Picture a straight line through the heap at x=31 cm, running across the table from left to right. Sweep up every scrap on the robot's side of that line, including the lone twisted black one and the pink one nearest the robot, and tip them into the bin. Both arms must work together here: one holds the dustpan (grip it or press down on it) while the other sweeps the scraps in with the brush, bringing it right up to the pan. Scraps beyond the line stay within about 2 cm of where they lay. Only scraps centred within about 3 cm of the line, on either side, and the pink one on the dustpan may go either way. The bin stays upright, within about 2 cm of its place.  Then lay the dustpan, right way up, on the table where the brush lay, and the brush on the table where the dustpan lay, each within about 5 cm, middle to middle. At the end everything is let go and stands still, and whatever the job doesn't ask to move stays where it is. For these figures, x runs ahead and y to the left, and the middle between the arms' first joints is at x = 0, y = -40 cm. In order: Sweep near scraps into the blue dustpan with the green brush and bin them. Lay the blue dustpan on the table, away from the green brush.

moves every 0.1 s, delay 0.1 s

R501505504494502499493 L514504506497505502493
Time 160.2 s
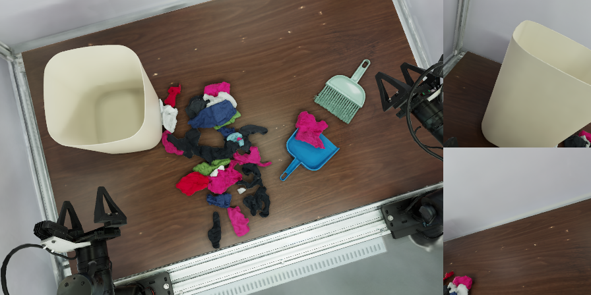C583 R592676316449523583581545538094 L432673247474517595586459530094

R502510509488504498493 L528507512494511504493
R502511511485504498500 L532508514493513504495
R503505514484506499494 L535507514492514506493
R505502514484507499494 L535501513494513507493
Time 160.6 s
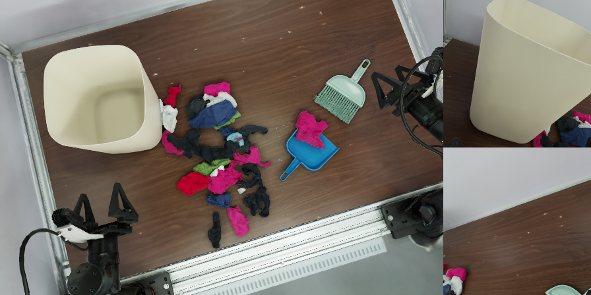C583 R592681317451534580583546532087 L440678250484525596590463524087

R506503513485507499500 L535495512496513507495
R507506512484508499493 L538492512497513507492
R507508511483508499493 L537491512498512507492
R507506511483508499500 L537490511498512507495
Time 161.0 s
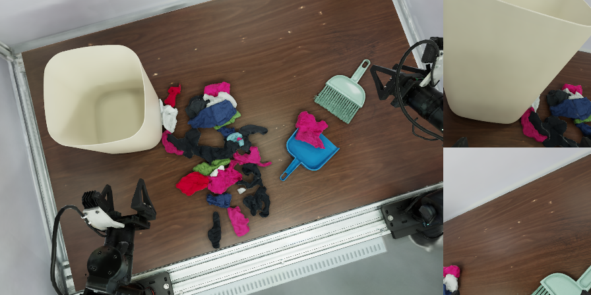C583 R593685320456550575586548518076 L453684253499536593595471513074

R507506511483508499494 L539491512498513507493
R507506510483508498494 L539490512499512507493
R507507509483508498500 L542491512499513506495
R507507509483508498493 L544490512499513506492
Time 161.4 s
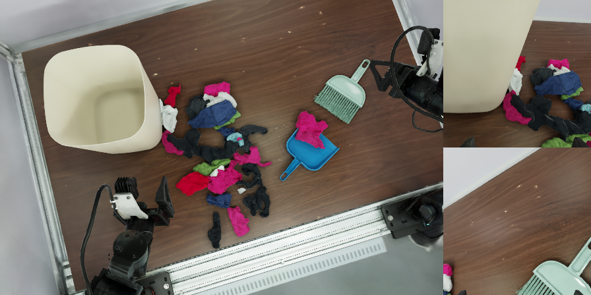C583 R593688323461561569588548507071 L464688255508545589598479502068

R508508509483509498493 L544489512500513505492
R508508508483509498495 L546489513500513505495
R507504506488507499500 L534487510502509503500
R507504505488507499494 L535487510502509503493
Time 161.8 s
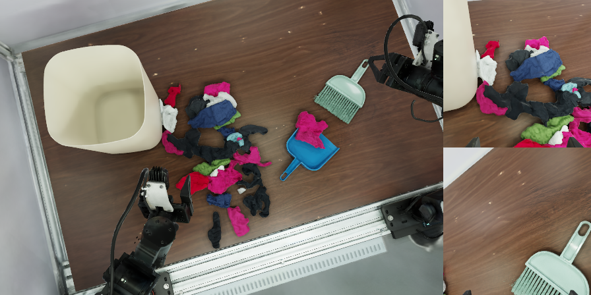C583 R594692325467573560589545494064 L477692257517553583598485490061

R507504506487507498494 L537487510502510502493
R506504508485508498500 L545489512501512503495
R505503507488507499500 L537489510502510502500
R507505504487507498493 L538490509502510502492
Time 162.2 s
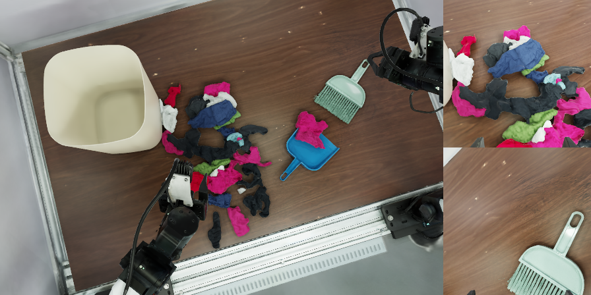C583 R595694327472581551589542484059 L487695259521559578598490481055

R507506503486507498493 L541490508501511501492
R506506507485508498500 L550492510500513502495
R506504505488507499500 L541492508501511501500
R506506502487507499500 L541494506500511501495
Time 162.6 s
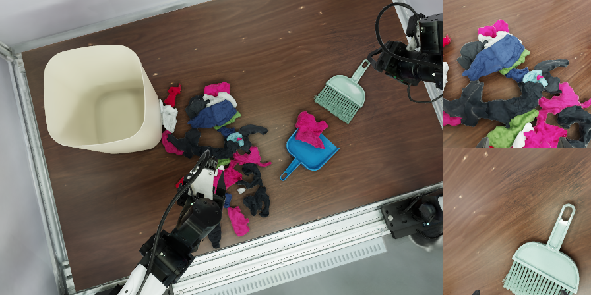C583 R596697329476588542589537474052 L498698260526563573596494472047

R507505502486507498500 L542495505500512502495
R506506505484507498500 L551496507499513502500
R506505503487506498500 L541496504499511502500
R506507499486507498500 L540500502498512502500
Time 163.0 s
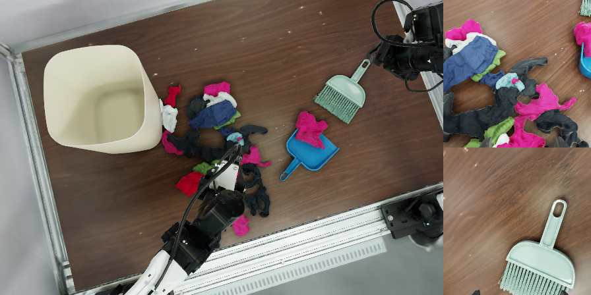C583 R597701331481593531589530465052 L511701262531567568592496462043

R506507498485507499500 L540501501498512503500
R505507502483508499500 L548503503497514503500
R505506501486507499500 L540502501498512503500
R505508497484507499500 L539503499497512503500
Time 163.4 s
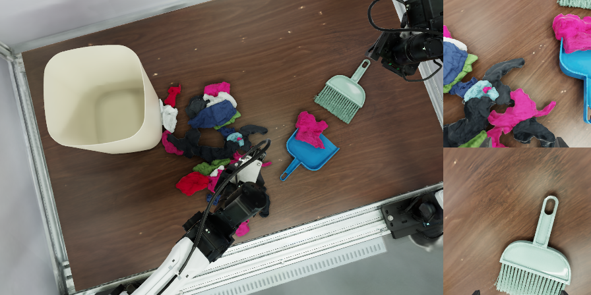C583 R597703333484596522588524458052 L520704263534570563589498455043

R505507495484507499500 L540502499497512503500
R505506498483507499500 L546503500497513503500
R505506497485507499500 L540504499497512502500
R506506494485506499500 L533504497498511503500
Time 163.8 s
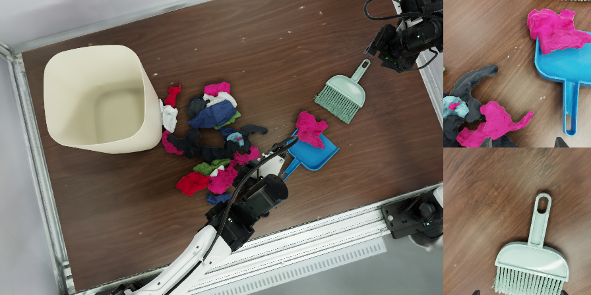C583 R598707334487599510586516451052 L531708264536574557584499447043

R505504493487506499500 L528501497498510502500
R504502494488506499500 L528498498499509501500
R504502495489505500500 L526498497499509500500
R504501494490505500500 L522498496499508501500
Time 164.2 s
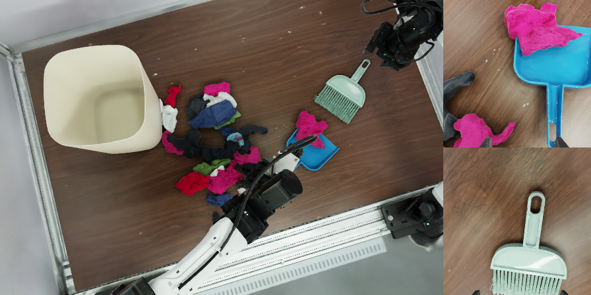C583 R598709335489599502584511447052 L538711264538577552581500441043

R504500494491504500500 L520497497499507500500
R504499494492504500500 L519495498500506500500
R503499495493504500500 L518495497500506500500
R503499495493504500500 L517495497500506500500
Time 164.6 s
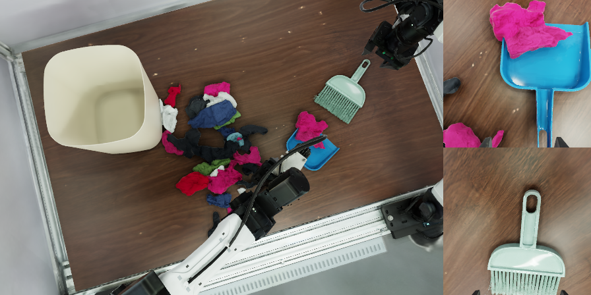C583 R599710334490599497583507445052 L541713264538578549578501438043

R503499495493504500500 L517495497500506500500
R503498496494504500500 L515494498500505499500
R503497495495504500500 L512493498500504499500
R503497495495503500500 L510491498500504499500
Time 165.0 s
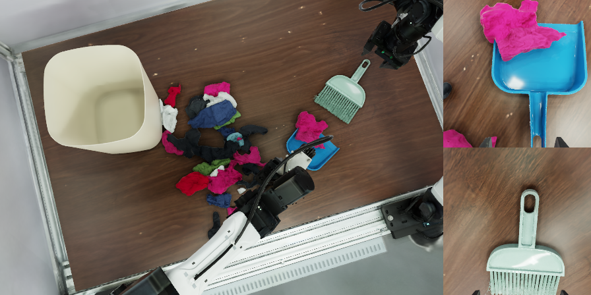C583 R599711335490599494583505444052 L544715264539579548577501436043

R503496495496503501500 L509491498501504498500
R503497496497502501500 L509490498501503498500
R502499497497502500500 L509491498501503498500
R500499498 L508491498501503498500
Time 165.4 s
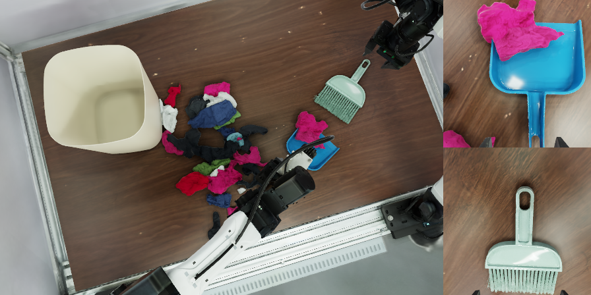C583 R600710334490599492581504442052 L544714264539579547576501435043

L506493499
L502497499
L500498500
hold
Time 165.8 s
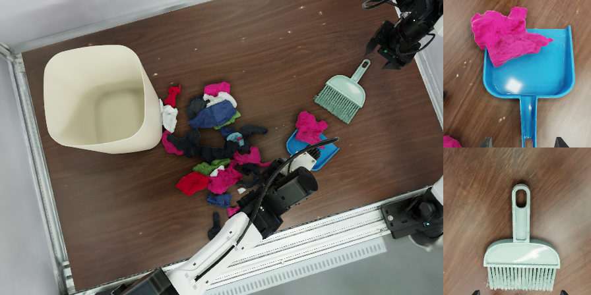C583 R600710333490599490581503441052 L546713263541578546574500433043

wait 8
R499515500499499500500 L505510503
R497530499497499499500 L510521504500501500500
R497532499496499499500 L510522505
R497540497495499498500 L511530505
R495538497496499499500 L509530504
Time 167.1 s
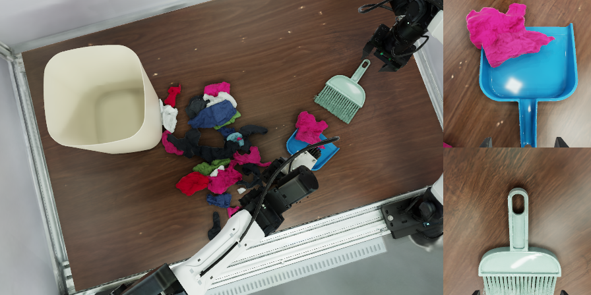C583 R600717333491599486581499441052 L547718264540579545574501433043

R495530497 L509522504
R496527497 L507523502
R496524498 L505524500
R497523497 L503527499
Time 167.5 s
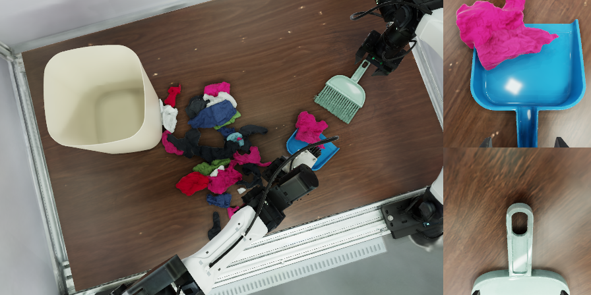C583 R599724333491599485581498441052 L549721265542578546574500433043

R497519497 L501526498
R497518497 L499527496
R497516497 L499525496
R497516496 L499524496
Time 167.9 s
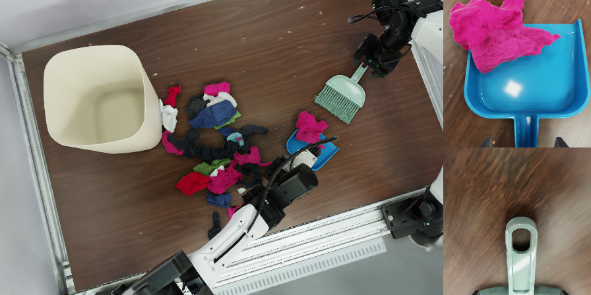C583 R599729334491599486581499441052 L550724266542577547574500433043

R497516495 L498526496
R497516495 L498526496
R497516495 L497526495
R498514494 L497524495
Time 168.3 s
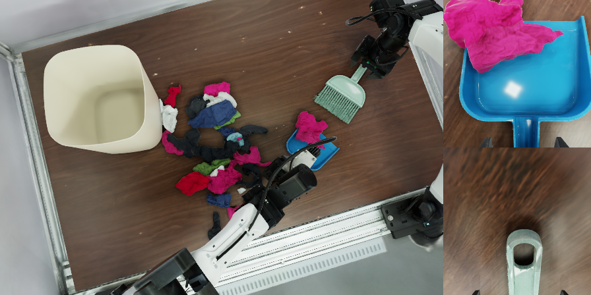C583 R599732334491599486581499441052 L550726266543577547574500433043

R498511494 L497521495
R498508494 L497519495
R498506494 L497518495
R498506494 L497518495
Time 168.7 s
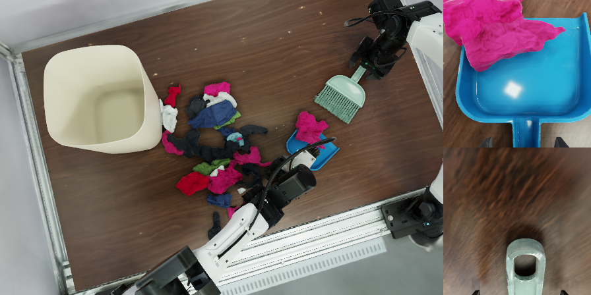C583 R599734334491599486581499441052 L550727266543577547574500433043

R498505494 L497519495
R498502497 L497517495
R499501498 L498510497
R499501498 L500502499
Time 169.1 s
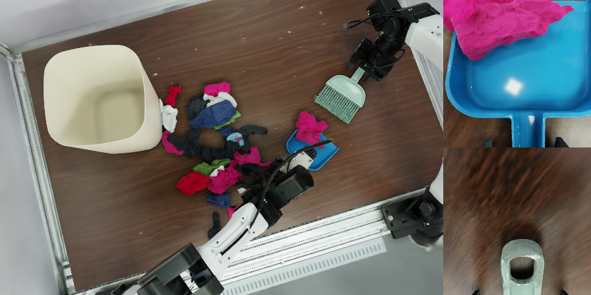C583 R599734333491599485581498441052 L549732265541578546574500433043

R499501498 L502498500
R499501498
R499501497
R499501498
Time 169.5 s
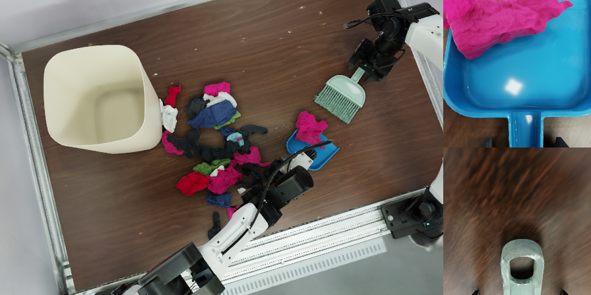C583 R599734333491599485581498441052 L550732265542578546574500432043

R499501498
R499501498
R499501498
R499501498
R499501498499499499460 L499499500500500500460
R499501498499499499460 L499499500500500500460
R500502499500500499463 L499499500500500500475
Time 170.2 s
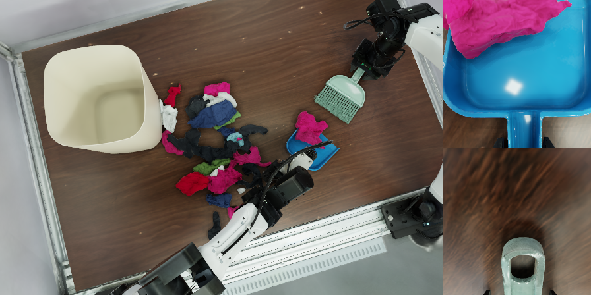C583 R598734333491599485581499442021 L550732265542578546574500432018

R502501500500500499480 L499499500500500500483
R503501500500500499480 L499499500500500500483
R503501500500500499480 L499499500500500500483
R503493501 L500491500503500497490
R503485502 L500483500506500495490
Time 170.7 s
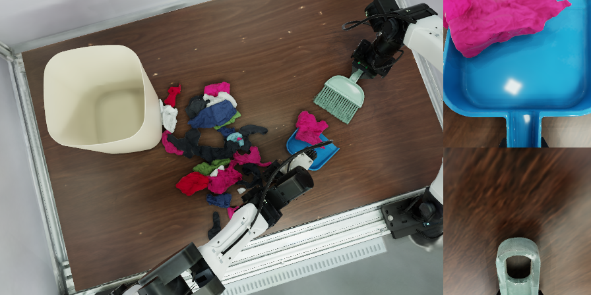C583 R598734332491599485581499442021 L550732265542578546574500432018

R504471502501500500490 L500468501509500492490
R504457503 L501454501511500490490
R503440506504500501490 L504436503513500488490
R502427508506500502490 L509420507516500484490
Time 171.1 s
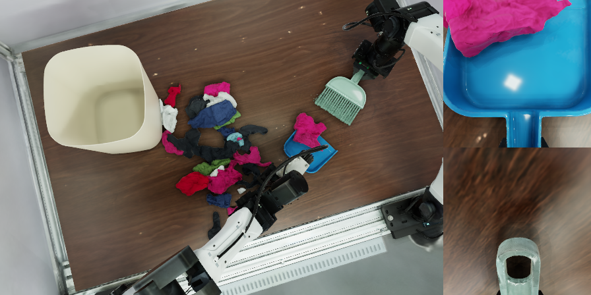C583 R598732331492598483581496442021 L548730263545576548573500432018

R503437505506500502490 L509431508514499486490
R504449502506500501490 L507449508511498490490
R504462500505500501490 L504471506507498494490
R504470502504500501490 L502485504505498497490
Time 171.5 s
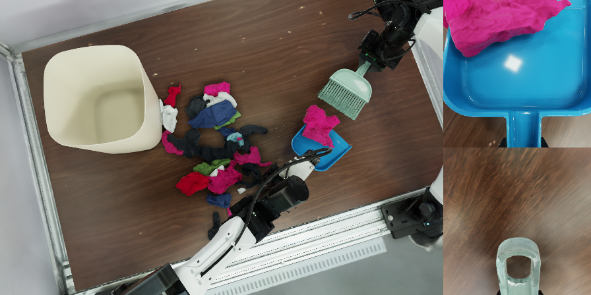C583 R598721332492598484581497442021 L550715264553566554573499431019

R504473504505500501490 L501486504504499497490
R503473506506500501490 L502485504504499497490
R502475507506500502490 L502485504504499497490
R501480505505500501490 L502486504503499497490
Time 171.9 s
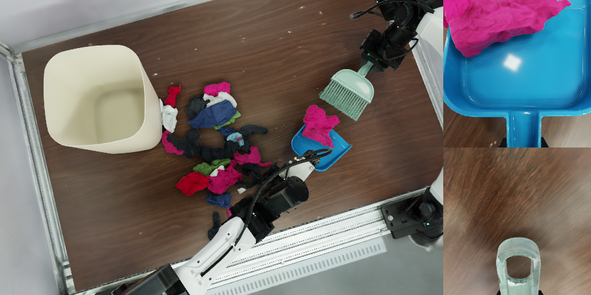C583 R598719332491598484581498442021 L550715264552565555573500431019

R501489503503500501490 L502487503503499498490
R502499501 L502490501
R502505500 L501494501
R502506501 L501498500
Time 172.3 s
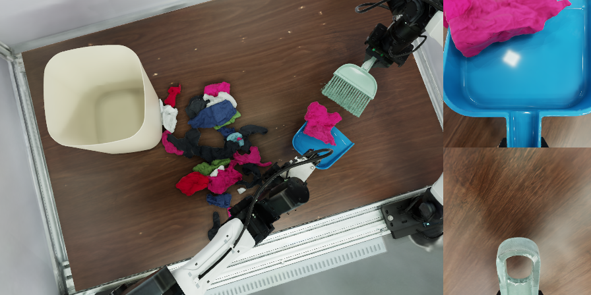C583 R598713333490599489581502442021 L550712265553562557573500432019

R502505501
R502505501
R501505500
R500505500
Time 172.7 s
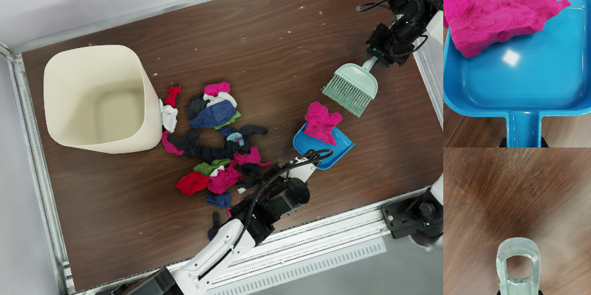C583 R598713333490599489581502442021 L550712265553562558573500432019

R499505500
R499505500
R499505500
R499505500 L491492504
R500505500 L482483507501499499490
R500504500 L471474509501499498490
R500502500 L463470510501498497490
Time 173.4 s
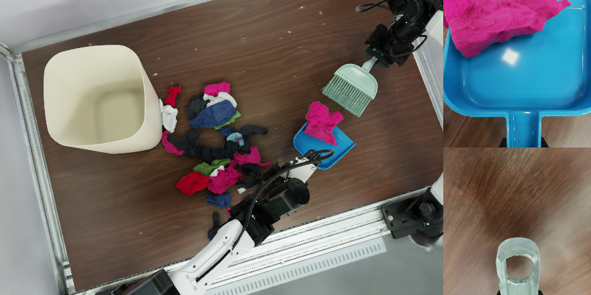C583 R598714333490599488581501442021 L549709265554561559573501432019

L456475511500498499490
L467492506
R486496496504497500490 L469499502497501502490
R473490492507493499490 L468501500496501502490
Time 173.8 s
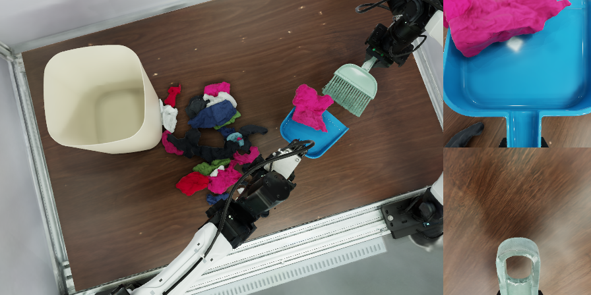C583 R598714333490599488581501442021 L540695270555554564576500435019

R462484489510490499490 L461497501496501502490
R464479491511492500490 L467495502497500502490
R464472492514492501490 L468491502498500501490
R467468493515494501490 L468494500497501501490
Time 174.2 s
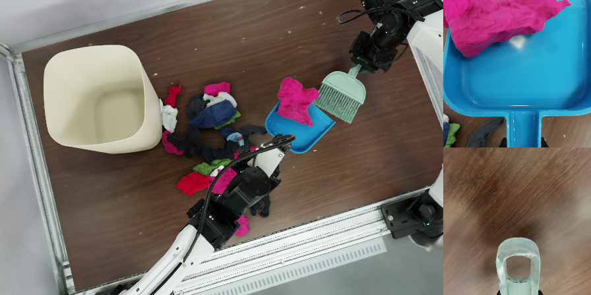C583 R588715330493599491588502452021 L531689272554552566577500436019

R464466492517494501490 L462496500496501502490
R469471494514495502490 L467501500496500502490
R466472491514495502490 L467499499496500502490
R467472492515495502490 L468500497495501502490
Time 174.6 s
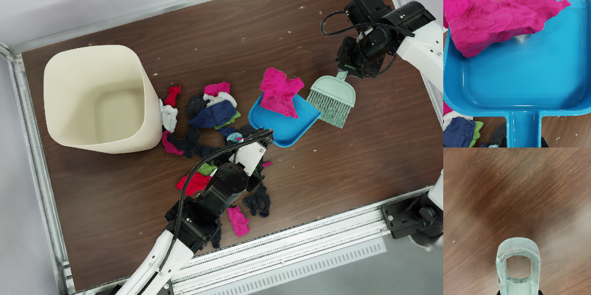C583 R578710326493600501592507462021 L520680274554549569579500438019

R464471490517494502490 L462499498494501502490
R470472492515495503490 L467502499495500502490
R468470491516495504490 L469501497495501502490
R468470492516495504490 L470501496494502502490
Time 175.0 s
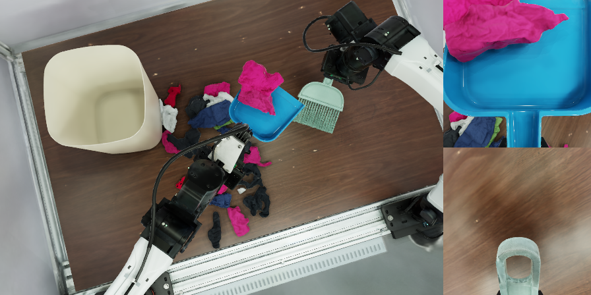C583 R569707322493599509595509471021 L511675276552548571580500440019

R465469491518494504490 L464499497494501502490
R470471492515496504490 L469500499494501502490
R468470491516495505490 L471495498495501501490
R469469492516496505490 L472492497495502501490
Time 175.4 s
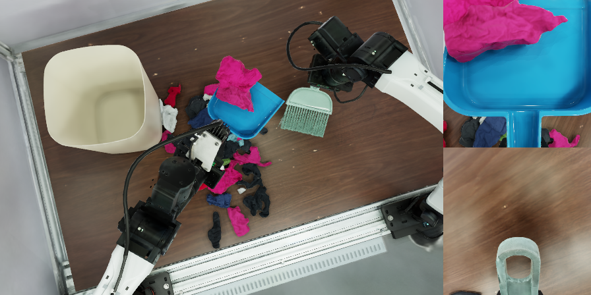C583 R560704319492598519597512481021 L501671276550549571582500442019

R465467490518494506490 L465487499496501500490
R470469492516496506490 L472488498497501500490
R468467491516495507490 L472487497497501500490
R469467492517495507490 L472489496496502500490
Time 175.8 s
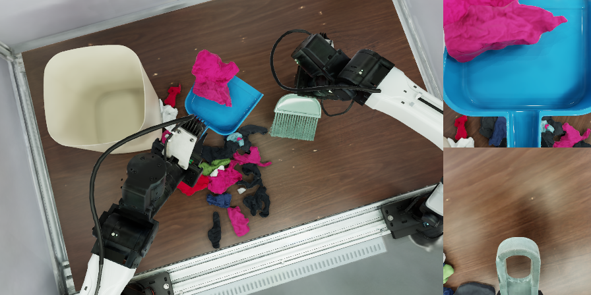C583 R550701314488595528599514492021 L490665277548549573583501445019

R465465489519494507490 L465489497495501500490
R470467491516496507490 L471493498495501500490
R468465490517495508490 L473493495494502500490
R468464492517495508490 L473494493494502500490
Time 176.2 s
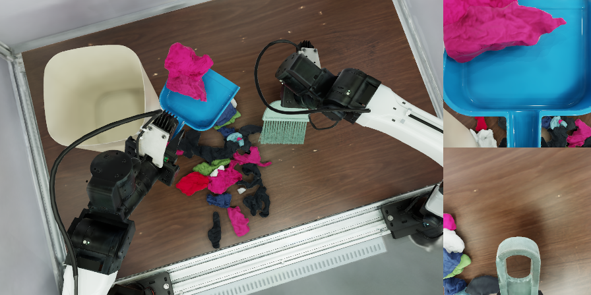C583 R542699310486592536599515501021 L479660278545549575585501448019

R464461491519493509490 L464493494493501500490
R469463492517495508490 L471496495494500500490
R466462491517493509490 L472497493493501500490
R464461492518493509490 L472499492492502500490
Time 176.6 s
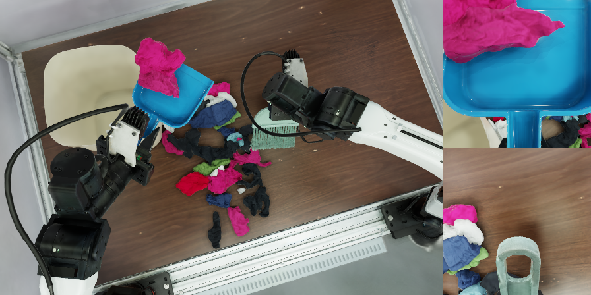C583 R534697305481588544598516511021 L468655277541551576587502451019

R459459490520492510490 L464498492491501500490
R464461492518493510490 L470501495492500499490
R462463491518493509490 L473507494490501499490
R462465492518493509490 L472513495488502499490
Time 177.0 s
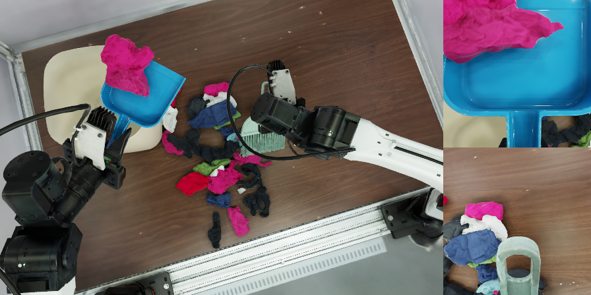C583 R526693300475582551596517521021 L457649276537552577589504455019

R458465489519493509490 L464512495487501499490
R463470491516494508490 L470512497489500498490
R462471489516494508490 L473514495488501498490
R462470489517494508490 L473514493488502497490
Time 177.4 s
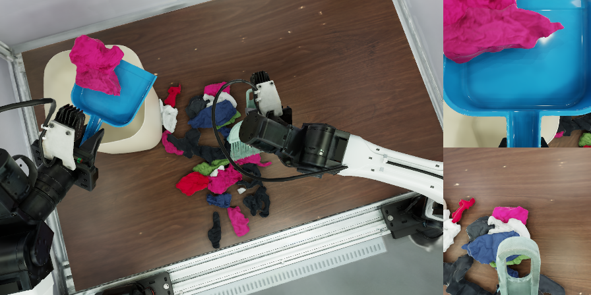C583 R516690295468574558593516532021 L445648274531557576591505459019

R458467486519493509490 L464511493487500497490
R464469487516494509490 L469513495489500497490
R463468485516493509490 L473515492488501496490
R463467486516494510490 L473516491487502496490
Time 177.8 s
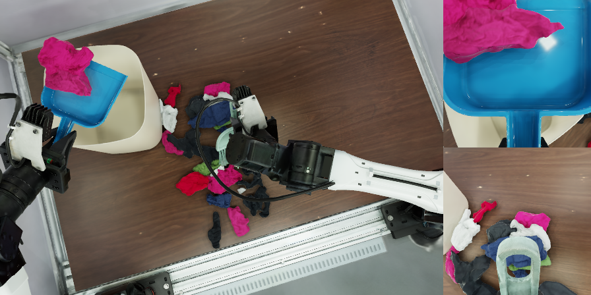C583 R508688291462568563590513541021 L434647273526561575593506463019

R458464484518493510490 L464513490487500496490
R464467486515494510490 L471514492489500495490
R462468482516494510490 L485519495490505498490
R461468481517494510490 L498520499491510502490
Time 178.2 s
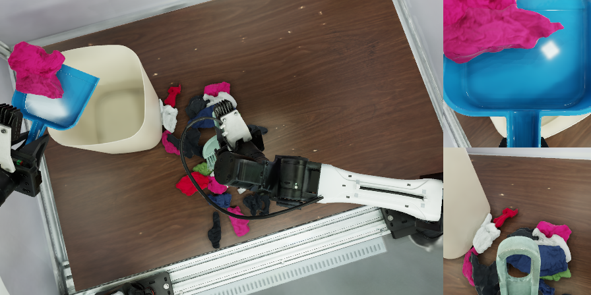C583 R500686286455560566586509550021 L422646271521566572594507466019

R456467479518493511490 L498517504493513505490
R453471473519492511490 L497517507493513508490
R454474471518492512490 L494519506492512509490
R454475472518493512490 L494520506492512510490
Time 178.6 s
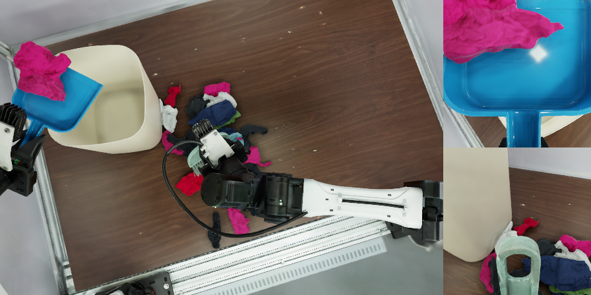C583 R489686279448550569581503559021 L420646272521569569589516458019

R465473480514496512490 L496519504492509507490
R467476481513496513490 L498519505492510507490
R468480480512496513490 L498519506492510508490
R465484478513496513490 L498519507492511510490
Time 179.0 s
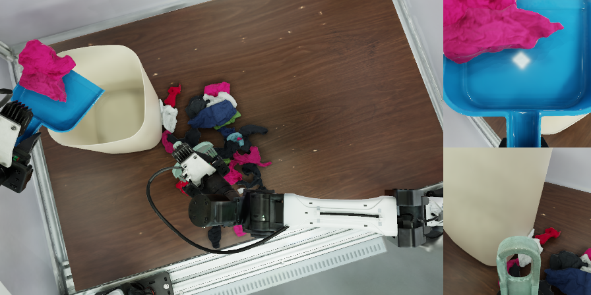C583 R479688272441541570576497565021 L418647274517572567583526450019

R466492476511496512490 L497520509491513513490
R470494476509497512490 L496520511491514516490
R480497484506498512490 L496519513491516519490
R487498492504500513490 L496521512490516520490
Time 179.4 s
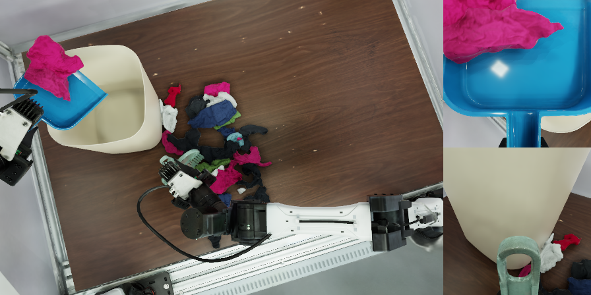C583 R471696266437535569571491569021 L416646277511575565571540442019

R492499497503501513490 L498521512490516520490
R495507498502502511490 L498521512490516521490
R510505496501507509490 L500521512490516521490
R524499493501512507490 L500521512490516521490
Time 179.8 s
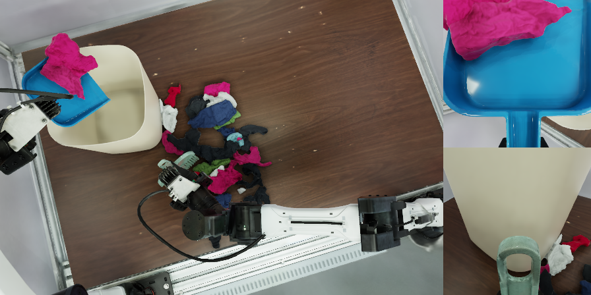C583 R469700266435529570572494569021 L415646281502578562550553432019

R537498490501515504490 L501520513490516522490
R545496486501516501490 L502521513490516522490
R549497488501515499490 L503521514490515522490
R551496492501514498490 L504521514491515523490
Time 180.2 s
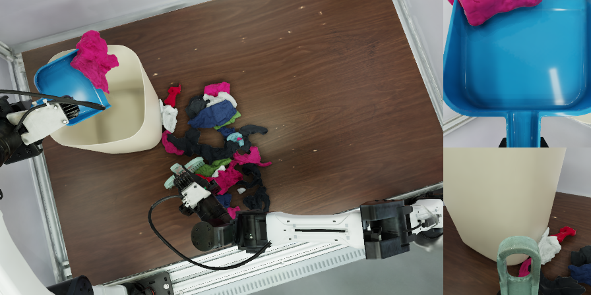C583 R476700262441525577579499561021 L416646284493579560525560424019

R552496495501511498490 L504520517492515523490
R552496493501507497490 L505519519493515524490
R539495495501505498490 L506521518493515524490
R523495495502503498490 L507522518493515524490
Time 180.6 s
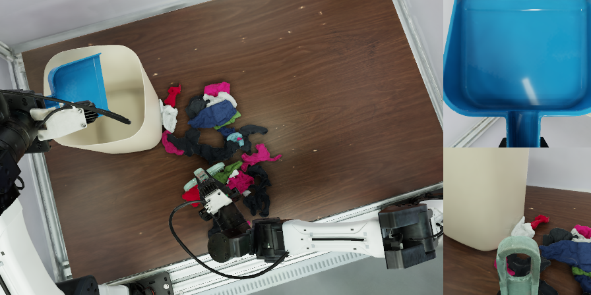C583 R490700261448525581584499554021 L419647288484578560498560420019

R508480498501502499490 L508520516494514524490
R503465500 L509512513496514523490
R502461500 L506506509498511518490
R500448501 L502503505499507512490
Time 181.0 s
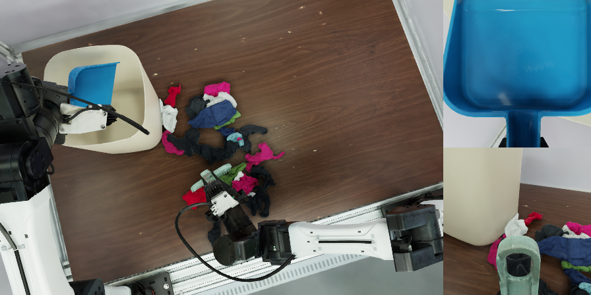C583 R492700260449526582584496554021 L423652293476577559473553420019

R497436501501502504490 L498504502499503507490
R496434500501502506490 L497507501498501503490
R506438500499494506490 L499509500497500501490
R519449502497487504490 L500510500496500500490
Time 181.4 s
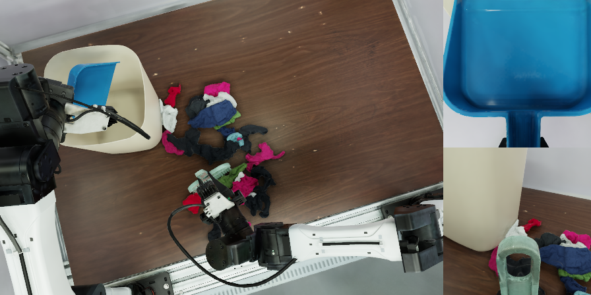C583 R490691260450527582584493554021 L423650294472574561465552422019

R529456502496480503490 L500511500496500500490
R528454504494476506490 L501510500496500500490
R525455503494474510490 L501510500496500499490
R522459499495472510490 L501510500497500499490
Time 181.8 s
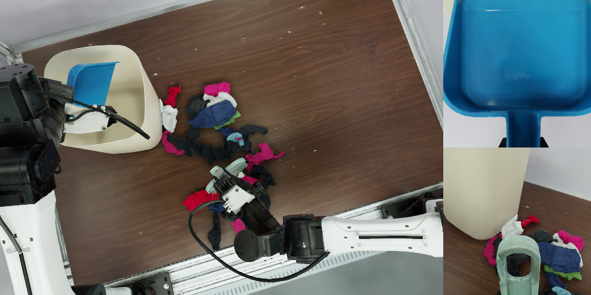C583 R501687261440535572574489567021 L423650294472574561465552422019

R522463496496471511490 L501510500497500499490
R522464493497470512490 L501510500497500499490
R524465492498470513490 L501506500
R525463492498469513490 L501504501
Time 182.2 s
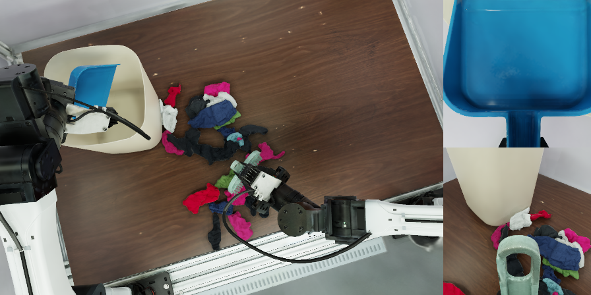C583 R513686263424540551553494584021 L423651293472575560465550421019

R525463490499469514490 L500504501
R526464489500468515490 L500504501
R529467486500468515490 L500502501
R531469484501467515490
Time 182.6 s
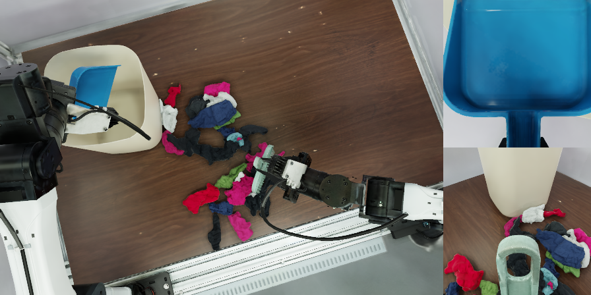C583 R523684265414539533535499594021 L423652293472576559465550420019

R533469482501467515490
R535470480502466516490
R534472478502467516490
R531474477503469515490
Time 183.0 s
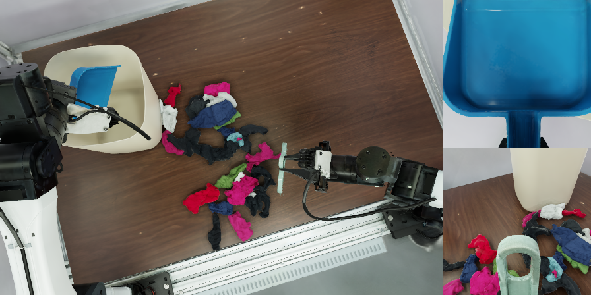C583 R535684265407535510512504599021 L423652293472576559465549420019

R526475476504472514490
R522476477504476514490
R520478479504479513490
R517480482503483512490
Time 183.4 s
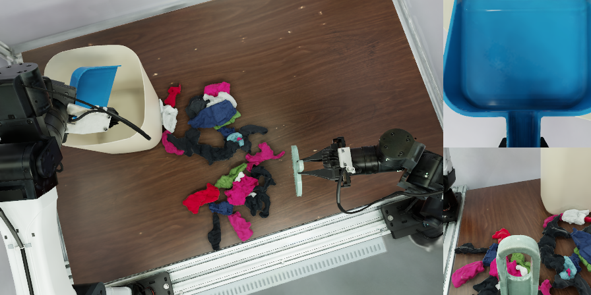C583 R544683262405528489490506599021 L423652293472576559465549420019

R514480485504485511490
R511480487504487510490
R511481489504489510490
R511483489504490509490
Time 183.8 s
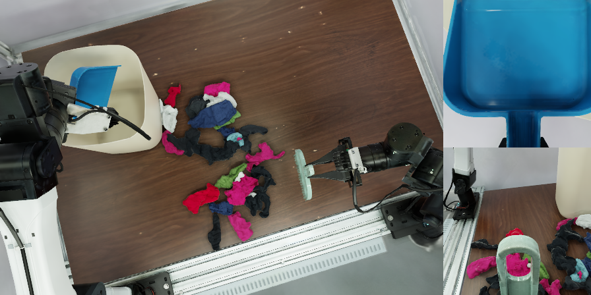C583 R547682260405525481482505598021 L423652293472576559465549420019

R512485490504490509490
R509484491504491508490
R506485492503493507490
R504485492503494507490
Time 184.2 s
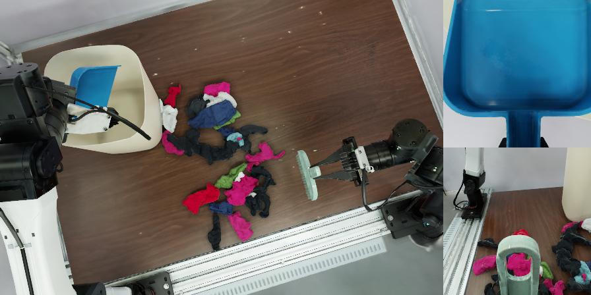C583 R549681259406523476477505597021 L423652293472576559465549420019

R503486492503495506490
R503486493503496506490
R503486495503497506490
R502488496503497506490
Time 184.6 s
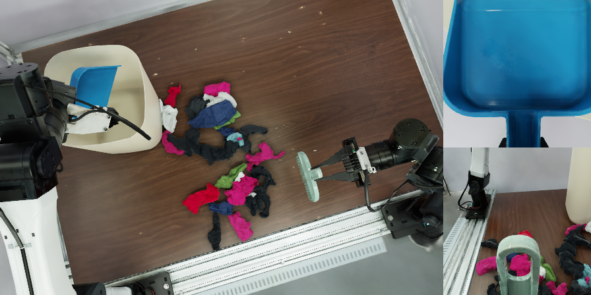C583 R550680258406521473474503596021 L423652293472576559465549420019

R501492498502498504490
R500496499
hold
hold
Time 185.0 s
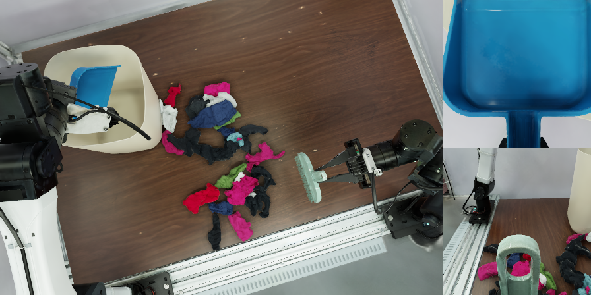C583 R550677257406518472471501596021 L423652293472576559465549420019

hold
hold
L503487494503499493490
L505474489506498486490
L509463483509497479490
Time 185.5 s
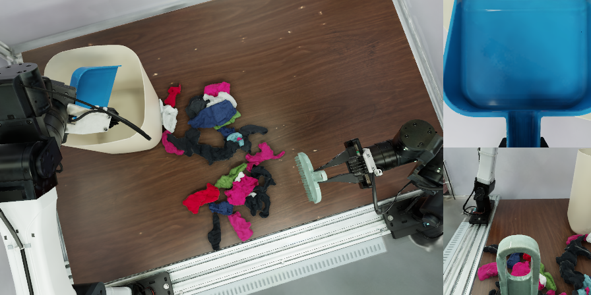C583 R550677257406518472471501596021 L423651293474576560466551421019

L510461478510497475490
L513468473508497473490
L518472470507498471490
L526474466506499470490
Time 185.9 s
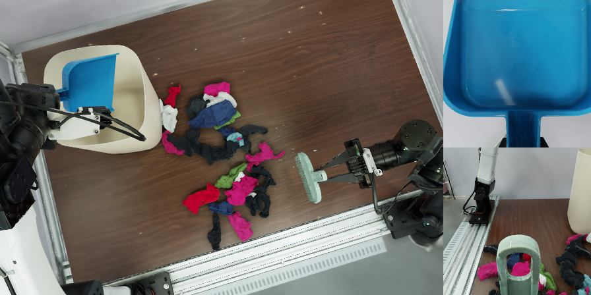C583 R550677257406518472471501596021 L425641289487574566481564426019

L531471462506500469490
L535481458502502471490
L537495458497503472490
L529505468495503478490
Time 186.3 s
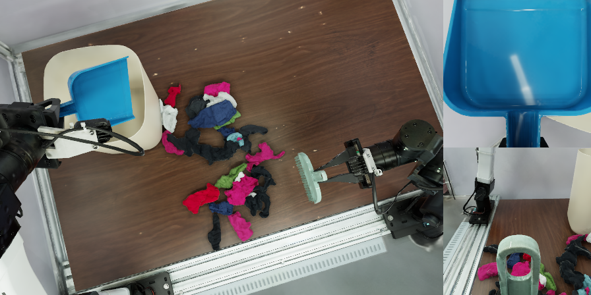C583 R550677257406518472471501596021 L433636281505572569498569428019

L526517472491504481490
L524524474490504483490
L523527473489504484490
R497502496 L522526469490505485490
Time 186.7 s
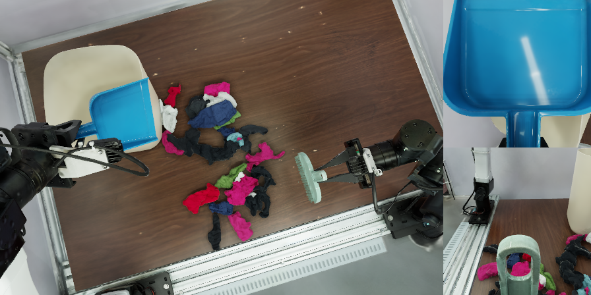C583 R550677257406518472472500596021 L440643273520577560507560421019

R495502491500499501490 L522522467491505485490
R494503488499499502490 L522525466491505485490
R493502484499498503490 L521526465491505485490
R493501485498499504490 L520528465490505485490
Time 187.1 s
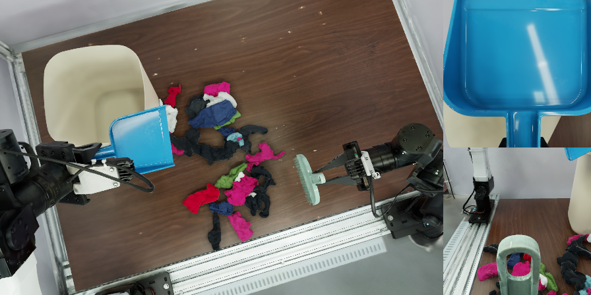C583 R550678256406518472471500596021 L445652264531581549510549413019

R492499486499499505490 L519528466491505485490
R493498490499500504490 L515519474494504488490
R493498490499500504490 L515520474495504489490
R493499490498500503490 L515521473495505490490
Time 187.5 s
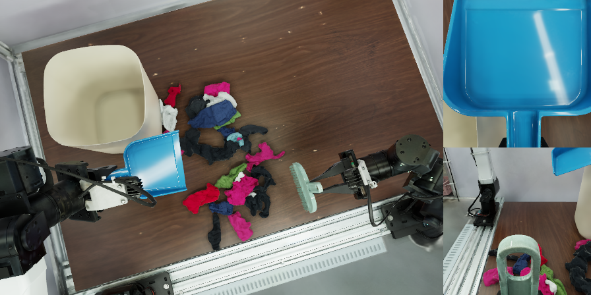C583 R548679251406515470470499595021 L449662256540583539513537408019

R493501487498500503490 L516528467493506489490
R494501490498500502490 L512520475496505491490
R494503490498500502490 L512521475496505490490
R494505491498500502490 L513523474496505490490
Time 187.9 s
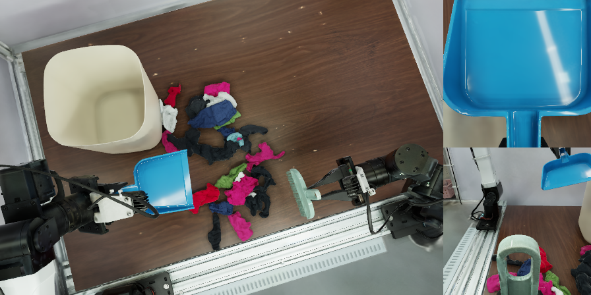C583 R547679248406513470469499595021 L452670248547583530513527405019

R493507488497500502490 L514531469493505488490
R494506491 L512522476496504490490
R495505492 L512521478496504490490
R496505494 L513523477496504489490
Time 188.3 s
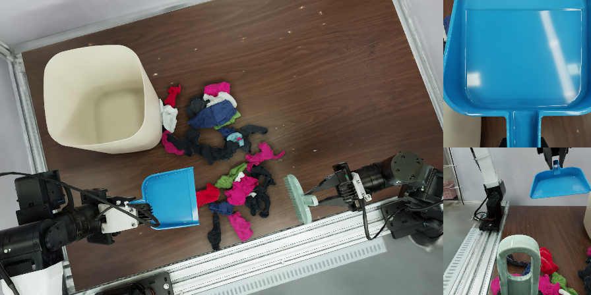C583 R546681245406512469469500595021 L454679241553582522513518402019

R496508491 L515531471494504488490
R496507493 L513523477496503489490
R496506494 L512523479497502490490
R497505495 L512525480498502490490
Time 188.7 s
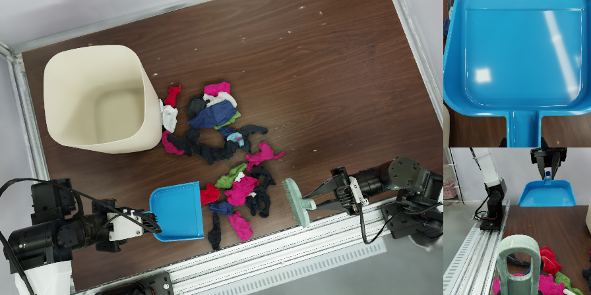C583 R545683243406512469469500595021 L457688234559580514512508401019

R497506493 L512533474495501489490
R497506493 L511525479497501491490
R497504494 L509525482498501493490
R497504495 L508527483500502494490
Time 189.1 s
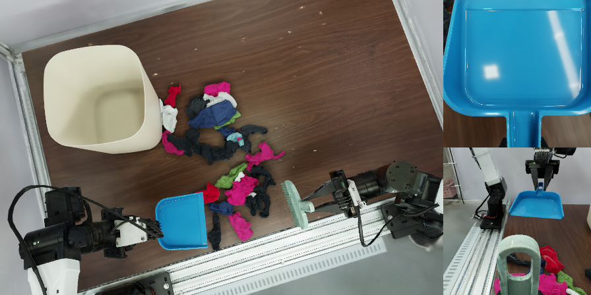C583 R545685241405512470469500595021 L458698228562578508512501401019

R498505494 L508535478498502494490
R498504495 L507527482499501495490
R498504495 L505527483501502497490
R498503495 L503530484502502499490
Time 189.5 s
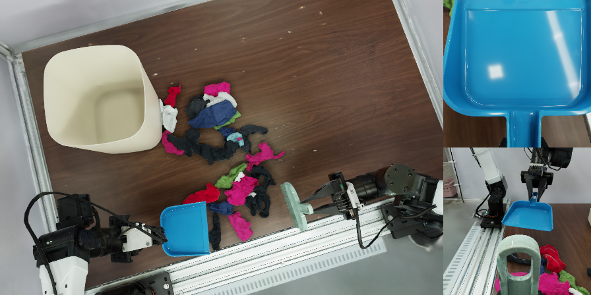C583 R545686240405512470469500595021 L459707223563577505511497401019

R498504494 L502538478500503501490
R498504495 L501530482
R498514496 L498531483501503504490
R499524497 L496535482502503505490
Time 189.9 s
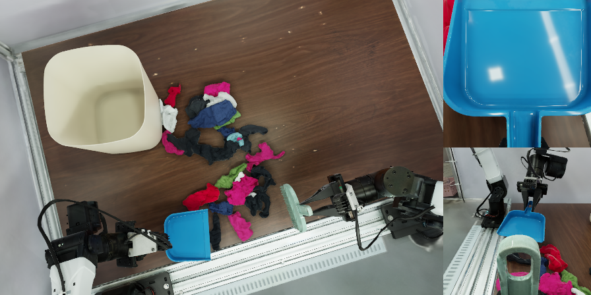C583 R545687239405511469469499595021 L459717218562578503509497400019

R499525497 L497532481500503504490
R499522497499499503490 L497528482500503505490
R498513497500499507490 L496524487502503505490
R486506494500491507490 L498519487501503505490
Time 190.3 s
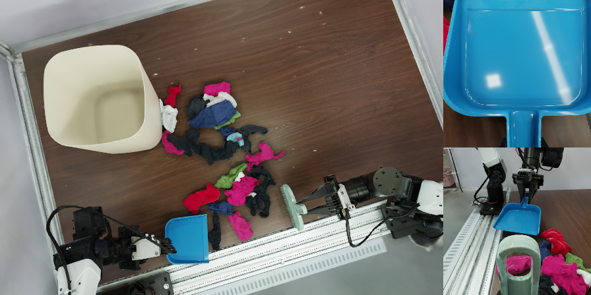C583 R545698240406515470470502595021 L458725215558581503508498400019

R475499491500483506490 L500512488500502504490
R465494488499477505490 L500505492500502503490
R462494487499473503490 L502503492499501502490
R463495484500474503490 L503504489497501501490
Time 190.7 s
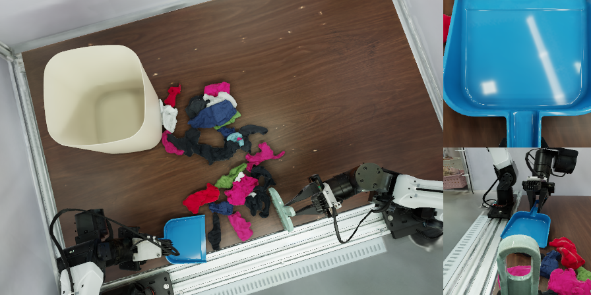C583 R535700237411511455455502589021 L457728214554584504507501400019

R465495481500476502490 L504503489497501500490
R468499477500490501490 L504503489497500500490
R470503473500503500490 L504503489497500500490
R471504469500514500490 L503502491497500500490
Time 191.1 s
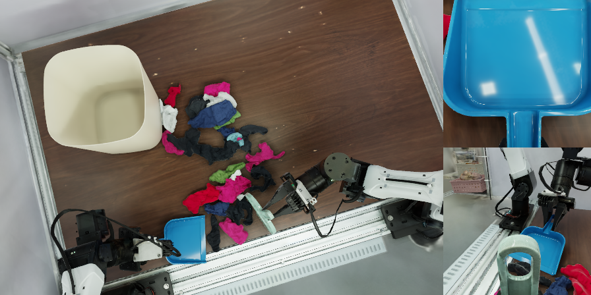C583 R525698233418509444444500583021 L457728213553585504507501400019

R467502474500522500490 L502501494
R463500484499529501490 L501501496
R461498489498532502490 L501500496
R459497491498534503490 L501500497
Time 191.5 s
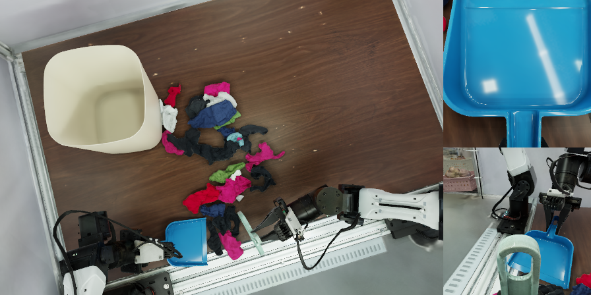C583 R518700222411511456455499589021 L457729212553585503507500400019

R459497492498534503490 L500500497
R460497495498532503490 L500500498
R461498498498529503490
R464498504497522504490
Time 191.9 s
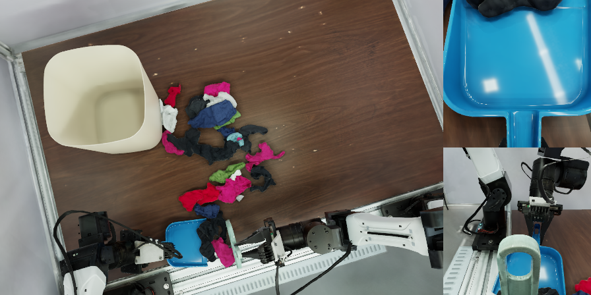C583 R508699215403509480479497598021 L458729212553585502506499400019

R466498507497516505490
R470497507497510506490
R471495504498506508490
R473491502498503509490
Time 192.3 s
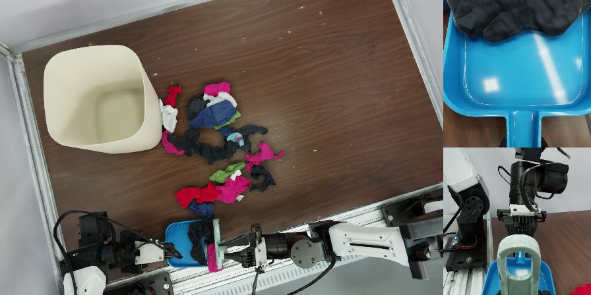C583 R497700216400506494494497600021 L458729212553585502506498400019

R473488500498502511490
R481487500498501510490
R487485501498501509490
R495471502498501506490
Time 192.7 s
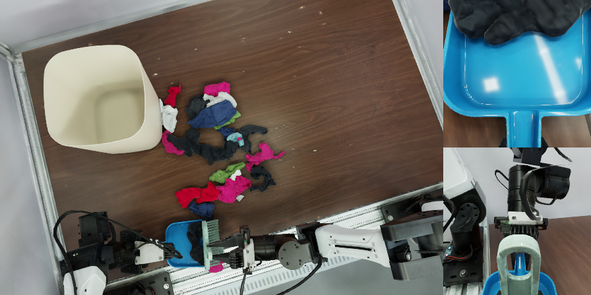C583 R492701215400503495494497600021 L458729212553585502506498400019

R498456502498501504490
R500445502498501503490
R512439503499501502490
R523440503498501501490
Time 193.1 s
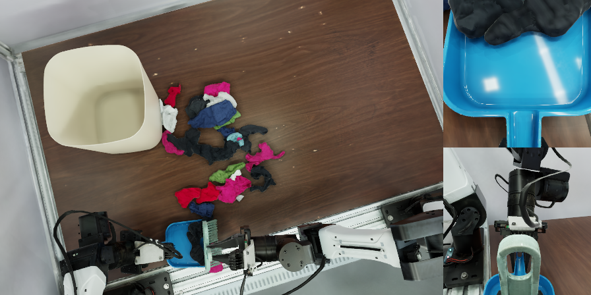C583 R493693215400503495495497600021 L458729212553585502506498400019

R527456503
R534473503499501495490
R536484503500501493490
R535490501500501492490
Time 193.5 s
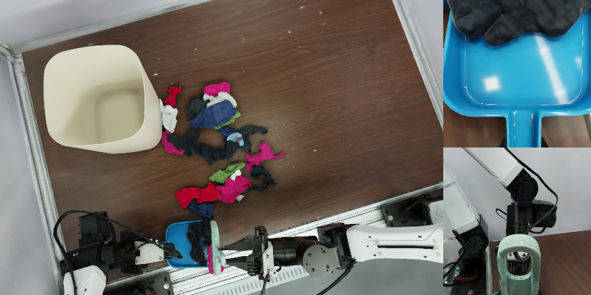C583 R501680217400503496496498600021 L458729212553585502506498400019

R537483499499500494490
R536481498498500495490
R535484498498500494490
R524491498498500495490
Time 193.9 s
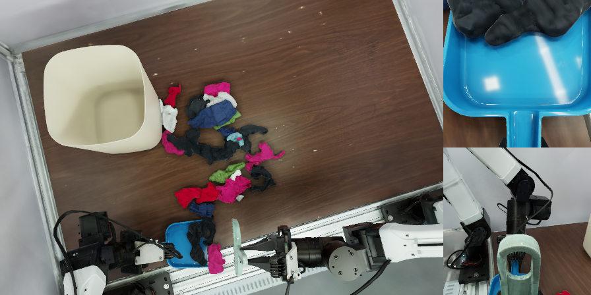C583 R513673218400508496496497600021 L458729212553585502506498400019

R520495498499500495490
R517501498499501495490
R518502498499501494490
R517496498498500497490
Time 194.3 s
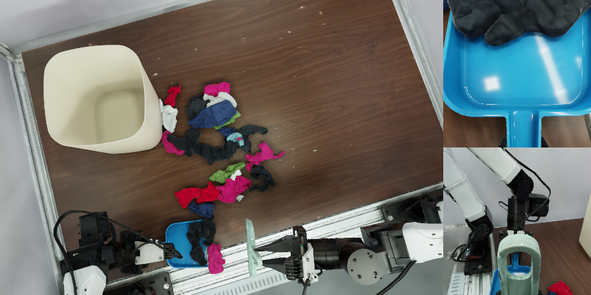C583 R518671218401513496496497600021 L458729212553585502506498400019

R514494499498500498490
R512496499
R511498498
R511498498498500498490
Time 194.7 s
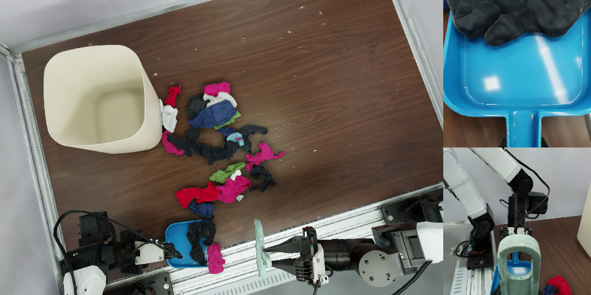C583 R522669219401514496495497600021 L458729212553585502506498400019

R511497498
R509496498
R506498498
R503500497
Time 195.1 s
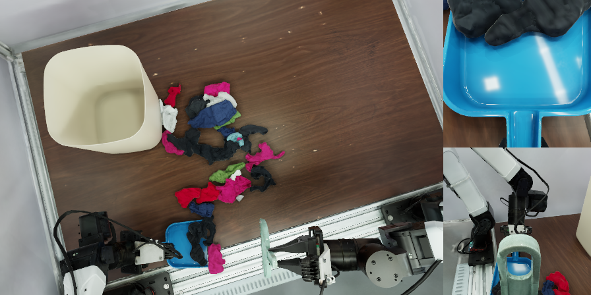C583 R524668219401515496495497600021 L458729212553585502506498400019

R502501497
R502500497
R502500497
R502499497
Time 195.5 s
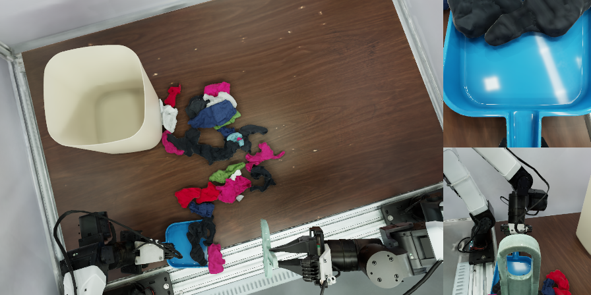C583 R524668218401516496495497600021 L458729212553585502506498400019

R501499499
R501497500
R500497501
R500497500
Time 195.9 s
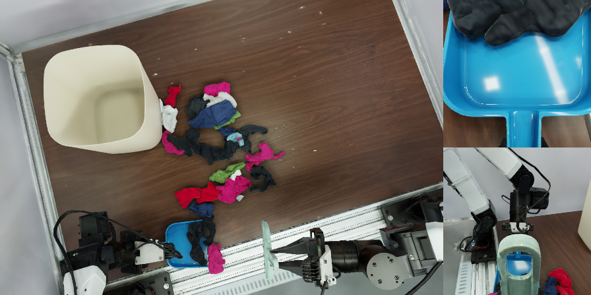C583 R525669218401516496495498600021 L458729212553585502506498400019

R500498500
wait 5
R494512503 L494500499
R488525507500499501490 L488500497
R485533509500498502490 L485500496
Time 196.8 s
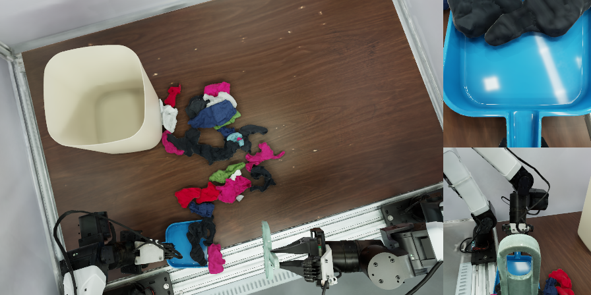C583 R525669218401514496496499600021 L457729212553585503507499400019

R481542511 L486500497499498501490
R481542511501496502490 L487499499499497501490
R483532509501495505490 L488498501499495502490
R484531508500495506490 L489498503499493501490
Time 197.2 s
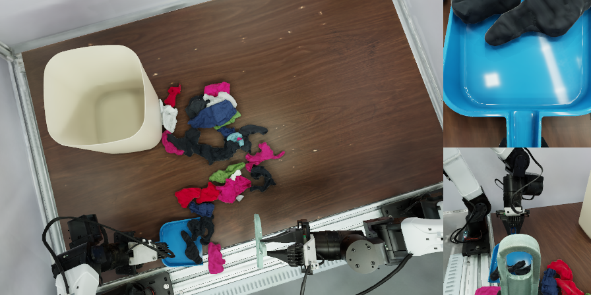C583 R521683222401517496496499600021 L454729212554584505512499401019

R485532508501494506490 L491498505499491501490
R487527507501495506490 L493498505499491501490
R489526507501495506490 L493498508499488501490
R491522506501495506490 L492498512499486501490
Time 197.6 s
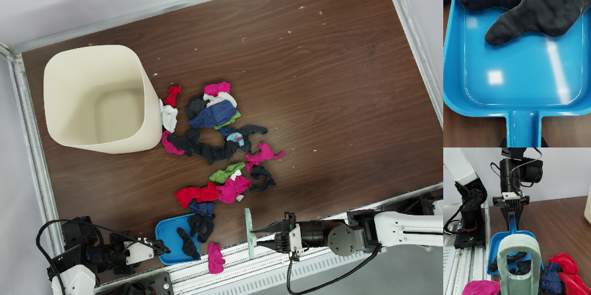C583 R517695224401515493493501600021 L452729212553584508518498402019

R481512509501493506490 L493498511500487501490
R471506512502491504490 L494499509500491501490
R461498514502490504490 L495499507501494502490
R455497513502488503490 L496499505500496502490
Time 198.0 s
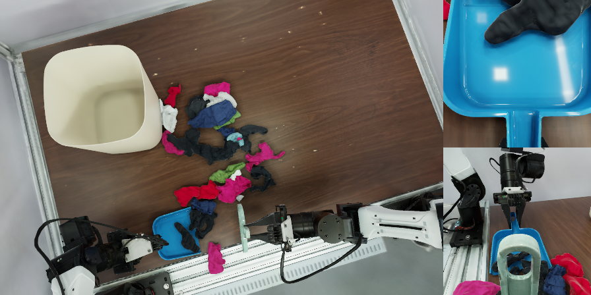C583 R512700228401511489489502599021 L451729214552585511526497404019

R456501507502487502490 L496499504501496502490
R458506503503485500490 L497499503500497502490
R462510499503487499490 L497499503501498503490
R464511497502489499490 L498500501
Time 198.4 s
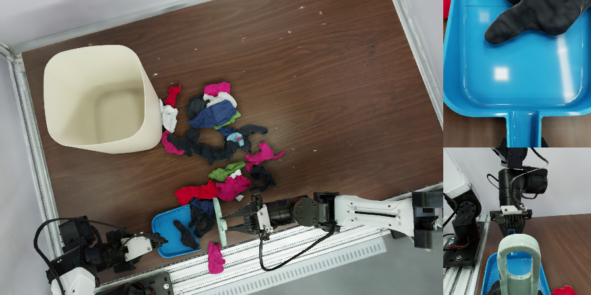C583 R499696231402506480480501598021 L451729215551585514529498404019

R469511495501492500490
R471511494501494501490
R473509495501496502490
R474508494500497503490
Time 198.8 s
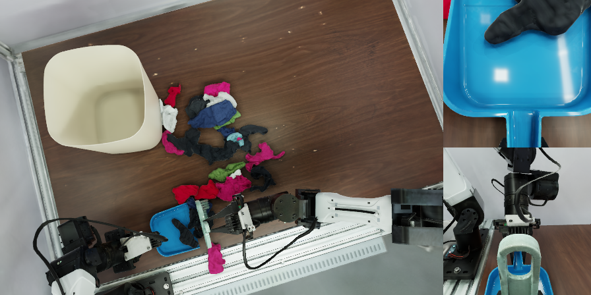C583 R490696229403502474474500597021 L450729215549586515531499405019

R475506494499498504490
R475504494499498505490
R481505494499498503490
R488506494
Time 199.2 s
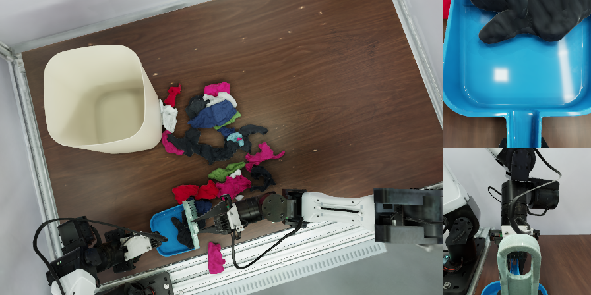C583 R483696229404496474474499596021 L450729215549586515531499405019

R496493497500499498490
R499478498500499496490
R501466499500499495490
R512459502501499494490
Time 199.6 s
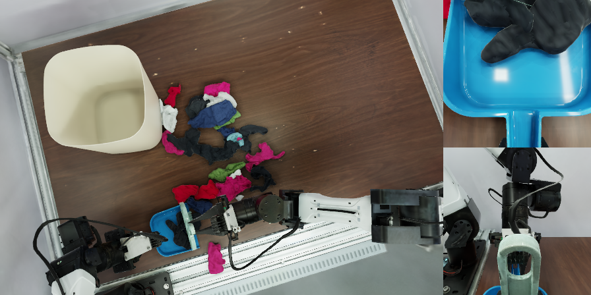C583 R483694229404499473473500596021 L450729215549586515531499405019

R523457506502499495490
R527468508502499494490
R532482510502499492490
R534491513502499490490
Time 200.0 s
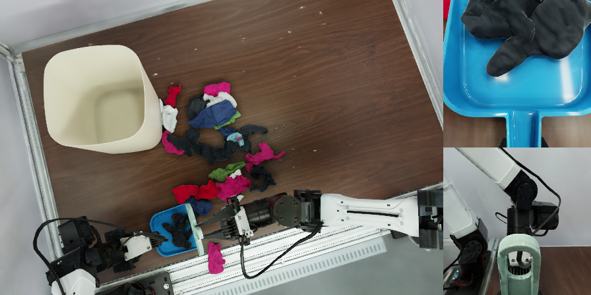C583 R489679228404498473473500596021 L450729215549586515531499405019

R532497515503499490490
R534492515503499490490
R533488514504498492490
R533491512504498492490
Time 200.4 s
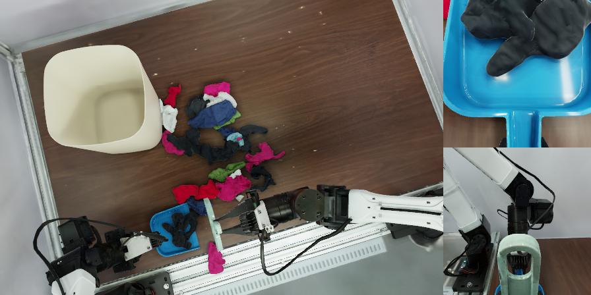C583 R499674232404504474474501596021 L450729215549586515530499405019

R523497509503498493490
R519502507503498492490
R516507506503498492490
R517508507503498492490
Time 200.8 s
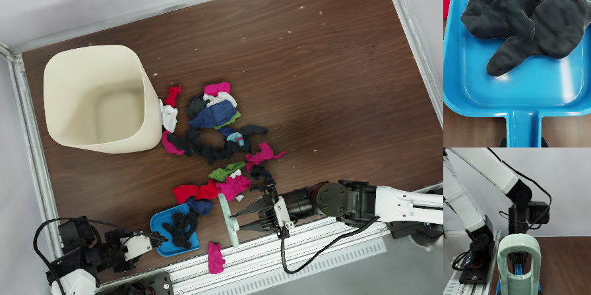C583 R506669234404507473473500596021 L450729215549586515530499405019

R516504507502499494490
R513502506502498495490
R511503505502498495490
R511505505502498495490
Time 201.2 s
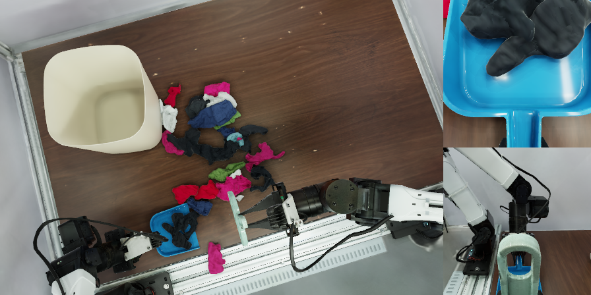C583 R510668235404510473473501596021 L450729215549586515530499405019

R511505506502499495490
R511504505502499495490
R509504505502498496490
R506505504502498496490
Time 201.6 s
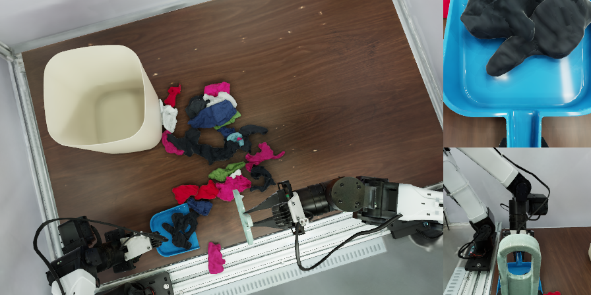C583 R513667236404512474473501596021 L450729215549586514530499405019

R504507504502498496490
R503508503502499496490
R502507502502499497490
R502505503502499498490
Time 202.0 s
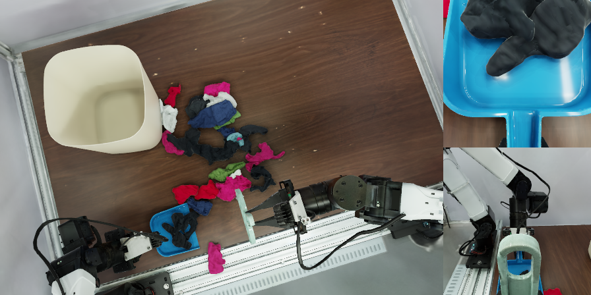C583 R514667237405514473473501596021 L450729215549586514530499405018

R502504502
R501502502
hold
hold
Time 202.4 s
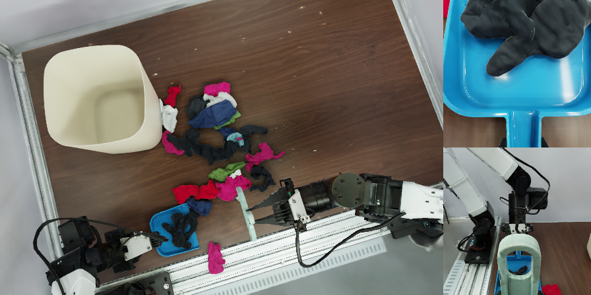C583 R514668237405516473473500596021 L450729215549586514530499405018

hold
hold
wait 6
L501487504500498497490
L502473508502497493490
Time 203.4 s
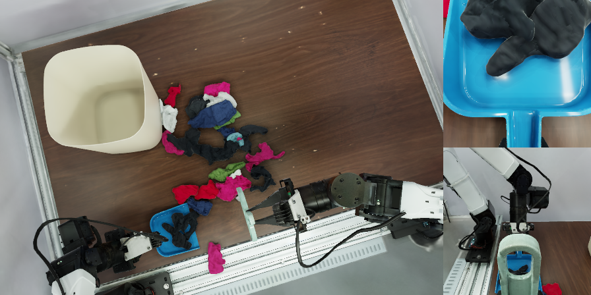C583 R514669237405516472472500596021 L450729215549586514530498405018

L502459514504495490490
L501448521507493488490
L503444521507492486490
L505456515506494487490
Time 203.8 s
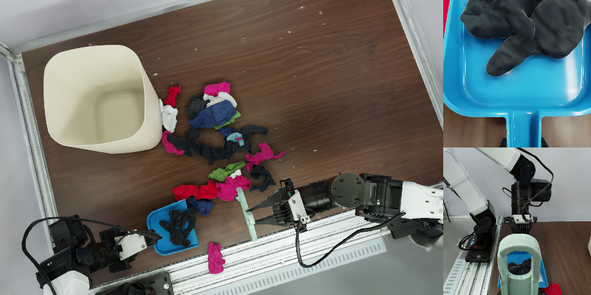C583 R514669237405516472472500596021 L449718218553583518535498406018

L506456514506494487490
L506454515507493487490
L504445520509491487490
L503452519508492489490
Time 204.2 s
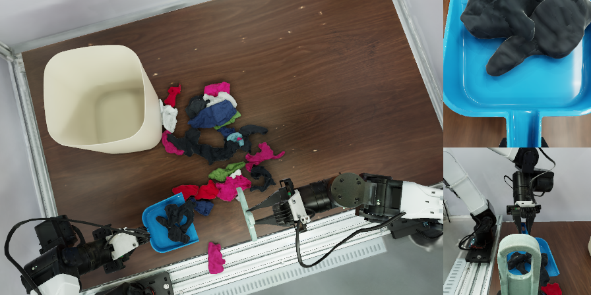C583 R514669237405516472472500596021 L450708222559577524539499408018

R492499503500505499490 L503452519508491488490
R484500507500510499490 L503452520507490487490
R476500509500514498490 L501446523508488487490
R476503508499513497490 L501453521507490489490
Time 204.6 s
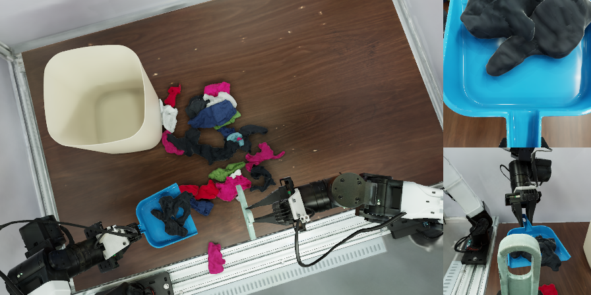C583 R513667239404515477476499597021 L451698225562572531544501410018

R474511506498514494490 L500453521507489489490
R474517508498515493490 L499451522506489489490
R471517509497518493490 L497445525507488489490
R476516507498515493490 L497452523507490490490
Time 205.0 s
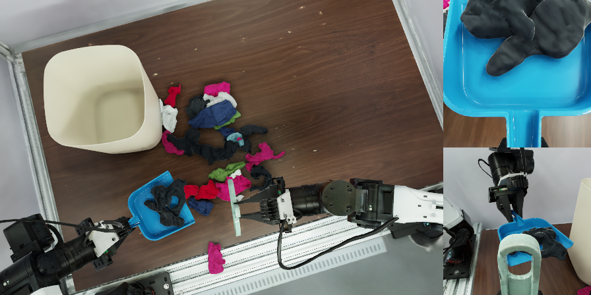C583 R505666241402515491490499600021 L450685231563566540552503414018

R477516508498516493490 L495455522506489490490
R477516509498516493490 L493455523504489490490
R474516510498518494490 L489449527505488491490
R479518507498515494490 L490455525505490492490
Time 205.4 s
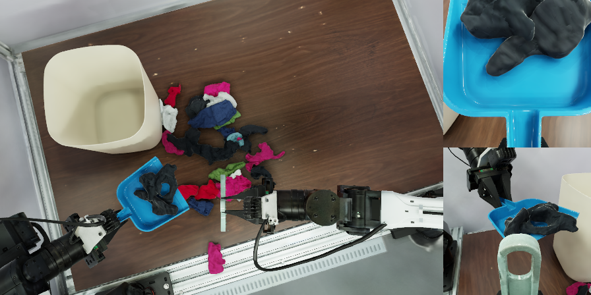C583 R500666244402517502502499600021 L449676235562563547558503419018

R480520508498516494490 L487460527503488492490
R480519508498517494490 L483463529501486492490
R476516509498518494490 L478460535501484493490
R481517506498515495490 L480465531502487495490
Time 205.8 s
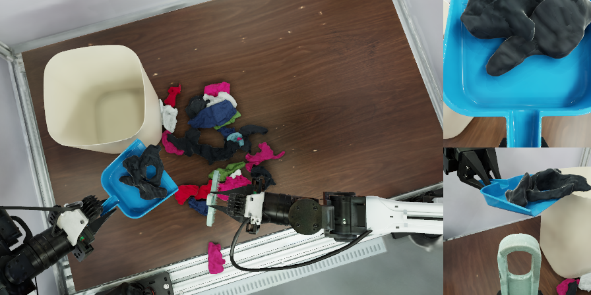C583 R493667247404519518518500598021 L445666242559561553568499426018

R482519506498516494490 L477469534501486498490
R482521508498517494490 L474472537500485500490
R478520508499519494490 L469470542499483502490
R484520505499515495490 L474476535500486502490
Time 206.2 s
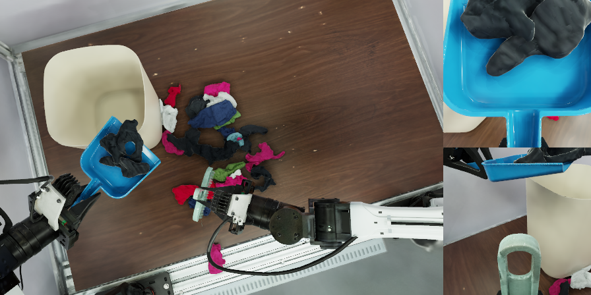C583 R488668249407521531532500595021 L439659250553562558577494436018

R484523506499518494490 L474478537498484504490
R483525508499520494490 L473480539496482506490
R482522507499520495490 L474479539497483507490
R482527508500522495490 L470480543496480508490
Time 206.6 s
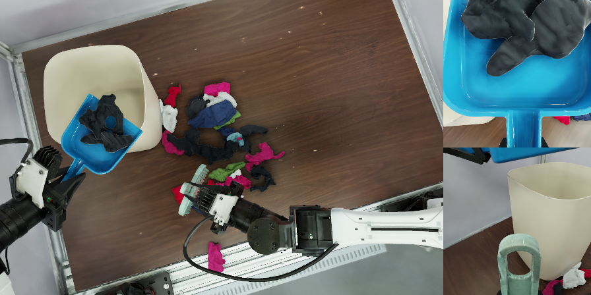C583 R483669252412521543544500590021 L435655258545567559583492445018

R483531511500526494490 L468484544494477509490
R481532513501529495490 L469486539497486515490
R483535514501531495490 L471492530500496520490
R491541513502531495490 L473497519501504523490
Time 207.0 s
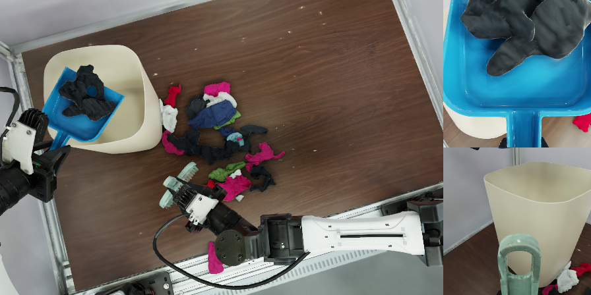C583 R475671255423520561562501578021 L429652269530575559590497457018

R496544514503532495490 L475496515502510526490
R503548512504531495490 L479493516504515528490
R508550510505531496490 L481493518504517529490
R512556505504523494490 L482493518504518529490
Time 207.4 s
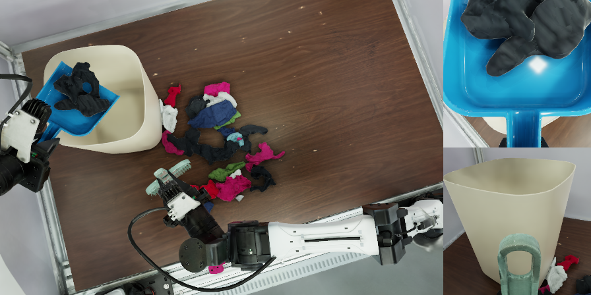C583 R470678260442518579581503559021 L423653272520581555586513450018

R513558501504515494490 L483492519504518529490
R512556498503508493490 L484491520504518530490
R509553496502505495490 L485491520503518530490
R513536491500497496490 L487491521503518530490
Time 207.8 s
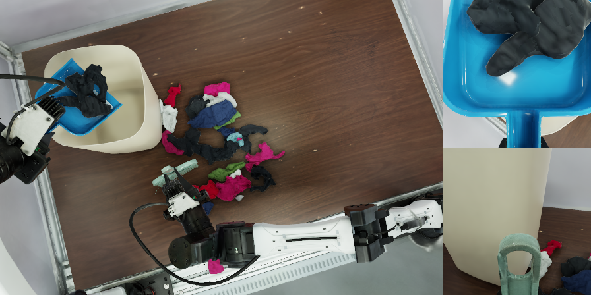C583 R472692262454518587588498547021 L420653275510585552570531436018

R519524487498489497490 L487490521503518529490
R527516482497482495490 L488491521503518529490
R525496477496476497490 L489489521504517529490
R525497472498475497490 L491489521504517529490
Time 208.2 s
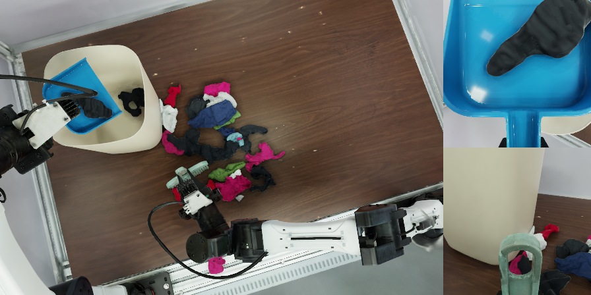C583 R479700261448522582584497554021 L418653279499587550548544424018

R526497468498475499490 L492488523505517530490
R529497466500477499490 L493486527506517530490
R530497464501478500490 L493485530507517530490
R519497470501484500490 L495487530507517530490
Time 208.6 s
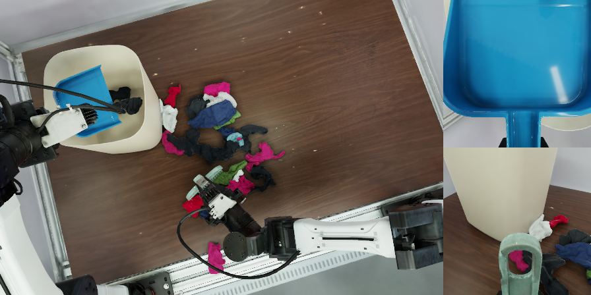C583 R491700255431526568570497572021 L420653282487586549518551416018

R508496479501489501490 L496489530507517530490
R498482488501494501490 L497491529506516529490
R496470493501496499490 L498484526508515528490
R497468495501497498490 L497476522511511523490
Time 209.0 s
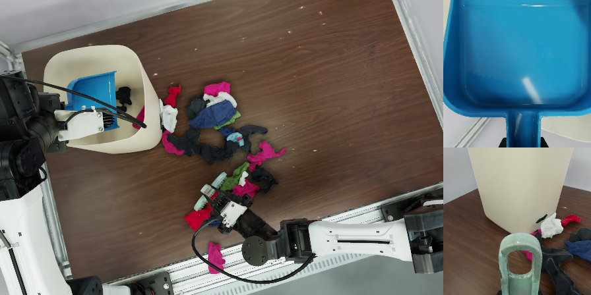C583 R492699251426525562564499577021 L421657287479585549494548413018

R495457497 L498475520512511522490
R495454499 L500473519512512523490
R497465499502499496490 L500472517512510520490
R495484489502492495490 L498470515513507515490
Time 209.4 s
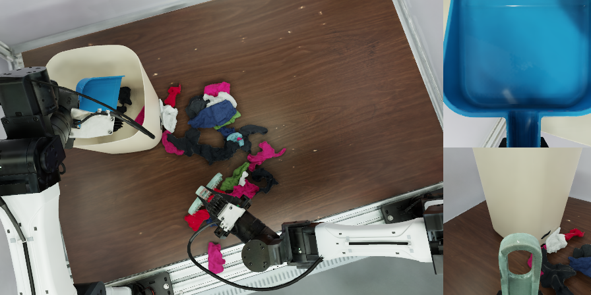C583 R490686250424523560562502578021 L423659290472581551473545415018

R492502479502484493490 L494471513513502510490
R489513469503478493490 L492472510512500507490
R487515463502474493490 L493472508512499505490
R487514460502472495490 L494473508511499504490
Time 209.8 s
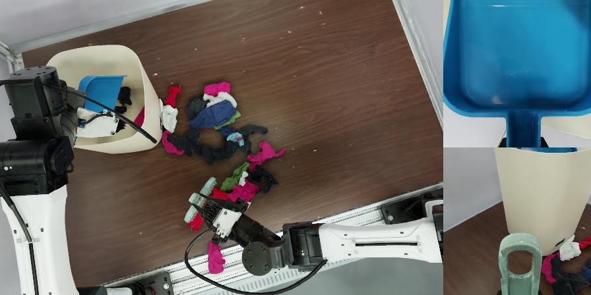C583 R487683245417525550552500585021 L424658292469578554466544417018

R487511458502471496490 L495475507510499503490
R488508457502470498490 L496481506508499502490
R489507457502470499490 L498486505506499501490
R490507457502470499490 L499491504504499500490
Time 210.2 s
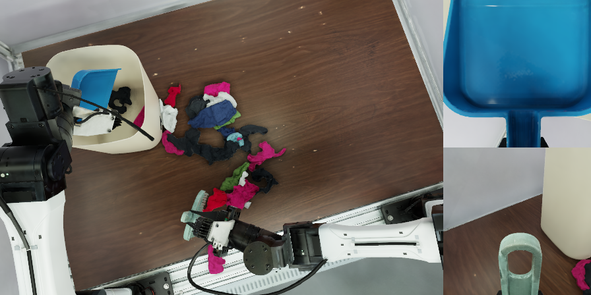C583 R483684235408527528529500596021 L423653293466574559464548420018

R491508458502470499490 L499494502
R492509459502470500490 L500497501
R491509460502470500490
R491507460502470501490 L500503499
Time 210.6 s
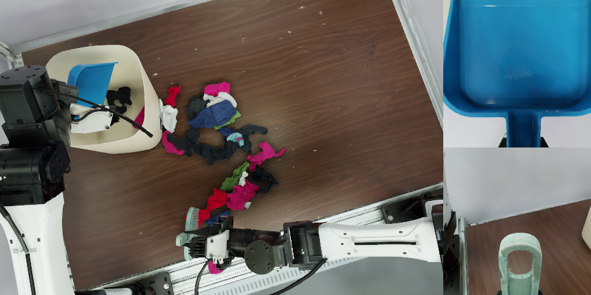C583 R481683224404526503503500600021 L422651294466571561464551421018

R491506459502470501490 L500504499
R492503458503470503490 L500504499
R494500458503470504490 L500503499
R496507460503470503490 L500503499
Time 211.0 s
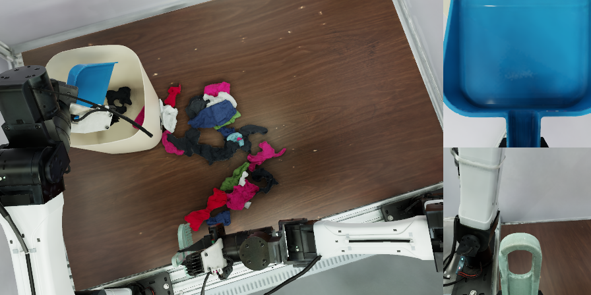C583 R479682214406524477477500597021 L422651294466571561464551421018

R497515462503469502490 L500503499
R499533466502471500490 L501503500
R501547470502473498490 L501503500
R502549475502477497490 L501503500
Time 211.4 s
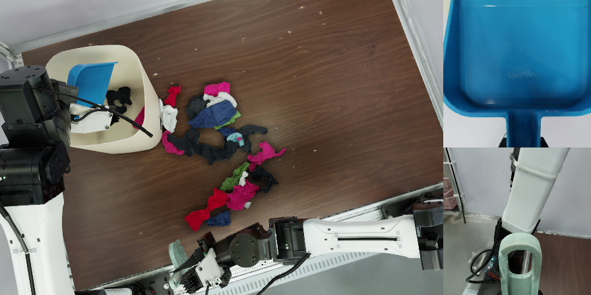C583 R478684204414522454453498588021 L422651294466571561464551421018

R503546479501481497490 L500503499
R504538483500483498490 L500503499
R515523494500480500490 L500503500
R524515504500476501490 L501503500
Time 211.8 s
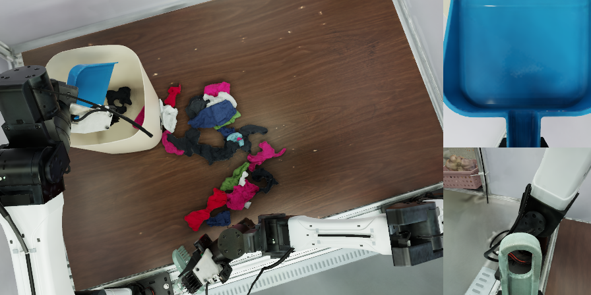C583 R480697199425526439437501577021 L422651294466571561464550421018

R532509512500475501490 L500502500
R535511514501476500490
R537513508501477498490
R534509502500481497490
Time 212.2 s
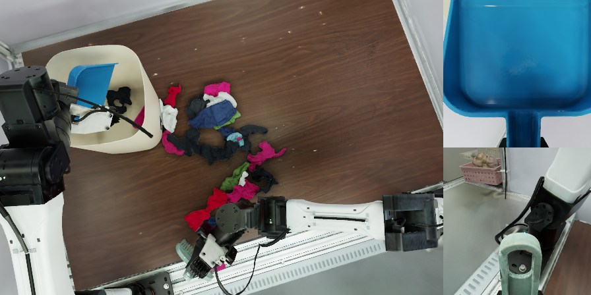C583 R484698205435524428426499567021 L422651293466572561465550421018

R531505500500486497490
R527505501500490496490
R523505502500492496490
R519505504500494496490
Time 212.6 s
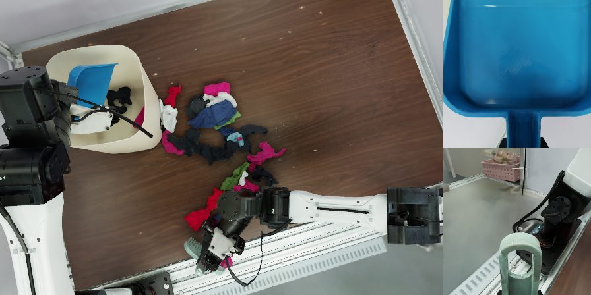C583 R490698207443524421419498558021 L422651293466572561465550421018

R518506504499495496490
R518506504499495496490
R518505504499495496490
R516505501499495496490
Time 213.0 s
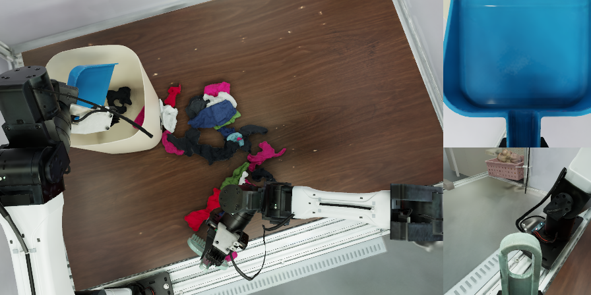C583 R492698210445524420418498557021 L422651293466572561465550421018

R514505499500496496490
R513505497500496496490
R512505496499497496490
R512505496499497496490
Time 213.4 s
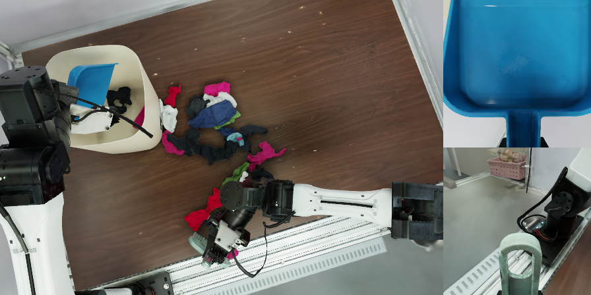C583 R493698210445524420417498556021 L422651293466572561465550421018

R511505496499497496490
R509504497499497496490
R506504498499498497490
R504504498
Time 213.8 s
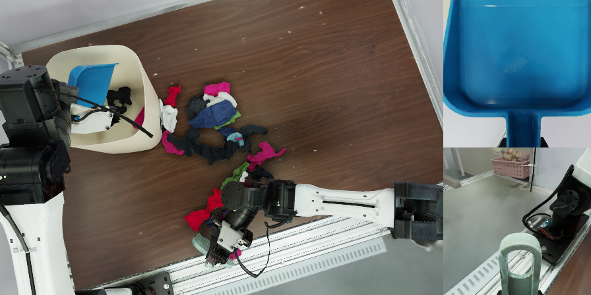C583 R495698210447524419416500554021 L422651294466572560465550421018

R502503499
R501503500
R500502500
R500502500
R500502500
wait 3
R508502512
R516501524500501499490
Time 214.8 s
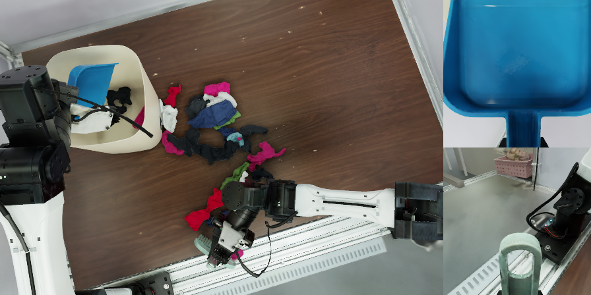C583 R496699210448525418415501553021 L422651294466572561465550421018

R523501535500502500490
R525502541
R517501528
R508499514
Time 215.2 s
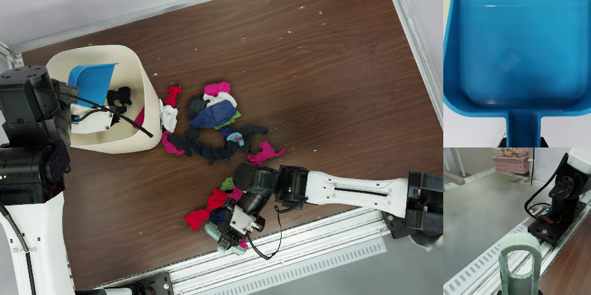C583 R503699221446525420417503556021 L422651294466572561465550421018

R501484500
R497469494
R496465493
R493453492501500504490
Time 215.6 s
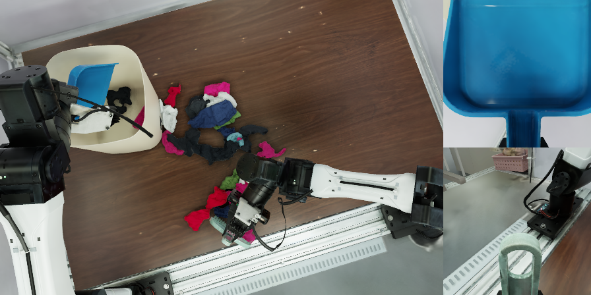C583 R504698222447526419417505556021 L422651294466572561465550421018

R491446490502500505490
R491452490502500504490
R501462503502504503490
R514475517501508502490
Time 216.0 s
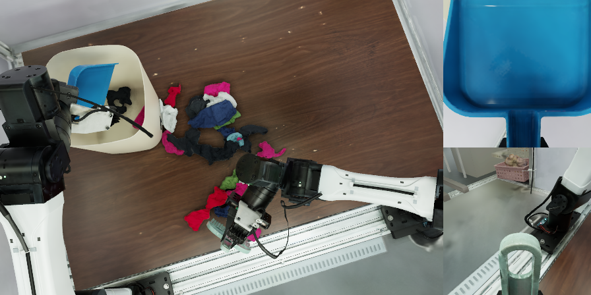C583 R504686221447525419417502555021 L422651294466572561465550421018

R523485529501512501490
R527489536500515501490
R524489540501517503490
R523488539501516504490
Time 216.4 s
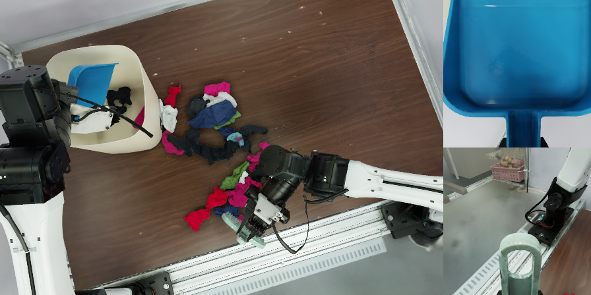C583 R513683227441526424422504562021 L422651294466572561465550421018

R522487537502516505490
R522487537502516505490
R524488537501517505490
R524489536501517505490
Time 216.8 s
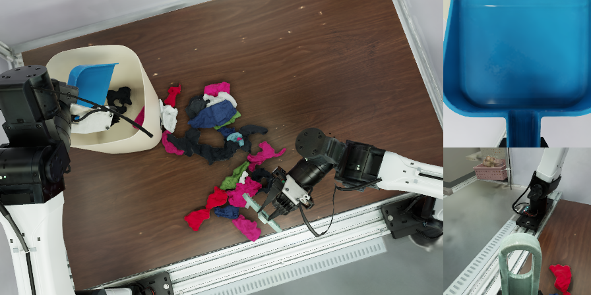C583 R524681237430526433432504573021 L422651294466572561465550421018

R525490537501517505490
R525490537501517505490
R525491537501518505490
R526492536501518505490
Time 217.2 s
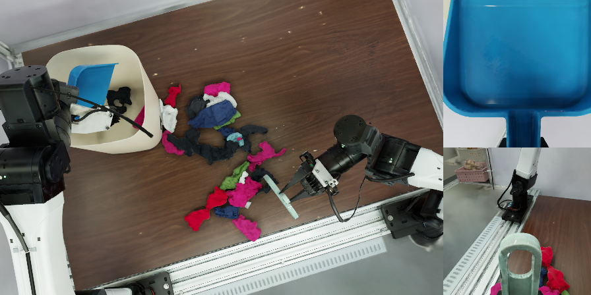C583 R536680248419524447446503584021 L422651294466572561465550421018

R524493534501517505490
R515493528501513504490
R511494524501512504490
R509495521500510504490
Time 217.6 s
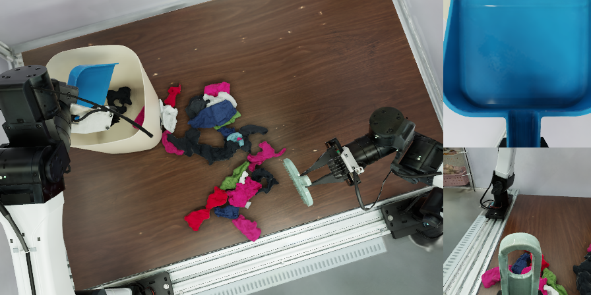C583 R544679255412522457457502590021 L422651294466572561465550421018

R510497520500510503490
R508495520501509503490
R505494517501508504490
R504495515501507503490
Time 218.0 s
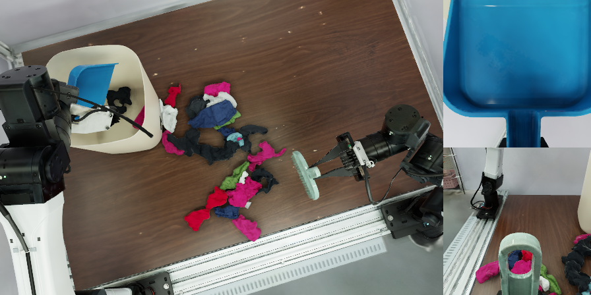C583 R549678260409520465464502593021 L422651294466572561465550421018

R503496513501506503490
R502495514501506503490
R502495513501506503490
R502496513501505502490
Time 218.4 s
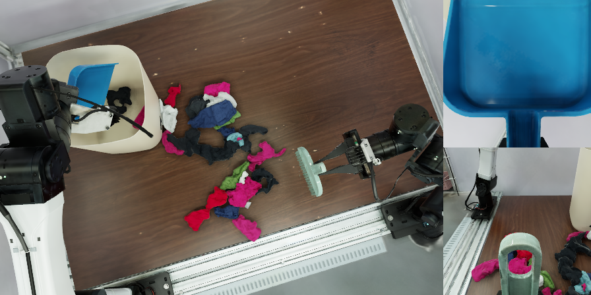C583 R551679261407520468468502595021 L422651294466572561465550421018

R500495511501504502490
R498495510501503502490
R497497507
R496497507
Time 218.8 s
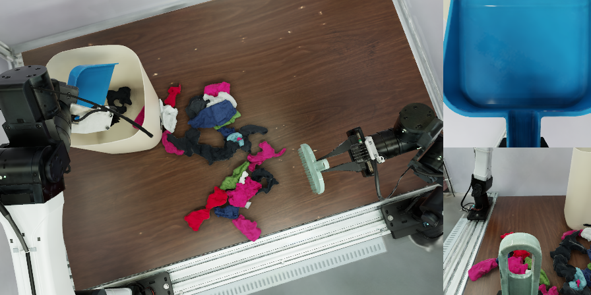C583 R552678263406519471470501595021 L422651294466572561465550421018

R496497506
R496497506
R496497506
R497498506
R497499505
R498500504
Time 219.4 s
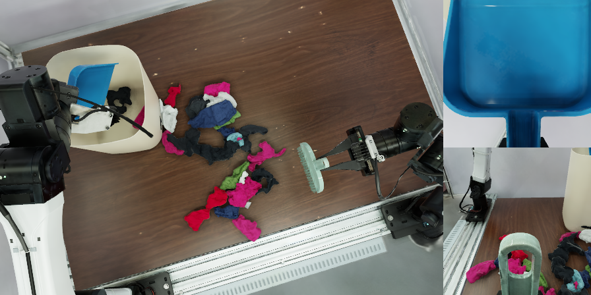C583 R552678264406518471471501596021 L422651294466572561465550421018

R498499502
R499498501
R499498501
R499498501
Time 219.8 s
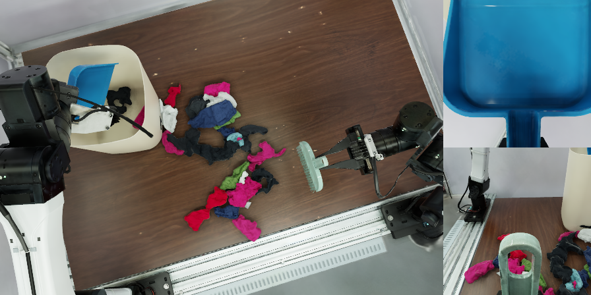C583 R552678264406518472471501596021 L422651294466572561465550421018

R499498500
R499498500
R500498500
R500498500
R500498500
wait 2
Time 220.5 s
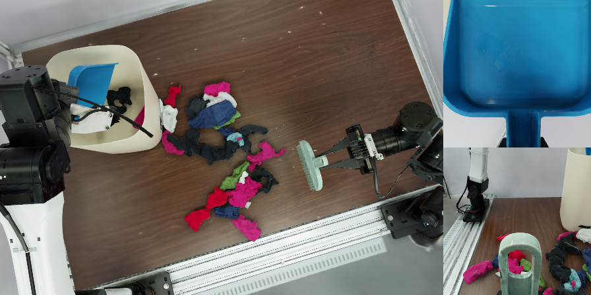C583 R551678265406518472472501596021 L422651294466572561465550421018

hold
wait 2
L502490493504500493490
L503479486507499486490
L505469478510498479490
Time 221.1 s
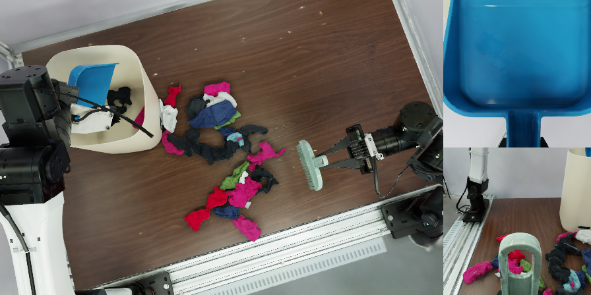C583 R551677265406518472472500596021 L423651294467572561465551421018

L505459470512497475490
L508456462512497473490
L514457458511499472490
R495501491 L519466453508500470490
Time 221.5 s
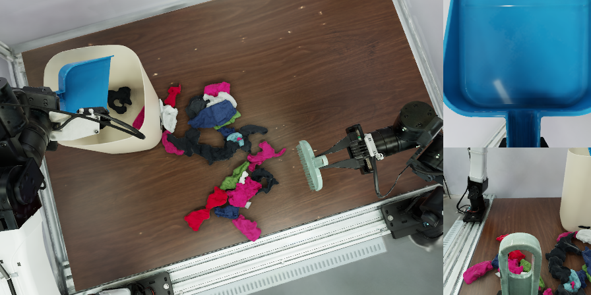C583 R551678265406518472472501596021 L422642288479571568480564426018

R490501483500499501490 L523475451506501469490
R490501484 L520486461503501476490
R489501482500499503490 L522499461498502478490
R490503484 L523513460494503478490
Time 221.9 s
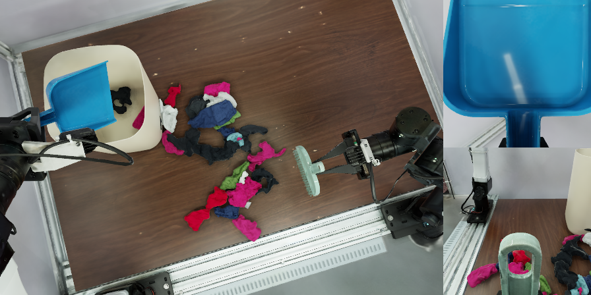C583 R549677261406518470470500595021 L425633277494567574496574432018

R491505483 L520522464491503479490
R491507482499500502490 L519528462489503480490
R491506484 L520528463489503482490
R491506483 L521535461488504483490
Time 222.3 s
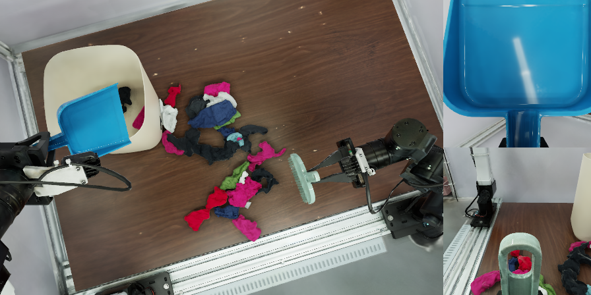C583 R546677256406516469468499595021 L429638267505572569506568427018

R493506488 L517526470490503486490
R493507488499502501490 L516527471491503487490
R493508488498502502490 L516529472491503487490
R491509483 L518539467488504486490
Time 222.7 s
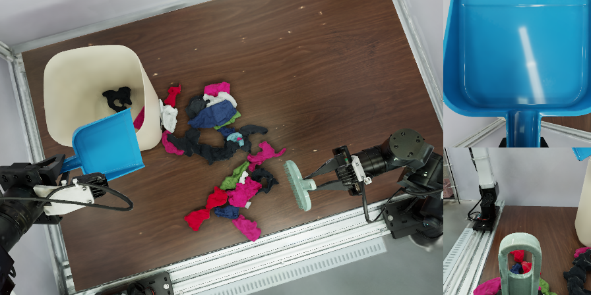C583 R544676252406514468468499595021 L432646259514578561512560421018

R493509486 L515528474491503488490
R493506487499501502490 L516528474492504488490
R493505488499502502490 L516532474492504488490
R492506484498501502490 L517541469489504487490
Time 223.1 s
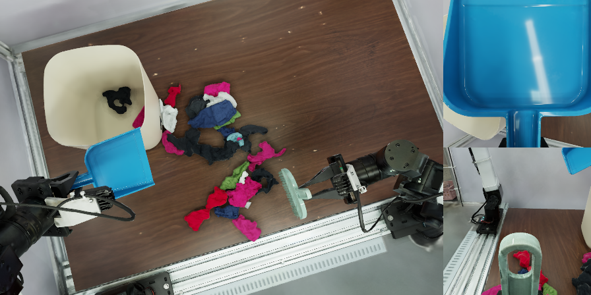C583 R542677248407513467466499594021 L435655252521582554517551416018

R494507487 L514529477493504489490
R495507487498502502490 L514528479493504489490
R495508487498502502490 L514532479492504488490
R493508482498501502490 L515542474490504487490
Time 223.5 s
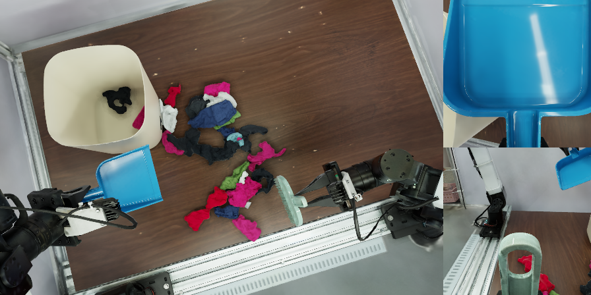C583 R540677244407512466465499594021 L436665246528584546519542411018

R495508487 L513531480493503489490
R495509488499502502490 L512530482494503489490
R496511489499503502490 L512531483494503489490
R496513485499502502490 L513541479492503487490
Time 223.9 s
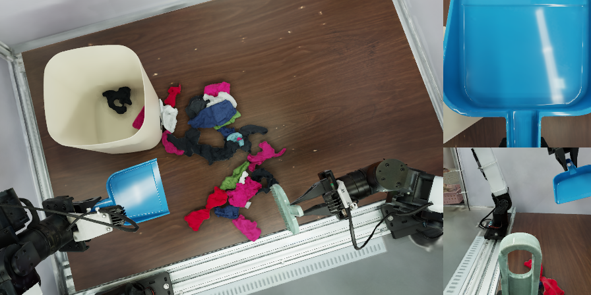C583 R537679239407511465465499594021 L438677240535586537522531407018

R497511488 L512531483493503489490
R498510491499502502490 L512530485494502489490
R499510492499503502490 L511531485495502489490
R499513489 L512542481492502488490
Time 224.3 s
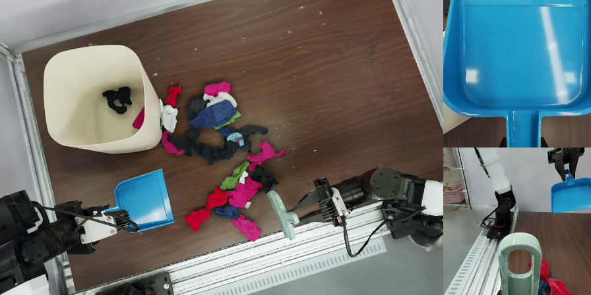C583 R536681236407511464464500593021 L439686236540586530523523405018

R500511491 L511532484494502489490
R500509493 L511531486495502490490
R501507494 L511534486495501490490
R501510492 L512544482492501488490
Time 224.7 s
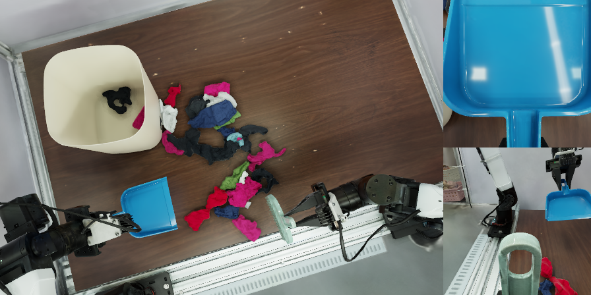C583 R535684234407511464464500593021 L439696232544586525523515404018

R502509493 L512534485493501489490
R502509494 L511533486494501491490
R502506495 L510534485496501492490
R502507493 L511542480494500491490
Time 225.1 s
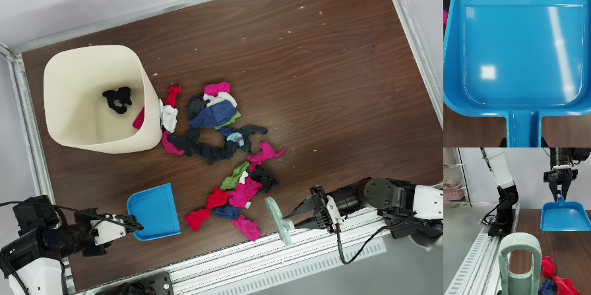C583 R535686232407511465465500594021 L440708229548586519524508403018

R502507494 L510533482494500492490
R503516496 L509533483495501494490
R503525498 L508534483496501496490
R503528497 L509535480495501496490
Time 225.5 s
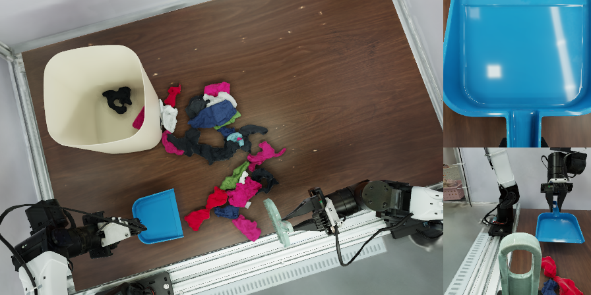C583 R535688231407511465465500593021 L441717226550585516524504403018

R504527497 L508533479494501497490
R504520497500501504490 L506529481495501498490
R489509496500502506490 L506521484496501499490
R475502495500503505490 L507514485496501500490
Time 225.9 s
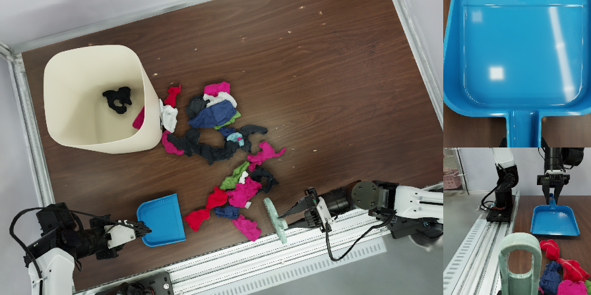C583 R534699231407514465465501594021 L441726223550586514524501403018

R462495494500505505490 L507507487496501500490
R455495496500507503490 L508504487496501499490
R454495498499508503490 L509503486495500498490
R455497499499508502490 L509503486495500499490
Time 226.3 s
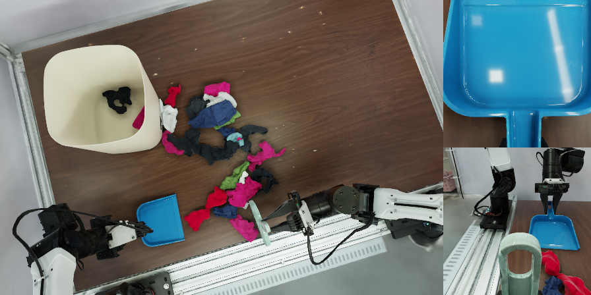C583 R523699229406512467466499594021 L440728223548587514524502403018

R456499502499507501490 L509503486495500498490
R456501503499507501490 L508503487495501499490
R456501504498507500490 L506502490496501498490
R456502504498506500490 L505501493497501499490
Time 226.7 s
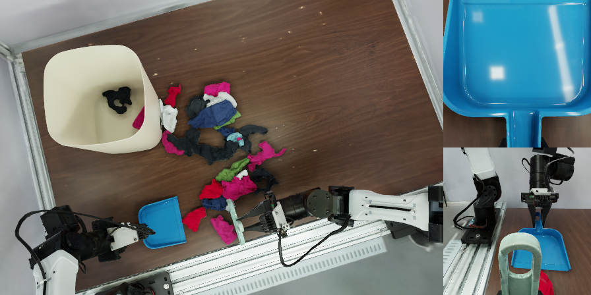C583 R508699230405510471471498596021 L441728221548587512524501403018

R457502503498506500490 L504500494
R458502503498505501490 L503500496
R461502501498505501490 L503500496
R463502499498504501490 L502500498
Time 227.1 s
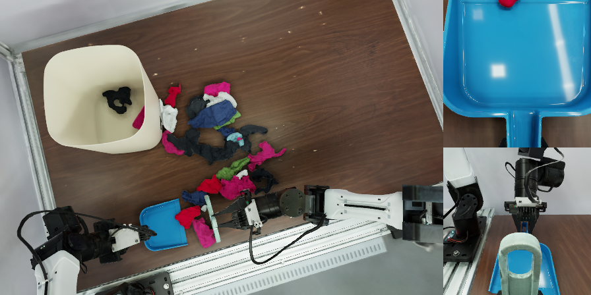C583 R494699233403509475475498597021 L442729220548587511523499403018

R467501495498504502490
R470500493498503504490
R473499491497502505490
R475497490497502506490
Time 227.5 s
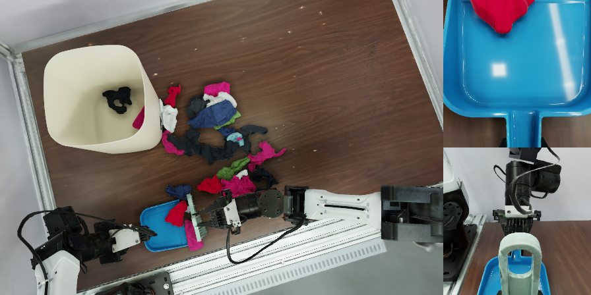C583 R483700233403507477477498597021 L442729219548587510523499403018

R476493490497502508490
R477490490497502510490
R485490491497502508490
R492490492497502507490
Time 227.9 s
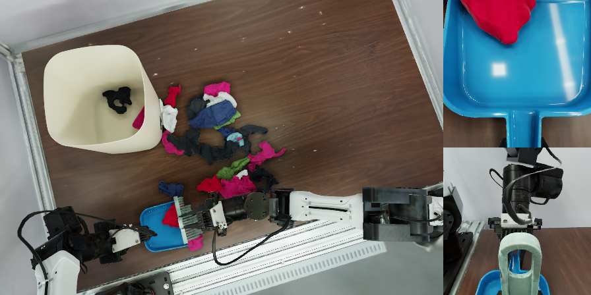C583 R476700231403503477477499597021 L442729219548587510523499403018

R500474494498502505490
R504460494499501503490
R505449495499501502490
R517442497499501500490
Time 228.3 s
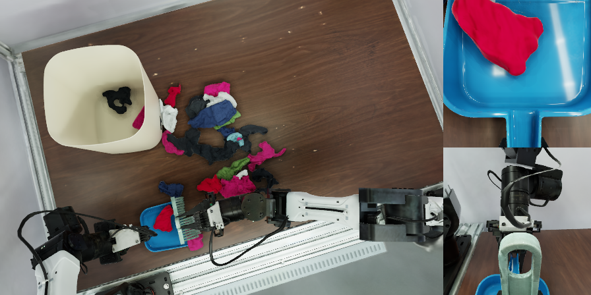C583 R475699231403504478478500598021 L442729219548587510523499403018

R528438500500501501490
R533449501500501500490
R539464504501501497490
R540476505501501495490 L499499502
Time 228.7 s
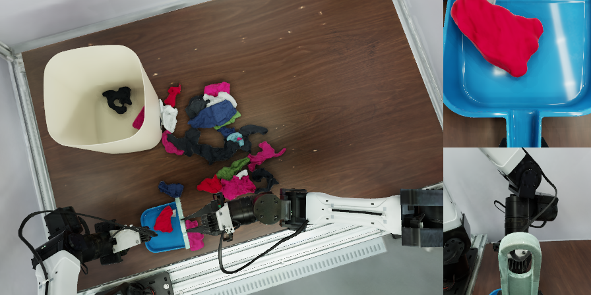C583 R482681231402503478478499598021 L443729219548587509523498403018

R539484507501501494490 L499499502
R540480509501501495490 L499499502
R540477509502501496490 L499499502
R539479507502500496490 L499499502
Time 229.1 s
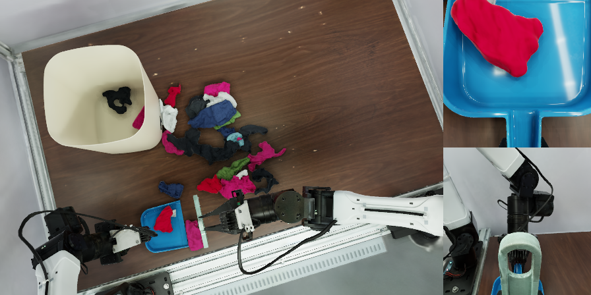C583 R491678233403509479479501598021 L443729219548587509523498403018

R529485504502500498490 L499499502
R525490503502499498490 L499499502
R522496503502500497490 L499499502
R523498503502500496490 L499499502
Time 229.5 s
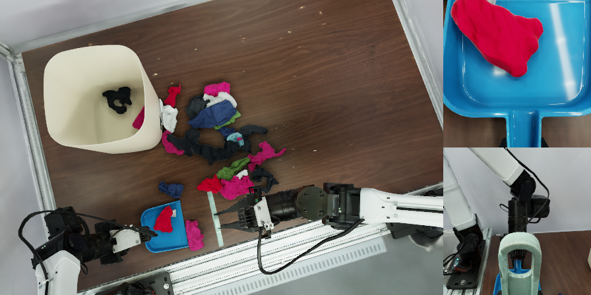C583 R499672235403511479479501598021 L443729219548587509523498403018

R522493503 L499499502
R519490502 L499499502
R517493502 L499499502
R516496502502500500490 L499499502
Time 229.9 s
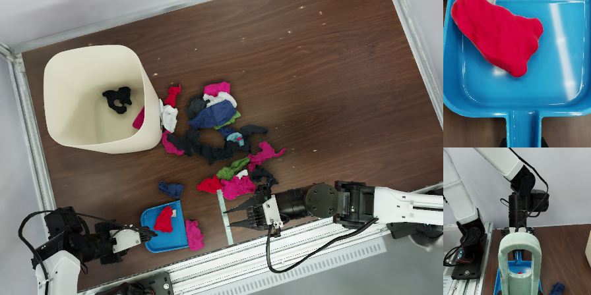C583 R503670236403514479479501598021 L443729219548587509523498403018

R516497502 L499499502
R516495501502500500490 L499499502
R513494501 L499499502
R511496500 L499499502
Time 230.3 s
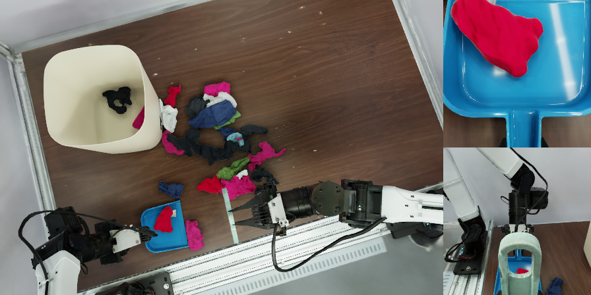C583 R506669237404516479479502598021 L443729219548587509523498403018

R509498500 L499499502
R507499500
R507499500
R507498500
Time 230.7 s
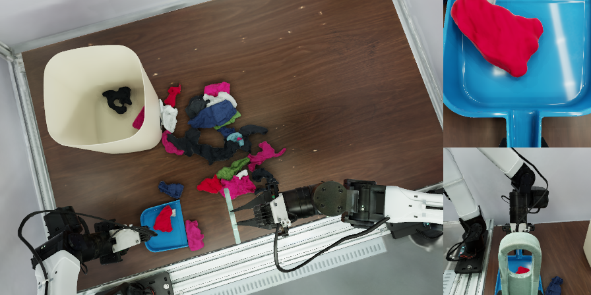C583 R506669237404517479479502598021 L442729219548587510523498403018

R506497500
R504494500
R501494501
R500496501
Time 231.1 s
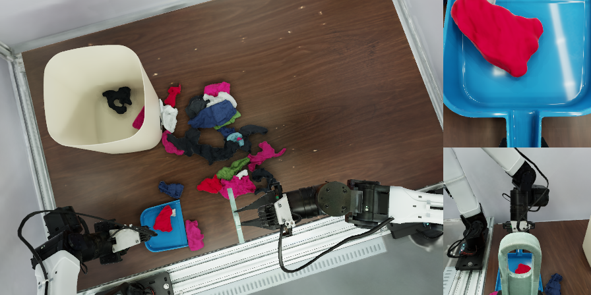C583 R508669237404517479479500598021 L442729219548587510523498403018

R499498501
hold
hold
hold
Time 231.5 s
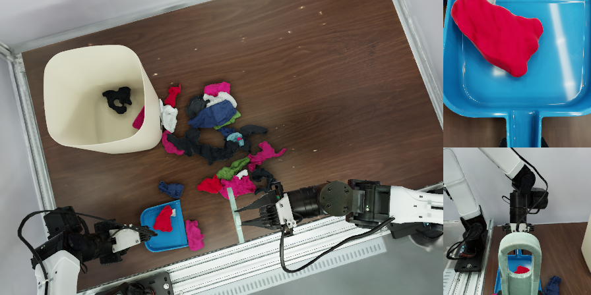C583 R508668237403515479479500598021 L442729219548587510523498403018

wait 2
R499502500
hold
R496515493 L501501494499499500490
R492527487500501501490 L502501487
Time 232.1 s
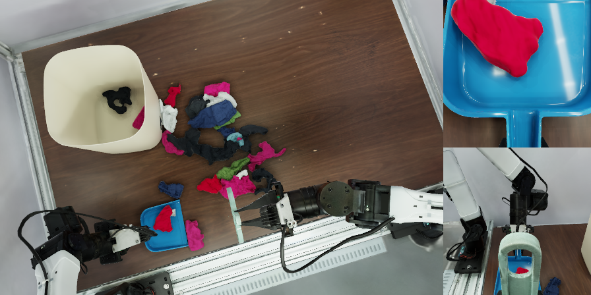C583 R508668237403515479479499598021 L442729219548587510523498403018

R490534484 L503501484
R487543479499502501490 L506502477
R486542477499503502490 L509503471498500499490
R488530481498503504490 L509504472497500499490
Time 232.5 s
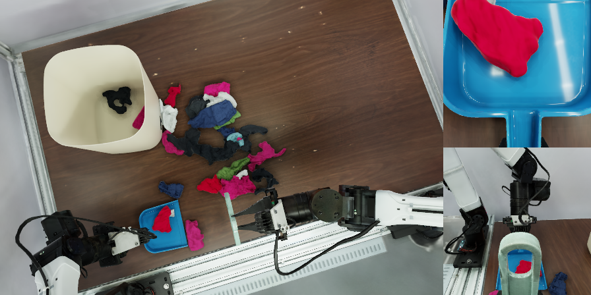C583 R506678233403515479479499598021 L442728218547587513525500403018

R489524484498503504490 L507504478497501499490
R491518487498504505490 L506504484497502499490
R493524491498503504490 L505505486496502499490
R495535492497502502490 L505506487496502500490
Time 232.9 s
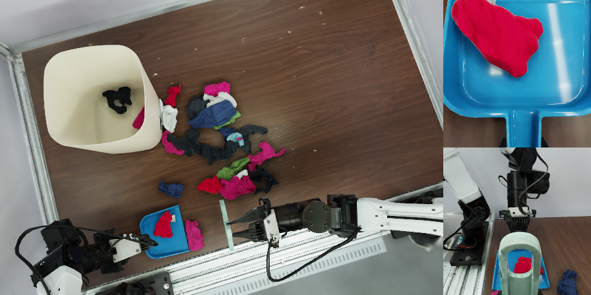C583 R504686229403512481480497598021 L443727215547587514526501404018

R497540496497502501490 L505506487496502500490
R498537497497501501490 L504506488496502501490
R485522494497500502490 L503505489497502501490
R472507492497499503490 L501503493498502502490
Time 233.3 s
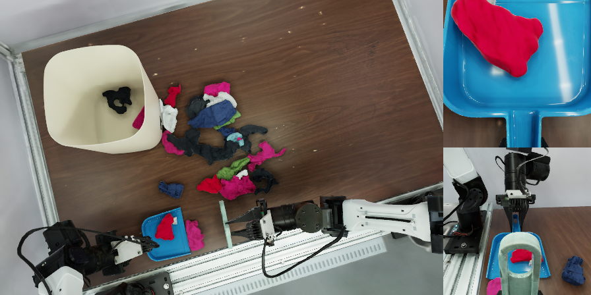C583 R504699228403513482481497598021 L444728213548587512526499403018

R462498490497498504490 L500502496
R459498489497498503490 L499501498
R463500488497498502490
R467504488497497501490
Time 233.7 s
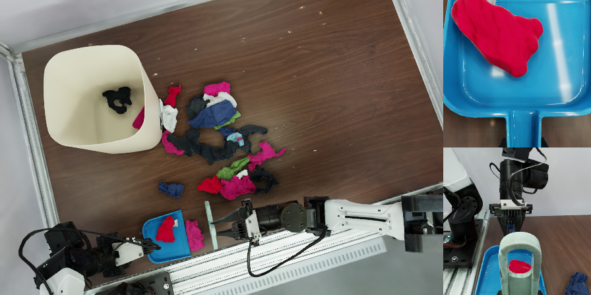C583 R493698228402507482482497598021 L444729212547587511525499403018

R469505486497496501490
R470506485497496501490
R471506484496496502490
R472505484496496502490
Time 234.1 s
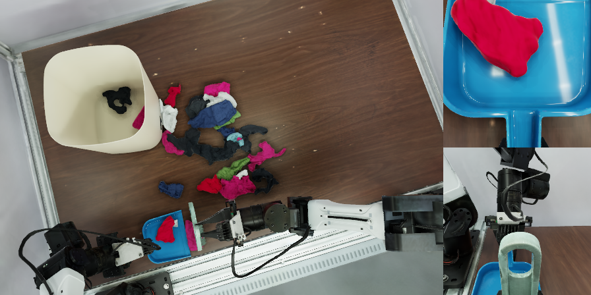C583 R485697227402503481481496598021 L444729212547588511525499403018

R474502483496497503490
R475499483496497505490
R482498484496497504490
R488499486496497502490
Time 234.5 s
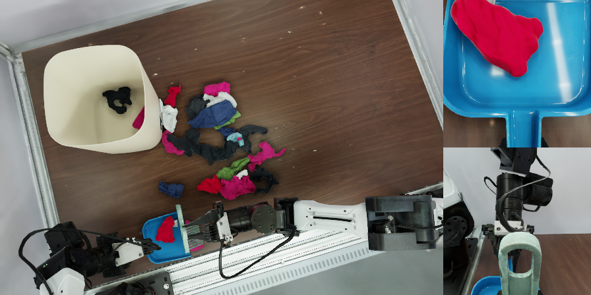C583 R478698226402499480480497598021 L444729212547588511525499403018

R496486488497498499490
R499472489497498497490
R501461490498498496490
R513453492498498495490
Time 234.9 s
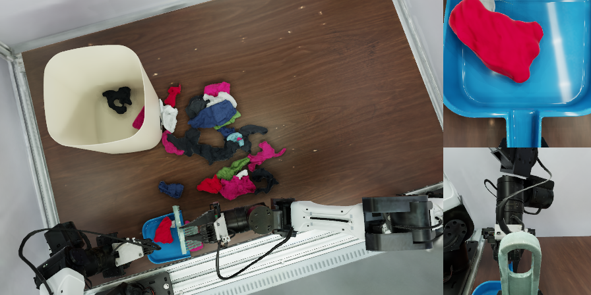C583 R477696226402500480480497598021 L444729211547588511525499403018

R524450495498498496490
R528461497499498495490
R533475499499498492490
R534486501499498490490
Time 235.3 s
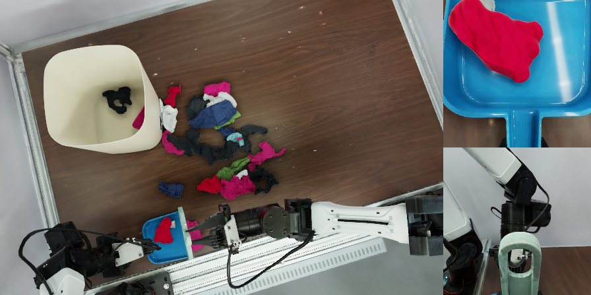C583 R484679226402499479479497598021 L444729211547588510525498403018

R533494502500498489490
R535489505500499490490
R534485507500499492490
R533487507500499492490
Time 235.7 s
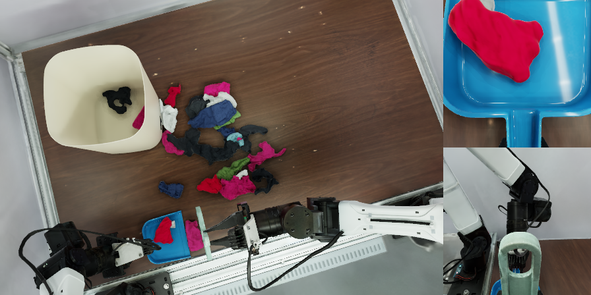C583 R495675227403506478478498598021 L444729211547588510525498403018

R523493504500499493490
R519498502501499493490
R517504501501499492490
R517505502501499492490
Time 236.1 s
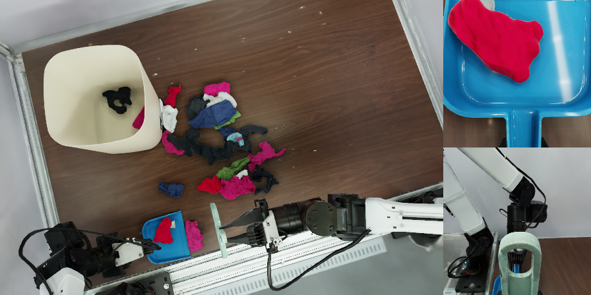C583 R501670229403508478478499598021 L444729211547588510525498403018

R516500502501499493490
R514498502500499495490
R512500501500499495490
R511503500500499495490
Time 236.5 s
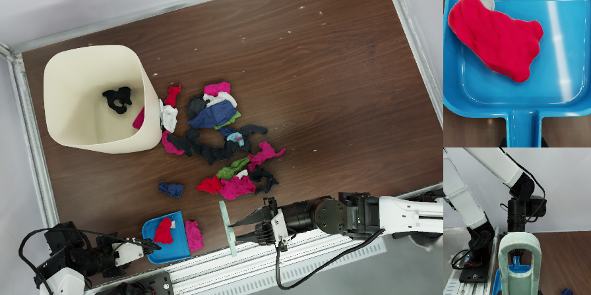C583 R505668230403511478478499598021 L444729211546588510525498403018

R511503501500499495490
R511502501501499495490
R509502500501499496490
R506502499501499496490
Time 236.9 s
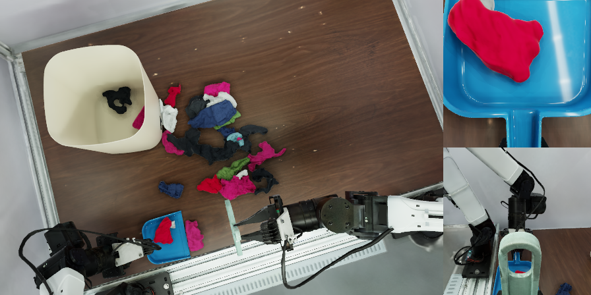C583 R508667230403512478478499598021 L444729211546588510525498403018

R504505498500499496490
R503506498500499496490
R503505499500499497490
R503504498500499497490
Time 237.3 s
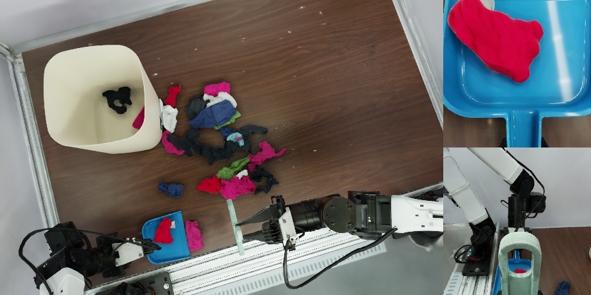C583 R509667230403514478478499598021 L444729211546588510525498403018

R502503499
R502502499
hold
hold
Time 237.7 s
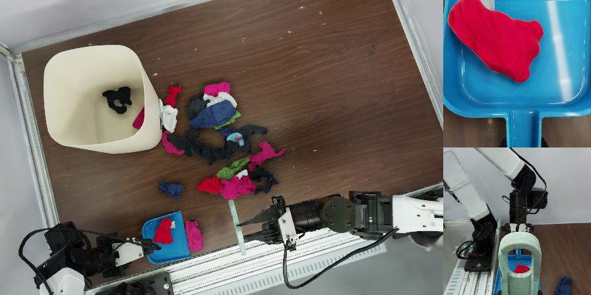C583 R509669230404516478477500597021 L444729211546588510525498403018

hold
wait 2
R495513498500502502490
R490527496499503504490
R487533495499504505490 L501500501501500501490
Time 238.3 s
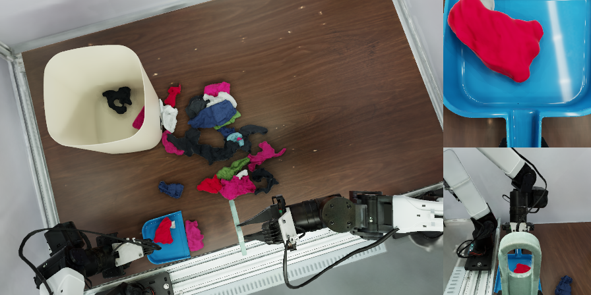C583 R510670230404516478477500597021 L444729211546588510525498403018

R482541494499506506490 L501500501
R482541491498507508490
R484531492498507510490
R486530494497508511490
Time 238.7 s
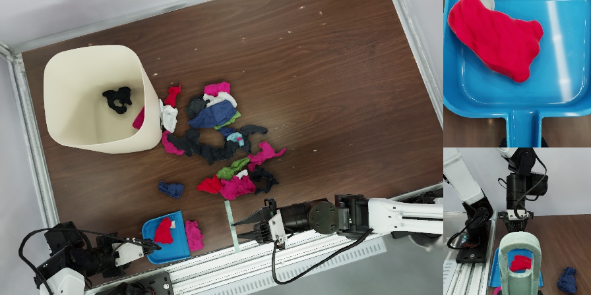C583 R506684228403515481480498598021 L444729211546588510525498403018

R487529496497508512490 L500500500501499501490
R490524496496508511490
R492524495496507510490
R494519496496507510490
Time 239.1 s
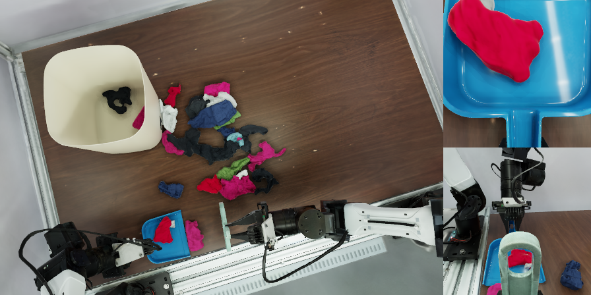C583 R503696227402511486485497599021 L444728212545589511525500403018

R487509496496505510490
R480505496496503509490
R474501496496501507490
R469502495497500505490 L499501501500500501490
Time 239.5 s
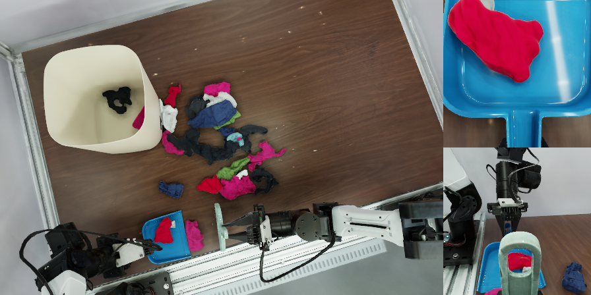C583 R500700227401503489489497599021 L444729211545588511525499403018

R468502494497498504490 L499501501
R468502494497496504490 L499500500
R467502494497495503490 L500500500
R468503492497493502490
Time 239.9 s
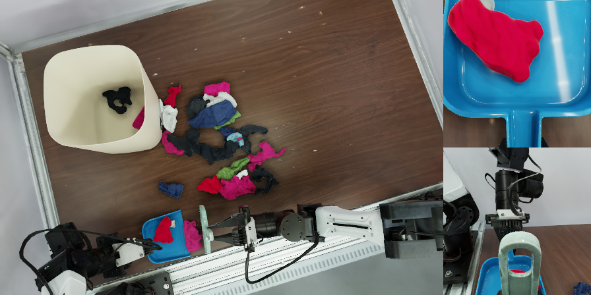C583 R491699225401498487487497599021 L444729211545589511526500403018

R469504494497493501490
R469505495497493501490
R470506495496494500490
R470506494496495500490
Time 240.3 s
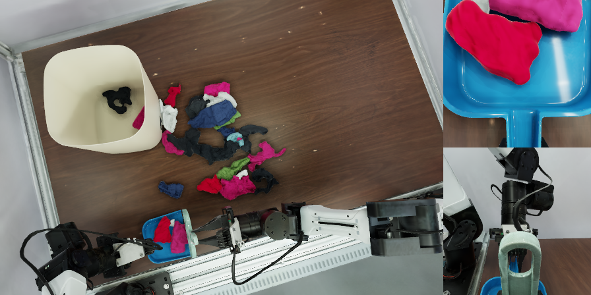C583 R482696223402493480480496598021 L444729211545589511525500403018

R479508495496496499490
R486509497497498498490
R494496499497499495490
R496481501498500493490
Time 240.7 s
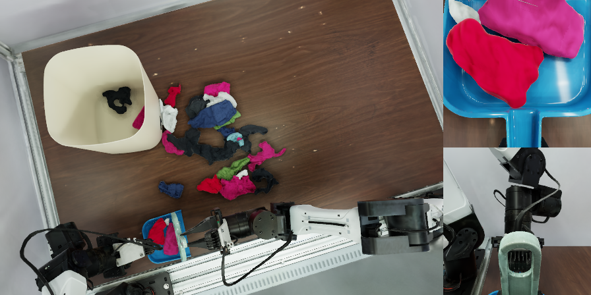C583 R478696222403492477478496597021 L444729212545589511525500403018

R497466501498500492490
R509455504499500493490
R520451507499500494490
R524460508499500495490
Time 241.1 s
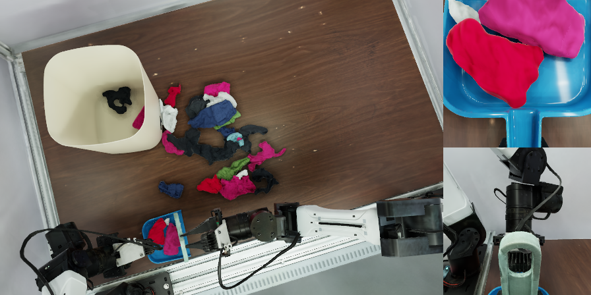C583 R480687222403500477477498597021 L444729212545589511525500403018

R531476510500500493490
R533488510500500491490
R532496508500500490490
R534490509500500492490
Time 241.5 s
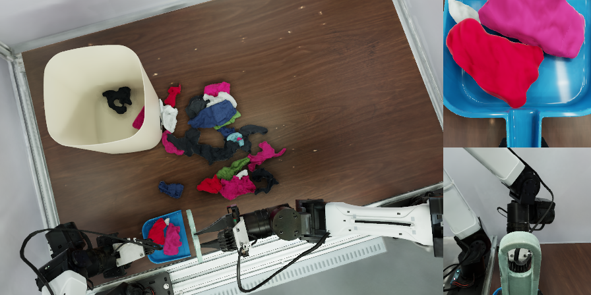C583 R489678225403504477477499597021 L444729211545589511525500403018

R533484508501500494490
R532485508501500494490
R521491506501500495490
R517496504501500495490
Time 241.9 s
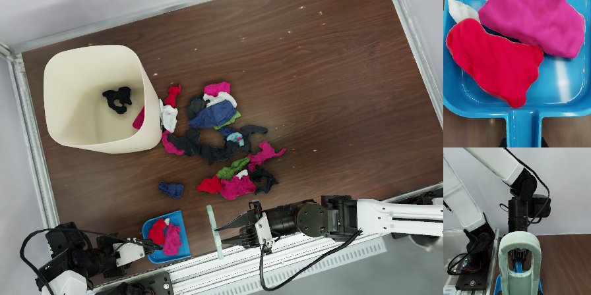C583 R499672228403508477477499597021 L444729211545589511525500403018

R514503504500500494490
R515505504500500494490
R514500504500500496490
R512497504
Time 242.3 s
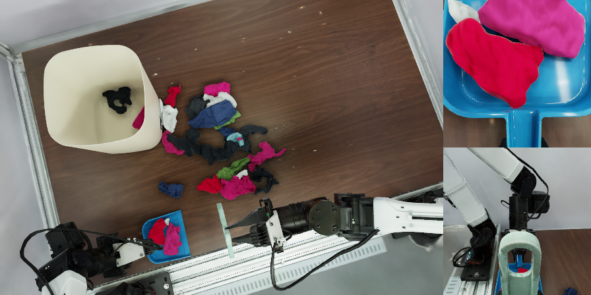C583 R504670229403512477477500597021 L444729211545589511525500403018

R510498503501500497490
R509500503501500497490
R508500503500500497490
R508500502
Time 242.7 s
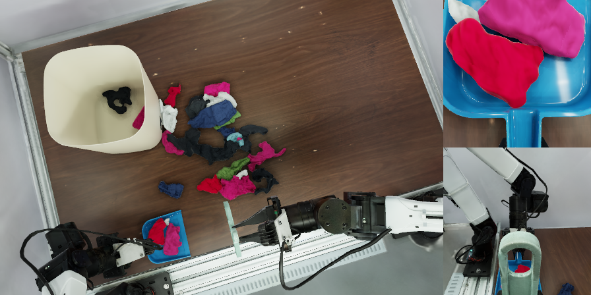C583 R508668230404514477477499597021 L444729211545589511525500403018

R506501502
R504502501
R501503501
R500504501
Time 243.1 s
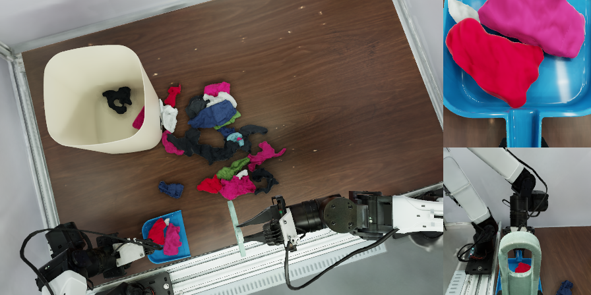C583 R509667230404514477477499597021 L444729211544589511525500403018

R500503501
R500503501
R500503501
R500502501
hold
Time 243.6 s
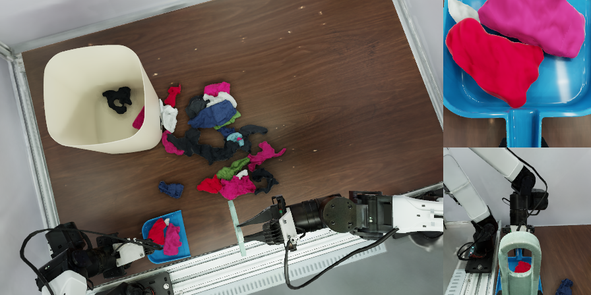C583 R509668230404515477477500597021 L444729211544589511525500403018

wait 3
L502486506501498498490
L503472512502497495490
L503470513502496494490
L504461517503494492490
L509458516503493489490
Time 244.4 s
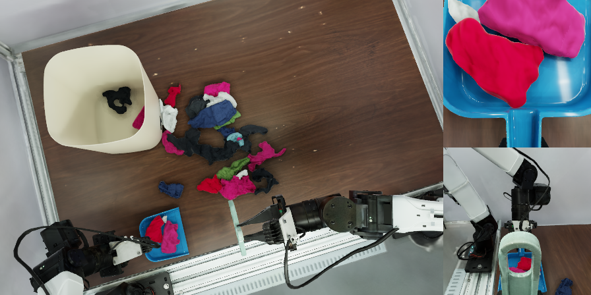C583 R509668230404515477477500597021 L443724214544589512526500403018

L511451519503492487490
L511457517503494488490
L512457516503493488490
L512455515503493487490
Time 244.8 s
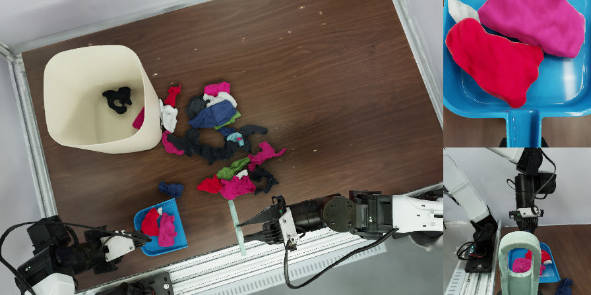C583 R509668230404515477477500597021 L443713219548586517531502405018

L511449519505492487490
L510456517505493489490
L510457518505492488490
L510456519505492488490
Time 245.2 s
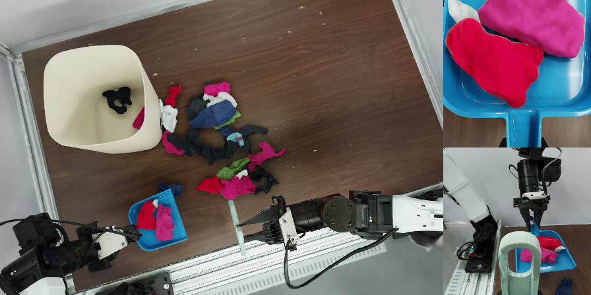C583 R509668230404515477477500597021 L444702223552583523536503407018

L507449524508490489490
L507457521507492490490
R487502504501503498490 L507458521507491489490
R475504509501505497490 L507457522508491488490
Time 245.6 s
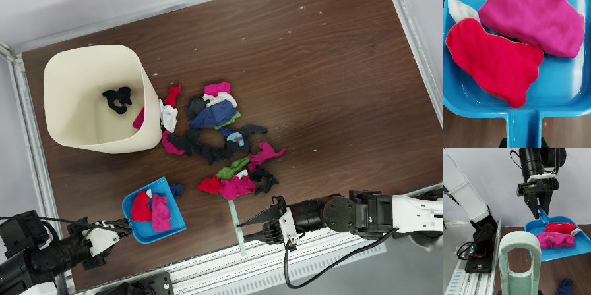C583 R509668230404515477477500597021 L444691228553579531543506410018

R463504514500507497490 L505450527510489488490
R465502513500507498490 L505457525509491489490
R464502516500508498490 L505457525508490488490
R463501517500509498490 L505455526508489487490
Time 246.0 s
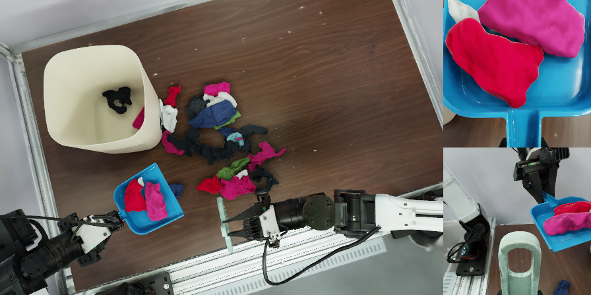C583 R501671232404519480480500598021 L445681233554574540551510414018

R456499518500510499490 L504449529510487486490
R465501516500509499490 L504457525509489488490
R466504517500510498490 L497461530508487489490
R464504518500510498490 L490463536507486491490
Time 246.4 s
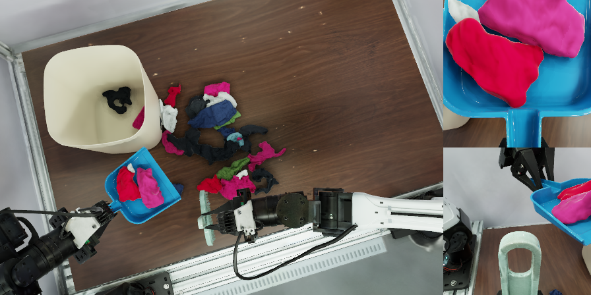C583 R491672235403521486485500599021 L445672238554569548561508421018

R456502520499511499490 L484458544508483493490
R467502517499509499490 L487466537508487494490
R468507518499510498490 L484470537505487495490
R466507518499510498490 L479472538502485496490
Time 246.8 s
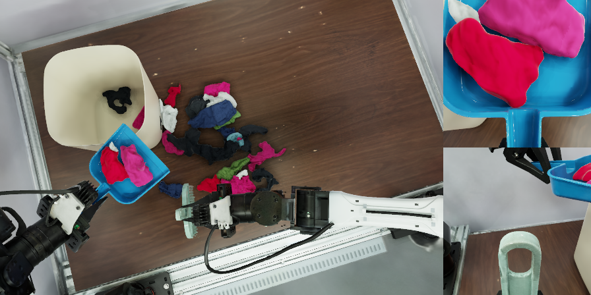C583 R480675240403523493493500600021 L442664247550565557573505431018

R457505520499511499490 L474469545500484498490
R455509522499512499490 L470472546498483500490
R456514524499513498490 L469475544496482502490
R458514524499513498490 L469478540494482503490
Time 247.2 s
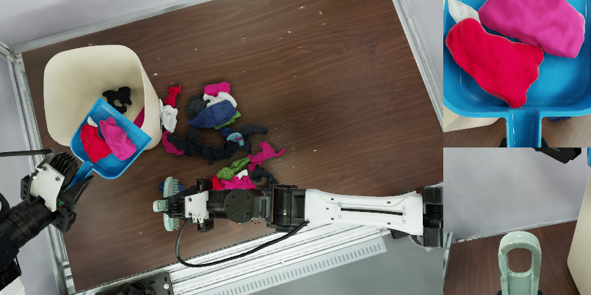C583 R469676243403523500499500600021 L437658257543567560581501441018

R460519523500514498490 L470483537492482504490
R463523523500514497490 L470487533490482504490
R468525521500513497490 L473491528490484504490
R474527519500511497490 L476494521494492510490
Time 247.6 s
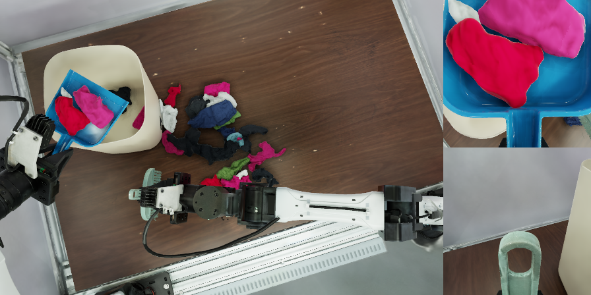C583 R456681249403524509509499600021 L429654268531575559589499454018

R479528517500510497490 L479496514497501517490
R487531513500508498490 L482496511500508522490
R493535510500507499490 L483494512502513526490
R497536507500505500490 L483493514503515527490
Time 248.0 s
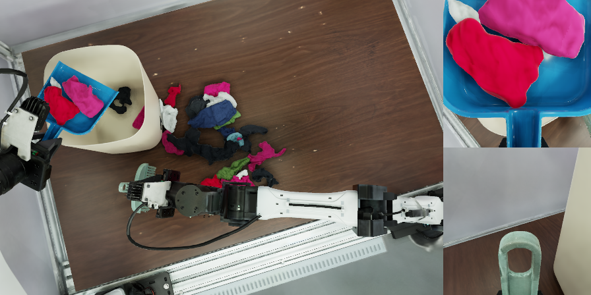C583 R450690252405527515516498599021 L424654272521582554589507455018

R498536506500504502490 L483493515503517528490
R511527503500504503490 L484493516504517529490
R526517500500505503490 L485492517504518529490
R538503498500506504490 L487491518504518529490
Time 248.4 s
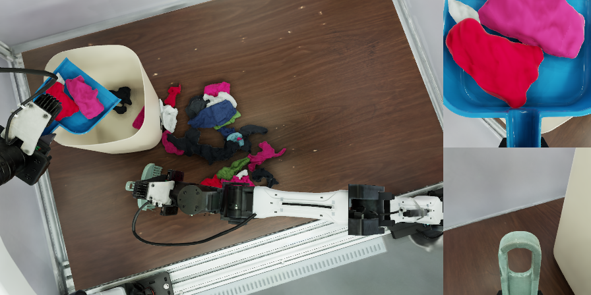C583 R452700253405528517517498598021 L420654274509586550577526442018

R545497495500505500490 L487488520504517529490
R545498495501506500490 L488489520504517529490
R544497493501507501490 L489489520504517529490
R545497491501509501490 L490488521504517530490
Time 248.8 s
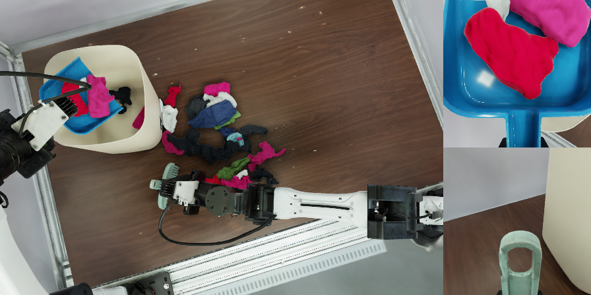C583 R466701253406527520521499598021 L419653277498587549558541430018

R545497490500511501490 L490485523506517530490
R546497491500515501490 L491483526507517530490
R546496492500518501490 L492482527508517530490
R547496494500521501490 L494484527507516530490
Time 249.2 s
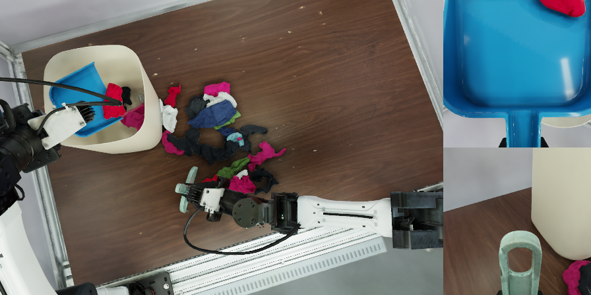C583 R480701251408527529529498596021 L419653280486586549533551421018

R548496495500523501490 L496485526507516530490
R535496499500519501490 L498483524508516530490
R521495502500514501490 L499479522509516530490
R507481505500509501490 L500473520511515529490
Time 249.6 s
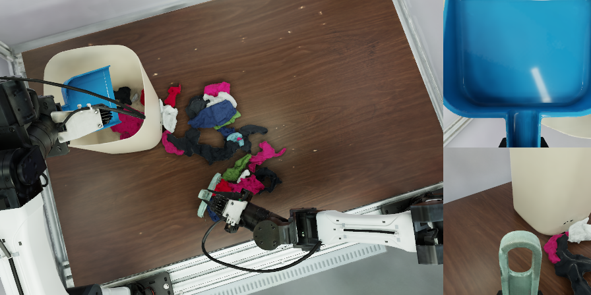C583 R491700248413527542543497590021 L421656285475583550506553415018

R501467505500506501490 L500468519512515528490
R499463503501504501490 L498469516512511523490
R495449502501504502490 L499472516512511522490
R493440501501503503490 L501474516511511523490
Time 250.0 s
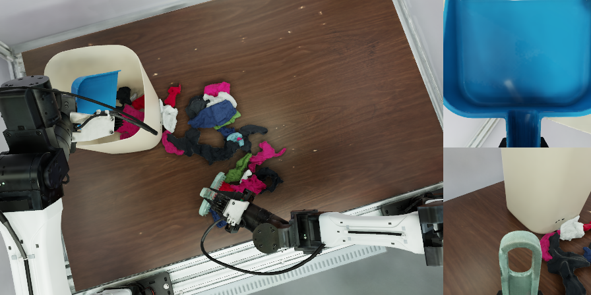C583 R492698249416528545546496588021 L423655288467576555481552417018

R494446501501503503490 L502475514511510520490
R511455506500497503490 L500472513511506515490
R527469513500491501490 L496471511512503509490
R535479516500487499490 L493473509511500506490
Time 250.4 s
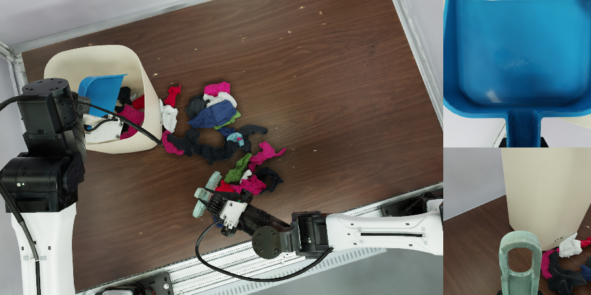C583 R491685249414527544545498589021 L425655290462571559465548420018

R538482518500484500490 L494475507511500504490
R537484513501481501490 L494476506510499504490
R536488506501479501490 L495476505510499503490
R536486504502478502490 L495479505509499503490
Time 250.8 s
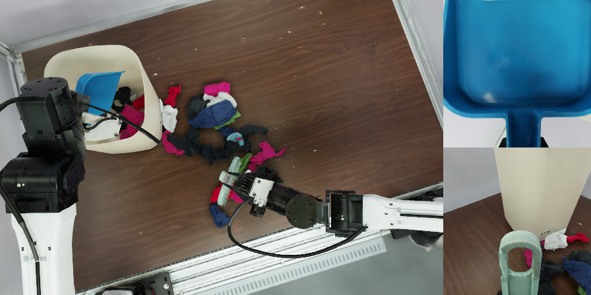C583 R505683258411530534536499593021 L424653291461569561463549421018

R535483503502477504490 L497483504507499502490
R538483503502477505490 L497489503505500501490
R539485502502476505490 L498496503
R540487500502476505490 L499500502
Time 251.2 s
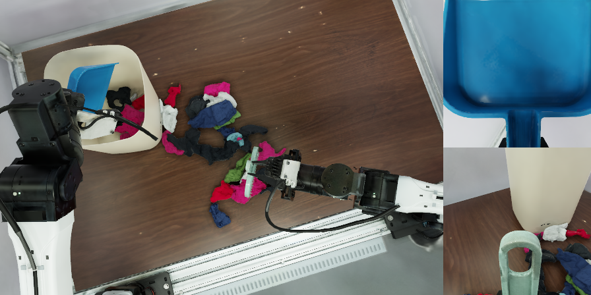C583 R518681263406530518520501598021 L424648292459564566462554425018

R540489497503476505490
R528492492503480504490 L501503500
R529495491502480503490 L501503499
R533498492502479503490 L501503499
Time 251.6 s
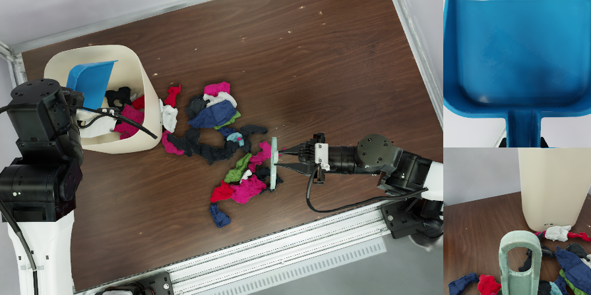C583 R530678267403525504504502600021 L424648292459563566462554425018

R540502496502480502490 L501503499
R533500495502483502490 L501503499
R527499489502483503490 L501502499
R523502487501484502490
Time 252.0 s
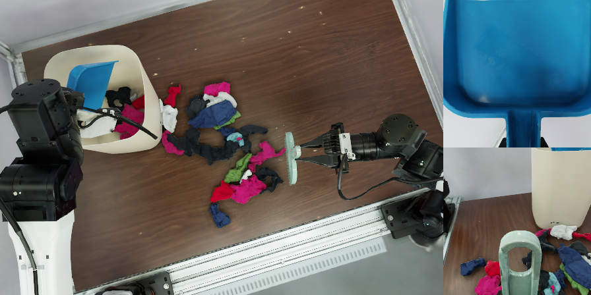C583 R540677269403522492492501600021 L424648292459563566462554425018

R524505490500486502490
R521504493500488501490
R517502491500489502490
R514502491500490501490
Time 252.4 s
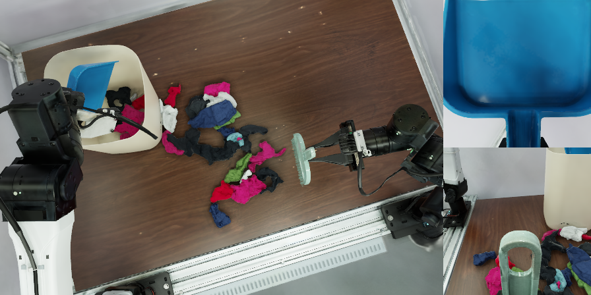C583 R547677269404520483482501598021 L424648292459563566462554425018

R512503492500492501490
R512503493500493500490
R511504494500493500490
R511504495500493500490
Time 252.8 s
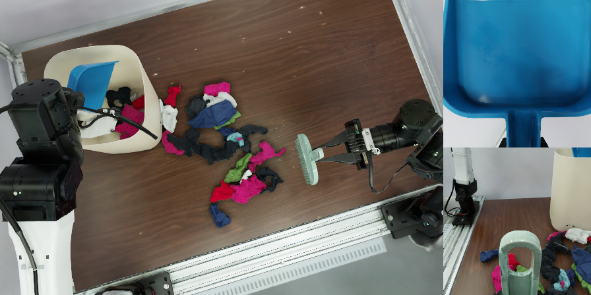C583 R550676268404518477477501597021 L424648292460563566462554425018

R508504495500494500490
R506504494500495500490
R503504493499496499490
R502504494499497499490
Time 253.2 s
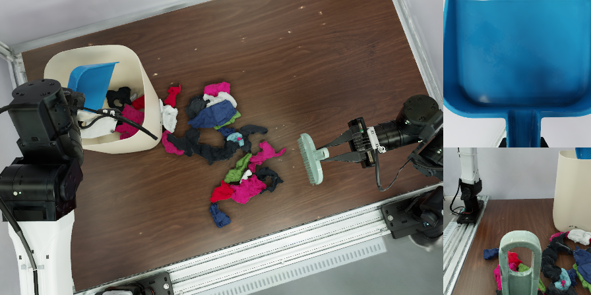C583 R552676268405517475474500597021 L424649292460564566462554425018

R502504495
R502504496
R502504496
R501503497
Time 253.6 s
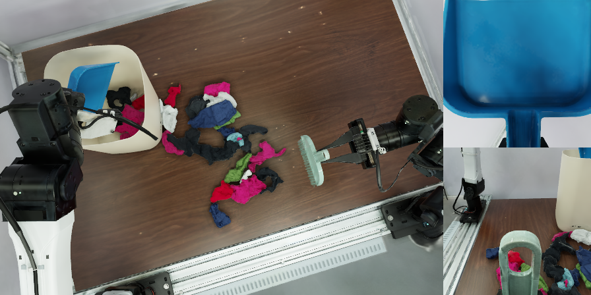C583 R552677267405518473473501596021 L424649292460564566462554425018

R500502499
hold
hold
hold
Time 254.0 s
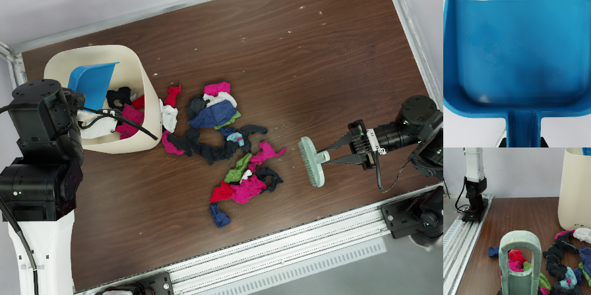C583 R553678267406518472472501596021 L424649292460564566462554425018

L503487493503500494490
L506475485505500488490
L506470483506500486490
L507463477508498482490
L508465473508498479490
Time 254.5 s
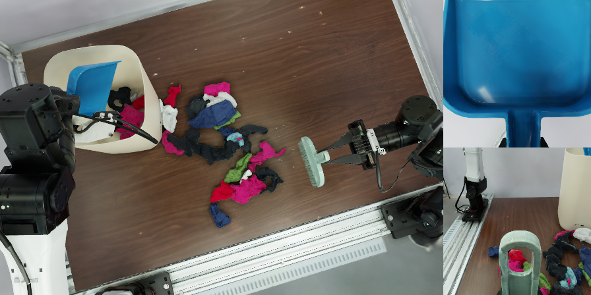C583 R553678267406518472472501596021 L426642289465564569465559428018

L508476477505498481490
L512482473503499479490
L515487468502500477490
L515491472501500479490
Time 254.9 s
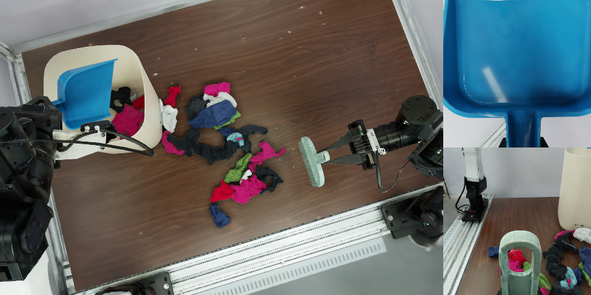C583 R553678267406518472472501596021 L428633281475563573476569432018

L518499468498501479490
L521505466495501478490
L520512471493501480490
L519525472489501482490
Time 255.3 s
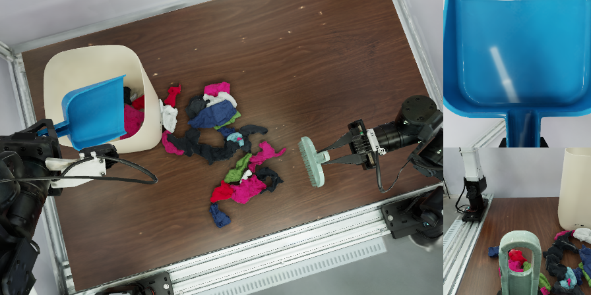C583 R553678267406518472472501596021 L433630271487566574487573433018

L519536475485502483490
L519544477483502484490
L518546479482502485490
L518547479483501486490
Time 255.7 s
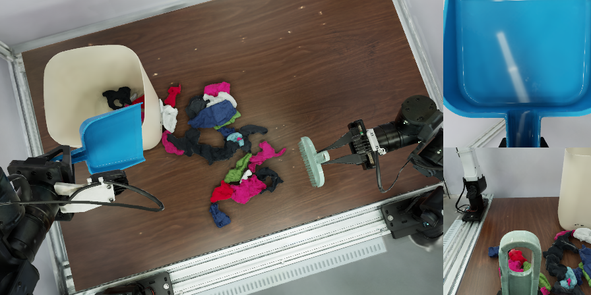C583 R553678267406518472472501596021 L438638261499576565494565424018

L518547478483501487490
L514535485487501489490
R501502498500501501490 L515534487488501489490
R502506496500502502490 L515537488488501489490
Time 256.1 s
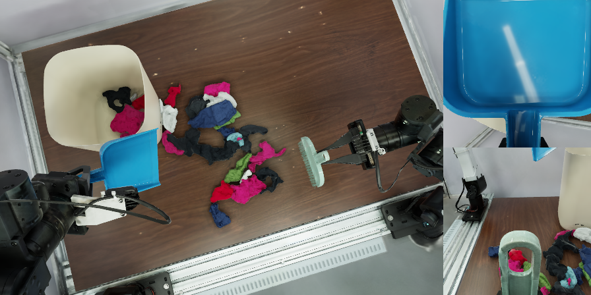C583 R553678267406518472472501596021 L442648255507583556498556417018

R502509494500504502490 L518547484486501488490
R502507496500504502490 L514535490490501490490
R501502496501504503490 L514533494491500489490
R501500496502505504490 L513535497492500489490
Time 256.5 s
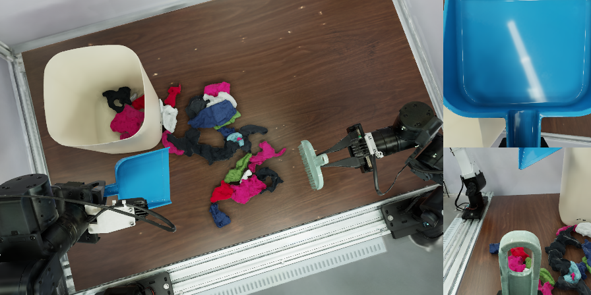C583 R553681266405517474474502596021 L445659248513588545500546411018

R502504494501505504490 L515546495489500488490
R502502495500504503490 L513536497491500490490
R501500497500504504490 L511535499492500490490
R501499498501505504490 L511536501493499490490
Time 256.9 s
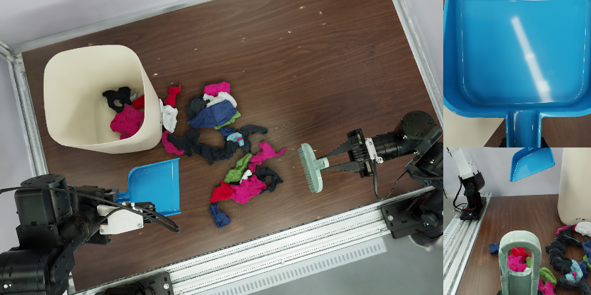C583 R554684264404516476476502597021 L447670246519591537502537407018

R502502496501505504490 L511546498490499489490
R502500497501504503490 L509536499492499491490
R501498498501504503490 L508536501492498490490
R501498499501504503490 L508538501492498490490
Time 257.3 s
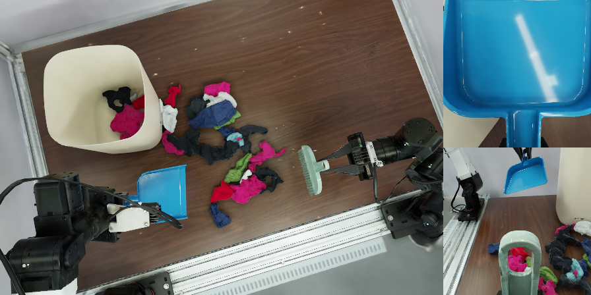C583 R554685263403514478478501598021 L449681244524592530503530405018

R502501497500504503490 L508548498490498489490
R502501497500504503490 L507537498492498491490
R501500498500504503490 L507538499492498491490
R501498498501504503490 L508540499491498490490
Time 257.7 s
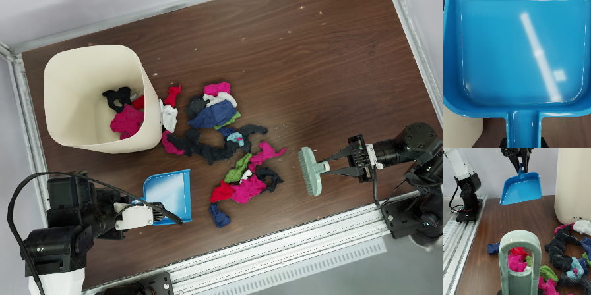C583 R555687262403513480480502598021 L450691242528593524505524403018

R502498498501504504490 L509550496489498489490
R502498498501503503490 L508541497490498490490
R502498499500503503490 L508540497491499490490
R501497499501503503490 L508541496491499490490
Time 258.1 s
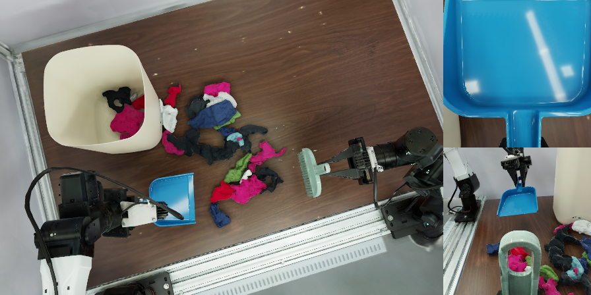C583 R555688262403512481481501598021 L451702241533593518507517402018

R501499498500504503490 L509550492489499489490
R501499498500503502490 L508541492490499491490
R501508499500503502490 L509539492492499491490
R501517501501503502490 L509539492493499490490
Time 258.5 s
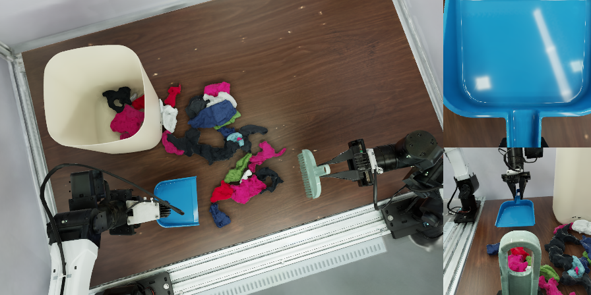C583 R555688261402511482482501598021 L452713239537592512509509401018

R501522501500502502490 L509541489492499490490
R500525501 L508541487491499490490
R499519501502502504490 L509536489493499491490
R489508492504496505490 L508525492495499493490
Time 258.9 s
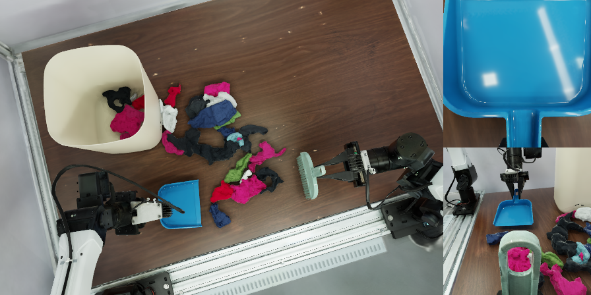C583 R556698261402513482483504598021 L453723236541591508510504401018

R478499482504490506490 L507517493495499495490
R470495474502485504490 L506509495495499497490
R465494473501482502490 L506507493495499498490
R465494472500481502490 L505507492494499498490
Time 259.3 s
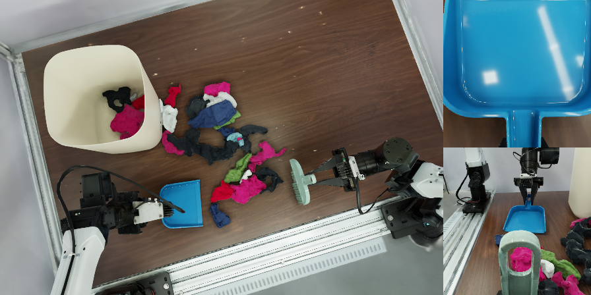C583 R550700255405511472472501596021 L453727237542590508510504401018

R465494471500480502490 L504507492494499498490
R464497471500482501490 L504508491494499498490
R464496472500484501490 L504507491494499498490
R461496479500494501490 L504507491494499498490
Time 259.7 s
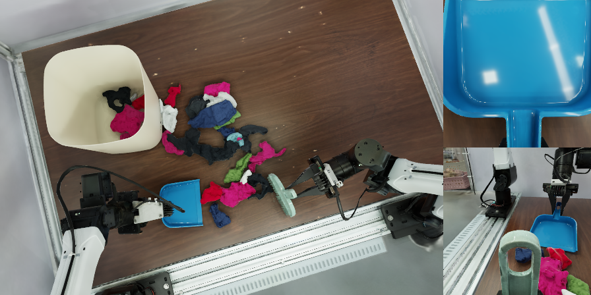C583 R538700247412510454454501589021 L453727237542590508511504401018

R459497486500503501490 L504507492494500498490
R456498494500513500490 L504505492496500499490
R452497502500521501490 L503503494
R450495507499525501490 L501501496
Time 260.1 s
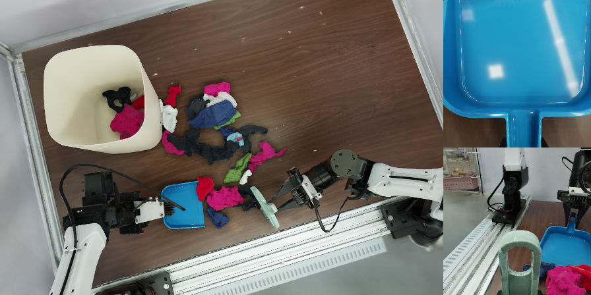C583 R527700239414510451451500587021 L454728235544590505512500401018

R448495512499528501490
R448495514499530502490
R449496515499530502490
R453496514498526502490
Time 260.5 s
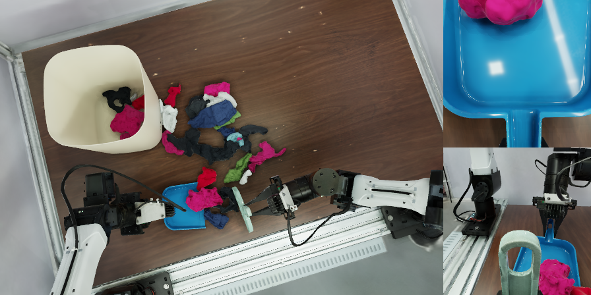C583 R513700238406509468468499595021 L455729235544590505512499401018

R457496514498523503490
R463496514498518504490
R467495512498513505490
R470494508498509506490
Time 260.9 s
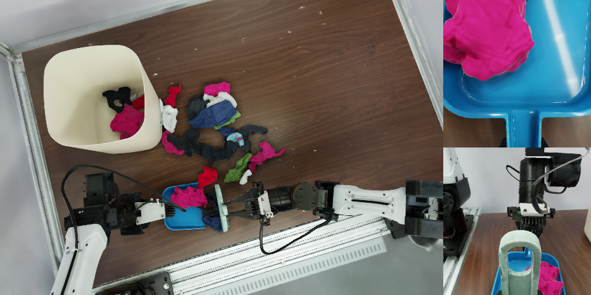C583 R499700239401506485485498599021 L455729235544590505512500401018

R472492506498507507490
R473489503498505508490
R474487501498504508490
R481487502498503507490
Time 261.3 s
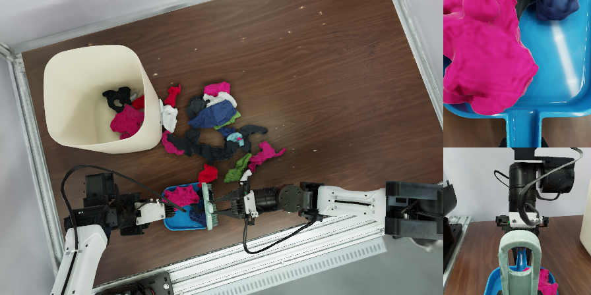C583 R492701240401503488488499599021 L454729235543590505512500401018

R488485502498503507490
R496470502499503505490
R500455502499503503490
R503443502499503502490
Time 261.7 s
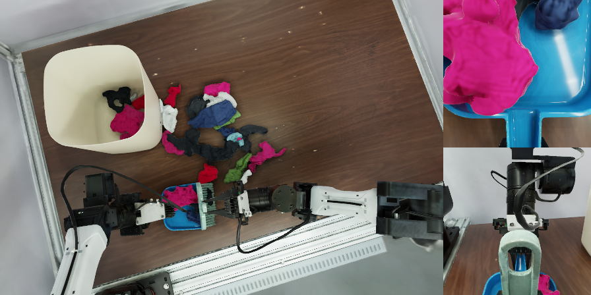C583 R490701240401502488488499599021 L454729235543590505512500401018

R515437503500503501490
R526437504500503501490
R531450505500503500490
R537467506500502496490
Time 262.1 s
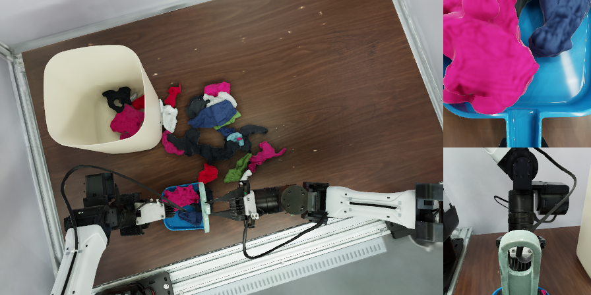C583 R493686240401502489489499599021 L454729235543590505512500401018

R539477507500502494490
R537482508500502493490
R540477510501502495490
R539475509501502496490
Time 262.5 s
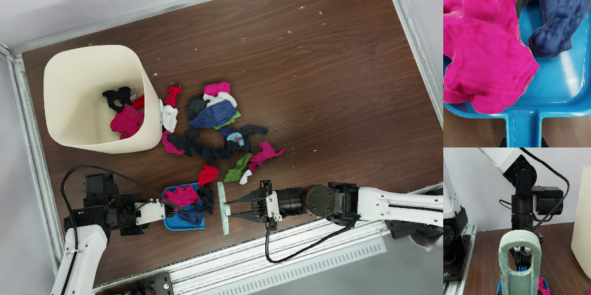C583 R504679241401507489489500599021 L454729235543590505512500401018

R538480508501502495490
R527486506501501496490
R523491506502501496490
R521496506502501496490
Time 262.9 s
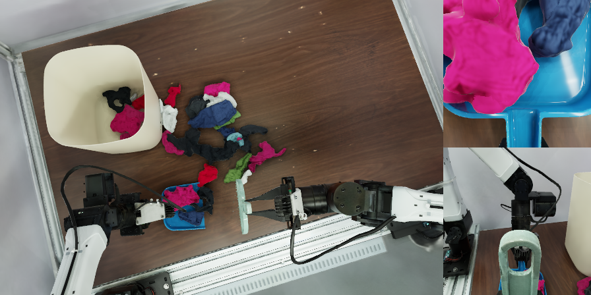C583 R513672242401509490490501599021 L454729235543590505512500401018

R522497506502501496490
R520491505502501498490
R517489505
R515492505502501499490
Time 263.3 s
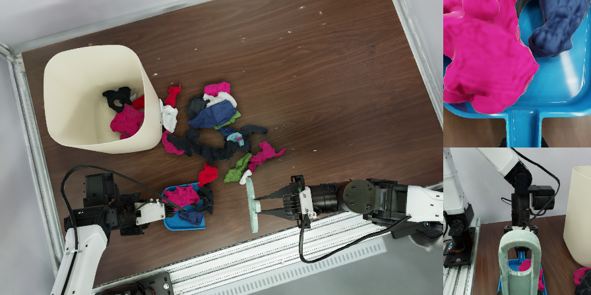C583 R518671243401514490490501599021 L454729235543590505512500401018

R514494505
R514494505
R515493504501502499490
R513493504
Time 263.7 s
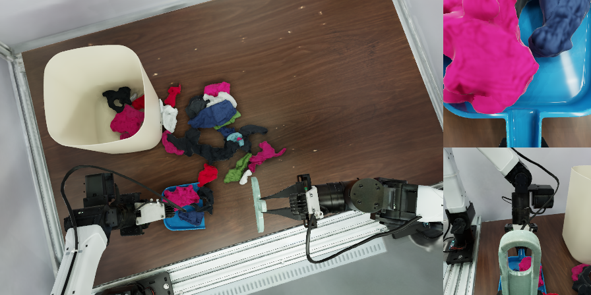C583 R521670243402515490490501599021 L454729235543590505512500401018

R510495504
R507497505
R505498505
R505497505
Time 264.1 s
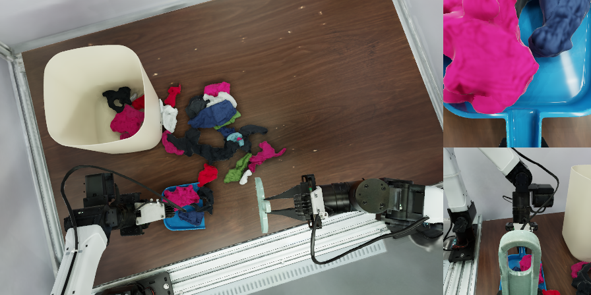C583 R522669243402516490490501599021 L454729235543590505512500401018

R505496505
R504496504
R503496503
R501497502
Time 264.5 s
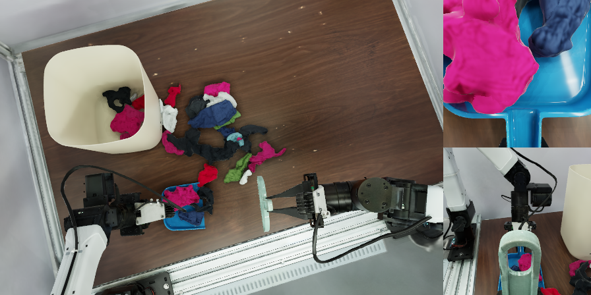C583 R523669243402516490490501600021 L454729235543590505512500401018

R500499502
hold
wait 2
L504485503500498498490
L509471506501495495490
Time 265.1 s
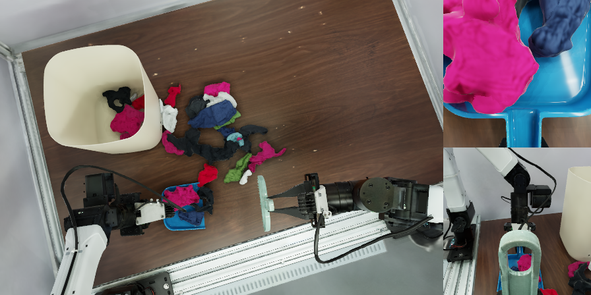C583 R524668243402516490490500600021 L454729235543590505512500401018

L509470506501495494490
L512464505502493493490
L515462500500492491490
L517456500500491490490
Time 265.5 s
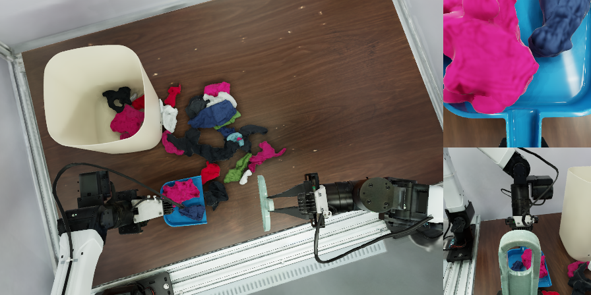C583 R524668244402516491491500600021 L456720238546588510516502401018

L515463500500492491490
L515462500500492491490
L515462498499491491490
L517456499501490491490
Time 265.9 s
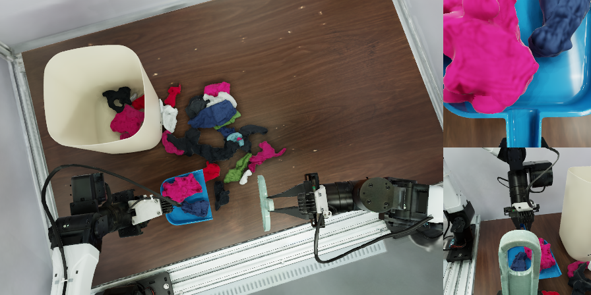C583 R524668244402516491491500600021 L460708238552584515525502403018

L514462500502491492490
L514462502502490492490
L514462504502488492490
L515456507503486492490
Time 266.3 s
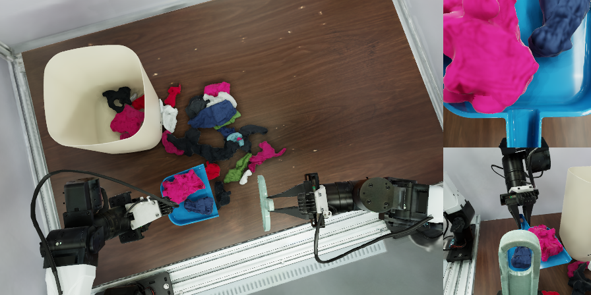C583 R524668244402516491491500600021 L463697239555580523533504406018

L512464506504489493490
L510462509505486492490
L509462512504483492490
L509463513505484492490
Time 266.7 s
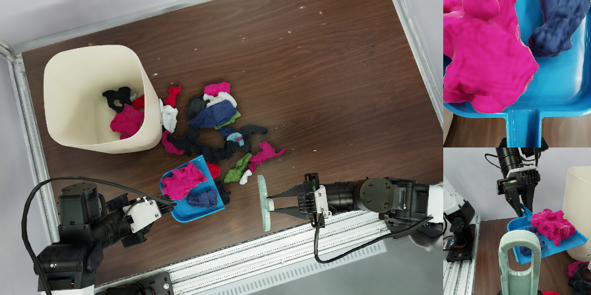C583 R524668244402516491491500600021 L466687240556576532543506410018

R486502504500505499490 L506460518507483493490
R471504509500510498490 L500462521508481494490
R458505512499515497490 L498463524507479495490
R450503512499518497490 L493461529508478496490
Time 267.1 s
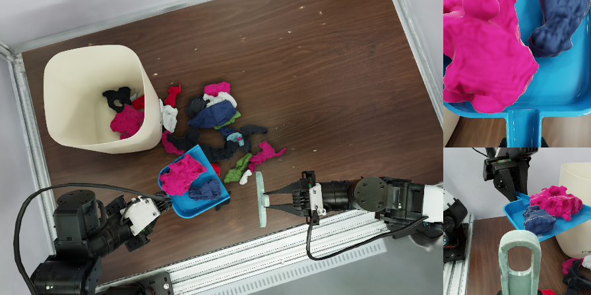C583 R520671246402518497496499600021 L469677241557571541555504417018

R451500510498519498490 L488459532508477497490
R454499512497520499490 L485459534508477498490
R455503513497521498490 L478462537506477499490
R456508514497521498490 L472466540504476500490
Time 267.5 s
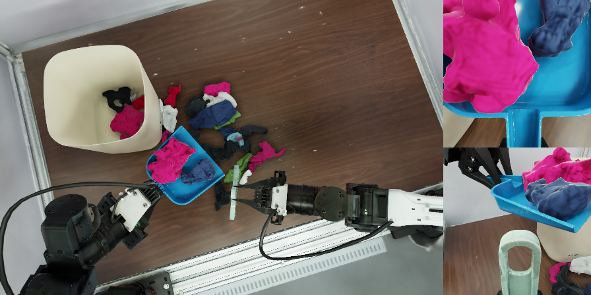C583 R505672250403520513513498599021 L467667247551568553569505428018

R457509512497521497490 L468469541502477500490
R459511511497520498490 L461475538500477501490
R461511510497520498490 L456479535498478502490
R463512509497520499490 L453483533496480502490
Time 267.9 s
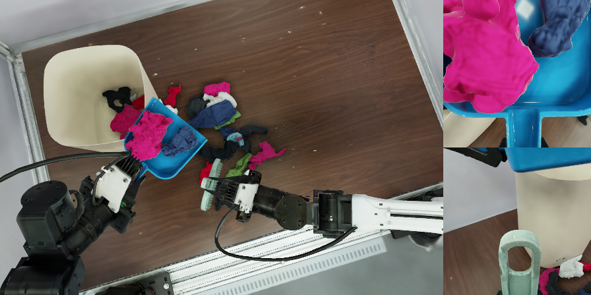C583 R492675254408523531531498595021 L461658256542567561581504441018

R473510506497516499490 L463488525497485502490
R475515505497516499490 L462492522496486503490
R475519505498516498490 L460495520494487503490
R468521505498518499490 L452492523494486504490
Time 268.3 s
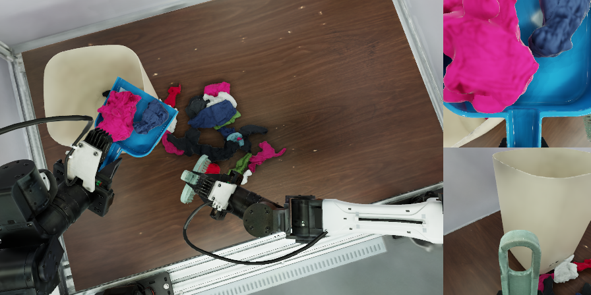C583 R483678258414523545546498589021 L451654263533571562588501452018

R475521501498514498490 L459495520495489504490
R483523500499512497490 L459500516494490504490
R489521499499510497490 L458501513493492505490
R487518500499510499490 L450499516493491506490
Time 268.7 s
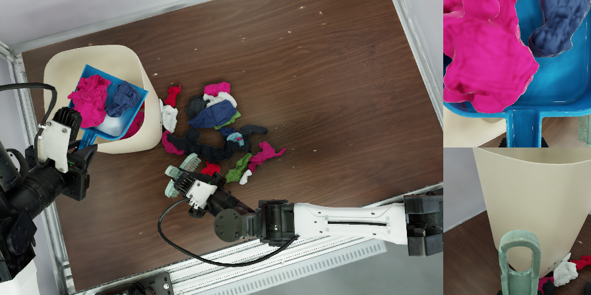C583 R475684261422525557558497581021 L439652269527576560593497463018

R488516497499508500490 L458502514495493505490
R493527494499505499490 L468506509496500512490
R497535492499503499490 L477506505497507518490
R498538492 L478501507500512524490
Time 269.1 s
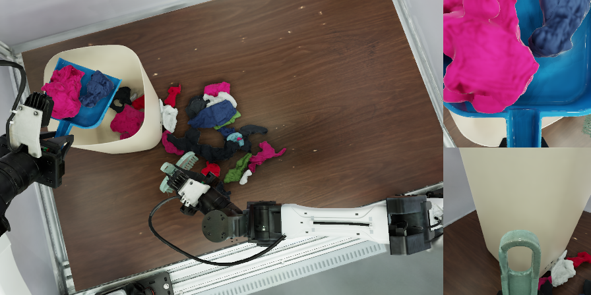C583 R472689262425525562563496578021 L430652272522580556594497467018

R499542491 L477501510500514526490
R511535489499506500490 L477504511500515528490
R523523487499511501490 L477503512499516528490
R533510485499516502490 L478502512499516529490
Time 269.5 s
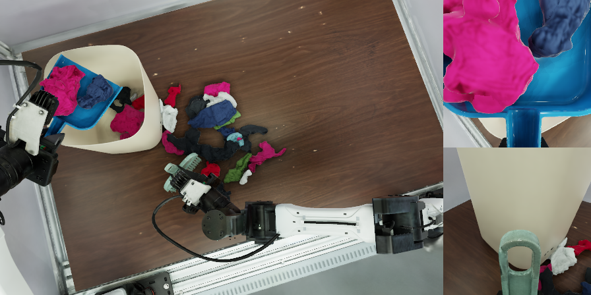C583 R475700262429527565566494575021 L424652274513584553587517453018

R538499483499519504490 L481500514500517529490
R541499480499520501490 L484500514499517529490
R542498480499523500490 L484499514499517529490
R541498479500524499490 L484498515500516529490
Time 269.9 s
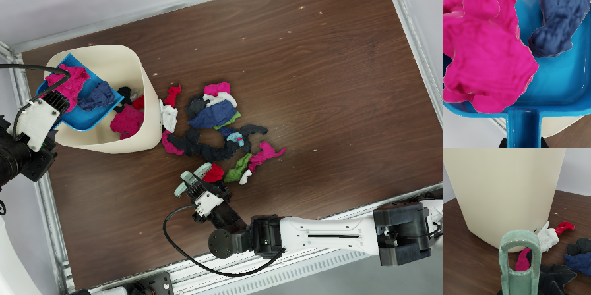C583 R483700257439524575577498563021 L421652277503586551572534439018

R541497479500526498490 L485498515499516529490
R531496485501519497490 L486497516499516530490
R522497492502514498490 L487495519500516530490
R515493501503509496490 L489496518500515529490
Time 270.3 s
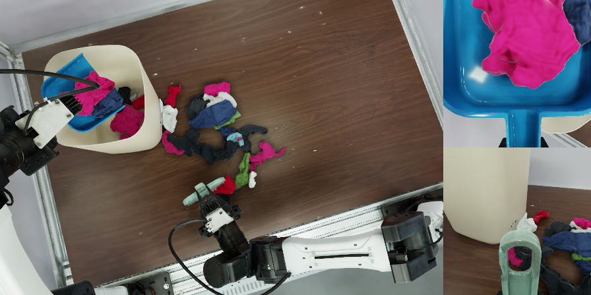C583 R490697251451525584586501550021 L420652279494586550554545429018

R509480504503506495490 L489495518501514528490
R504474503503504497490 L488494518503511523490
R502465504503503498490 L489493519503510523490
R503462507503503497490 L491494520503511523490
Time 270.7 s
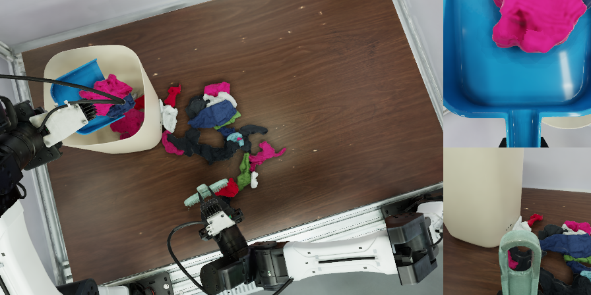C583 R491692251454525585588500548021 L420651281485585550531552421018

R503463507503503497490 L492495519503509521490
R512465511500496495490 L494496520502510523490
R522474513498488492490 L494494520503511525490
R531478514496480491490 L497492520503513527490
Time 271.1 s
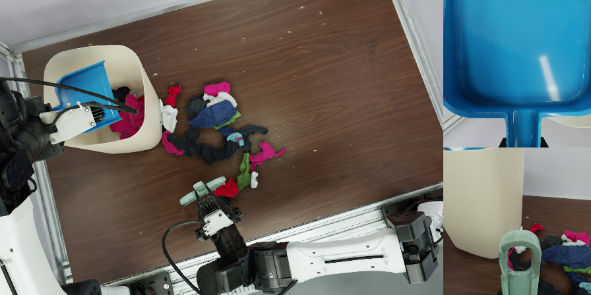C583 R492686253453527584587497549021 L420652284478583551513554417018

R529470513494475496490 L499490520504514528490
R525468510494471501490 L500485518506514529490
R522474506495469502490 L500481517507514530490
R522483504497467502490 L501478516508515530490
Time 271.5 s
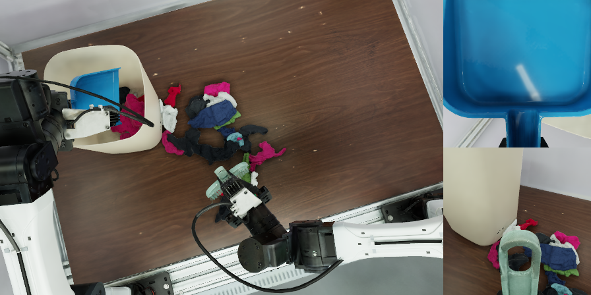C583 R503680260441535573577496564021 L423655288472581552490551415018

R521487502498466502490 L502477516509514530490
R523488500499466503490 L498479513509509523490
R524486499500465505490 L494479510509504517490
R526486496501465506490 L491478508509500511490
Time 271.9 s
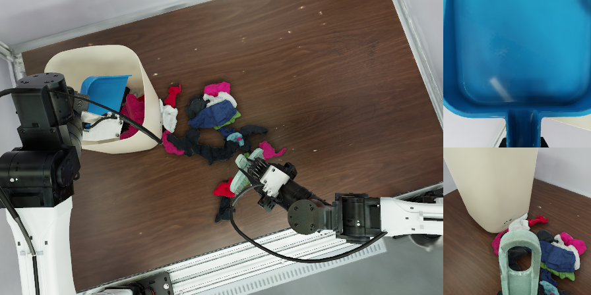C583 R515679266423538551554499584021 L426654291466574558465547419018

R528488495501464507490 L490481506508498508490
R530490492502464507490 L491483504507497507490
R532492490502463508490 L492483503507497506490
R534493487502463509490 L493484503507497505490
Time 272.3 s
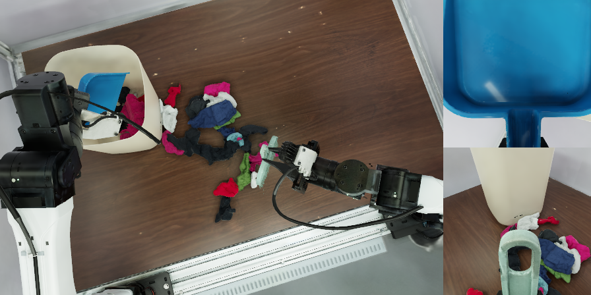C583 R526678270412536532535502594021 L425653291464572559463547420018

R536494484502462509490 L495488502506498503490
R523493481502469508490 L497493502504499502490
R524494478503470508490 L500499502
R523495477503471508490 L501502502
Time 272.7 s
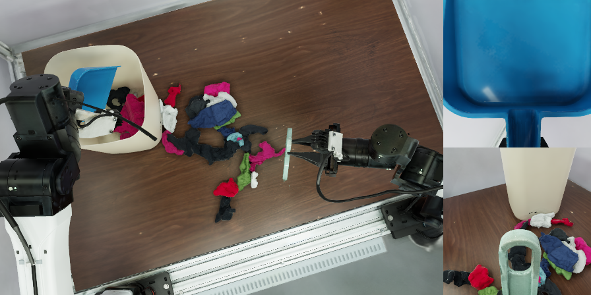C583 R537678273405530510511503599021 L423649292460567563463551422018

R527499480502473507490 L502504502
R526498485502477507490 L501504501
R521497482502478507490 L501504501
R518498481501480506490 L501504501
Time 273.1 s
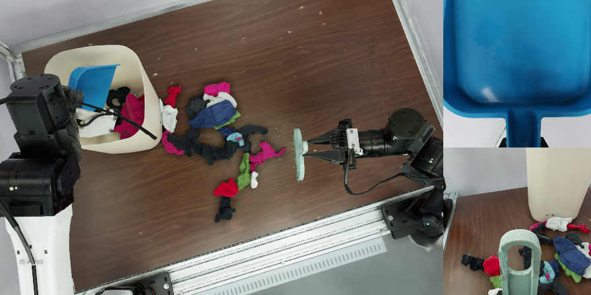C583 R545678272403525493494503600021 L423648292459566563462551423018

R515498483501483505490 L501504501
R513498485501486504490 L501504501
R512499486500487504490 L501504501
R512501487500488503490 L501504501
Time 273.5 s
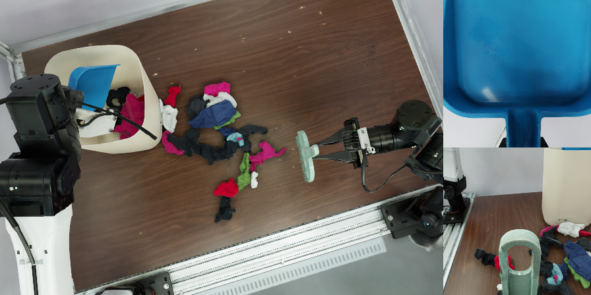C583 R549677270404521483483501599021 L423648292459566563462551423018

R512503489499489503490 L501504501
R511502489499490502490 L501503501
R508502489499491502490 L501503501
R505501489499493501490 L500503500
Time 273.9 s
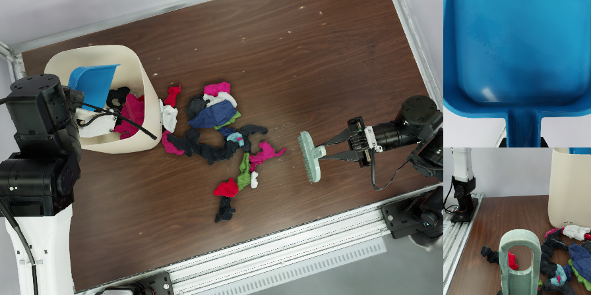C583 R552677270404519478477500597021 L423648292459566563462551423018

R503502489499494501490 L500503500
R503503491498495500490 L500503500
R502503491498495500490 L500503500
R502502492498495500490 L500503500
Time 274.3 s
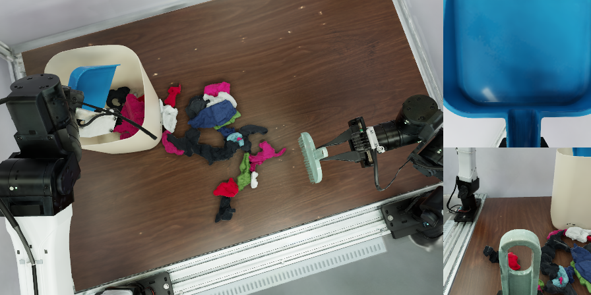C583 R552677269405518476476499597021 L423649292460566563462551423018

R502502493498496500490
R501503495
R501503497
hold
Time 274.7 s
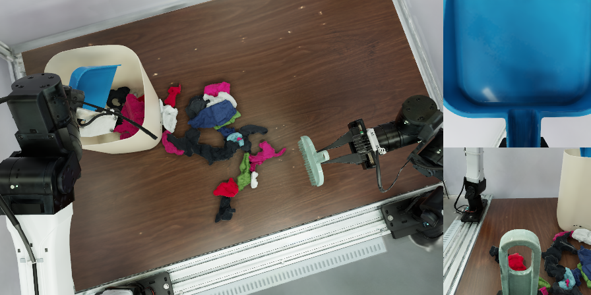C583 R553677267405517473472500596021 L424649292460567563462551422018

hold
hold
hold
L504487495502499492490
L507473491505497484490
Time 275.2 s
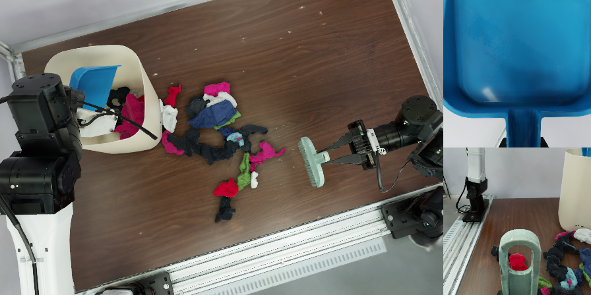C583 R553678267406517472472501596021 L424649292460567562462550422018

L511461486508496478490
L514454482511495474490
L516463476509494471490
L519471475507494469490
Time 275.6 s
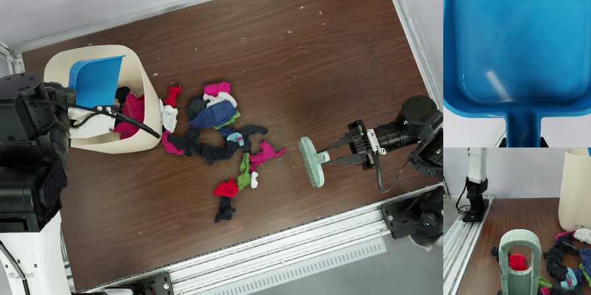C583 R553678267406517472472501596021 L428638290471567568472562427018

L526486476503495468490
L532495477501496468490
L536509479496498470490
L540515479493499471490
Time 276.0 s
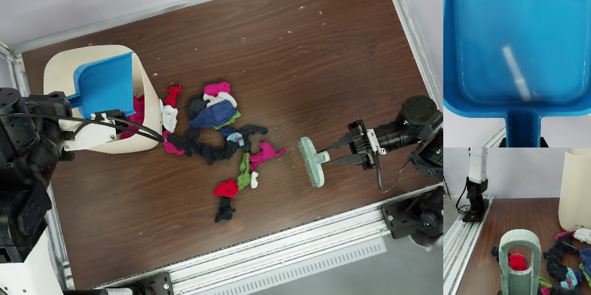C583 R553678267406517472472501596021 L434635284487571569492568427018

L534511480494500477490
R495501498 L534511477494501480490
R491501494500501501490 L532513475493502482490
R489502493 L531513473493502483490
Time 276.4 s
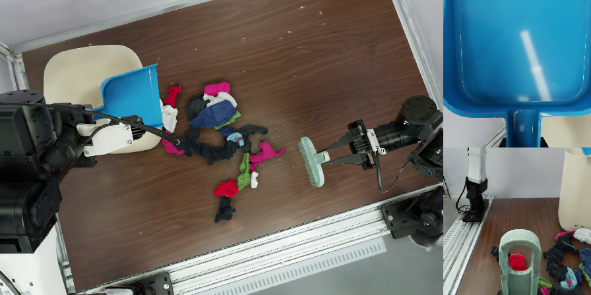C583 R552678267406517472472501596021 L443644280501580560505559420018

R487501492499501503490 L531512471493503483490
R486499494499502503490 L530514468492503484490
R486498495499503504490 L529516466491503484490
R489496497500502503490 L523506474495502487490
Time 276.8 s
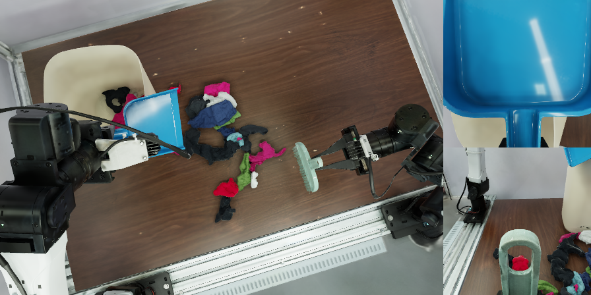C583 R549680263406516471471501596021 L451654271514587547510546412018

R490496497500503504490 L519507474496501488490
R489496497500503504490 L517511472495501488490
R487498494500502504490 L518520466492502488490
R489497495500502503490 L516510475496502489490
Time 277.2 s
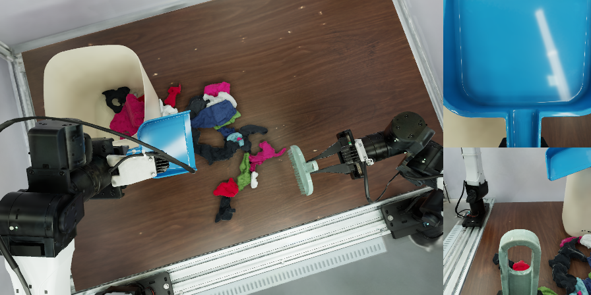C583 R547680262405514472472501596021 L455660264521590538512536408018

R490499497500503503490 L513512479497501490490
R491500497500503503490 L511516480497501490490
R490503495500503503490 L510525476494501490490
R491502497499502503490 L508516482497500491490
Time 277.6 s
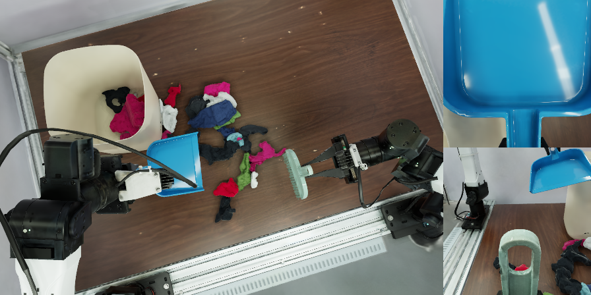C583 R544682260405513473473501596021 L458671255528592527512524404018

R492501498500502503490 L507516485498500491490
R493500498500502504490 L505519486499499491490
R493501496501502503490 L503527482497499491490
R494500496500502503490 L502519486499499492490
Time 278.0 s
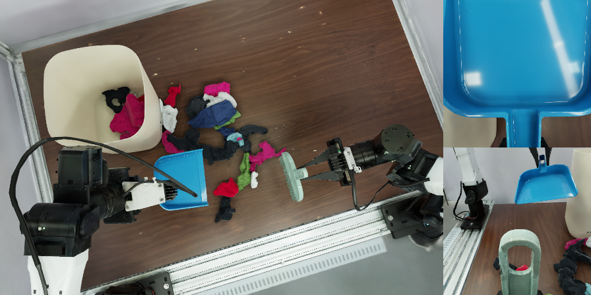C583 R543684258405513473473502596021 L459681248532593519513515402018

R494499498501502503490 L503519489500499492490
R494499499501503503490 L503522490501499493490
R494501498500502503490 L503530487500499492490
R495500498500502503490 L502521491501499493490
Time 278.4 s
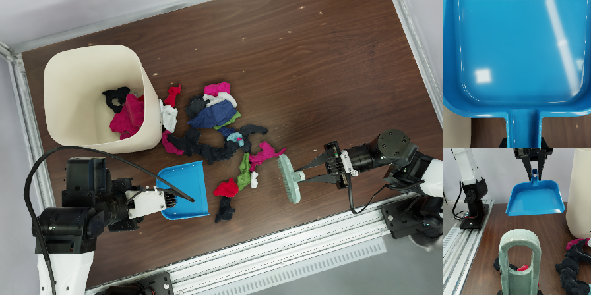C583 R542685257404512474474501596021 L458690243535593514515510402018

R495499499500502503490 L502521494502499493490
R495498499501502503490 L503522494502499494490
R495498498501502503490 L503531490501499493490
R496498498500502503490 L503522493501499494490
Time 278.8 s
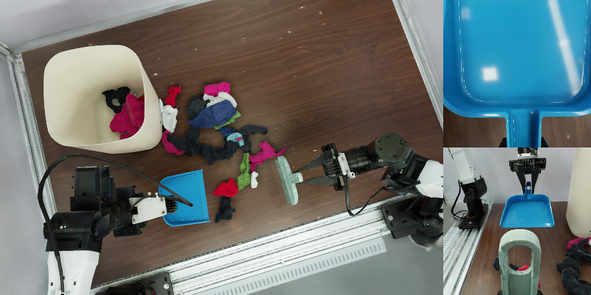C583 R541687257404512474474501597021 L458700239537592511517504402018

R496499498 L502522495502498494490
R496498498500502503490 L502524496503498494490
R495498498 L502532491502498494490
R496497499 L502524493502498495490
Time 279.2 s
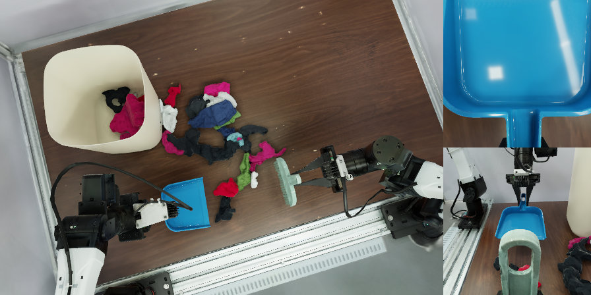C583 R540688256404512475475501597021 L458711234539592508519500402018

R496506500 L502522496504498495490
R497515500 L502524496505498495490
R498520500 L502526494503497495490
R498520500 L502524493503497495490
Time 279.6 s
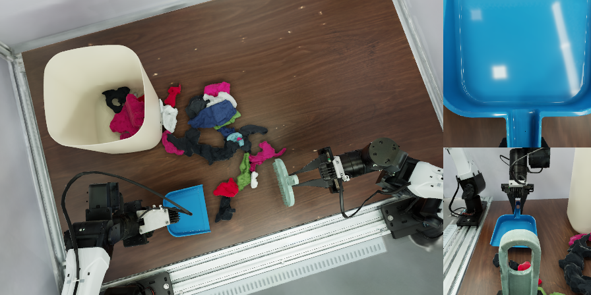C583 R540693256404513475475502597021 L458722229540591506521497402018

R497514500502501505490 L502520498504498495490
R486504498502492506490 L502512501504498496490
R476496495502484506490 L502505503503499498490
R467495493501477504490 L501500503501499501490
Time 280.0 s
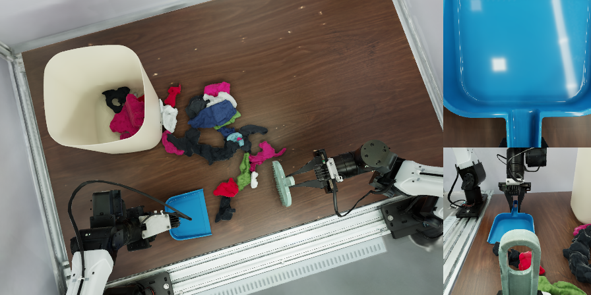C583 R539700255405512472472502596021 L458729227542590508522499403018

R464495491500473502490
R465495487501471502490
R467496485501469501490
R467497481501481501490 L499499500499499502490
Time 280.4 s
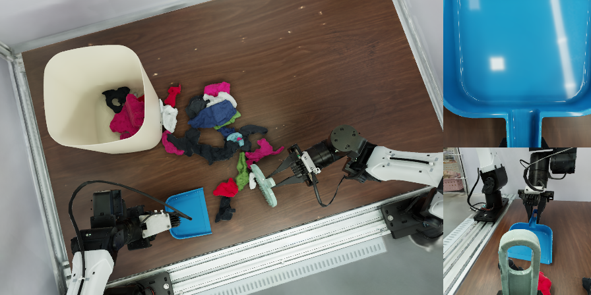C583 R527699254413509451451502587021 L458729228542590509522500403018

R468498476500493501490
R470500471499508500490
R467497476500519501490
R464495485499527502490
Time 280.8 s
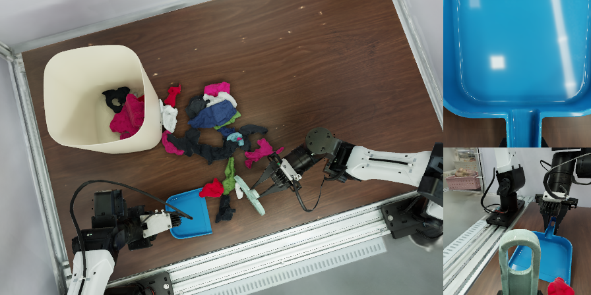C583 R518700246418510444443501582021 L458729228541591509523499403018

R464496491499532502490
R463495495498532503490 L498499501
R462495498498530504490 L499499501
R464495503498523505490
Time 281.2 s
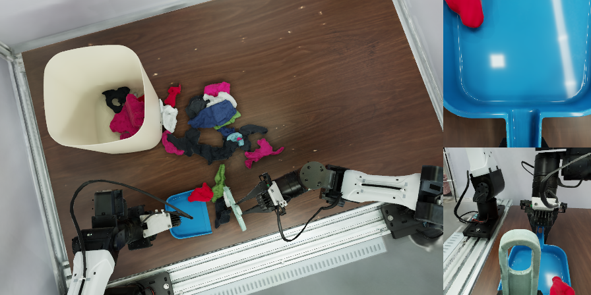C583 R509700238408510463462499593021 L458729228541591509523499403018

R463494507497517506490
R465493508497511507490
R467491506497508508490
R469489502497506508490
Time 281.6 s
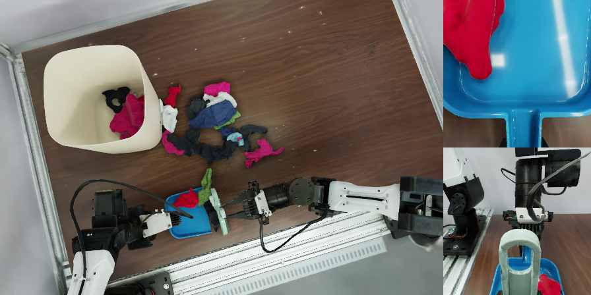C583 R498700238403504475475499597021 L458729228540591509523499403018

R470487498497504509490
R478487498498503507490
R486487499498503506490
R495472501499503504490
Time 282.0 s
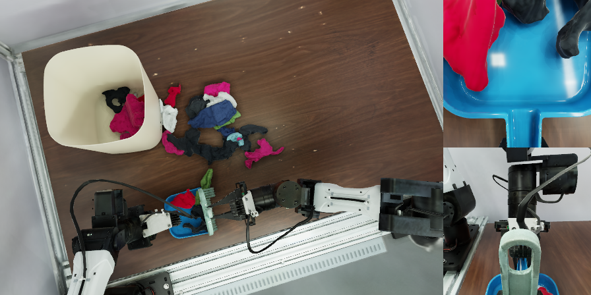C583 R493701237403501476476500597021 L458729228539591509524499403018

R499457502500502502490
R501446502500502501490
R513439505500502500490
R524439507501502501490
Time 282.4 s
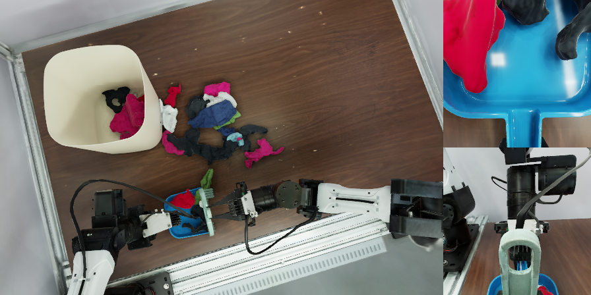C583 R493696237403504477477501597021 L458729228539591509524499403018

R528452509501502500490
R534466511501502497490
R536474514502502495490
R535479512502501495490
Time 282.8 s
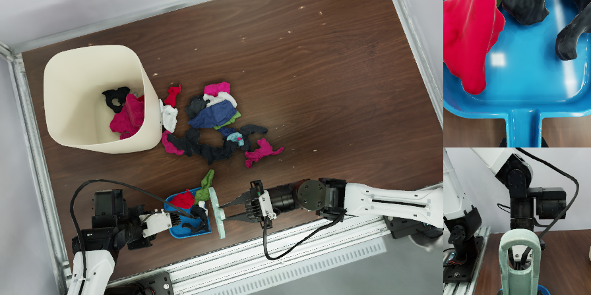C583 R501683238402504478478501598021 L458729228539591509524499403018

R537473511503500496490
R536472509503499497490
R535476508503499496490
R525483506502499497490
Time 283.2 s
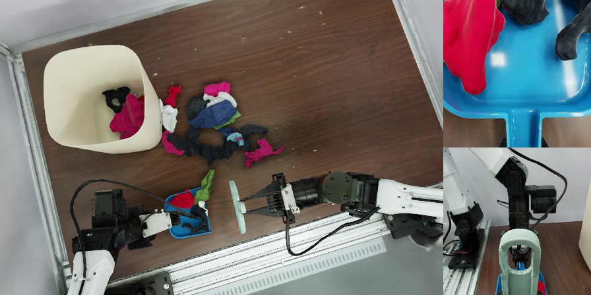C583 R512676242403509479479501598021 L458729228539591509524499403018

R521487504502499497490
R518493503502499497490
R519493504502500497490
R518487505
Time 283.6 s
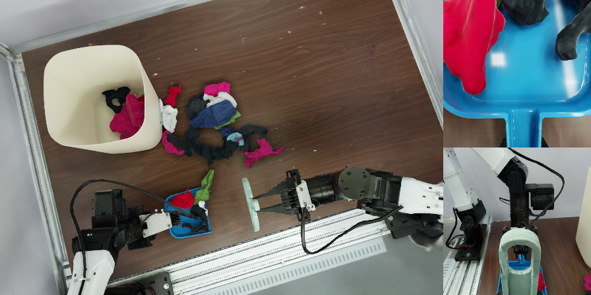C583 R518673243403514479479502598021 L458729228539591509524499403018

R516485504
R514487504502500501490
R512489503
R512489503502500500490
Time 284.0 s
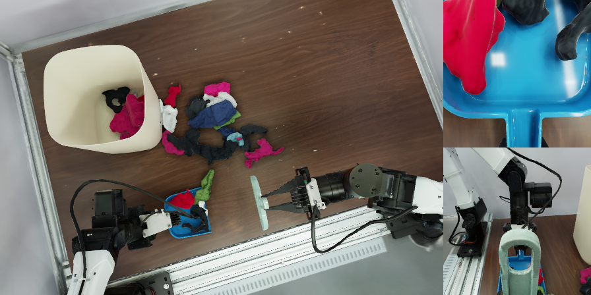C583 R522671244403515479479502598021 L458729228539591509524499403018

R512488503
R510489503
R507490502
R505492502
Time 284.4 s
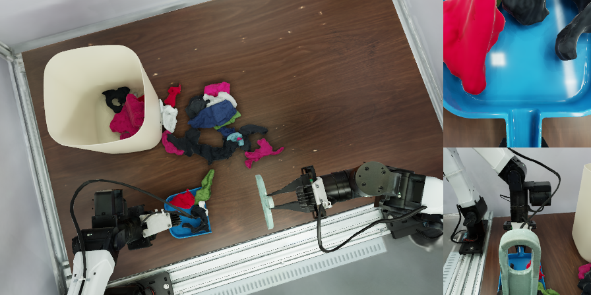C583 R524670245404516479479502598021 L458729228540591509524499403018

R504493501
R504492501
R504491502502500502490
R503491501502500502490
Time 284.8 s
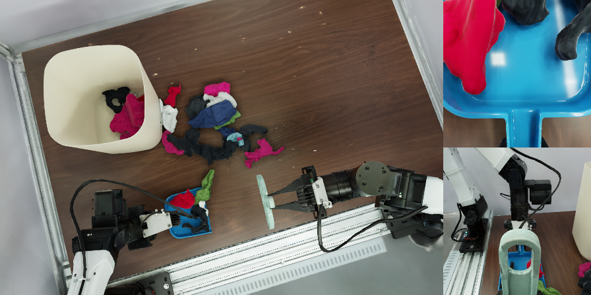C583 R525670245404517479479502598021 L458729228540591509524499403018

R502493501
R500496500
R499498500
R499498500
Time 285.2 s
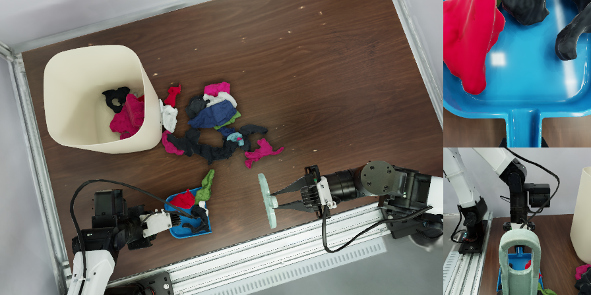C583 R526669245403516479479500598021 L458729228540591509524499403018

R499498500
R499498500
R499498500
R499497500
R499498501
R499498501
R499498500
R499498500
R491509505500495501490 L494500497
R483521511500490502490 L488500493
R482522511500490502490 L487500493
R480527510500487503490 L484500492499496501490
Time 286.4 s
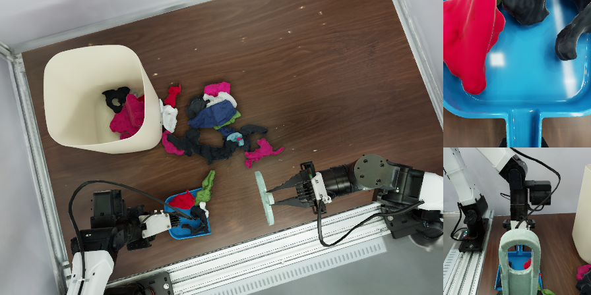C583 R523673248404517476476502597021 L457728227540591509523500403018

R482521505501484507490 L484502490499494500490
R483512504502485509490 L486502491498494500490
R485520506502485508490 L488504492498491500490
R487522505502484508490 L492506492497489500490
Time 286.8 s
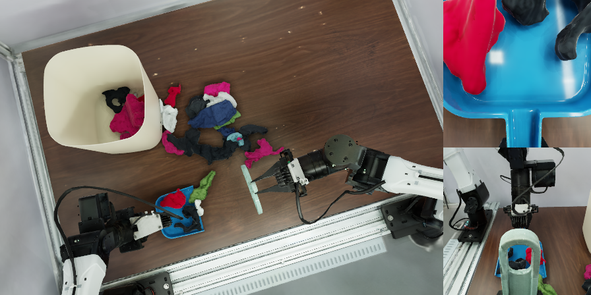C583 R518683252408517466466504594021 L452727227539591513528502404018

R488516503502486508490 L493506492497489499490
R490524504501487506490 L493506495497486499490
R493528503500486506490 L493506496496484499490
R495520501501488506490 L495506496496486499490
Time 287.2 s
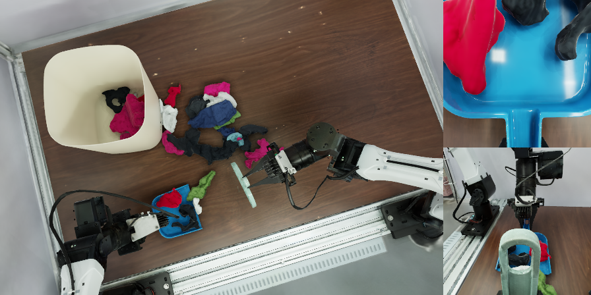C583 R514691254411514456456503590021 L451727226538591516534502406018

R497521502500490504490 L494506499497484500490
R499516500501491504490 L493506502498482500490
R485508496501493505490 L493507501498485500490
R472508493501495503490 L493507500498488501490
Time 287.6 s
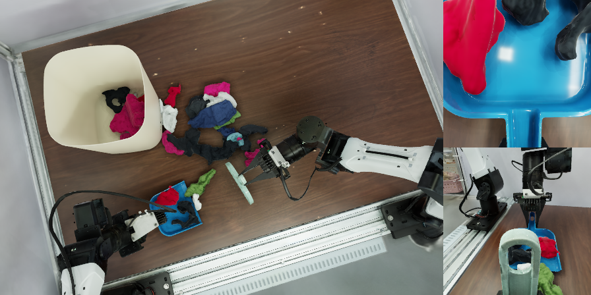C583 R511698256416510447447502585021 L451727226537591519545500411018

R463506490500498502490 L493507500498492502490
R459504487499500501490 L494507499498493502490
R458507485498503500490 L494507498498494503490
R458510488497505498490 L494507498498495503490
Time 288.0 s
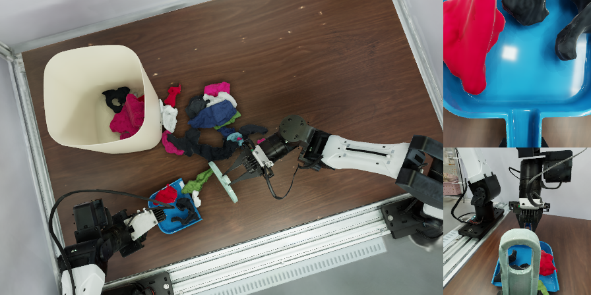C583 R501697255416507446445497584021 L451727227537591520549499413018

R461511490496506498490 L494506498498496503490
R464510490495505498490 L495504500499498502490
R469510488494504498490 L497502500
R472510486494503499490 L498501500
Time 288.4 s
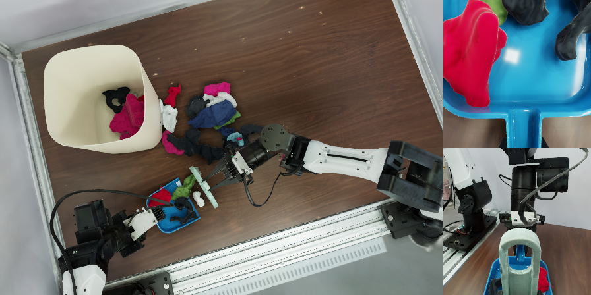C583 R490696252415505447447496585021 L450728226534592520551499414018

R474509485494503500490
R475506484493502502490
R476504483493502503490
R477501483493501504490
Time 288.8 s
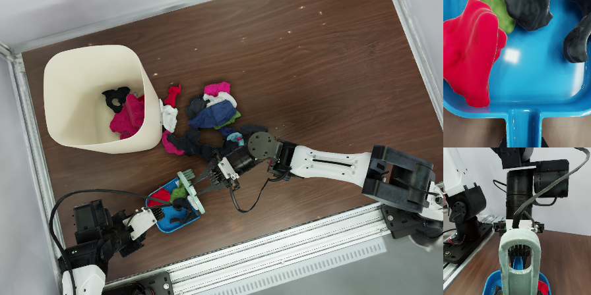C583 R483697249414501448448497586021 L449728226534592520552500415018

R484501486494501502490
R490501489495501501490
R497488492497501499490
R501474494498501497490
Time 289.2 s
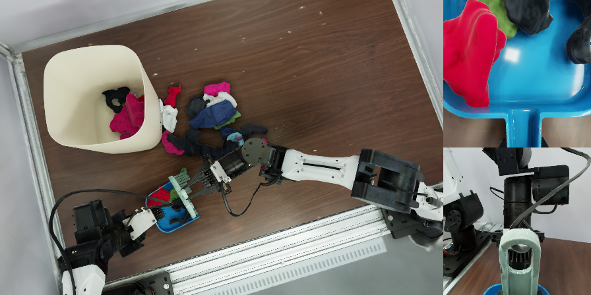C583 R478696247414497449449499586021 L449729226534592520552499415018

R503463495499501496490
R513455501500501495490
R523452508502501496490
R527463511502501496490
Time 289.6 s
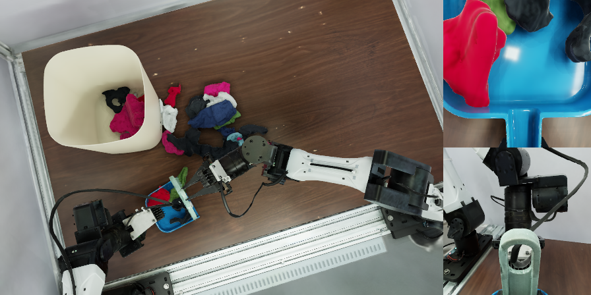C583 R480688247414499449449501586021 L449729227534592520552499415018

R533479516502501493490
R536491520502500491490
R535498517501500490490
R537492515502499491490
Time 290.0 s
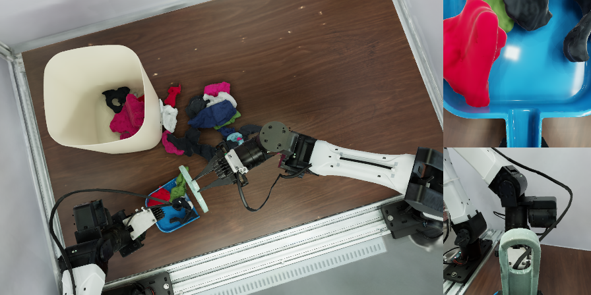C583 R488677253413502451451499587021 L449729226534592520552499415018

R536488512502498492490
R535488510502498493490
R527495506501498494490
R524502504500498493490
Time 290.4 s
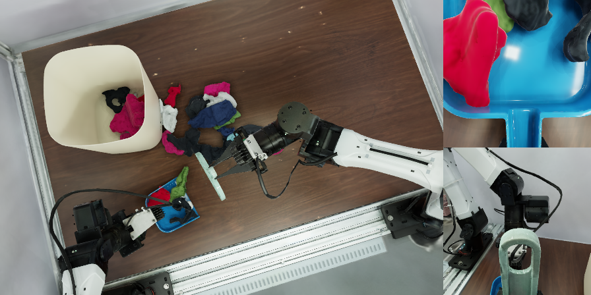C583 R497671259413507451451498587021 L449729226534592520552499415018

R521506502499498492490
R521507502499498492490
R520503502499499494490
R518501501500499495490
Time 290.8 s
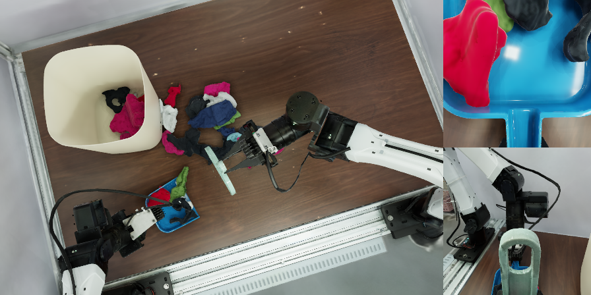C583 R501669262413510451451499587021 L449729226534592520552499415018

R516502499500499496490
R515503499499499495490
R515503499499499496490
R515503500499499496490
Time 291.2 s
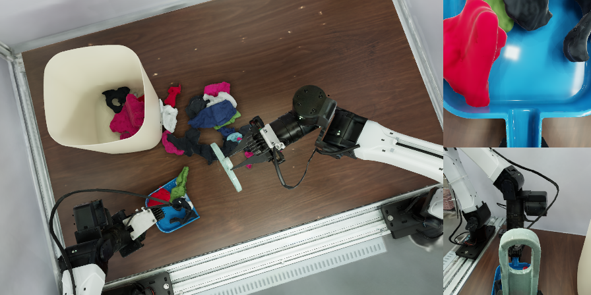C583 R504668263414512451451499587021 L449729226534592520552499414018

R513503499499499496490
R511505497499498496490
R508506495499498497490
R507505495499498497490
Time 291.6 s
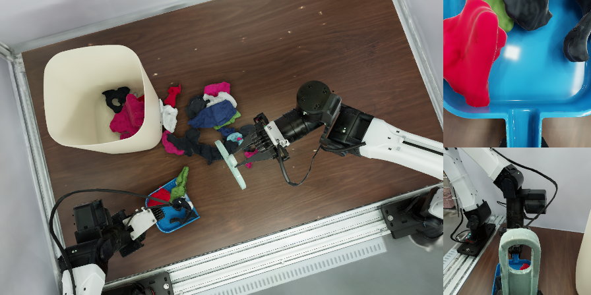C583 R506667264414514451450499587021 L449729226534592520552499414018

R507504496
R506504496
R506503496
R504502497
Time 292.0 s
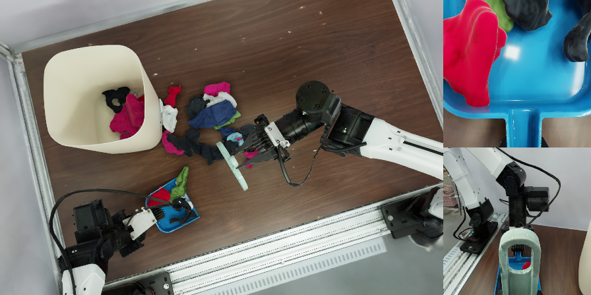C583 R507668264414514450450500586021 L449729226534592520552499414018

R503502499
hold
R500502500
hold
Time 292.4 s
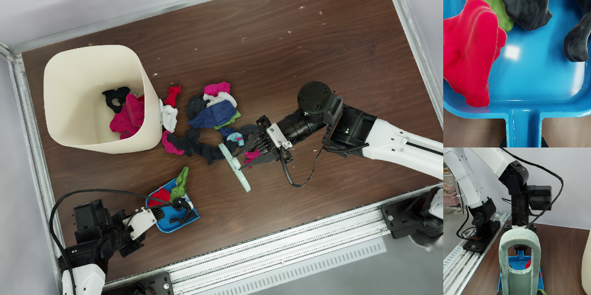C583 R508668263415515450449501586021 L449729226534592520552499414018

hold
hold
R513504504502497498490 L502492503501499499490
R528508508504494495490 L504483505502498497490
R540510512505492493490 L505476508504497496490
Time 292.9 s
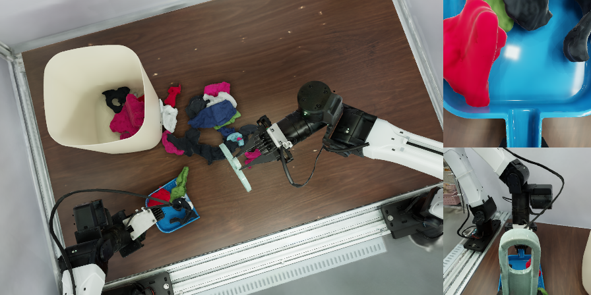C583 R509669264416516449448501586021 L449728226534592519552499414018

R546511511505490493490 L507463513506495493490
R547512505504489494490 L510455515508494490490
R546512501503488495490 L513449515507494487490
R533506497502490497490 L512462510505495489490
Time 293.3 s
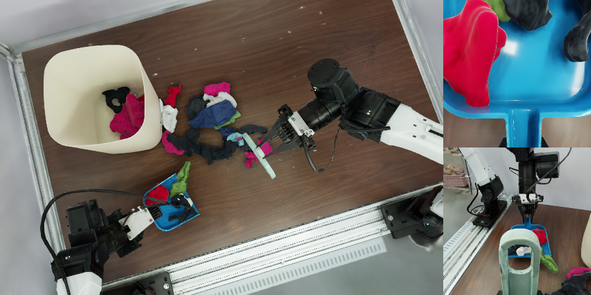C583 R522674269420525446444501583021 L450720229536590525554502416018

R533503496501490498490 L512462508504494488490
R535503495501490499490 L512460507504494488490
R542505497501490499490 L512450510507493487490
R534505498499492499490 L510457511507494489490
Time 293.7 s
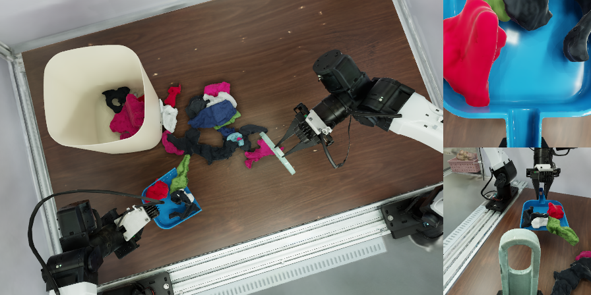C583 R533677270424530442439500579021 L452709231541586530557501418018

R532510497498492499490 L510458509507494488490
R530516495497491499490 L510458508505493488490
R532523498496491498490 L510449511507493487490
R525519499495493499490 L509456510507494490490
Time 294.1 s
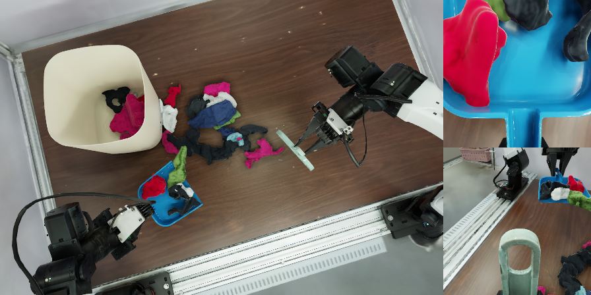C583 R543680271428533439434497575021 L454698233545581537561502421018

R519516497495494499490 L508455510507494490490
R514512496496494500490 L507456509506493490490
R513513497496495500490 L507448511507493489490
R510513500495496499490 L506456510507494490490
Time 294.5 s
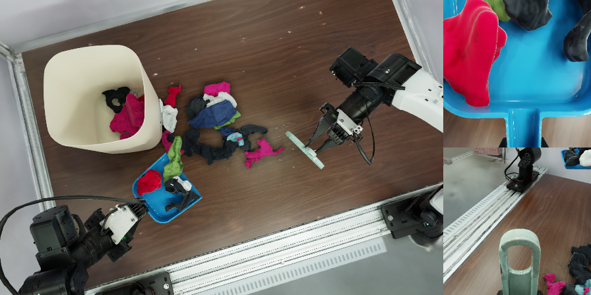C583 R549684271432533435430496571021 L455687236547577544565503424018

R506517500494498498490 L504457511506493491490
R503522498494498498490 L501457513505492491490
R501528498494499497490 L498449517505490492490
R500526498494500497490 L499458516505492493490
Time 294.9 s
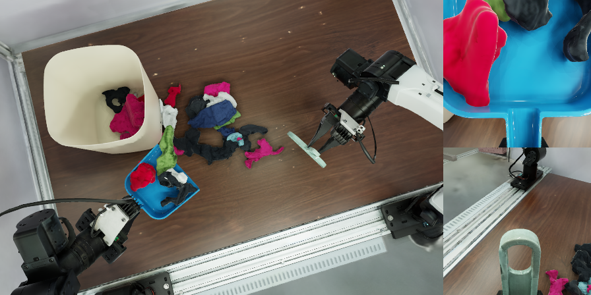C583 R551688272433533433428494570021 L455675238547572551570505429018

R499526499494500497490 L493466520502491493490
R498525501495500498490 L487472525500489494490
R498527500495500497490 L480468533499486494490
R499524500494500497490 L484473527500489496490
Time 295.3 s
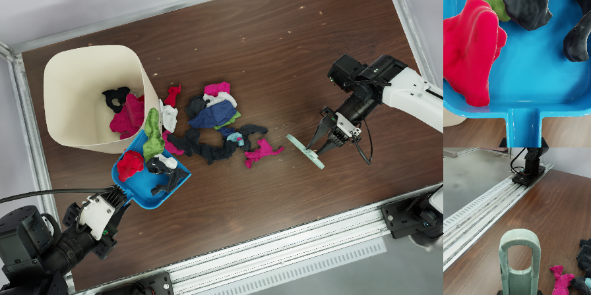C583 R552694272433532433428495569021 L452664245545570556577502436018

R490518500495498497490 L480477527499488497490
R482511500495496497490 L476480528498486499490
R474508500495494497490 L470478535497484500490
R477505499496495498490 L475483529498487500490
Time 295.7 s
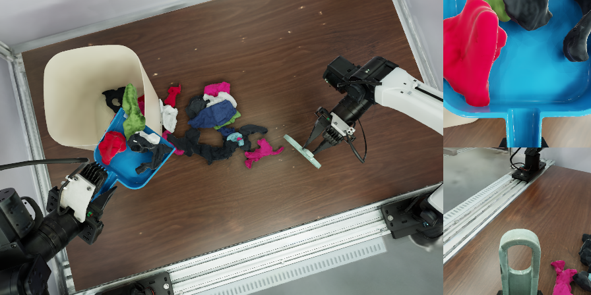C583 R550698273434532432427496569021 L448659252541571558582499442018

R477503495495494497490 L473485529497486501490
R478504493494494496490 L471485529495485502490
R472503494494494496490 L466482534494483504490
R473505486493494495490 L463485538492481505490
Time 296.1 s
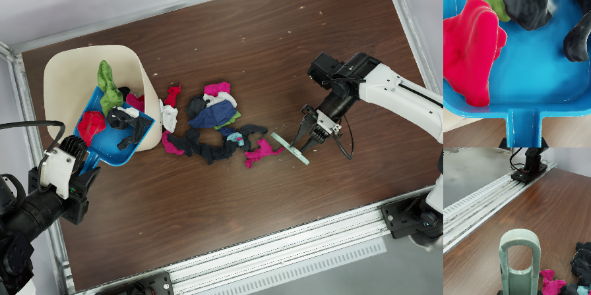C583 R543698274437533429424493564021 L441655260534574558588498452018

R475504479492495495490 L462490536490480505490
R479504478491497495490 L466493529491481505490
R479503473491499496490 L472497519494490510490
R480502469491502498490 L478500509496499516490
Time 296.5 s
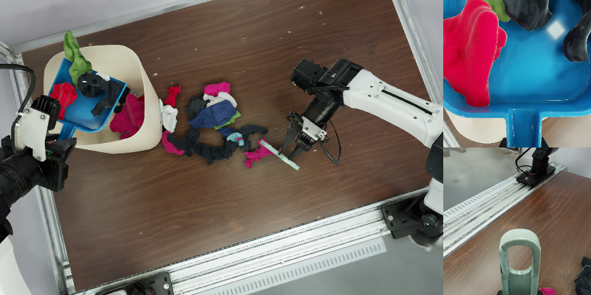C583 R536698269442533426420494560021 L431652272521581555594500465018

R482501462490503499490 L481498506499506521490
R482492459491503501490 L481497508501511524490
R479491462493504502490 L483497511501514526490
R477491464493504503490 L485497513501516527490
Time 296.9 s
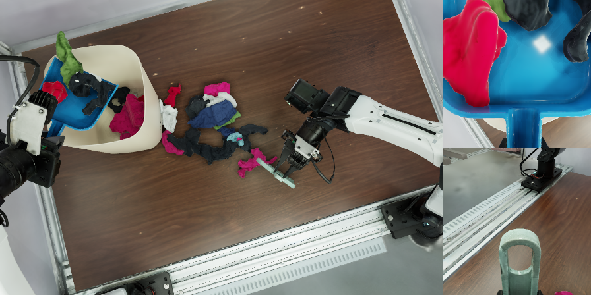C583 R534701257441531425421499561021 L425652272509586551592513462018

R480491476493503503490 L486496515501517527490
R483491488494502502490 L486495514502517528490
R488478501496501501490 L487493515502516527490
R495466504496500500490 L489492515503515526490
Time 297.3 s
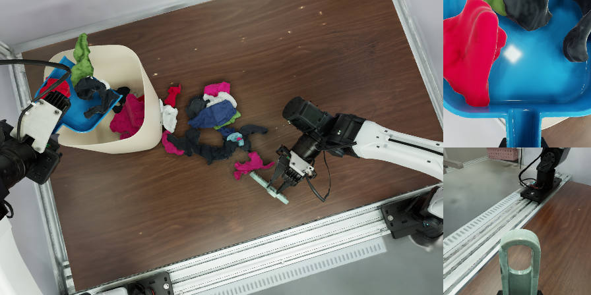C583 R530700250438527426423498564021 L422653274498588548579530447018

R498464503496500499490 L490491516504512521490
R499453505497500500490 L490490518504511521490
R502450505496499499490 L490489520505512522490
R503458504496499498490 L492489521505510520490
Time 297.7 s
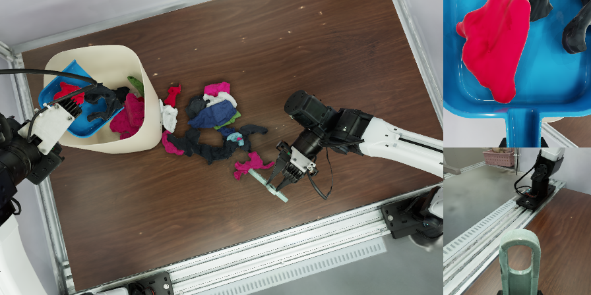C583 R529691252437527427424498565021 L420653274489588547565542436018

R505469505496505498490 L493488522506512521490
R508481506496512498490 L493488523506512523490
R508487507496518498490 L494488524505514525490
R501488512498522499490 L496489523505515527490
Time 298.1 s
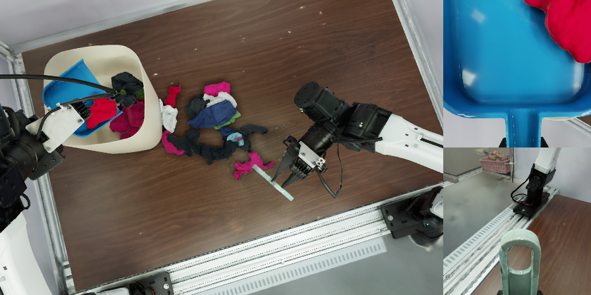C583 R531682253434526430427499569021 L420652277480585548548551429018

R494488516498525501490 L497487522505515527490
R491490517498526502490 L497486521506515528490
R491492517497527503490 L499480519508515528490
R490491515497527504490 L500476518509515528490
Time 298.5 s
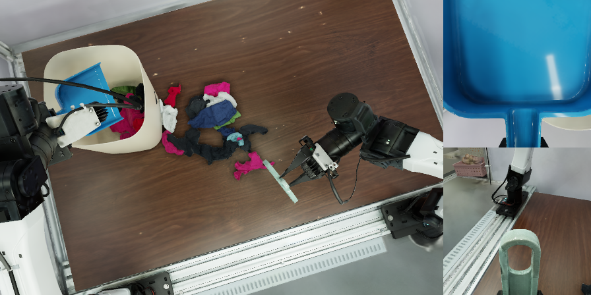C583 R534681255421526445443499582021 L420655281471582549523556420018

R491490514496527506490 L502473518509515528490
R491489512496527507490 L502473518510515528490
R490489510496520506490 L503476517509514527490
R490489510498514505490 L503477516509513525490
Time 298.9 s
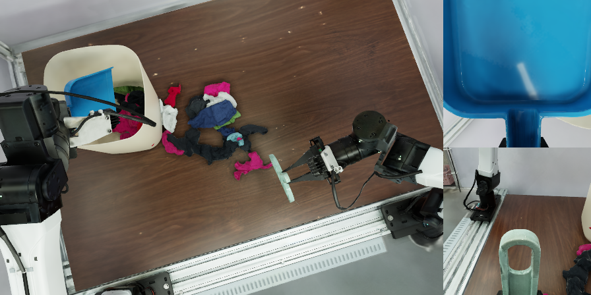C583 R535681257410523464463500593021 L422654284463575555496557418018

R489489509499508504490 L503474515510510522490
R492494505499505503490 L503475514510509520490
R493496503499503502490 L503476512510508518490
R493496502499503502490 L504477511510508518490
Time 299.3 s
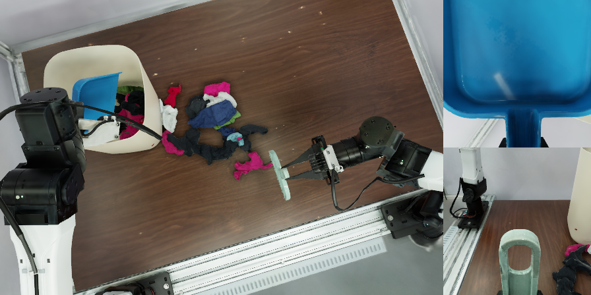C583 R533678259406520471471500596021 L424654287458568560472554420018

R494498501 L503477510510506515490
R496500500 L501476508510503511490
R497502501 L499476507511501507490
R498504501 L498478505510499504490
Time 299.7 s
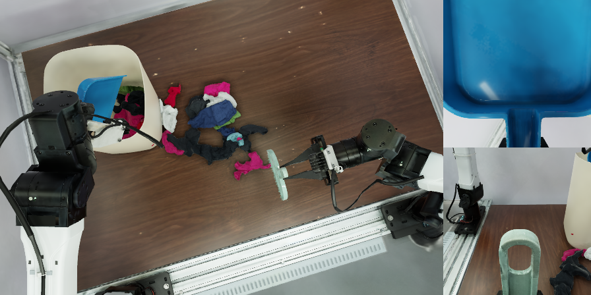C583 R532677259405518473472499596021 L425653288456564563462551423018

R499504500 L498480504510499503490
R500504500 L499480503509498502490
L499482503509498502490
L500486503507499501490
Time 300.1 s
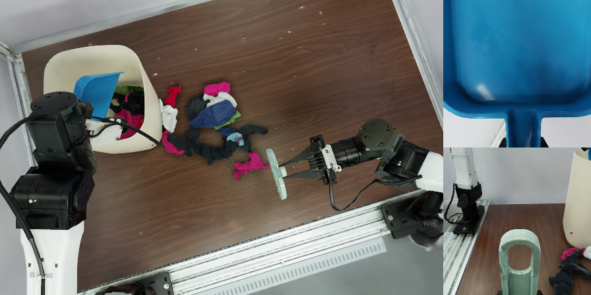C583 R532678260405518473473500596021 L425650288454559566461553425018

L500492503504499500490
L500498502
L500502502
L500503501
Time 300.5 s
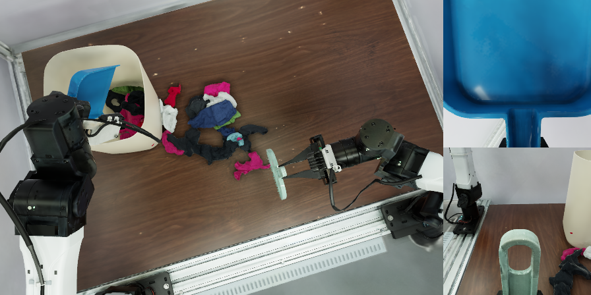C583 R532678260405518473473500596021 L425647289453556568461556427018

L500503502
L500503501
L500503501
L500502501
L500502501
L500502501
L500502501
L505488499499502493490
L510474497499504487490
L512469495499504485490
L517470487499505481490
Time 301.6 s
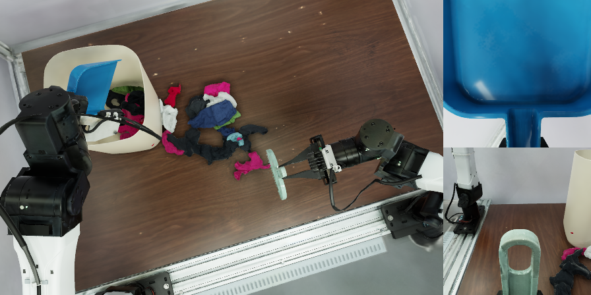C583 R532678259405518473473500596021 L427641291457557571462560429018

L519479481496505478490
L516491483494503481490
L522497485495503479490
L529504485495503476490
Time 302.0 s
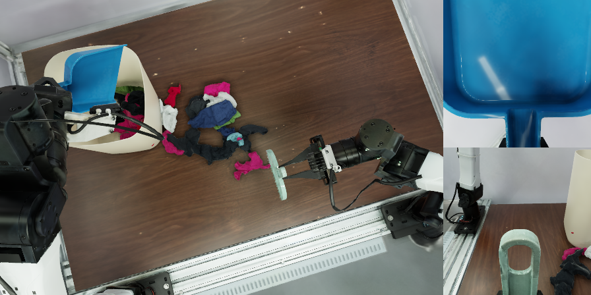C583 R532678259405518473473500596021 L431629288470559575469569434018

R500500502501498499490 L539513490494502474490
R501500504501495498490 L546519494493501473490
R500499504502495498490 L541523496492500478490
R500494507503494499490 L539531496489500481490
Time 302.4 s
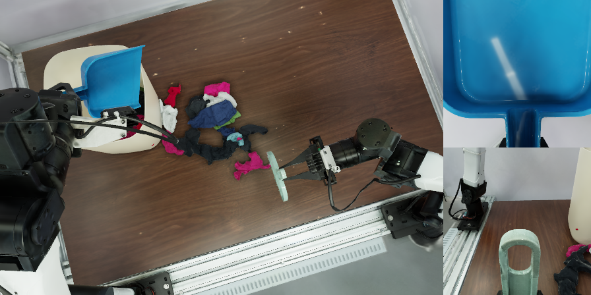C583 R533680259407521470470502595021 L440630287484566574483572433018

R499488508504494500490 L533535495488498483490
R499487508504493501490 L534539494486498484490
R500489508503493500490 L535543489484498485490
R501491507503492500490 L534539483485497485490
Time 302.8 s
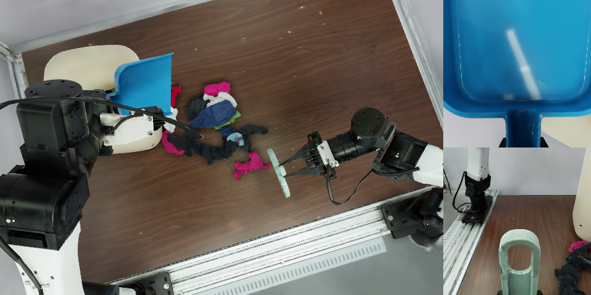C583 R533681261409524466465502594021 L450639287493575566494566425018

R501491507503492500490 L532541480484497486490
R501491507503492500490 L529537473485496486490
R502491506503492500490 L527528468487496486490
R502492506502492500490 L527523464489496486490
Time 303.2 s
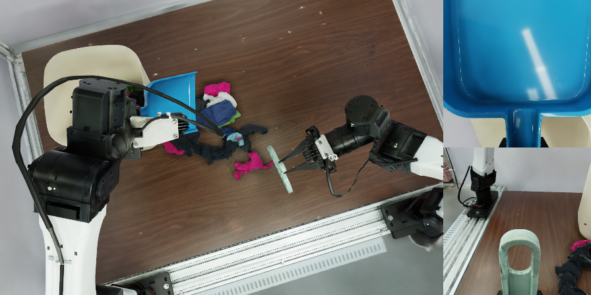C583 R533681262412526460459502591021 L459655283499586551502551414018

R502491504502494501490 L520511472493497489490
R502492504502493501490 L519516473493496489490
R502492504502493501490 L518520473492496489490
R502492507502492501490 L520530467489495489490
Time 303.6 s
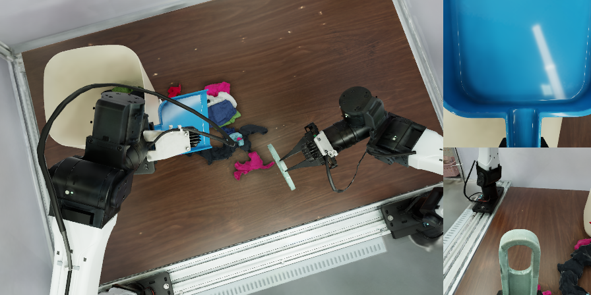C583 R534682263415528456454501589021 L464661276504591542509542410018

R502492506501494502490 L517519474493497490490
R503493504501493501490 L516518475495496490490
R503494503501493501490 L515521475495495489490
R502493504501492501490 L515530470493495489490
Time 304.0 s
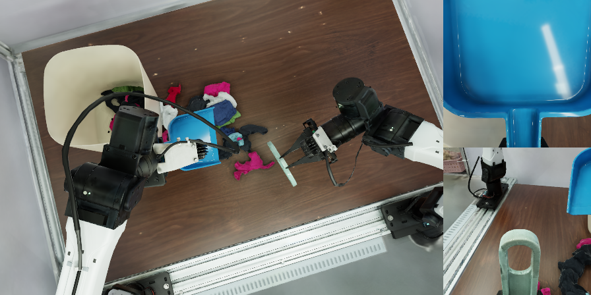C583 R534682265418530452450501586021 L467670269507594533515532406018

R502492504501494502490 L514521476495496490490
R503494503500493502490 L514521478496496490490
R504495502500493502490 L514524479497495489490
R503495503500492502490 L514532472495495489490
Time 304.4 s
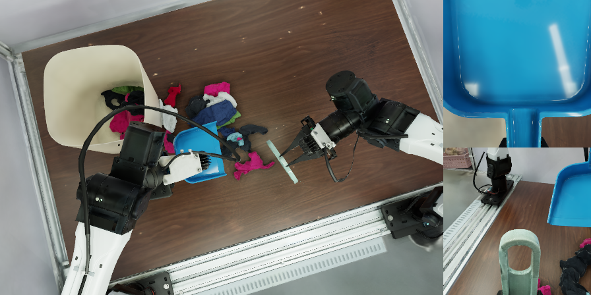C583 R535684266420531448445501584021 L470679262511596527521525405018

R503494503500493502490 L512523478496497491490
R503495502499493502490 L512522480498496490490
R504495501499492502490 L513525480498496490490
R504496502499492502490 L512535473496495489490
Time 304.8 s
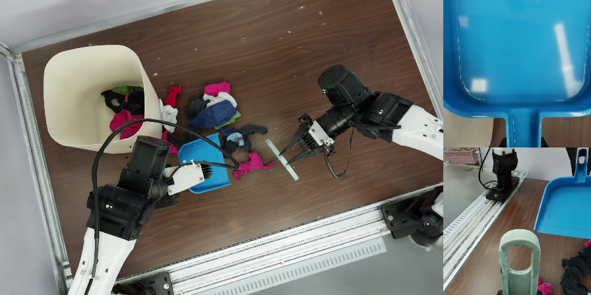C583 R535686267424532443440500580021 L472690255515596523528518406018

R503494502499493502490 L512524479497497491490
R504495501498493502490 L512524481498496490490
R505495500498493502490 L513526481499496489490
R504496501497492502490 L512535475497496489490
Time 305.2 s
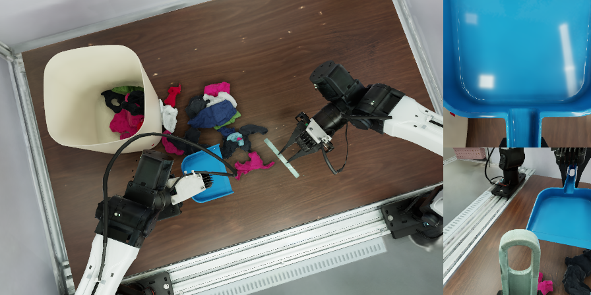C583 R535687268427533440436500577021 L473698250519596521532514406018

R504495500497494502490 L511525479498497490490
R504494500497494503490 L512524483499496490490
R505493499497495503490 L512527483499495489490
R504492500497494503490 L511536477498495489490
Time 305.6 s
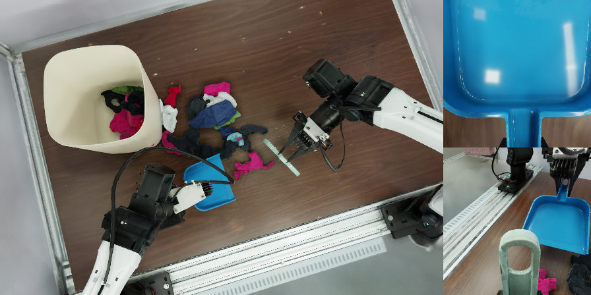C583 R535690268431534436432501573021 L474708244523595519537510407018

R503491501496496503490 L510527482498496490490
R503500500496497503490 L511526484499496490490
R503509499496499503490 L511527486500495489490
R503512499496499502490 L510529484499495490490
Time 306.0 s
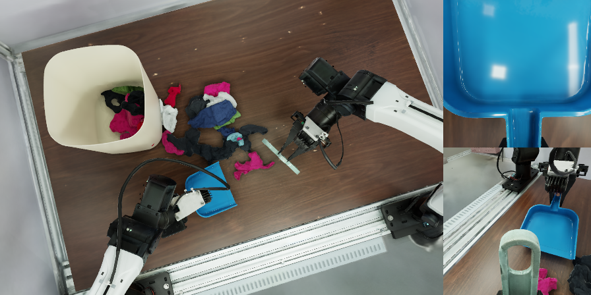C583 R536692269434533433429499570021 L475718239527595518542506409018

R503519499495500501490 L508528483499495490490
R501522501496500502490 L509523488500495490490
R493514491496499504490 L509515492500497493490
R485505482495498505490 L508508494499499496490
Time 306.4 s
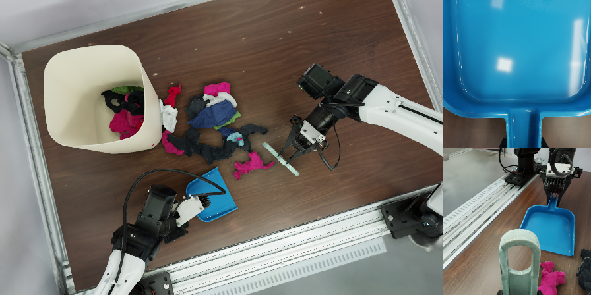C583 R536699268435533432428501570021 L475727234531593519547502412018

R477495476494500507490 L505503495
R472492473494503507490 L503504493497500500490
R472490479493511508490 L501504493
R470484488492519510490 L501504494
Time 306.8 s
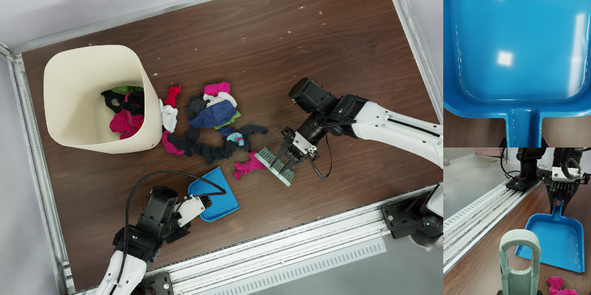C583 R532703261433527431428501569021 L477728235532593520548502412018

R467480496491524512490 L501503494
R464478497491528514490 L500503495
R461475494492527516490 L500502495
R460473493492525516490 L500502495
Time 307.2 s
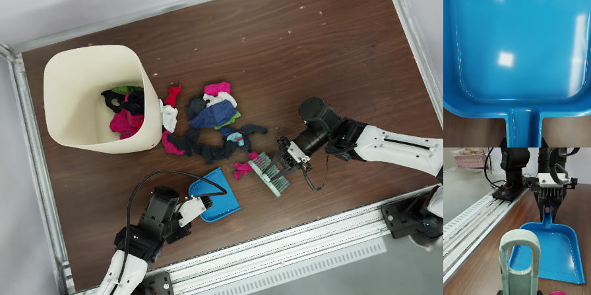C583 R526705256422519441440501580021 L477728234532593519548501412018

R461475493491520515490 L499502496
R464479496491514513490 L499502496
R468480499493510511490 L499502496
R470481498494507510490 L499502496498500501490
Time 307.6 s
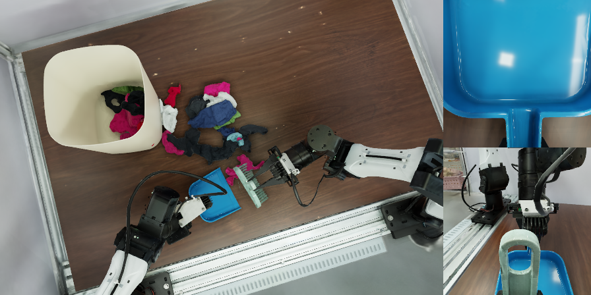C583 R517702253414508450450500587021 L477728234532593519548501412018

R469480495495505510490 L499502497
R470480493495504510490 L499502497
R477483496496504507490 L500502498
R485485500497504505490 L500501498
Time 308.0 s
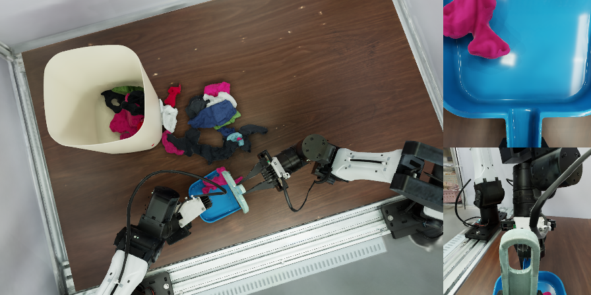C583 R510700249413500451451500587021 L477728234532593518549500413018

R493471505498504502490 L499501498
R496457507499504501490
R498446508500504500490
R509441513502503500490
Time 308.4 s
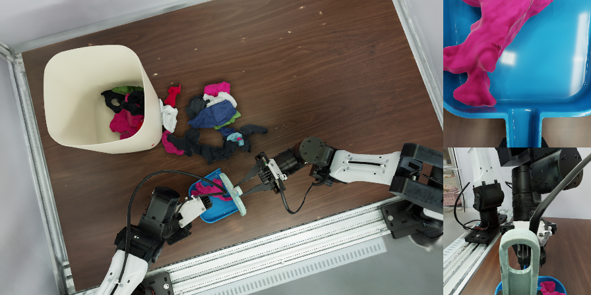C583 R509698249413501452452503587021 L477728233532593518549500413018

R519444518503503500490
R522457521503503499490
R528467524503503497490
R533475521503501495490
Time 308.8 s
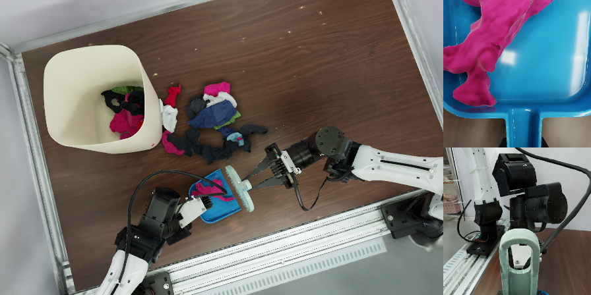C583 R514683253411501454454501589021 L477728233532593517549500413018

R533481517502500494490
R535477516503500495490
R535478515503500495490
R534481513503499495490
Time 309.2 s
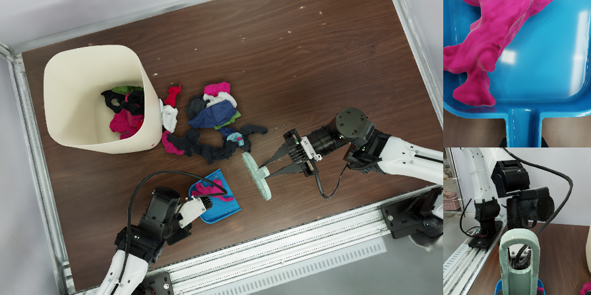C583 R523676260411506455455501589021 L477728233532593517549500413018

R525486509502499496490
R521489506501499497490
R517488505501499497490
R517483507
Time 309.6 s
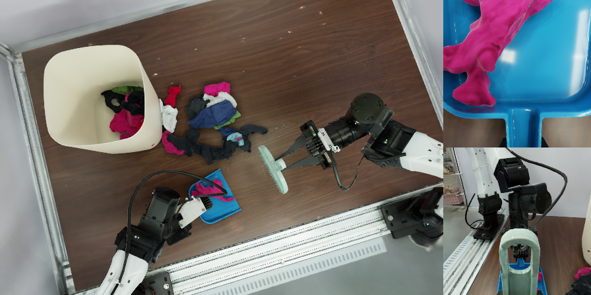C583 R531675263412511455455503589021 L477728233532593517548500412018

R516479507503499500490
R513477506504499502490
R511477505504499502490
R510478504504499503490
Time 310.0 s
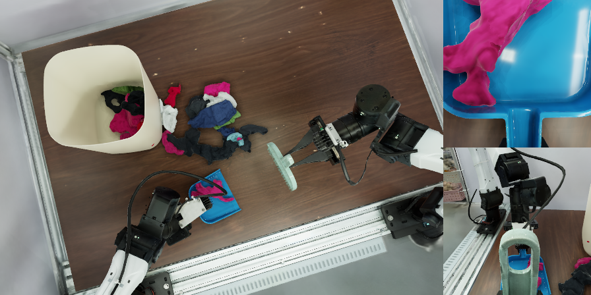C583 R535674265412514455455505589021 L477728233532593517548500412018

R510477504504499503490
R510476505504499503490
R508477504504500503490
R506478502504500504490
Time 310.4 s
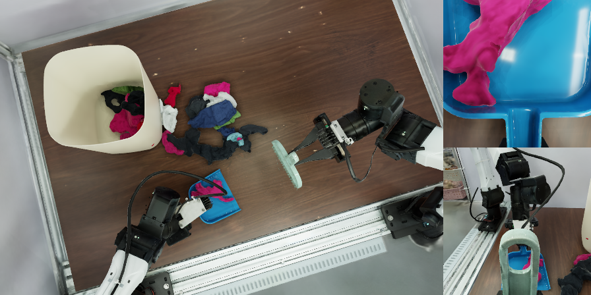C583 R537673266412516455455505589021 L477729233532593517548500412018

R504480500503500504490
R503481501503499504490
R502482501503499504490
R502482501503499504490
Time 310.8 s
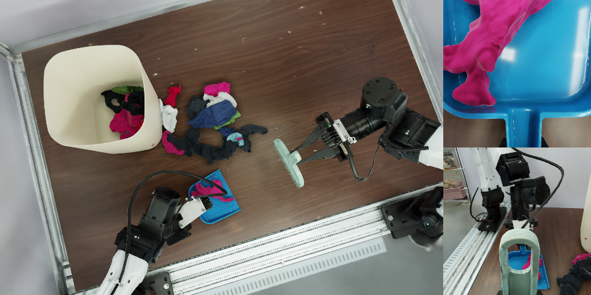C583 R538672266412516454455505589021 L477729233531593517548500412018

R502483501503500504490
R502487500503500503490
R501494500
hold
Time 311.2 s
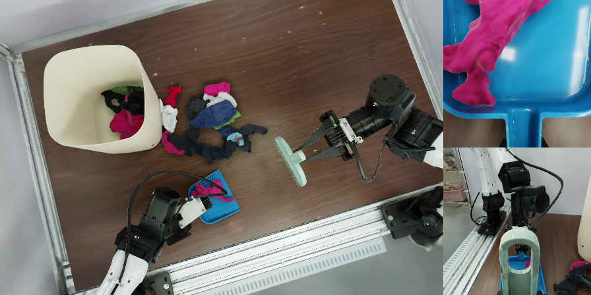C583 R538668266412514454454501589021 L477729233531593517548500412018

R499503501
R499503501
R499503501
R499503501
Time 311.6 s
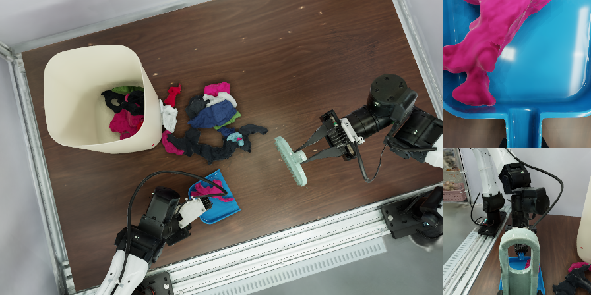C583 R539667266412514454454500589021 L477729233531594517548500412018

R499502501
R499502501
R499502502
R499502501
R499502501
R496511501501503493490 L502488504502499498490
R494520502502506487490 L504476507504497495490
R493525502503507484490 L504462511507494492490
R494529500503507482490 L506448516510492490490
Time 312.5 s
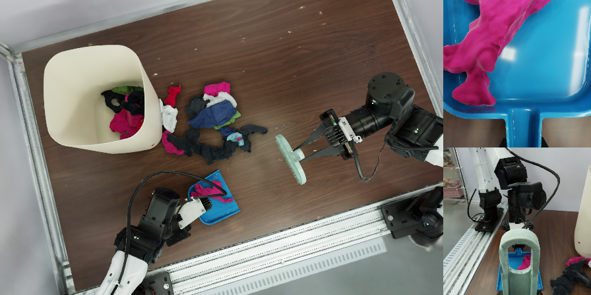C583 R538668268412519457457501590021 L477728232531594517549500413018

R496530497503505482490 L508442520511491488490
R498529497504505482490 L506441520510490487490
R499527499504505482490 L504443517508490487490
R500526499505504483490 L503443515508490487490
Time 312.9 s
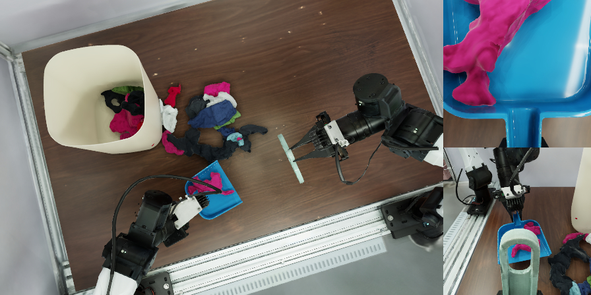C583 R537675268413533463462505592021 L477715237536589529555505417018

R500525498505504483490 L502440515508489488490
R501525498505503483490 L501439515508489488490
R502524498505503483490 L500439515508489488490
R502522499505503483490 L497440515507489489490
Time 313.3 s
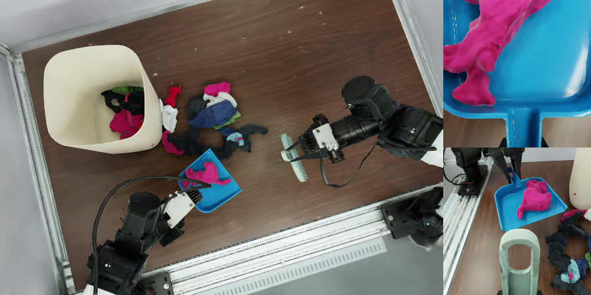C583 R537681269419549468467506594021 L476699241539583540564506424018

R503522499505503482490 L496440514507489490490
R504521498505502482490 L495440514507489491490
R505521499505502482490 L493440513507488492490
R506522499504502483490 L489441513506487493490
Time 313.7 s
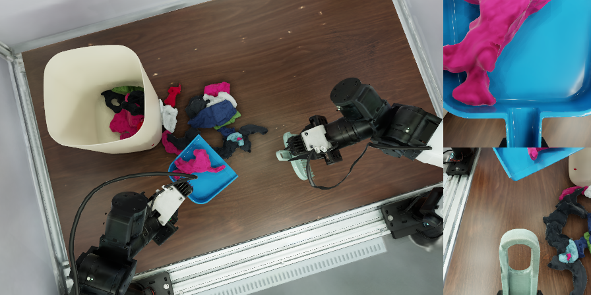C583 R537685269425561472470507595021 L475687245539579547571506430018

R506522499504502483490 L487442514505487494490
R506521498505502483490 L482445516504486495490
R506520498505502482490 L480450517502485496490
R506519499505502483490 L478453517501484497490
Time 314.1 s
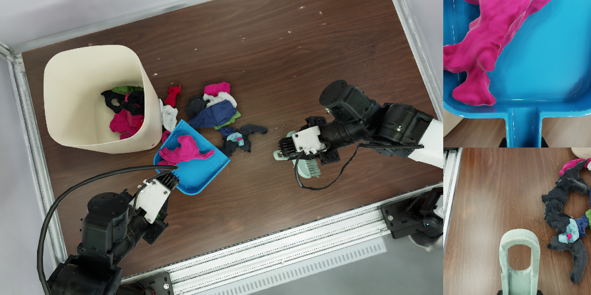C583 R539690270436573477473507596021 L471670249536576555580506440018

R507520500505502482490 L474456518500484498490
R508521500505502482490 L470459519500484498490
R509520499505502482490 L466463519499483499490
R509520499505501482490 L462470519498484499490
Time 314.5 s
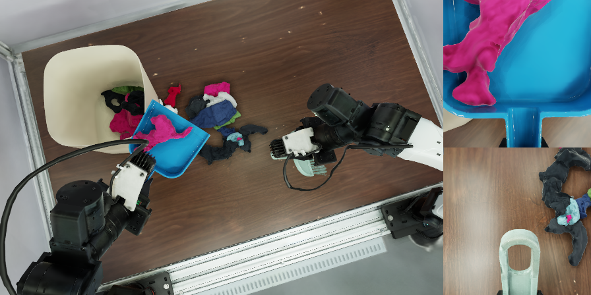C583 R540695272447583481477507597021 L462659256527577558588505453018

R509519499505502482490 L461475518498485500490
R509520500505502482490 L458479518498486500490
R510520500505502482490 L458485517498488500490
R511520500505502482490 L458488517498490500490
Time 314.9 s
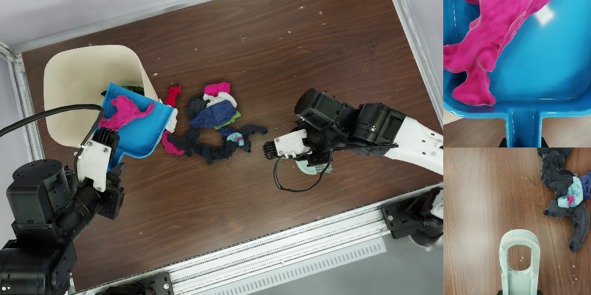C583 R541699272458590485478506597021 L451655261518580558594503466018

R511520500505503482490 L458491516498492500490
R511520500505503482490 L459492515498495499490
R511520500505504481490 L460494515499496498490
R511520500505504481490 L461495514499497498490
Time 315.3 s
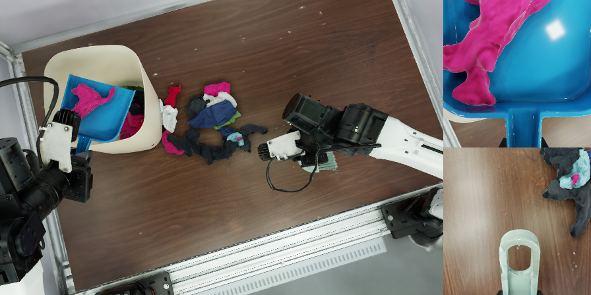C583 R542704274471595489479504598021 L436655266511584554598502478018

R512523500505505479490 L472493511500505505490
R514527500506505477490 L481489510502512512490
R514532501506505475490 L489486509502518518490
R515535501507505473490 L488484508502519522490
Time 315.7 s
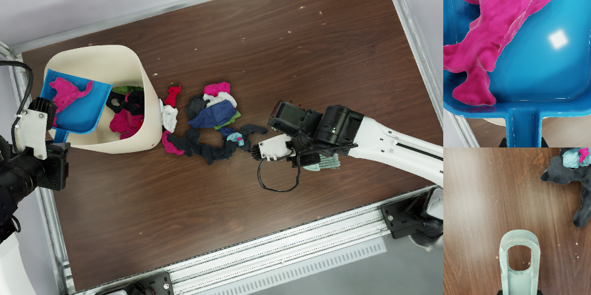C583 R543710275487599494482503598021 L427657269508587549597504477018

R515538502507505473490 L486485509502519524490
R516538501508505473490 L486487510501519525490
R516526499506504479490 L488487510500520526490
R515513498505503485490 L490485512500520526490
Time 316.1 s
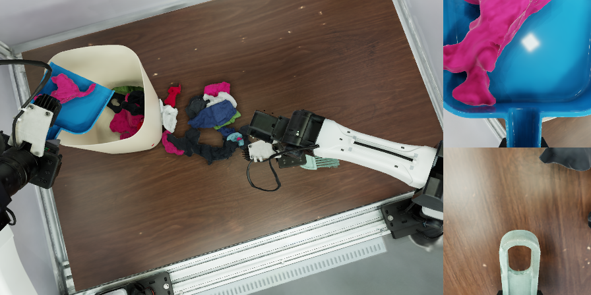C583 R543722276508600499485502599021 L422655271499588548589522461018

R513501498504502491490 L490484513500520526490
R511495498504502494490 L490484513500519526490
R510496497503502495490 L491483513500519526490
R510497496502502495490 L493483513500519526490
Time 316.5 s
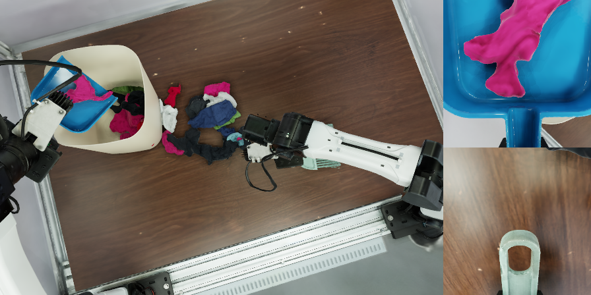C583 R544724277514599501486501599021 L419653275488588546574539445018

R508497496502501496490 L495482514501519526490
R506498496501500497490 L495481515501518526490
R504498498 L496480517501518527490
R503499499 L496478520503518527490
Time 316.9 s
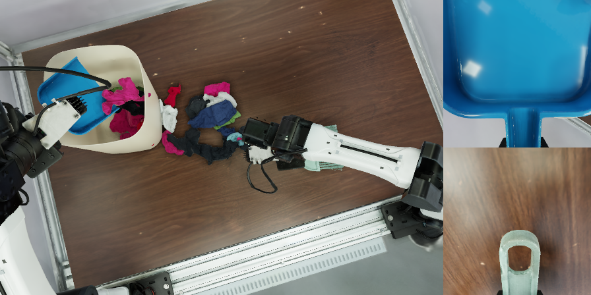C583 R546724276518598502487500599021 L418651277476586546549551430018

R502499500 L498478521503518527490
L498476522504518527490
L500477523504518527490
L501477523504518526490
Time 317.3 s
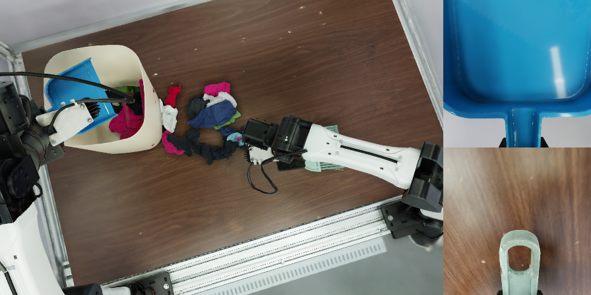C583 R547724276518598502487500599021 L418649280468581549526557422018

L503479523503518526490
L505479522503518526490
R499498501 L506479521504517525490
R498498501 L506478518505515523490
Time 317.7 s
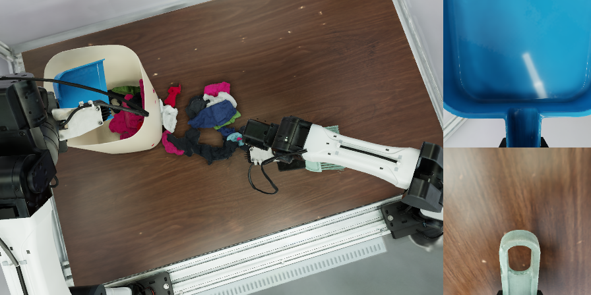C583 R547724275519598502487500599021 L420648286461575553498557418018

R498498501 L505474514506512520490
R498498501 L502470508509508515490
R498499501 L502467506510507513490
L503469505509507513490
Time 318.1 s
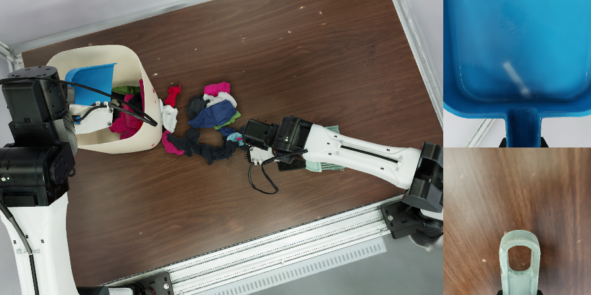C583 R547724275519598502487500599021 L422649290456571555479552417018

L505470506509508513490
L507471506508508514490
L505473504509506510490
L502471502510503507490
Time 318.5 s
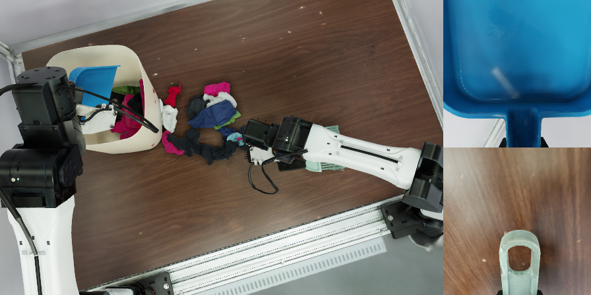C583 R547724275519598502487500599021 L423648292454567558467548419018

L499472500510501504490
L499472499510500503490
L499473499510500503490
L499474498510500502490
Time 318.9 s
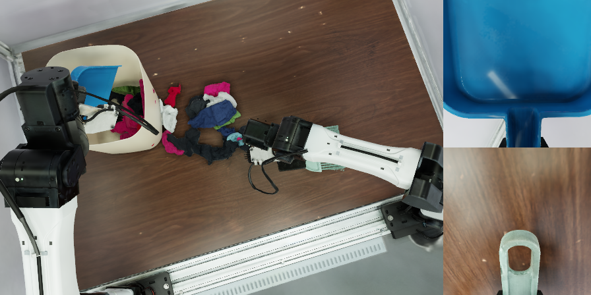C583 R547724275519598502487500599021 L423647293453565560463548420018

L500476498509500502490
L501484499506500501490
L501494501
L501502503
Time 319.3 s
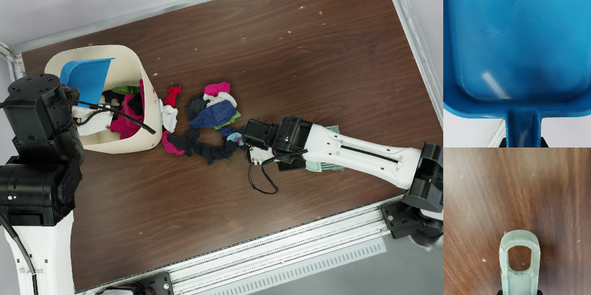C583 R547723275518598502487500599021 L423640291452559565463554424018

L500505503
L500505503
L500505503
L500505503
L500505503
L500505502
L500503501
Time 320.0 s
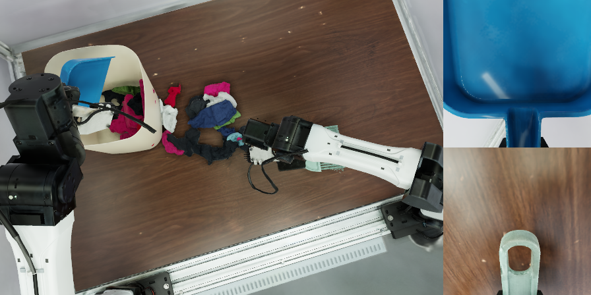C583 R547723276518598503487500599021 L423641292452559565462553424018

hold
hold
hold
R500512500
R500525500
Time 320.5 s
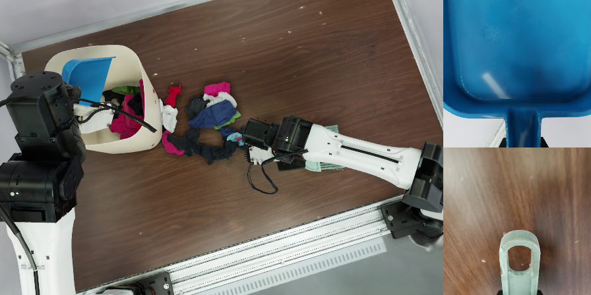C583 R546723276518598503487500599021 L423641292452559565462553424018

R501531499 L510489497504499493490
R505536498 L521478494509498486490
R506529498499500497490 L531471493513497480490
R506524498499501497490 L537473491514497475490
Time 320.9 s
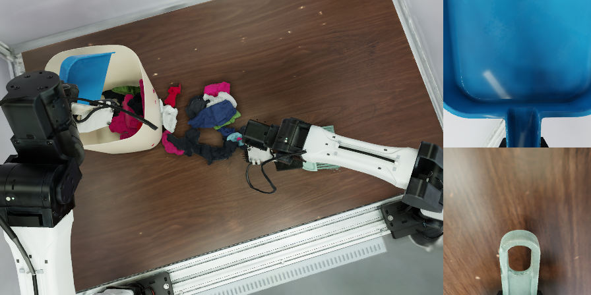C583 R545727276515599504487498599021 L425636292454558568466559427018

R507520497498501496525 L541484492511497472490
R509519497498501495525 L543494494509496471490
R510518496498501494523 L546509498504495471490
R510518496498500494500 L548520501500495472490
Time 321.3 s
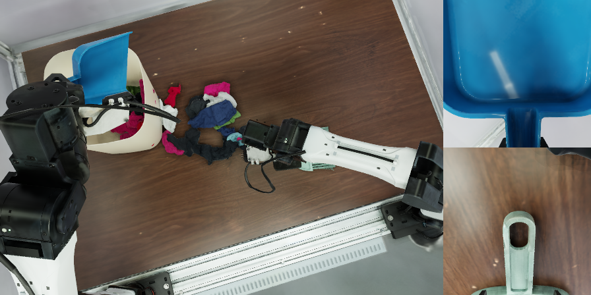C583 R544728277513599504487497599044 L437628290465556575481575436018

R510517496498500494500 L543523503498495475490
R508503498499501496500 L541528504496495478490
R504486499 L540528504495494479490
R501472500 L541528504495494480490
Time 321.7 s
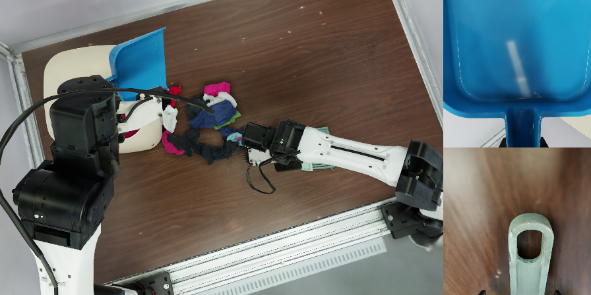C583 R547733276518598503487500599044 L450635291475563574498576435018

R500471500 L532522503496495483490
R502460501500498503500 L531525502496495484490
R507452502500496505500 L532525502496494484490
R512444502500494506500 L538529504495494483490
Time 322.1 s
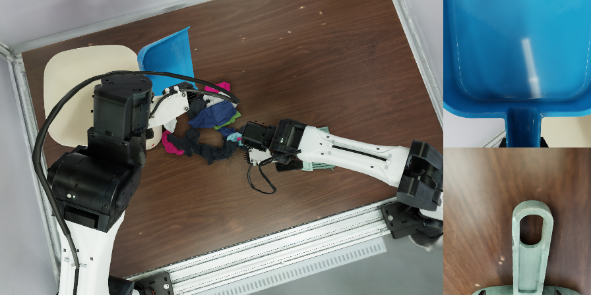C583 R548730275520598502486501599044 L460641293482569570511573432018

R510446503500494507500 L534527505495495486490
R516449504499492507500 L534530507494495486490
R521455503498490506500 L534530506494494486490
R526456502497488506500 L538529505495494484490
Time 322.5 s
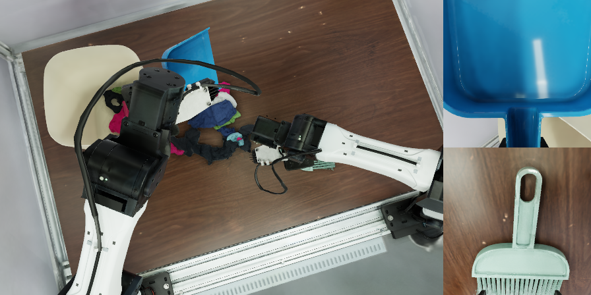C583 R550717277513599504479499598044 L471650295487574566522567429018

R522461500497490505500 L533522503496495486490
R522469500497489506500 L533522503496495485490
R523478499496487506500 L534525505496494485490
R527485500495485506500 L540529507496493484490
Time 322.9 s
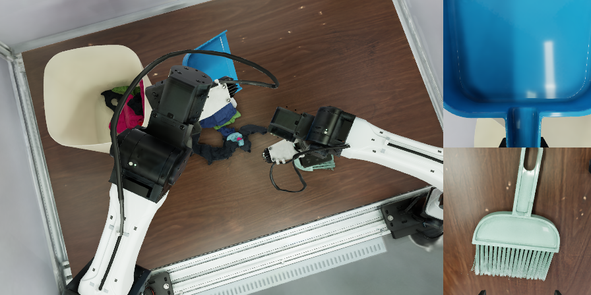C583 R557710277511599502470501595044 L480656296493578562532561428018

R518484502496488507500 L535525507497495486490
R514484503497487509500 L537527507496495486490
R513486502497486510500 L536528507496494485490
R519488501497484510500 L541530508496493484490
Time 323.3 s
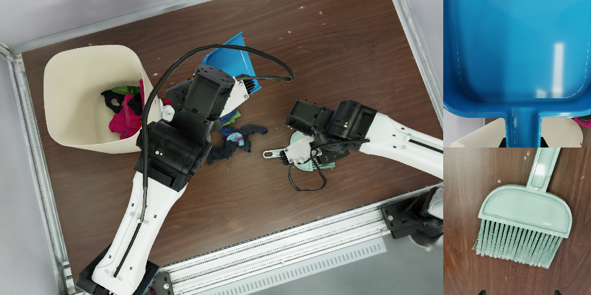C583 R564709278508600499460504591044 L490663297498580560541555427018

R514487502498487510500 L536526506496495486490
R513487503498487511500 L538527505496495486490
R513489502498486511500 L538528506496495486490
R518492501497484511500 L541530507495494484490
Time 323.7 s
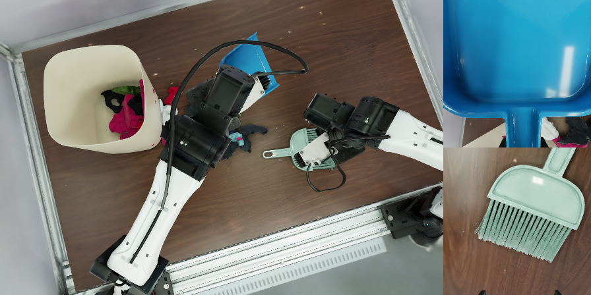C583 R570709279504600497451505587044 L499669298504582557548549427018

R513491501498487510500 L536528505496495487490
R512490501498486511500 L537529505495495486490
R513491500498485511500 L538527505496494485490
R518493499497484511500 L542529506496494484490
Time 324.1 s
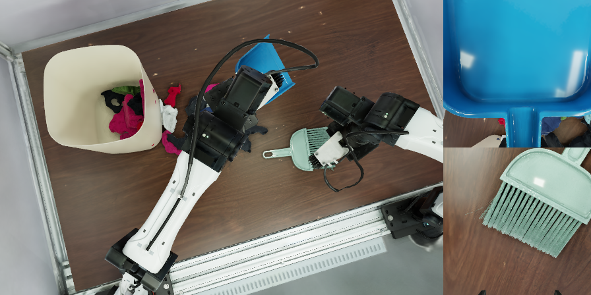C583 R576709280500600494441504581044 L508677300510583554555541427018

R514492499498487510500 L536526505496495486490
R513492499499486511500 L537529504495496486490
R513494498499485511500 L537530504495495486490
R518496498498484512500 L540532505495495485490
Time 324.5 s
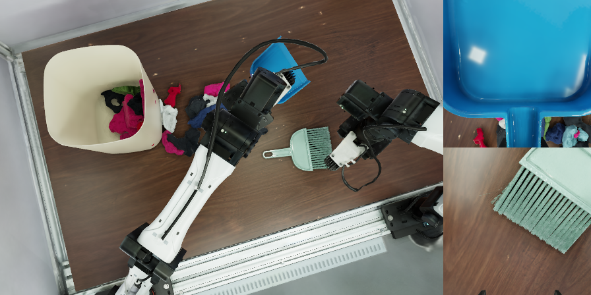C583 R582709280495600491432503574044 L518684301516584552562532429018

R513494498499486511500 L535528504496496488490
R505492498499490509500 L535531503495496488490
R497492497500493507500 L534531504496495488490
R495492497500496506500 L537532505496495486490
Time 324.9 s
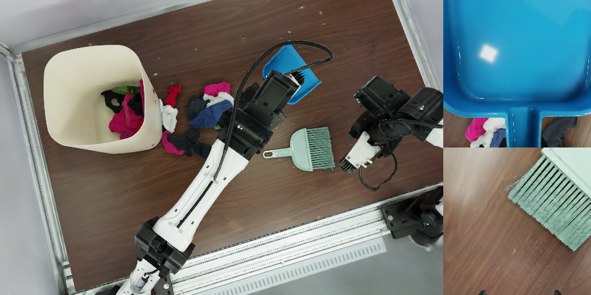C583 R587710280491599489425500566044 L527695302522584549568523430018

R496492498500497505500 L532526504497496488490
R496493498500498505500 L531530503496496489490
R497493498500499505500 L530534502496496490490
R497493498500500504500 L532539503495496489490
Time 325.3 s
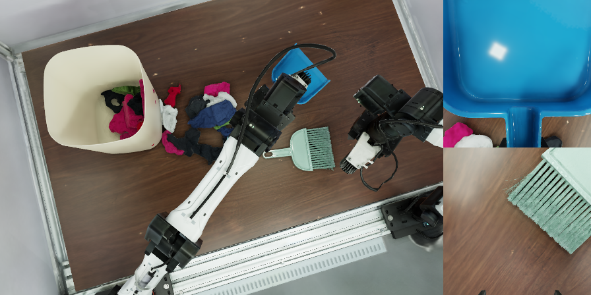C583 R587710280490599489423499564044 L534702304526584548571517432018

R498494499500500503500 L527532502496497491490
R499497500 L527534501496497491490
L526533501497497491490
L526529503498497491490
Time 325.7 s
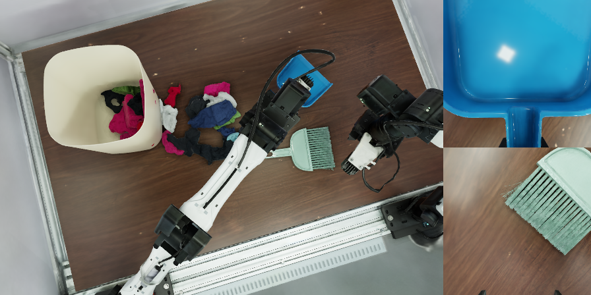C583 R586708280486598489423497564044 L540714304528585545574511434018

L525533501498498492490
L523538499497498493490
L521534499497498493490
L519530499497498493490
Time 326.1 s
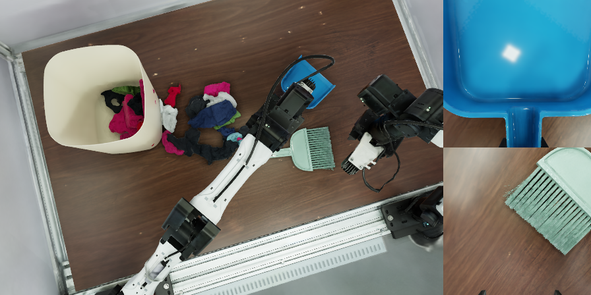C583 R586708280486598489423497564044 L545724305530584544576506435018

L514521498498499495490
L511512498499499496490
L509503499499499496490
L508499499500500496490
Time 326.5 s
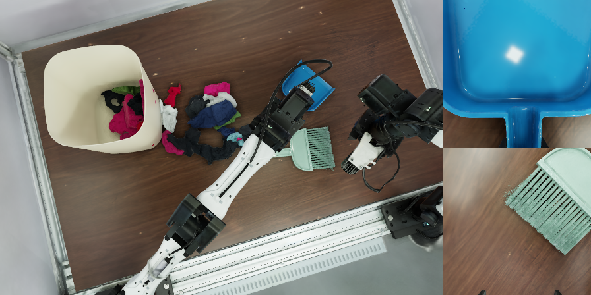C583 R586708280486598489423497564044 L547731305531585543577504436018

L507500499500500496515
L507500499500500496515
L506500498499500497514
L503502496
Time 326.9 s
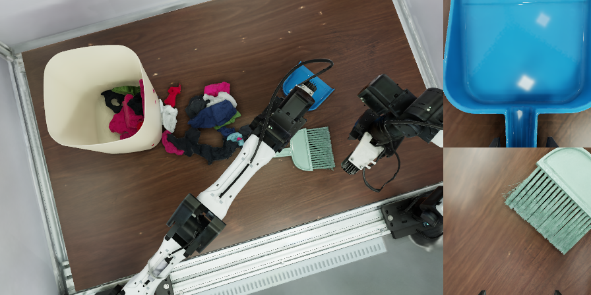C583 R586708280486598489423496564044 L549730305534583544577502436032

L501503496
L500503497
L496494496499500501508
L494485494499500501508
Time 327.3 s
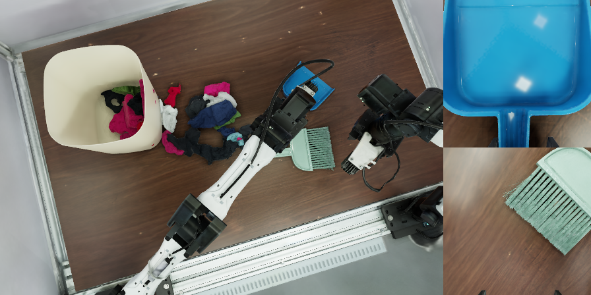C583 R586708280486598488423497564044 L550730305535583543577501436033

L488473488500500501511
L484456483501500500507
L482442480
L481437479505500496509
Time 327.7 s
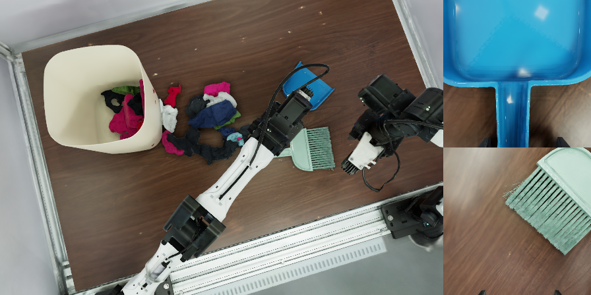C583 R586708280486598488423497564044 L546730300532586540577501436045

L479440477507500494508
L476449474507500494505
L478452476509500493509
L480453478510500492509
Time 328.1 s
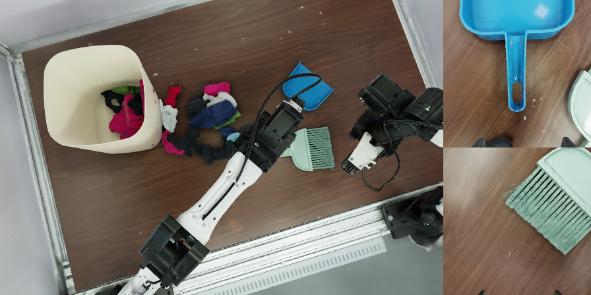C583 R586708280486598488423497564044 L538720290532586540577501436054

L479456478510500492506
R489500509 L479455478510500492509
R477499519 L479455477510500492509
R468498527 L479457476509500492506
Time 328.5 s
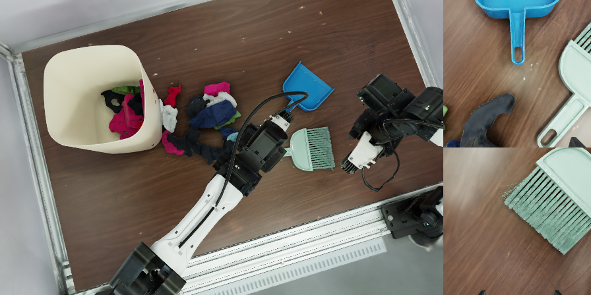C583 R585708281487598488423497564044 L530713281536583544577500436066

R465499528 L478459475509500492509
R465499526 L477461475508500493509
R466499524499500499500 L477463474508500493506
R465500523 L476464474508500494509
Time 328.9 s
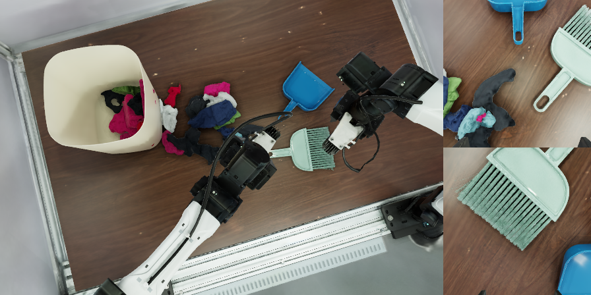C583 R572707294486598489423496564044 L521704270540578548577500436077

R465501521 L475466473507500494508
R468501518 L476469474507500494506
R477501510 L483475482506500495500
R482501506 L485479485505500496509
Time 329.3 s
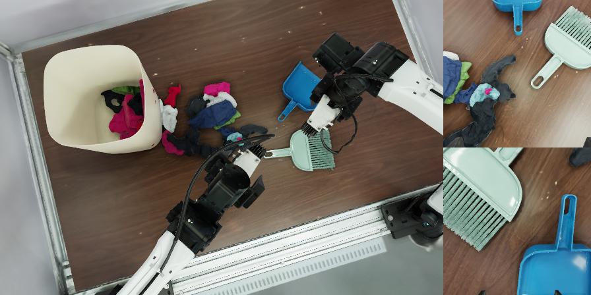C583 R562708302485598489423495564044 L514697262543574551577499436085

R485501504 L488483488504500497509
R484501505 L487486487503500498506
R485503504 L487485488503500498500
R488503501 L489487490503500498500
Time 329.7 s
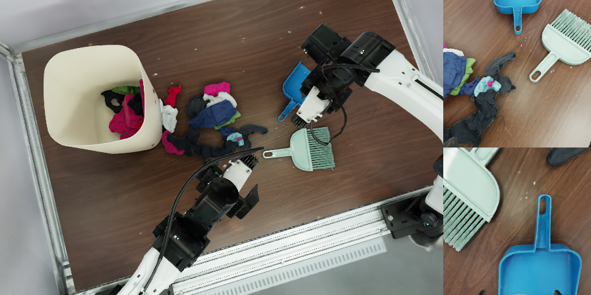C583 R557708307486598489423496564044 L511693258546571554577499436093

R490502499 L489491490
R490501498 L489494491
R491501498500501499500 L490494492
R491502498 L490494491501499500500
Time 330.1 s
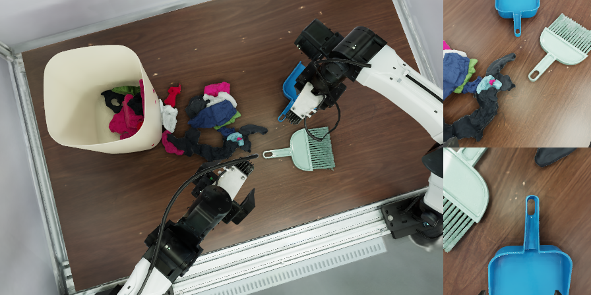C583 R555708308486598489423496564044 L509691256547569555577499436093

R491502499 L489495491
R492501498 L491496493
R494502497 L493497496
R497502494 L494498497
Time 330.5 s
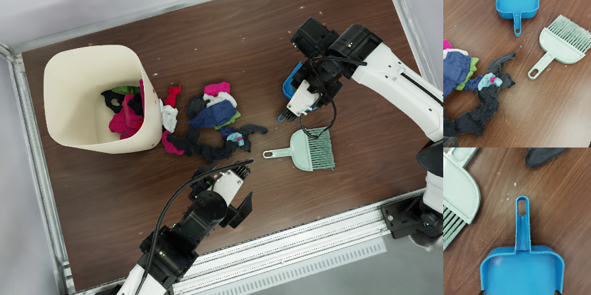C583 R553708310486598489424496564044 L508689254548568556577499436093

R498501494 L495499497
R497501494 L495499497
R497501494 L495499497
R497501495 L495499498
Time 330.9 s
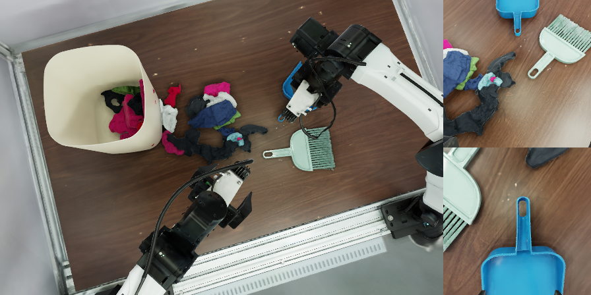C583 R553708309486598489424496564044 L508689254547568555577499436093

R499501497 L496499499
L497500500
L498501501
hold
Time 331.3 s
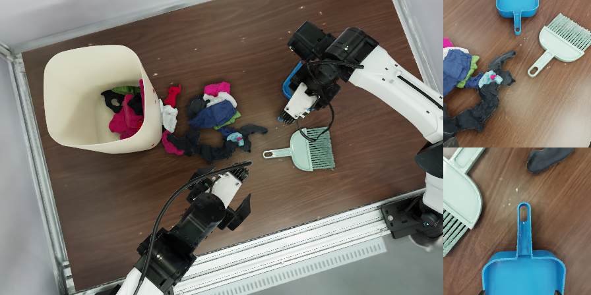C583 R552708308487598489423497564044 L507689253547569555577499436093

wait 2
R497515499499500499500
R492529498498499498500
R492531497
R490538497
R489536497499499500500
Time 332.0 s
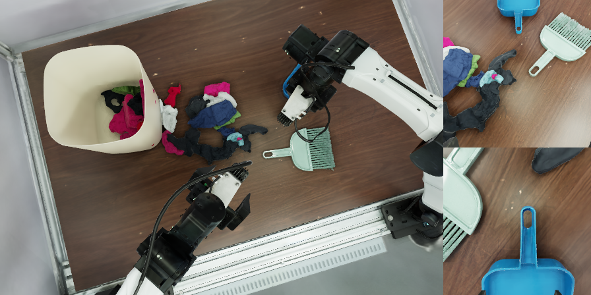C583 R551716307490599486423501564044 L507689253547569555577499436093

R490527500
R491526501
R493524501
R494523500
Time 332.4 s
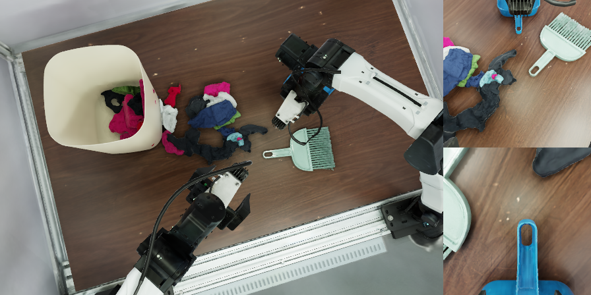C583 R550722307490599486423502564044 L507689253547569555577499436093

R494517500
R494516500
R494514500
R495515499
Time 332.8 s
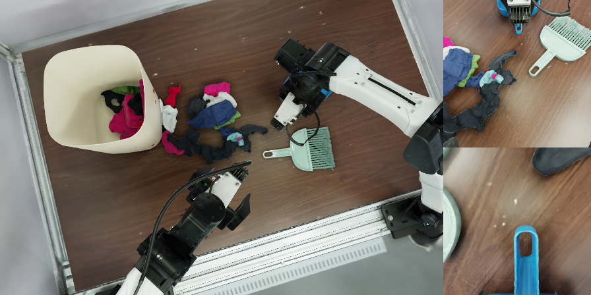C583 R550727307490599486423501564044 L507689253547569555577499436093

R496515498
R496516498
R496515498
R496512498
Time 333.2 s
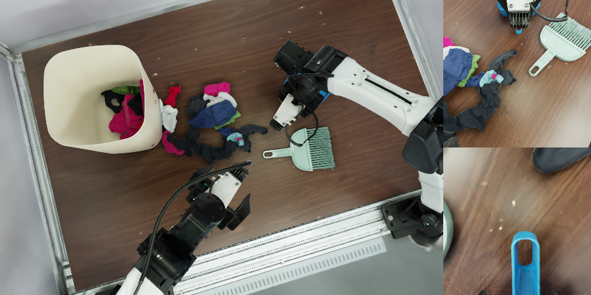C583 R550730307490599486423501564044 L507689253547569555577499436093

R496510498
R496507498
R497506498
R497506497
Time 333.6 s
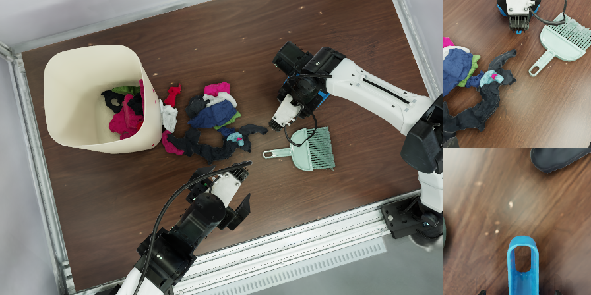C583 R549731308489599487423500564044 L507689253547569555577499436093

R497505497
R498505497
R498503498
hold
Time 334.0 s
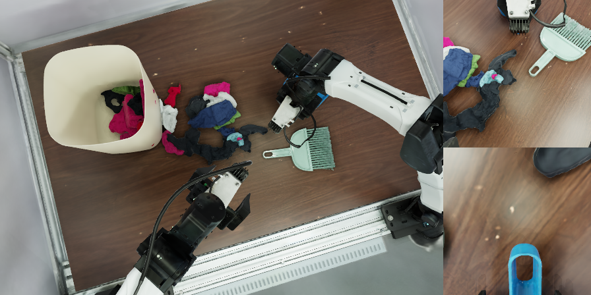C583 R549732307490599486423501564044 L507689253547569555577499436093

hold
hold
hold
hold
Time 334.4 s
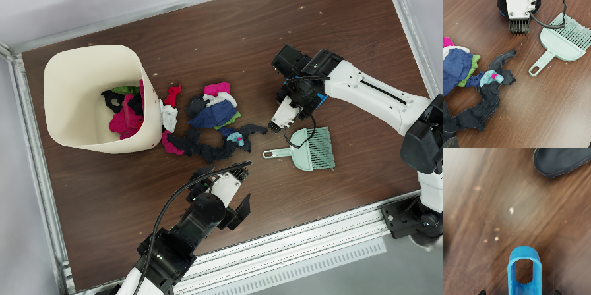C583 R549733307489599487423500564044 L507689253547569555577499436093

R500499499499500500460
R500500499499500500460
R499499500500500500471
R500500500500500500482
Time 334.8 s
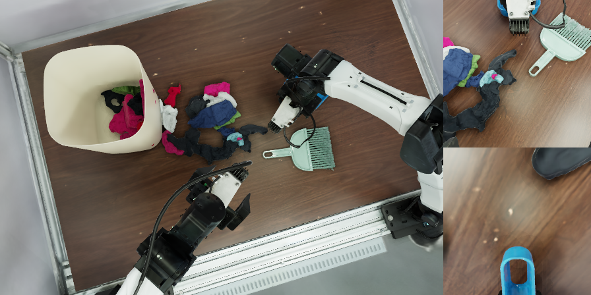C583 R549732307489598487423500564019 L507689253547569555577499436093

R500500500500500500481
R500500500500500500481
R500489500
R500478500
R508470502
R516462504
R530467507501502500490
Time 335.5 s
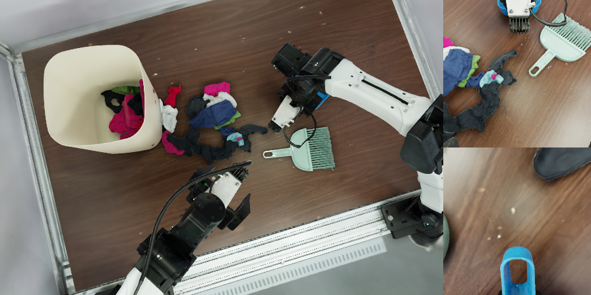C583 R549731306490598485423502564019 L507689253547569556577499436093

R541468510502502501490
R541471512503502502490
R543476512503501503490
R542481512504500503490
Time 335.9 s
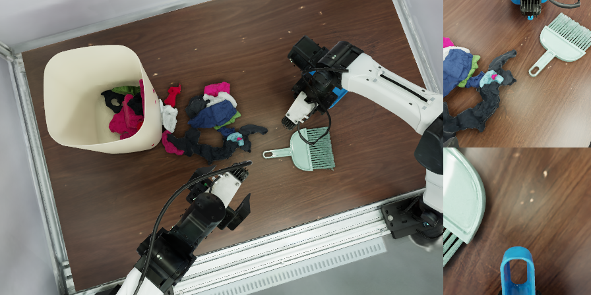C583 R559727308491598484426505567019 L507689253547569556577499436093

R536484509504498503490
R537483513505499504490
R538482516506499504490
R534483513506498504490
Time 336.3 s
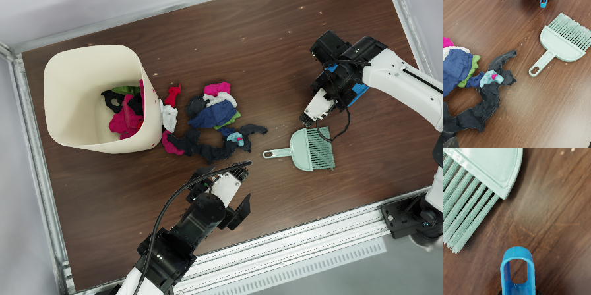C583 R571727309491598482428506569019 L507689253547569556577499436093

R533489514506498503490
R530495513506498503490
R522503510505497503490
R515507509505498503490
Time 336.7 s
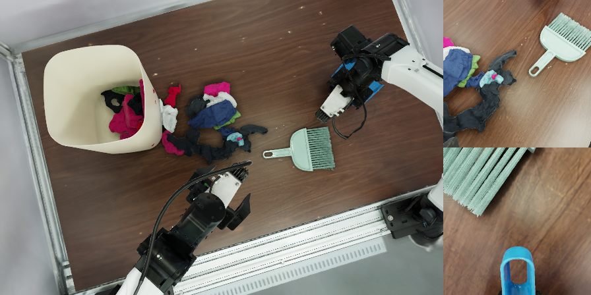C583 R581728310490598482429506570019 L507689253547569556577499436093

R506508510506497503490
R502510509506497503490
R501505509506497502490
R502502507505498502490
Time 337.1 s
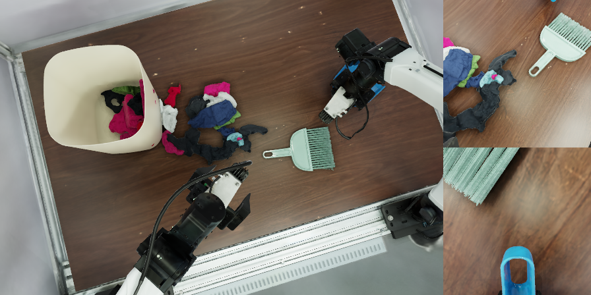C583 R583732311489598484429504570019 L507689253547569556577499436093

R503499505503498501523
R504499504503498501523
R504499504503498500521
R504498503502498500500
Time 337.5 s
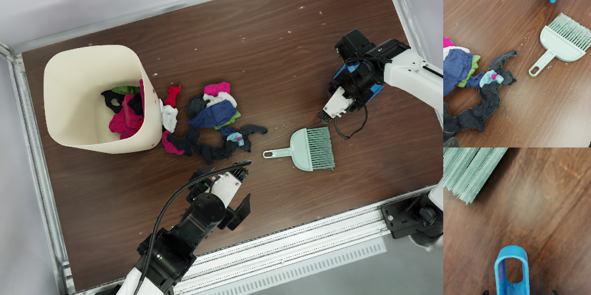C583 R582733312488598485429502570040 L507689253547569556577499436093

R504496504
R504496504
R503496503
R502496502
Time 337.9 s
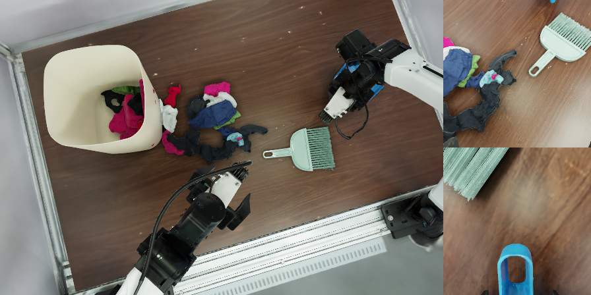C583 R583733312488598485427501569040 L507689253547569556577499436093

R502474501
R502453500
R506434493503500501517
R509423488505500503517
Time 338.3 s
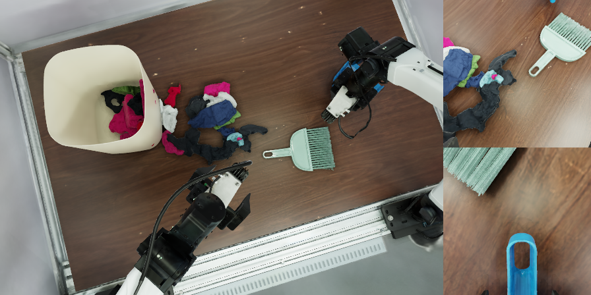C583 R583728312488598486427501569044 L507689253547569556577499436093

R517425476504500503529
R521430471502500502519
R522436469502500502530
R521438468501500502519
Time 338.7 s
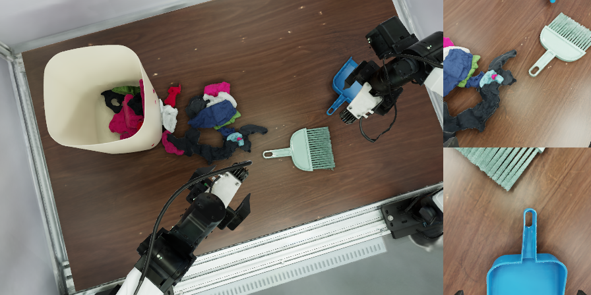C583 R588703307483598495427491568081 L507689253547569556577499436093

R515456476500500501512
R508474485
R503491492497501499500
R500500496496501499500
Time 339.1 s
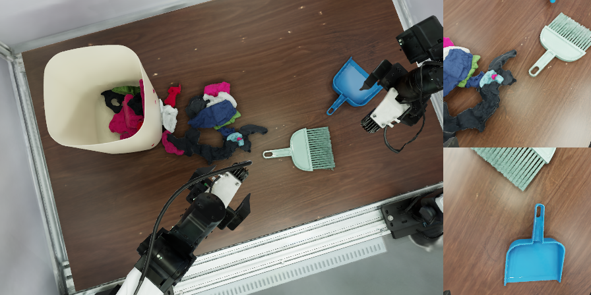C583 R592692301482598498427488568093 L507689253547569556577499436093

R499500499
hold
R498499501
R498500501
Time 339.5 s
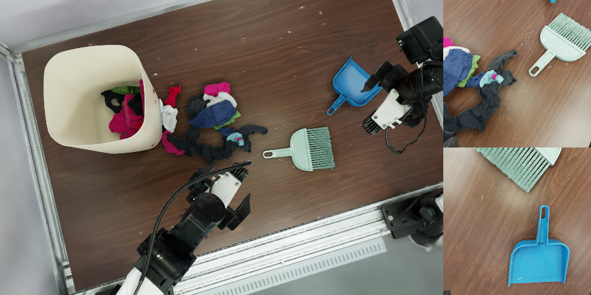C583 R592692301482598496427489568093 L507689253547569556577499436093

R498501500
hold
hold
hold
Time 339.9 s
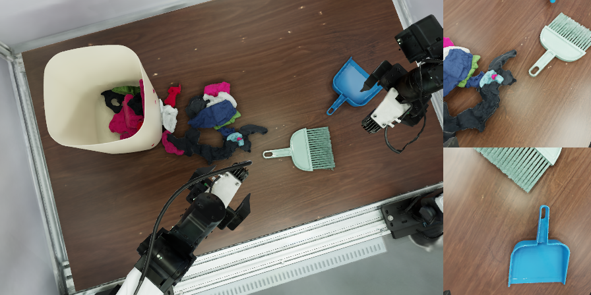C583 R592692301483598495427490568093 L507689253547569556577499436093

hold
hold
hold
hold
hold
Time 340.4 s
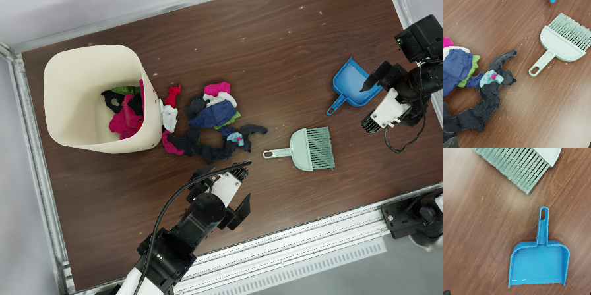C583 R592692301482598495427490568093 L507689253547569556577499436093

hold
hold
hold
hold
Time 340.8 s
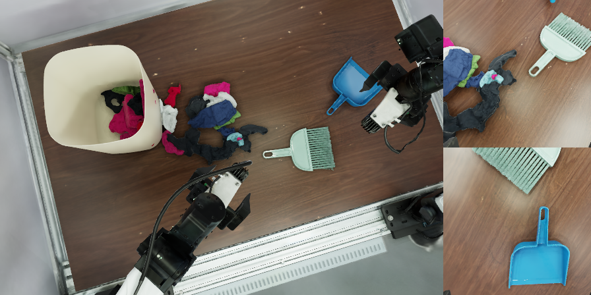C583 R592692301482598495428490568093 L507689253547569556577499436093

hold
hold
hold
hold
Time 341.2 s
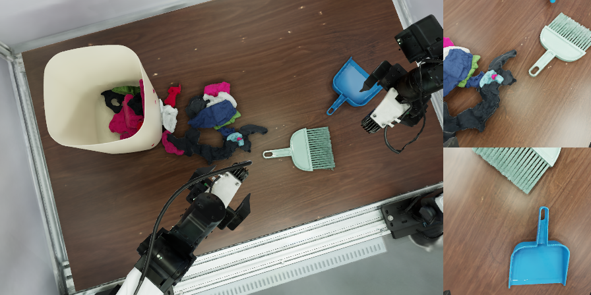C583 R592692301482598495428490568093 L507689253547569556577499436093

hold
hold
hold
hold
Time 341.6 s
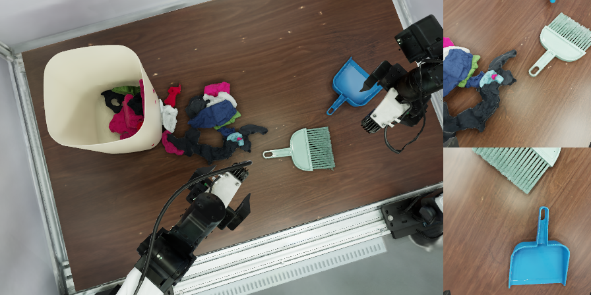C583 R592692301482598495428490568093 L507689253547569556577499436093

done
